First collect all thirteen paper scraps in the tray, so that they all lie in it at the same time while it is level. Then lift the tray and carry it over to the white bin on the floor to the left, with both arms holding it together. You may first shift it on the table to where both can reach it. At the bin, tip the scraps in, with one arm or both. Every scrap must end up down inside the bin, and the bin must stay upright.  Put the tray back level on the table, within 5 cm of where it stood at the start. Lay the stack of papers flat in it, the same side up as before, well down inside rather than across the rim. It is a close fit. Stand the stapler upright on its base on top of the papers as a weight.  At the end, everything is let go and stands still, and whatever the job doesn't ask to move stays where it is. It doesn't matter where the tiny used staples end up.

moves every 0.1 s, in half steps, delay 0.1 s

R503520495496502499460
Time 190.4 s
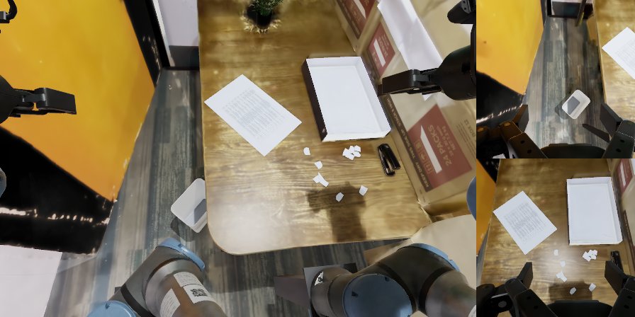C565 R585592330494587549600503509088 L422594316497588548600499508087

R505540487494504501460
R510584474485506501460
R514610464482508500474
R518638457478512499491
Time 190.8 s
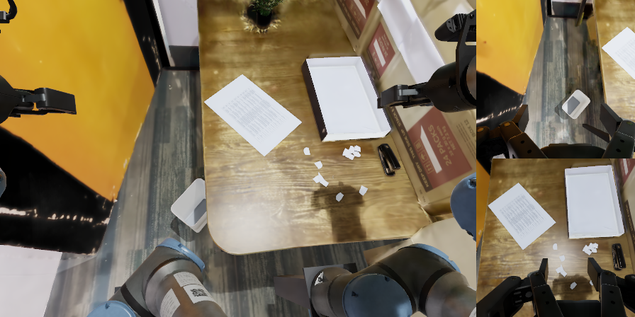C565 R586602327495590544600503506049 L422594316497588548600499508087

R519644455477512501500
R519650453475514500500
R519650453475512500500
R519652453475512500500
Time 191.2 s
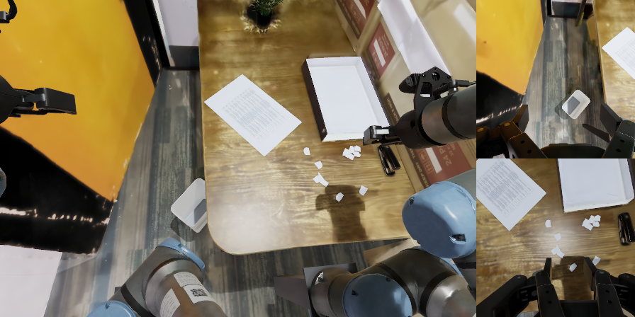C565 R590632317498596528600503496042 L422594316497588548600499508087

R519652453475512500500
R519650453475514500500
R519650453475514500500
R519642455475512500500
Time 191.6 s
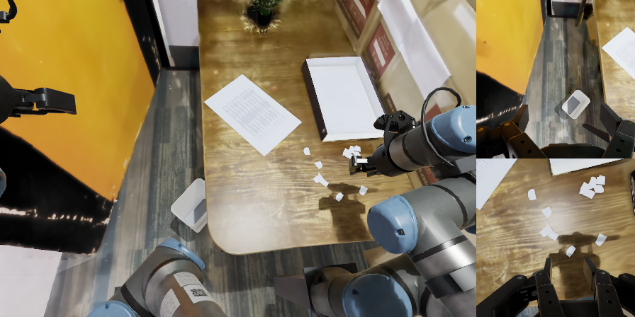C565 R593656310500599515599502489042 L422594316497588548600499508087

R518636457477510501500
R514602468484508500500
R510574476488506499500
R502532490494504499500
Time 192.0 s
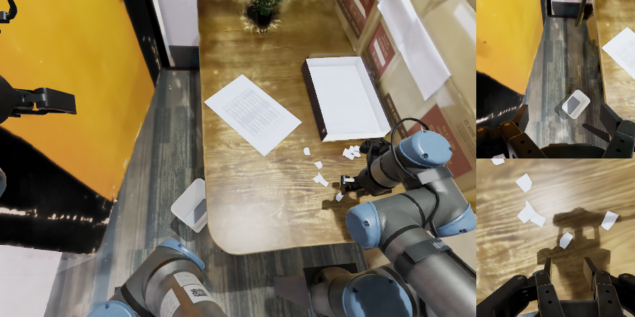C565 R596679303500600502598501482042 L422594316497588548600499508087

R501514494
hold
hold
hold
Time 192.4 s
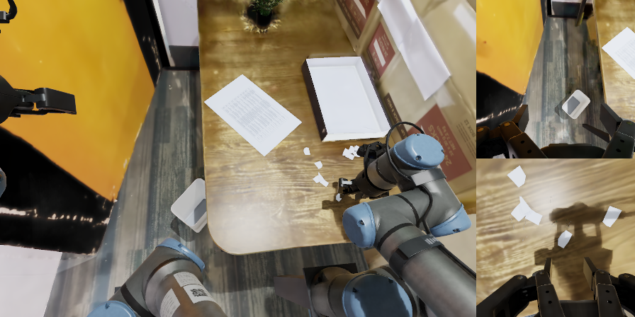C565 R596682302500600500598500481042 L422594316497588548600499508087

hold
R501512504500508500500
R502522511500516500500
R504552519500532500500
R504570526500544500500
R504574517500534500500
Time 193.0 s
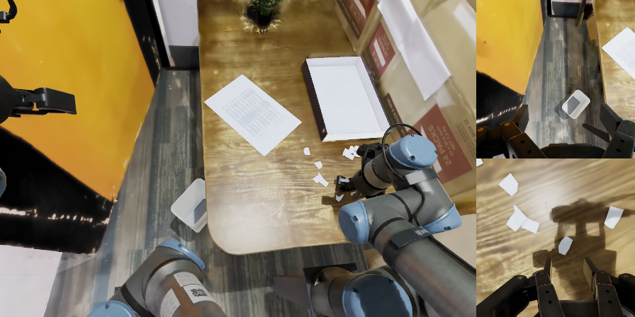C565 R596690305500600500593500464042 L422594316497588548600499508087

R504560509500518500500
R501536502
R501520502
R500506500
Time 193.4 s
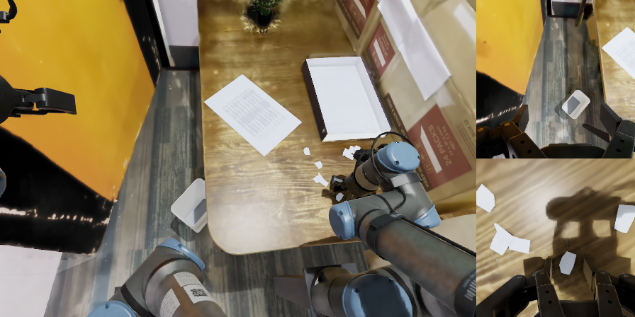C565 R597697306500600500590500457042 L422594316497588548600499508087

R500504500
hold
hold
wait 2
R500500500500500500460
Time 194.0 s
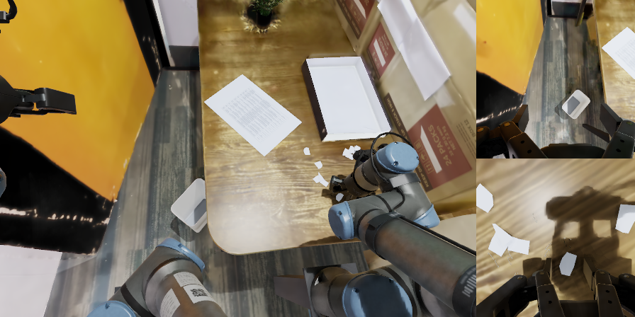C565 R597698306500600500590500457042 L422594316497588548600499508087

R500500500500500500460
R500500500500500500460
R500500500500500500477
R500500500500500500483
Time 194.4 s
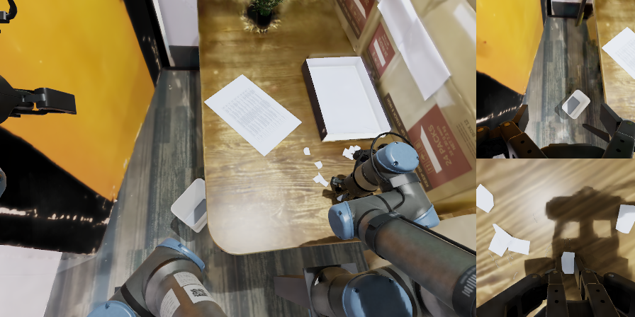C565 R597698306500600500590500457018 L422594316497588548600499508087

R500500500500500500483
R500480500500500500483
R500460500
R502414519
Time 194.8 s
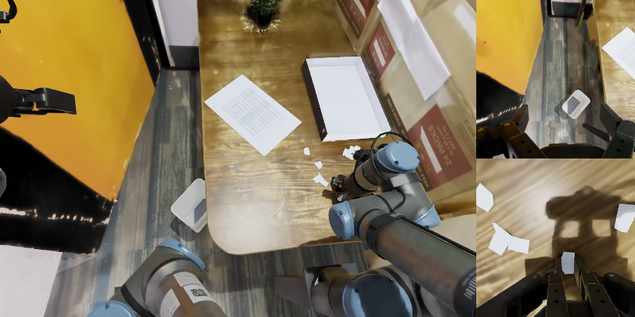C565 R597695306500600500590500457018 L422594316497588548600499508087

R502384533
R507398586
R510436624
R516478654
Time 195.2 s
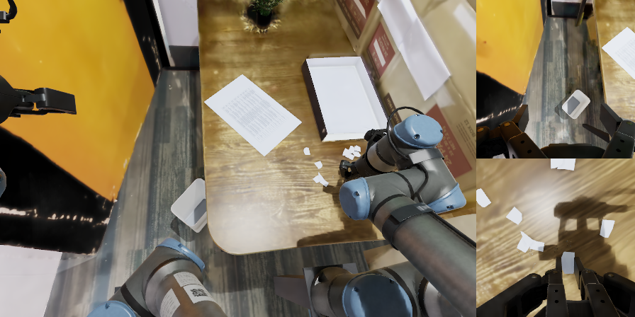C565 R598679316500600500590500457018 L422594316497588548600499508087

R515490657
R514502659
R514502659
R515504657
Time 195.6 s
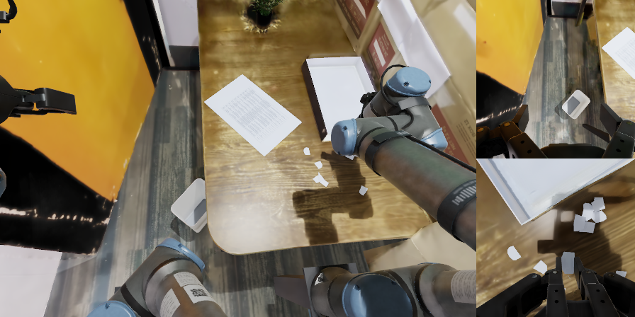C565 R600677345500600500590500457018 L422594316497588548600499508087

R515504657
R510542624
R508580588
R505588538
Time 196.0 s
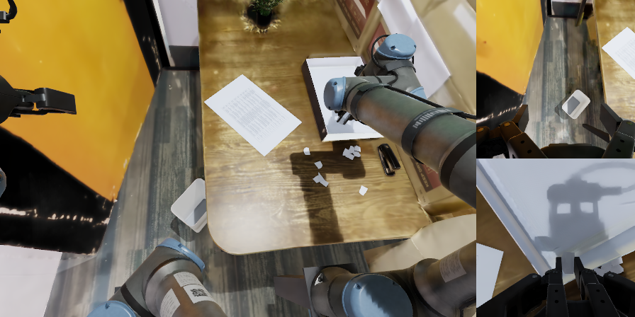C565 R602681371500600500590500457018 L422594316497588548600499508087

R502566517
R500532500
R500516498
hold
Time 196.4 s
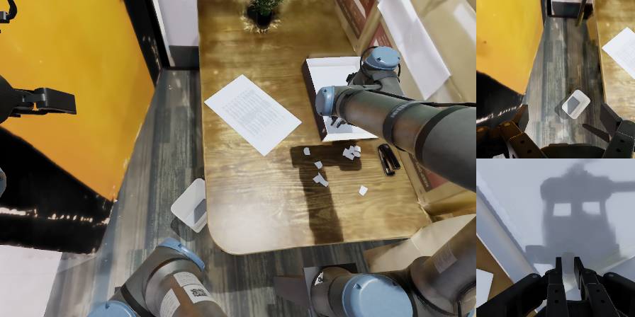C565 R603692375500600500590500457018 L422594316497588548600499508087

hold
R500480500500500500525
R500460500500500500525
R505424481500500500525
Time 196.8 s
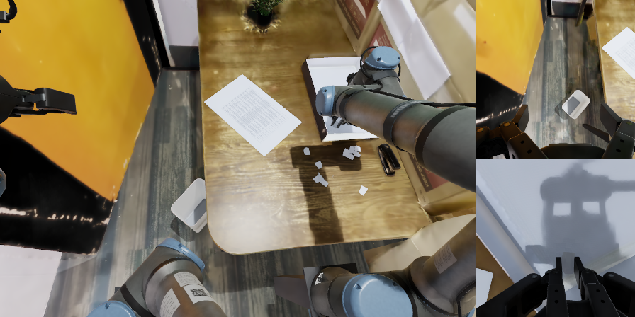C565 R603690374500600500590500457023 L422594316497588548600499508087

R510406459500500500514
R522428406
R531468368
R537496340
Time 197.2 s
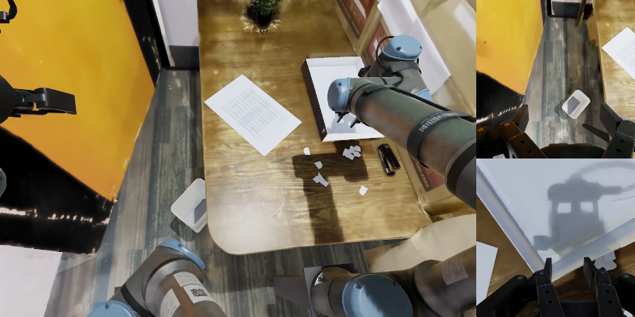C565 R605677363500600500590500457042 L422594316497588548600499508087

R537496342
R537496342
R536496344
R535502350
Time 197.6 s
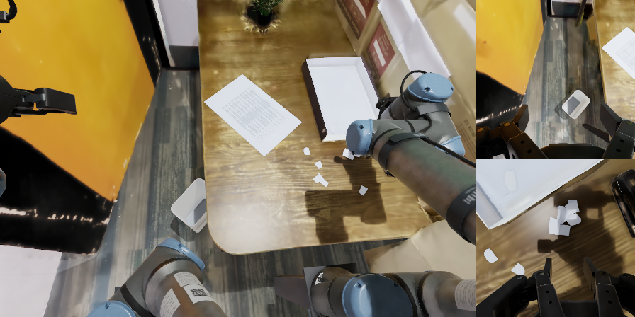C565 R612677334500600500590500457042 L422594316497588548600499508087

R534508354
R524522397
R514532440
R504524482
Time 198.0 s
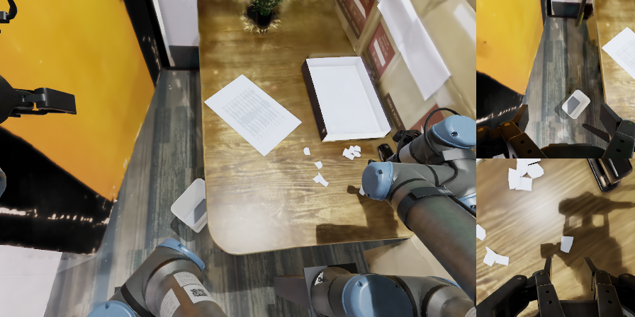C565 R617680310500600500590500457042 L422594316497588548600499508087

R502510492
hold
hold
R501512504
R504524509
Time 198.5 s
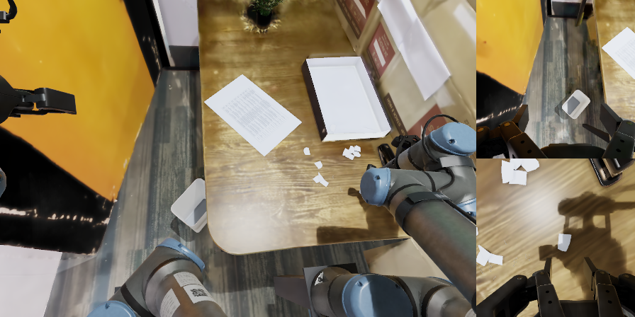C565 R618682309500600500590500457042 L422594316497588548600499508087

R509554516
R512574521
R509574514
R504556507
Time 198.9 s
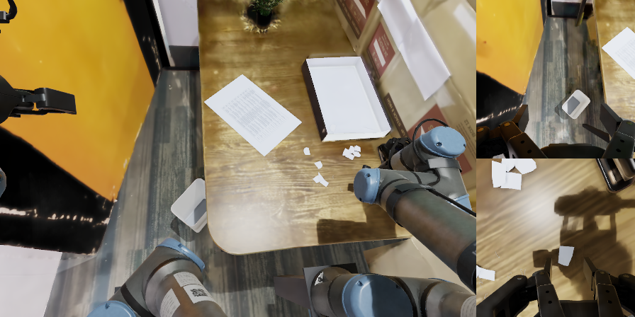C565 R619692312500600500590500457042 L422594316497588548600499508087

R500530500
R500518500
R500506500
R500504500
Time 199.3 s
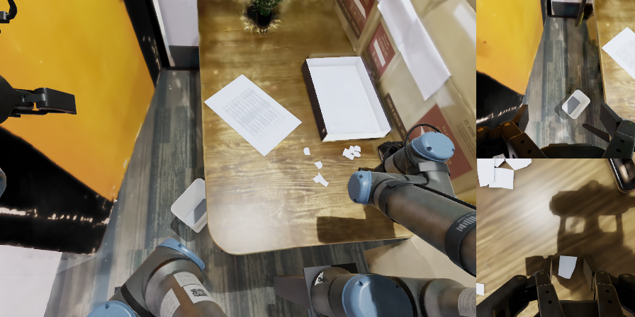C565 R620698313500600500590500457042 L422594316497588548600499508087

hold
hold
R500502500500500500460
R500500500500500500460
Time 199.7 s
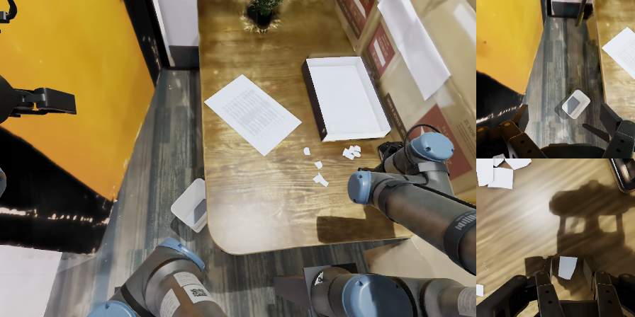C565 R620698313500600500590500457040 L422594316497588548600499508087

R500500500500500500460
R500500498500500500477
R500500500500500500480
R500500500500500500480
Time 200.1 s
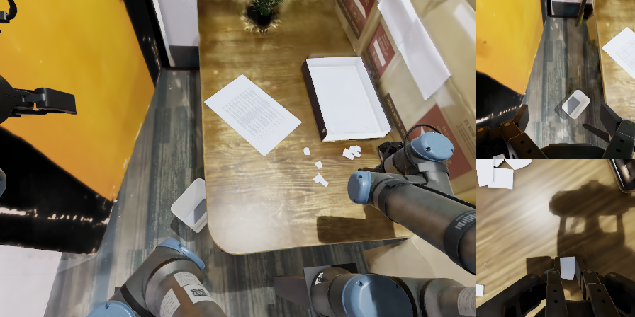C565 R619698313500600500590500457021 L422594316497588548600499508087

R500482500500500500480
R500464500
R499418514
R498388528
R491396576502494500490
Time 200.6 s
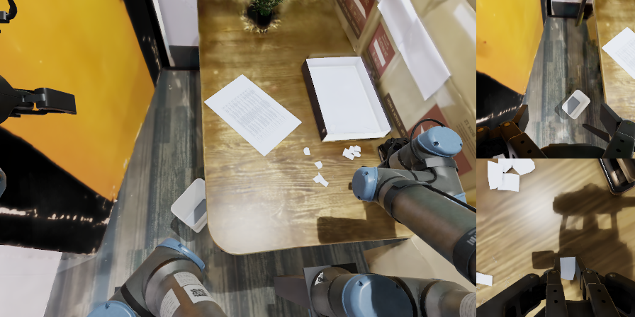C565 R619689313500600500590500457021 L422594316497588548600499508087

R484430613500490500490
R479470645500486500490
R478488649500486500490
R479500651500486500490
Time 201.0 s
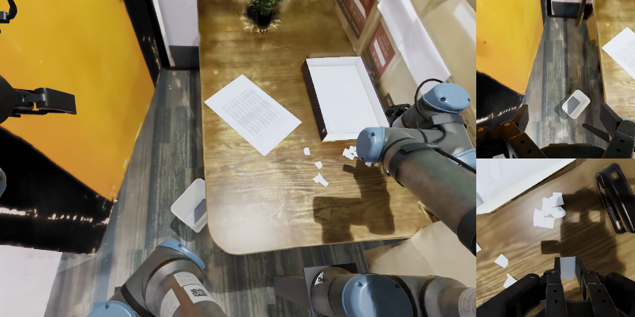C565 R617677334500600500593500463021 L422594316497588548600499508087

R479500653500486500490
R477504651500486500490
R477508651500486500490
R484546613500490500490
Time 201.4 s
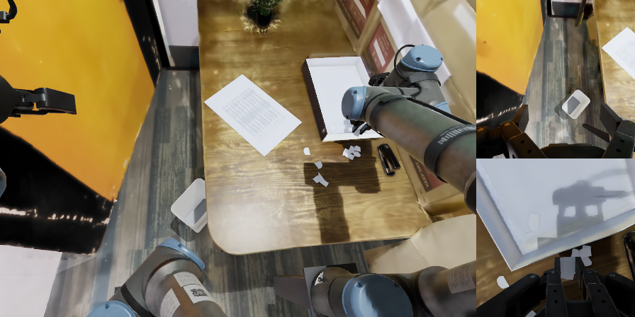C565 R613677362500600500596500471021 L422594316497588548600499508087

R488580577500494500490
R495584532
R496562516
R500530502
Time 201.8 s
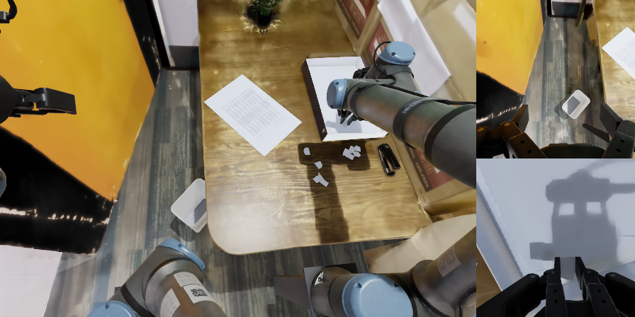C565 R611690375500600500597500475021 L422594316497588548600499508087

R500514500
hold
hold
R500482500500500500521
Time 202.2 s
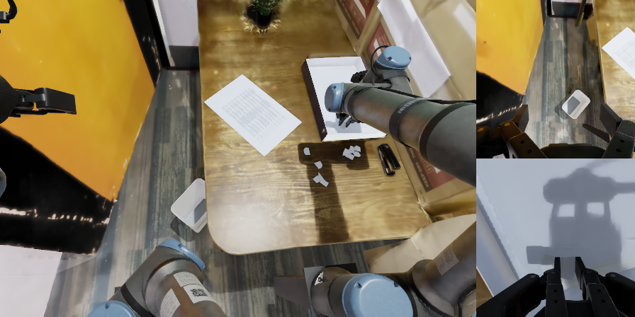C565 R611692375500600500597500475021 L422594316497588548600499508087

R500462500500500500521
R486426491500498500521
R472404479500496500511
R432426447502490500500
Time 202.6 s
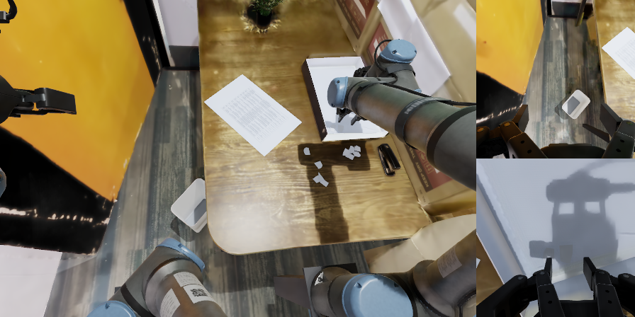C565 R609682373500600499597500476041 L422594316497588548600499508087

R403462422502484500500
R381494403502482500500
R381494403500482500500
R386504406500484500500
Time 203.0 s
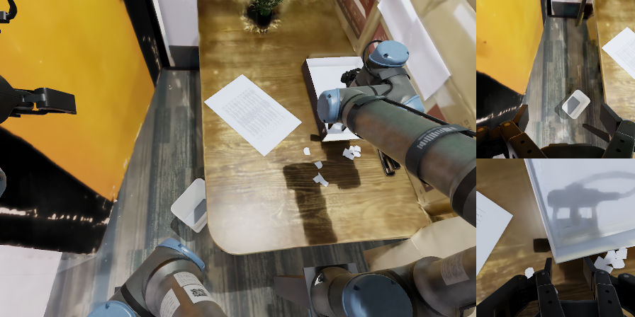C565 R589677357500600500599500486041 L422594316497588548600499508087

R392508409500482500500
R426522438502488500500
R457528465502494500500
R486522491
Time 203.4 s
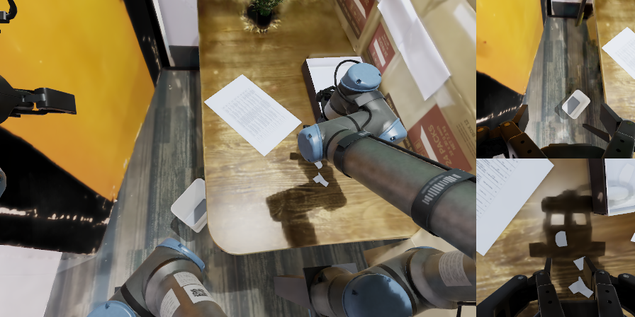C565 R575681345500600500600500494041 L422594316497588548600499508087

R493510496
hold
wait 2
R501512506
R502524511
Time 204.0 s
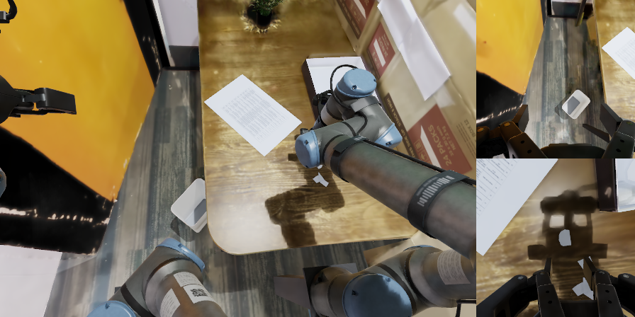C565 R574682344500600500600500494041 L422594316497588548600499508087

R503552521
R504572528
R504572519
R502556509
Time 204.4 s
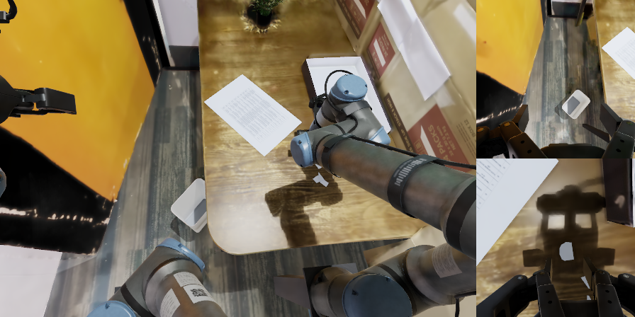C565 R574692348500600500600500494041 L422594316497588548600499508087

R502532500
R502520500
R502506500
hold
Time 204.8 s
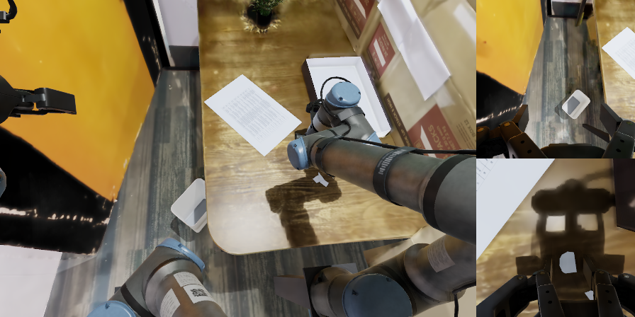C565 R574698349500600500600500494041 L422594316497588548600499508087

hold
hold
R500500500500500500460
R500500500500500500460
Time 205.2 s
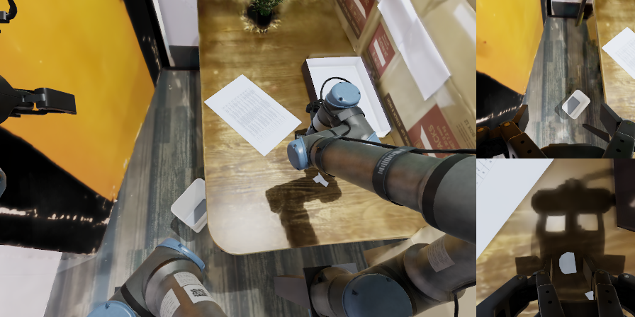C565 R574698349500600500600500494039 L422594316497588548600499508087

R500500500500500500461
R500500500500500500478
R500500500500500500480
R500500500500500500480
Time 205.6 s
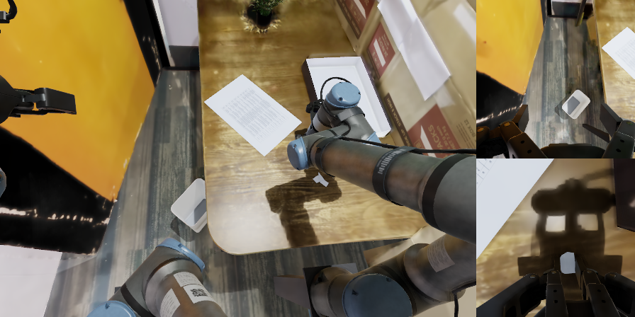C565 R574698349500600500600500494021 L422594316497588548600499508087

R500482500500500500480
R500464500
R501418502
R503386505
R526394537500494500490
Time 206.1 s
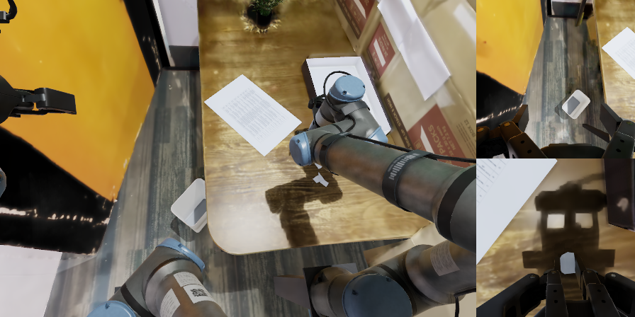C565 R575689349500600500600500494021 L422594316497588548600499508087

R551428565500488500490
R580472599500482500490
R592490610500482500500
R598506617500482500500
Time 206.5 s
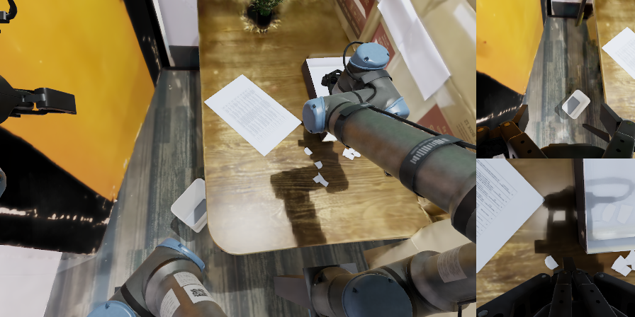C565 R587677364500600500600500504000 L422594316497588548600499508087

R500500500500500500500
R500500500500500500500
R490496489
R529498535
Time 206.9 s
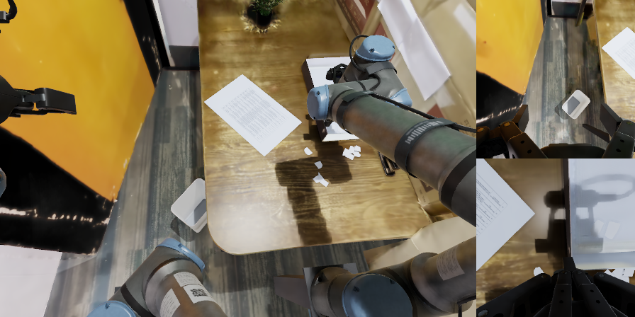C565 R592677370500600500600500506000 L422594316497588548600499508087

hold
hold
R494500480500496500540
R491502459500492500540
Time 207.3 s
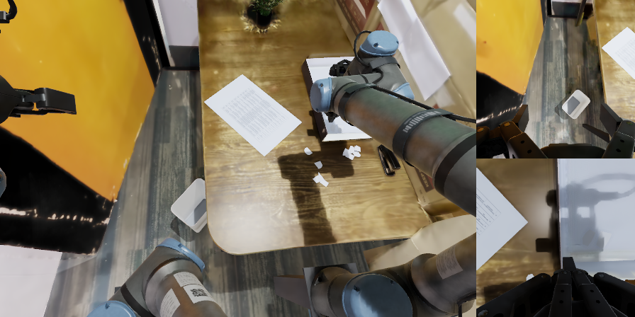C565 R592677370500600500600500506001 L422594316497588548600499508087

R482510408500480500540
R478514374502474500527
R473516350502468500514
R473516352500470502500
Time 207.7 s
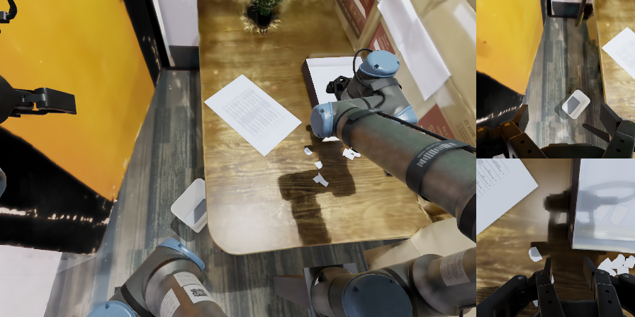C565 R588680352500600500598500519042 L422594316497588548600499508087

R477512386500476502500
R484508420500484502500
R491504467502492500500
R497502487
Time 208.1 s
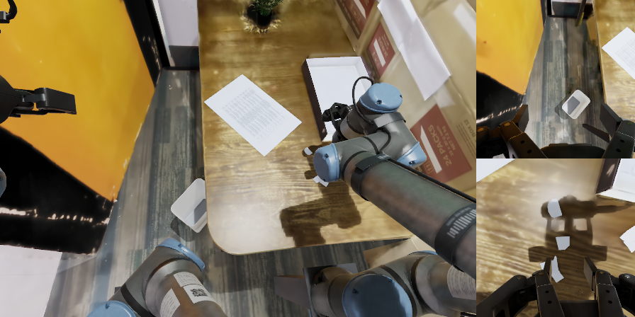C565 R585682332500600499595500532043 L422594316497588548600499508087

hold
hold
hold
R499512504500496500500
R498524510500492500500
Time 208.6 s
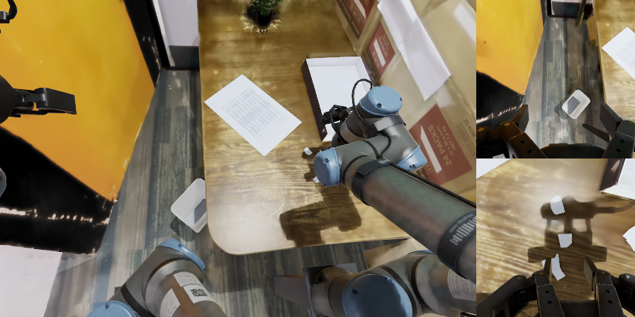C565 R585682332500600500594500534043 L422594316497588548600499508087

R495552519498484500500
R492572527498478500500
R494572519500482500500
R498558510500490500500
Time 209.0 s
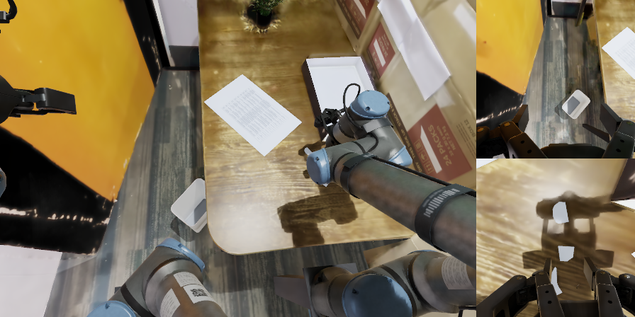C565 R583693336500600500590500544043 L422594316497588548600499508087

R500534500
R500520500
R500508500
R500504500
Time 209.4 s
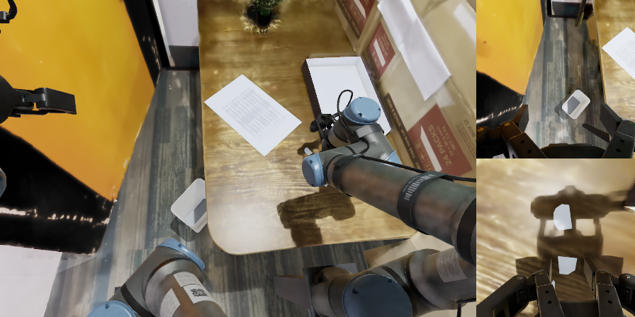C565 R583698336500600500589500545043 L422594316497588548600499508087

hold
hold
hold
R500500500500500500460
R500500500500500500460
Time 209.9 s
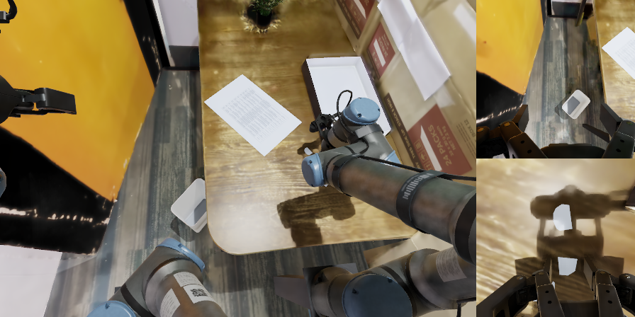C565 R583698336500600499589500545042 L422594316497588548600499508087

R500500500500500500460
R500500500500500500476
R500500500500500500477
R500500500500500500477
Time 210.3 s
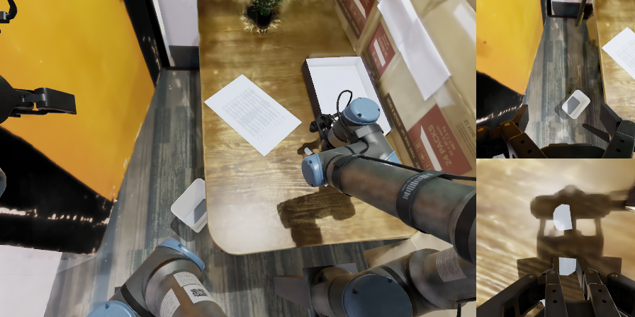C565 R583698336500600500589500545023 L422594316497588548600499508087

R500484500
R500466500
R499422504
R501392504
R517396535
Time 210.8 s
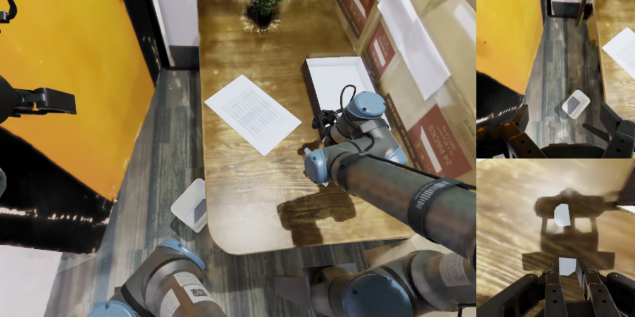C565 R584686336500600499589500545023 L422594316497588548600499508087

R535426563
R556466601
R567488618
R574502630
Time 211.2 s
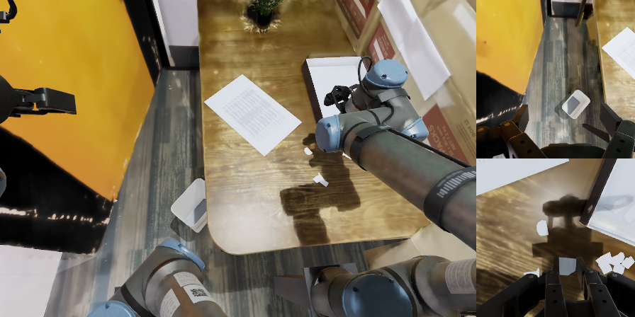C565 R591677349500600500589500545023 L422594316497588548600499508087

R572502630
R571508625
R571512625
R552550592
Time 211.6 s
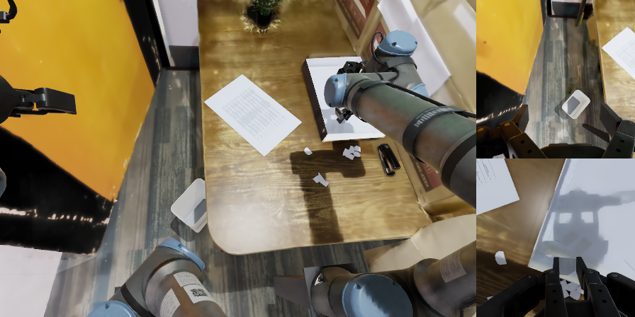C565 R606678376500600500589500545023 L422594316497588548600499508087

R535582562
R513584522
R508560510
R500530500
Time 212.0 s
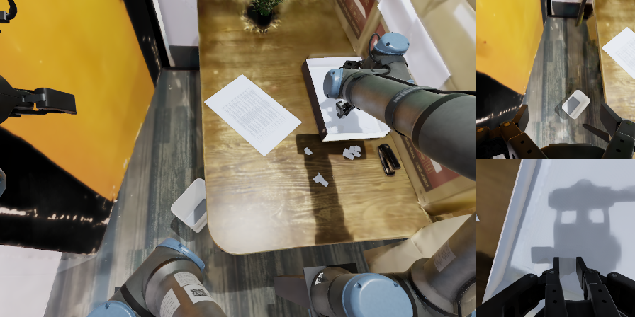C565 R610690383500600500589500545023 L422594316497588548600499508087

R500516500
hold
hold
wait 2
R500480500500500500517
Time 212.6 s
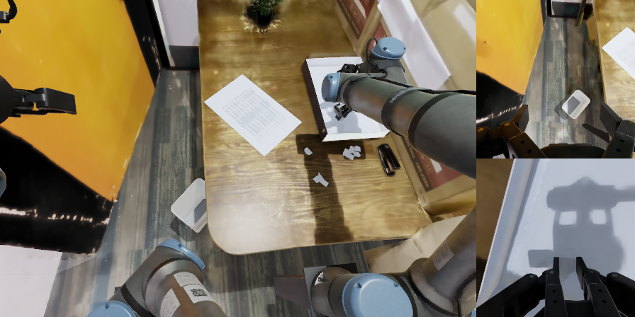C565 R610692383500600499589500545023 L422594316497588548600499508087

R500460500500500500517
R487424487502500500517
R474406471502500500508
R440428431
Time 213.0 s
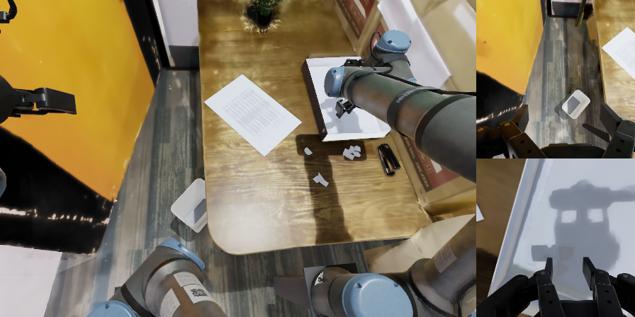C565 R608681381500600500589500545040 L422594316497588548600499508087

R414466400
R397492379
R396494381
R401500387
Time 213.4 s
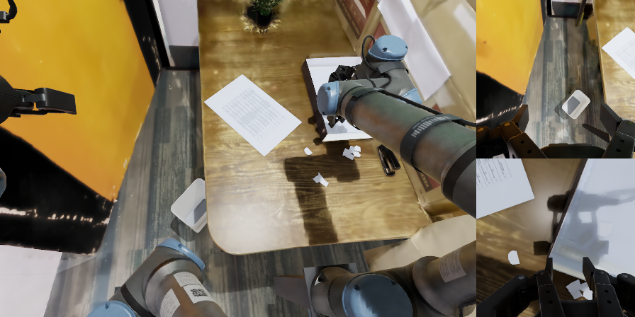C565 R591678361500600499589500545040 L422594316497588548600499508087

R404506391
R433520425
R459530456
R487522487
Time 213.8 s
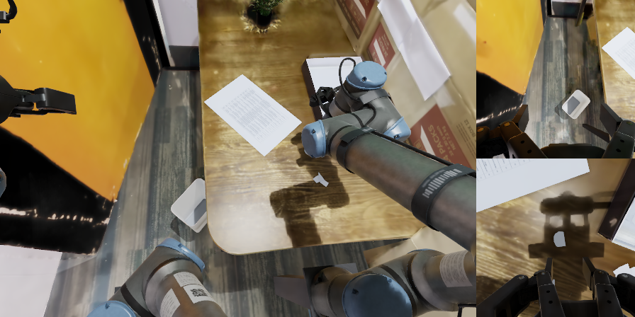C565 R579680346500600500589500545040 L422594316497588548600499508087

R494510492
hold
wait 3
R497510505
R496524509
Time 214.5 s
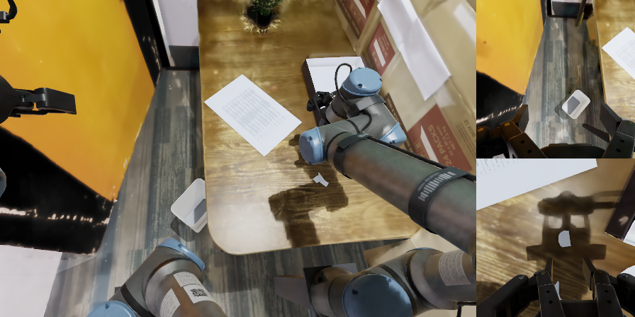C565 R577682345500600500589500545040 L422594316497588548600499508087

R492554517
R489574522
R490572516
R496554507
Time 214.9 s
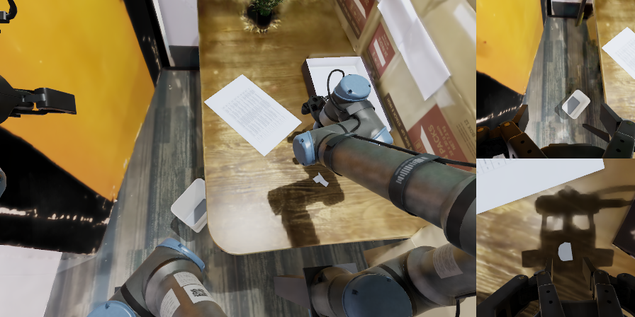C565 R576692348500600500589500545040 L422594316497588548600499508087

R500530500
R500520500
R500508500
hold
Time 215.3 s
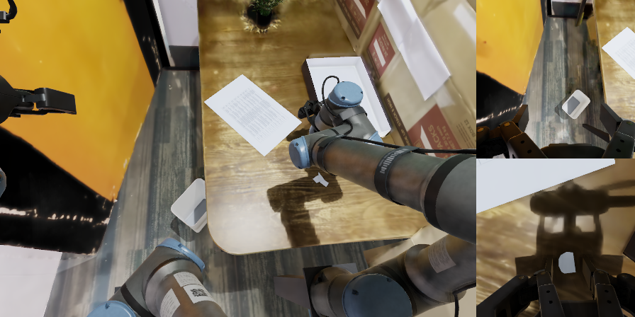C565 R576698349500600500589500545040 L422594316497588548600499508087

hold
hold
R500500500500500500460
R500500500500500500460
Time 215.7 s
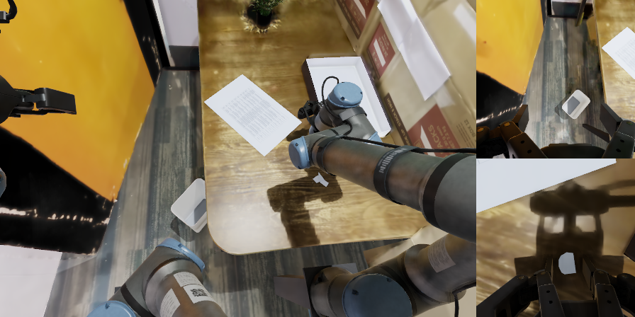C565 R576698349500600500589500545039 L422594316497588548600499508087

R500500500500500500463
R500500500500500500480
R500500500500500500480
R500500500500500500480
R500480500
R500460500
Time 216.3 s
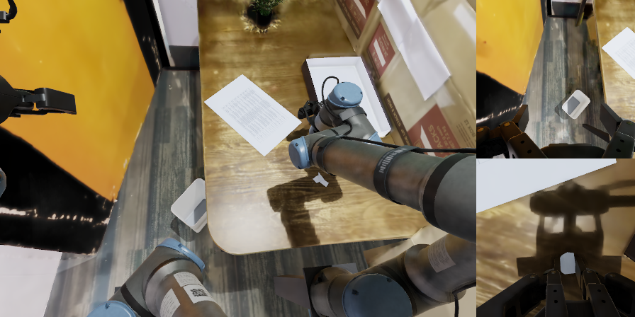C565 R576698349500600500589500545021 L422594316497588548600499508087

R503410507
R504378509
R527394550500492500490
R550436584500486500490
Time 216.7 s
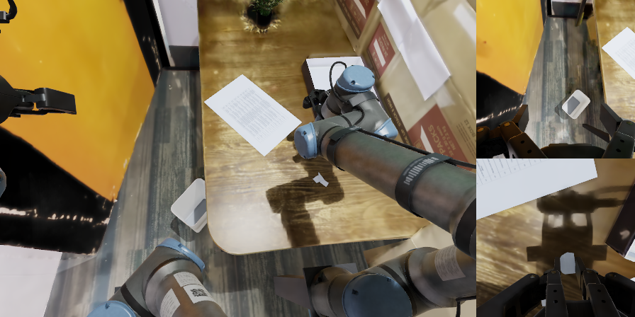C565 R577680351500600500589500546021 L422594316497588548600499508087

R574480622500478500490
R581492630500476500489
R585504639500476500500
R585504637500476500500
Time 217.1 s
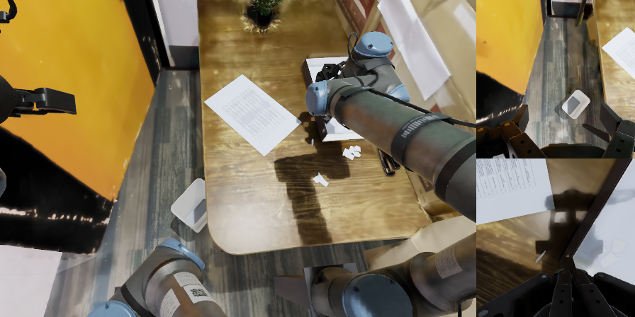C565 R589677371500600499582500557000 L422594316497588548600499508087

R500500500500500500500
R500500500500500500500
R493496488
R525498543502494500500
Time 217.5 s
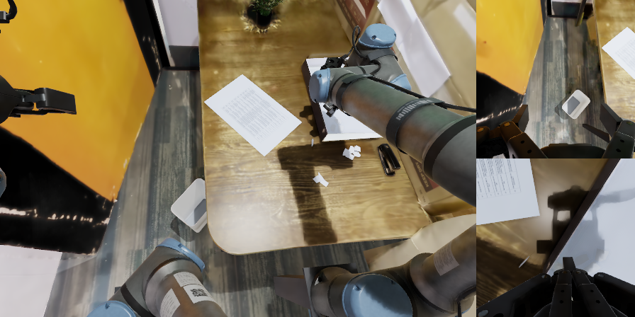C565 R594677379500600499579500561000 L422594316497588548600499508087

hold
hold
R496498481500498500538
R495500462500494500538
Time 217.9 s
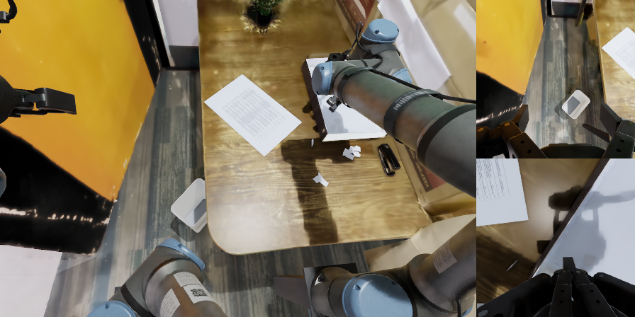C565 R595678381500600499579500562001 L422594316497588548600499508087

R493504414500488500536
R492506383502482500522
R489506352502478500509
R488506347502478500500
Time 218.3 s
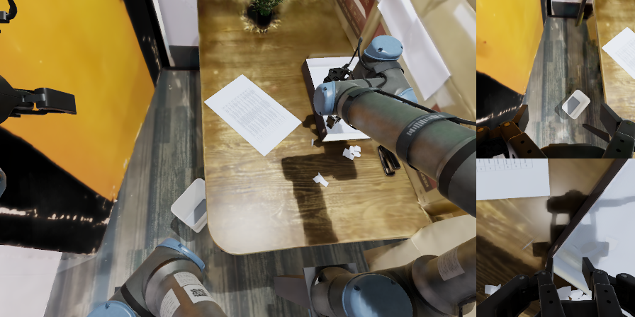C565 R594679361500600499572500570038 L422594316497588548600499508087

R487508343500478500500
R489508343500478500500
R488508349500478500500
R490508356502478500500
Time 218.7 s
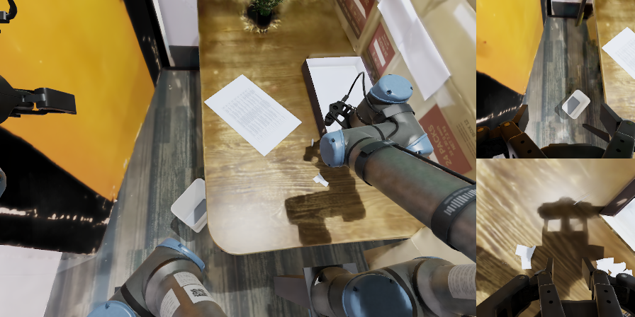C565 R592681335500600499563501578038 L422594316497588548600499508087

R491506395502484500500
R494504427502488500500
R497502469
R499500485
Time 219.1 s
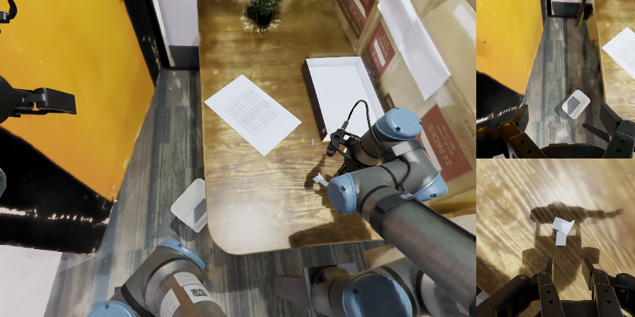C565 R590682316500600500555500584038 L422594316497588548600499508087

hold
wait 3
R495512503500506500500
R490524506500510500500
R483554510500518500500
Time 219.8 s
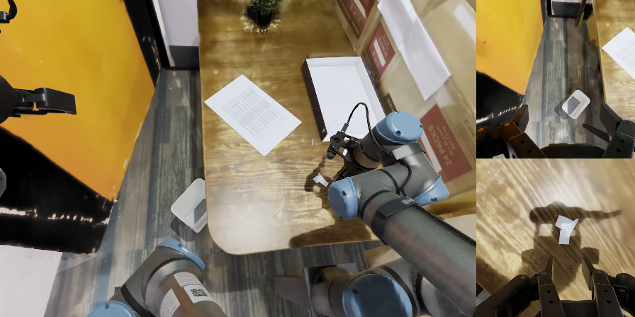C565 R590684316500600500557500582038 L422594316497588548600499508087

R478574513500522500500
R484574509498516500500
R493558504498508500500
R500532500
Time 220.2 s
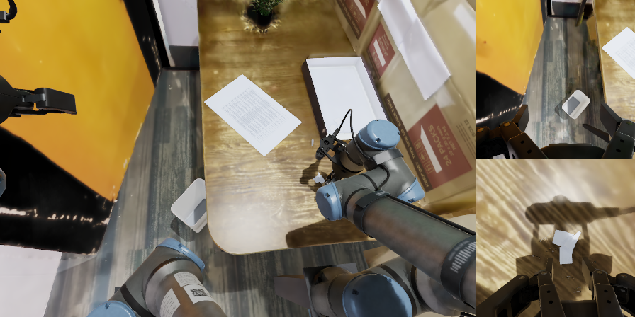C565 R587695318500600500565500576038 L422594316497588548600499508087

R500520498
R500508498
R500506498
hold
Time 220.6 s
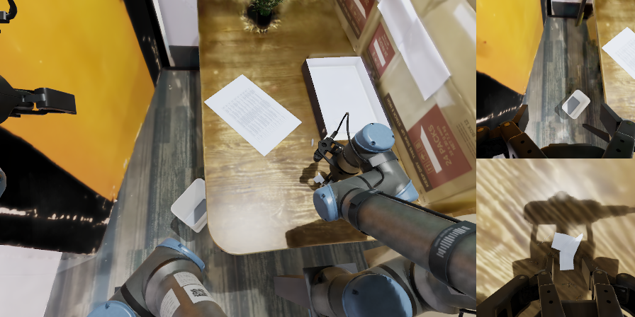C565 R587698318500600500565500576038 L422594316497588548600499508087

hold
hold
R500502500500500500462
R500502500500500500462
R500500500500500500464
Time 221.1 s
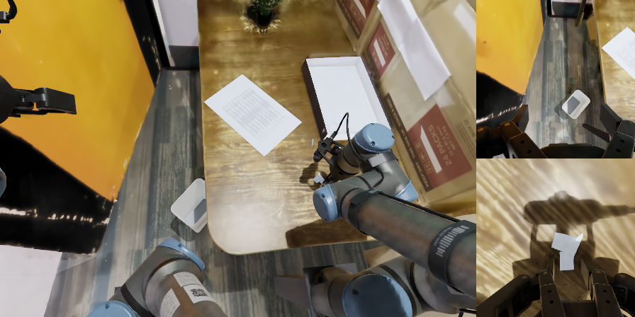C565 R587698318500600500565500576019 L422594316497588548600499508087

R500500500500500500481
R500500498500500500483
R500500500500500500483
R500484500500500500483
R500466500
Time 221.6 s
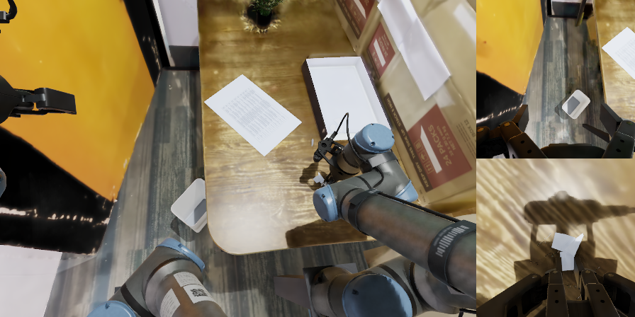C565 R587698318500600499565501576017 L422594316497588548600499508087

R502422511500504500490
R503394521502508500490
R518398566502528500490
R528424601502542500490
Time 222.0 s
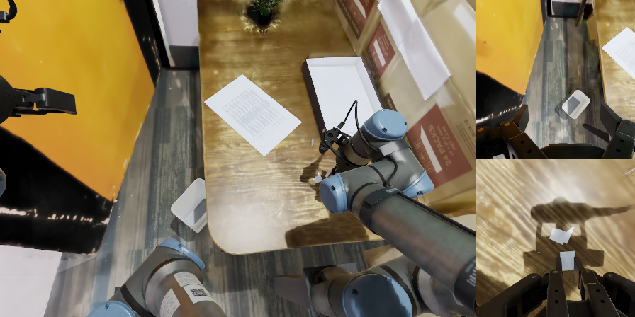C565 R588682322500600500569500572017 L422594316497588548600499508087

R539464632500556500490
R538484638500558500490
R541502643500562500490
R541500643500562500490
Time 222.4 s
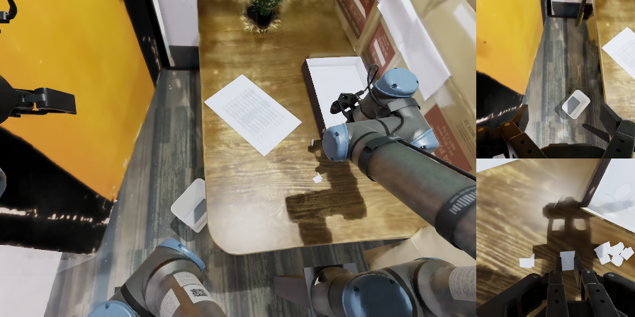C565 R594677344500600500589500546017 L422594316497588548600499508087

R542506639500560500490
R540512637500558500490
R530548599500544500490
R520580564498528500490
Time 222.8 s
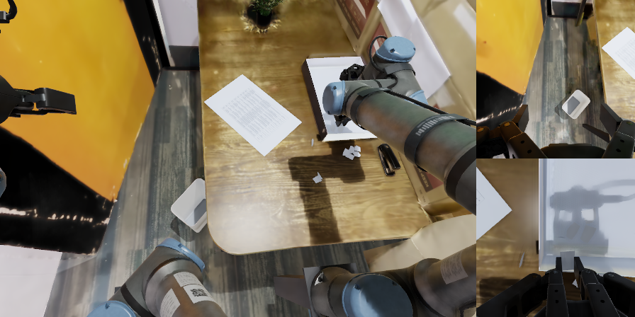C565 R602680371500600500600500506017 L422594316497588548600499508087

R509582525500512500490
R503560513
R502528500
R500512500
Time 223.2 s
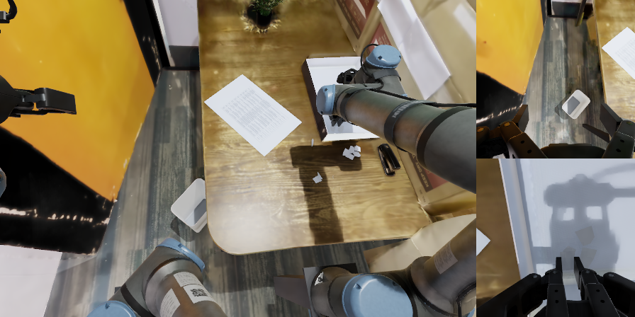C565 R603692374500600500600500501017 L422594316497588548600499508087

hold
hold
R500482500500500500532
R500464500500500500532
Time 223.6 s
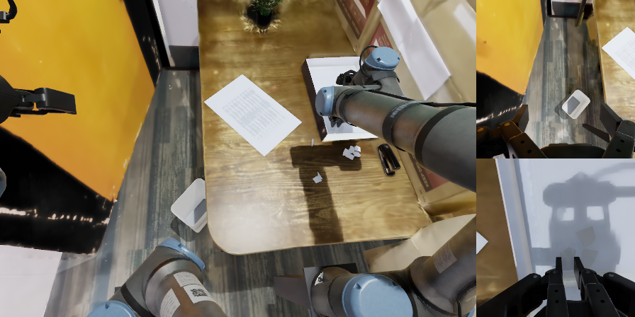C565 R603692374500600500600500501017 L422594316497588548600499508087

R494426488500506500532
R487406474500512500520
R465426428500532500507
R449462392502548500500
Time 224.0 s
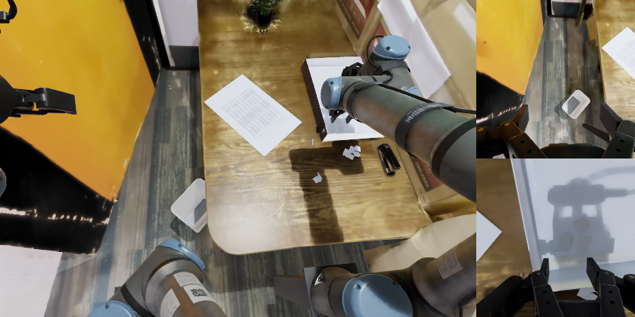C565 R601678369500600499600500493049 L422594316497588548600499508087

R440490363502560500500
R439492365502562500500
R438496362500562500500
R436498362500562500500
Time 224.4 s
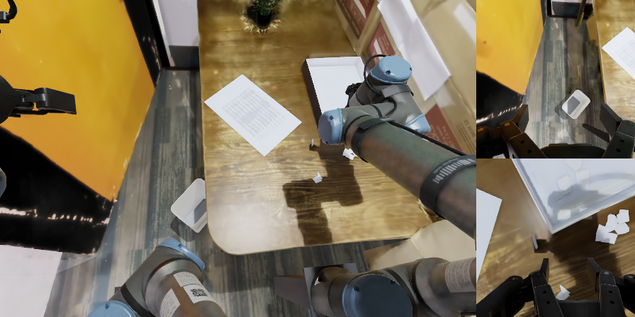C565 R591677346500600500591500459049 L422594316497588548600499508087

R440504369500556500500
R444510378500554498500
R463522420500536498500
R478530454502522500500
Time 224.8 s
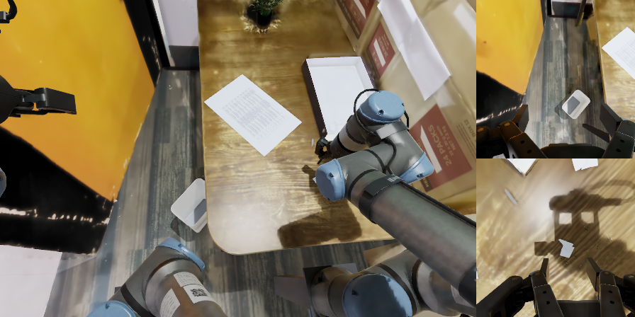C565 R579679320500600499569499427049 L422594316497588548600499508087

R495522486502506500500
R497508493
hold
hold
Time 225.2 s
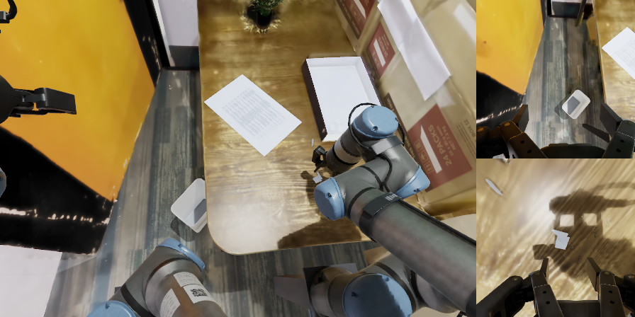C565 R579682319500600500567500425049 L422594316497588548600499508087

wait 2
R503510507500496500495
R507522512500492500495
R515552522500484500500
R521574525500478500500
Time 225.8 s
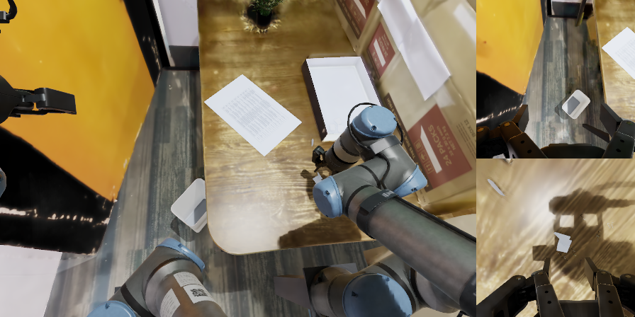C565 R579685321500600501570500429044 L422594316497588548600499508087

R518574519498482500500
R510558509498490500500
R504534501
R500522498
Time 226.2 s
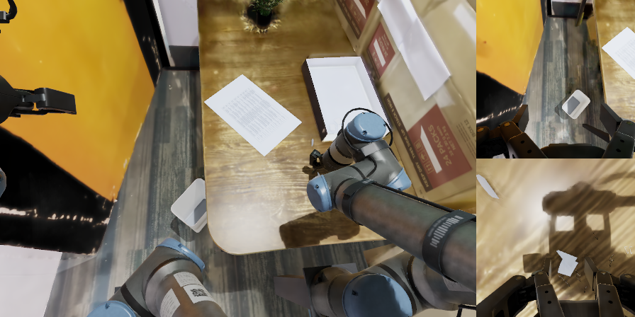C565 R582696324500600500576500435044 L422594316497588548600499508087

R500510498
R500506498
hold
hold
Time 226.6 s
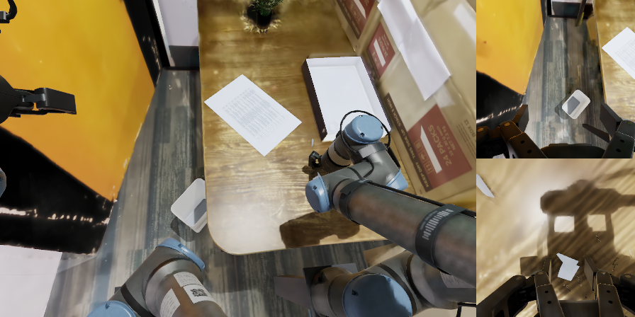C565 R582698324500600500576500435044 L422594316497588548600499508087

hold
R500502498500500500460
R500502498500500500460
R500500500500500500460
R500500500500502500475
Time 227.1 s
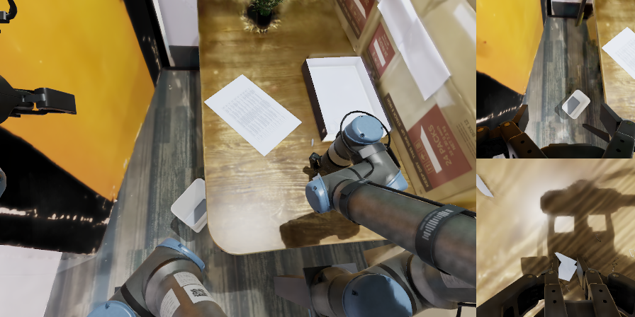C565 R582698323500600500576500435025 L422594316497588548600499508087

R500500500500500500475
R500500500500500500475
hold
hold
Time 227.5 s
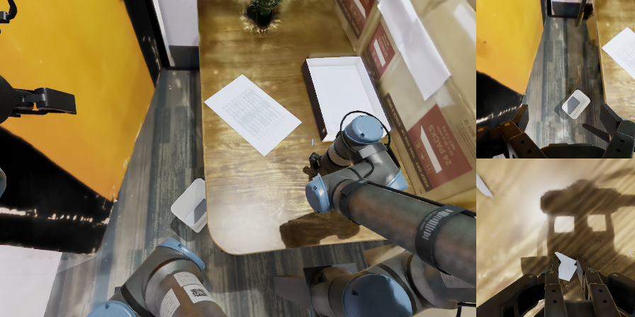C565 R582698323500600500576500435025 L422594316497588548600499508087

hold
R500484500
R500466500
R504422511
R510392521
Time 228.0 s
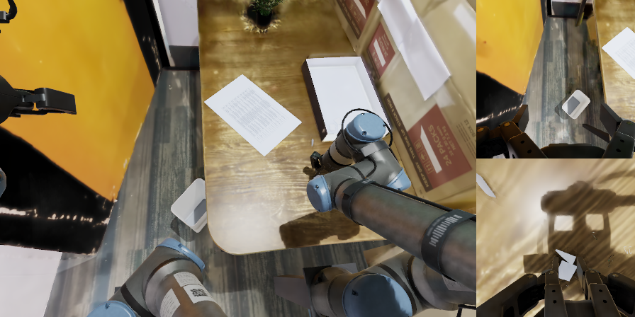C565 R582693323501600499576499435025 L422594316497588548600499508087

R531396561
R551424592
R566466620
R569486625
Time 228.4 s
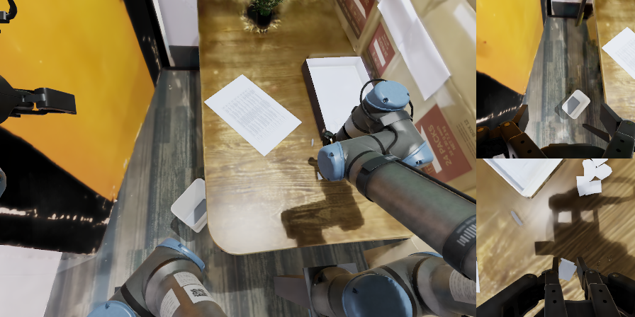C565 R588678335500600500576500435025 L422594316497588548600499508087

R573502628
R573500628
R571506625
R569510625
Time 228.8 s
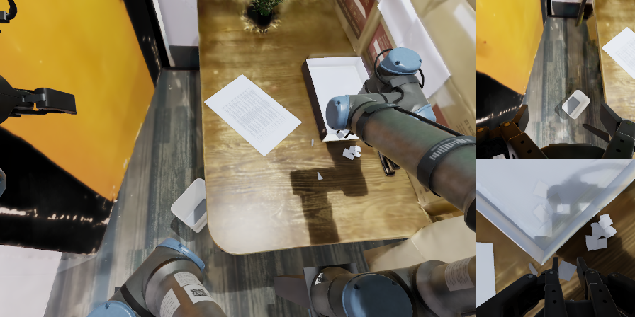C565 R602677359500600500576500435025 L422594316497588548600499508087

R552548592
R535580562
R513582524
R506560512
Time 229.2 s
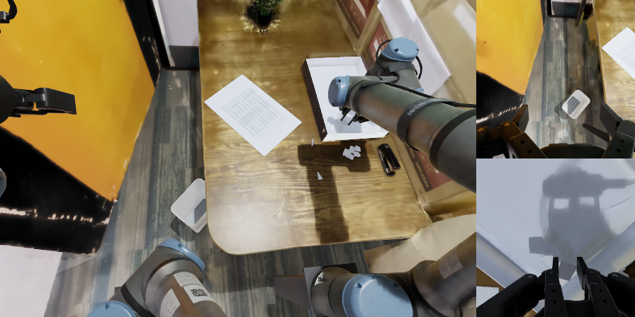C565 R611689375500600500576499435025 L422594316497588548600499508087

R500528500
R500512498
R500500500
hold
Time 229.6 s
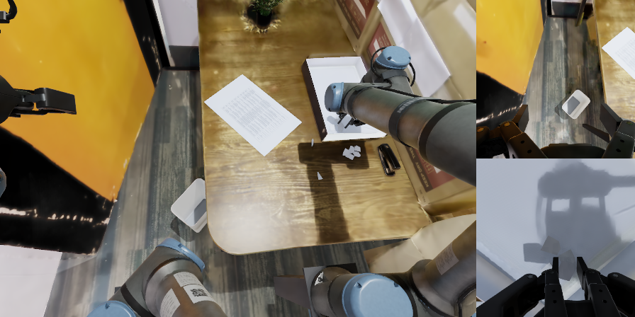C565 R611692375500600500576500435025 L422594316497588548600499508087

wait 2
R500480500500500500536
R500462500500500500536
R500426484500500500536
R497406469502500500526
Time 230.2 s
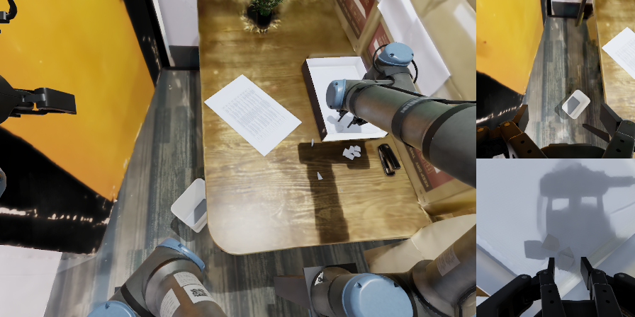C565 R611687374500600499576499435048 L422594316497588548600499508087

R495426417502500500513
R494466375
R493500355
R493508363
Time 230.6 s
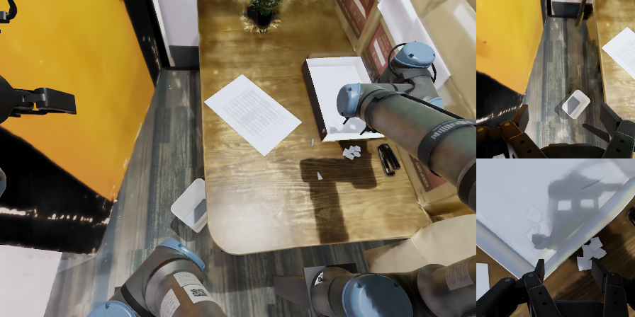C565 R610677355500600500576500435061 L422594316497588548600499508087

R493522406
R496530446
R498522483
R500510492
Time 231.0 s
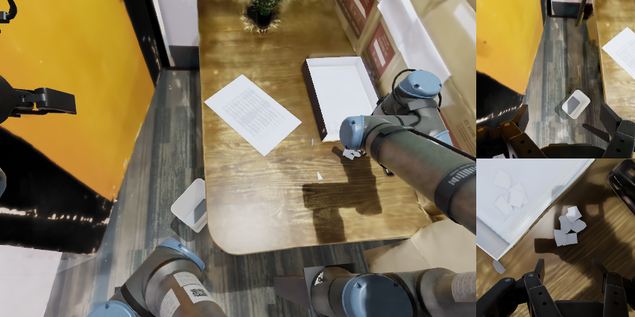C565 R610681342500600500576500435061 L422594316497588548600499508087

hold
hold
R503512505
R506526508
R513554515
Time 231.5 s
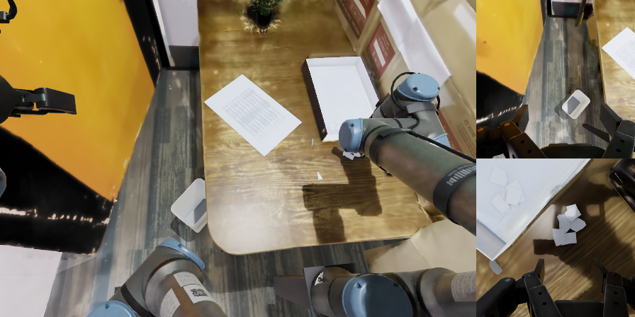C565 R610684343500600500576500435061 L422594316497588548600499508087

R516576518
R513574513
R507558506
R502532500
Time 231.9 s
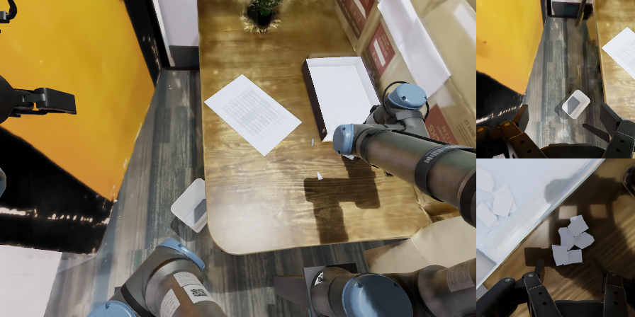C565 R612695345500600500576500435061 L422594316497588548600499508087

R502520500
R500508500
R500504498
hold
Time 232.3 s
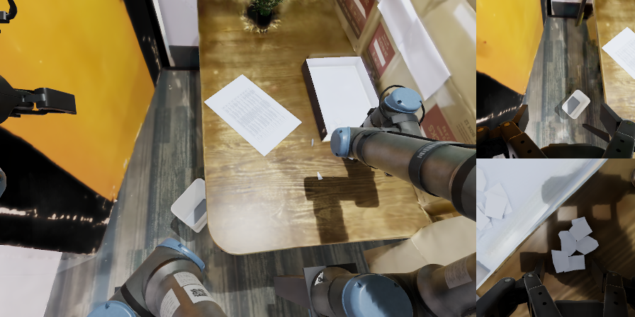C565 R612698345500600500576500435061 L422594316497588548600499508087

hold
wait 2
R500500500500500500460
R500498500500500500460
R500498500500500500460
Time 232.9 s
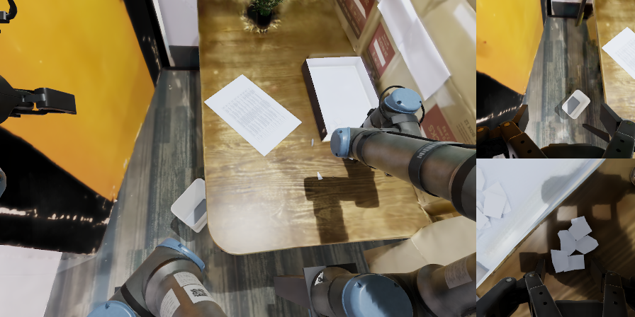C565 R612698345500600500576500435050 L422594316497588548600499508087

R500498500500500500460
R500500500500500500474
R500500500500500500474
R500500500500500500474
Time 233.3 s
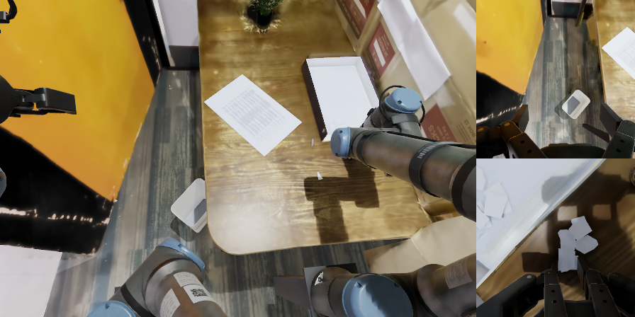C565 R612698345500600500576500435026 L422594316497588548600499508087

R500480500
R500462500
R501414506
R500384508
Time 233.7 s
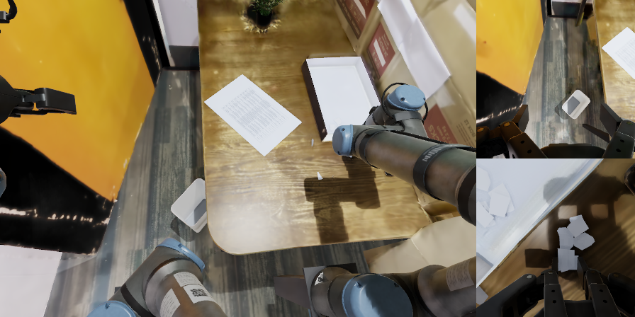C565 R612693345500600500576500435026 L422594316497588548600499508087

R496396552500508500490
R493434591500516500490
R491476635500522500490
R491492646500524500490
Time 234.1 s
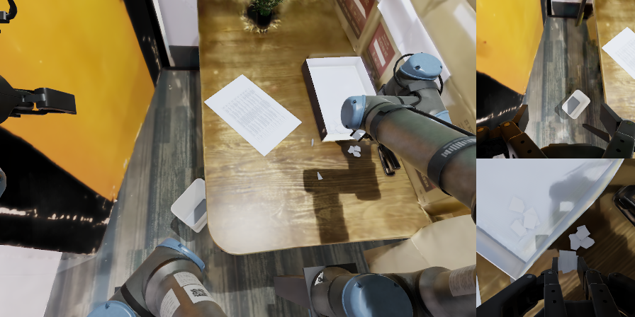C565 R612677356500600500572500430026 L422594316497588548600499508087

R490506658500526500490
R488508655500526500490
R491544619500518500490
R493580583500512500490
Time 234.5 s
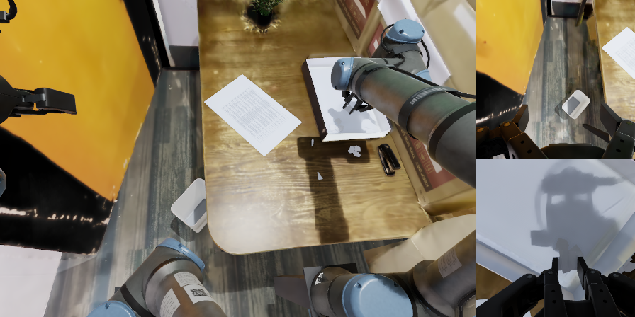C565 R610678384500600500560500420026 L422594316497588548600499508087

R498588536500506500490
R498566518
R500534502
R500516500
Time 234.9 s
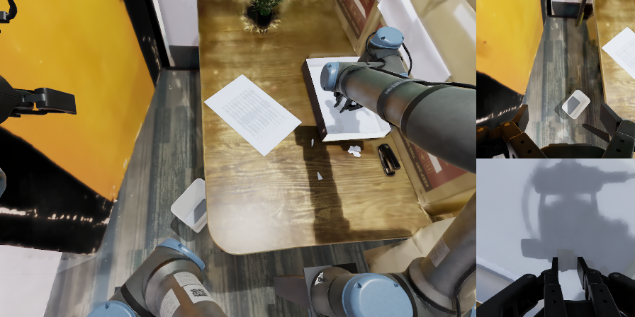C565 R609692392500600500556500417026 L422594316497588548600499508087

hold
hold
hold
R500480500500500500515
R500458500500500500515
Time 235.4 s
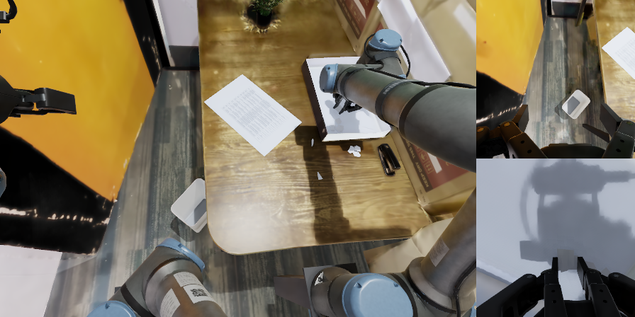C565 R609692392500600500556500417026 L422594316497588548600499508087

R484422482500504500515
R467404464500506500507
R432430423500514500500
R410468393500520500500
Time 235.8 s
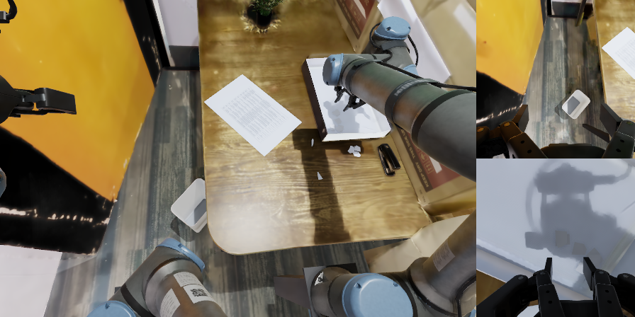C565 R604678385500600499553500415041 L422594316497588548600499508087

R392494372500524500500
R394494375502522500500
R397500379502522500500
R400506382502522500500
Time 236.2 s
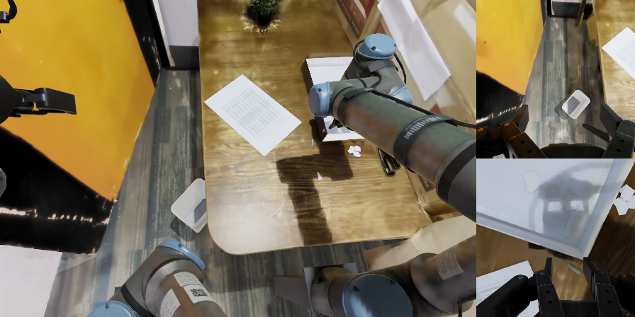C565 R584678361500600500540500408041 L422594316497588548600499508087

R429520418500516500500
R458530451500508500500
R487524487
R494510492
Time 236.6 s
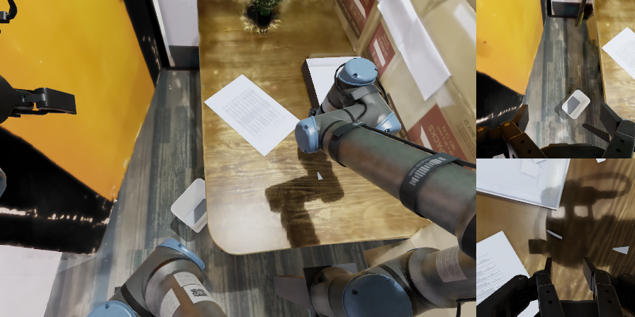C565 R574682350500600500533500406041 L422594316497588548600499508087

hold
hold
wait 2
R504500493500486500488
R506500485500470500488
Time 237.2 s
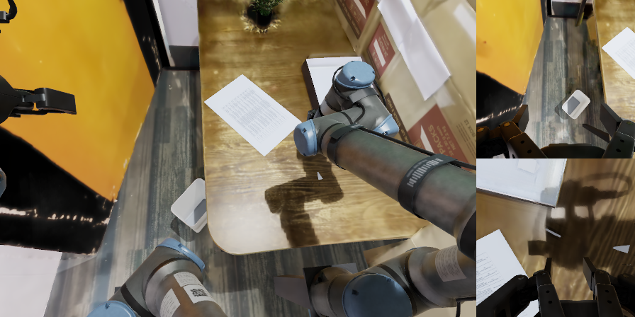C565 R574682350500600500535500406040 L422594316497588548600499508087

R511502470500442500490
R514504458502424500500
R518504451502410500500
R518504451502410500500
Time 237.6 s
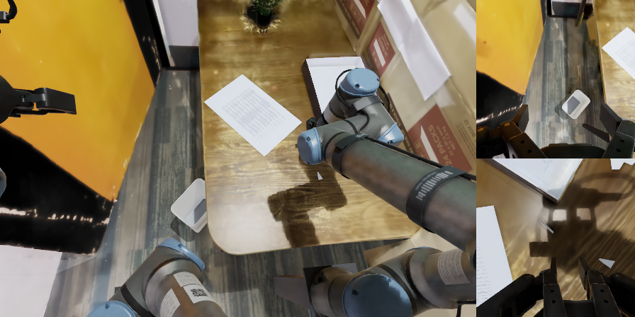C565 R576683344500600500566500425029 L422594316497588548600499508087

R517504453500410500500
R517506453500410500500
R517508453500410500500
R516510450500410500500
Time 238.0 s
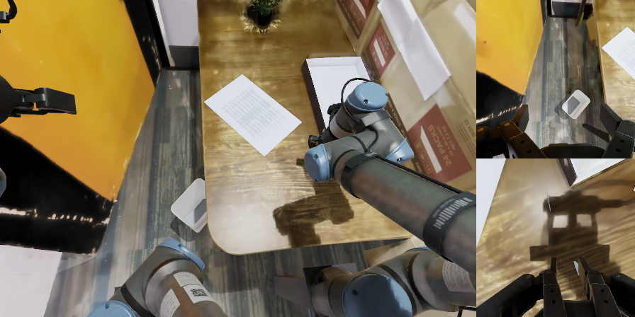C565 R580684335500600500597500474029 L422594316497588548600499508087

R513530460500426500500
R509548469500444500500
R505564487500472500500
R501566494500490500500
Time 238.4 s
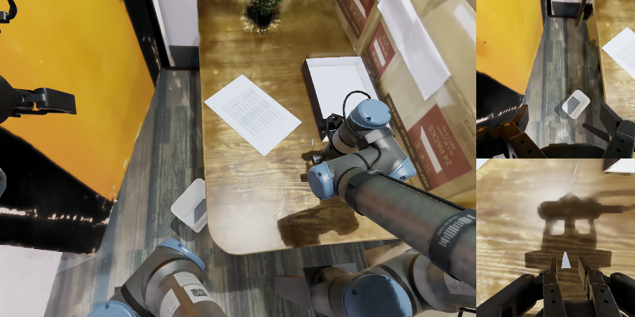C565 R582690328500600500598500518029 L422594316497588548600499508087

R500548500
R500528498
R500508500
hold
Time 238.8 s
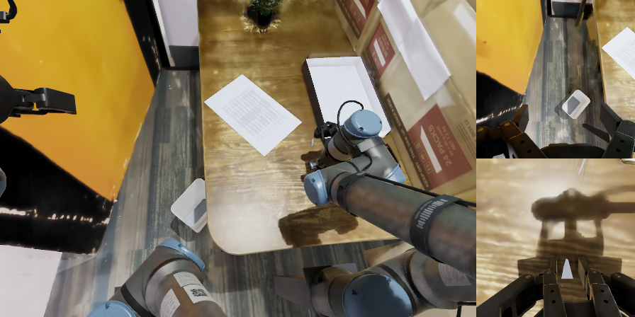C565 R582698327500600500598500520029 L422594316497588548600499508087

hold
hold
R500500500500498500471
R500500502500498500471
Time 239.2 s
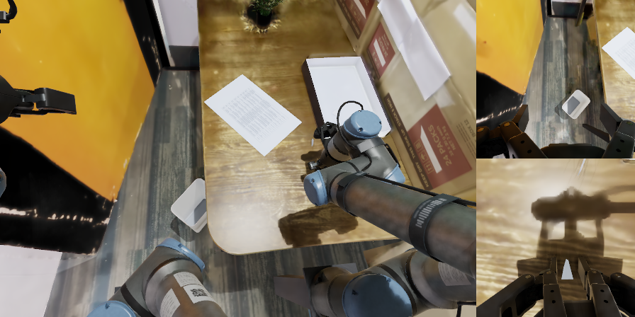C565 R582698327500600500598500520028 L422594316497588548600499508087

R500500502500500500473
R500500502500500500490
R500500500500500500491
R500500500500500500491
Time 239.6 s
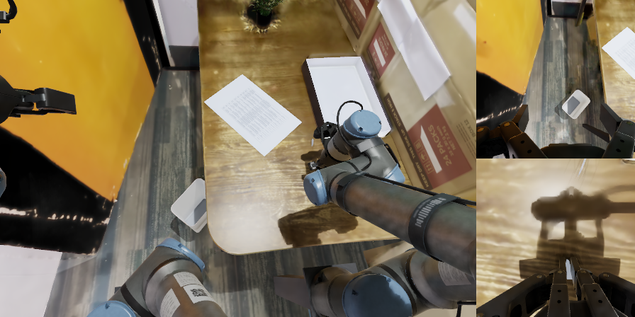C565 R582698327500600500598500520009 L422594316497588548600499508087

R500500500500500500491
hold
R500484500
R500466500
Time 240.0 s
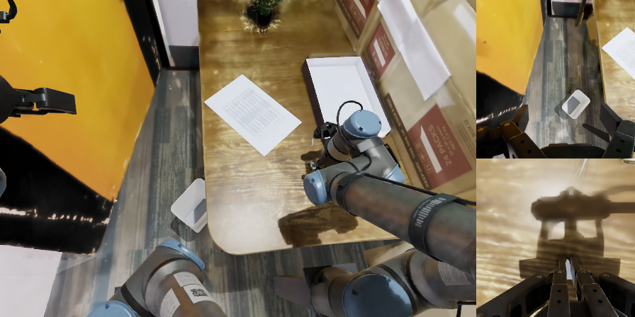C565 R582698327500600500598500521009 L422594316497588548600499508087

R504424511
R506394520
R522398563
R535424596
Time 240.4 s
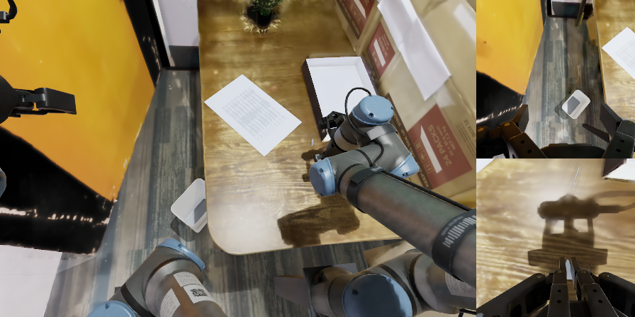C565 R583681331500600500598500521009 L422594316497588548600499508087

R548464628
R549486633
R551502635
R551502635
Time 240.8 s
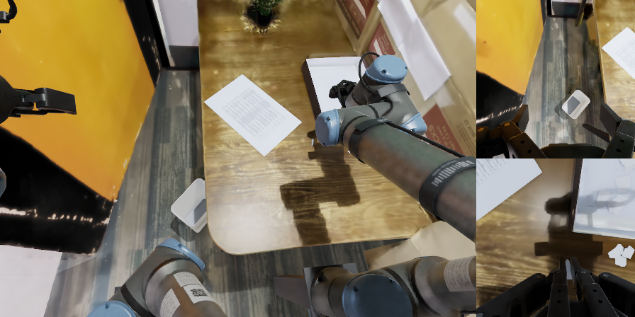C565 R591677353500600500598500521009 L422594316497588548600499508087

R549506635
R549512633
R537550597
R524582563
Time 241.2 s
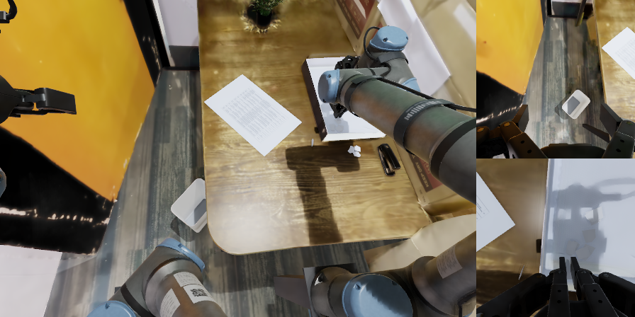C565 R601679380500600500598500521009 L422594316497588548600499508087

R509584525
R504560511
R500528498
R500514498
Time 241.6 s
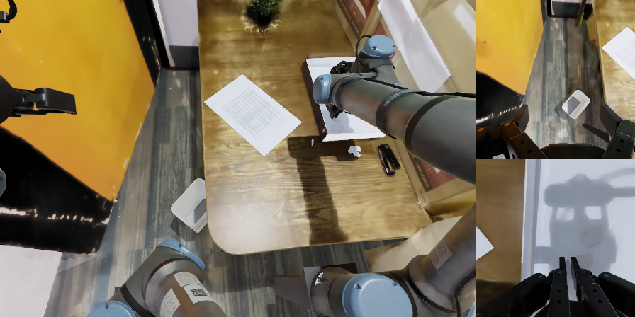C565 R602691383500600500598500521009 L422594316497588548600499508087

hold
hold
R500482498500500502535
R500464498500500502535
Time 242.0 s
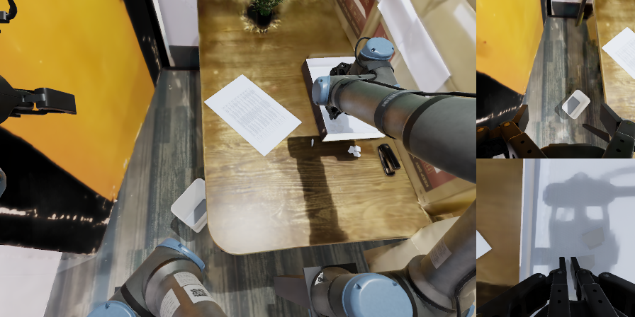C565 R602692383500600500598500521009 L422594316497588548600499508087

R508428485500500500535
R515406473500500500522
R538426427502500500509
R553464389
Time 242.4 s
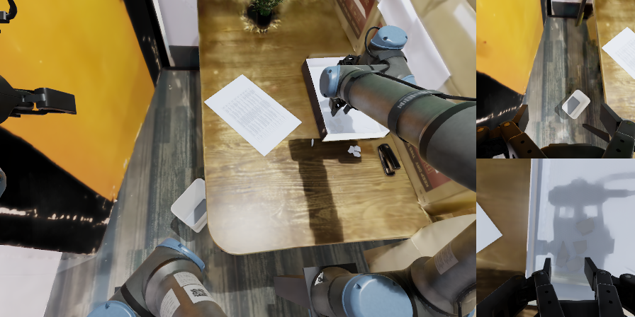C565 R604680379500600499598500521044 L422594316497588548600499508087

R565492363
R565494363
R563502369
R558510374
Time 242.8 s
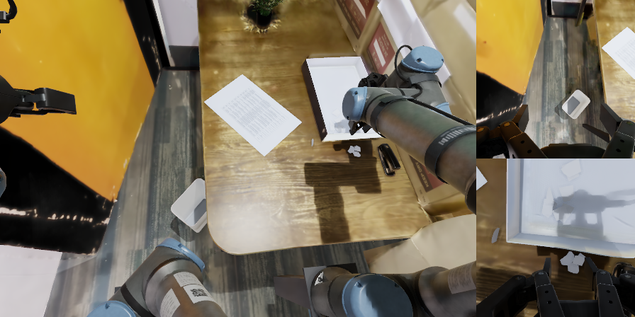C565 R615677355500600500598500521044 L422594316497588548600499508087

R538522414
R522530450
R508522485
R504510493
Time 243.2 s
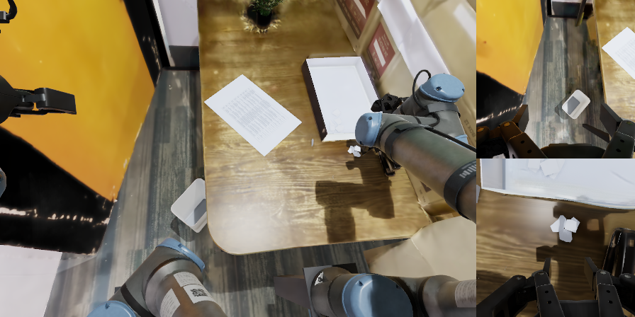C565 R622682340500600500598500521044 L422594316497588548600499508087

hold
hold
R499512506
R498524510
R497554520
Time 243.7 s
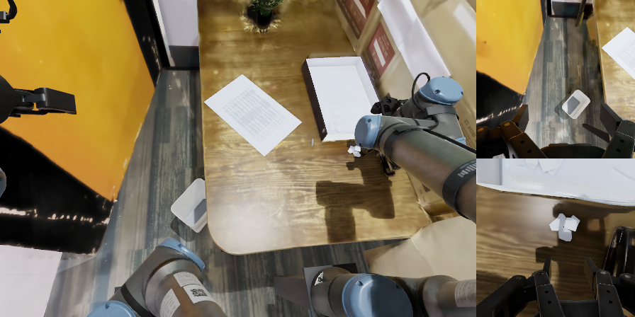C565 R622683340500600500598500521044 L422594316497588548600499508087

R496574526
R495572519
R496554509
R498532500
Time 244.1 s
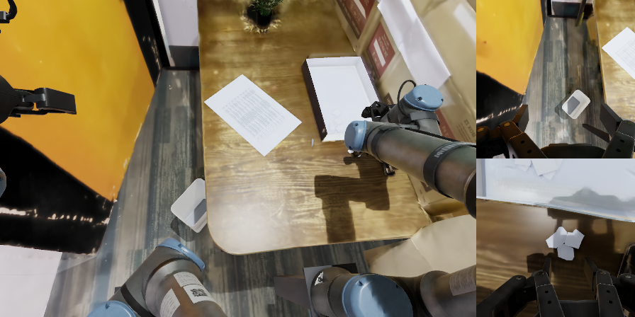C565 R622694344500600500598500521044 L422594316497588548600499508087

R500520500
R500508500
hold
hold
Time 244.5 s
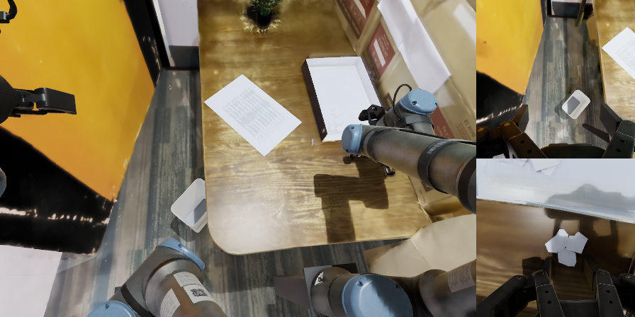C565 R622698344500600500598500521044 L422594316497588548600499508087

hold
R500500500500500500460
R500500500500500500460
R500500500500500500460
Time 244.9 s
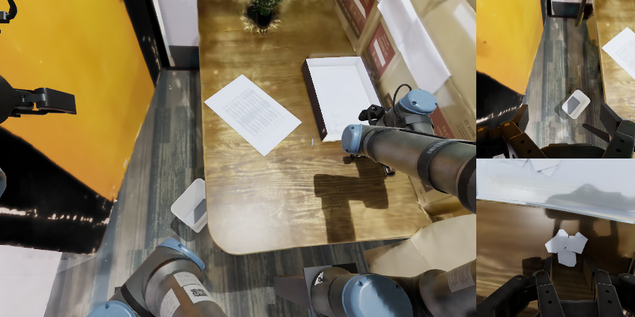C565 R622698344500600500598500521033 L422594316497588548600499508087

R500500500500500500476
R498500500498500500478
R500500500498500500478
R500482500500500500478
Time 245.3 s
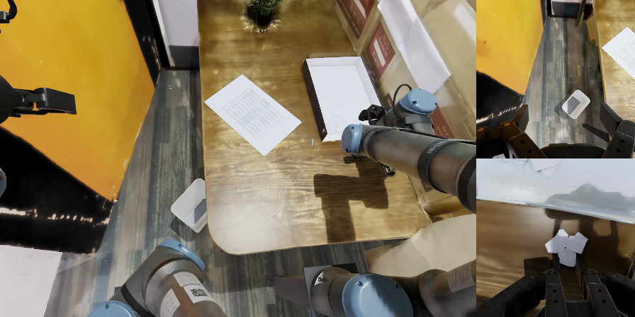C565 R621698344500600500598500521022 L422594316497588548600499508087

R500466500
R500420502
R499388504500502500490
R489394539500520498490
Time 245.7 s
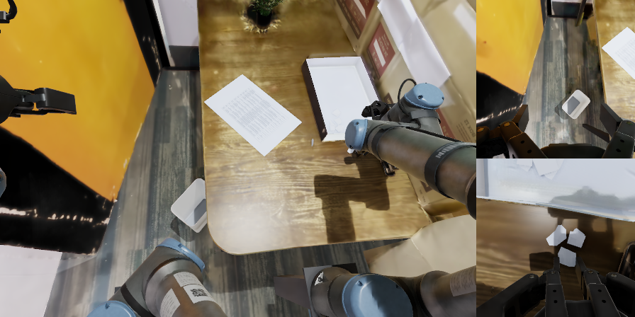C565 R621689344500600500598501521022 L422594316497588548600499508087

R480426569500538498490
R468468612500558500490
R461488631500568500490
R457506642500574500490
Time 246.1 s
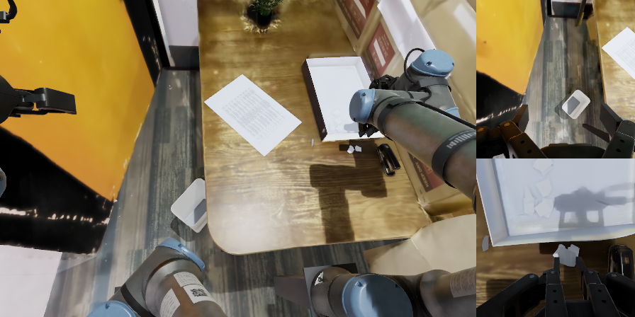C565 R617677362500600500599500489022 L422594316497588548600499508087

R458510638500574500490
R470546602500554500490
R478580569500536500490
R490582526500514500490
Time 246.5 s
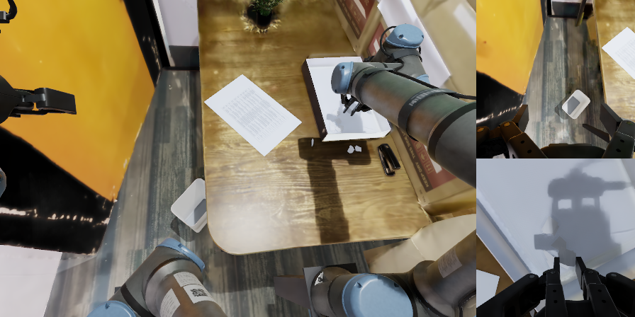C565 R611685382500600500588500453022 L422594316497588548600499508087

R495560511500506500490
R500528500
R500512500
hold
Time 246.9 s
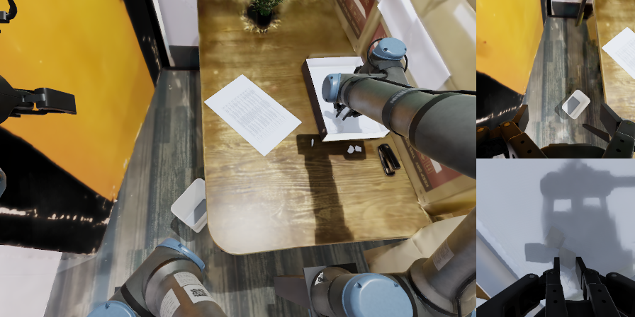C565 R610692383500600500587500451022 L422594316497588548600499508087

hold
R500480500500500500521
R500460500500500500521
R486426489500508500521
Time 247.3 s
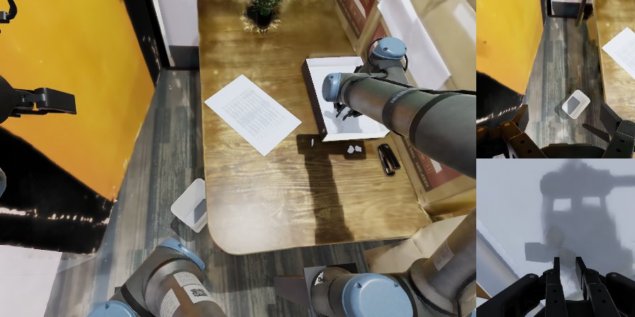C565 R610691383500600500587500451026 L422594316497588548600499508087

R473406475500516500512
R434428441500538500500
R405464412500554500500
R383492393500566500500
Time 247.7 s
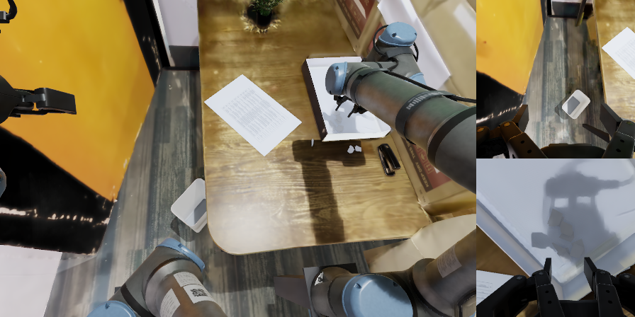C565 R603678376500600499579500438043 L422594316497588548600499508087

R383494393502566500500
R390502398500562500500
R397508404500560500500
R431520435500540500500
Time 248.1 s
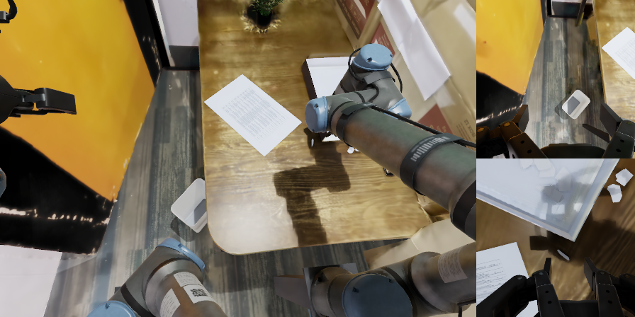C565 R582678357500600499547500412043 L422594316497588548600499508087

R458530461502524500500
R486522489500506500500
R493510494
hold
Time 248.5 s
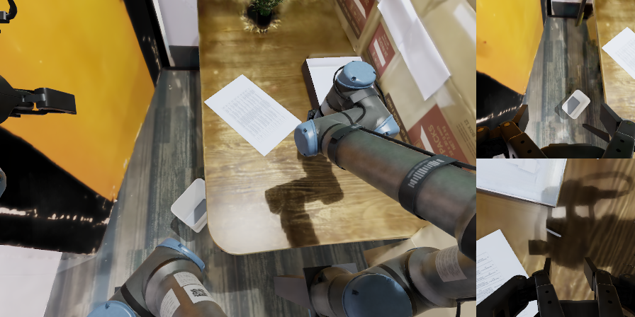C565 R574682350500600500533500406043 L422594316497588548600499508087

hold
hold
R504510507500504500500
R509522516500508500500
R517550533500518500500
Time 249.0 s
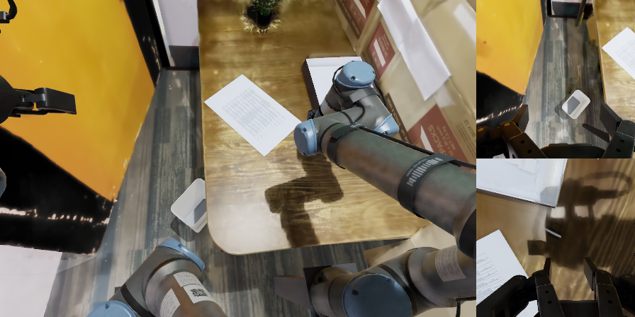C565 R575683351500600499532500405043 L422594316497588548600499508087

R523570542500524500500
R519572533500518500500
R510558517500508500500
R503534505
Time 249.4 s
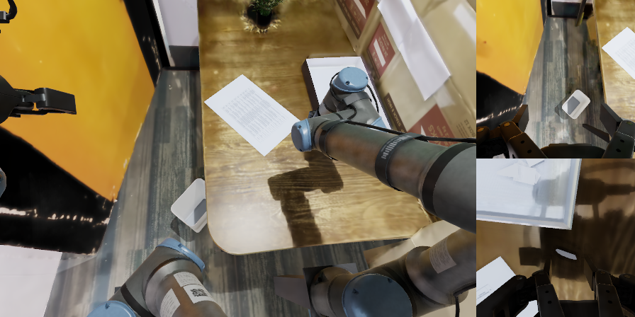C565 R578695357500600500521500402043 L422594316497588548600499508087

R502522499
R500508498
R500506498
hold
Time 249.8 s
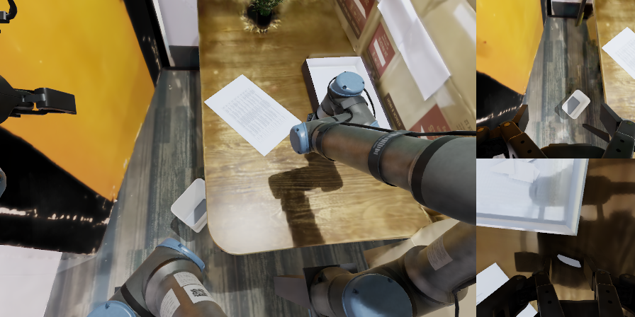C565 R578698357500600500521500402043 L422594316497588548600499508087

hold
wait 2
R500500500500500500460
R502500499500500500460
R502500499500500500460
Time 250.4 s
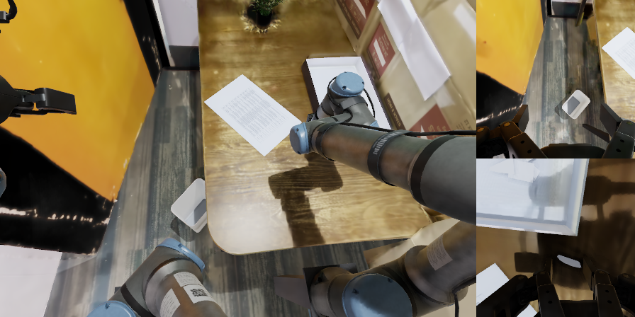C565 R578698357500600500521500402032 L422594316497588548600499508087

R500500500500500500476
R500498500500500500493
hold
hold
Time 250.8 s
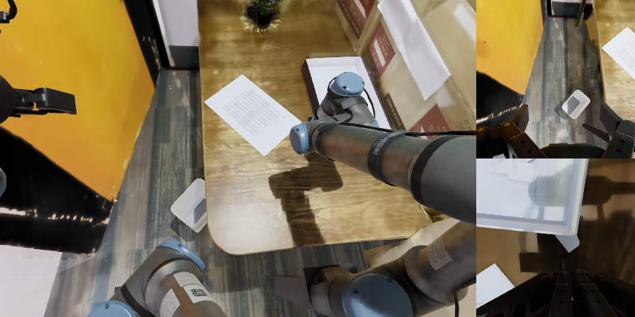C565 R578698357500600500521500402000 L422594316497588548600499508087

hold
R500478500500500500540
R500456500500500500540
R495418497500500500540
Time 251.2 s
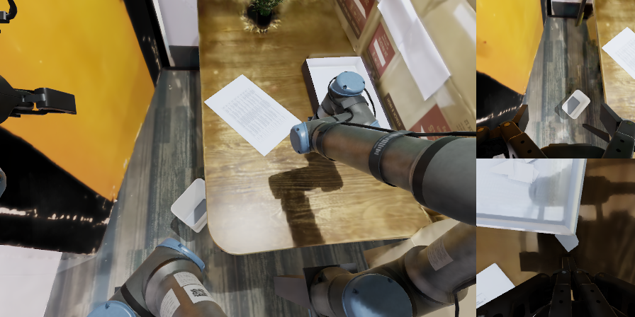C565 R578696357500600499521499402009 L422594316497588548600499508087

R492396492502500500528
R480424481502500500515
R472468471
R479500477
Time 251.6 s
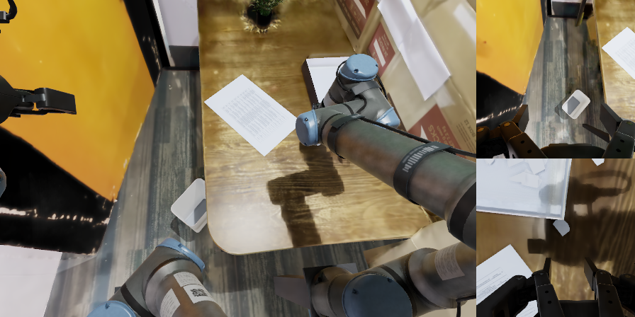C565 R575682354500600500521500402044 L422594316497588548600499508087

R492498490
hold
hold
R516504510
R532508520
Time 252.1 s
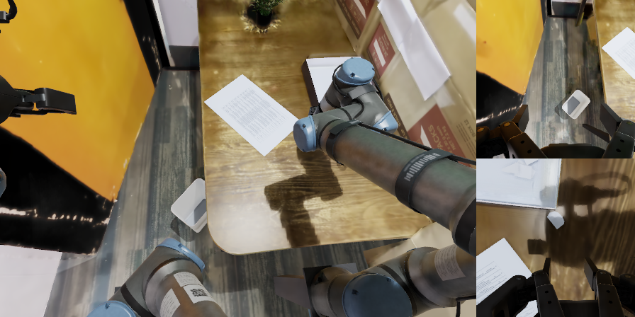C565 R574682352500600500521500402044 L422594316497588548600499508087

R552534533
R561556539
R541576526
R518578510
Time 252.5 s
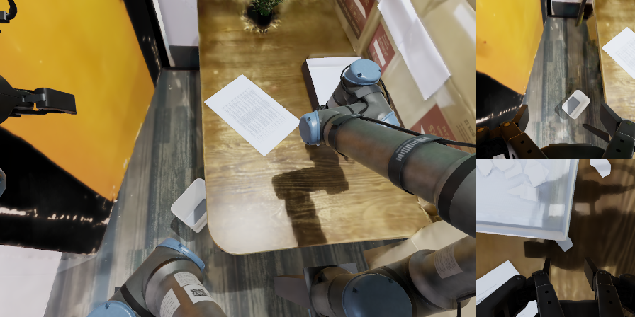C565 R584690359499600500521500402044 L422594316497588548600499508087

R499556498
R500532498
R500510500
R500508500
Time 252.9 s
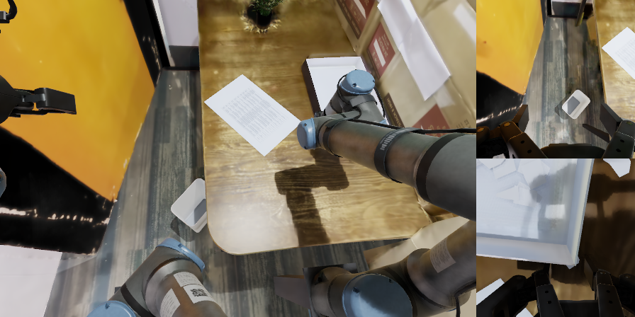C565 R584697359499600500521500402044 L422594316497588548600499508087

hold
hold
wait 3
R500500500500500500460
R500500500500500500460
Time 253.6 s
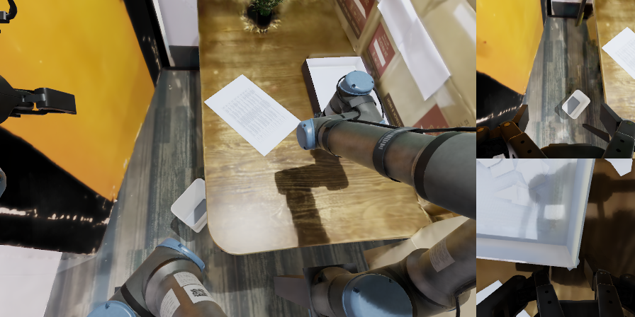C565 R584698359500600500521500402042 L422594316497588548600499508087

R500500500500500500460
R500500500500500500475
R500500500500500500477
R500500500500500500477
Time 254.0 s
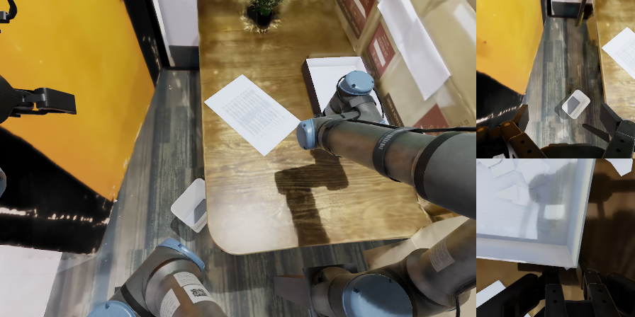C565 R584698359500600500521500402023 L422594316497588548600499508087

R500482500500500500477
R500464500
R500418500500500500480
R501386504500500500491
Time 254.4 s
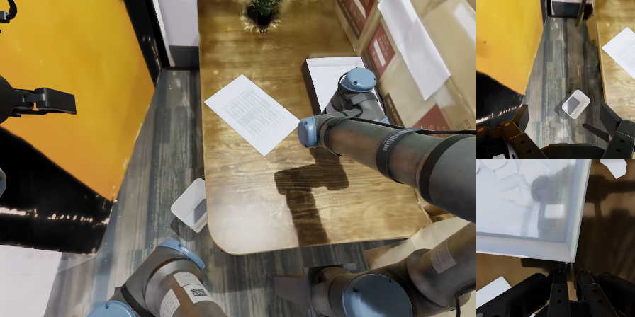C565 R584692358500600500521500402000 L422594316497588548600499508087

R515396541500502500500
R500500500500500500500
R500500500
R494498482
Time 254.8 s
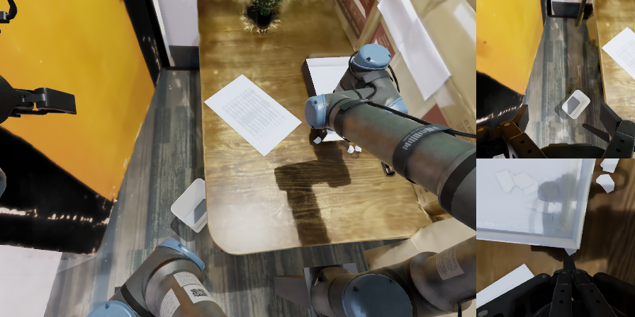C565 R584685359500600499521499402000 L422594316497588548600499508087

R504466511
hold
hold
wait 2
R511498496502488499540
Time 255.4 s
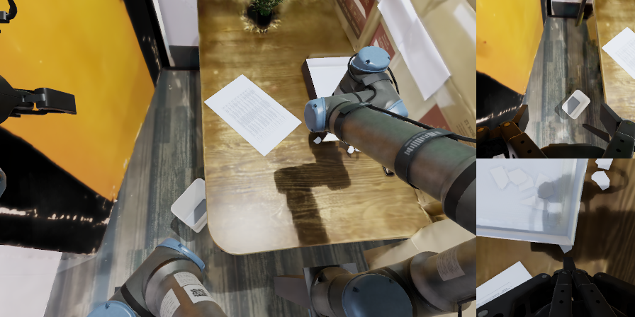C565 R585681360500600500521500402000 L422594316497588548600499508087

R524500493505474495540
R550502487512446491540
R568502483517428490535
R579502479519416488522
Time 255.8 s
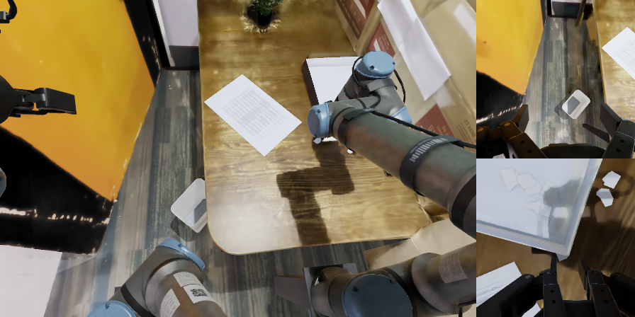C565 R591681359503600505542503409036 L422594316497588548600499508087

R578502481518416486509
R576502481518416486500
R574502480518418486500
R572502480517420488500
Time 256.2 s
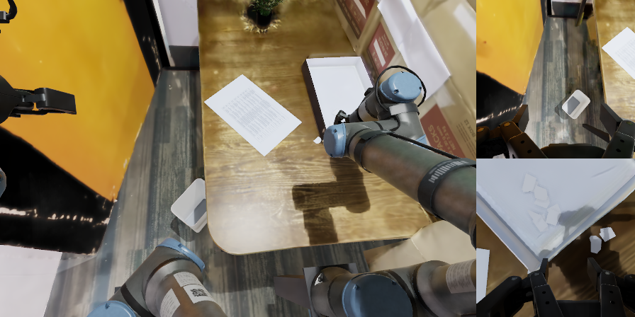C565 R607681355505598521587506451051 L422594316497588548600499508087

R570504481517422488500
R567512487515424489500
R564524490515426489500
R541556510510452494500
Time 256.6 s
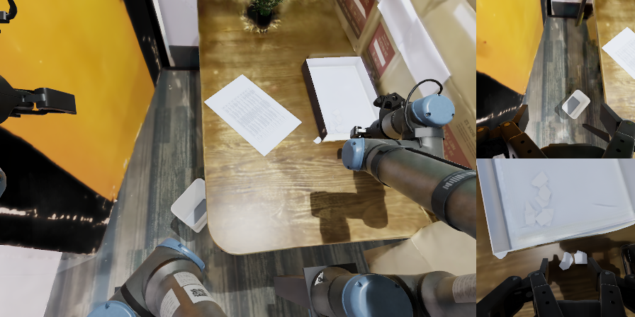C565 R618682353500595531600503493051 L422594316497588548600499508087

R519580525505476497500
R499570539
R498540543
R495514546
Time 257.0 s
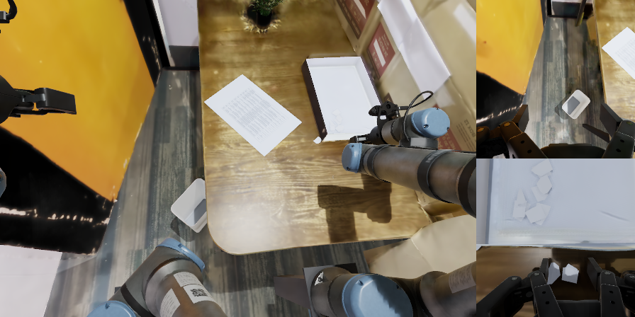C565 R622694357497594534600500509051 L422594316497588548600499508087

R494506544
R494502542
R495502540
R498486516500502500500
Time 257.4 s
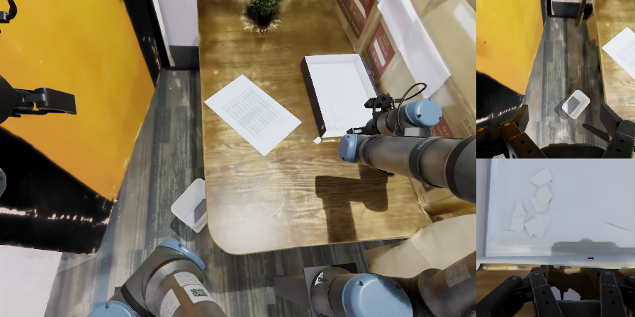C565 R621695365496594534600500509051 L422594316497588548600499508087

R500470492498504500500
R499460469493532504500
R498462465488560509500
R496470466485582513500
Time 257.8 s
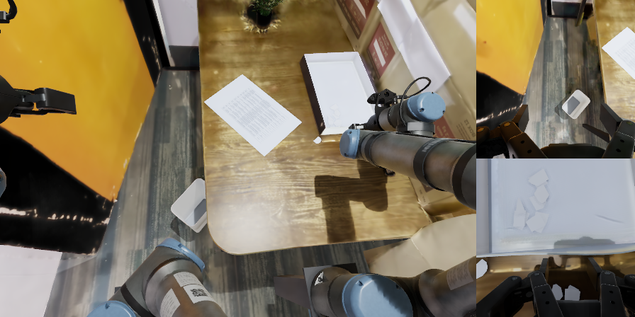C565 R621690363499595532600502497051 L422594316497588548600499508087

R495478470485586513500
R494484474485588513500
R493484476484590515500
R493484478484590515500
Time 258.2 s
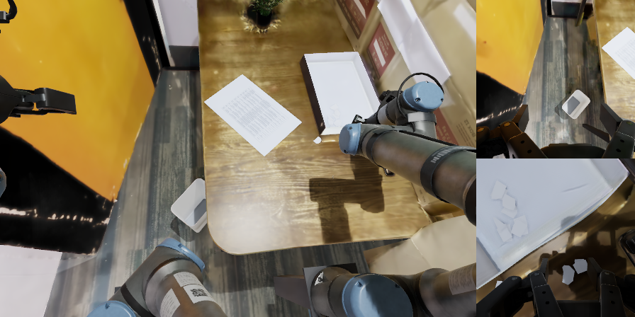C565 R620685357506598519579507439051 L422594316497588548600499508087

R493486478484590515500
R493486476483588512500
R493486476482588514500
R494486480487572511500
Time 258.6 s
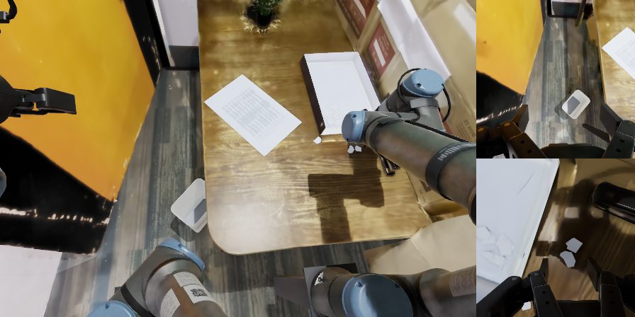C565 R619683352504600504531503405051 L422594316497588548600499508087

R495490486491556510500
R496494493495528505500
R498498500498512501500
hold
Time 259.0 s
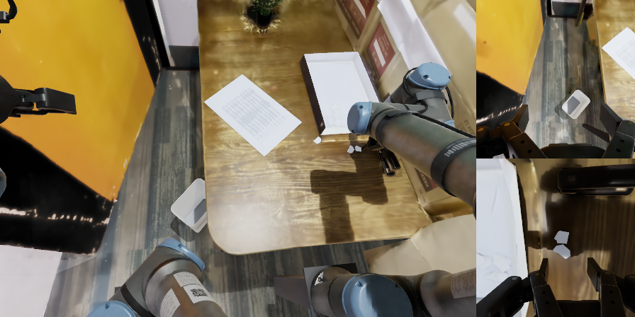C565 R618682350500600500507500400051 L422594316497588548600499508087

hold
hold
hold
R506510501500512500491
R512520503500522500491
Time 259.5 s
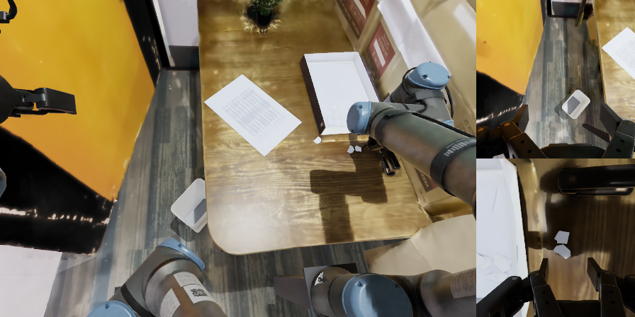C565 R618682351500600500507500400051 L422594316497588548600499508087

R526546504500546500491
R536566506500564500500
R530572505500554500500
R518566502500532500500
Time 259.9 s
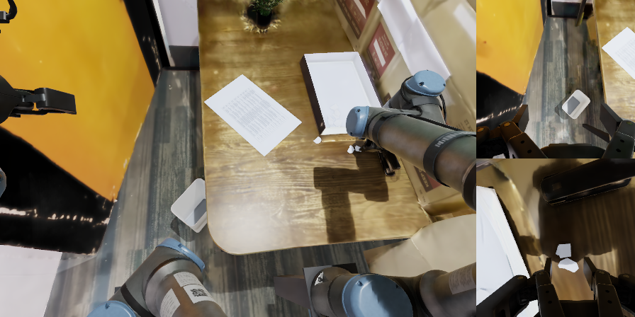C565 R623692352500600500472500404042 L422594316497588548600499508087

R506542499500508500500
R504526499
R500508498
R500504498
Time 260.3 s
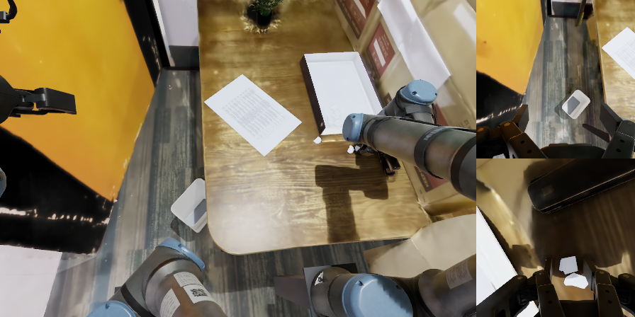C565 R624698352500600500469501405042 L422594316497588548600499508087

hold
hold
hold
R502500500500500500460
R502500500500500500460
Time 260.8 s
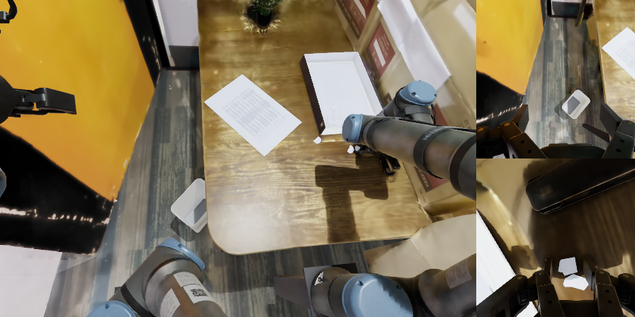C565 R624698352500600500469500405041 L422594316497588548600499508087

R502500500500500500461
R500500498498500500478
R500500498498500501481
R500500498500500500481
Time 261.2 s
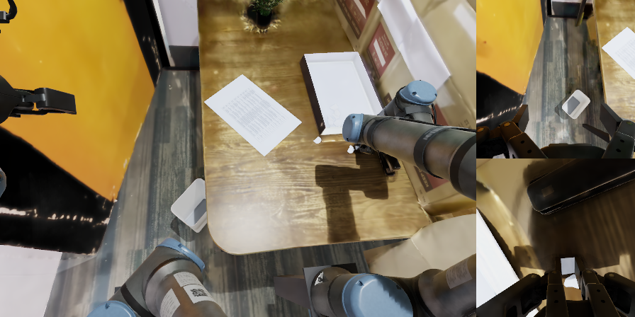C565 R624698352500600500469500405019 L422594316497588548600499508087

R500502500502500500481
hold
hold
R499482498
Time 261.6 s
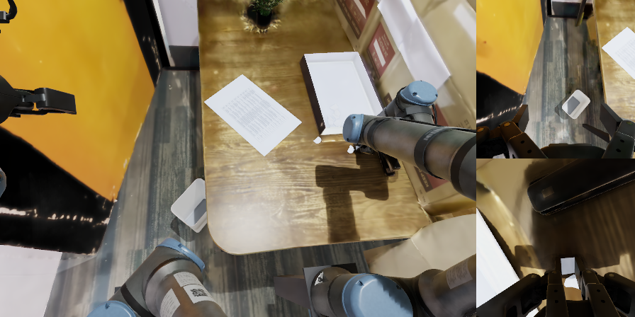C565 R624698352500600501469501405019 L422594316497588548600499508087

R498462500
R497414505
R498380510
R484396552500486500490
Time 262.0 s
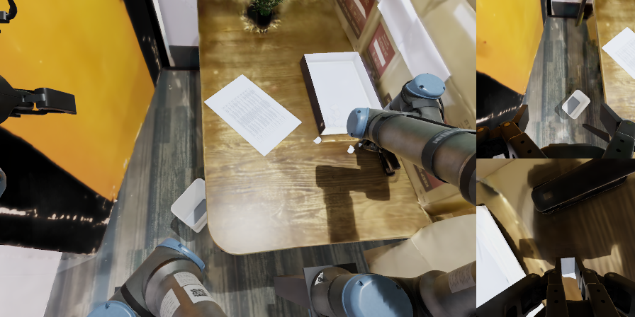C565 R624688352500600500469500405019 L422594316497588548600499508087

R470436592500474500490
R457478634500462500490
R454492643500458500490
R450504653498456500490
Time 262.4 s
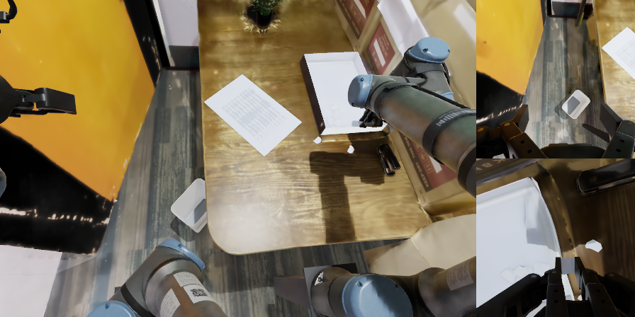C565 R619677370500600501485501401019 L422594316497588548600499508087

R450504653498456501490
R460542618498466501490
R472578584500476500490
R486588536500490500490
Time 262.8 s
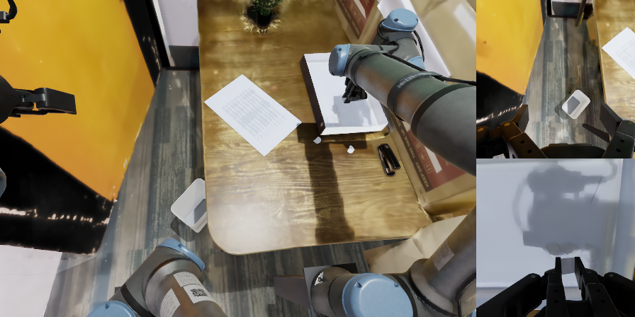C565 R610684396500600500512500401019 L422594316497588548600499508087

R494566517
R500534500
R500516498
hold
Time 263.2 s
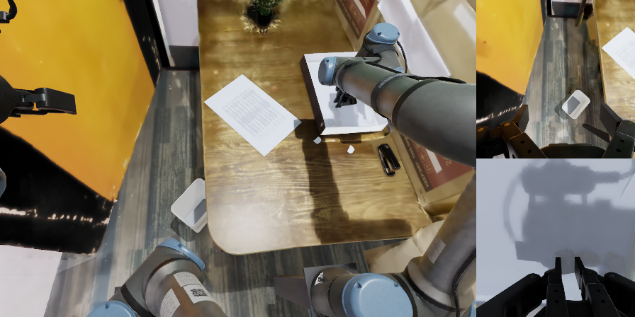C565 R609692398500600500513500401019 L422594316497588548600499508087

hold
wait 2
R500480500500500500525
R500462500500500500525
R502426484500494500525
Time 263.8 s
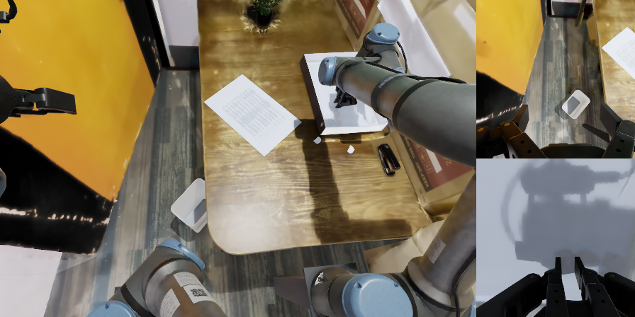C565 R609691398500600500513500401024 L422594316497588548600499508087

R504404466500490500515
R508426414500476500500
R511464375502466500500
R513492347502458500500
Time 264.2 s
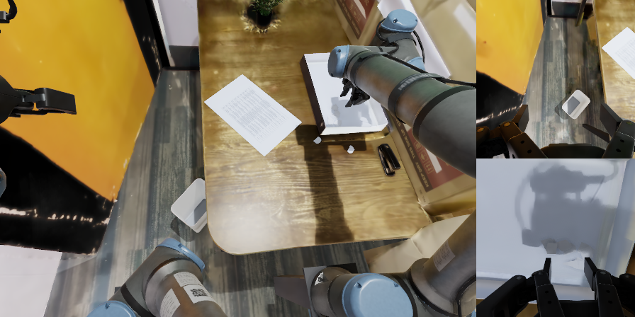C565 R610678388500600499523499403043 L422594316497588548600499508087

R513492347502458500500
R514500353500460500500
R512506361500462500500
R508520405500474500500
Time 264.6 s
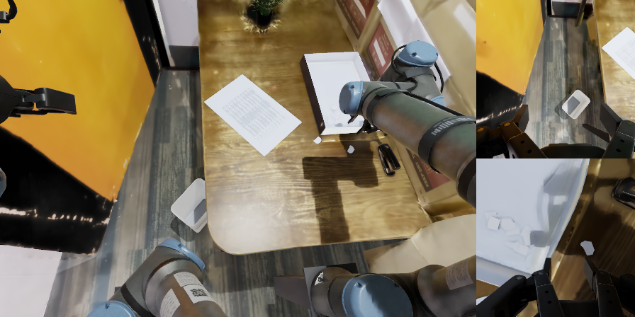C565 R613678357500600499551499414043 L422594316497588548600499508087

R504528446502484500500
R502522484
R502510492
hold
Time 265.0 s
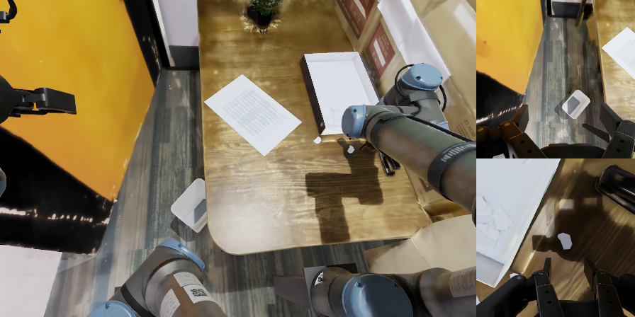C565 R613682350500600500557500418043 L422594316497588548600499508087

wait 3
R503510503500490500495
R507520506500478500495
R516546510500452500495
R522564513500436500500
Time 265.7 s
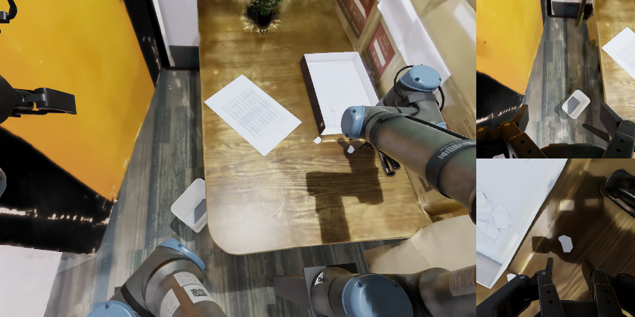C565 R614685350500600500564500423038 L422594316497588548600499508087

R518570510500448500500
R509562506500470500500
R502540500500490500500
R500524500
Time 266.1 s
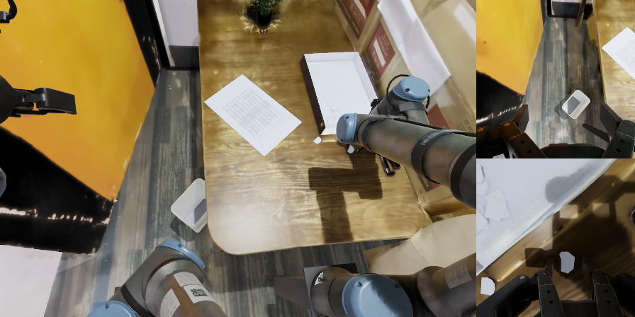C565 R617697352500600500584500445038 L422594316497588548600499508087

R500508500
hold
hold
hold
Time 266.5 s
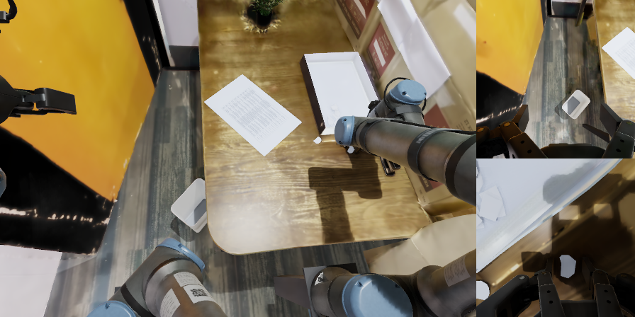C565 R617698352500600500584500445038 L422594316497588548600499508087

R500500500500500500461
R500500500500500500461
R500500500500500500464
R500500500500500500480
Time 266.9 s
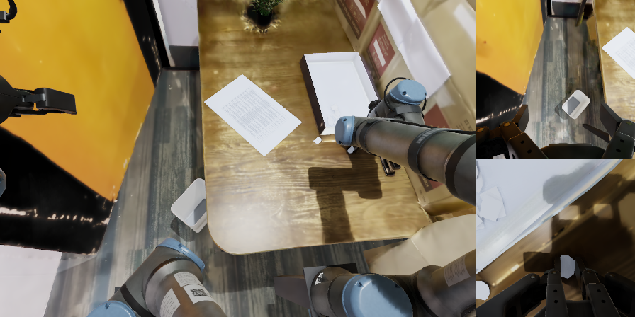C565 R617698352500600500584500445020 L422594316497588548600499508087

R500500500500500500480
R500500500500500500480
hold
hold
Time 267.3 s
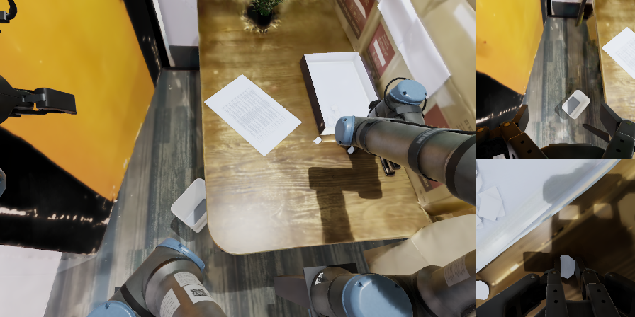C565 R617698352500600500584500445020 L422594316497588548600499508087

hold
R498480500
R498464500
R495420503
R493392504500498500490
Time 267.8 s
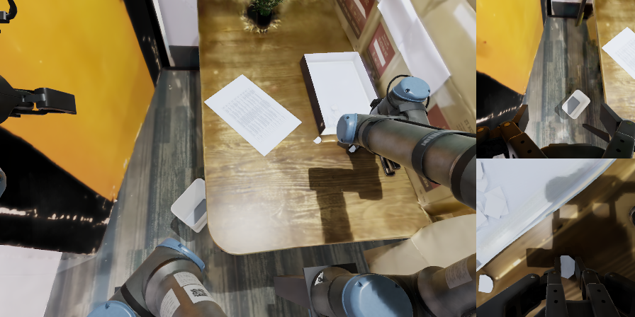C565 R617693351500600500584500445020 L422594316497588548600499508087

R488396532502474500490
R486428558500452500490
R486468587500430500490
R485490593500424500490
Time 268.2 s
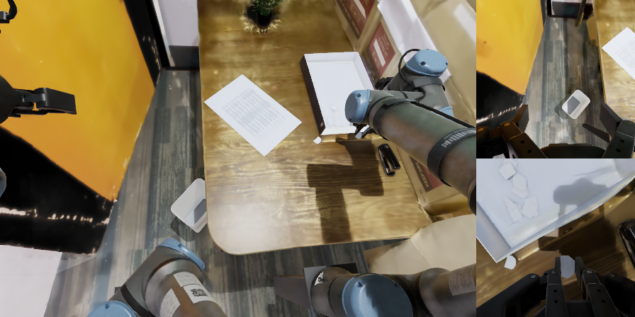C565 R615676360499600500595500468020 L422594316497588548600499508087

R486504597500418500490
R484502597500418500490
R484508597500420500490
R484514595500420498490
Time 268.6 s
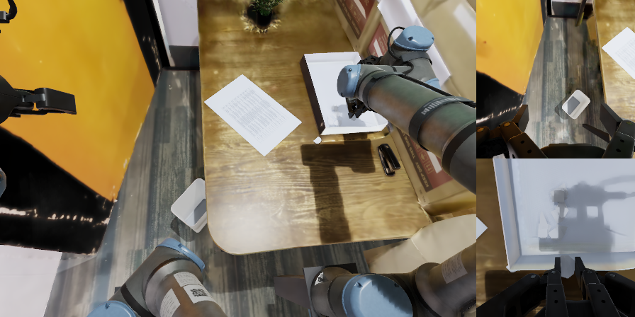C565 R612676376499600500599500514020 L422594316497588548600499508087

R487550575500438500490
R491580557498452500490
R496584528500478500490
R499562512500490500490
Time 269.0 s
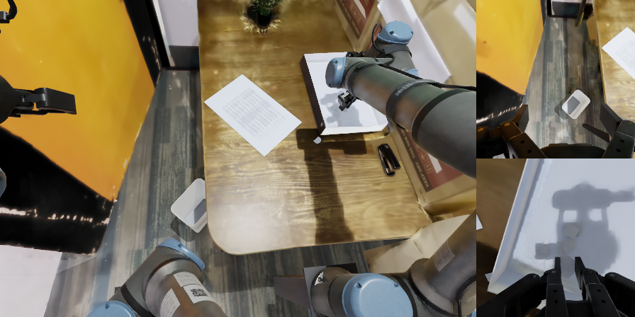C565 R610688390500600500586500551020 L422594316497588548600499508087

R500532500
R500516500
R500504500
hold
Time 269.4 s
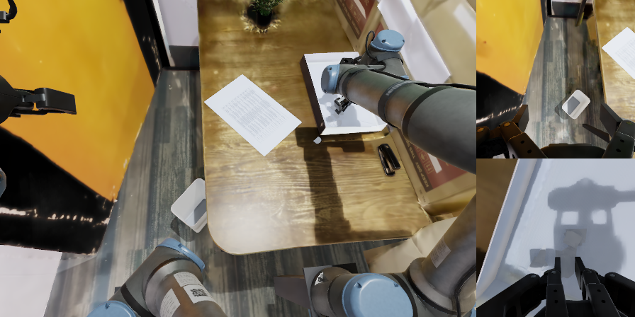C565 R610691390500600500586500551020 L422594316497588548600499508087

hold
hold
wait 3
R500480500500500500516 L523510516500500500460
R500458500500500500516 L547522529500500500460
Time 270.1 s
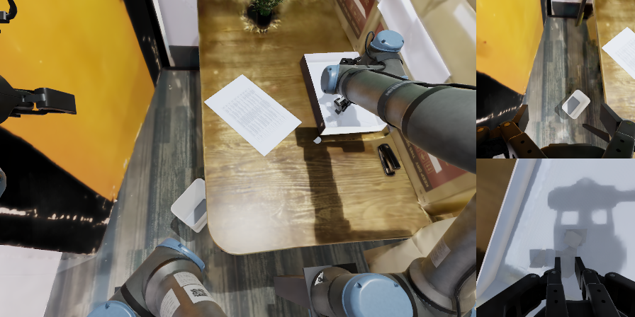C565 R610691390500600500586501551020 L422594317497588548600499508087

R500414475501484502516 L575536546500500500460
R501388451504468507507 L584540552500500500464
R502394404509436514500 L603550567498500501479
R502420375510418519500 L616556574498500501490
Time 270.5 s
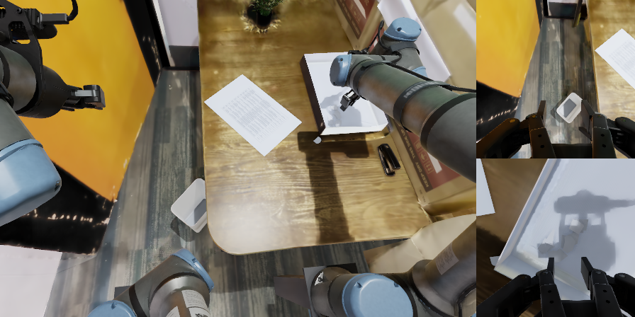C565 R610677384497600501578502563036 L435600325497588548600499508041

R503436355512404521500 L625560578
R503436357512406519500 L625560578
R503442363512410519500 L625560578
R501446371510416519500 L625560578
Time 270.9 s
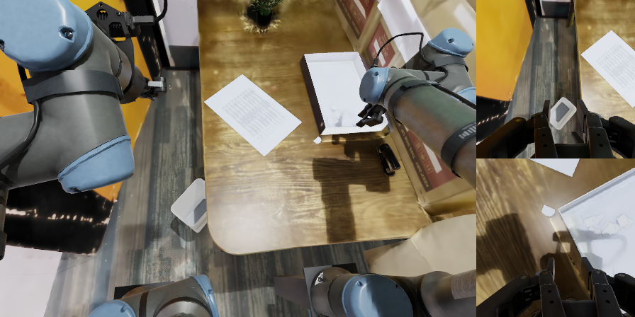C565 R611665358483598502530504595036 L458610339496588547600500508036

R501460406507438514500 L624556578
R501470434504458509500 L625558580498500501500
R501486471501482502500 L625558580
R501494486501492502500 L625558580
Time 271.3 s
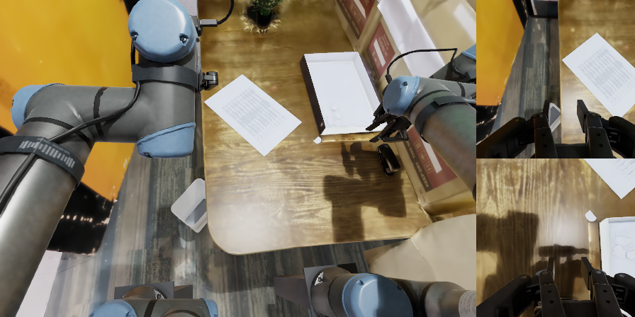C565 R611657342474597497491500600036 L484623356496589546600501508036

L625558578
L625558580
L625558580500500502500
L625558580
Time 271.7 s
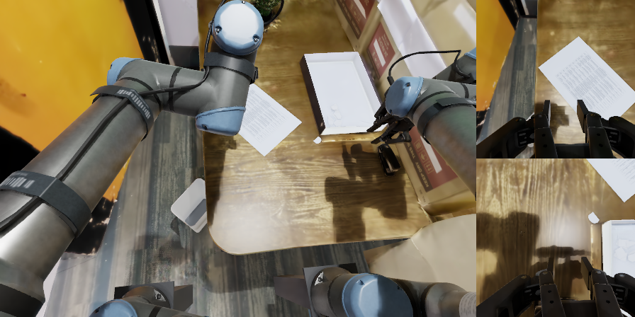C565 R611658341474596498491500600036 L507633371496589546600501508036

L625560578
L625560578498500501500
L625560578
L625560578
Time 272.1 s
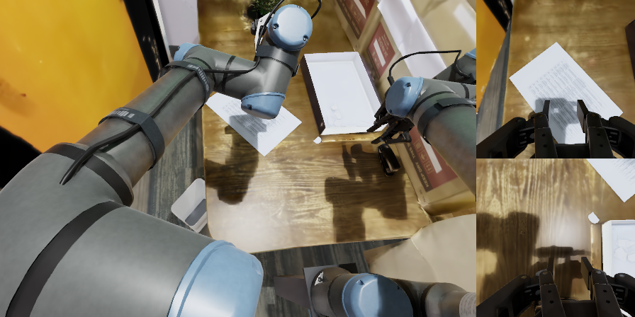C565 R611657341474596498491500600036 L530644385495589545600502508036

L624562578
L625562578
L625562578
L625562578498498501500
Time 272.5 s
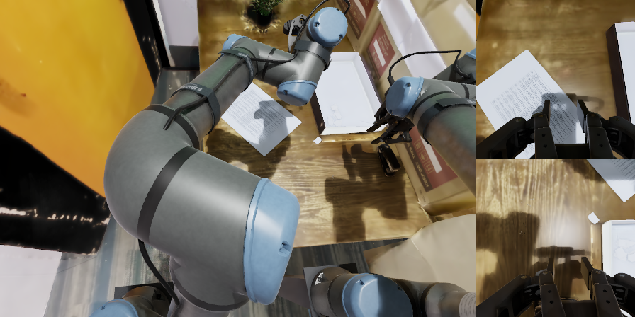C565 R611657341474596498491500600036 L551653398495589545600502508036

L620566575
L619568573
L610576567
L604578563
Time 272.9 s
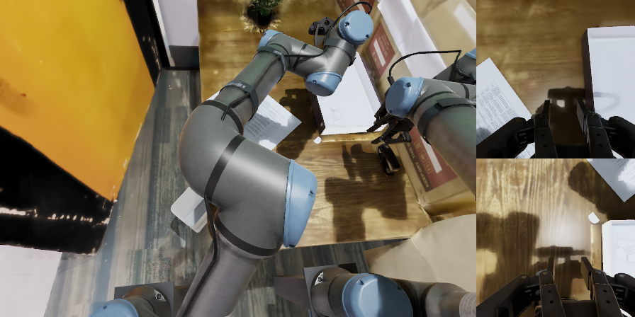C565 R611657341474596498491500600036 L576666414494589544600503509036

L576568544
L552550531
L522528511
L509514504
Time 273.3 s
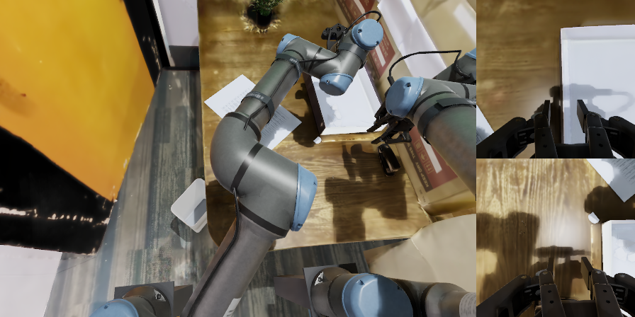C565 R611657341474596498491500600036 L586675420494589544600503509036

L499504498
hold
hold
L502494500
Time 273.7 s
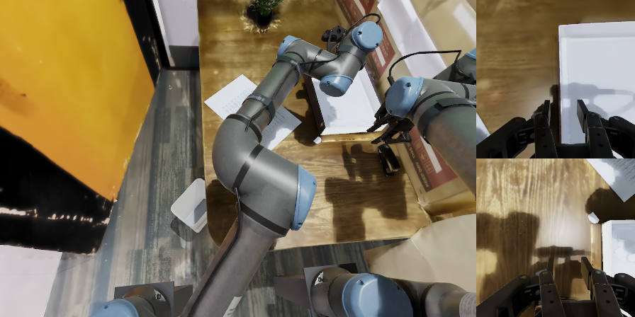C565 R611657341474596498491500600036 L587676420494590544600503509036

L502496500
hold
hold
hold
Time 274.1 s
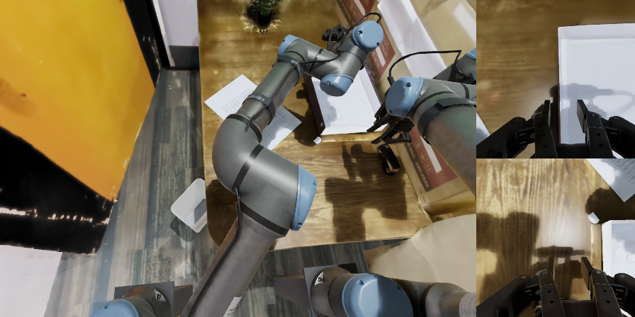C565 R611657341474596498491500600036 L587676421494590544600503509036

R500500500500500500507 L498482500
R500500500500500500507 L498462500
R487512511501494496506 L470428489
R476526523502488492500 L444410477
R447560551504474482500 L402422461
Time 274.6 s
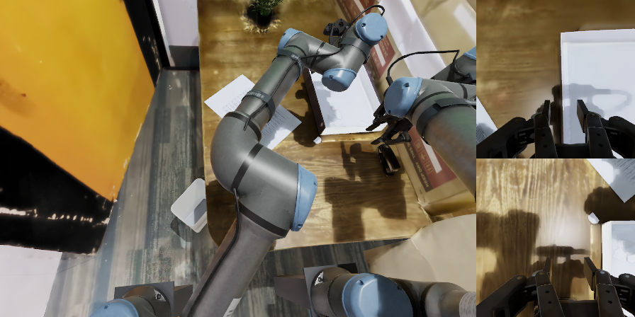C565 R610658342475597498489500599042 L584668419493590544600503509036

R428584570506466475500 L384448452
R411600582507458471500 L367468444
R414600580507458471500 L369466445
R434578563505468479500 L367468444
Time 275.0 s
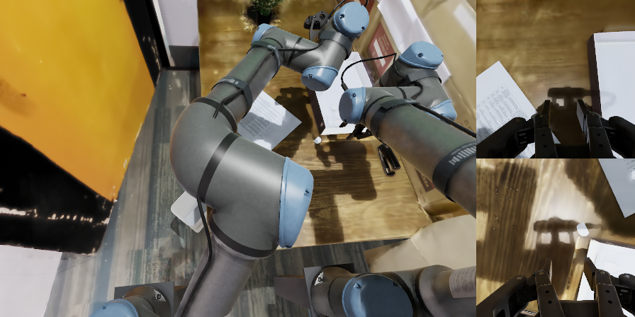C565 R597673355491600498467499594042 L563658410493590544600503509036

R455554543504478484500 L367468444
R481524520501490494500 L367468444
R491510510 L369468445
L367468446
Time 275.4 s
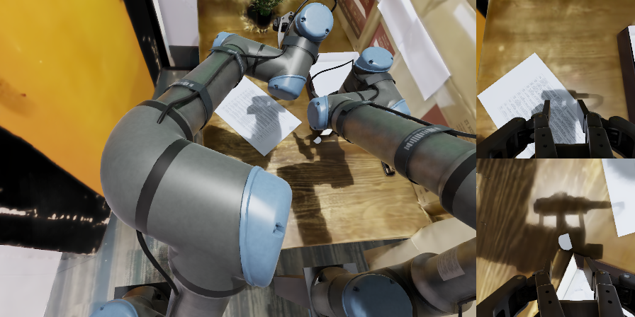C565 R589682362500600499454501589042 L535652398494590544600503509036

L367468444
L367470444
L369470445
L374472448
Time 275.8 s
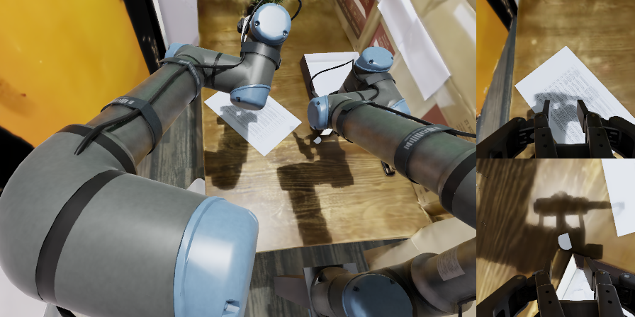C565 R589682362500600499454501589042 L513647389494590544600503509036

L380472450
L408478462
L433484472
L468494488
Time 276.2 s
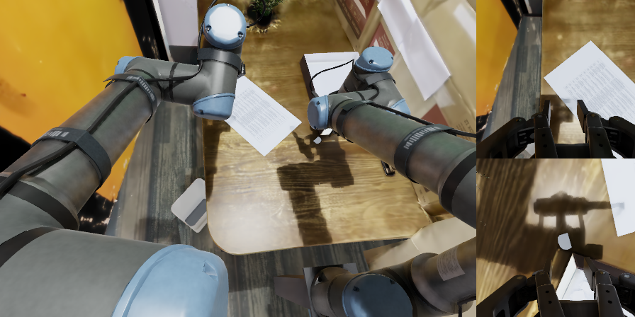C565 R589682362500600499455501589042 L492642380494590544600503509036

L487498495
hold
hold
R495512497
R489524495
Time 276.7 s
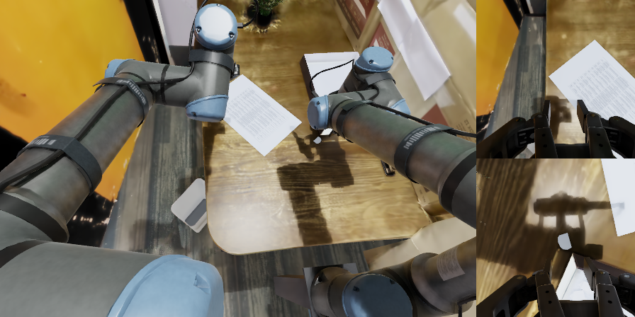C565 R589682362500600499455500589042 L491642379494590544600503509036

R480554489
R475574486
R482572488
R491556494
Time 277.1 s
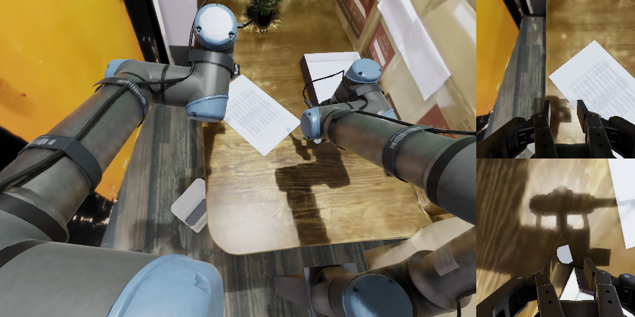C565 R586692361500600500455500589042 L491642379494590544600503509036

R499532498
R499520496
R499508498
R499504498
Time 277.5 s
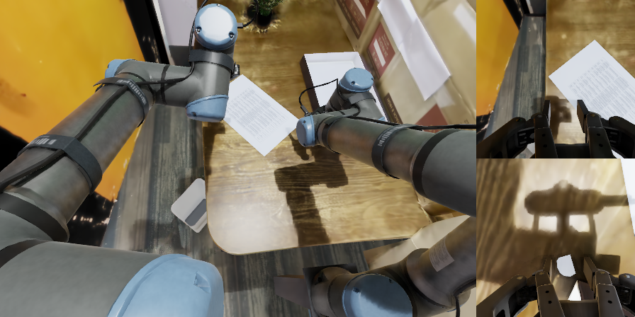C565 R585698361500600499455500589042 L491642380494590544600503509036

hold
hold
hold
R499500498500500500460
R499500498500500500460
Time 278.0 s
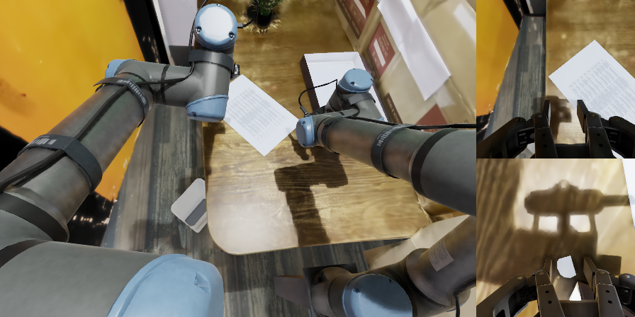C565 R585698360500600499455501589040 L491642380494590544600503509036

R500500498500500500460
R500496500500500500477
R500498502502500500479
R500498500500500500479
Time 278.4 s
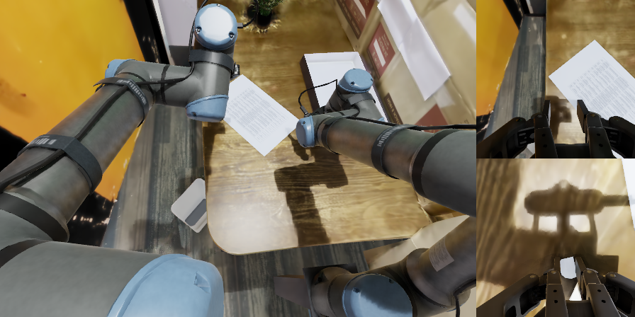C565 R585698360500600499455501589021 L491642380494590544600503509036

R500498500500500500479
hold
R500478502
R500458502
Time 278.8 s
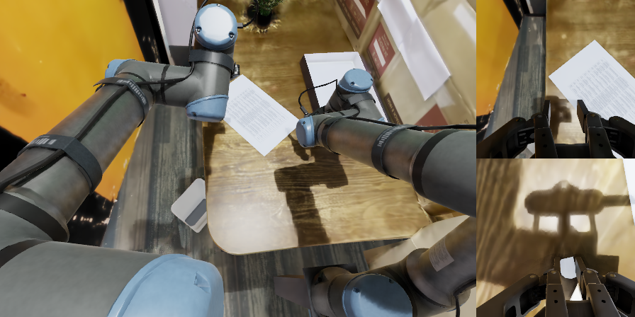C565 R585698360500600499455501589021 L491642380494590544600503509036

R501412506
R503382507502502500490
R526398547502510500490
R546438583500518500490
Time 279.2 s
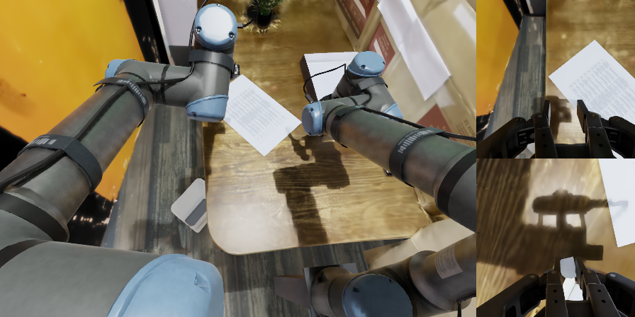C565 R586682362500600500455500590021 L491642380494590544600503509036

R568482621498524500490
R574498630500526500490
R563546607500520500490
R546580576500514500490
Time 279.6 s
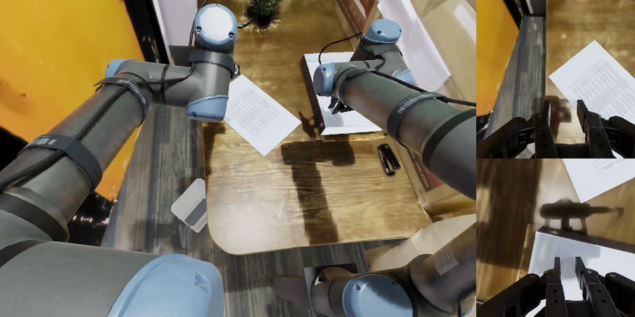C565 R597677383500600500469500595021 L491642380494590544600503509036

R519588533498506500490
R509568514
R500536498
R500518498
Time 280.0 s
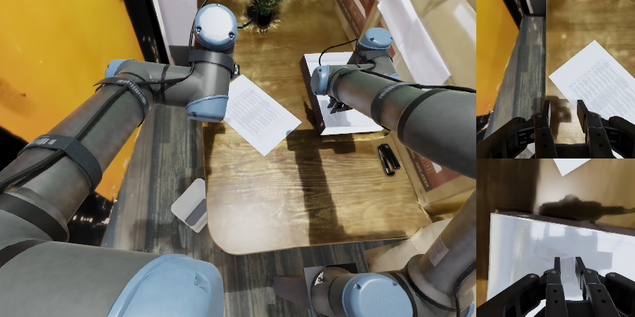C565 R601690390500600500473500596021 L491642380494590544600503509036

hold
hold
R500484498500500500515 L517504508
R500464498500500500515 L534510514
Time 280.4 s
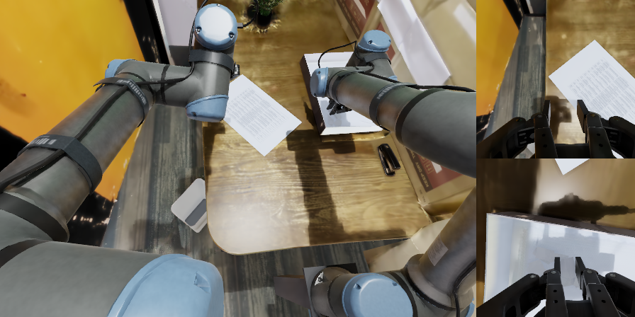C565 R601691389500600500473500596021 L491642380494590544600503509036

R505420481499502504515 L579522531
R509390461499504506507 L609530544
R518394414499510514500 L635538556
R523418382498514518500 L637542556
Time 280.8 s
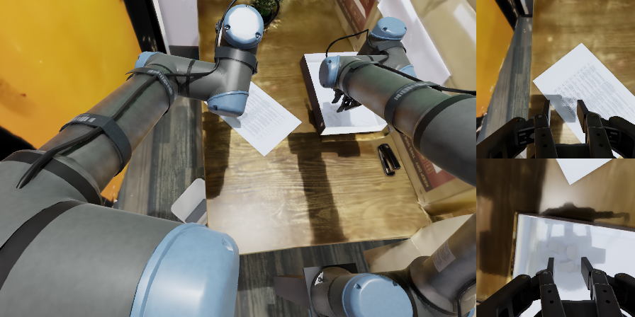C565 R602677384497600499475501597036 L506646386494589544600503509036

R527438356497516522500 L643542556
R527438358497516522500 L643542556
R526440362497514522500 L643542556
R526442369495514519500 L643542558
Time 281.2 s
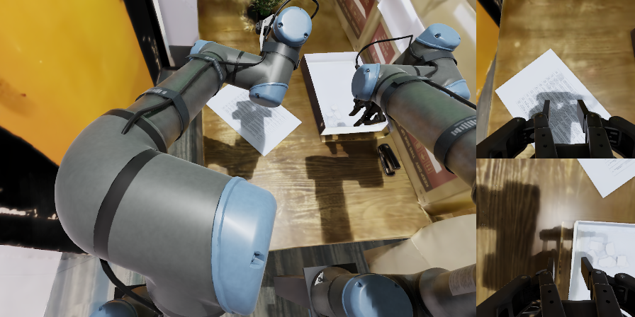C565 R607665359484599498484500599036 L532653397494589544600503509036

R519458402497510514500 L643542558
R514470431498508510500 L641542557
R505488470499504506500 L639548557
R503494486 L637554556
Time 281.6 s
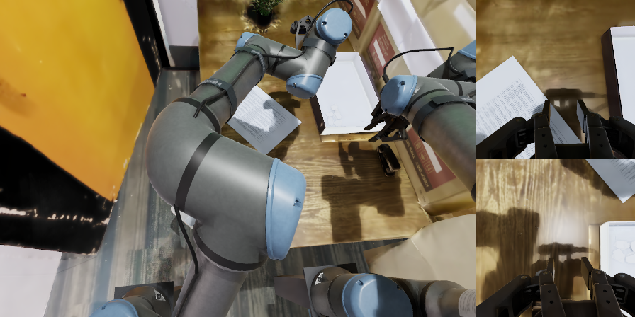C565 R610658342475597497491501600036 L559661408494589544600503509036

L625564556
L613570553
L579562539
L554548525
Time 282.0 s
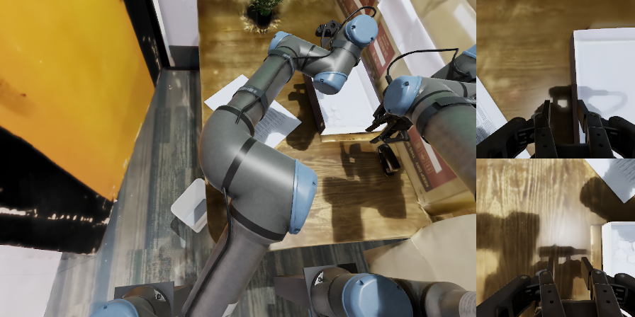C565 R610657342474597497491501600036 L583673420494589544600503509036

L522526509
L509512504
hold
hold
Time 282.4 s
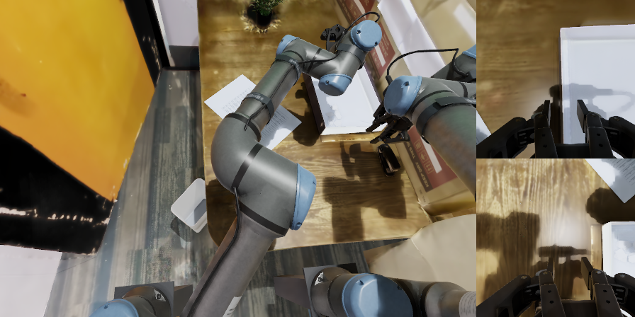C565 R610657341474597497491501600036 L586676421494590544600503509036

hold
R509510512501500496500
R517518524501500494500
R536540558504500484500
R549556579503500480500
R561570598502498474500
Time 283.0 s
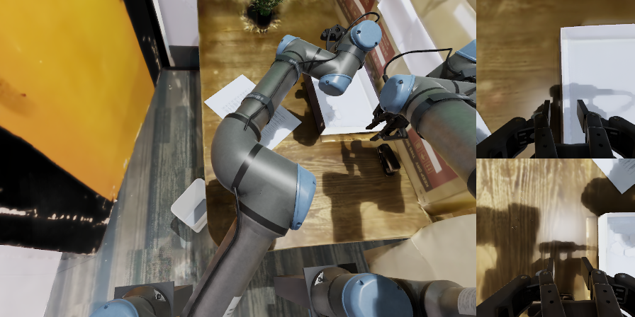C565 R616664350482598498491500600036 L586676421494590544600503509036

R565572601502498474500
R560576596503500476500 L500516498
R554578586503500478500 L500534498500500502500
R531576552501500486500 L500558498
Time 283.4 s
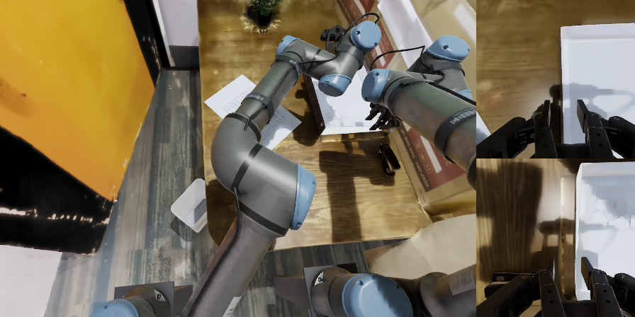C565 R627678367497600499491500600036 L586678421493590544600503509036

R514572526502500492500 L502568499
R501560504 L500562500
R501552502 L500552500
R500528500 L500528500
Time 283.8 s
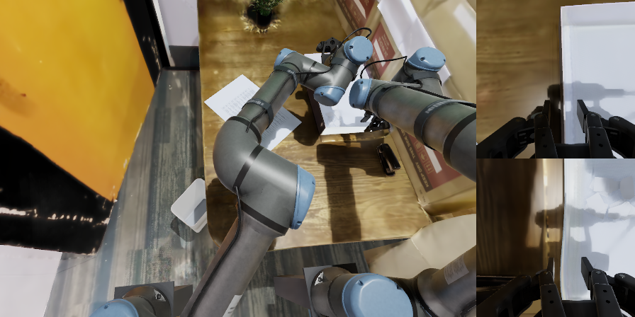C565 R629690370500600500491500600036 L586689421493590544600504509036

R500512500 L500512500
hold
hold
hold
R500498502500500500464 L500500500500500500464
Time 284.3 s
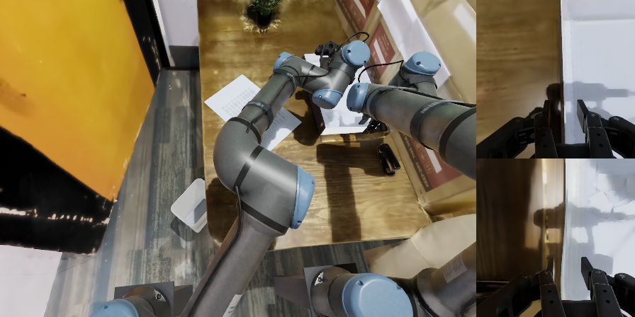C565 R629691370500600500491500600036 L586691421493590544600504509036

R500498502500500500464 L500500500500500500464
R500498502500500500466 L500500500500500500464
R500498500500500500484 L500500500500500500479
R500498500500500500495 L500500500500500500494
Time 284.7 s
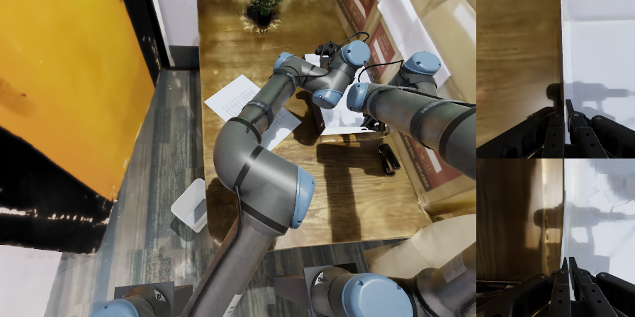C565 R629691370500600500491500600005 L586691421493590544600504509005

R500500500500500500495 L500500500500500500495
R500500500500500500495 L500500500500500500495
R498490500 L498490500500500500495
R496480501 L496480499
R488454499 L488454497
R482436500 L482430498
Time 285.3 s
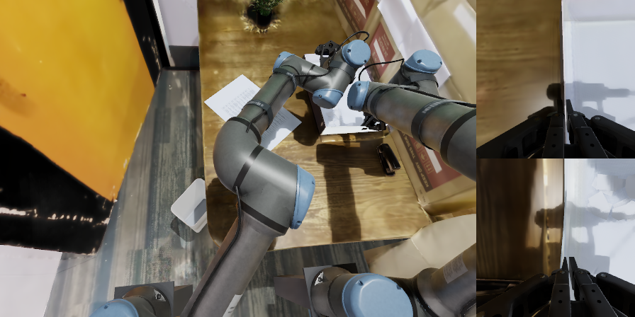C565 R628688370500600499491501600005 L585689420493590544600504509004

R464418496500498500495 L461412491
R450414493500494500495 L442408484500496500495
R427432485500490500495 L412424471502492499495
R414452480502488500495 L394444461502488499495
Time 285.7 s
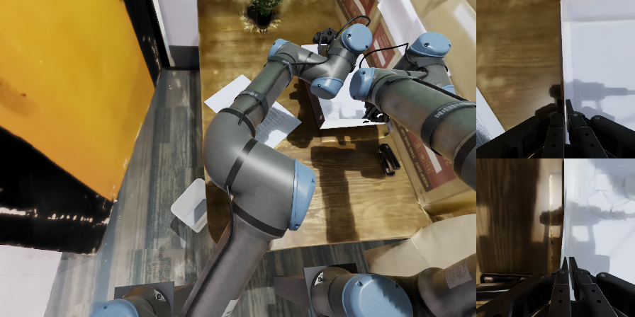C565 R619673369500600499488501599005 L575674418492590543599504511004

R399480474500486500495 L378470451502486499495
R397490474500486500495 L376480451500484500495
R395498474500484500495 L373488448500484500495
R397498474502484500495 L374488448500484500495
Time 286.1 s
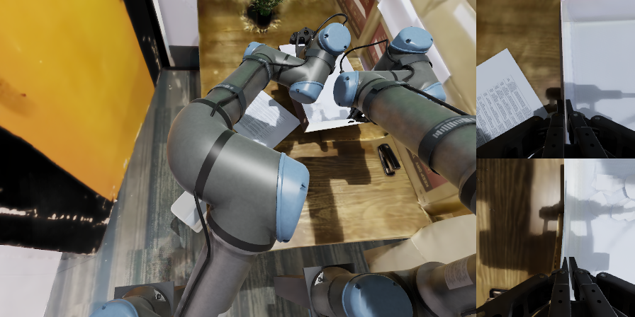C565 R601671364500600499479501598005 L552672408487590542598504520004

R395498474502484500495 L375488446502484499495
R395498474500486500495 L375490446502484499495
R396498472500484500495 L376490442500484498495
R398500470500484500495 L378490441500484500495
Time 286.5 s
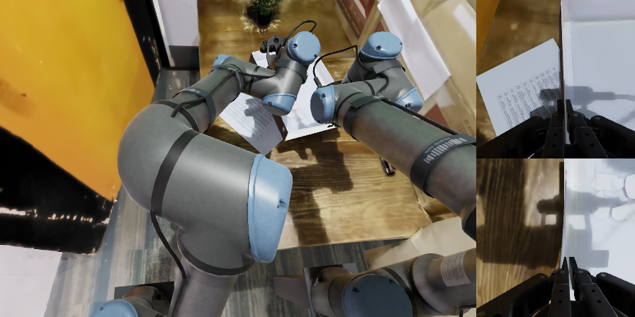C565 R584670359500600500470501595005 L531671399484590541596504529004

R399500466500484500495 L381492437500484500495
R397500466500484502495 L381492437502484500495
R398500464500484502495 L382494435502484499495
R398502464500484502495 L382494434502484500495
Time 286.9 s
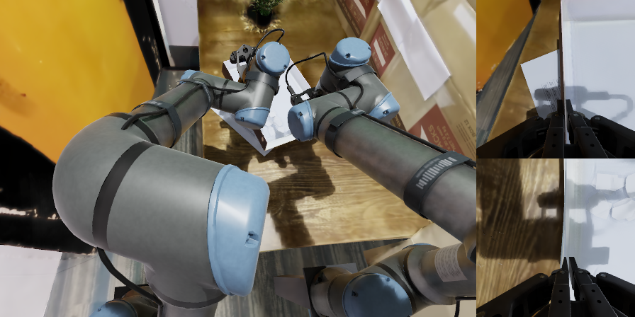C565 R563670352500600499459501591005 L506671386479590539592504540004

R400502462502484500495 L385494430500484500495
R400502460502484500495 L385494428500486500495
R401502458502484500495 L388496427500486498495
R401502457500484500495 L388498425502484499495
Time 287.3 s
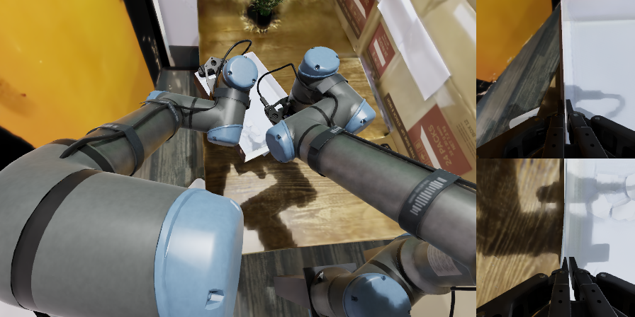C565 R544671345500600500450500587005 L484671373475590537587504549004

R401504457500484500495 L391498423502484500495
R402504455500484500495 L391498423502484500495
R401504457500484500495 L391498423500484500495
R401504457500484500495 L391500421500484498495
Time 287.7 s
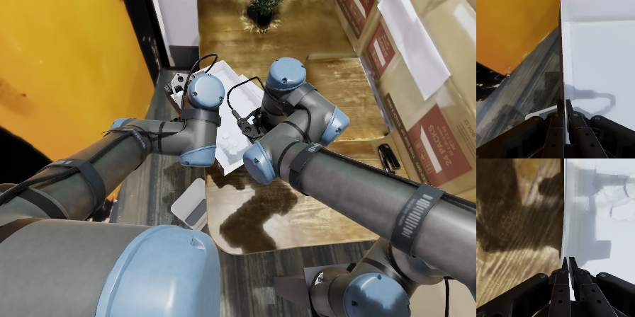C565 R528671338500600500442500582005 L466671360472589535582504557004

R401504458500484500495 L391498421500484500495
R399504458500484500495 L393498424500484500495
R400504460500484500495 L396498427500484500495
R402506461500486500495 L397500429502486500495
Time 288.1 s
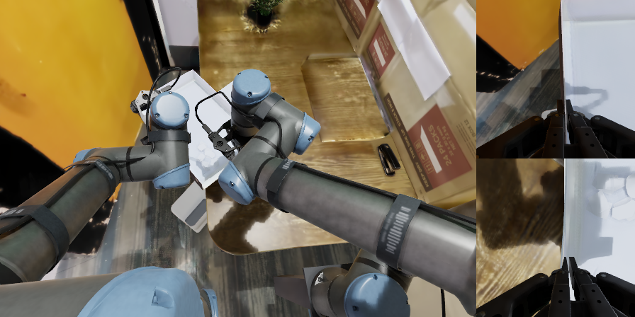C565 R510672330500600500434501575005 L446672346468590531576504565004

R419504467500488500495 L418500440502488500495
R434504474500490500495 L431500451502490500495
R457502484500492502495 L456498467500494498495
R466502488 L467498476500496498495
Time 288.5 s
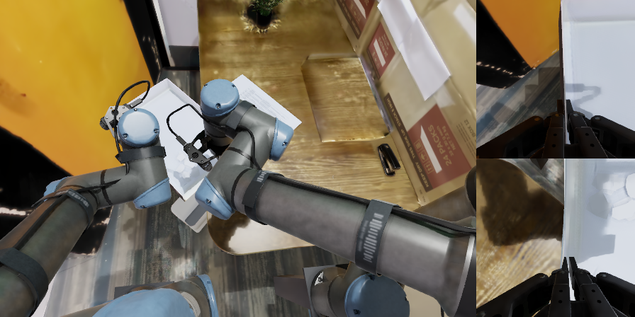C565 R495672324500600500428500570005 L429672334466590529570504571004

R483502494 L486498489
R491502496 L493498496
hold
hold
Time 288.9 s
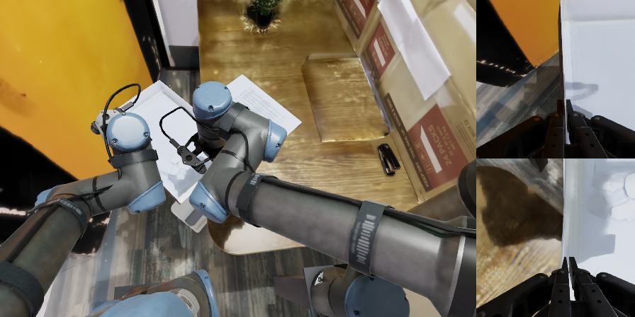C565 R493672323500600500428500569005 L427672333466590528570504572004

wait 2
R500502500500500500525
R500502500500500500525
R504484507500500500525
R513466513500500498512
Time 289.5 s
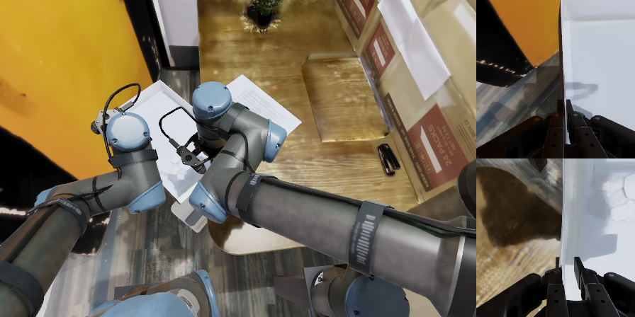C565 R493672323500600500428500569030 L427672333466590529570503572004

R533424524
R550396530502502500500
R587392516505510503500 L500494502495500495495
R610408495509516504500 L497490503491498488495
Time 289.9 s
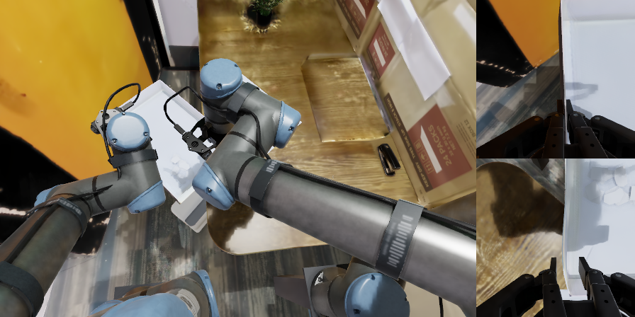C565 R500659327500600500428500570030 L428672333467590528570503571004

R634430480511522505500 L494484509483498476495
R638440481512522503500 L491482512477496466495
R645460485514524503500 L486492524473496459495
R648472489514522503500 L481508528473494459495
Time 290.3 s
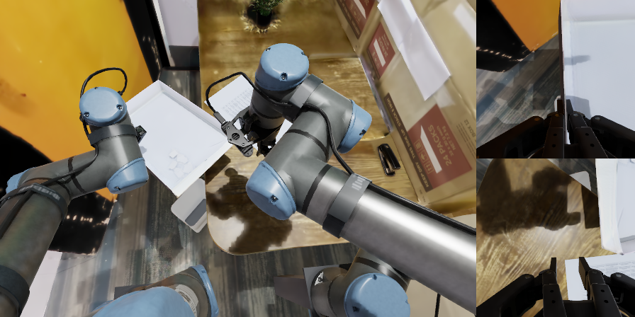C565 R523646324498600507438493578030 L426669335482597517569500572004

R652490492513524505500 L473532535473494459495
R653498497513524505500 L471546536473492459495
R652506498513524505500 L466564539475490457495
R652506500513524505500 L467576537477490456495
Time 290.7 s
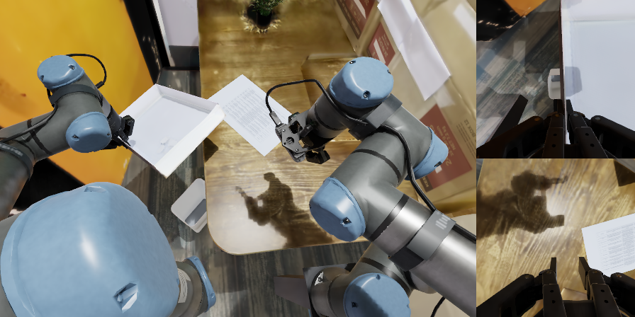C565 R551644323496599516451484586030 L422675341508600499565495576004

R652506498513524505500 L468588530484488453495
R652504498514524503500 L472594522487488452495
R646506497514524503500 L486600505495484452495
R643506496511522505500 L499604494499484452495
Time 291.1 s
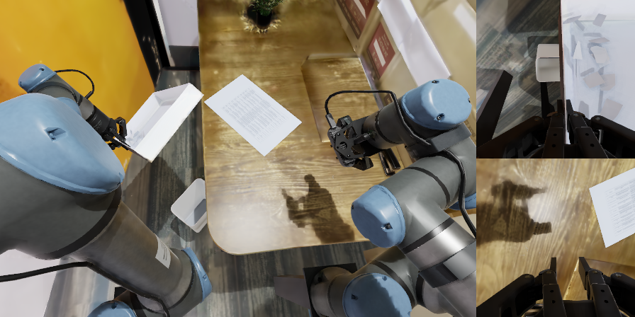C565 R578645323497597525465476590030 L416690347537592491556485581004

R608504496509518504500 L530604468505482454495
R579502498506512501500 L547604456507484454495
R533504499502506500500 L581598433512482458495
R517502498 L599594420513484460495
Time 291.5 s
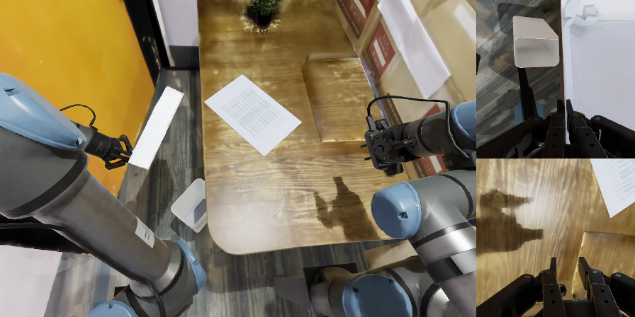C565 R597645322498595531475470592030 L422709341563577499540468586004

L615586410514484464495
L613582411513486464495
L613576409512486466495
L612574409512488466495
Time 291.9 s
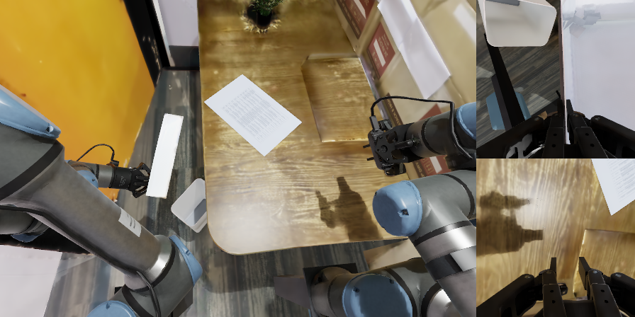C565 R598645322498595530476470592030 L442725325579560513522453585004

L604572413512490466495
L597570418511492463495
L562562438507494461495
L533552454505498460495
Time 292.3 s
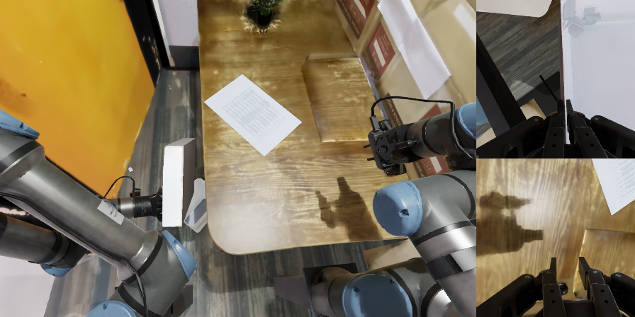C565 R598645322498595530476470592030 L462739308590537522503443582004

L498542475503500460495
L486534480501504461495
L469524491498504463495
L466518496498504463495
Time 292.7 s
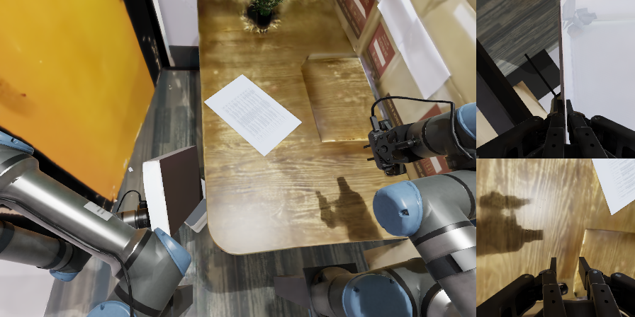C565 R598645322498595530476470592030 L460746305597513521490443581004

L461514499498504463495
L459512501499504461495
L459512501499504461495
L461514501497504460495
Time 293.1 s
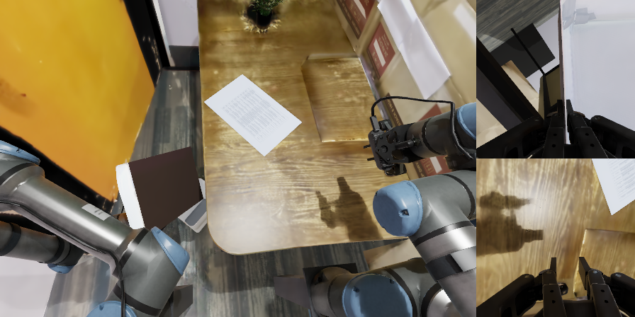C565 R598645322498595530476470592030 L453748305598492518480447582004

L463518502496504462495
L463520502496504462495
L465520502496502462495
L467522502496502462495
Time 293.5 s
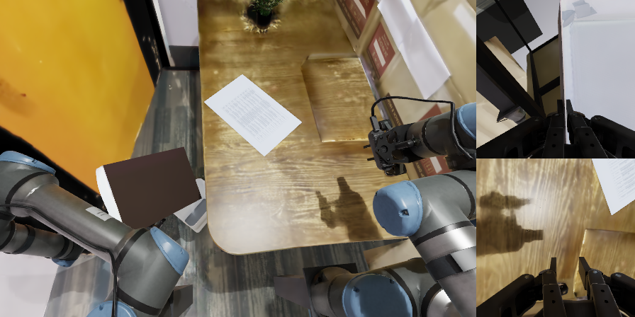C565 R598645322498595530476470592030 L445751306594469516470454584004

L477516501499502471495
L484512500499502479495
L494504499500502490495
hold
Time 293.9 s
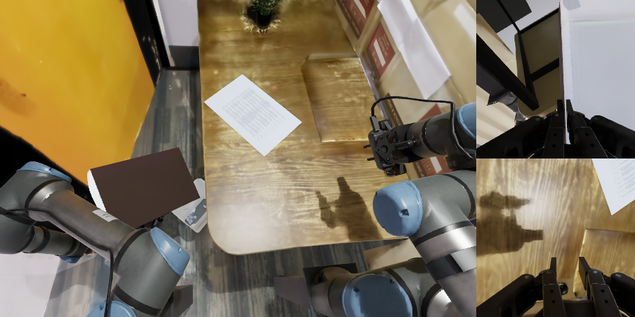C565 R598645322498595530476470592030 L440754306587454516464461585004

L505500497
L503500497
L503500497
L502502499
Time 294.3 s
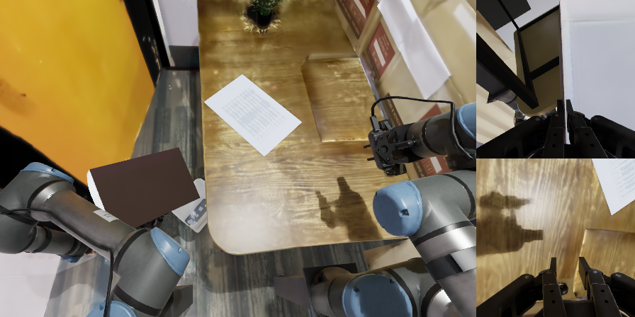C565 R598645322498595530476470592030 L440754306587453515464461585004

hold
hold
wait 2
L508498500500498508495
L516494500501498515495
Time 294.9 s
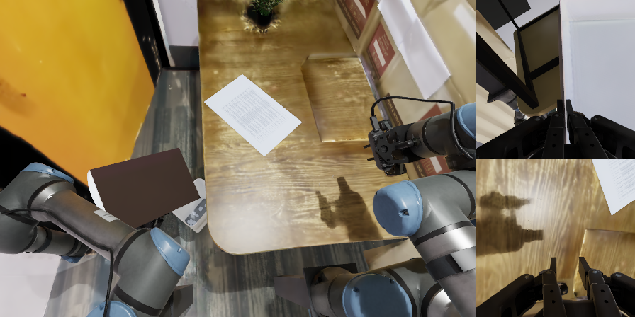C565 R598645322498595530476470592030 L441754306587453515464461585004

L533484498501496533495
L546478496503496548495
L558466497504494561495
L558464499503494564495
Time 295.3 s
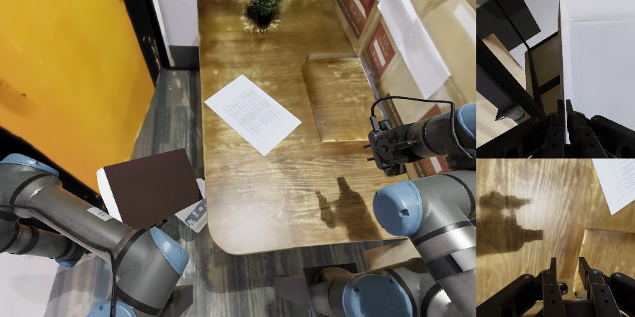C565 R598645322498595530476470592030 L449751305596478517474451583004

L556458505501494566495
L554458508501494566495
L536448523501496568495
L519440533498496569495
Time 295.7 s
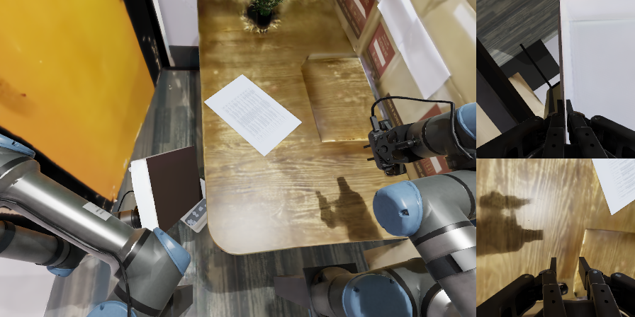C565 R598645322498595530476470592030 L459744306597515520491444582004

L462424565494502562495
L420416588489506555495
L377410607487512548495
L370408607486514544495
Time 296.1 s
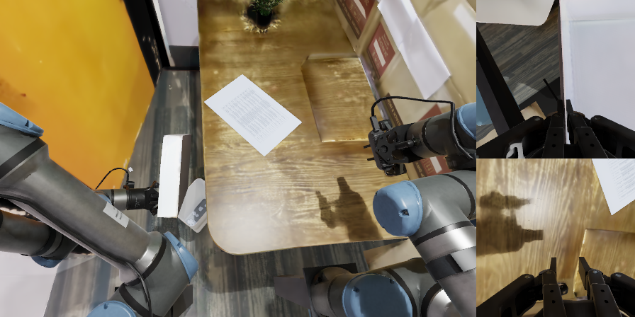C565 R598645322498595530476470592030 L448729320582555516517450585004

L360402609484518541495
L360398607484518543495
L381378596484522552495
L402362584486524560495
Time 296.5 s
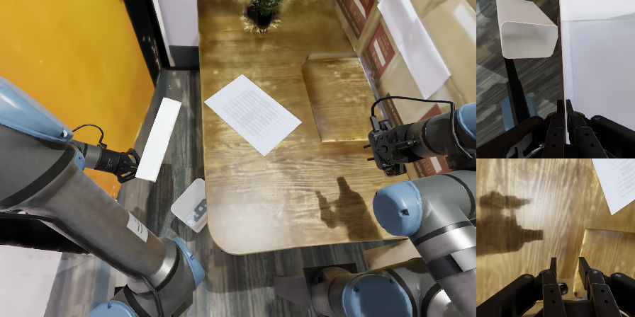C565 R598645322498595530476470592030 L426713338567574502537465586004

L454350547495524567495
L488352518503522568495
L512374494524526557495
L508396494541532544495
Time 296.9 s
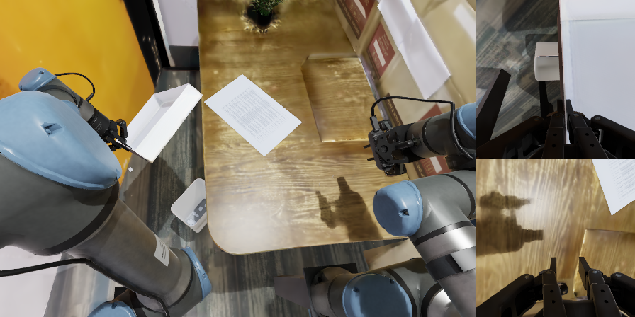C565 R598645322498595530476470592030 L418684346526596494562488578004

L503422497553538527495
L501430504555540519495
L498450508543532510495
L499462506532524505495
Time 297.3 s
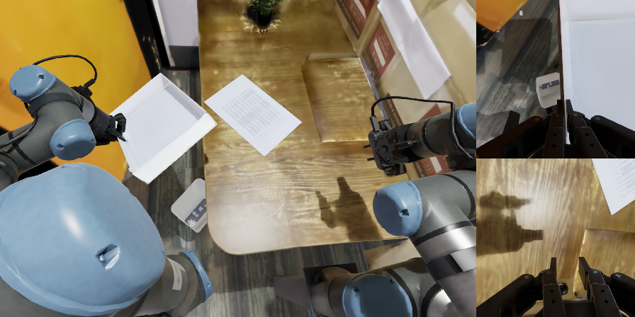C565 R598645322498595530476470592030 L418671346515597521581476554004

L499482504514510501495
L500492500506504501495
hold
hold
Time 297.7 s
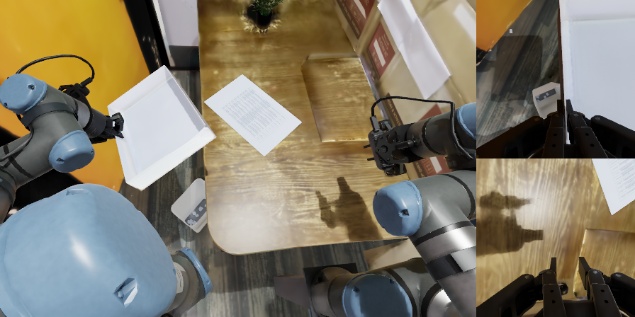C565 R598645322498595530476470592030 L418669346515595526583473549004

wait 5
L491506504
L482512508501498502495
L459532519503498507495
L443546526504496509495
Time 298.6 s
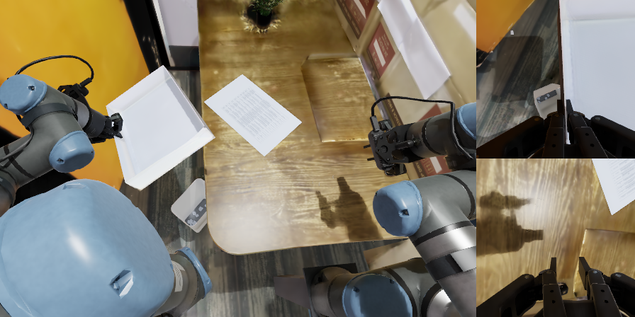C565 R598645322498595530476470592030 L416670347514595527583474549004

L422568535504496511495
L408576542505494514495
L405590546505494515495
L411596545505494514495
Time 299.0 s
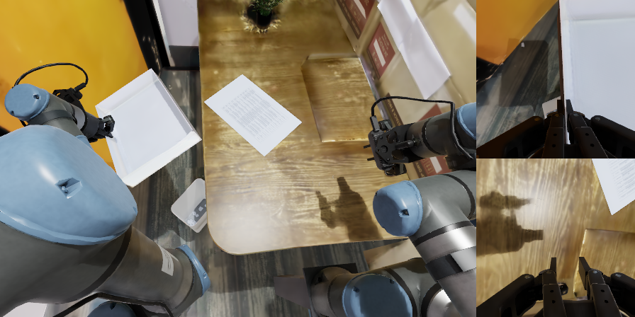C565 R598645322498595530476470592030 L399684355504595531584480551004

L422606543503492513495
L430612543503492513495
L443620542503492513495
L454624541503492513495
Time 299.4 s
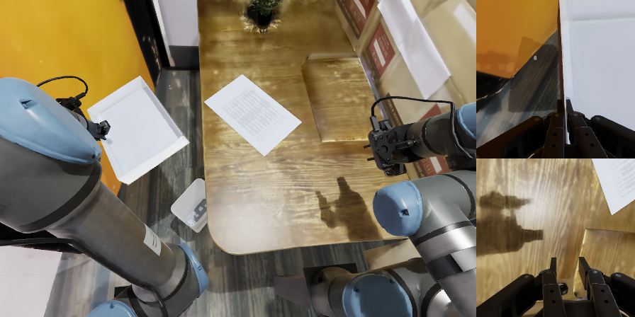C565 R598645322498595530476470592030 L388701362495594533583485554004

L467630537504492511495
L477634538504492511495
L488638534502492509495
L496640534502490509495
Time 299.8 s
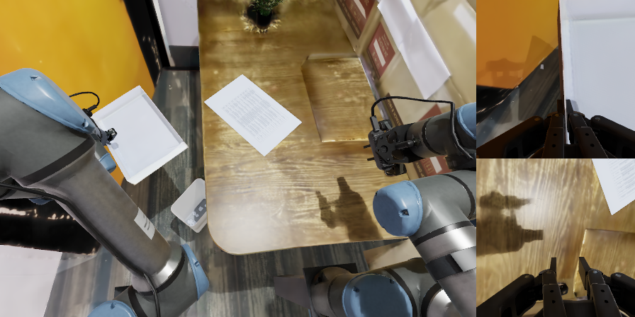C565 R598645322498595530476470592030 L381725369486593535581490558004

L501642531502490509495
L503642531502490509495
L504640528500492508495
L504640528501492506495
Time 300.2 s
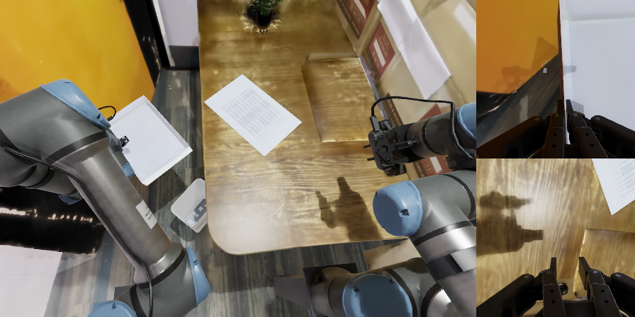C565 R598645322498595530476470592030 L381754376478591535577494564004

L505640522501492506495
L506640520501492504495
L507638514501492504495
L506638512499494504495
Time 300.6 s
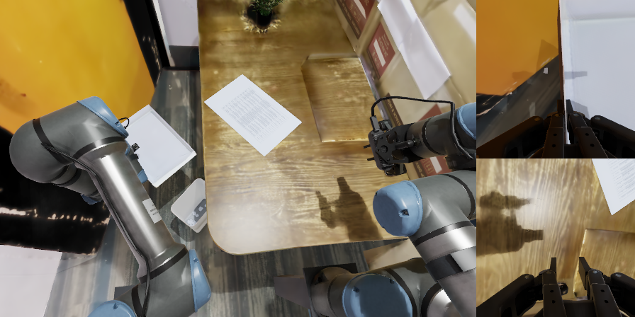C565 R598645322498595530476470592030 L382779381473590535574496567004

L506638508500494502495
L509638506498494501495
L509624504498494500495
L508610502498494501495
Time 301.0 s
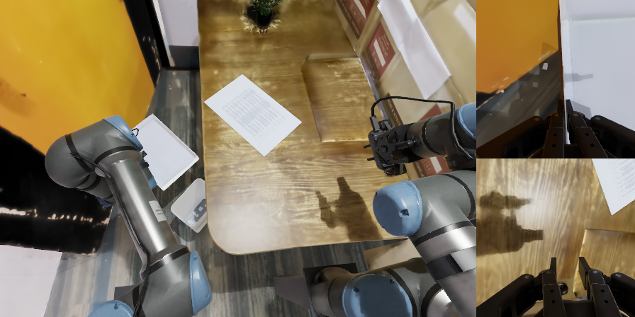C565 R598645322498595530476470592030 L383800382470589534572498570004

L504576499
L505554497
L503526497
L503514497
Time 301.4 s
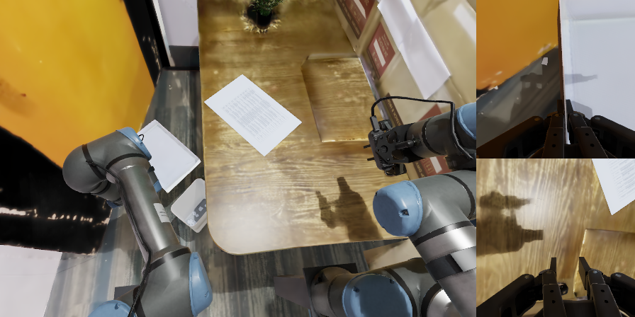C565 R598645322498595530476470592030 L384813383469589533570498571004

L503504497
L503504497
L500504498
L500504498
L500504498
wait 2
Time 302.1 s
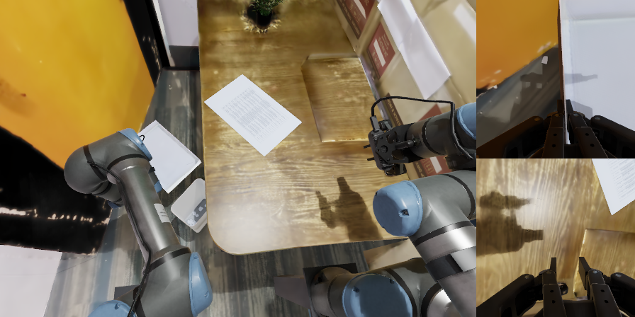C565 R598645322498595530476470592030 L384814383469589532570498571004

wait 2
L496502489498496501495
L492506480495492503495
L487514452488484506495
L482520434484478509495
L479526415477472511495
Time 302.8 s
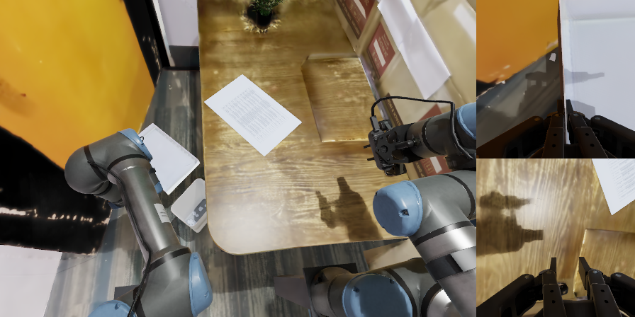C565 R598645322498595530476470592030 L381816375464590524563505577004

L476526410477470511495
L478528411474468513495
L477528413474468513495
L484532435473468512495
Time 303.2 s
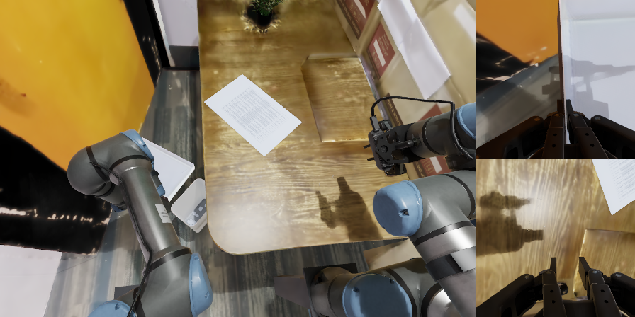C565 R598645322498595530476470592030 L377820361455589504548521585004

L489534452473466512495
L498540491471466512495
L503542515471466512495
L510544545472470508495
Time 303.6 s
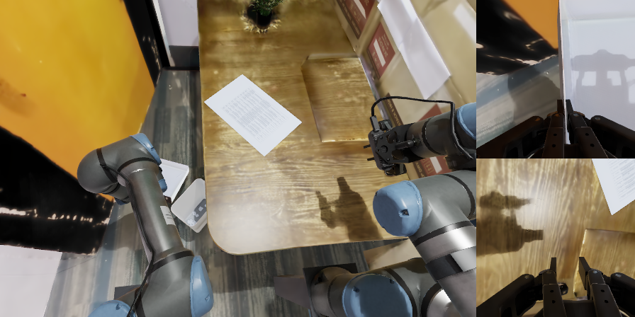C565 R598645322498595530476470592030 L376827354450584477527540588004

L512544556474474506495
L505548548483482504495
L497552530491490502495
L491546510
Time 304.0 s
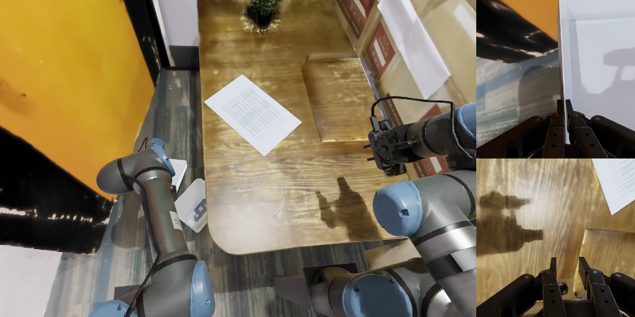C565 R598645322498595530476470592030 L377836363452577458512553584004

L491536504
L494518499
L498508500
hold
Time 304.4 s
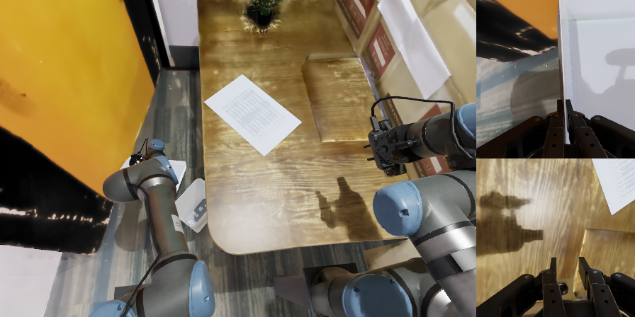C565 R598645322498595530476470592030 L375842363453577457511554584004

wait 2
L496506501
L491514502
L489518502
L490518500
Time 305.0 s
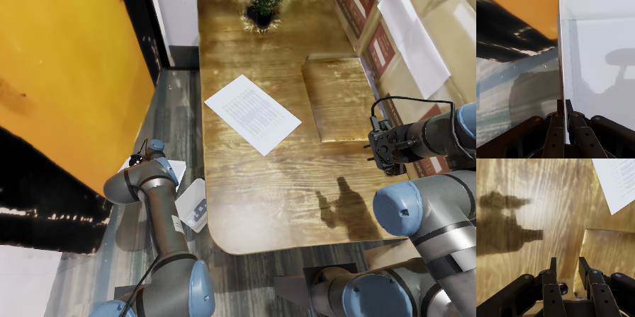C565 R598645322498595530476470592030 L374844364453577457511554584004

L494516499
L496514499
L500510500
L500510500
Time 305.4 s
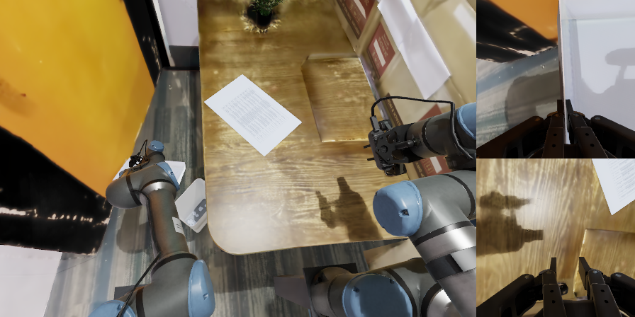C565 R598645322498595530476470592030 L373846364453577457511554584004

L500508500
L498508500
L500506500
L500504498
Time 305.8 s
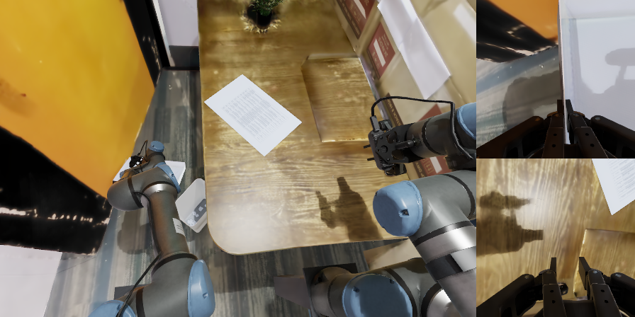C565 R598645322498595530476470592030 L373847364453577457511554584004

hold
hold
L499498504
L499498504
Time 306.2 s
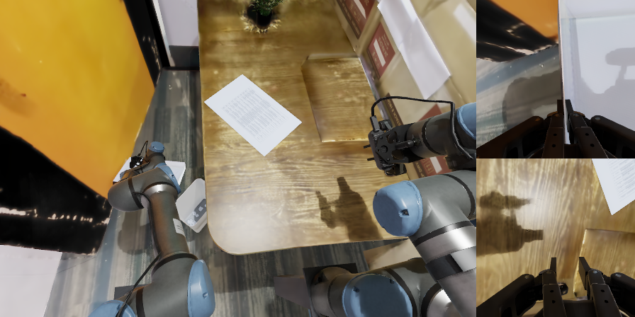C565 R598645322498595530476470592030 L373848363453577457511554583004

L499498504
hold
hold
L499498494
L497498487
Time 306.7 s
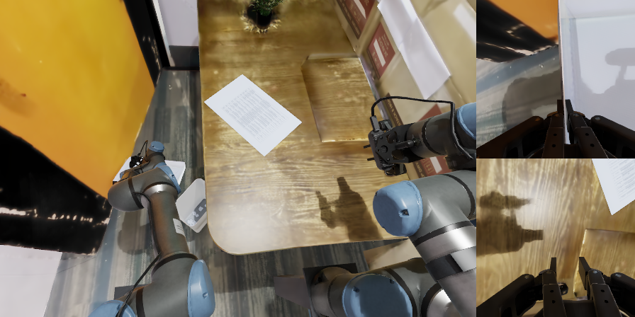C565 R598645322498595530476470592030 L373848364453577457511554584004

L496496481498500501495
L492494482
L493494478
L493494478
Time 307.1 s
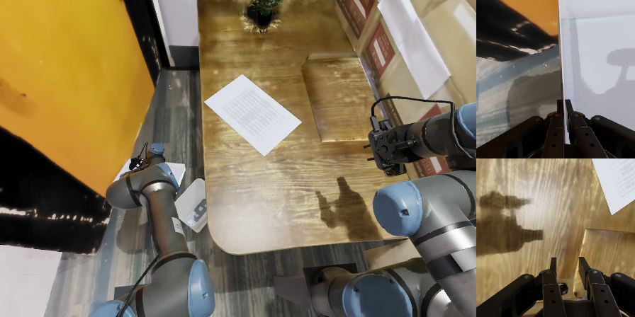C565 R598645322498595530476470592030 L373847359452576456511555583005

L498492473496500499495
L502488472
L508486467494500501495
L510486465493500503495
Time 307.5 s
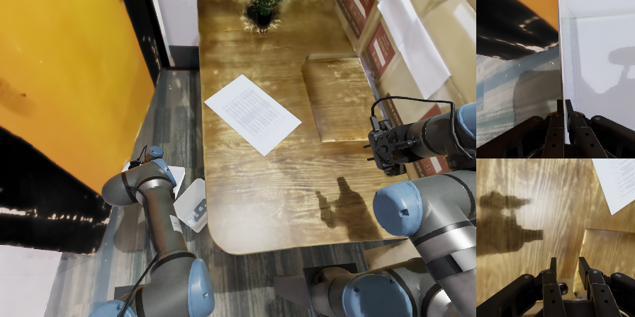C565 R598645322498595530476470592030 L374846354453575454511557582005

L513486464491500502495
L514484464494500501495
L514484466494500501495
L514486468494500501495
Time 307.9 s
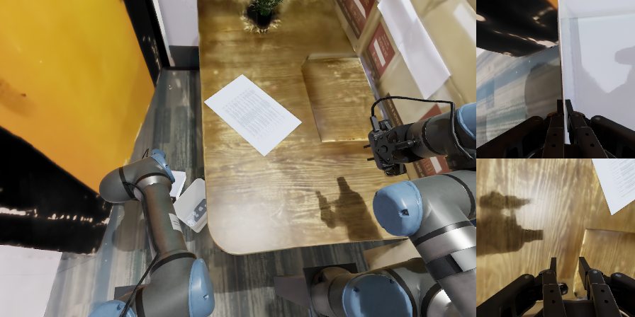C565 R598645322498595530476470592030 L377844346452573450511561579005

L500490482
L489494495
L471496510
L461498516
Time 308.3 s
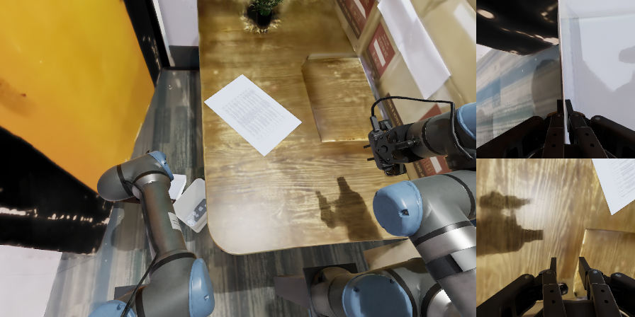C565 R598645322498595530476470592030 L376843344452571449511562577005

L467498499
L478498487496500501495
L493494468
L498490463496500501495
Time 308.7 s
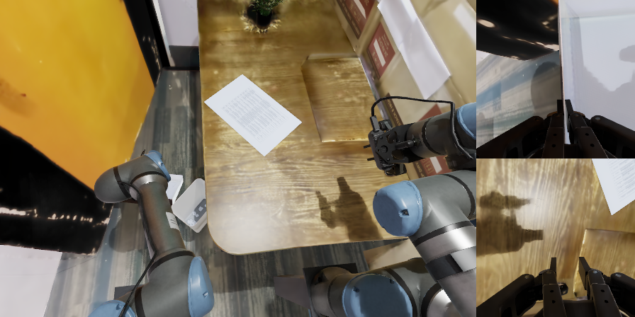C565 R598645322498595530476470592030 L371842343452570448510564576005

L508492448496500501495
L509490453496500501495
L509490451496500501495
L508490448496500501495
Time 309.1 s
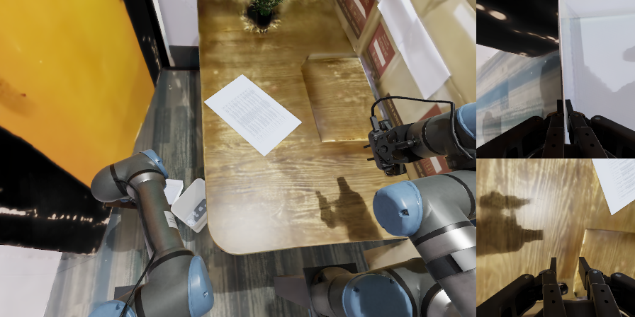C565 R598645322498595530476470592030 L373841335452569446510566575005

L506490446
L504492446496500499495
L499492442
L496494439496500501495
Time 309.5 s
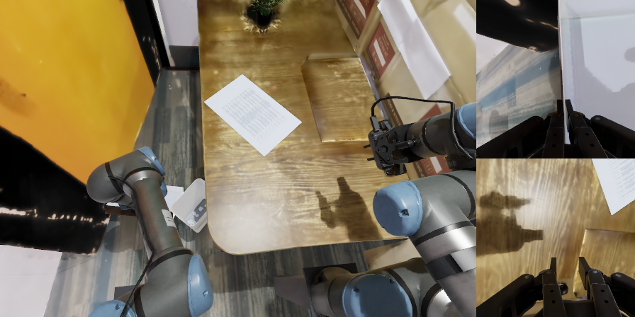C565 R598645322498595530476470592030 L374840323452568444510568573005

L495494435
L492494437
L493496435
L490496436
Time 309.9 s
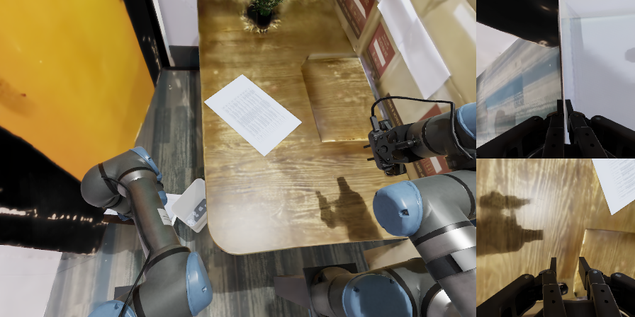C565 R598645322498595530476470592030 L374839310451566443510569572005

L490496436498500500495
L491496432
L494498431
L494498431
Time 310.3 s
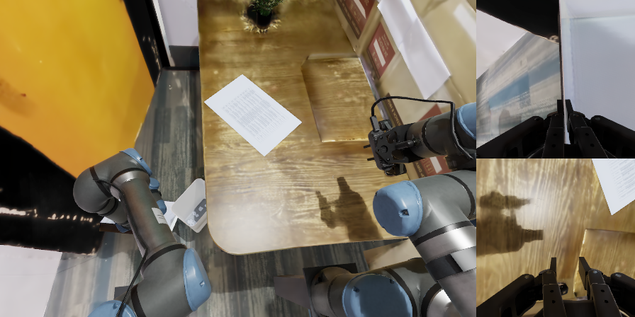C565 R598645322498595530476470592030 L372838299451566443510569572004

L495500435498500501495
L494500437
L496500454
L498498467
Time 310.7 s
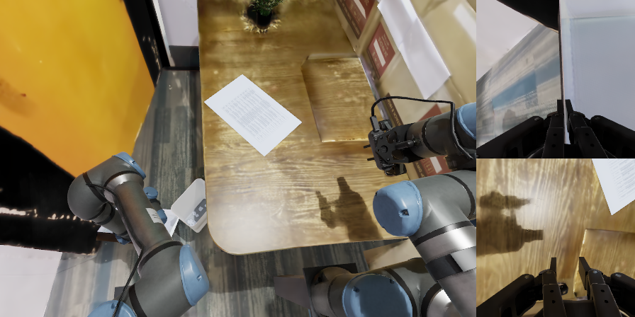C565 R598645322498595530476470592030 L371838288451565442510570571004

L499500485
L500500492
hold
hold
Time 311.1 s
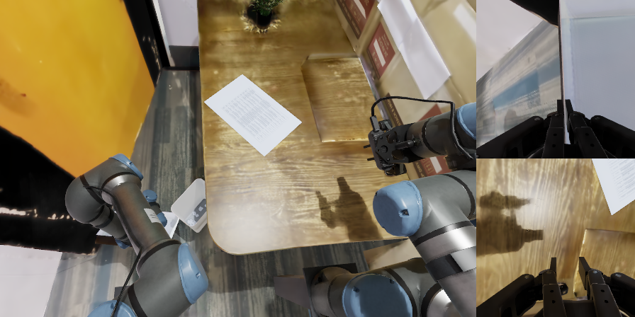C565 R598645322498595530476470592030 L371838286451565442510570571004

hold
L500494500
L500486500
L496470509500502498495
L493456521504504499495
L495466548504504499495
L499480567504504501495
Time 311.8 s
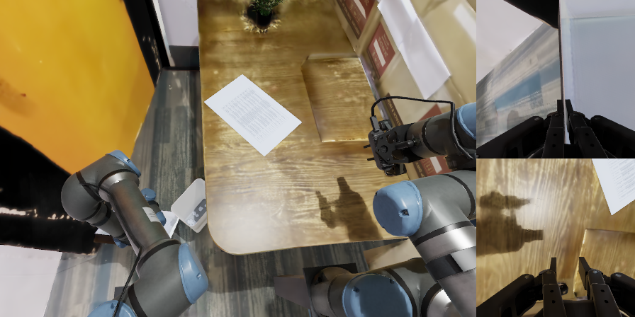C565 R598645322498595530476470592030 L371832289451566444512569571004

L499496594504504501495
L500500605
L502504615506502499495
L502504615504502499495
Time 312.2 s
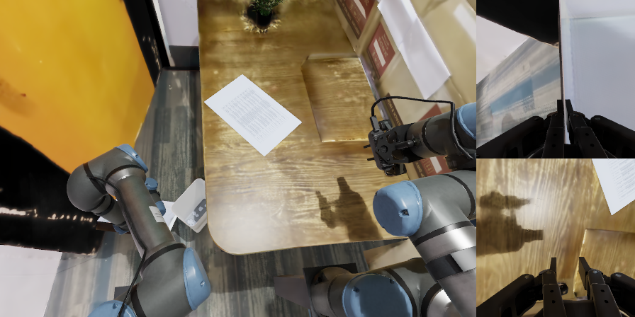C565 R598645322498595530476470592030 L371832304449567446513568572004

L501504609506504499495
L501504603
L503516577
L503530556502502499495
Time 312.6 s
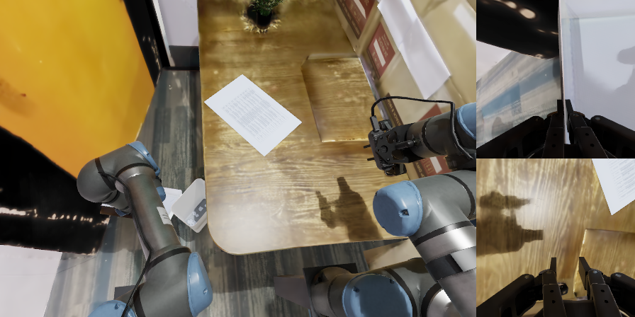C565 R598645322498595530476470592030 L371833323449569449514566574004

L504532526
L503526513
L502520499
L501518494
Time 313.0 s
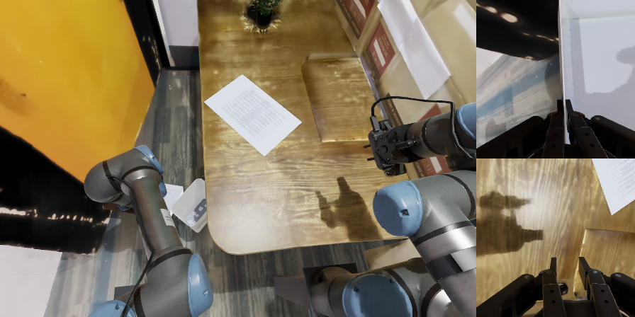C565 R598645322498595530476470592030 L371838329449570450515565575004

L500516490
L498514489
L496510483
L496504474
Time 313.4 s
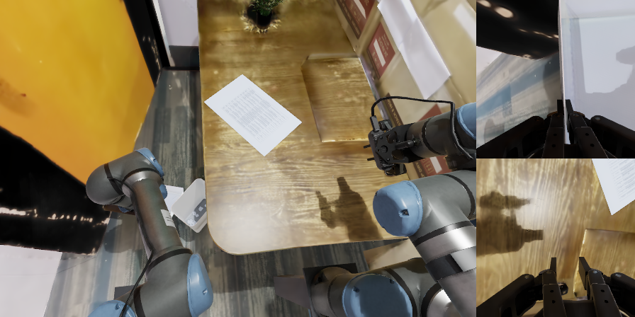C565 R598645322498595530476470592030 L371841327449570450515565575004

L498502467
L498502467
L497500469
L496500466
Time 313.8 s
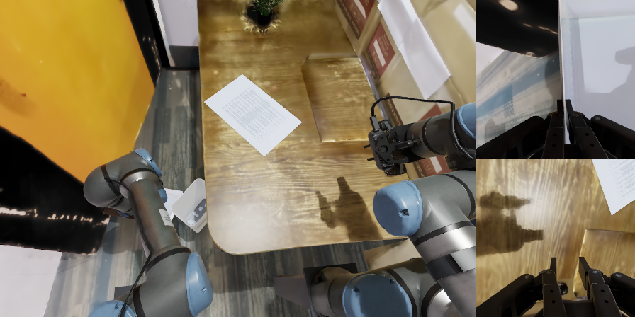C565 R598645322498595530476470592030 L371841321449570450515565575004

L498500463
L496500462
L500500457
L500500455
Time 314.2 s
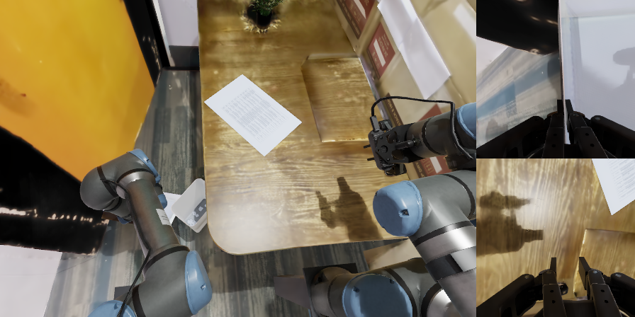C565 R598645322498595530476470592030 L370841314449570450515565575004

L501500451
L501502453
L501502451
L501502451
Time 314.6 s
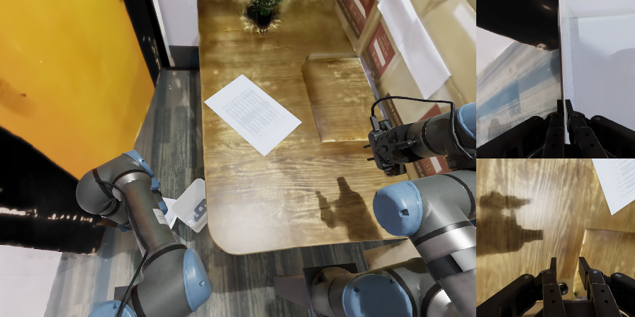C565 R598645322498595530476470592030 L370841305449570450515565575004

L501500451
L501500451
L501502451
L499502451
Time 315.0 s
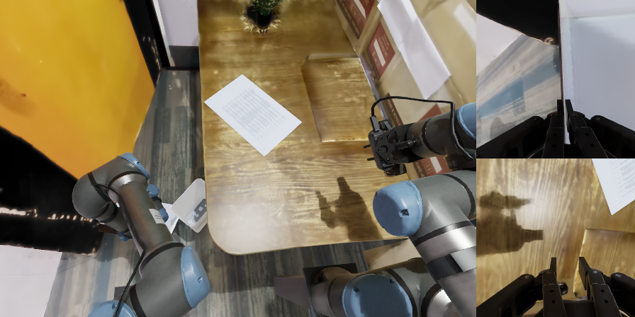C565 R598645322498595530476470592030 L371841297449570450515565575004

L501502453
L501500451
L501500451
L501500451
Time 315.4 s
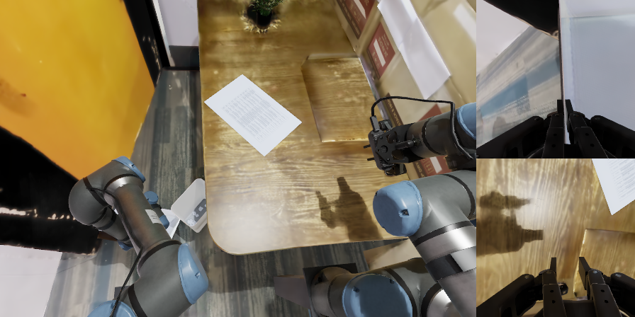C565 R598645322498595530476470592030 L371841289449570450515565575004

L501502453
L501502453
L501502461
L501500471
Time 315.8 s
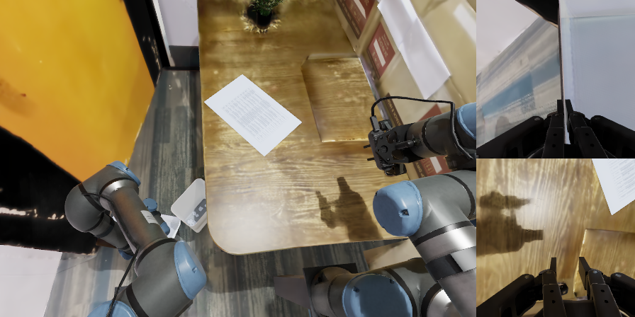C565 R598645322498595530476470592030 L370841280449570450515565575004

L501500486
L501500494
hold
hold
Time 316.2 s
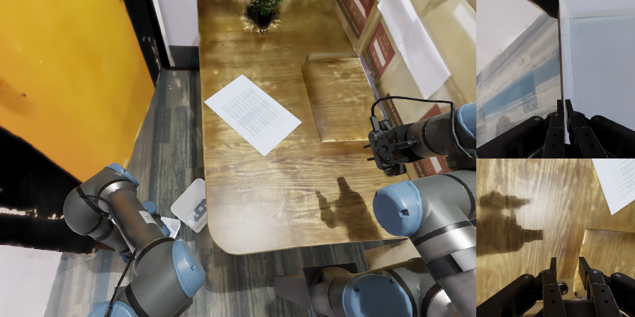C565 R598645322498595530476470592030 L371841278449570450515565575004

L500492502
L496484507
L492464519498500501495
L485452529
L486444542501502502495
L488444551
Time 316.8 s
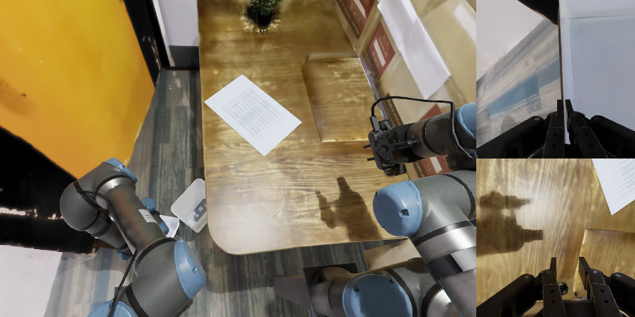C565 R598645322498595530476470592030 L369834282448569449515566574004

L496458571510502500495
L500472586515500499495
L506488598521500497495
L506490600521500497495
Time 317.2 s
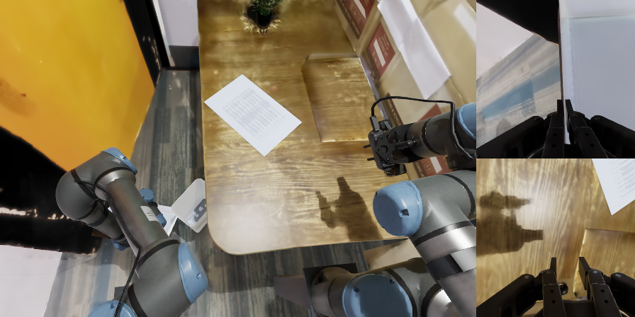C565 R598645322498595530476470592030 L369828294448572454516561578004

L507494602521502497495
L507494602521502499495
L507498602521502497495
L507500604521500497495
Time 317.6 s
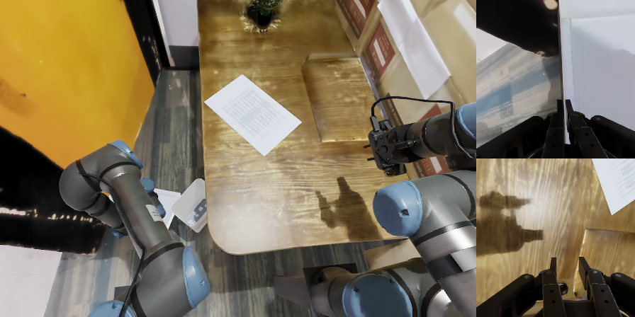C565 R598645322498595530476470592030 L371828314449579466518548586004

L508506607521500497495
L508510607521502497495
L508514607521502497495
L509516603521502497495
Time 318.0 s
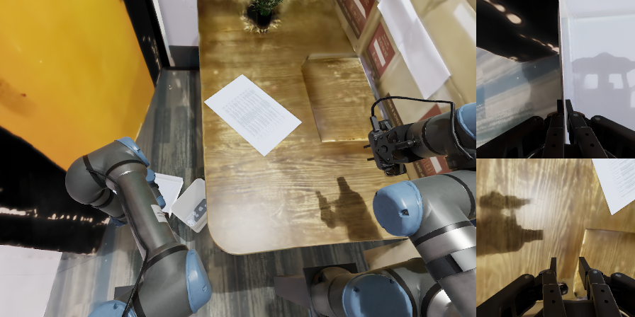C565 R598645322498595530476470592030 L372829333451584478520536591004

L511520603521502497495
L511520603522502495495
L513524604520502494495
L512526599519502496495
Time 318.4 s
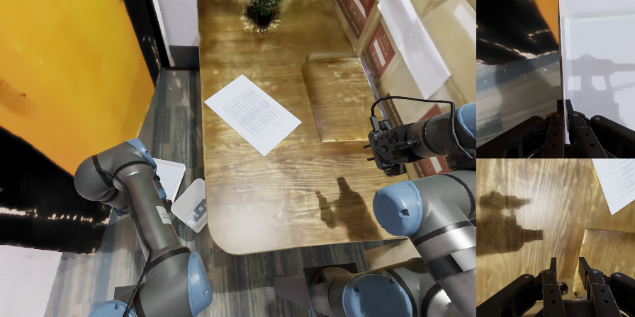C565 R598645322498595530476470592030 L374832350453587488521524595004

L511548587519502496495
L508566572519502496495
L505582542513502497495
L503586521509502498495
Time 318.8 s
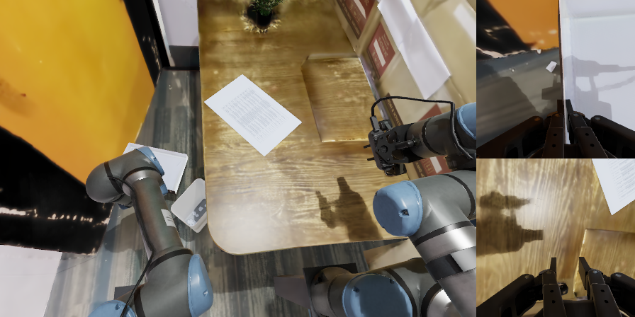C565 R598645322498595530476470592030 L375842365455589500523512597004

L500586500504502499495
L499584494504502499495
L498580489504502499495
L498578491
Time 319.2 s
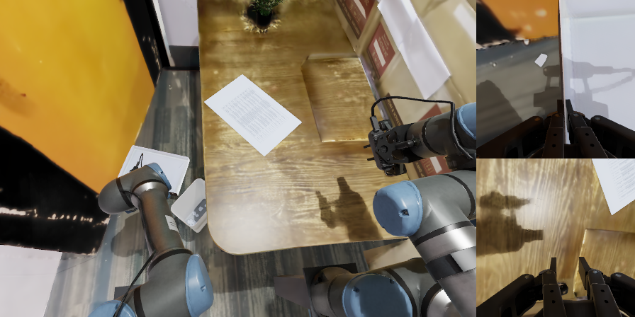C565 R598645322498595530476470592030 L376859366455589504524508597004

L498558491
L499538494502500499495
L501516496
L500508500
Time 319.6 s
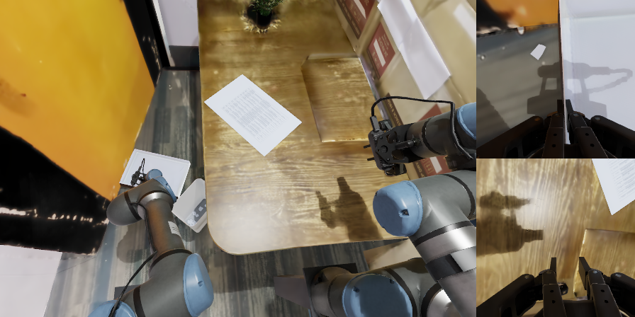C565 R598645322498595530476470592030 L375867365456590505524506597004

hold
hold
hold
hold
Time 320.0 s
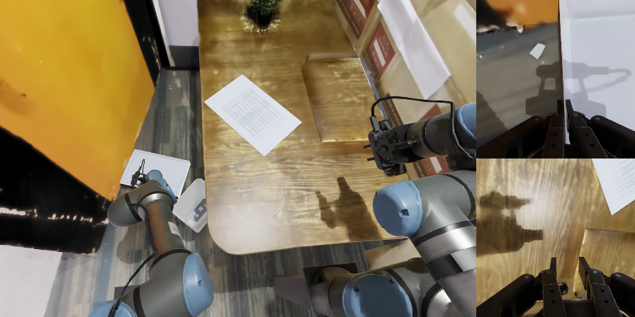C565 R598645322498595530476470592030 L375867365456590506524506597004

L499506498
L497510493498500500495
L493520488496500499495
L491526484
L491526486496500499495
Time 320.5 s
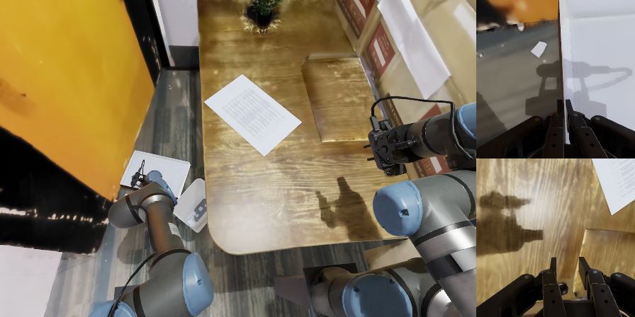C565 R598645322498595530476470592030 L374870364456590504525507597004

L494520488
L495514495
L497512493
L497510495
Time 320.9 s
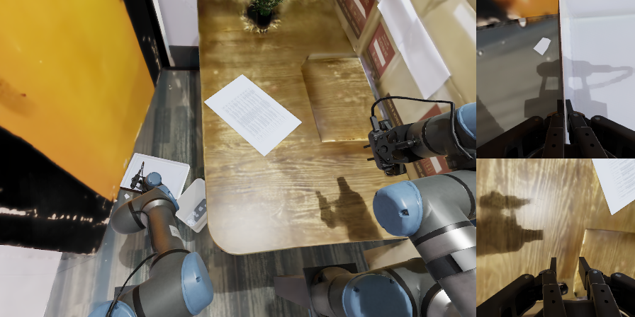C565 R598645322498595530476470592030 L374873362457590503525508597004

L497510495
L497506497
hold
hold
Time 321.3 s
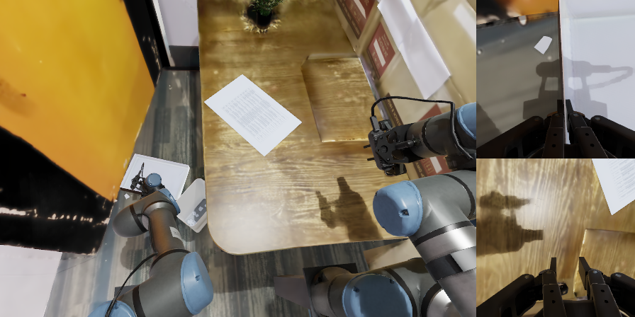C565 R598645322498595530476470592030 L373875361457590503525508597004

hold
L499498504
hold
hold
hold
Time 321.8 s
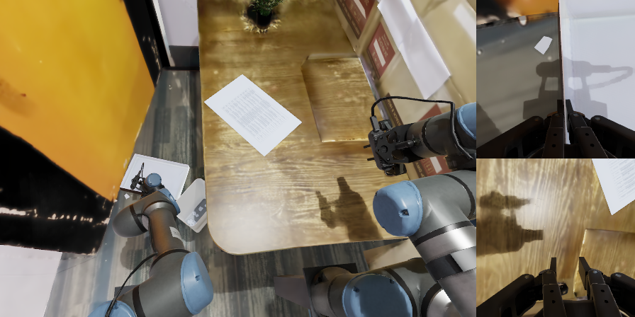C565 R598645322498595530476470592030 L373875361457590503525508597004

hold
L500500498500500498514
L499502496
L497500493
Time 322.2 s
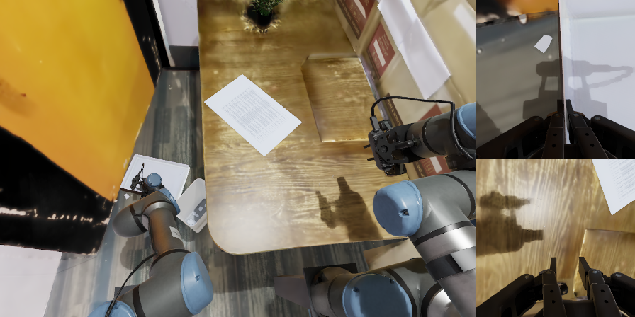C565 R598645322498595530476470592030 L373875361457590503525508597009

L496498493500500502492
L497500485500500500488
L493498484500500500488
L494498480
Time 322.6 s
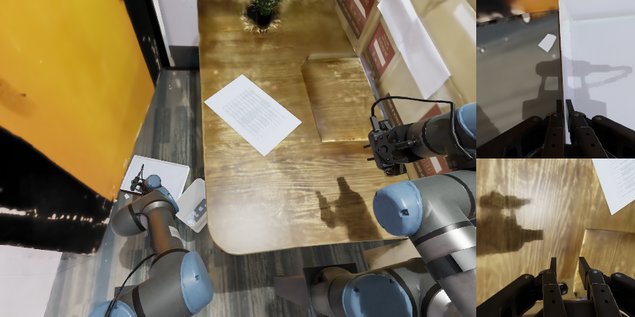C565 R598645322498595530476470592030 L373875359457590503525508597006

L494498482
L494498482
L494498482
L494498482
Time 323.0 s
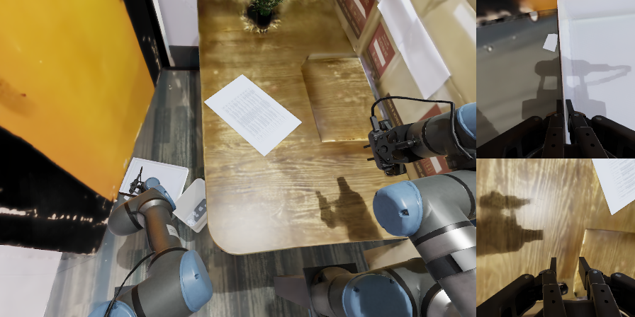C565 R598645322498595530476470592030 L373875355458590503525508597006

L494498482
L494498482
L494498482
L495498485
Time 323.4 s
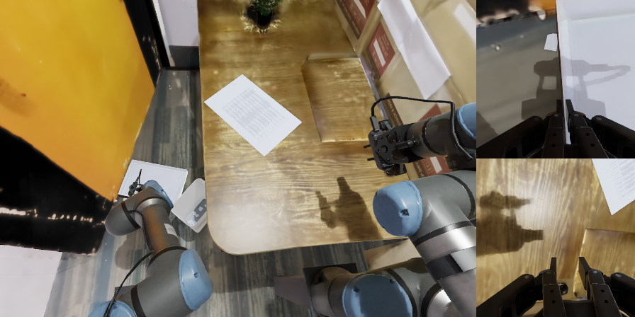C565 R598645322498595530476470592030 L372875351458590503525508597006

L494498488
L497498495
hold
hold
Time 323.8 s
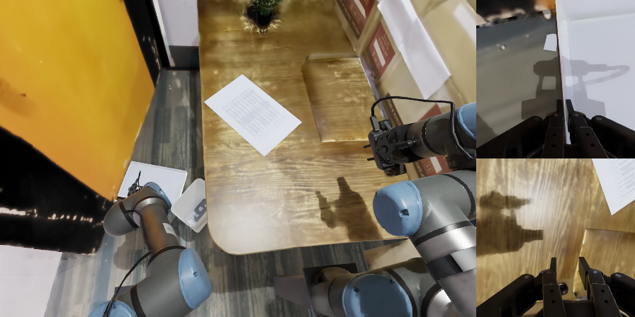C565 R598645322498595530476470592030 L371875349458591503525508597006

hold
L497498495
L498500489
L496500481
L497500477
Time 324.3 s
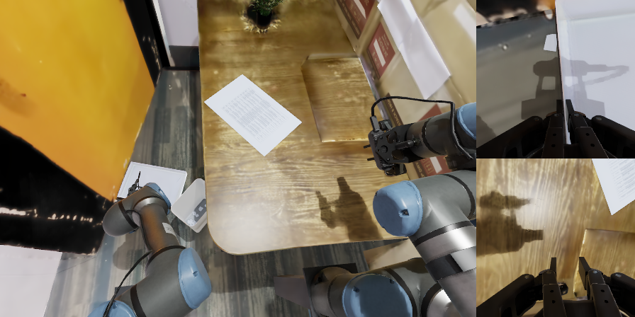C565 R598645322498595530476470592030 L371875348457590503525508597006

L496500472
L498500475
L498500475
L498500475
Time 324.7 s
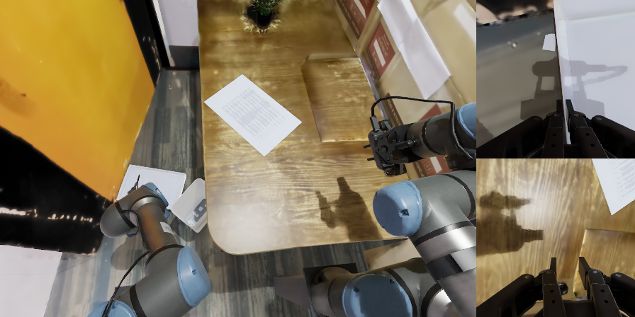C565 R598645322498595530476470592030 L371875343458590503525508597006

L498500473
L501500471
L502500472500498500500
L502500472
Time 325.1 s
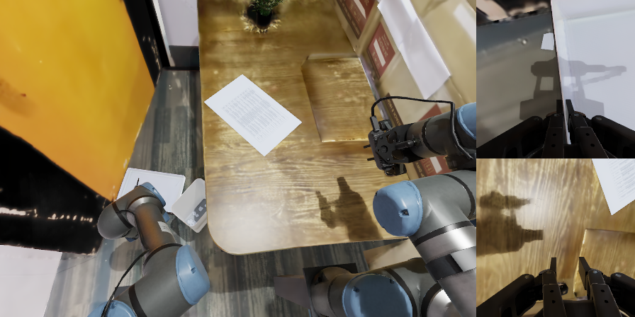C565 R598645322498595530476470592030 L371875338458590503525508597006

L503500470500496500500
L505500468
L507500471500496500500
L507498471500496502500
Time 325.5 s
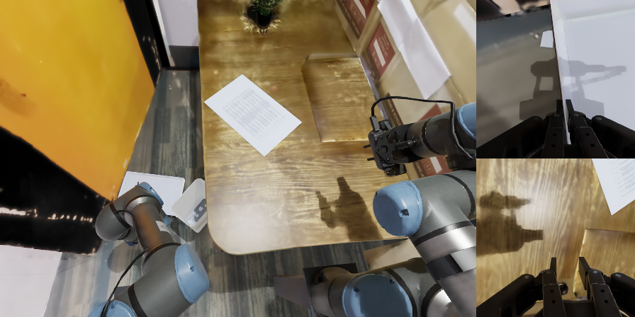C565 R598645322498595530476470592030 L372875332458591502523508597006

L507498471500494502500
L507500469
L507500469500496500500
L507500469
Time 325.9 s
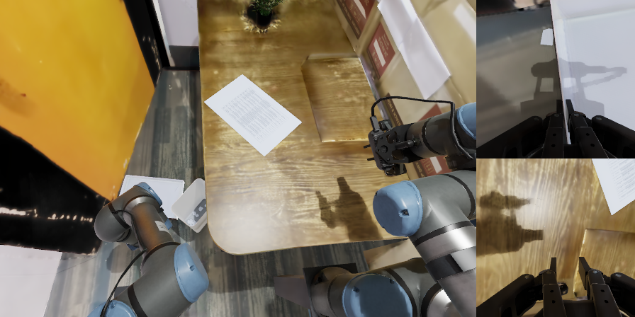C565 R598645322498595530476470592030 L374875327457590501520508598006

L507502471500496498500
L505500481
L503500488
hold
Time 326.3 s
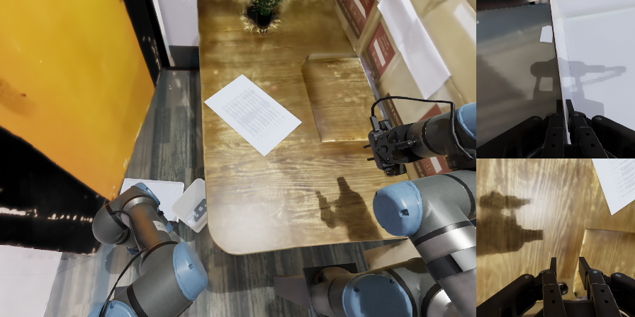C565 R598645322498595530476470592030 L375875322457590501518508598006

hold
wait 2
L498500500500500500493
L500500500500500500493
L500500500500500500494
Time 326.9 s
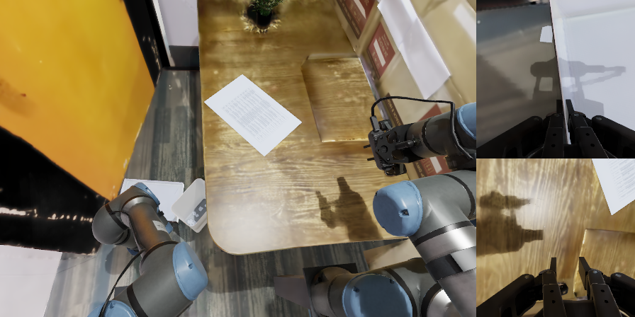C565 R598645322498595530476470592030 L375875322457590501518508598006

L500500500500500500495
L500500500500500500495
L500500500500500500495
L500486502
L498472501
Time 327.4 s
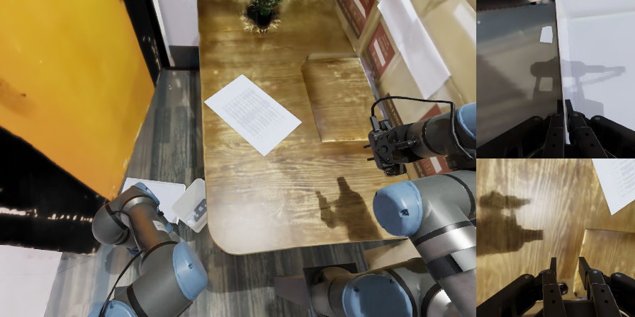C565 R598645322498595530476470592030 L375875322457590501518508598004

L495440505
L492418506
L489402510
L489402510
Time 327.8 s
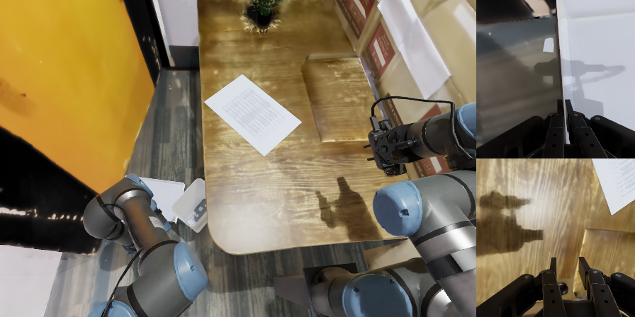C565 R598645322498595530476470592030 L374864323457591500518508598004

L492398519
L493392529
L501390558
L507390578500502502495
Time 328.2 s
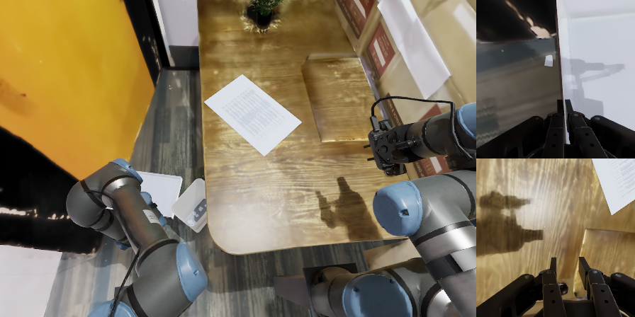C565 R598645322498595530476470592030 L373845327458591500518508598004

L514392600500504502495
L516394606
L519396611500504500496
L519396611
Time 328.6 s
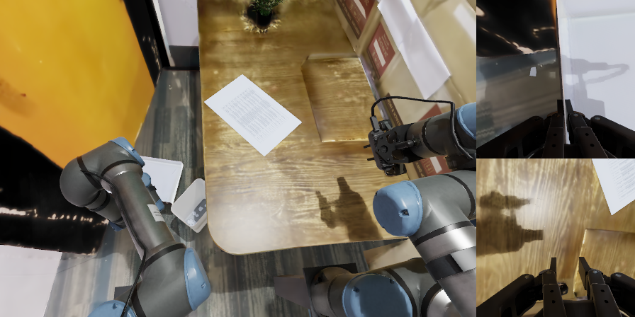C565 R598645322498595530476470592030 L376825344457590501520508598004

L518386601500506500495
L516376592502508500495
L513360560502512500495
L511350540500514500496
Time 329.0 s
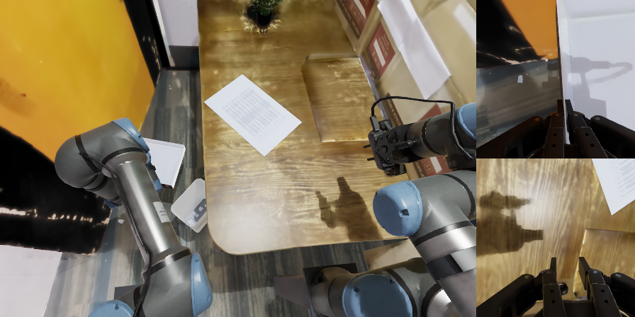C565 R598645322498595530476470592030 L379800364457590504525508597004

L508342508500516500495
L507342496500518500496
L506342483500518500496
L504340482500518500495
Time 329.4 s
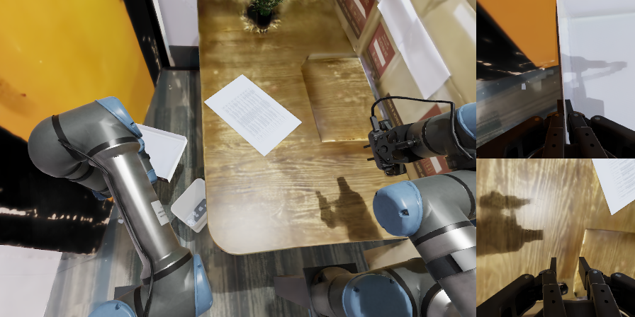C565 R598645322498595530476470592030 L381775364458590507534508594004

L504340482500518500496
L506340483502520500496
L506342483500520500496
L506342485500520500496
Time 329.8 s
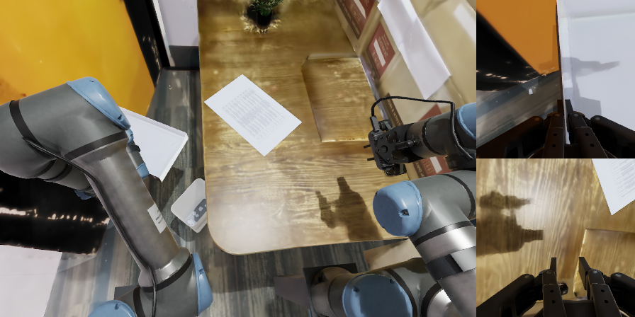C565 R598645322498595530476470592030 L382742360459590514547508588004

L505342487500522500496
L505340489502522500495
L504340491500524500496
L504340493500524500496
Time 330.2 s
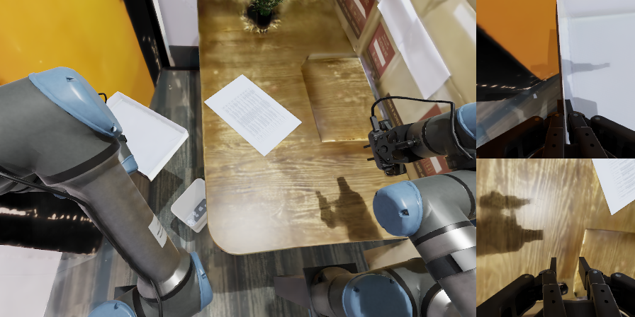C565 R598645322498595530476470592030 L383716358461590519557508581004

L505342497500526500496
L507342497500528500496
L526348504500528500496
L545354508500528500496
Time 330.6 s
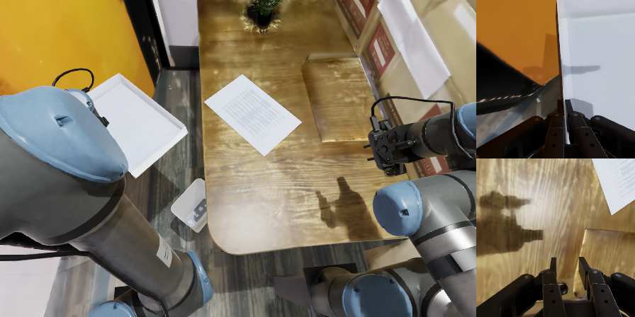C565 R598645322498595530476470592030 L385687357465590524571508570004

L588388520502526500496
L619418526502522500496
L647464532500518500496
L651486531500512500496
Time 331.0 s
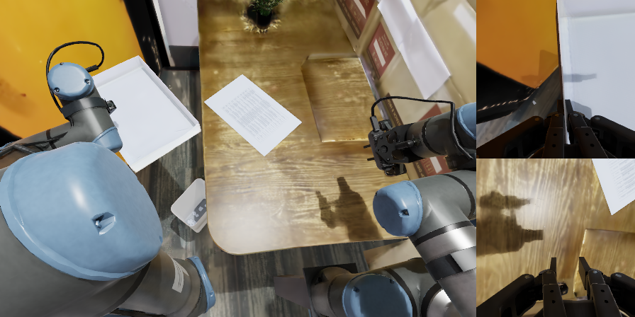C565 R598645322498595530476470592030 L405667361470590531582508557004

L656504534500510500496
L656506534500510500495
L656508534498510500496
L656506534500510500496
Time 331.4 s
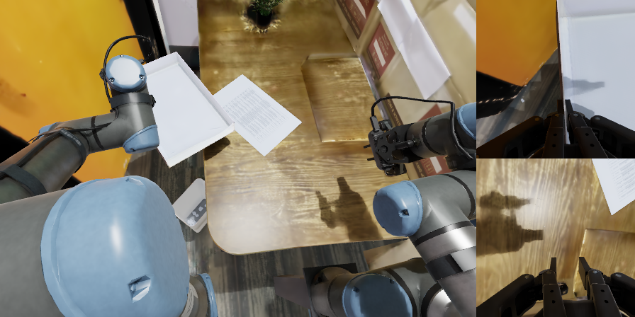C565 R598645322498595530476470592030 L434667368472590533585508552004

L656506534500510500496
L658506535500512500496
L659508533498510500496
L659508533500510500496
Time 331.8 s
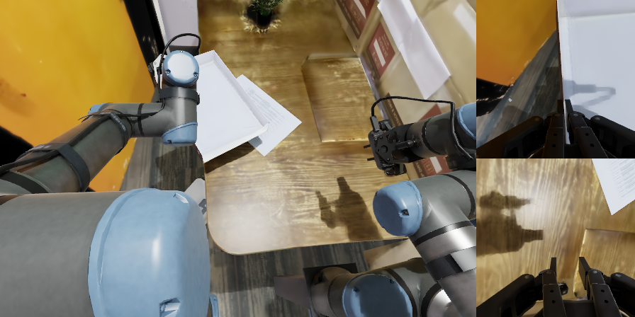C565 R598645322498595530476470592030 L464668374475590535589508546004

L656508534500510500496
L657508539500512500496
L656508543498512500496
L658508543500514502496
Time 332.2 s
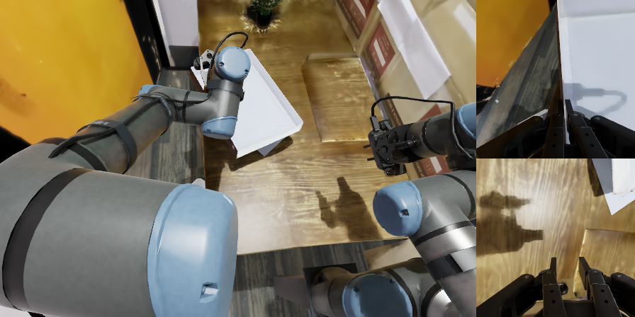C565 R598645322498595530476470592030 L489669380477590536591507540004

L656508546500514502496
L657508549500514500496
L656508553498514500495
L658510555500516500496
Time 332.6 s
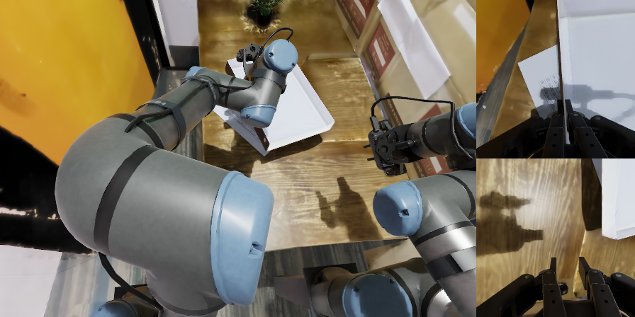C565 R598645322498595530476470592030 L522669390480590538595508531004

L657510559500518500496
L656512561500518500496
L656510561498518500496
L658512561500518502496
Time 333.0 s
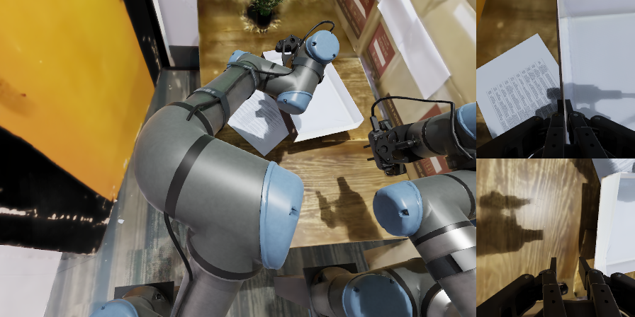C565 R598645322498595530476470592030 L551670401485590540598508519004

L654514561500518500496
L650520560500518502496
L615546543498514500496
L585570530498510501496
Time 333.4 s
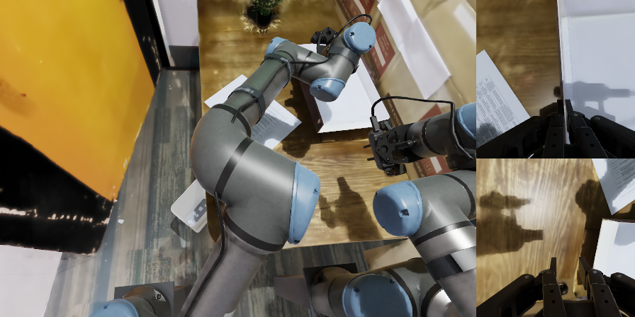C565 R598645322498595530476470592030 L578673412489590542599508508004

L542570512
L523554505
L504530499
L502518500
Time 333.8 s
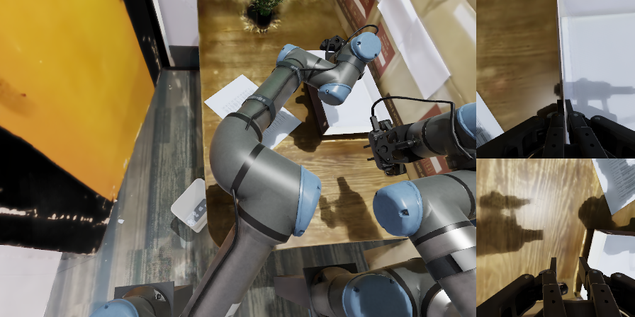C565 R598645322498595530476470592030 L584682414490590542599508506004

L500506500
L500504500
L500506500
L500506500
L500504500
hold
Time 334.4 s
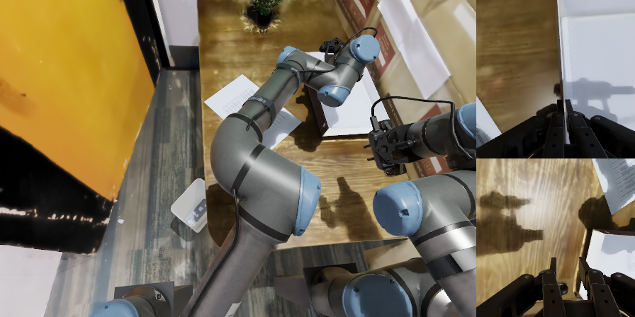C565 R598645322498595530476470592030 L584683414490590541599508507004

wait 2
L502512500499498496496
L506524499498498491496
L506532499498498491496
L504532501497500493496
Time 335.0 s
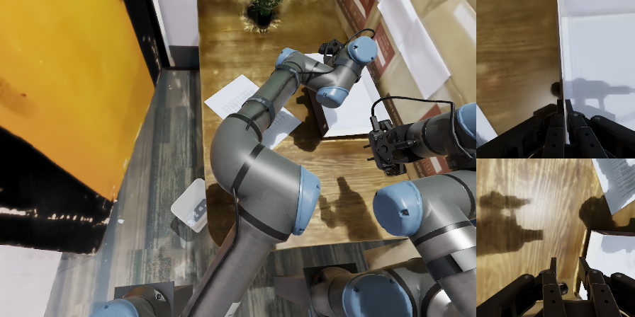C565 R598645322498595530476470592030 L585685414492591541600505507004

L501526502
L500522502
L498512500
L498506500
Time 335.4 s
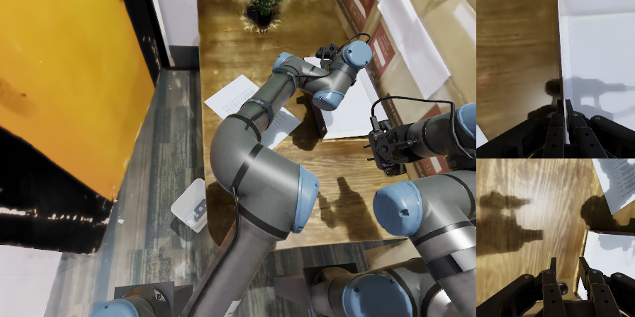C565 R598645322498595530476470592030 L585690414494591540600503507004

L498504500
L498504500
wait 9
L498502500500498500538
L498502500500500500537
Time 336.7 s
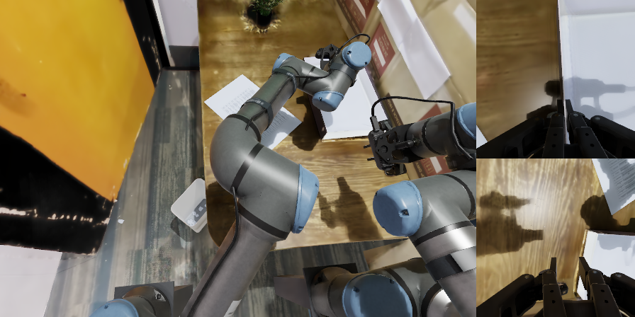C565 R598645322498595530476470592030 L585690414495591540600503507004

L498484500500500500537
L500462500500500500526
L494408499500500500515
L490368500
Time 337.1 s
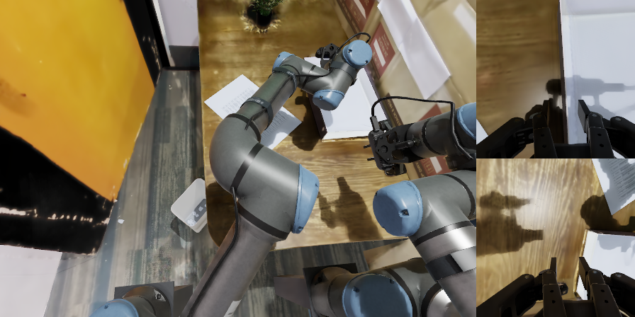C565 R598645322498595530476470592030 L585685413494592539600503507041

L442376483498508500500
L399408468496512499500
L357448452492518500500
L349466451492520500500
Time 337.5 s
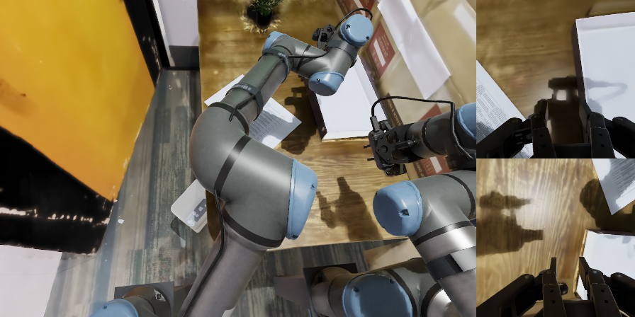C565 R598645322498595530476470592030 L572669409496593537600504502042

L340482446492522500500
L340482446492520500500
L340482446492520500500
L342484447492520500500
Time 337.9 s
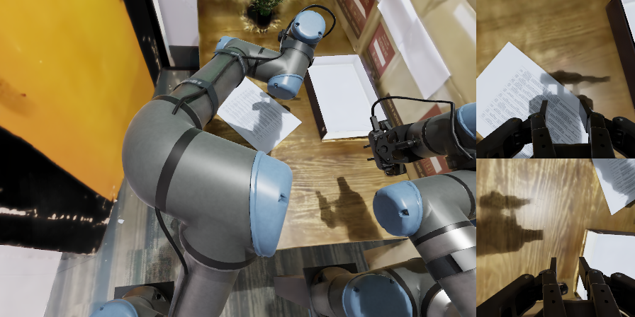C565 R598645322498595530476470592030 L539667398500595530599504486042

L340484446492522500500
L342486447492520500500
L340486446492520500500
L340486446492520500500
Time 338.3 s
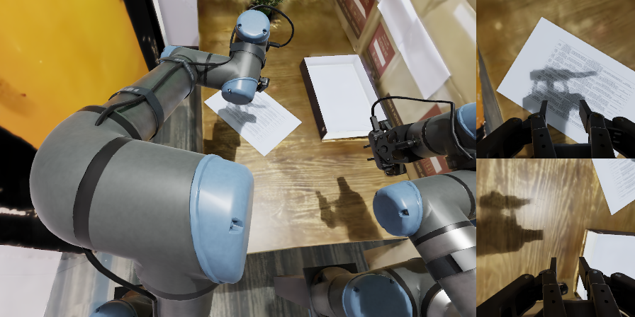C565 R598645322498595530476470592030 L510666387504597524596503473042

L340488446492522500500
L340492444491522502500
L340502444491522502500
L340510444491524502500
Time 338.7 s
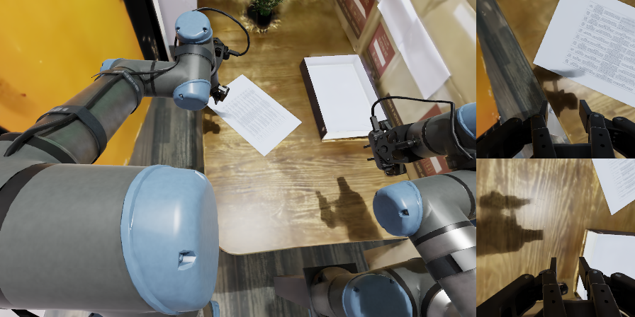C565 R598645322498595530476470592030 L484665379506598518592502461042

L344526445493526503500
L346534446493528504500
L350550449493530504500
L354560450493530504500
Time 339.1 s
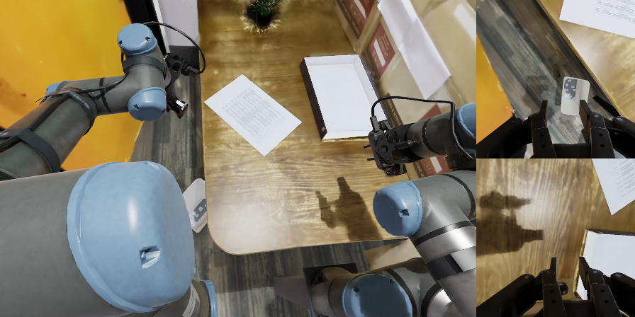C565 R598645322498595530476470592030 L455671368506599511584501445042

L359578451493532504500
L365588452492532506500
L371600454494534507500
L377606455494532507500
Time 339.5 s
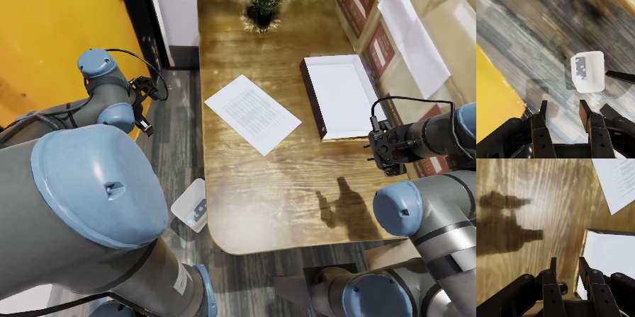C565 R598645322498595530476470592030 L426688358504600505569500427042

L385618455494532507500
L391622456494532507500
L402630455497532505500
L408634454497532505500
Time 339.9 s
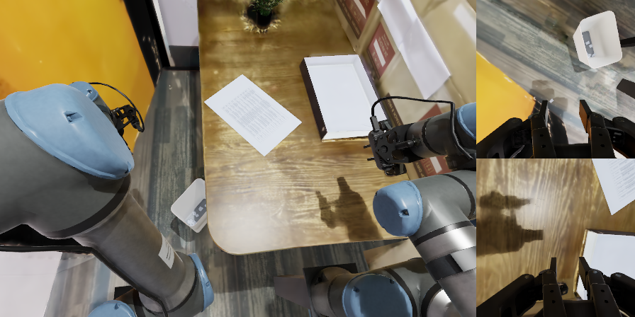C565 R598645322498595530476470592030 L405711350501600501552500414042

L418642454497530505500
L425644454497528505500
L435650454499526504500
L441652455499526504500
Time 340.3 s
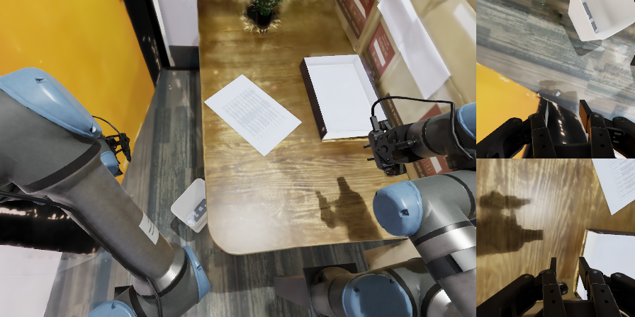C565 R598645322498595530476470592030 L393734342498600499537500407042

L446654457499526504500
L446654457499526504500
L446654457499526504500
L446656457499526504500
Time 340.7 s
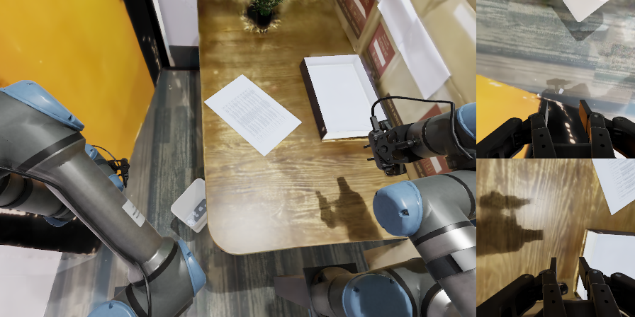C565 R598645322498595530476470592030 L383763334496600499520500402042

L446654457499526504500
L446654457501526504500
L448650459501524504500
L449648463499522504500
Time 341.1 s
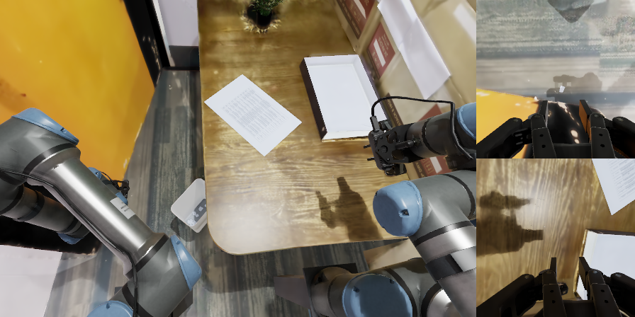C565 R598645322498595530476470592030 L373792326494600500503500400042

L451642470500518502500
L453638475500516502500
L455632481500512502500
L456628488500510502500
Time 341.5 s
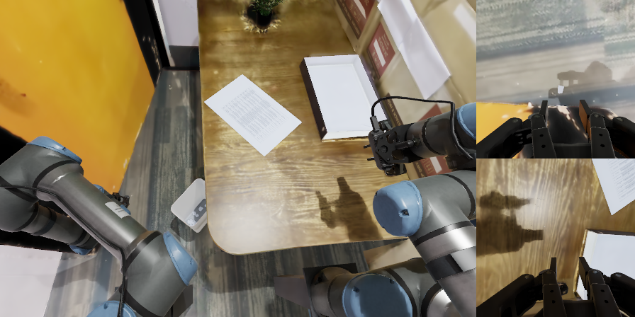C565 R598645322498595530476470592030 L364818320492600501491500400042

L457622492500506502500
L458618494500504500500
L461614499
L463612502
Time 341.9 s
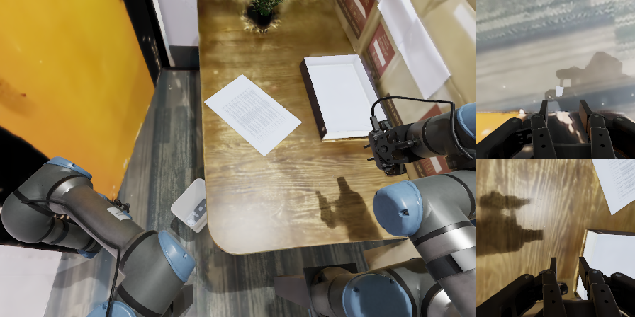C565 R598645322498595530476470592030 L355843319492600501487500401042

L464610504
L464610504
L470586503
L477564503
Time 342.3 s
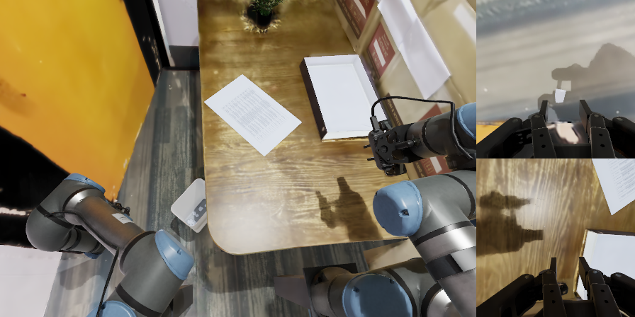C565 R598645322498595530476470592030 L350861320492600501487500401042

L487530501
L496512501
hold
L498498501
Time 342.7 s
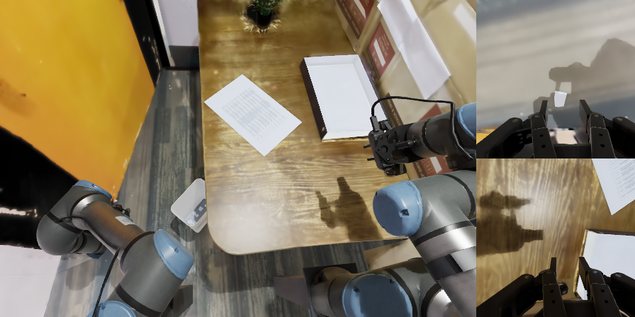C565 R598645322498595530476470592030 L348867319492600501487500401042

L495498505
L495498505
L497498503
hold
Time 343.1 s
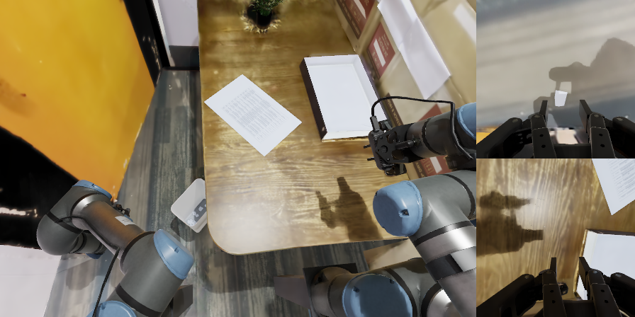C565 R598645322498595530476470592030 L348867320492600501487500401042

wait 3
L491516502500502498500
L485534503499502494500
L482564500498500489500
L486580499497500487500
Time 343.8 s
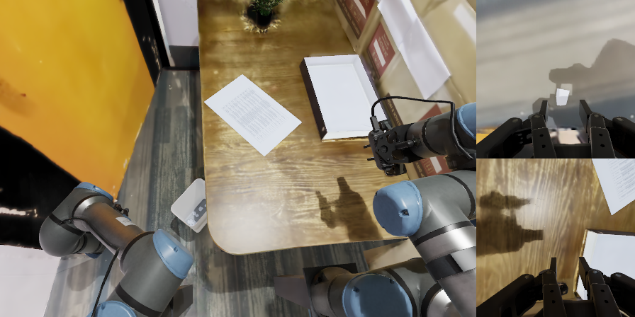C565 R598645322498595530476470592030 L345871321494600501486500401042

L492570498498500489500
L501550496499500494500
L505528495
L503520495
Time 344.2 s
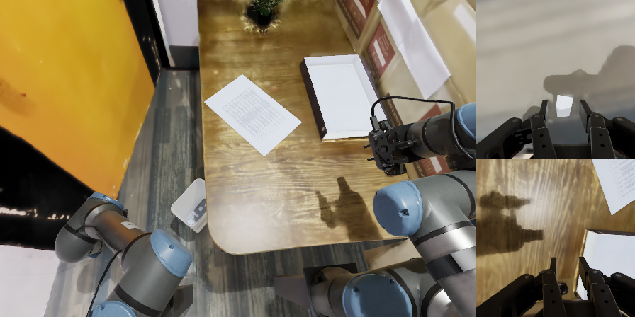C565 R598645322498595530476470592030 L343881321499600500487500401042

L503510495
L505506495
L505504497
L505504497
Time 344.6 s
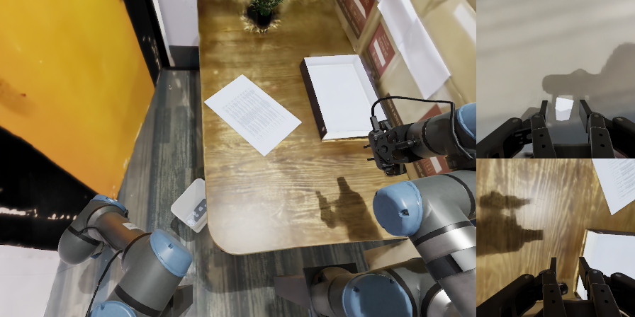C565 R598645322498595530476470592030 L343883321500600500487500401042

hold
L505504497
L502502499
hold
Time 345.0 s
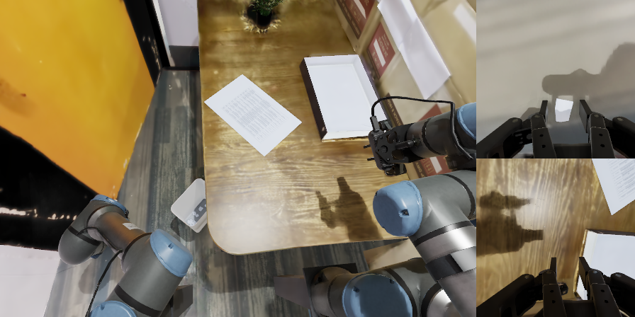C565 R598645322498595530476470592030 L344883321500600500487500401042

hold
hold
L500500500500500500460
L500500500500500500460
L500500500500500500460
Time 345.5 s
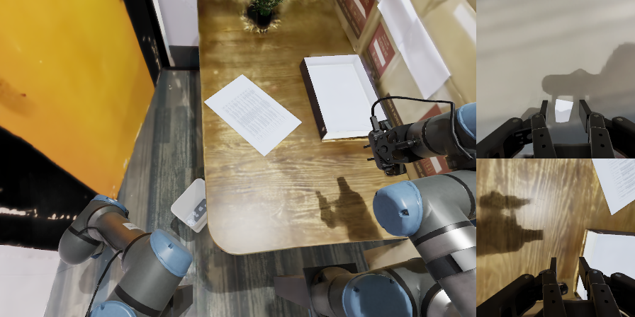C565 R598645322498595530476470592030 L344883321500600500487500401034

L500500500500500500473
L500500500500500500478
L500500500500500500478
L502486499500500500478
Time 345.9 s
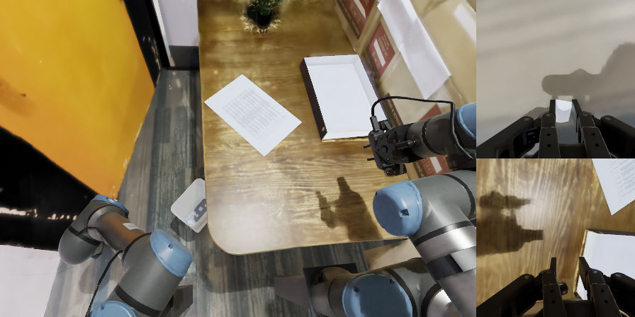C565 R598645322498595530476470592030 L344883321500600500487500401022

L504472499
L508444500
L507428504
L533406499500504500490
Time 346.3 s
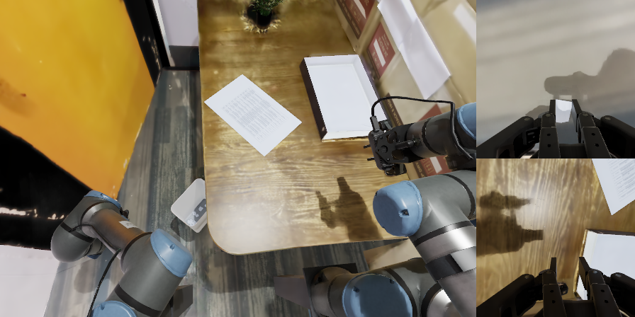C565 R598645322498595530476470592030 L346877320500600500487500401022

L549394499500506500490
L567384495500508500490
L567384495501508502490
L570382498501508502490
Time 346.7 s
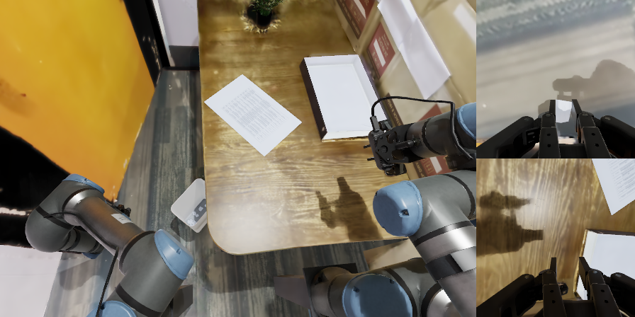C565 R598645322498595530476470592030 L358856318501600499483499402022

L571378502501510502490
L571374510500510500490
L573370515500512500490
L571368523500514500490
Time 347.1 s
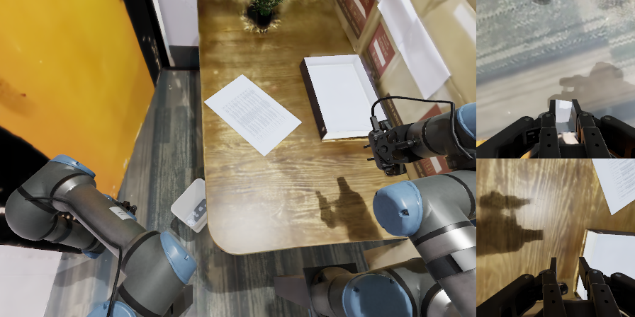C565 R598645322498595530476470592030 L373834318501600499476499403022

L571366523501514502490
L572366525501514502490
L573366523501514502490
L579372524500514500490
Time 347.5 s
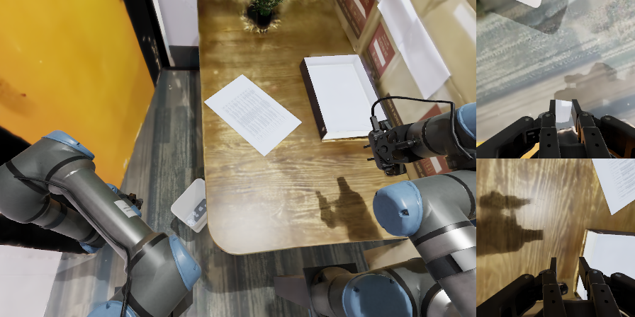C565 R598645322498595530476470592030 L387810322500600499467500405022

L585378524500516500490
L607400525500516500490
L624418523502518500490
L639452522502520500490
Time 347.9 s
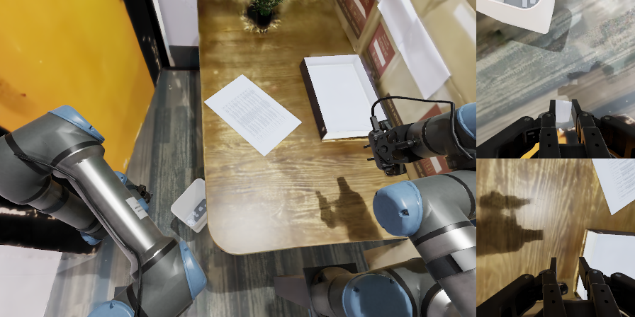C565 R598645322498595530476470592030 L406791326500600499458499409022

L643474519502520500490
L648494518500520502490
L650498516500518500490
L648502516500520500490
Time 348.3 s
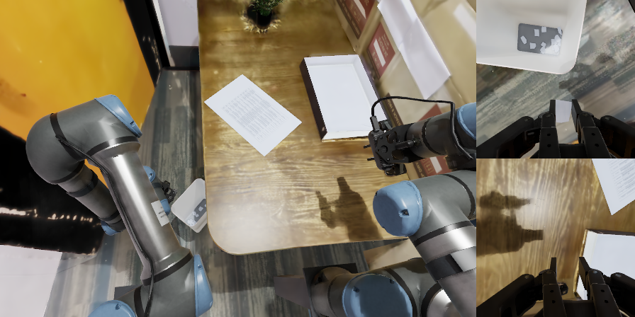C565 R598645322498595530476470592030 L430788329500600499448500415022

L647506514502518500490
L619534511502516500490
L590558509500512500490
L548578505500506500490
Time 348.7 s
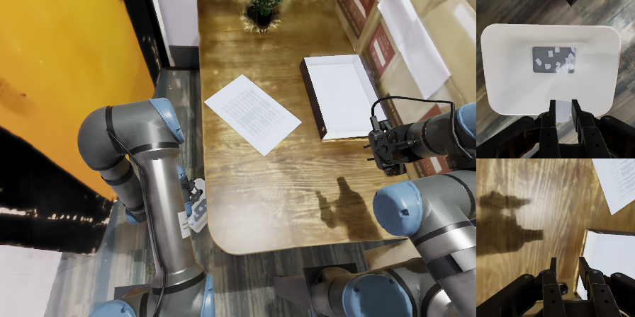C565 R598645322498595530476470592030 L455791331500600500439500421022

L524580502
L504582499
L502582500
L500582500
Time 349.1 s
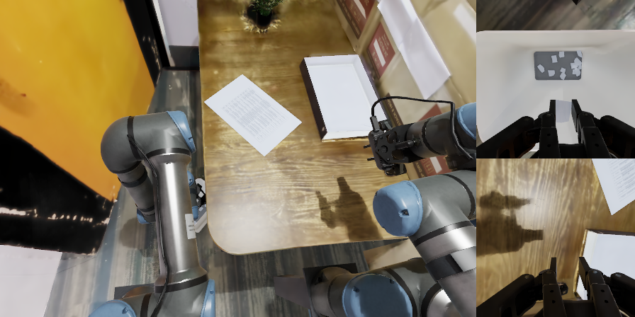C565 R598645322498595530476470592030 L459808332500600500437500422022

L500582500
L500564500
L500548500
L500524500
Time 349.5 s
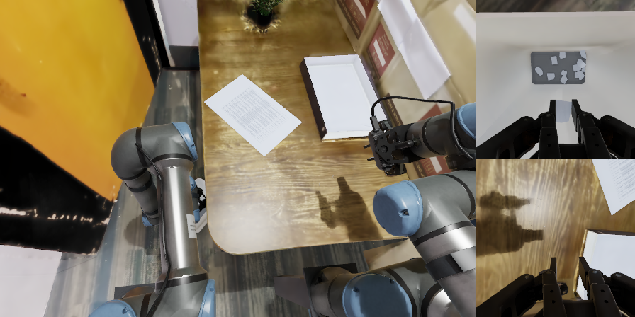C565 R598645322498595530476470592030 L459821332500600500437500422022

L500510498
hold
hold
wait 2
L500500502500500500514
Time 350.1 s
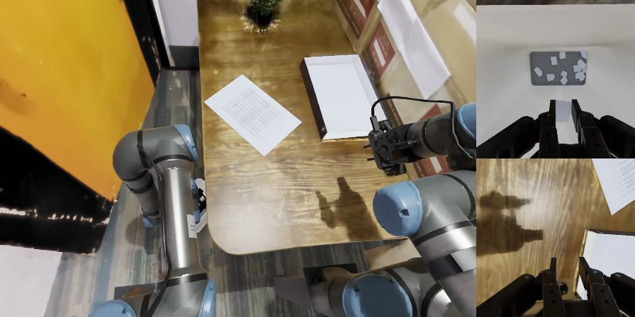C565 R598645322498595530476470592030 L459822331500600500437500422022

L500500502500500500514
L500500502500500500514
L500500500500500500509
hold
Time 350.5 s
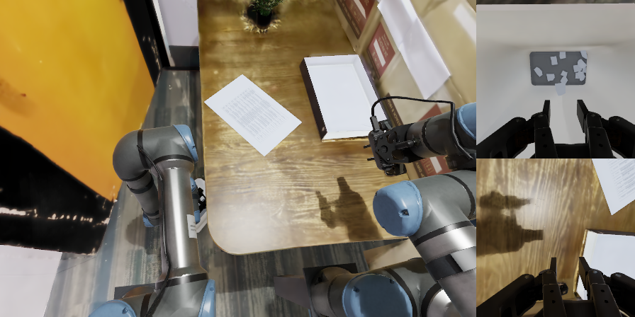C565 R598645322498595530476470592030 L459822331500600500437500422036

hold
hold
hold
hold
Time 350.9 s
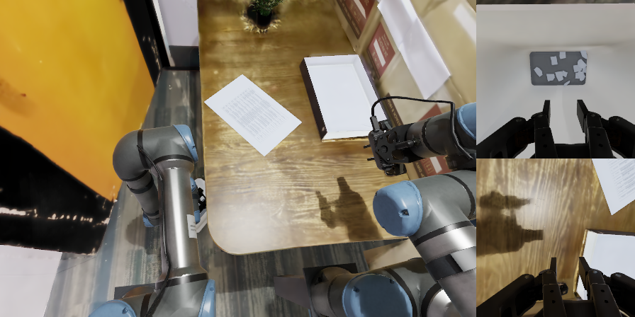C565 R598645322498595530476470592030 L459822331500600500437500422036

R500500500500500500470 L500480500
R500500500500500500470 L500462500
R500500500500500500472 L500418502
R500500500500500500489 L499392504
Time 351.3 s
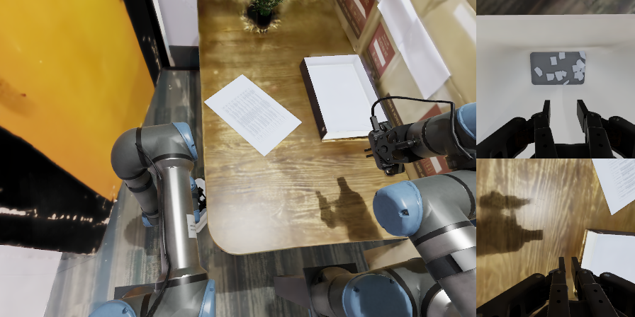C565 R598645322498595530476470592005 L459817331500600500437500422036

L496368509503492497500
L492368515505484495500
L481380539516454485500
L472394559524430477500
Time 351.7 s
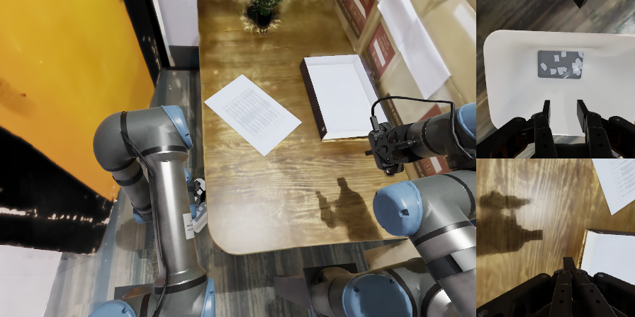C565 R598645322498595530476470592000 L458792334503600504446505416036

L464414574530410468500
L464420574530408466500
L467424572528408461500
L469420571526408459500
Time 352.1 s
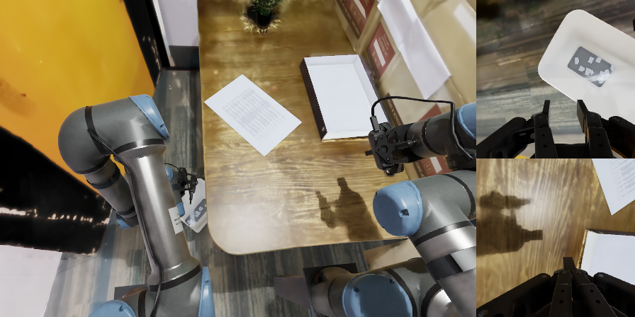C565 R598645322498595530476470592000 L452777347515595528506528404036

L474418566525412453500
L477416562526412449500
R490506518499488498500 L483414556524418442500
R479510536497476497500 L489414549521420435500
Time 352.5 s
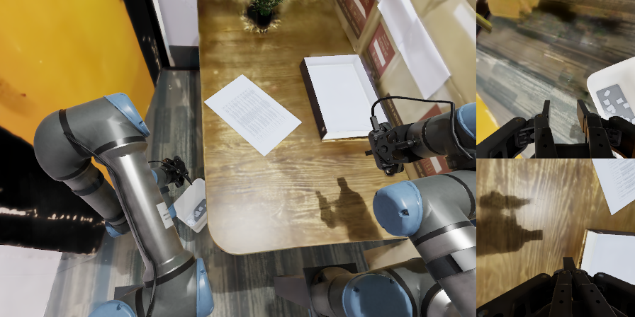C565 R598646322498595530475470592000 L448763358521583551558531425036

R462518567491454494500 L495410540520428431500
R452524583489444493500 L500408535519432428500
R443530602486432491500 L507408524515442426500
R439532605486428491500 L510408519514448421500
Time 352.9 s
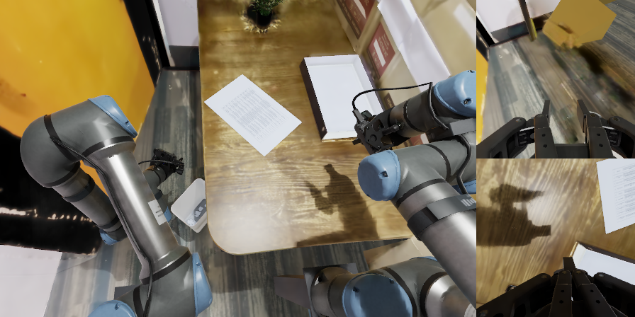C565 R590650337493597522444478580000 L447744367526562574595498468036

R437532611486424491500 L515408508515456419500
R438534609486424491500 L520408501513460419500
R438532609484426490500 L527410490508468420500
R438532609484426490500 L530412484506474419500
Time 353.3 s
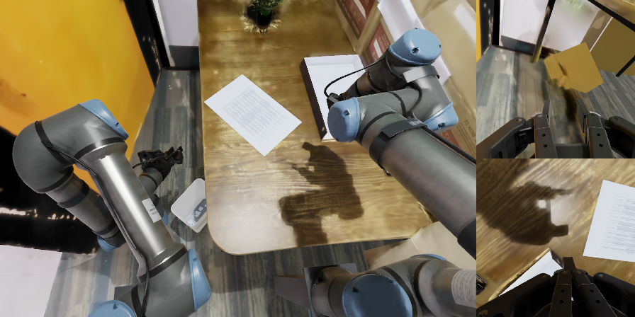C565 R580655355491599511415487550000 L450728368531543585590457489036

R438532609484426490500 L536418476503482418500
R440534609486424491500 L540422470500486420500
R440534609486424491500 L543428465499492424500
R440534609484426490500 L544432463499494426500
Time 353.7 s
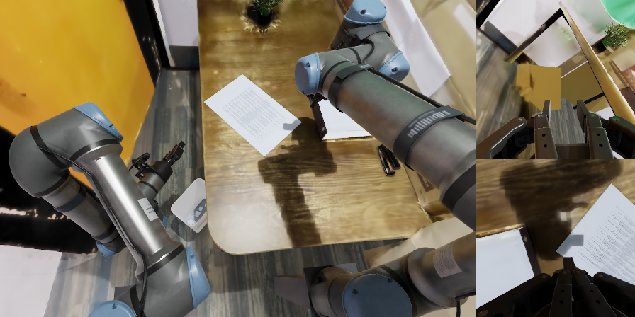C565 R569660375496600498400496505000 L457713363538523590557418497036

R440534609484426490500 L545438463498498430500
R440534609484426490500 L547440464495500431500
R443532602486428491500 L550452489497502444500
R447532596488432491500 L555462513497502452500
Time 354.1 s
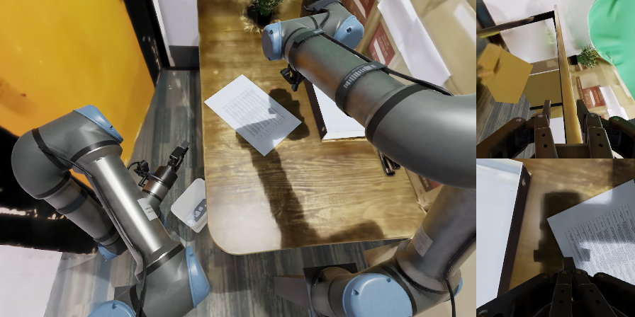C565 R556667398507599487411500454000 L466700356543505590511401500036

R458526576489448493500 L542480532500502475500
R468522560491460494500 L529488535500500490500
R483512529495480497500 L511498525
R493506511499490498500 L506498512
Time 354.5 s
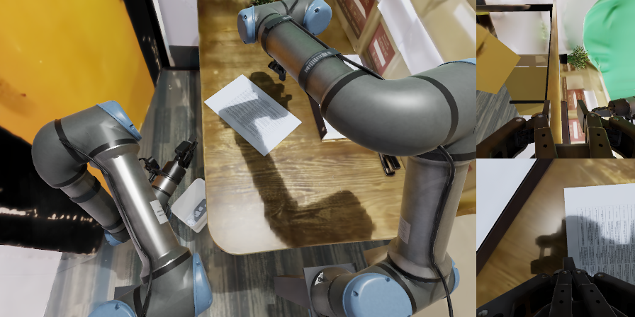C565 R550670409514598485426500432000 L472697362544500590500400500036

hold
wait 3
R497520503506500501500 L500498498
R496540507514500503500 L501498496
R494574515525498506500 L501498496
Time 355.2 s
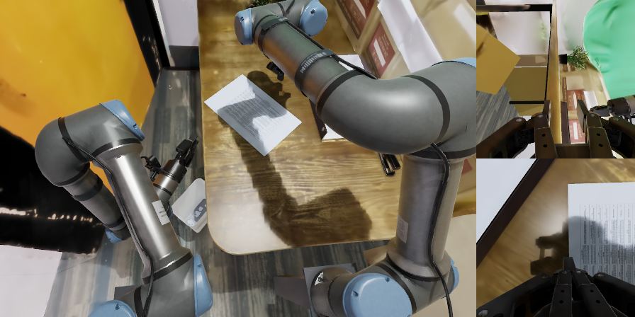C565 R550674410514598488428502431000 L473697362544500590500400500036

R495592519534498506500
R496598518530498505500
R497590514524500503500
R496570507512500503500
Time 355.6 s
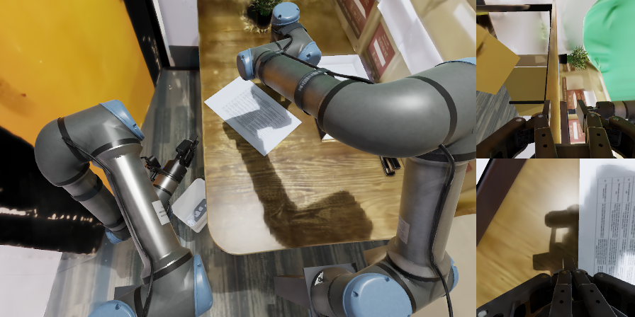C565 R549689413511599506429512431000 L473697362544500590500400500036

R500558502
R500528500
R500514498
R500504498
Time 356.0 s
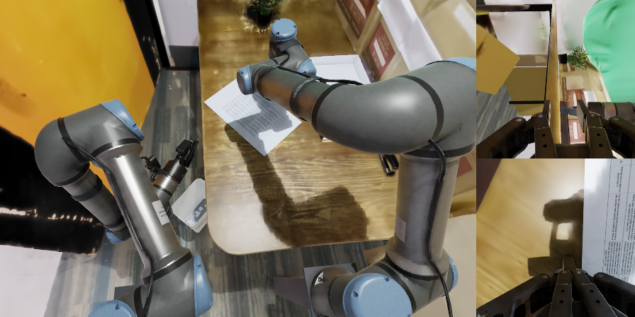C565 R548697414510599509428514431000 L473697362544500590500400500036

R500504498
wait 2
R493504494
R488504489
R478502480
R500500500
R500500500
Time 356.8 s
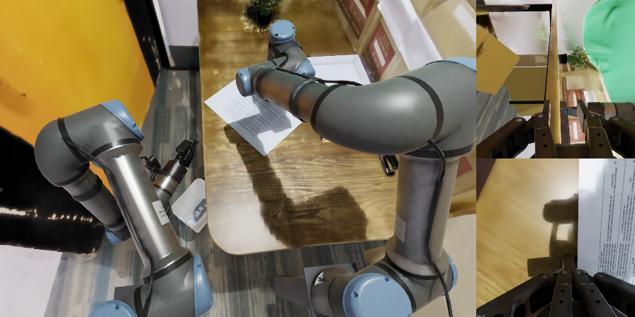C565 R547698412510599509428514432000 L473697362544500590500400500036

R517500514
R507500504
R507498506
hold
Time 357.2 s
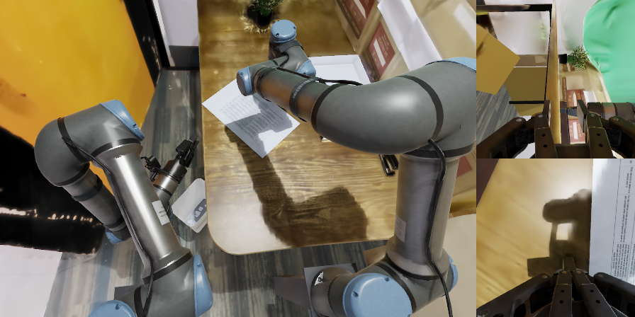C565 R548698413510599509428514431000 L473697362544500590500400500036

R500484502
R500470500
R503430497492500498500
R506400493484500496500
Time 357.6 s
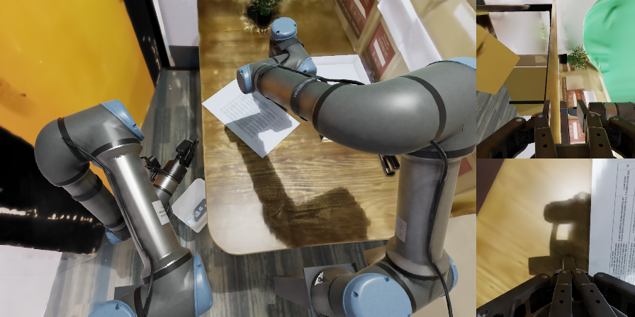C565 R548695413511599508429513431000 L473697362544500590500400500036

R509384488472502496500
R512388484466502494500
R509414488472502496500
R509446490480500497500
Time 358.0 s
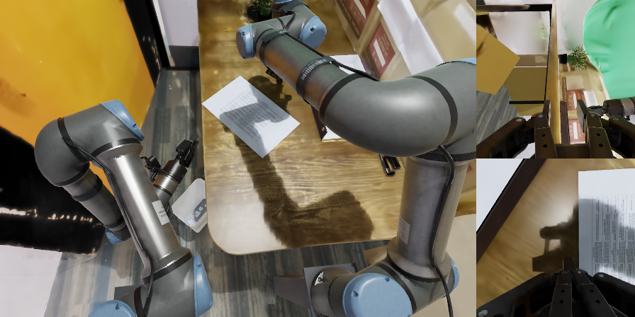C565 R550675411514599491428504431000 L473697362544500590500400500036

R503478495492500498500
R502492499
hold
hold
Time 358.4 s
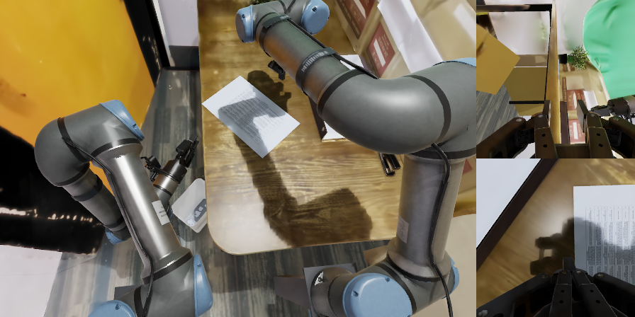C565 R551670410515598485428500430000 L473697362544500590500400500036

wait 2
R497518503506500501500 L500500498
R493538504512500503500
R484572507523498505500
R479590510534498506500
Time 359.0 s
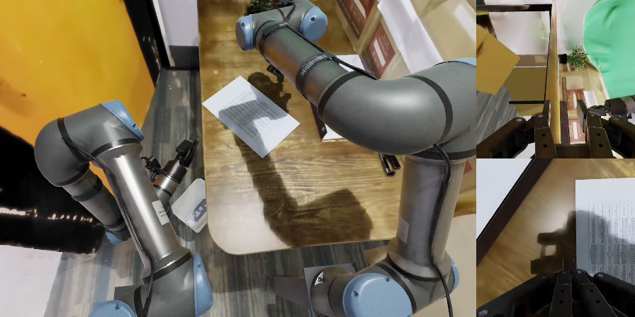C565 R549677411513599492428504430000 L473697362544500590500400500036

R482598508532498505500
R486590507526498504500
R493568504514498503500
R496556501
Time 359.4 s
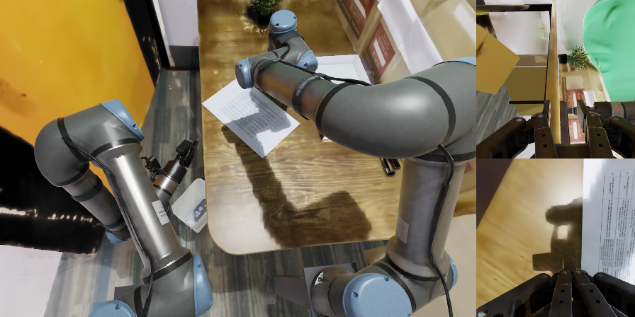C565 R547692412511599508429513431000 L473697362544500590500400500036

R500526500
R500514500
hold
hold
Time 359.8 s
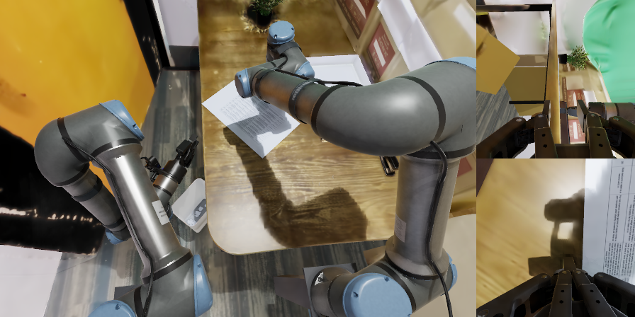C565 R546697412510599510429514431000 L473697362544500590500400500036

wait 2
R495500495
R488500489
R480500481
R476496478
R470496468
R463496463
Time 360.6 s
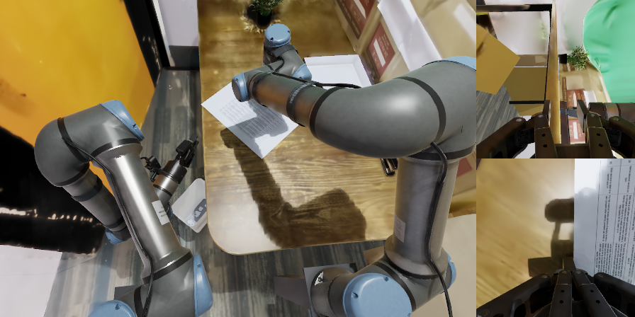C565 R542698408510599510429514431000 L473697362544500590500400500036

R458496459
R460498462
R460496462
R460496462
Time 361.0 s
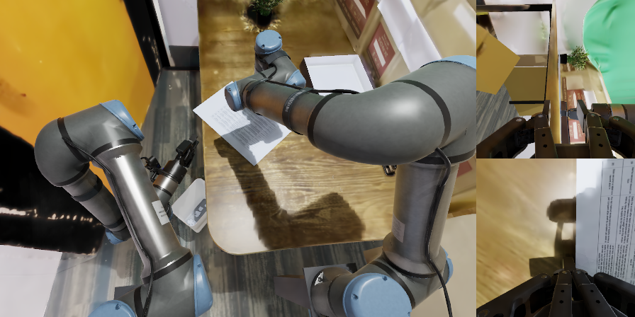C565 R536698402510599510429514431000 L473697362544500590500400500036

R500500500
R500500500
R526502522
R508502508
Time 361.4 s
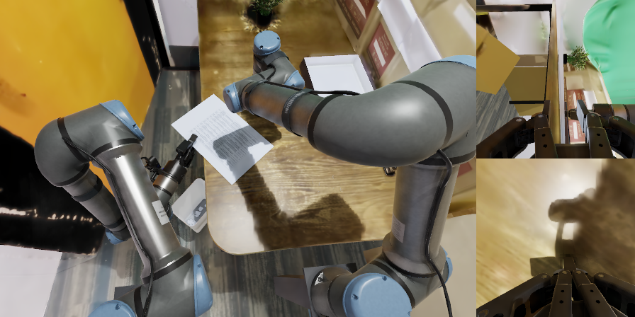C565 R536698401510599510429514431000 L473697362544500590500400500036

R505500505
R500486500
R500470502
R504430499490502498500
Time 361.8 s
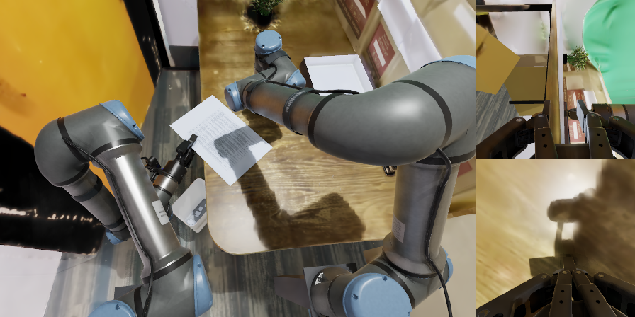C565 R537697402510599509429514431000 L473697362544500590500400500036

R507400496480502497500
R514384491470502495500
R517388490466502494500
R516414493472502496500
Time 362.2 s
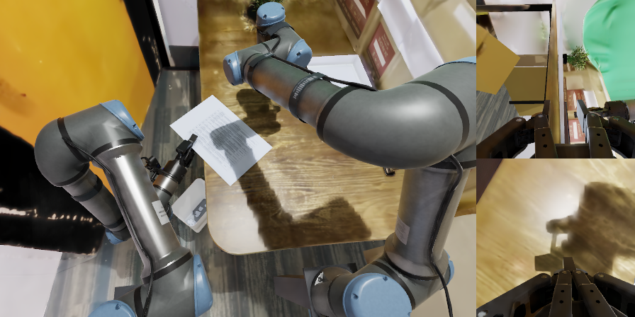C565 R538680401513599496429506430000 L473697362544500590500400500036

R512446494480502497500
R505480495492500498500
R502492499
hold
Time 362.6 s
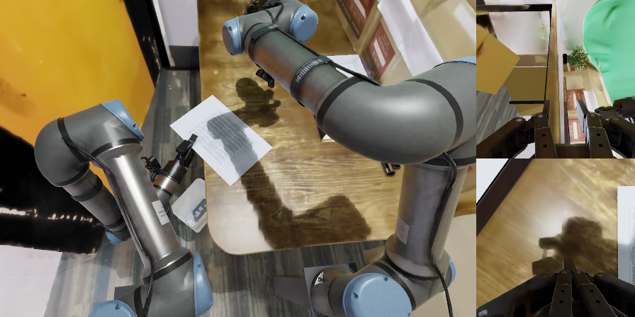C565 R540671400515598485428500430000 L473697362544500590500400500036

hold
hold
L496500493
L491500484
L488500479
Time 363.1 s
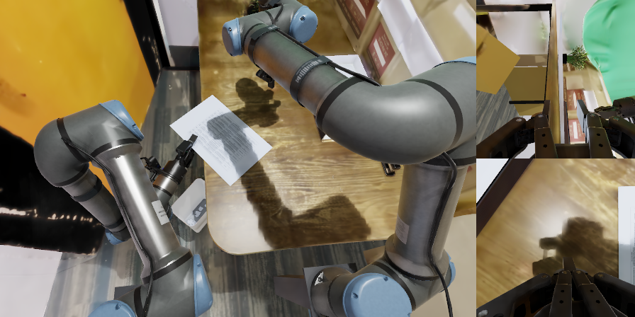C565 R540671400515598485428500430000 L472697361544500590500400500036

L490500479
L494500488
L497500495
hold
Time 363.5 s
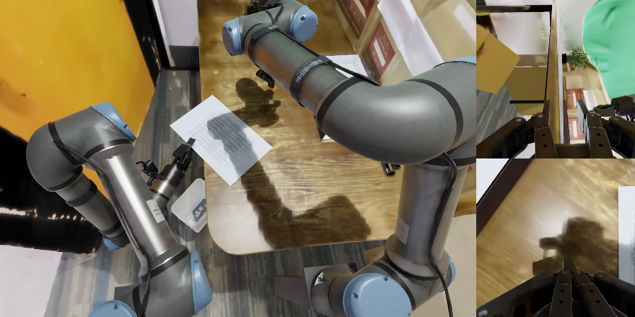C565 R540671400515598485428500430000 L471697358544500590500400500036

hold
R515498487502504500540 L500500500500500500464
R533498475502510499540 L500500500500500500464
R567498450507520497540 L500500500500500500465
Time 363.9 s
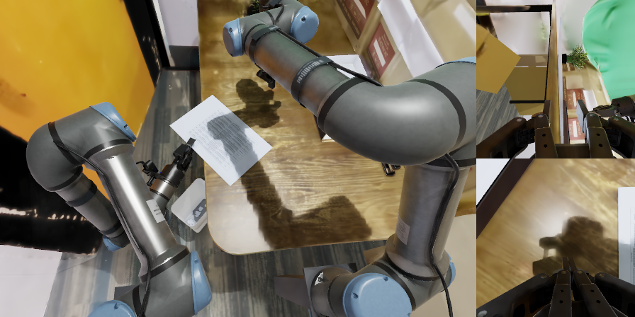C565 R543670398514598485427501432016 L471697358544500590500400500020

R591500435509526496540 L500500500500500500480
R614498418514532495533 L500500500500500500494
R621498413514534495520
R626498408514534493506
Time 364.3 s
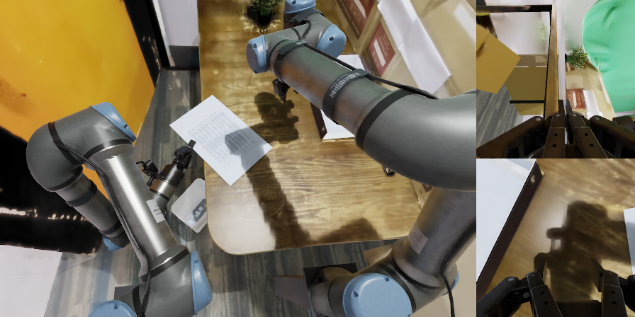C565 R561670384515598490415508447062 L471697358544500590500400500002

R626498408514534495500
R624498408514534495500 L500484500497500503497
R624500408514536495500 L500468500495500505497
R624500408514536493500 L511428507489502512497
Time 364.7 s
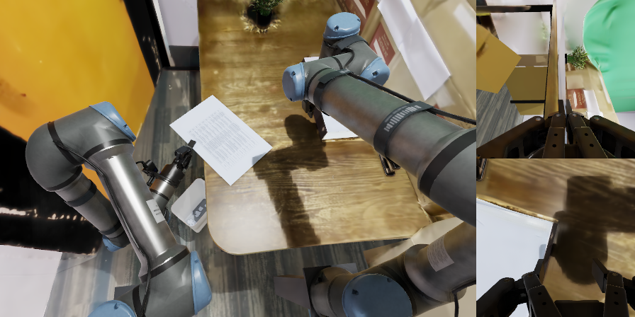C565 R582670369517598494407514465062 L471696358544502590501400501002

R626500408514536493500 L523400516486504517498
R619498413512532494500 L560390532485510521498
R611498419511530496500 L585404549487514522497
R582500439509524498500 L610420558487518520498
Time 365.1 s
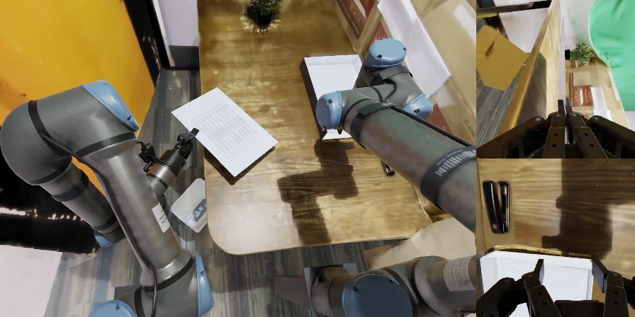C565 R604670353520598499403519487062 L478680362547514587511401510002

R560500454507518497500 L611424561490520518498
R527502480502508499500 L617428564490520516498
R512500491 L617428564490520516498
L620436565490520516498
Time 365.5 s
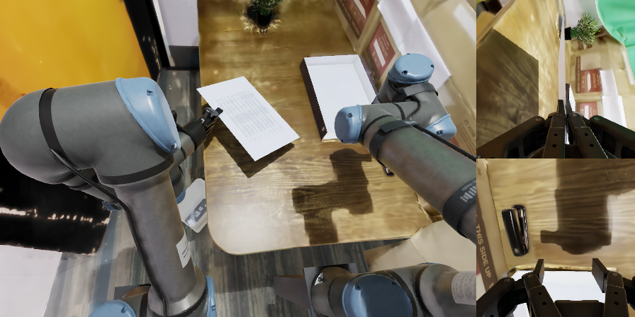C565 R614669345521598500402521498062 L501665375556528578526405516002

L621442563492520515498
L625456564495520511498
L627464564496520509498
L629478565496518507498
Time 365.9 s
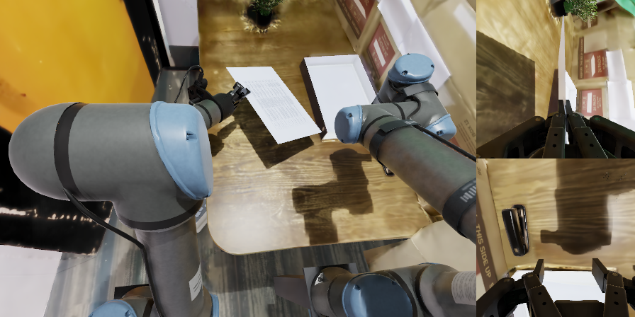C565 R614669345521598500402521498062 L524656387563536569535408516002

L629490563497518505498
L629500563497518503498
L627504562500518502498
L630506561500518502498
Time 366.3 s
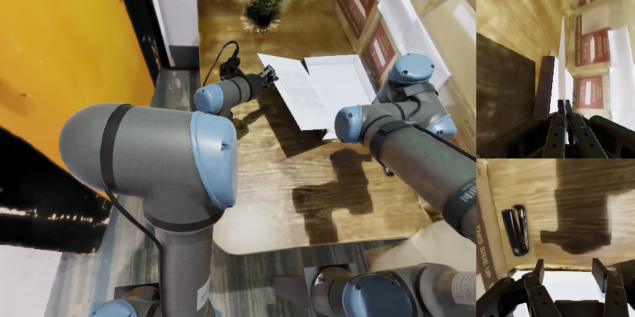C565 R614669345521598500402521498062 L548655399569539561540409513002

L630506561500518502498
L630504561498518501498
L630506561498518501498
L628508559500518502498
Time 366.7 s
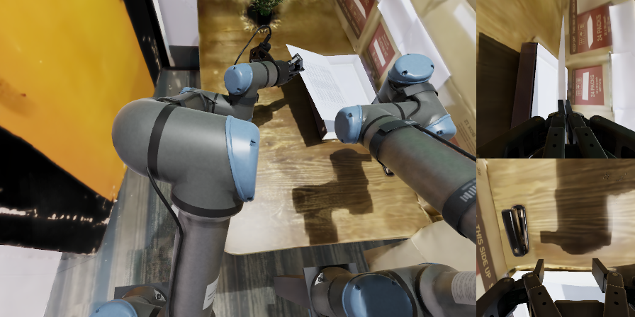C565 R614669345521598500402521498062 L568656409575540553542410510002

L626512558500518502498
L607530545500514502498
L591550533498510500498
L560568516
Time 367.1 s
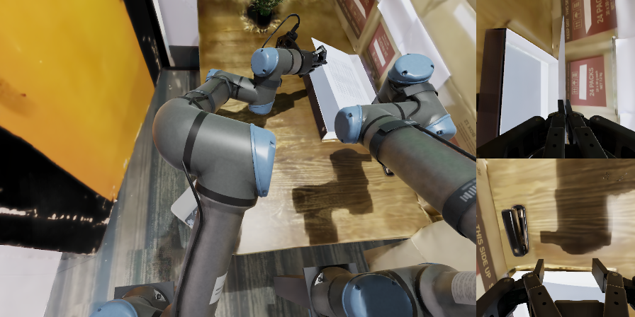C565 R614669345521598500402521498062 L590659419579541545543410506002

L543574510
L526564504
L524550503
L516532500
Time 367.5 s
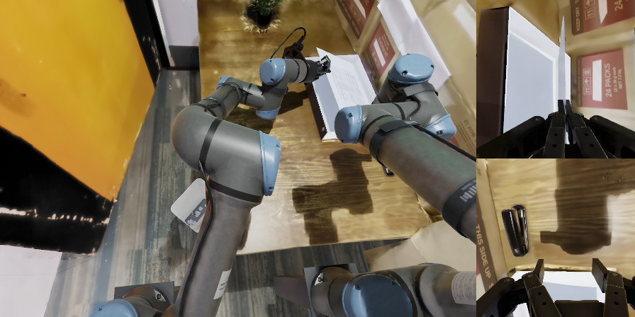C565 R614669345521598500402521498062 L598671421580541544543410506002

L515524499
L508512500
L506506501
hold
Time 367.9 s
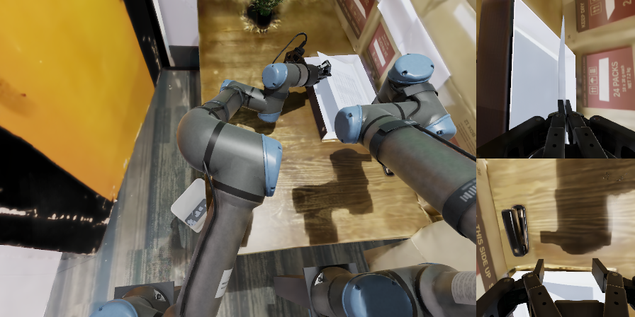C565 R614669345521598500402521498062 L600675421580541544543410506002

hold
hold
hold
L494506499501500515520
L490512500500498527520
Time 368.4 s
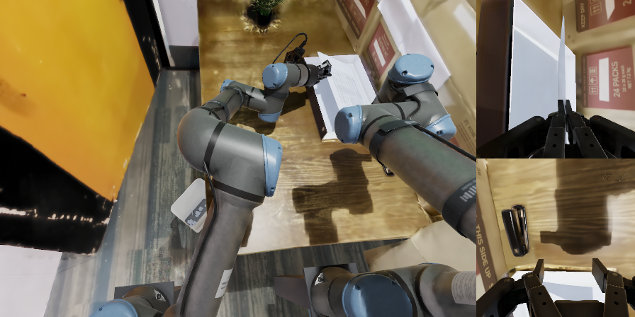C565 R614669345521598500402521498062 L600676421579543544545411506002

L484514498499496541519
L484512498500494543508
L486514499499494547500
L488516499501496548500
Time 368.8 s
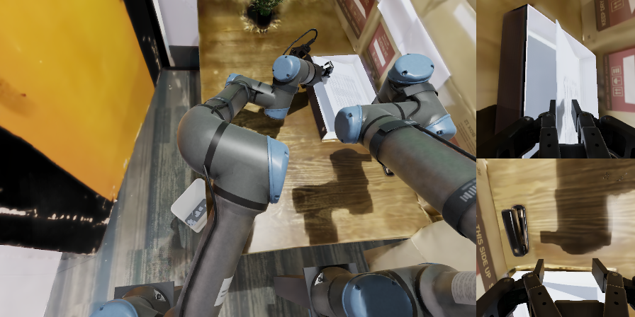C565 R614669345521598500402521498062 L597680421565560545565424508022

L492512500501496548500
L492510498504496546500
L494508499502496546500
L492510500501496548500
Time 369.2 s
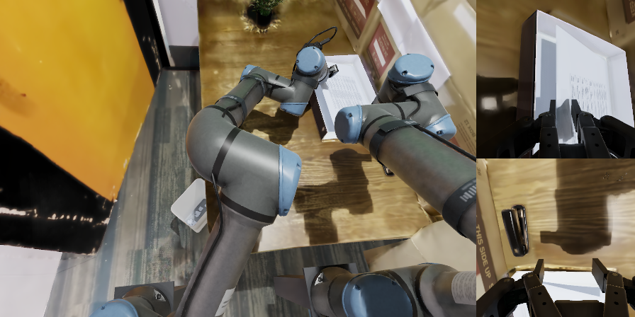C565 R614669345521598500402521498062 L595683420543577547584447510021

L490512500501496548500
L490512498501498548500
L482480496501500533500
L474452496499500520500
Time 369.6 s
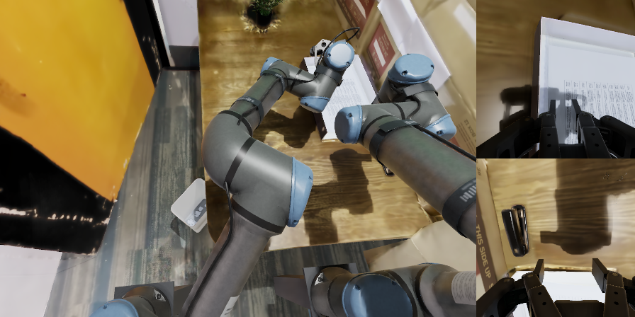C565 R614669345521598500402521498062 L593685420515586549597477511021

L446414492498500501500
L426388491500500492500
L394396479499502477500
L379418472499504469500
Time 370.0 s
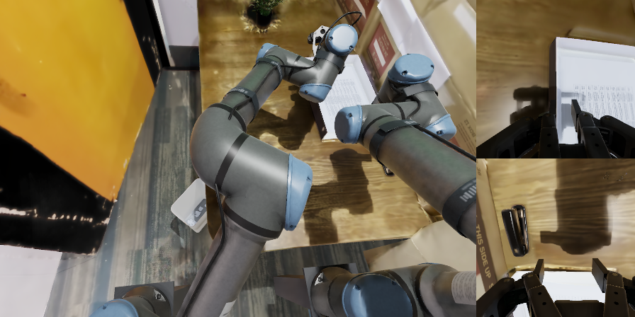C565 R614669345521598500402521498062 L583671418516586548596475511021

R520506501499500494500 L366436467496504464500
R541514499500500490500 L368438467496504462500
R587528498501498478500 L370442466498502465500
R617536492501496469500 L372444466498502465500
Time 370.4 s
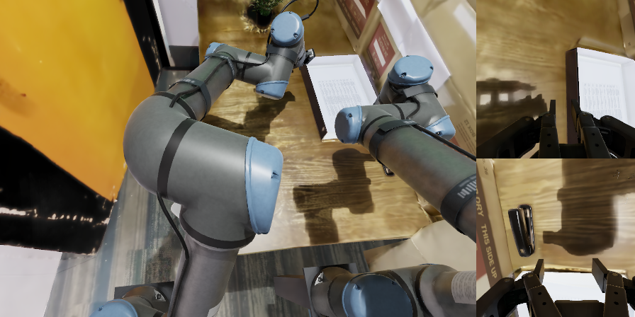C565 R619671345525597500403525498062 L559660412536582545589455510021

R609532492501496471500 L405456476498502475500
R577524495501498480500 L434466485498502481500
R533512498502500492500 L473482494500502492500
R513506499 L486490497
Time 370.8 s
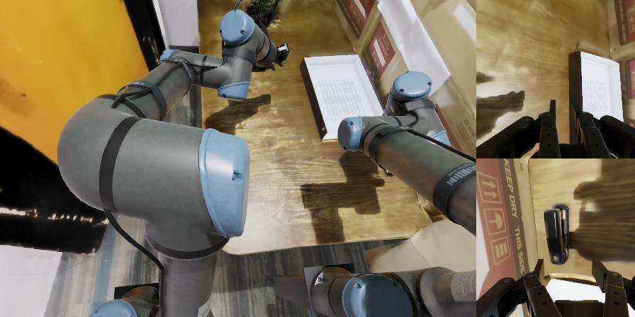C565 R636676345540592502408540496062 L543653408549576543581442510021

L498494500
L498496500
L498496500
L500496500
L500496500
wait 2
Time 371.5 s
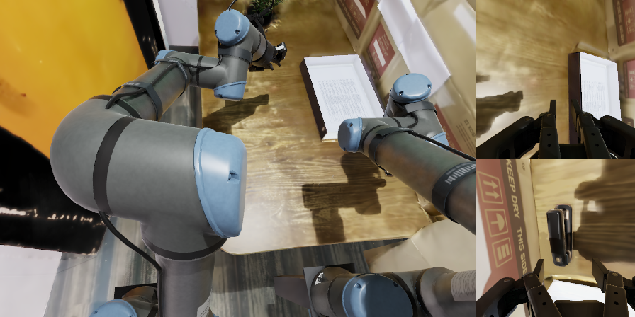C565 R637677345540592502409540497062 L542653408550575543580441510021

hold
hold
R509508490
R517518481
R531542472498502500500
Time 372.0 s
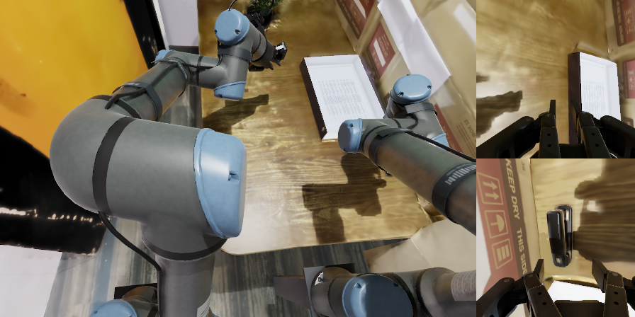C565 R638677344540591502409540497062 L542653408550575543580441510021

R537562472
R535568481
R528558492
R520542501
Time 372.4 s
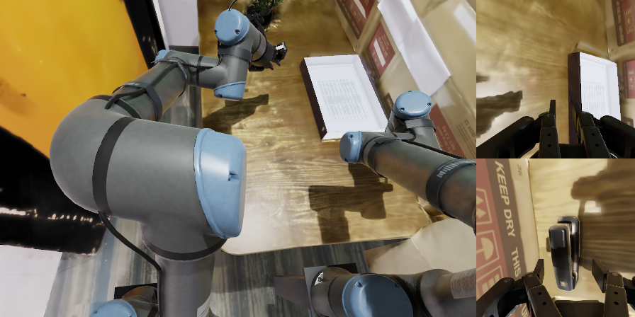C565 R644688340540591501409540497062 L542653408550575543580441510021

R517534498
R509518498
R505510497
hold
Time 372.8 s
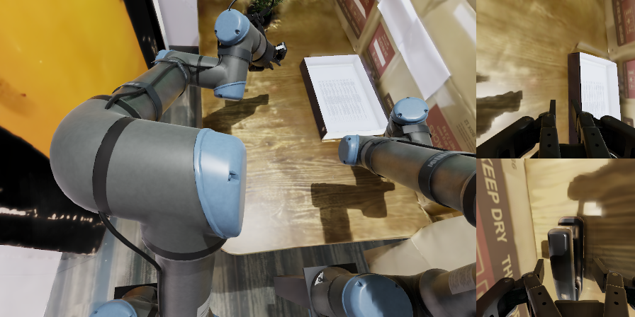C565 R646692340540591501409540497062 L542653408550575543580441510021

hold
R500500500500502500460
R500500500500502500460
R500500500500502500460
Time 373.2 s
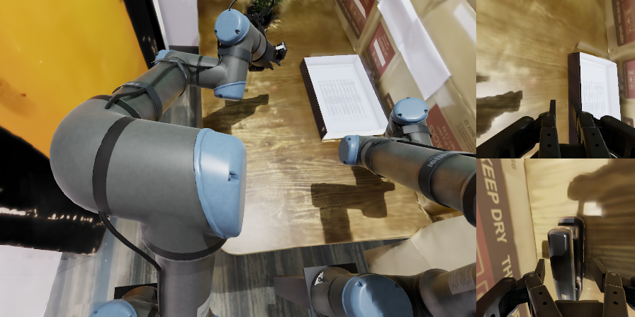C565 R646692339540591501409540498042 L542653408550575543580441510021

R500500500500500500460
R500500500500500500472
R500500500500500500472
R492482500500500500472
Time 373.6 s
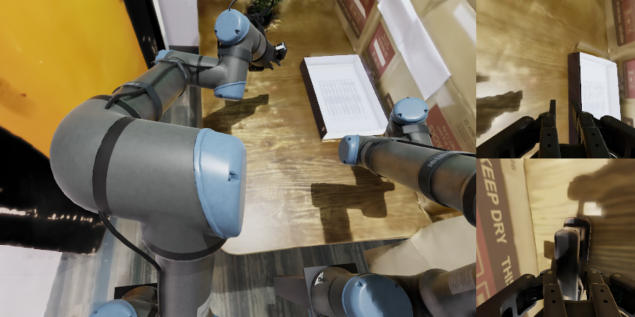C565 R646692340540591501409540498028 L542653408550575543580441510021

R482464500
R461420501
R446390502
R440396537
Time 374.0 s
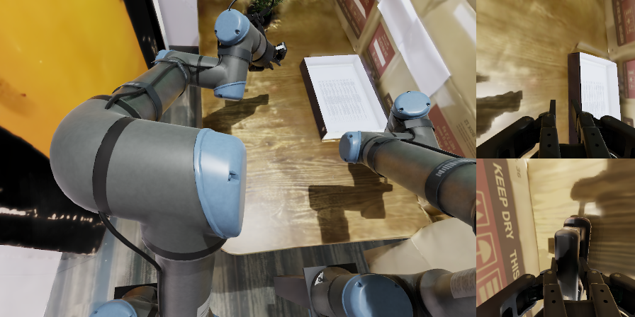C565 R642684339540592500409540498028 L542653408550575543580441510021

R444424571502496500490
R453464614
R459484632500494500490
R462500645500494500490
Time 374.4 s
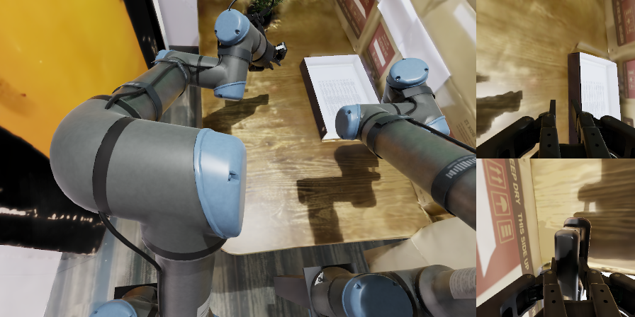C565 R632671354540592502409540496028 L542653408550575543580441510021

R462502645500492500490
R462502645500492500490
R462502645498492500490
R467522626498494500490
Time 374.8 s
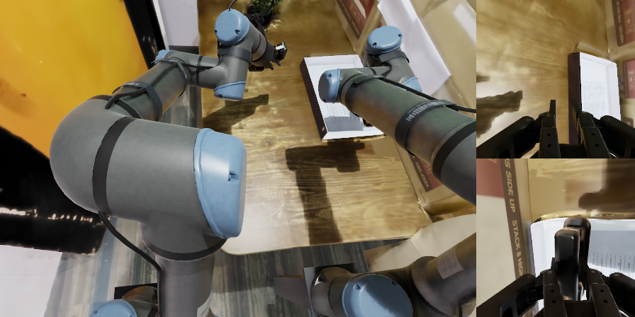C565 R624671384540592504409540491028 L542653408550575543580441510021

R471544608
R484574562500498500490
R491586531
R497576503
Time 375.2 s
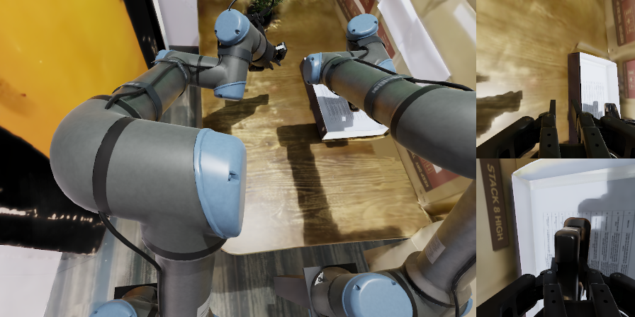C565 R621680398540592504409540490028 L542653408550575543580441510021

R498558501
R498534500
R500528498
R500512498
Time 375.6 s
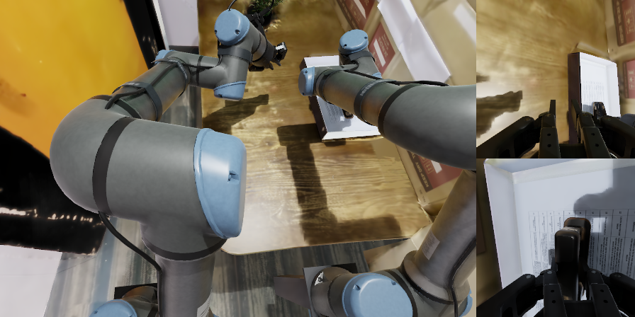C565 R621690399540592504409540490028 L542653408550575543580441510021

R500506498
R500500500
hold
R500500500500500500526
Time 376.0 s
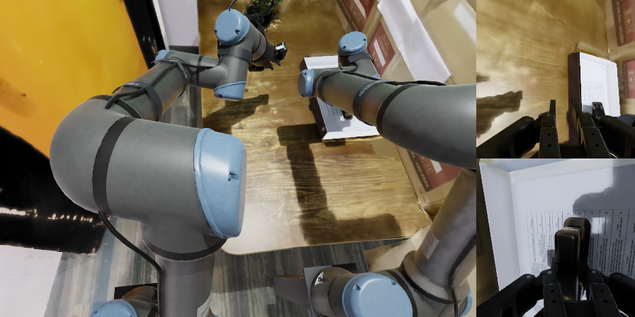C565 R621691399540592504409540490028 L542653408550575543580441510021

R500500500500500500526
R492486498500500500526
R486470497500500500517
R471430499501500502500
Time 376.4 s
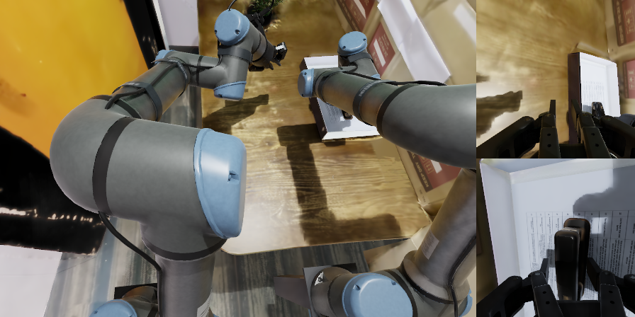C565 R620689398540592504409540489054 L542653408550575543580441510021

R463400502501500506500
R466374515498500524500
R478370524495500538500
R494374534496500551500
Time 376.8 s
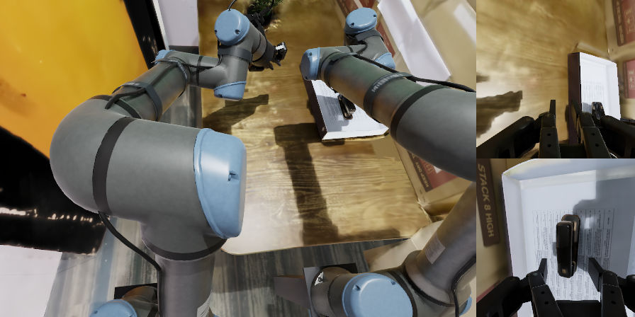C565 R614669400528596503405528489054 L542653408550575543580441510021

R498382534496500552500
R502414527497500540500
R500446518496500528500
R501480506497500512500
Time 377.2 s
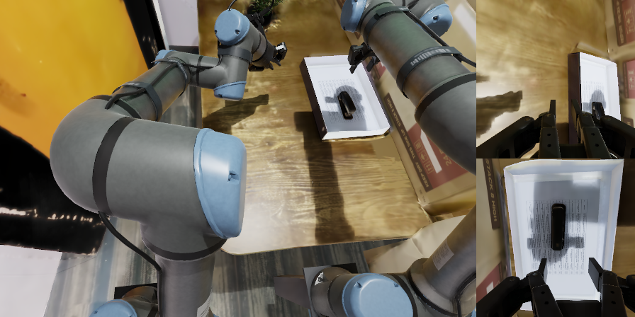C565 R614653405503600500401503489054 L542653408550575543580441510021

R501492504
hold
hold
hold
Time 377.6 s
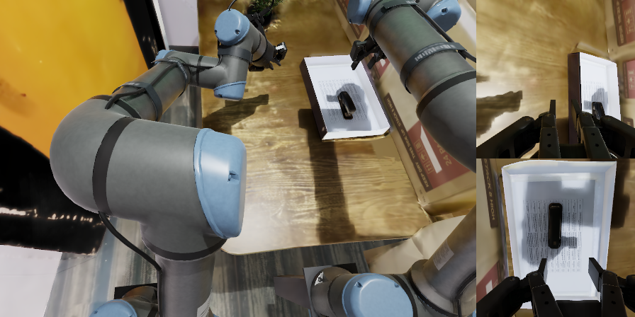C565 R614651406500600500401500489054 L542653408550575543580441510021

hold
hold
hold
hold
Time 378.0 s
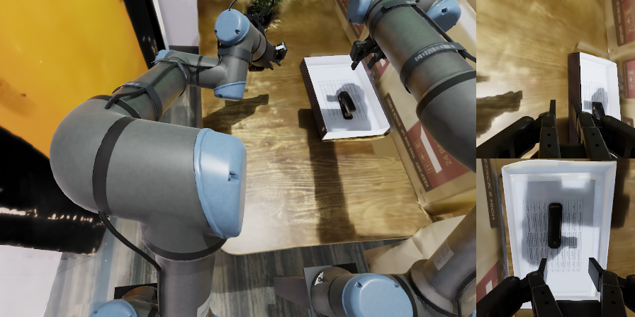C565 R614651406500600500401500489054 L542653408550575543580441510021

hold
hold
hold
hold
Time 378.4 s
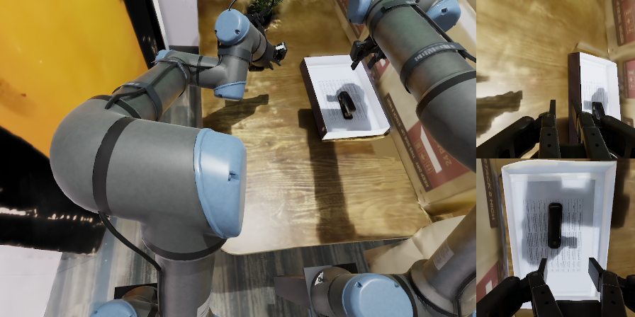C565 R614651406500600500401500489054 L542653408550575543580441510021

hold
hold
hold
hold
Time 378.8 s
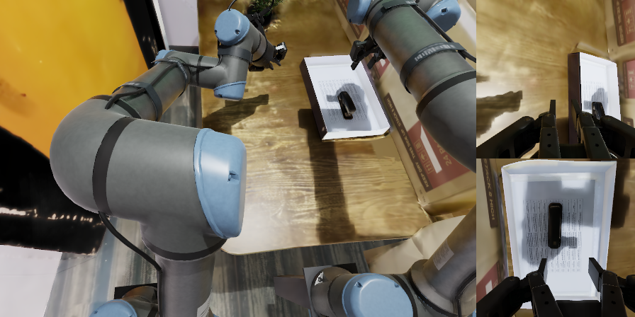C565 R614651406500600500401500489054 L542653408550575543580441510021

done
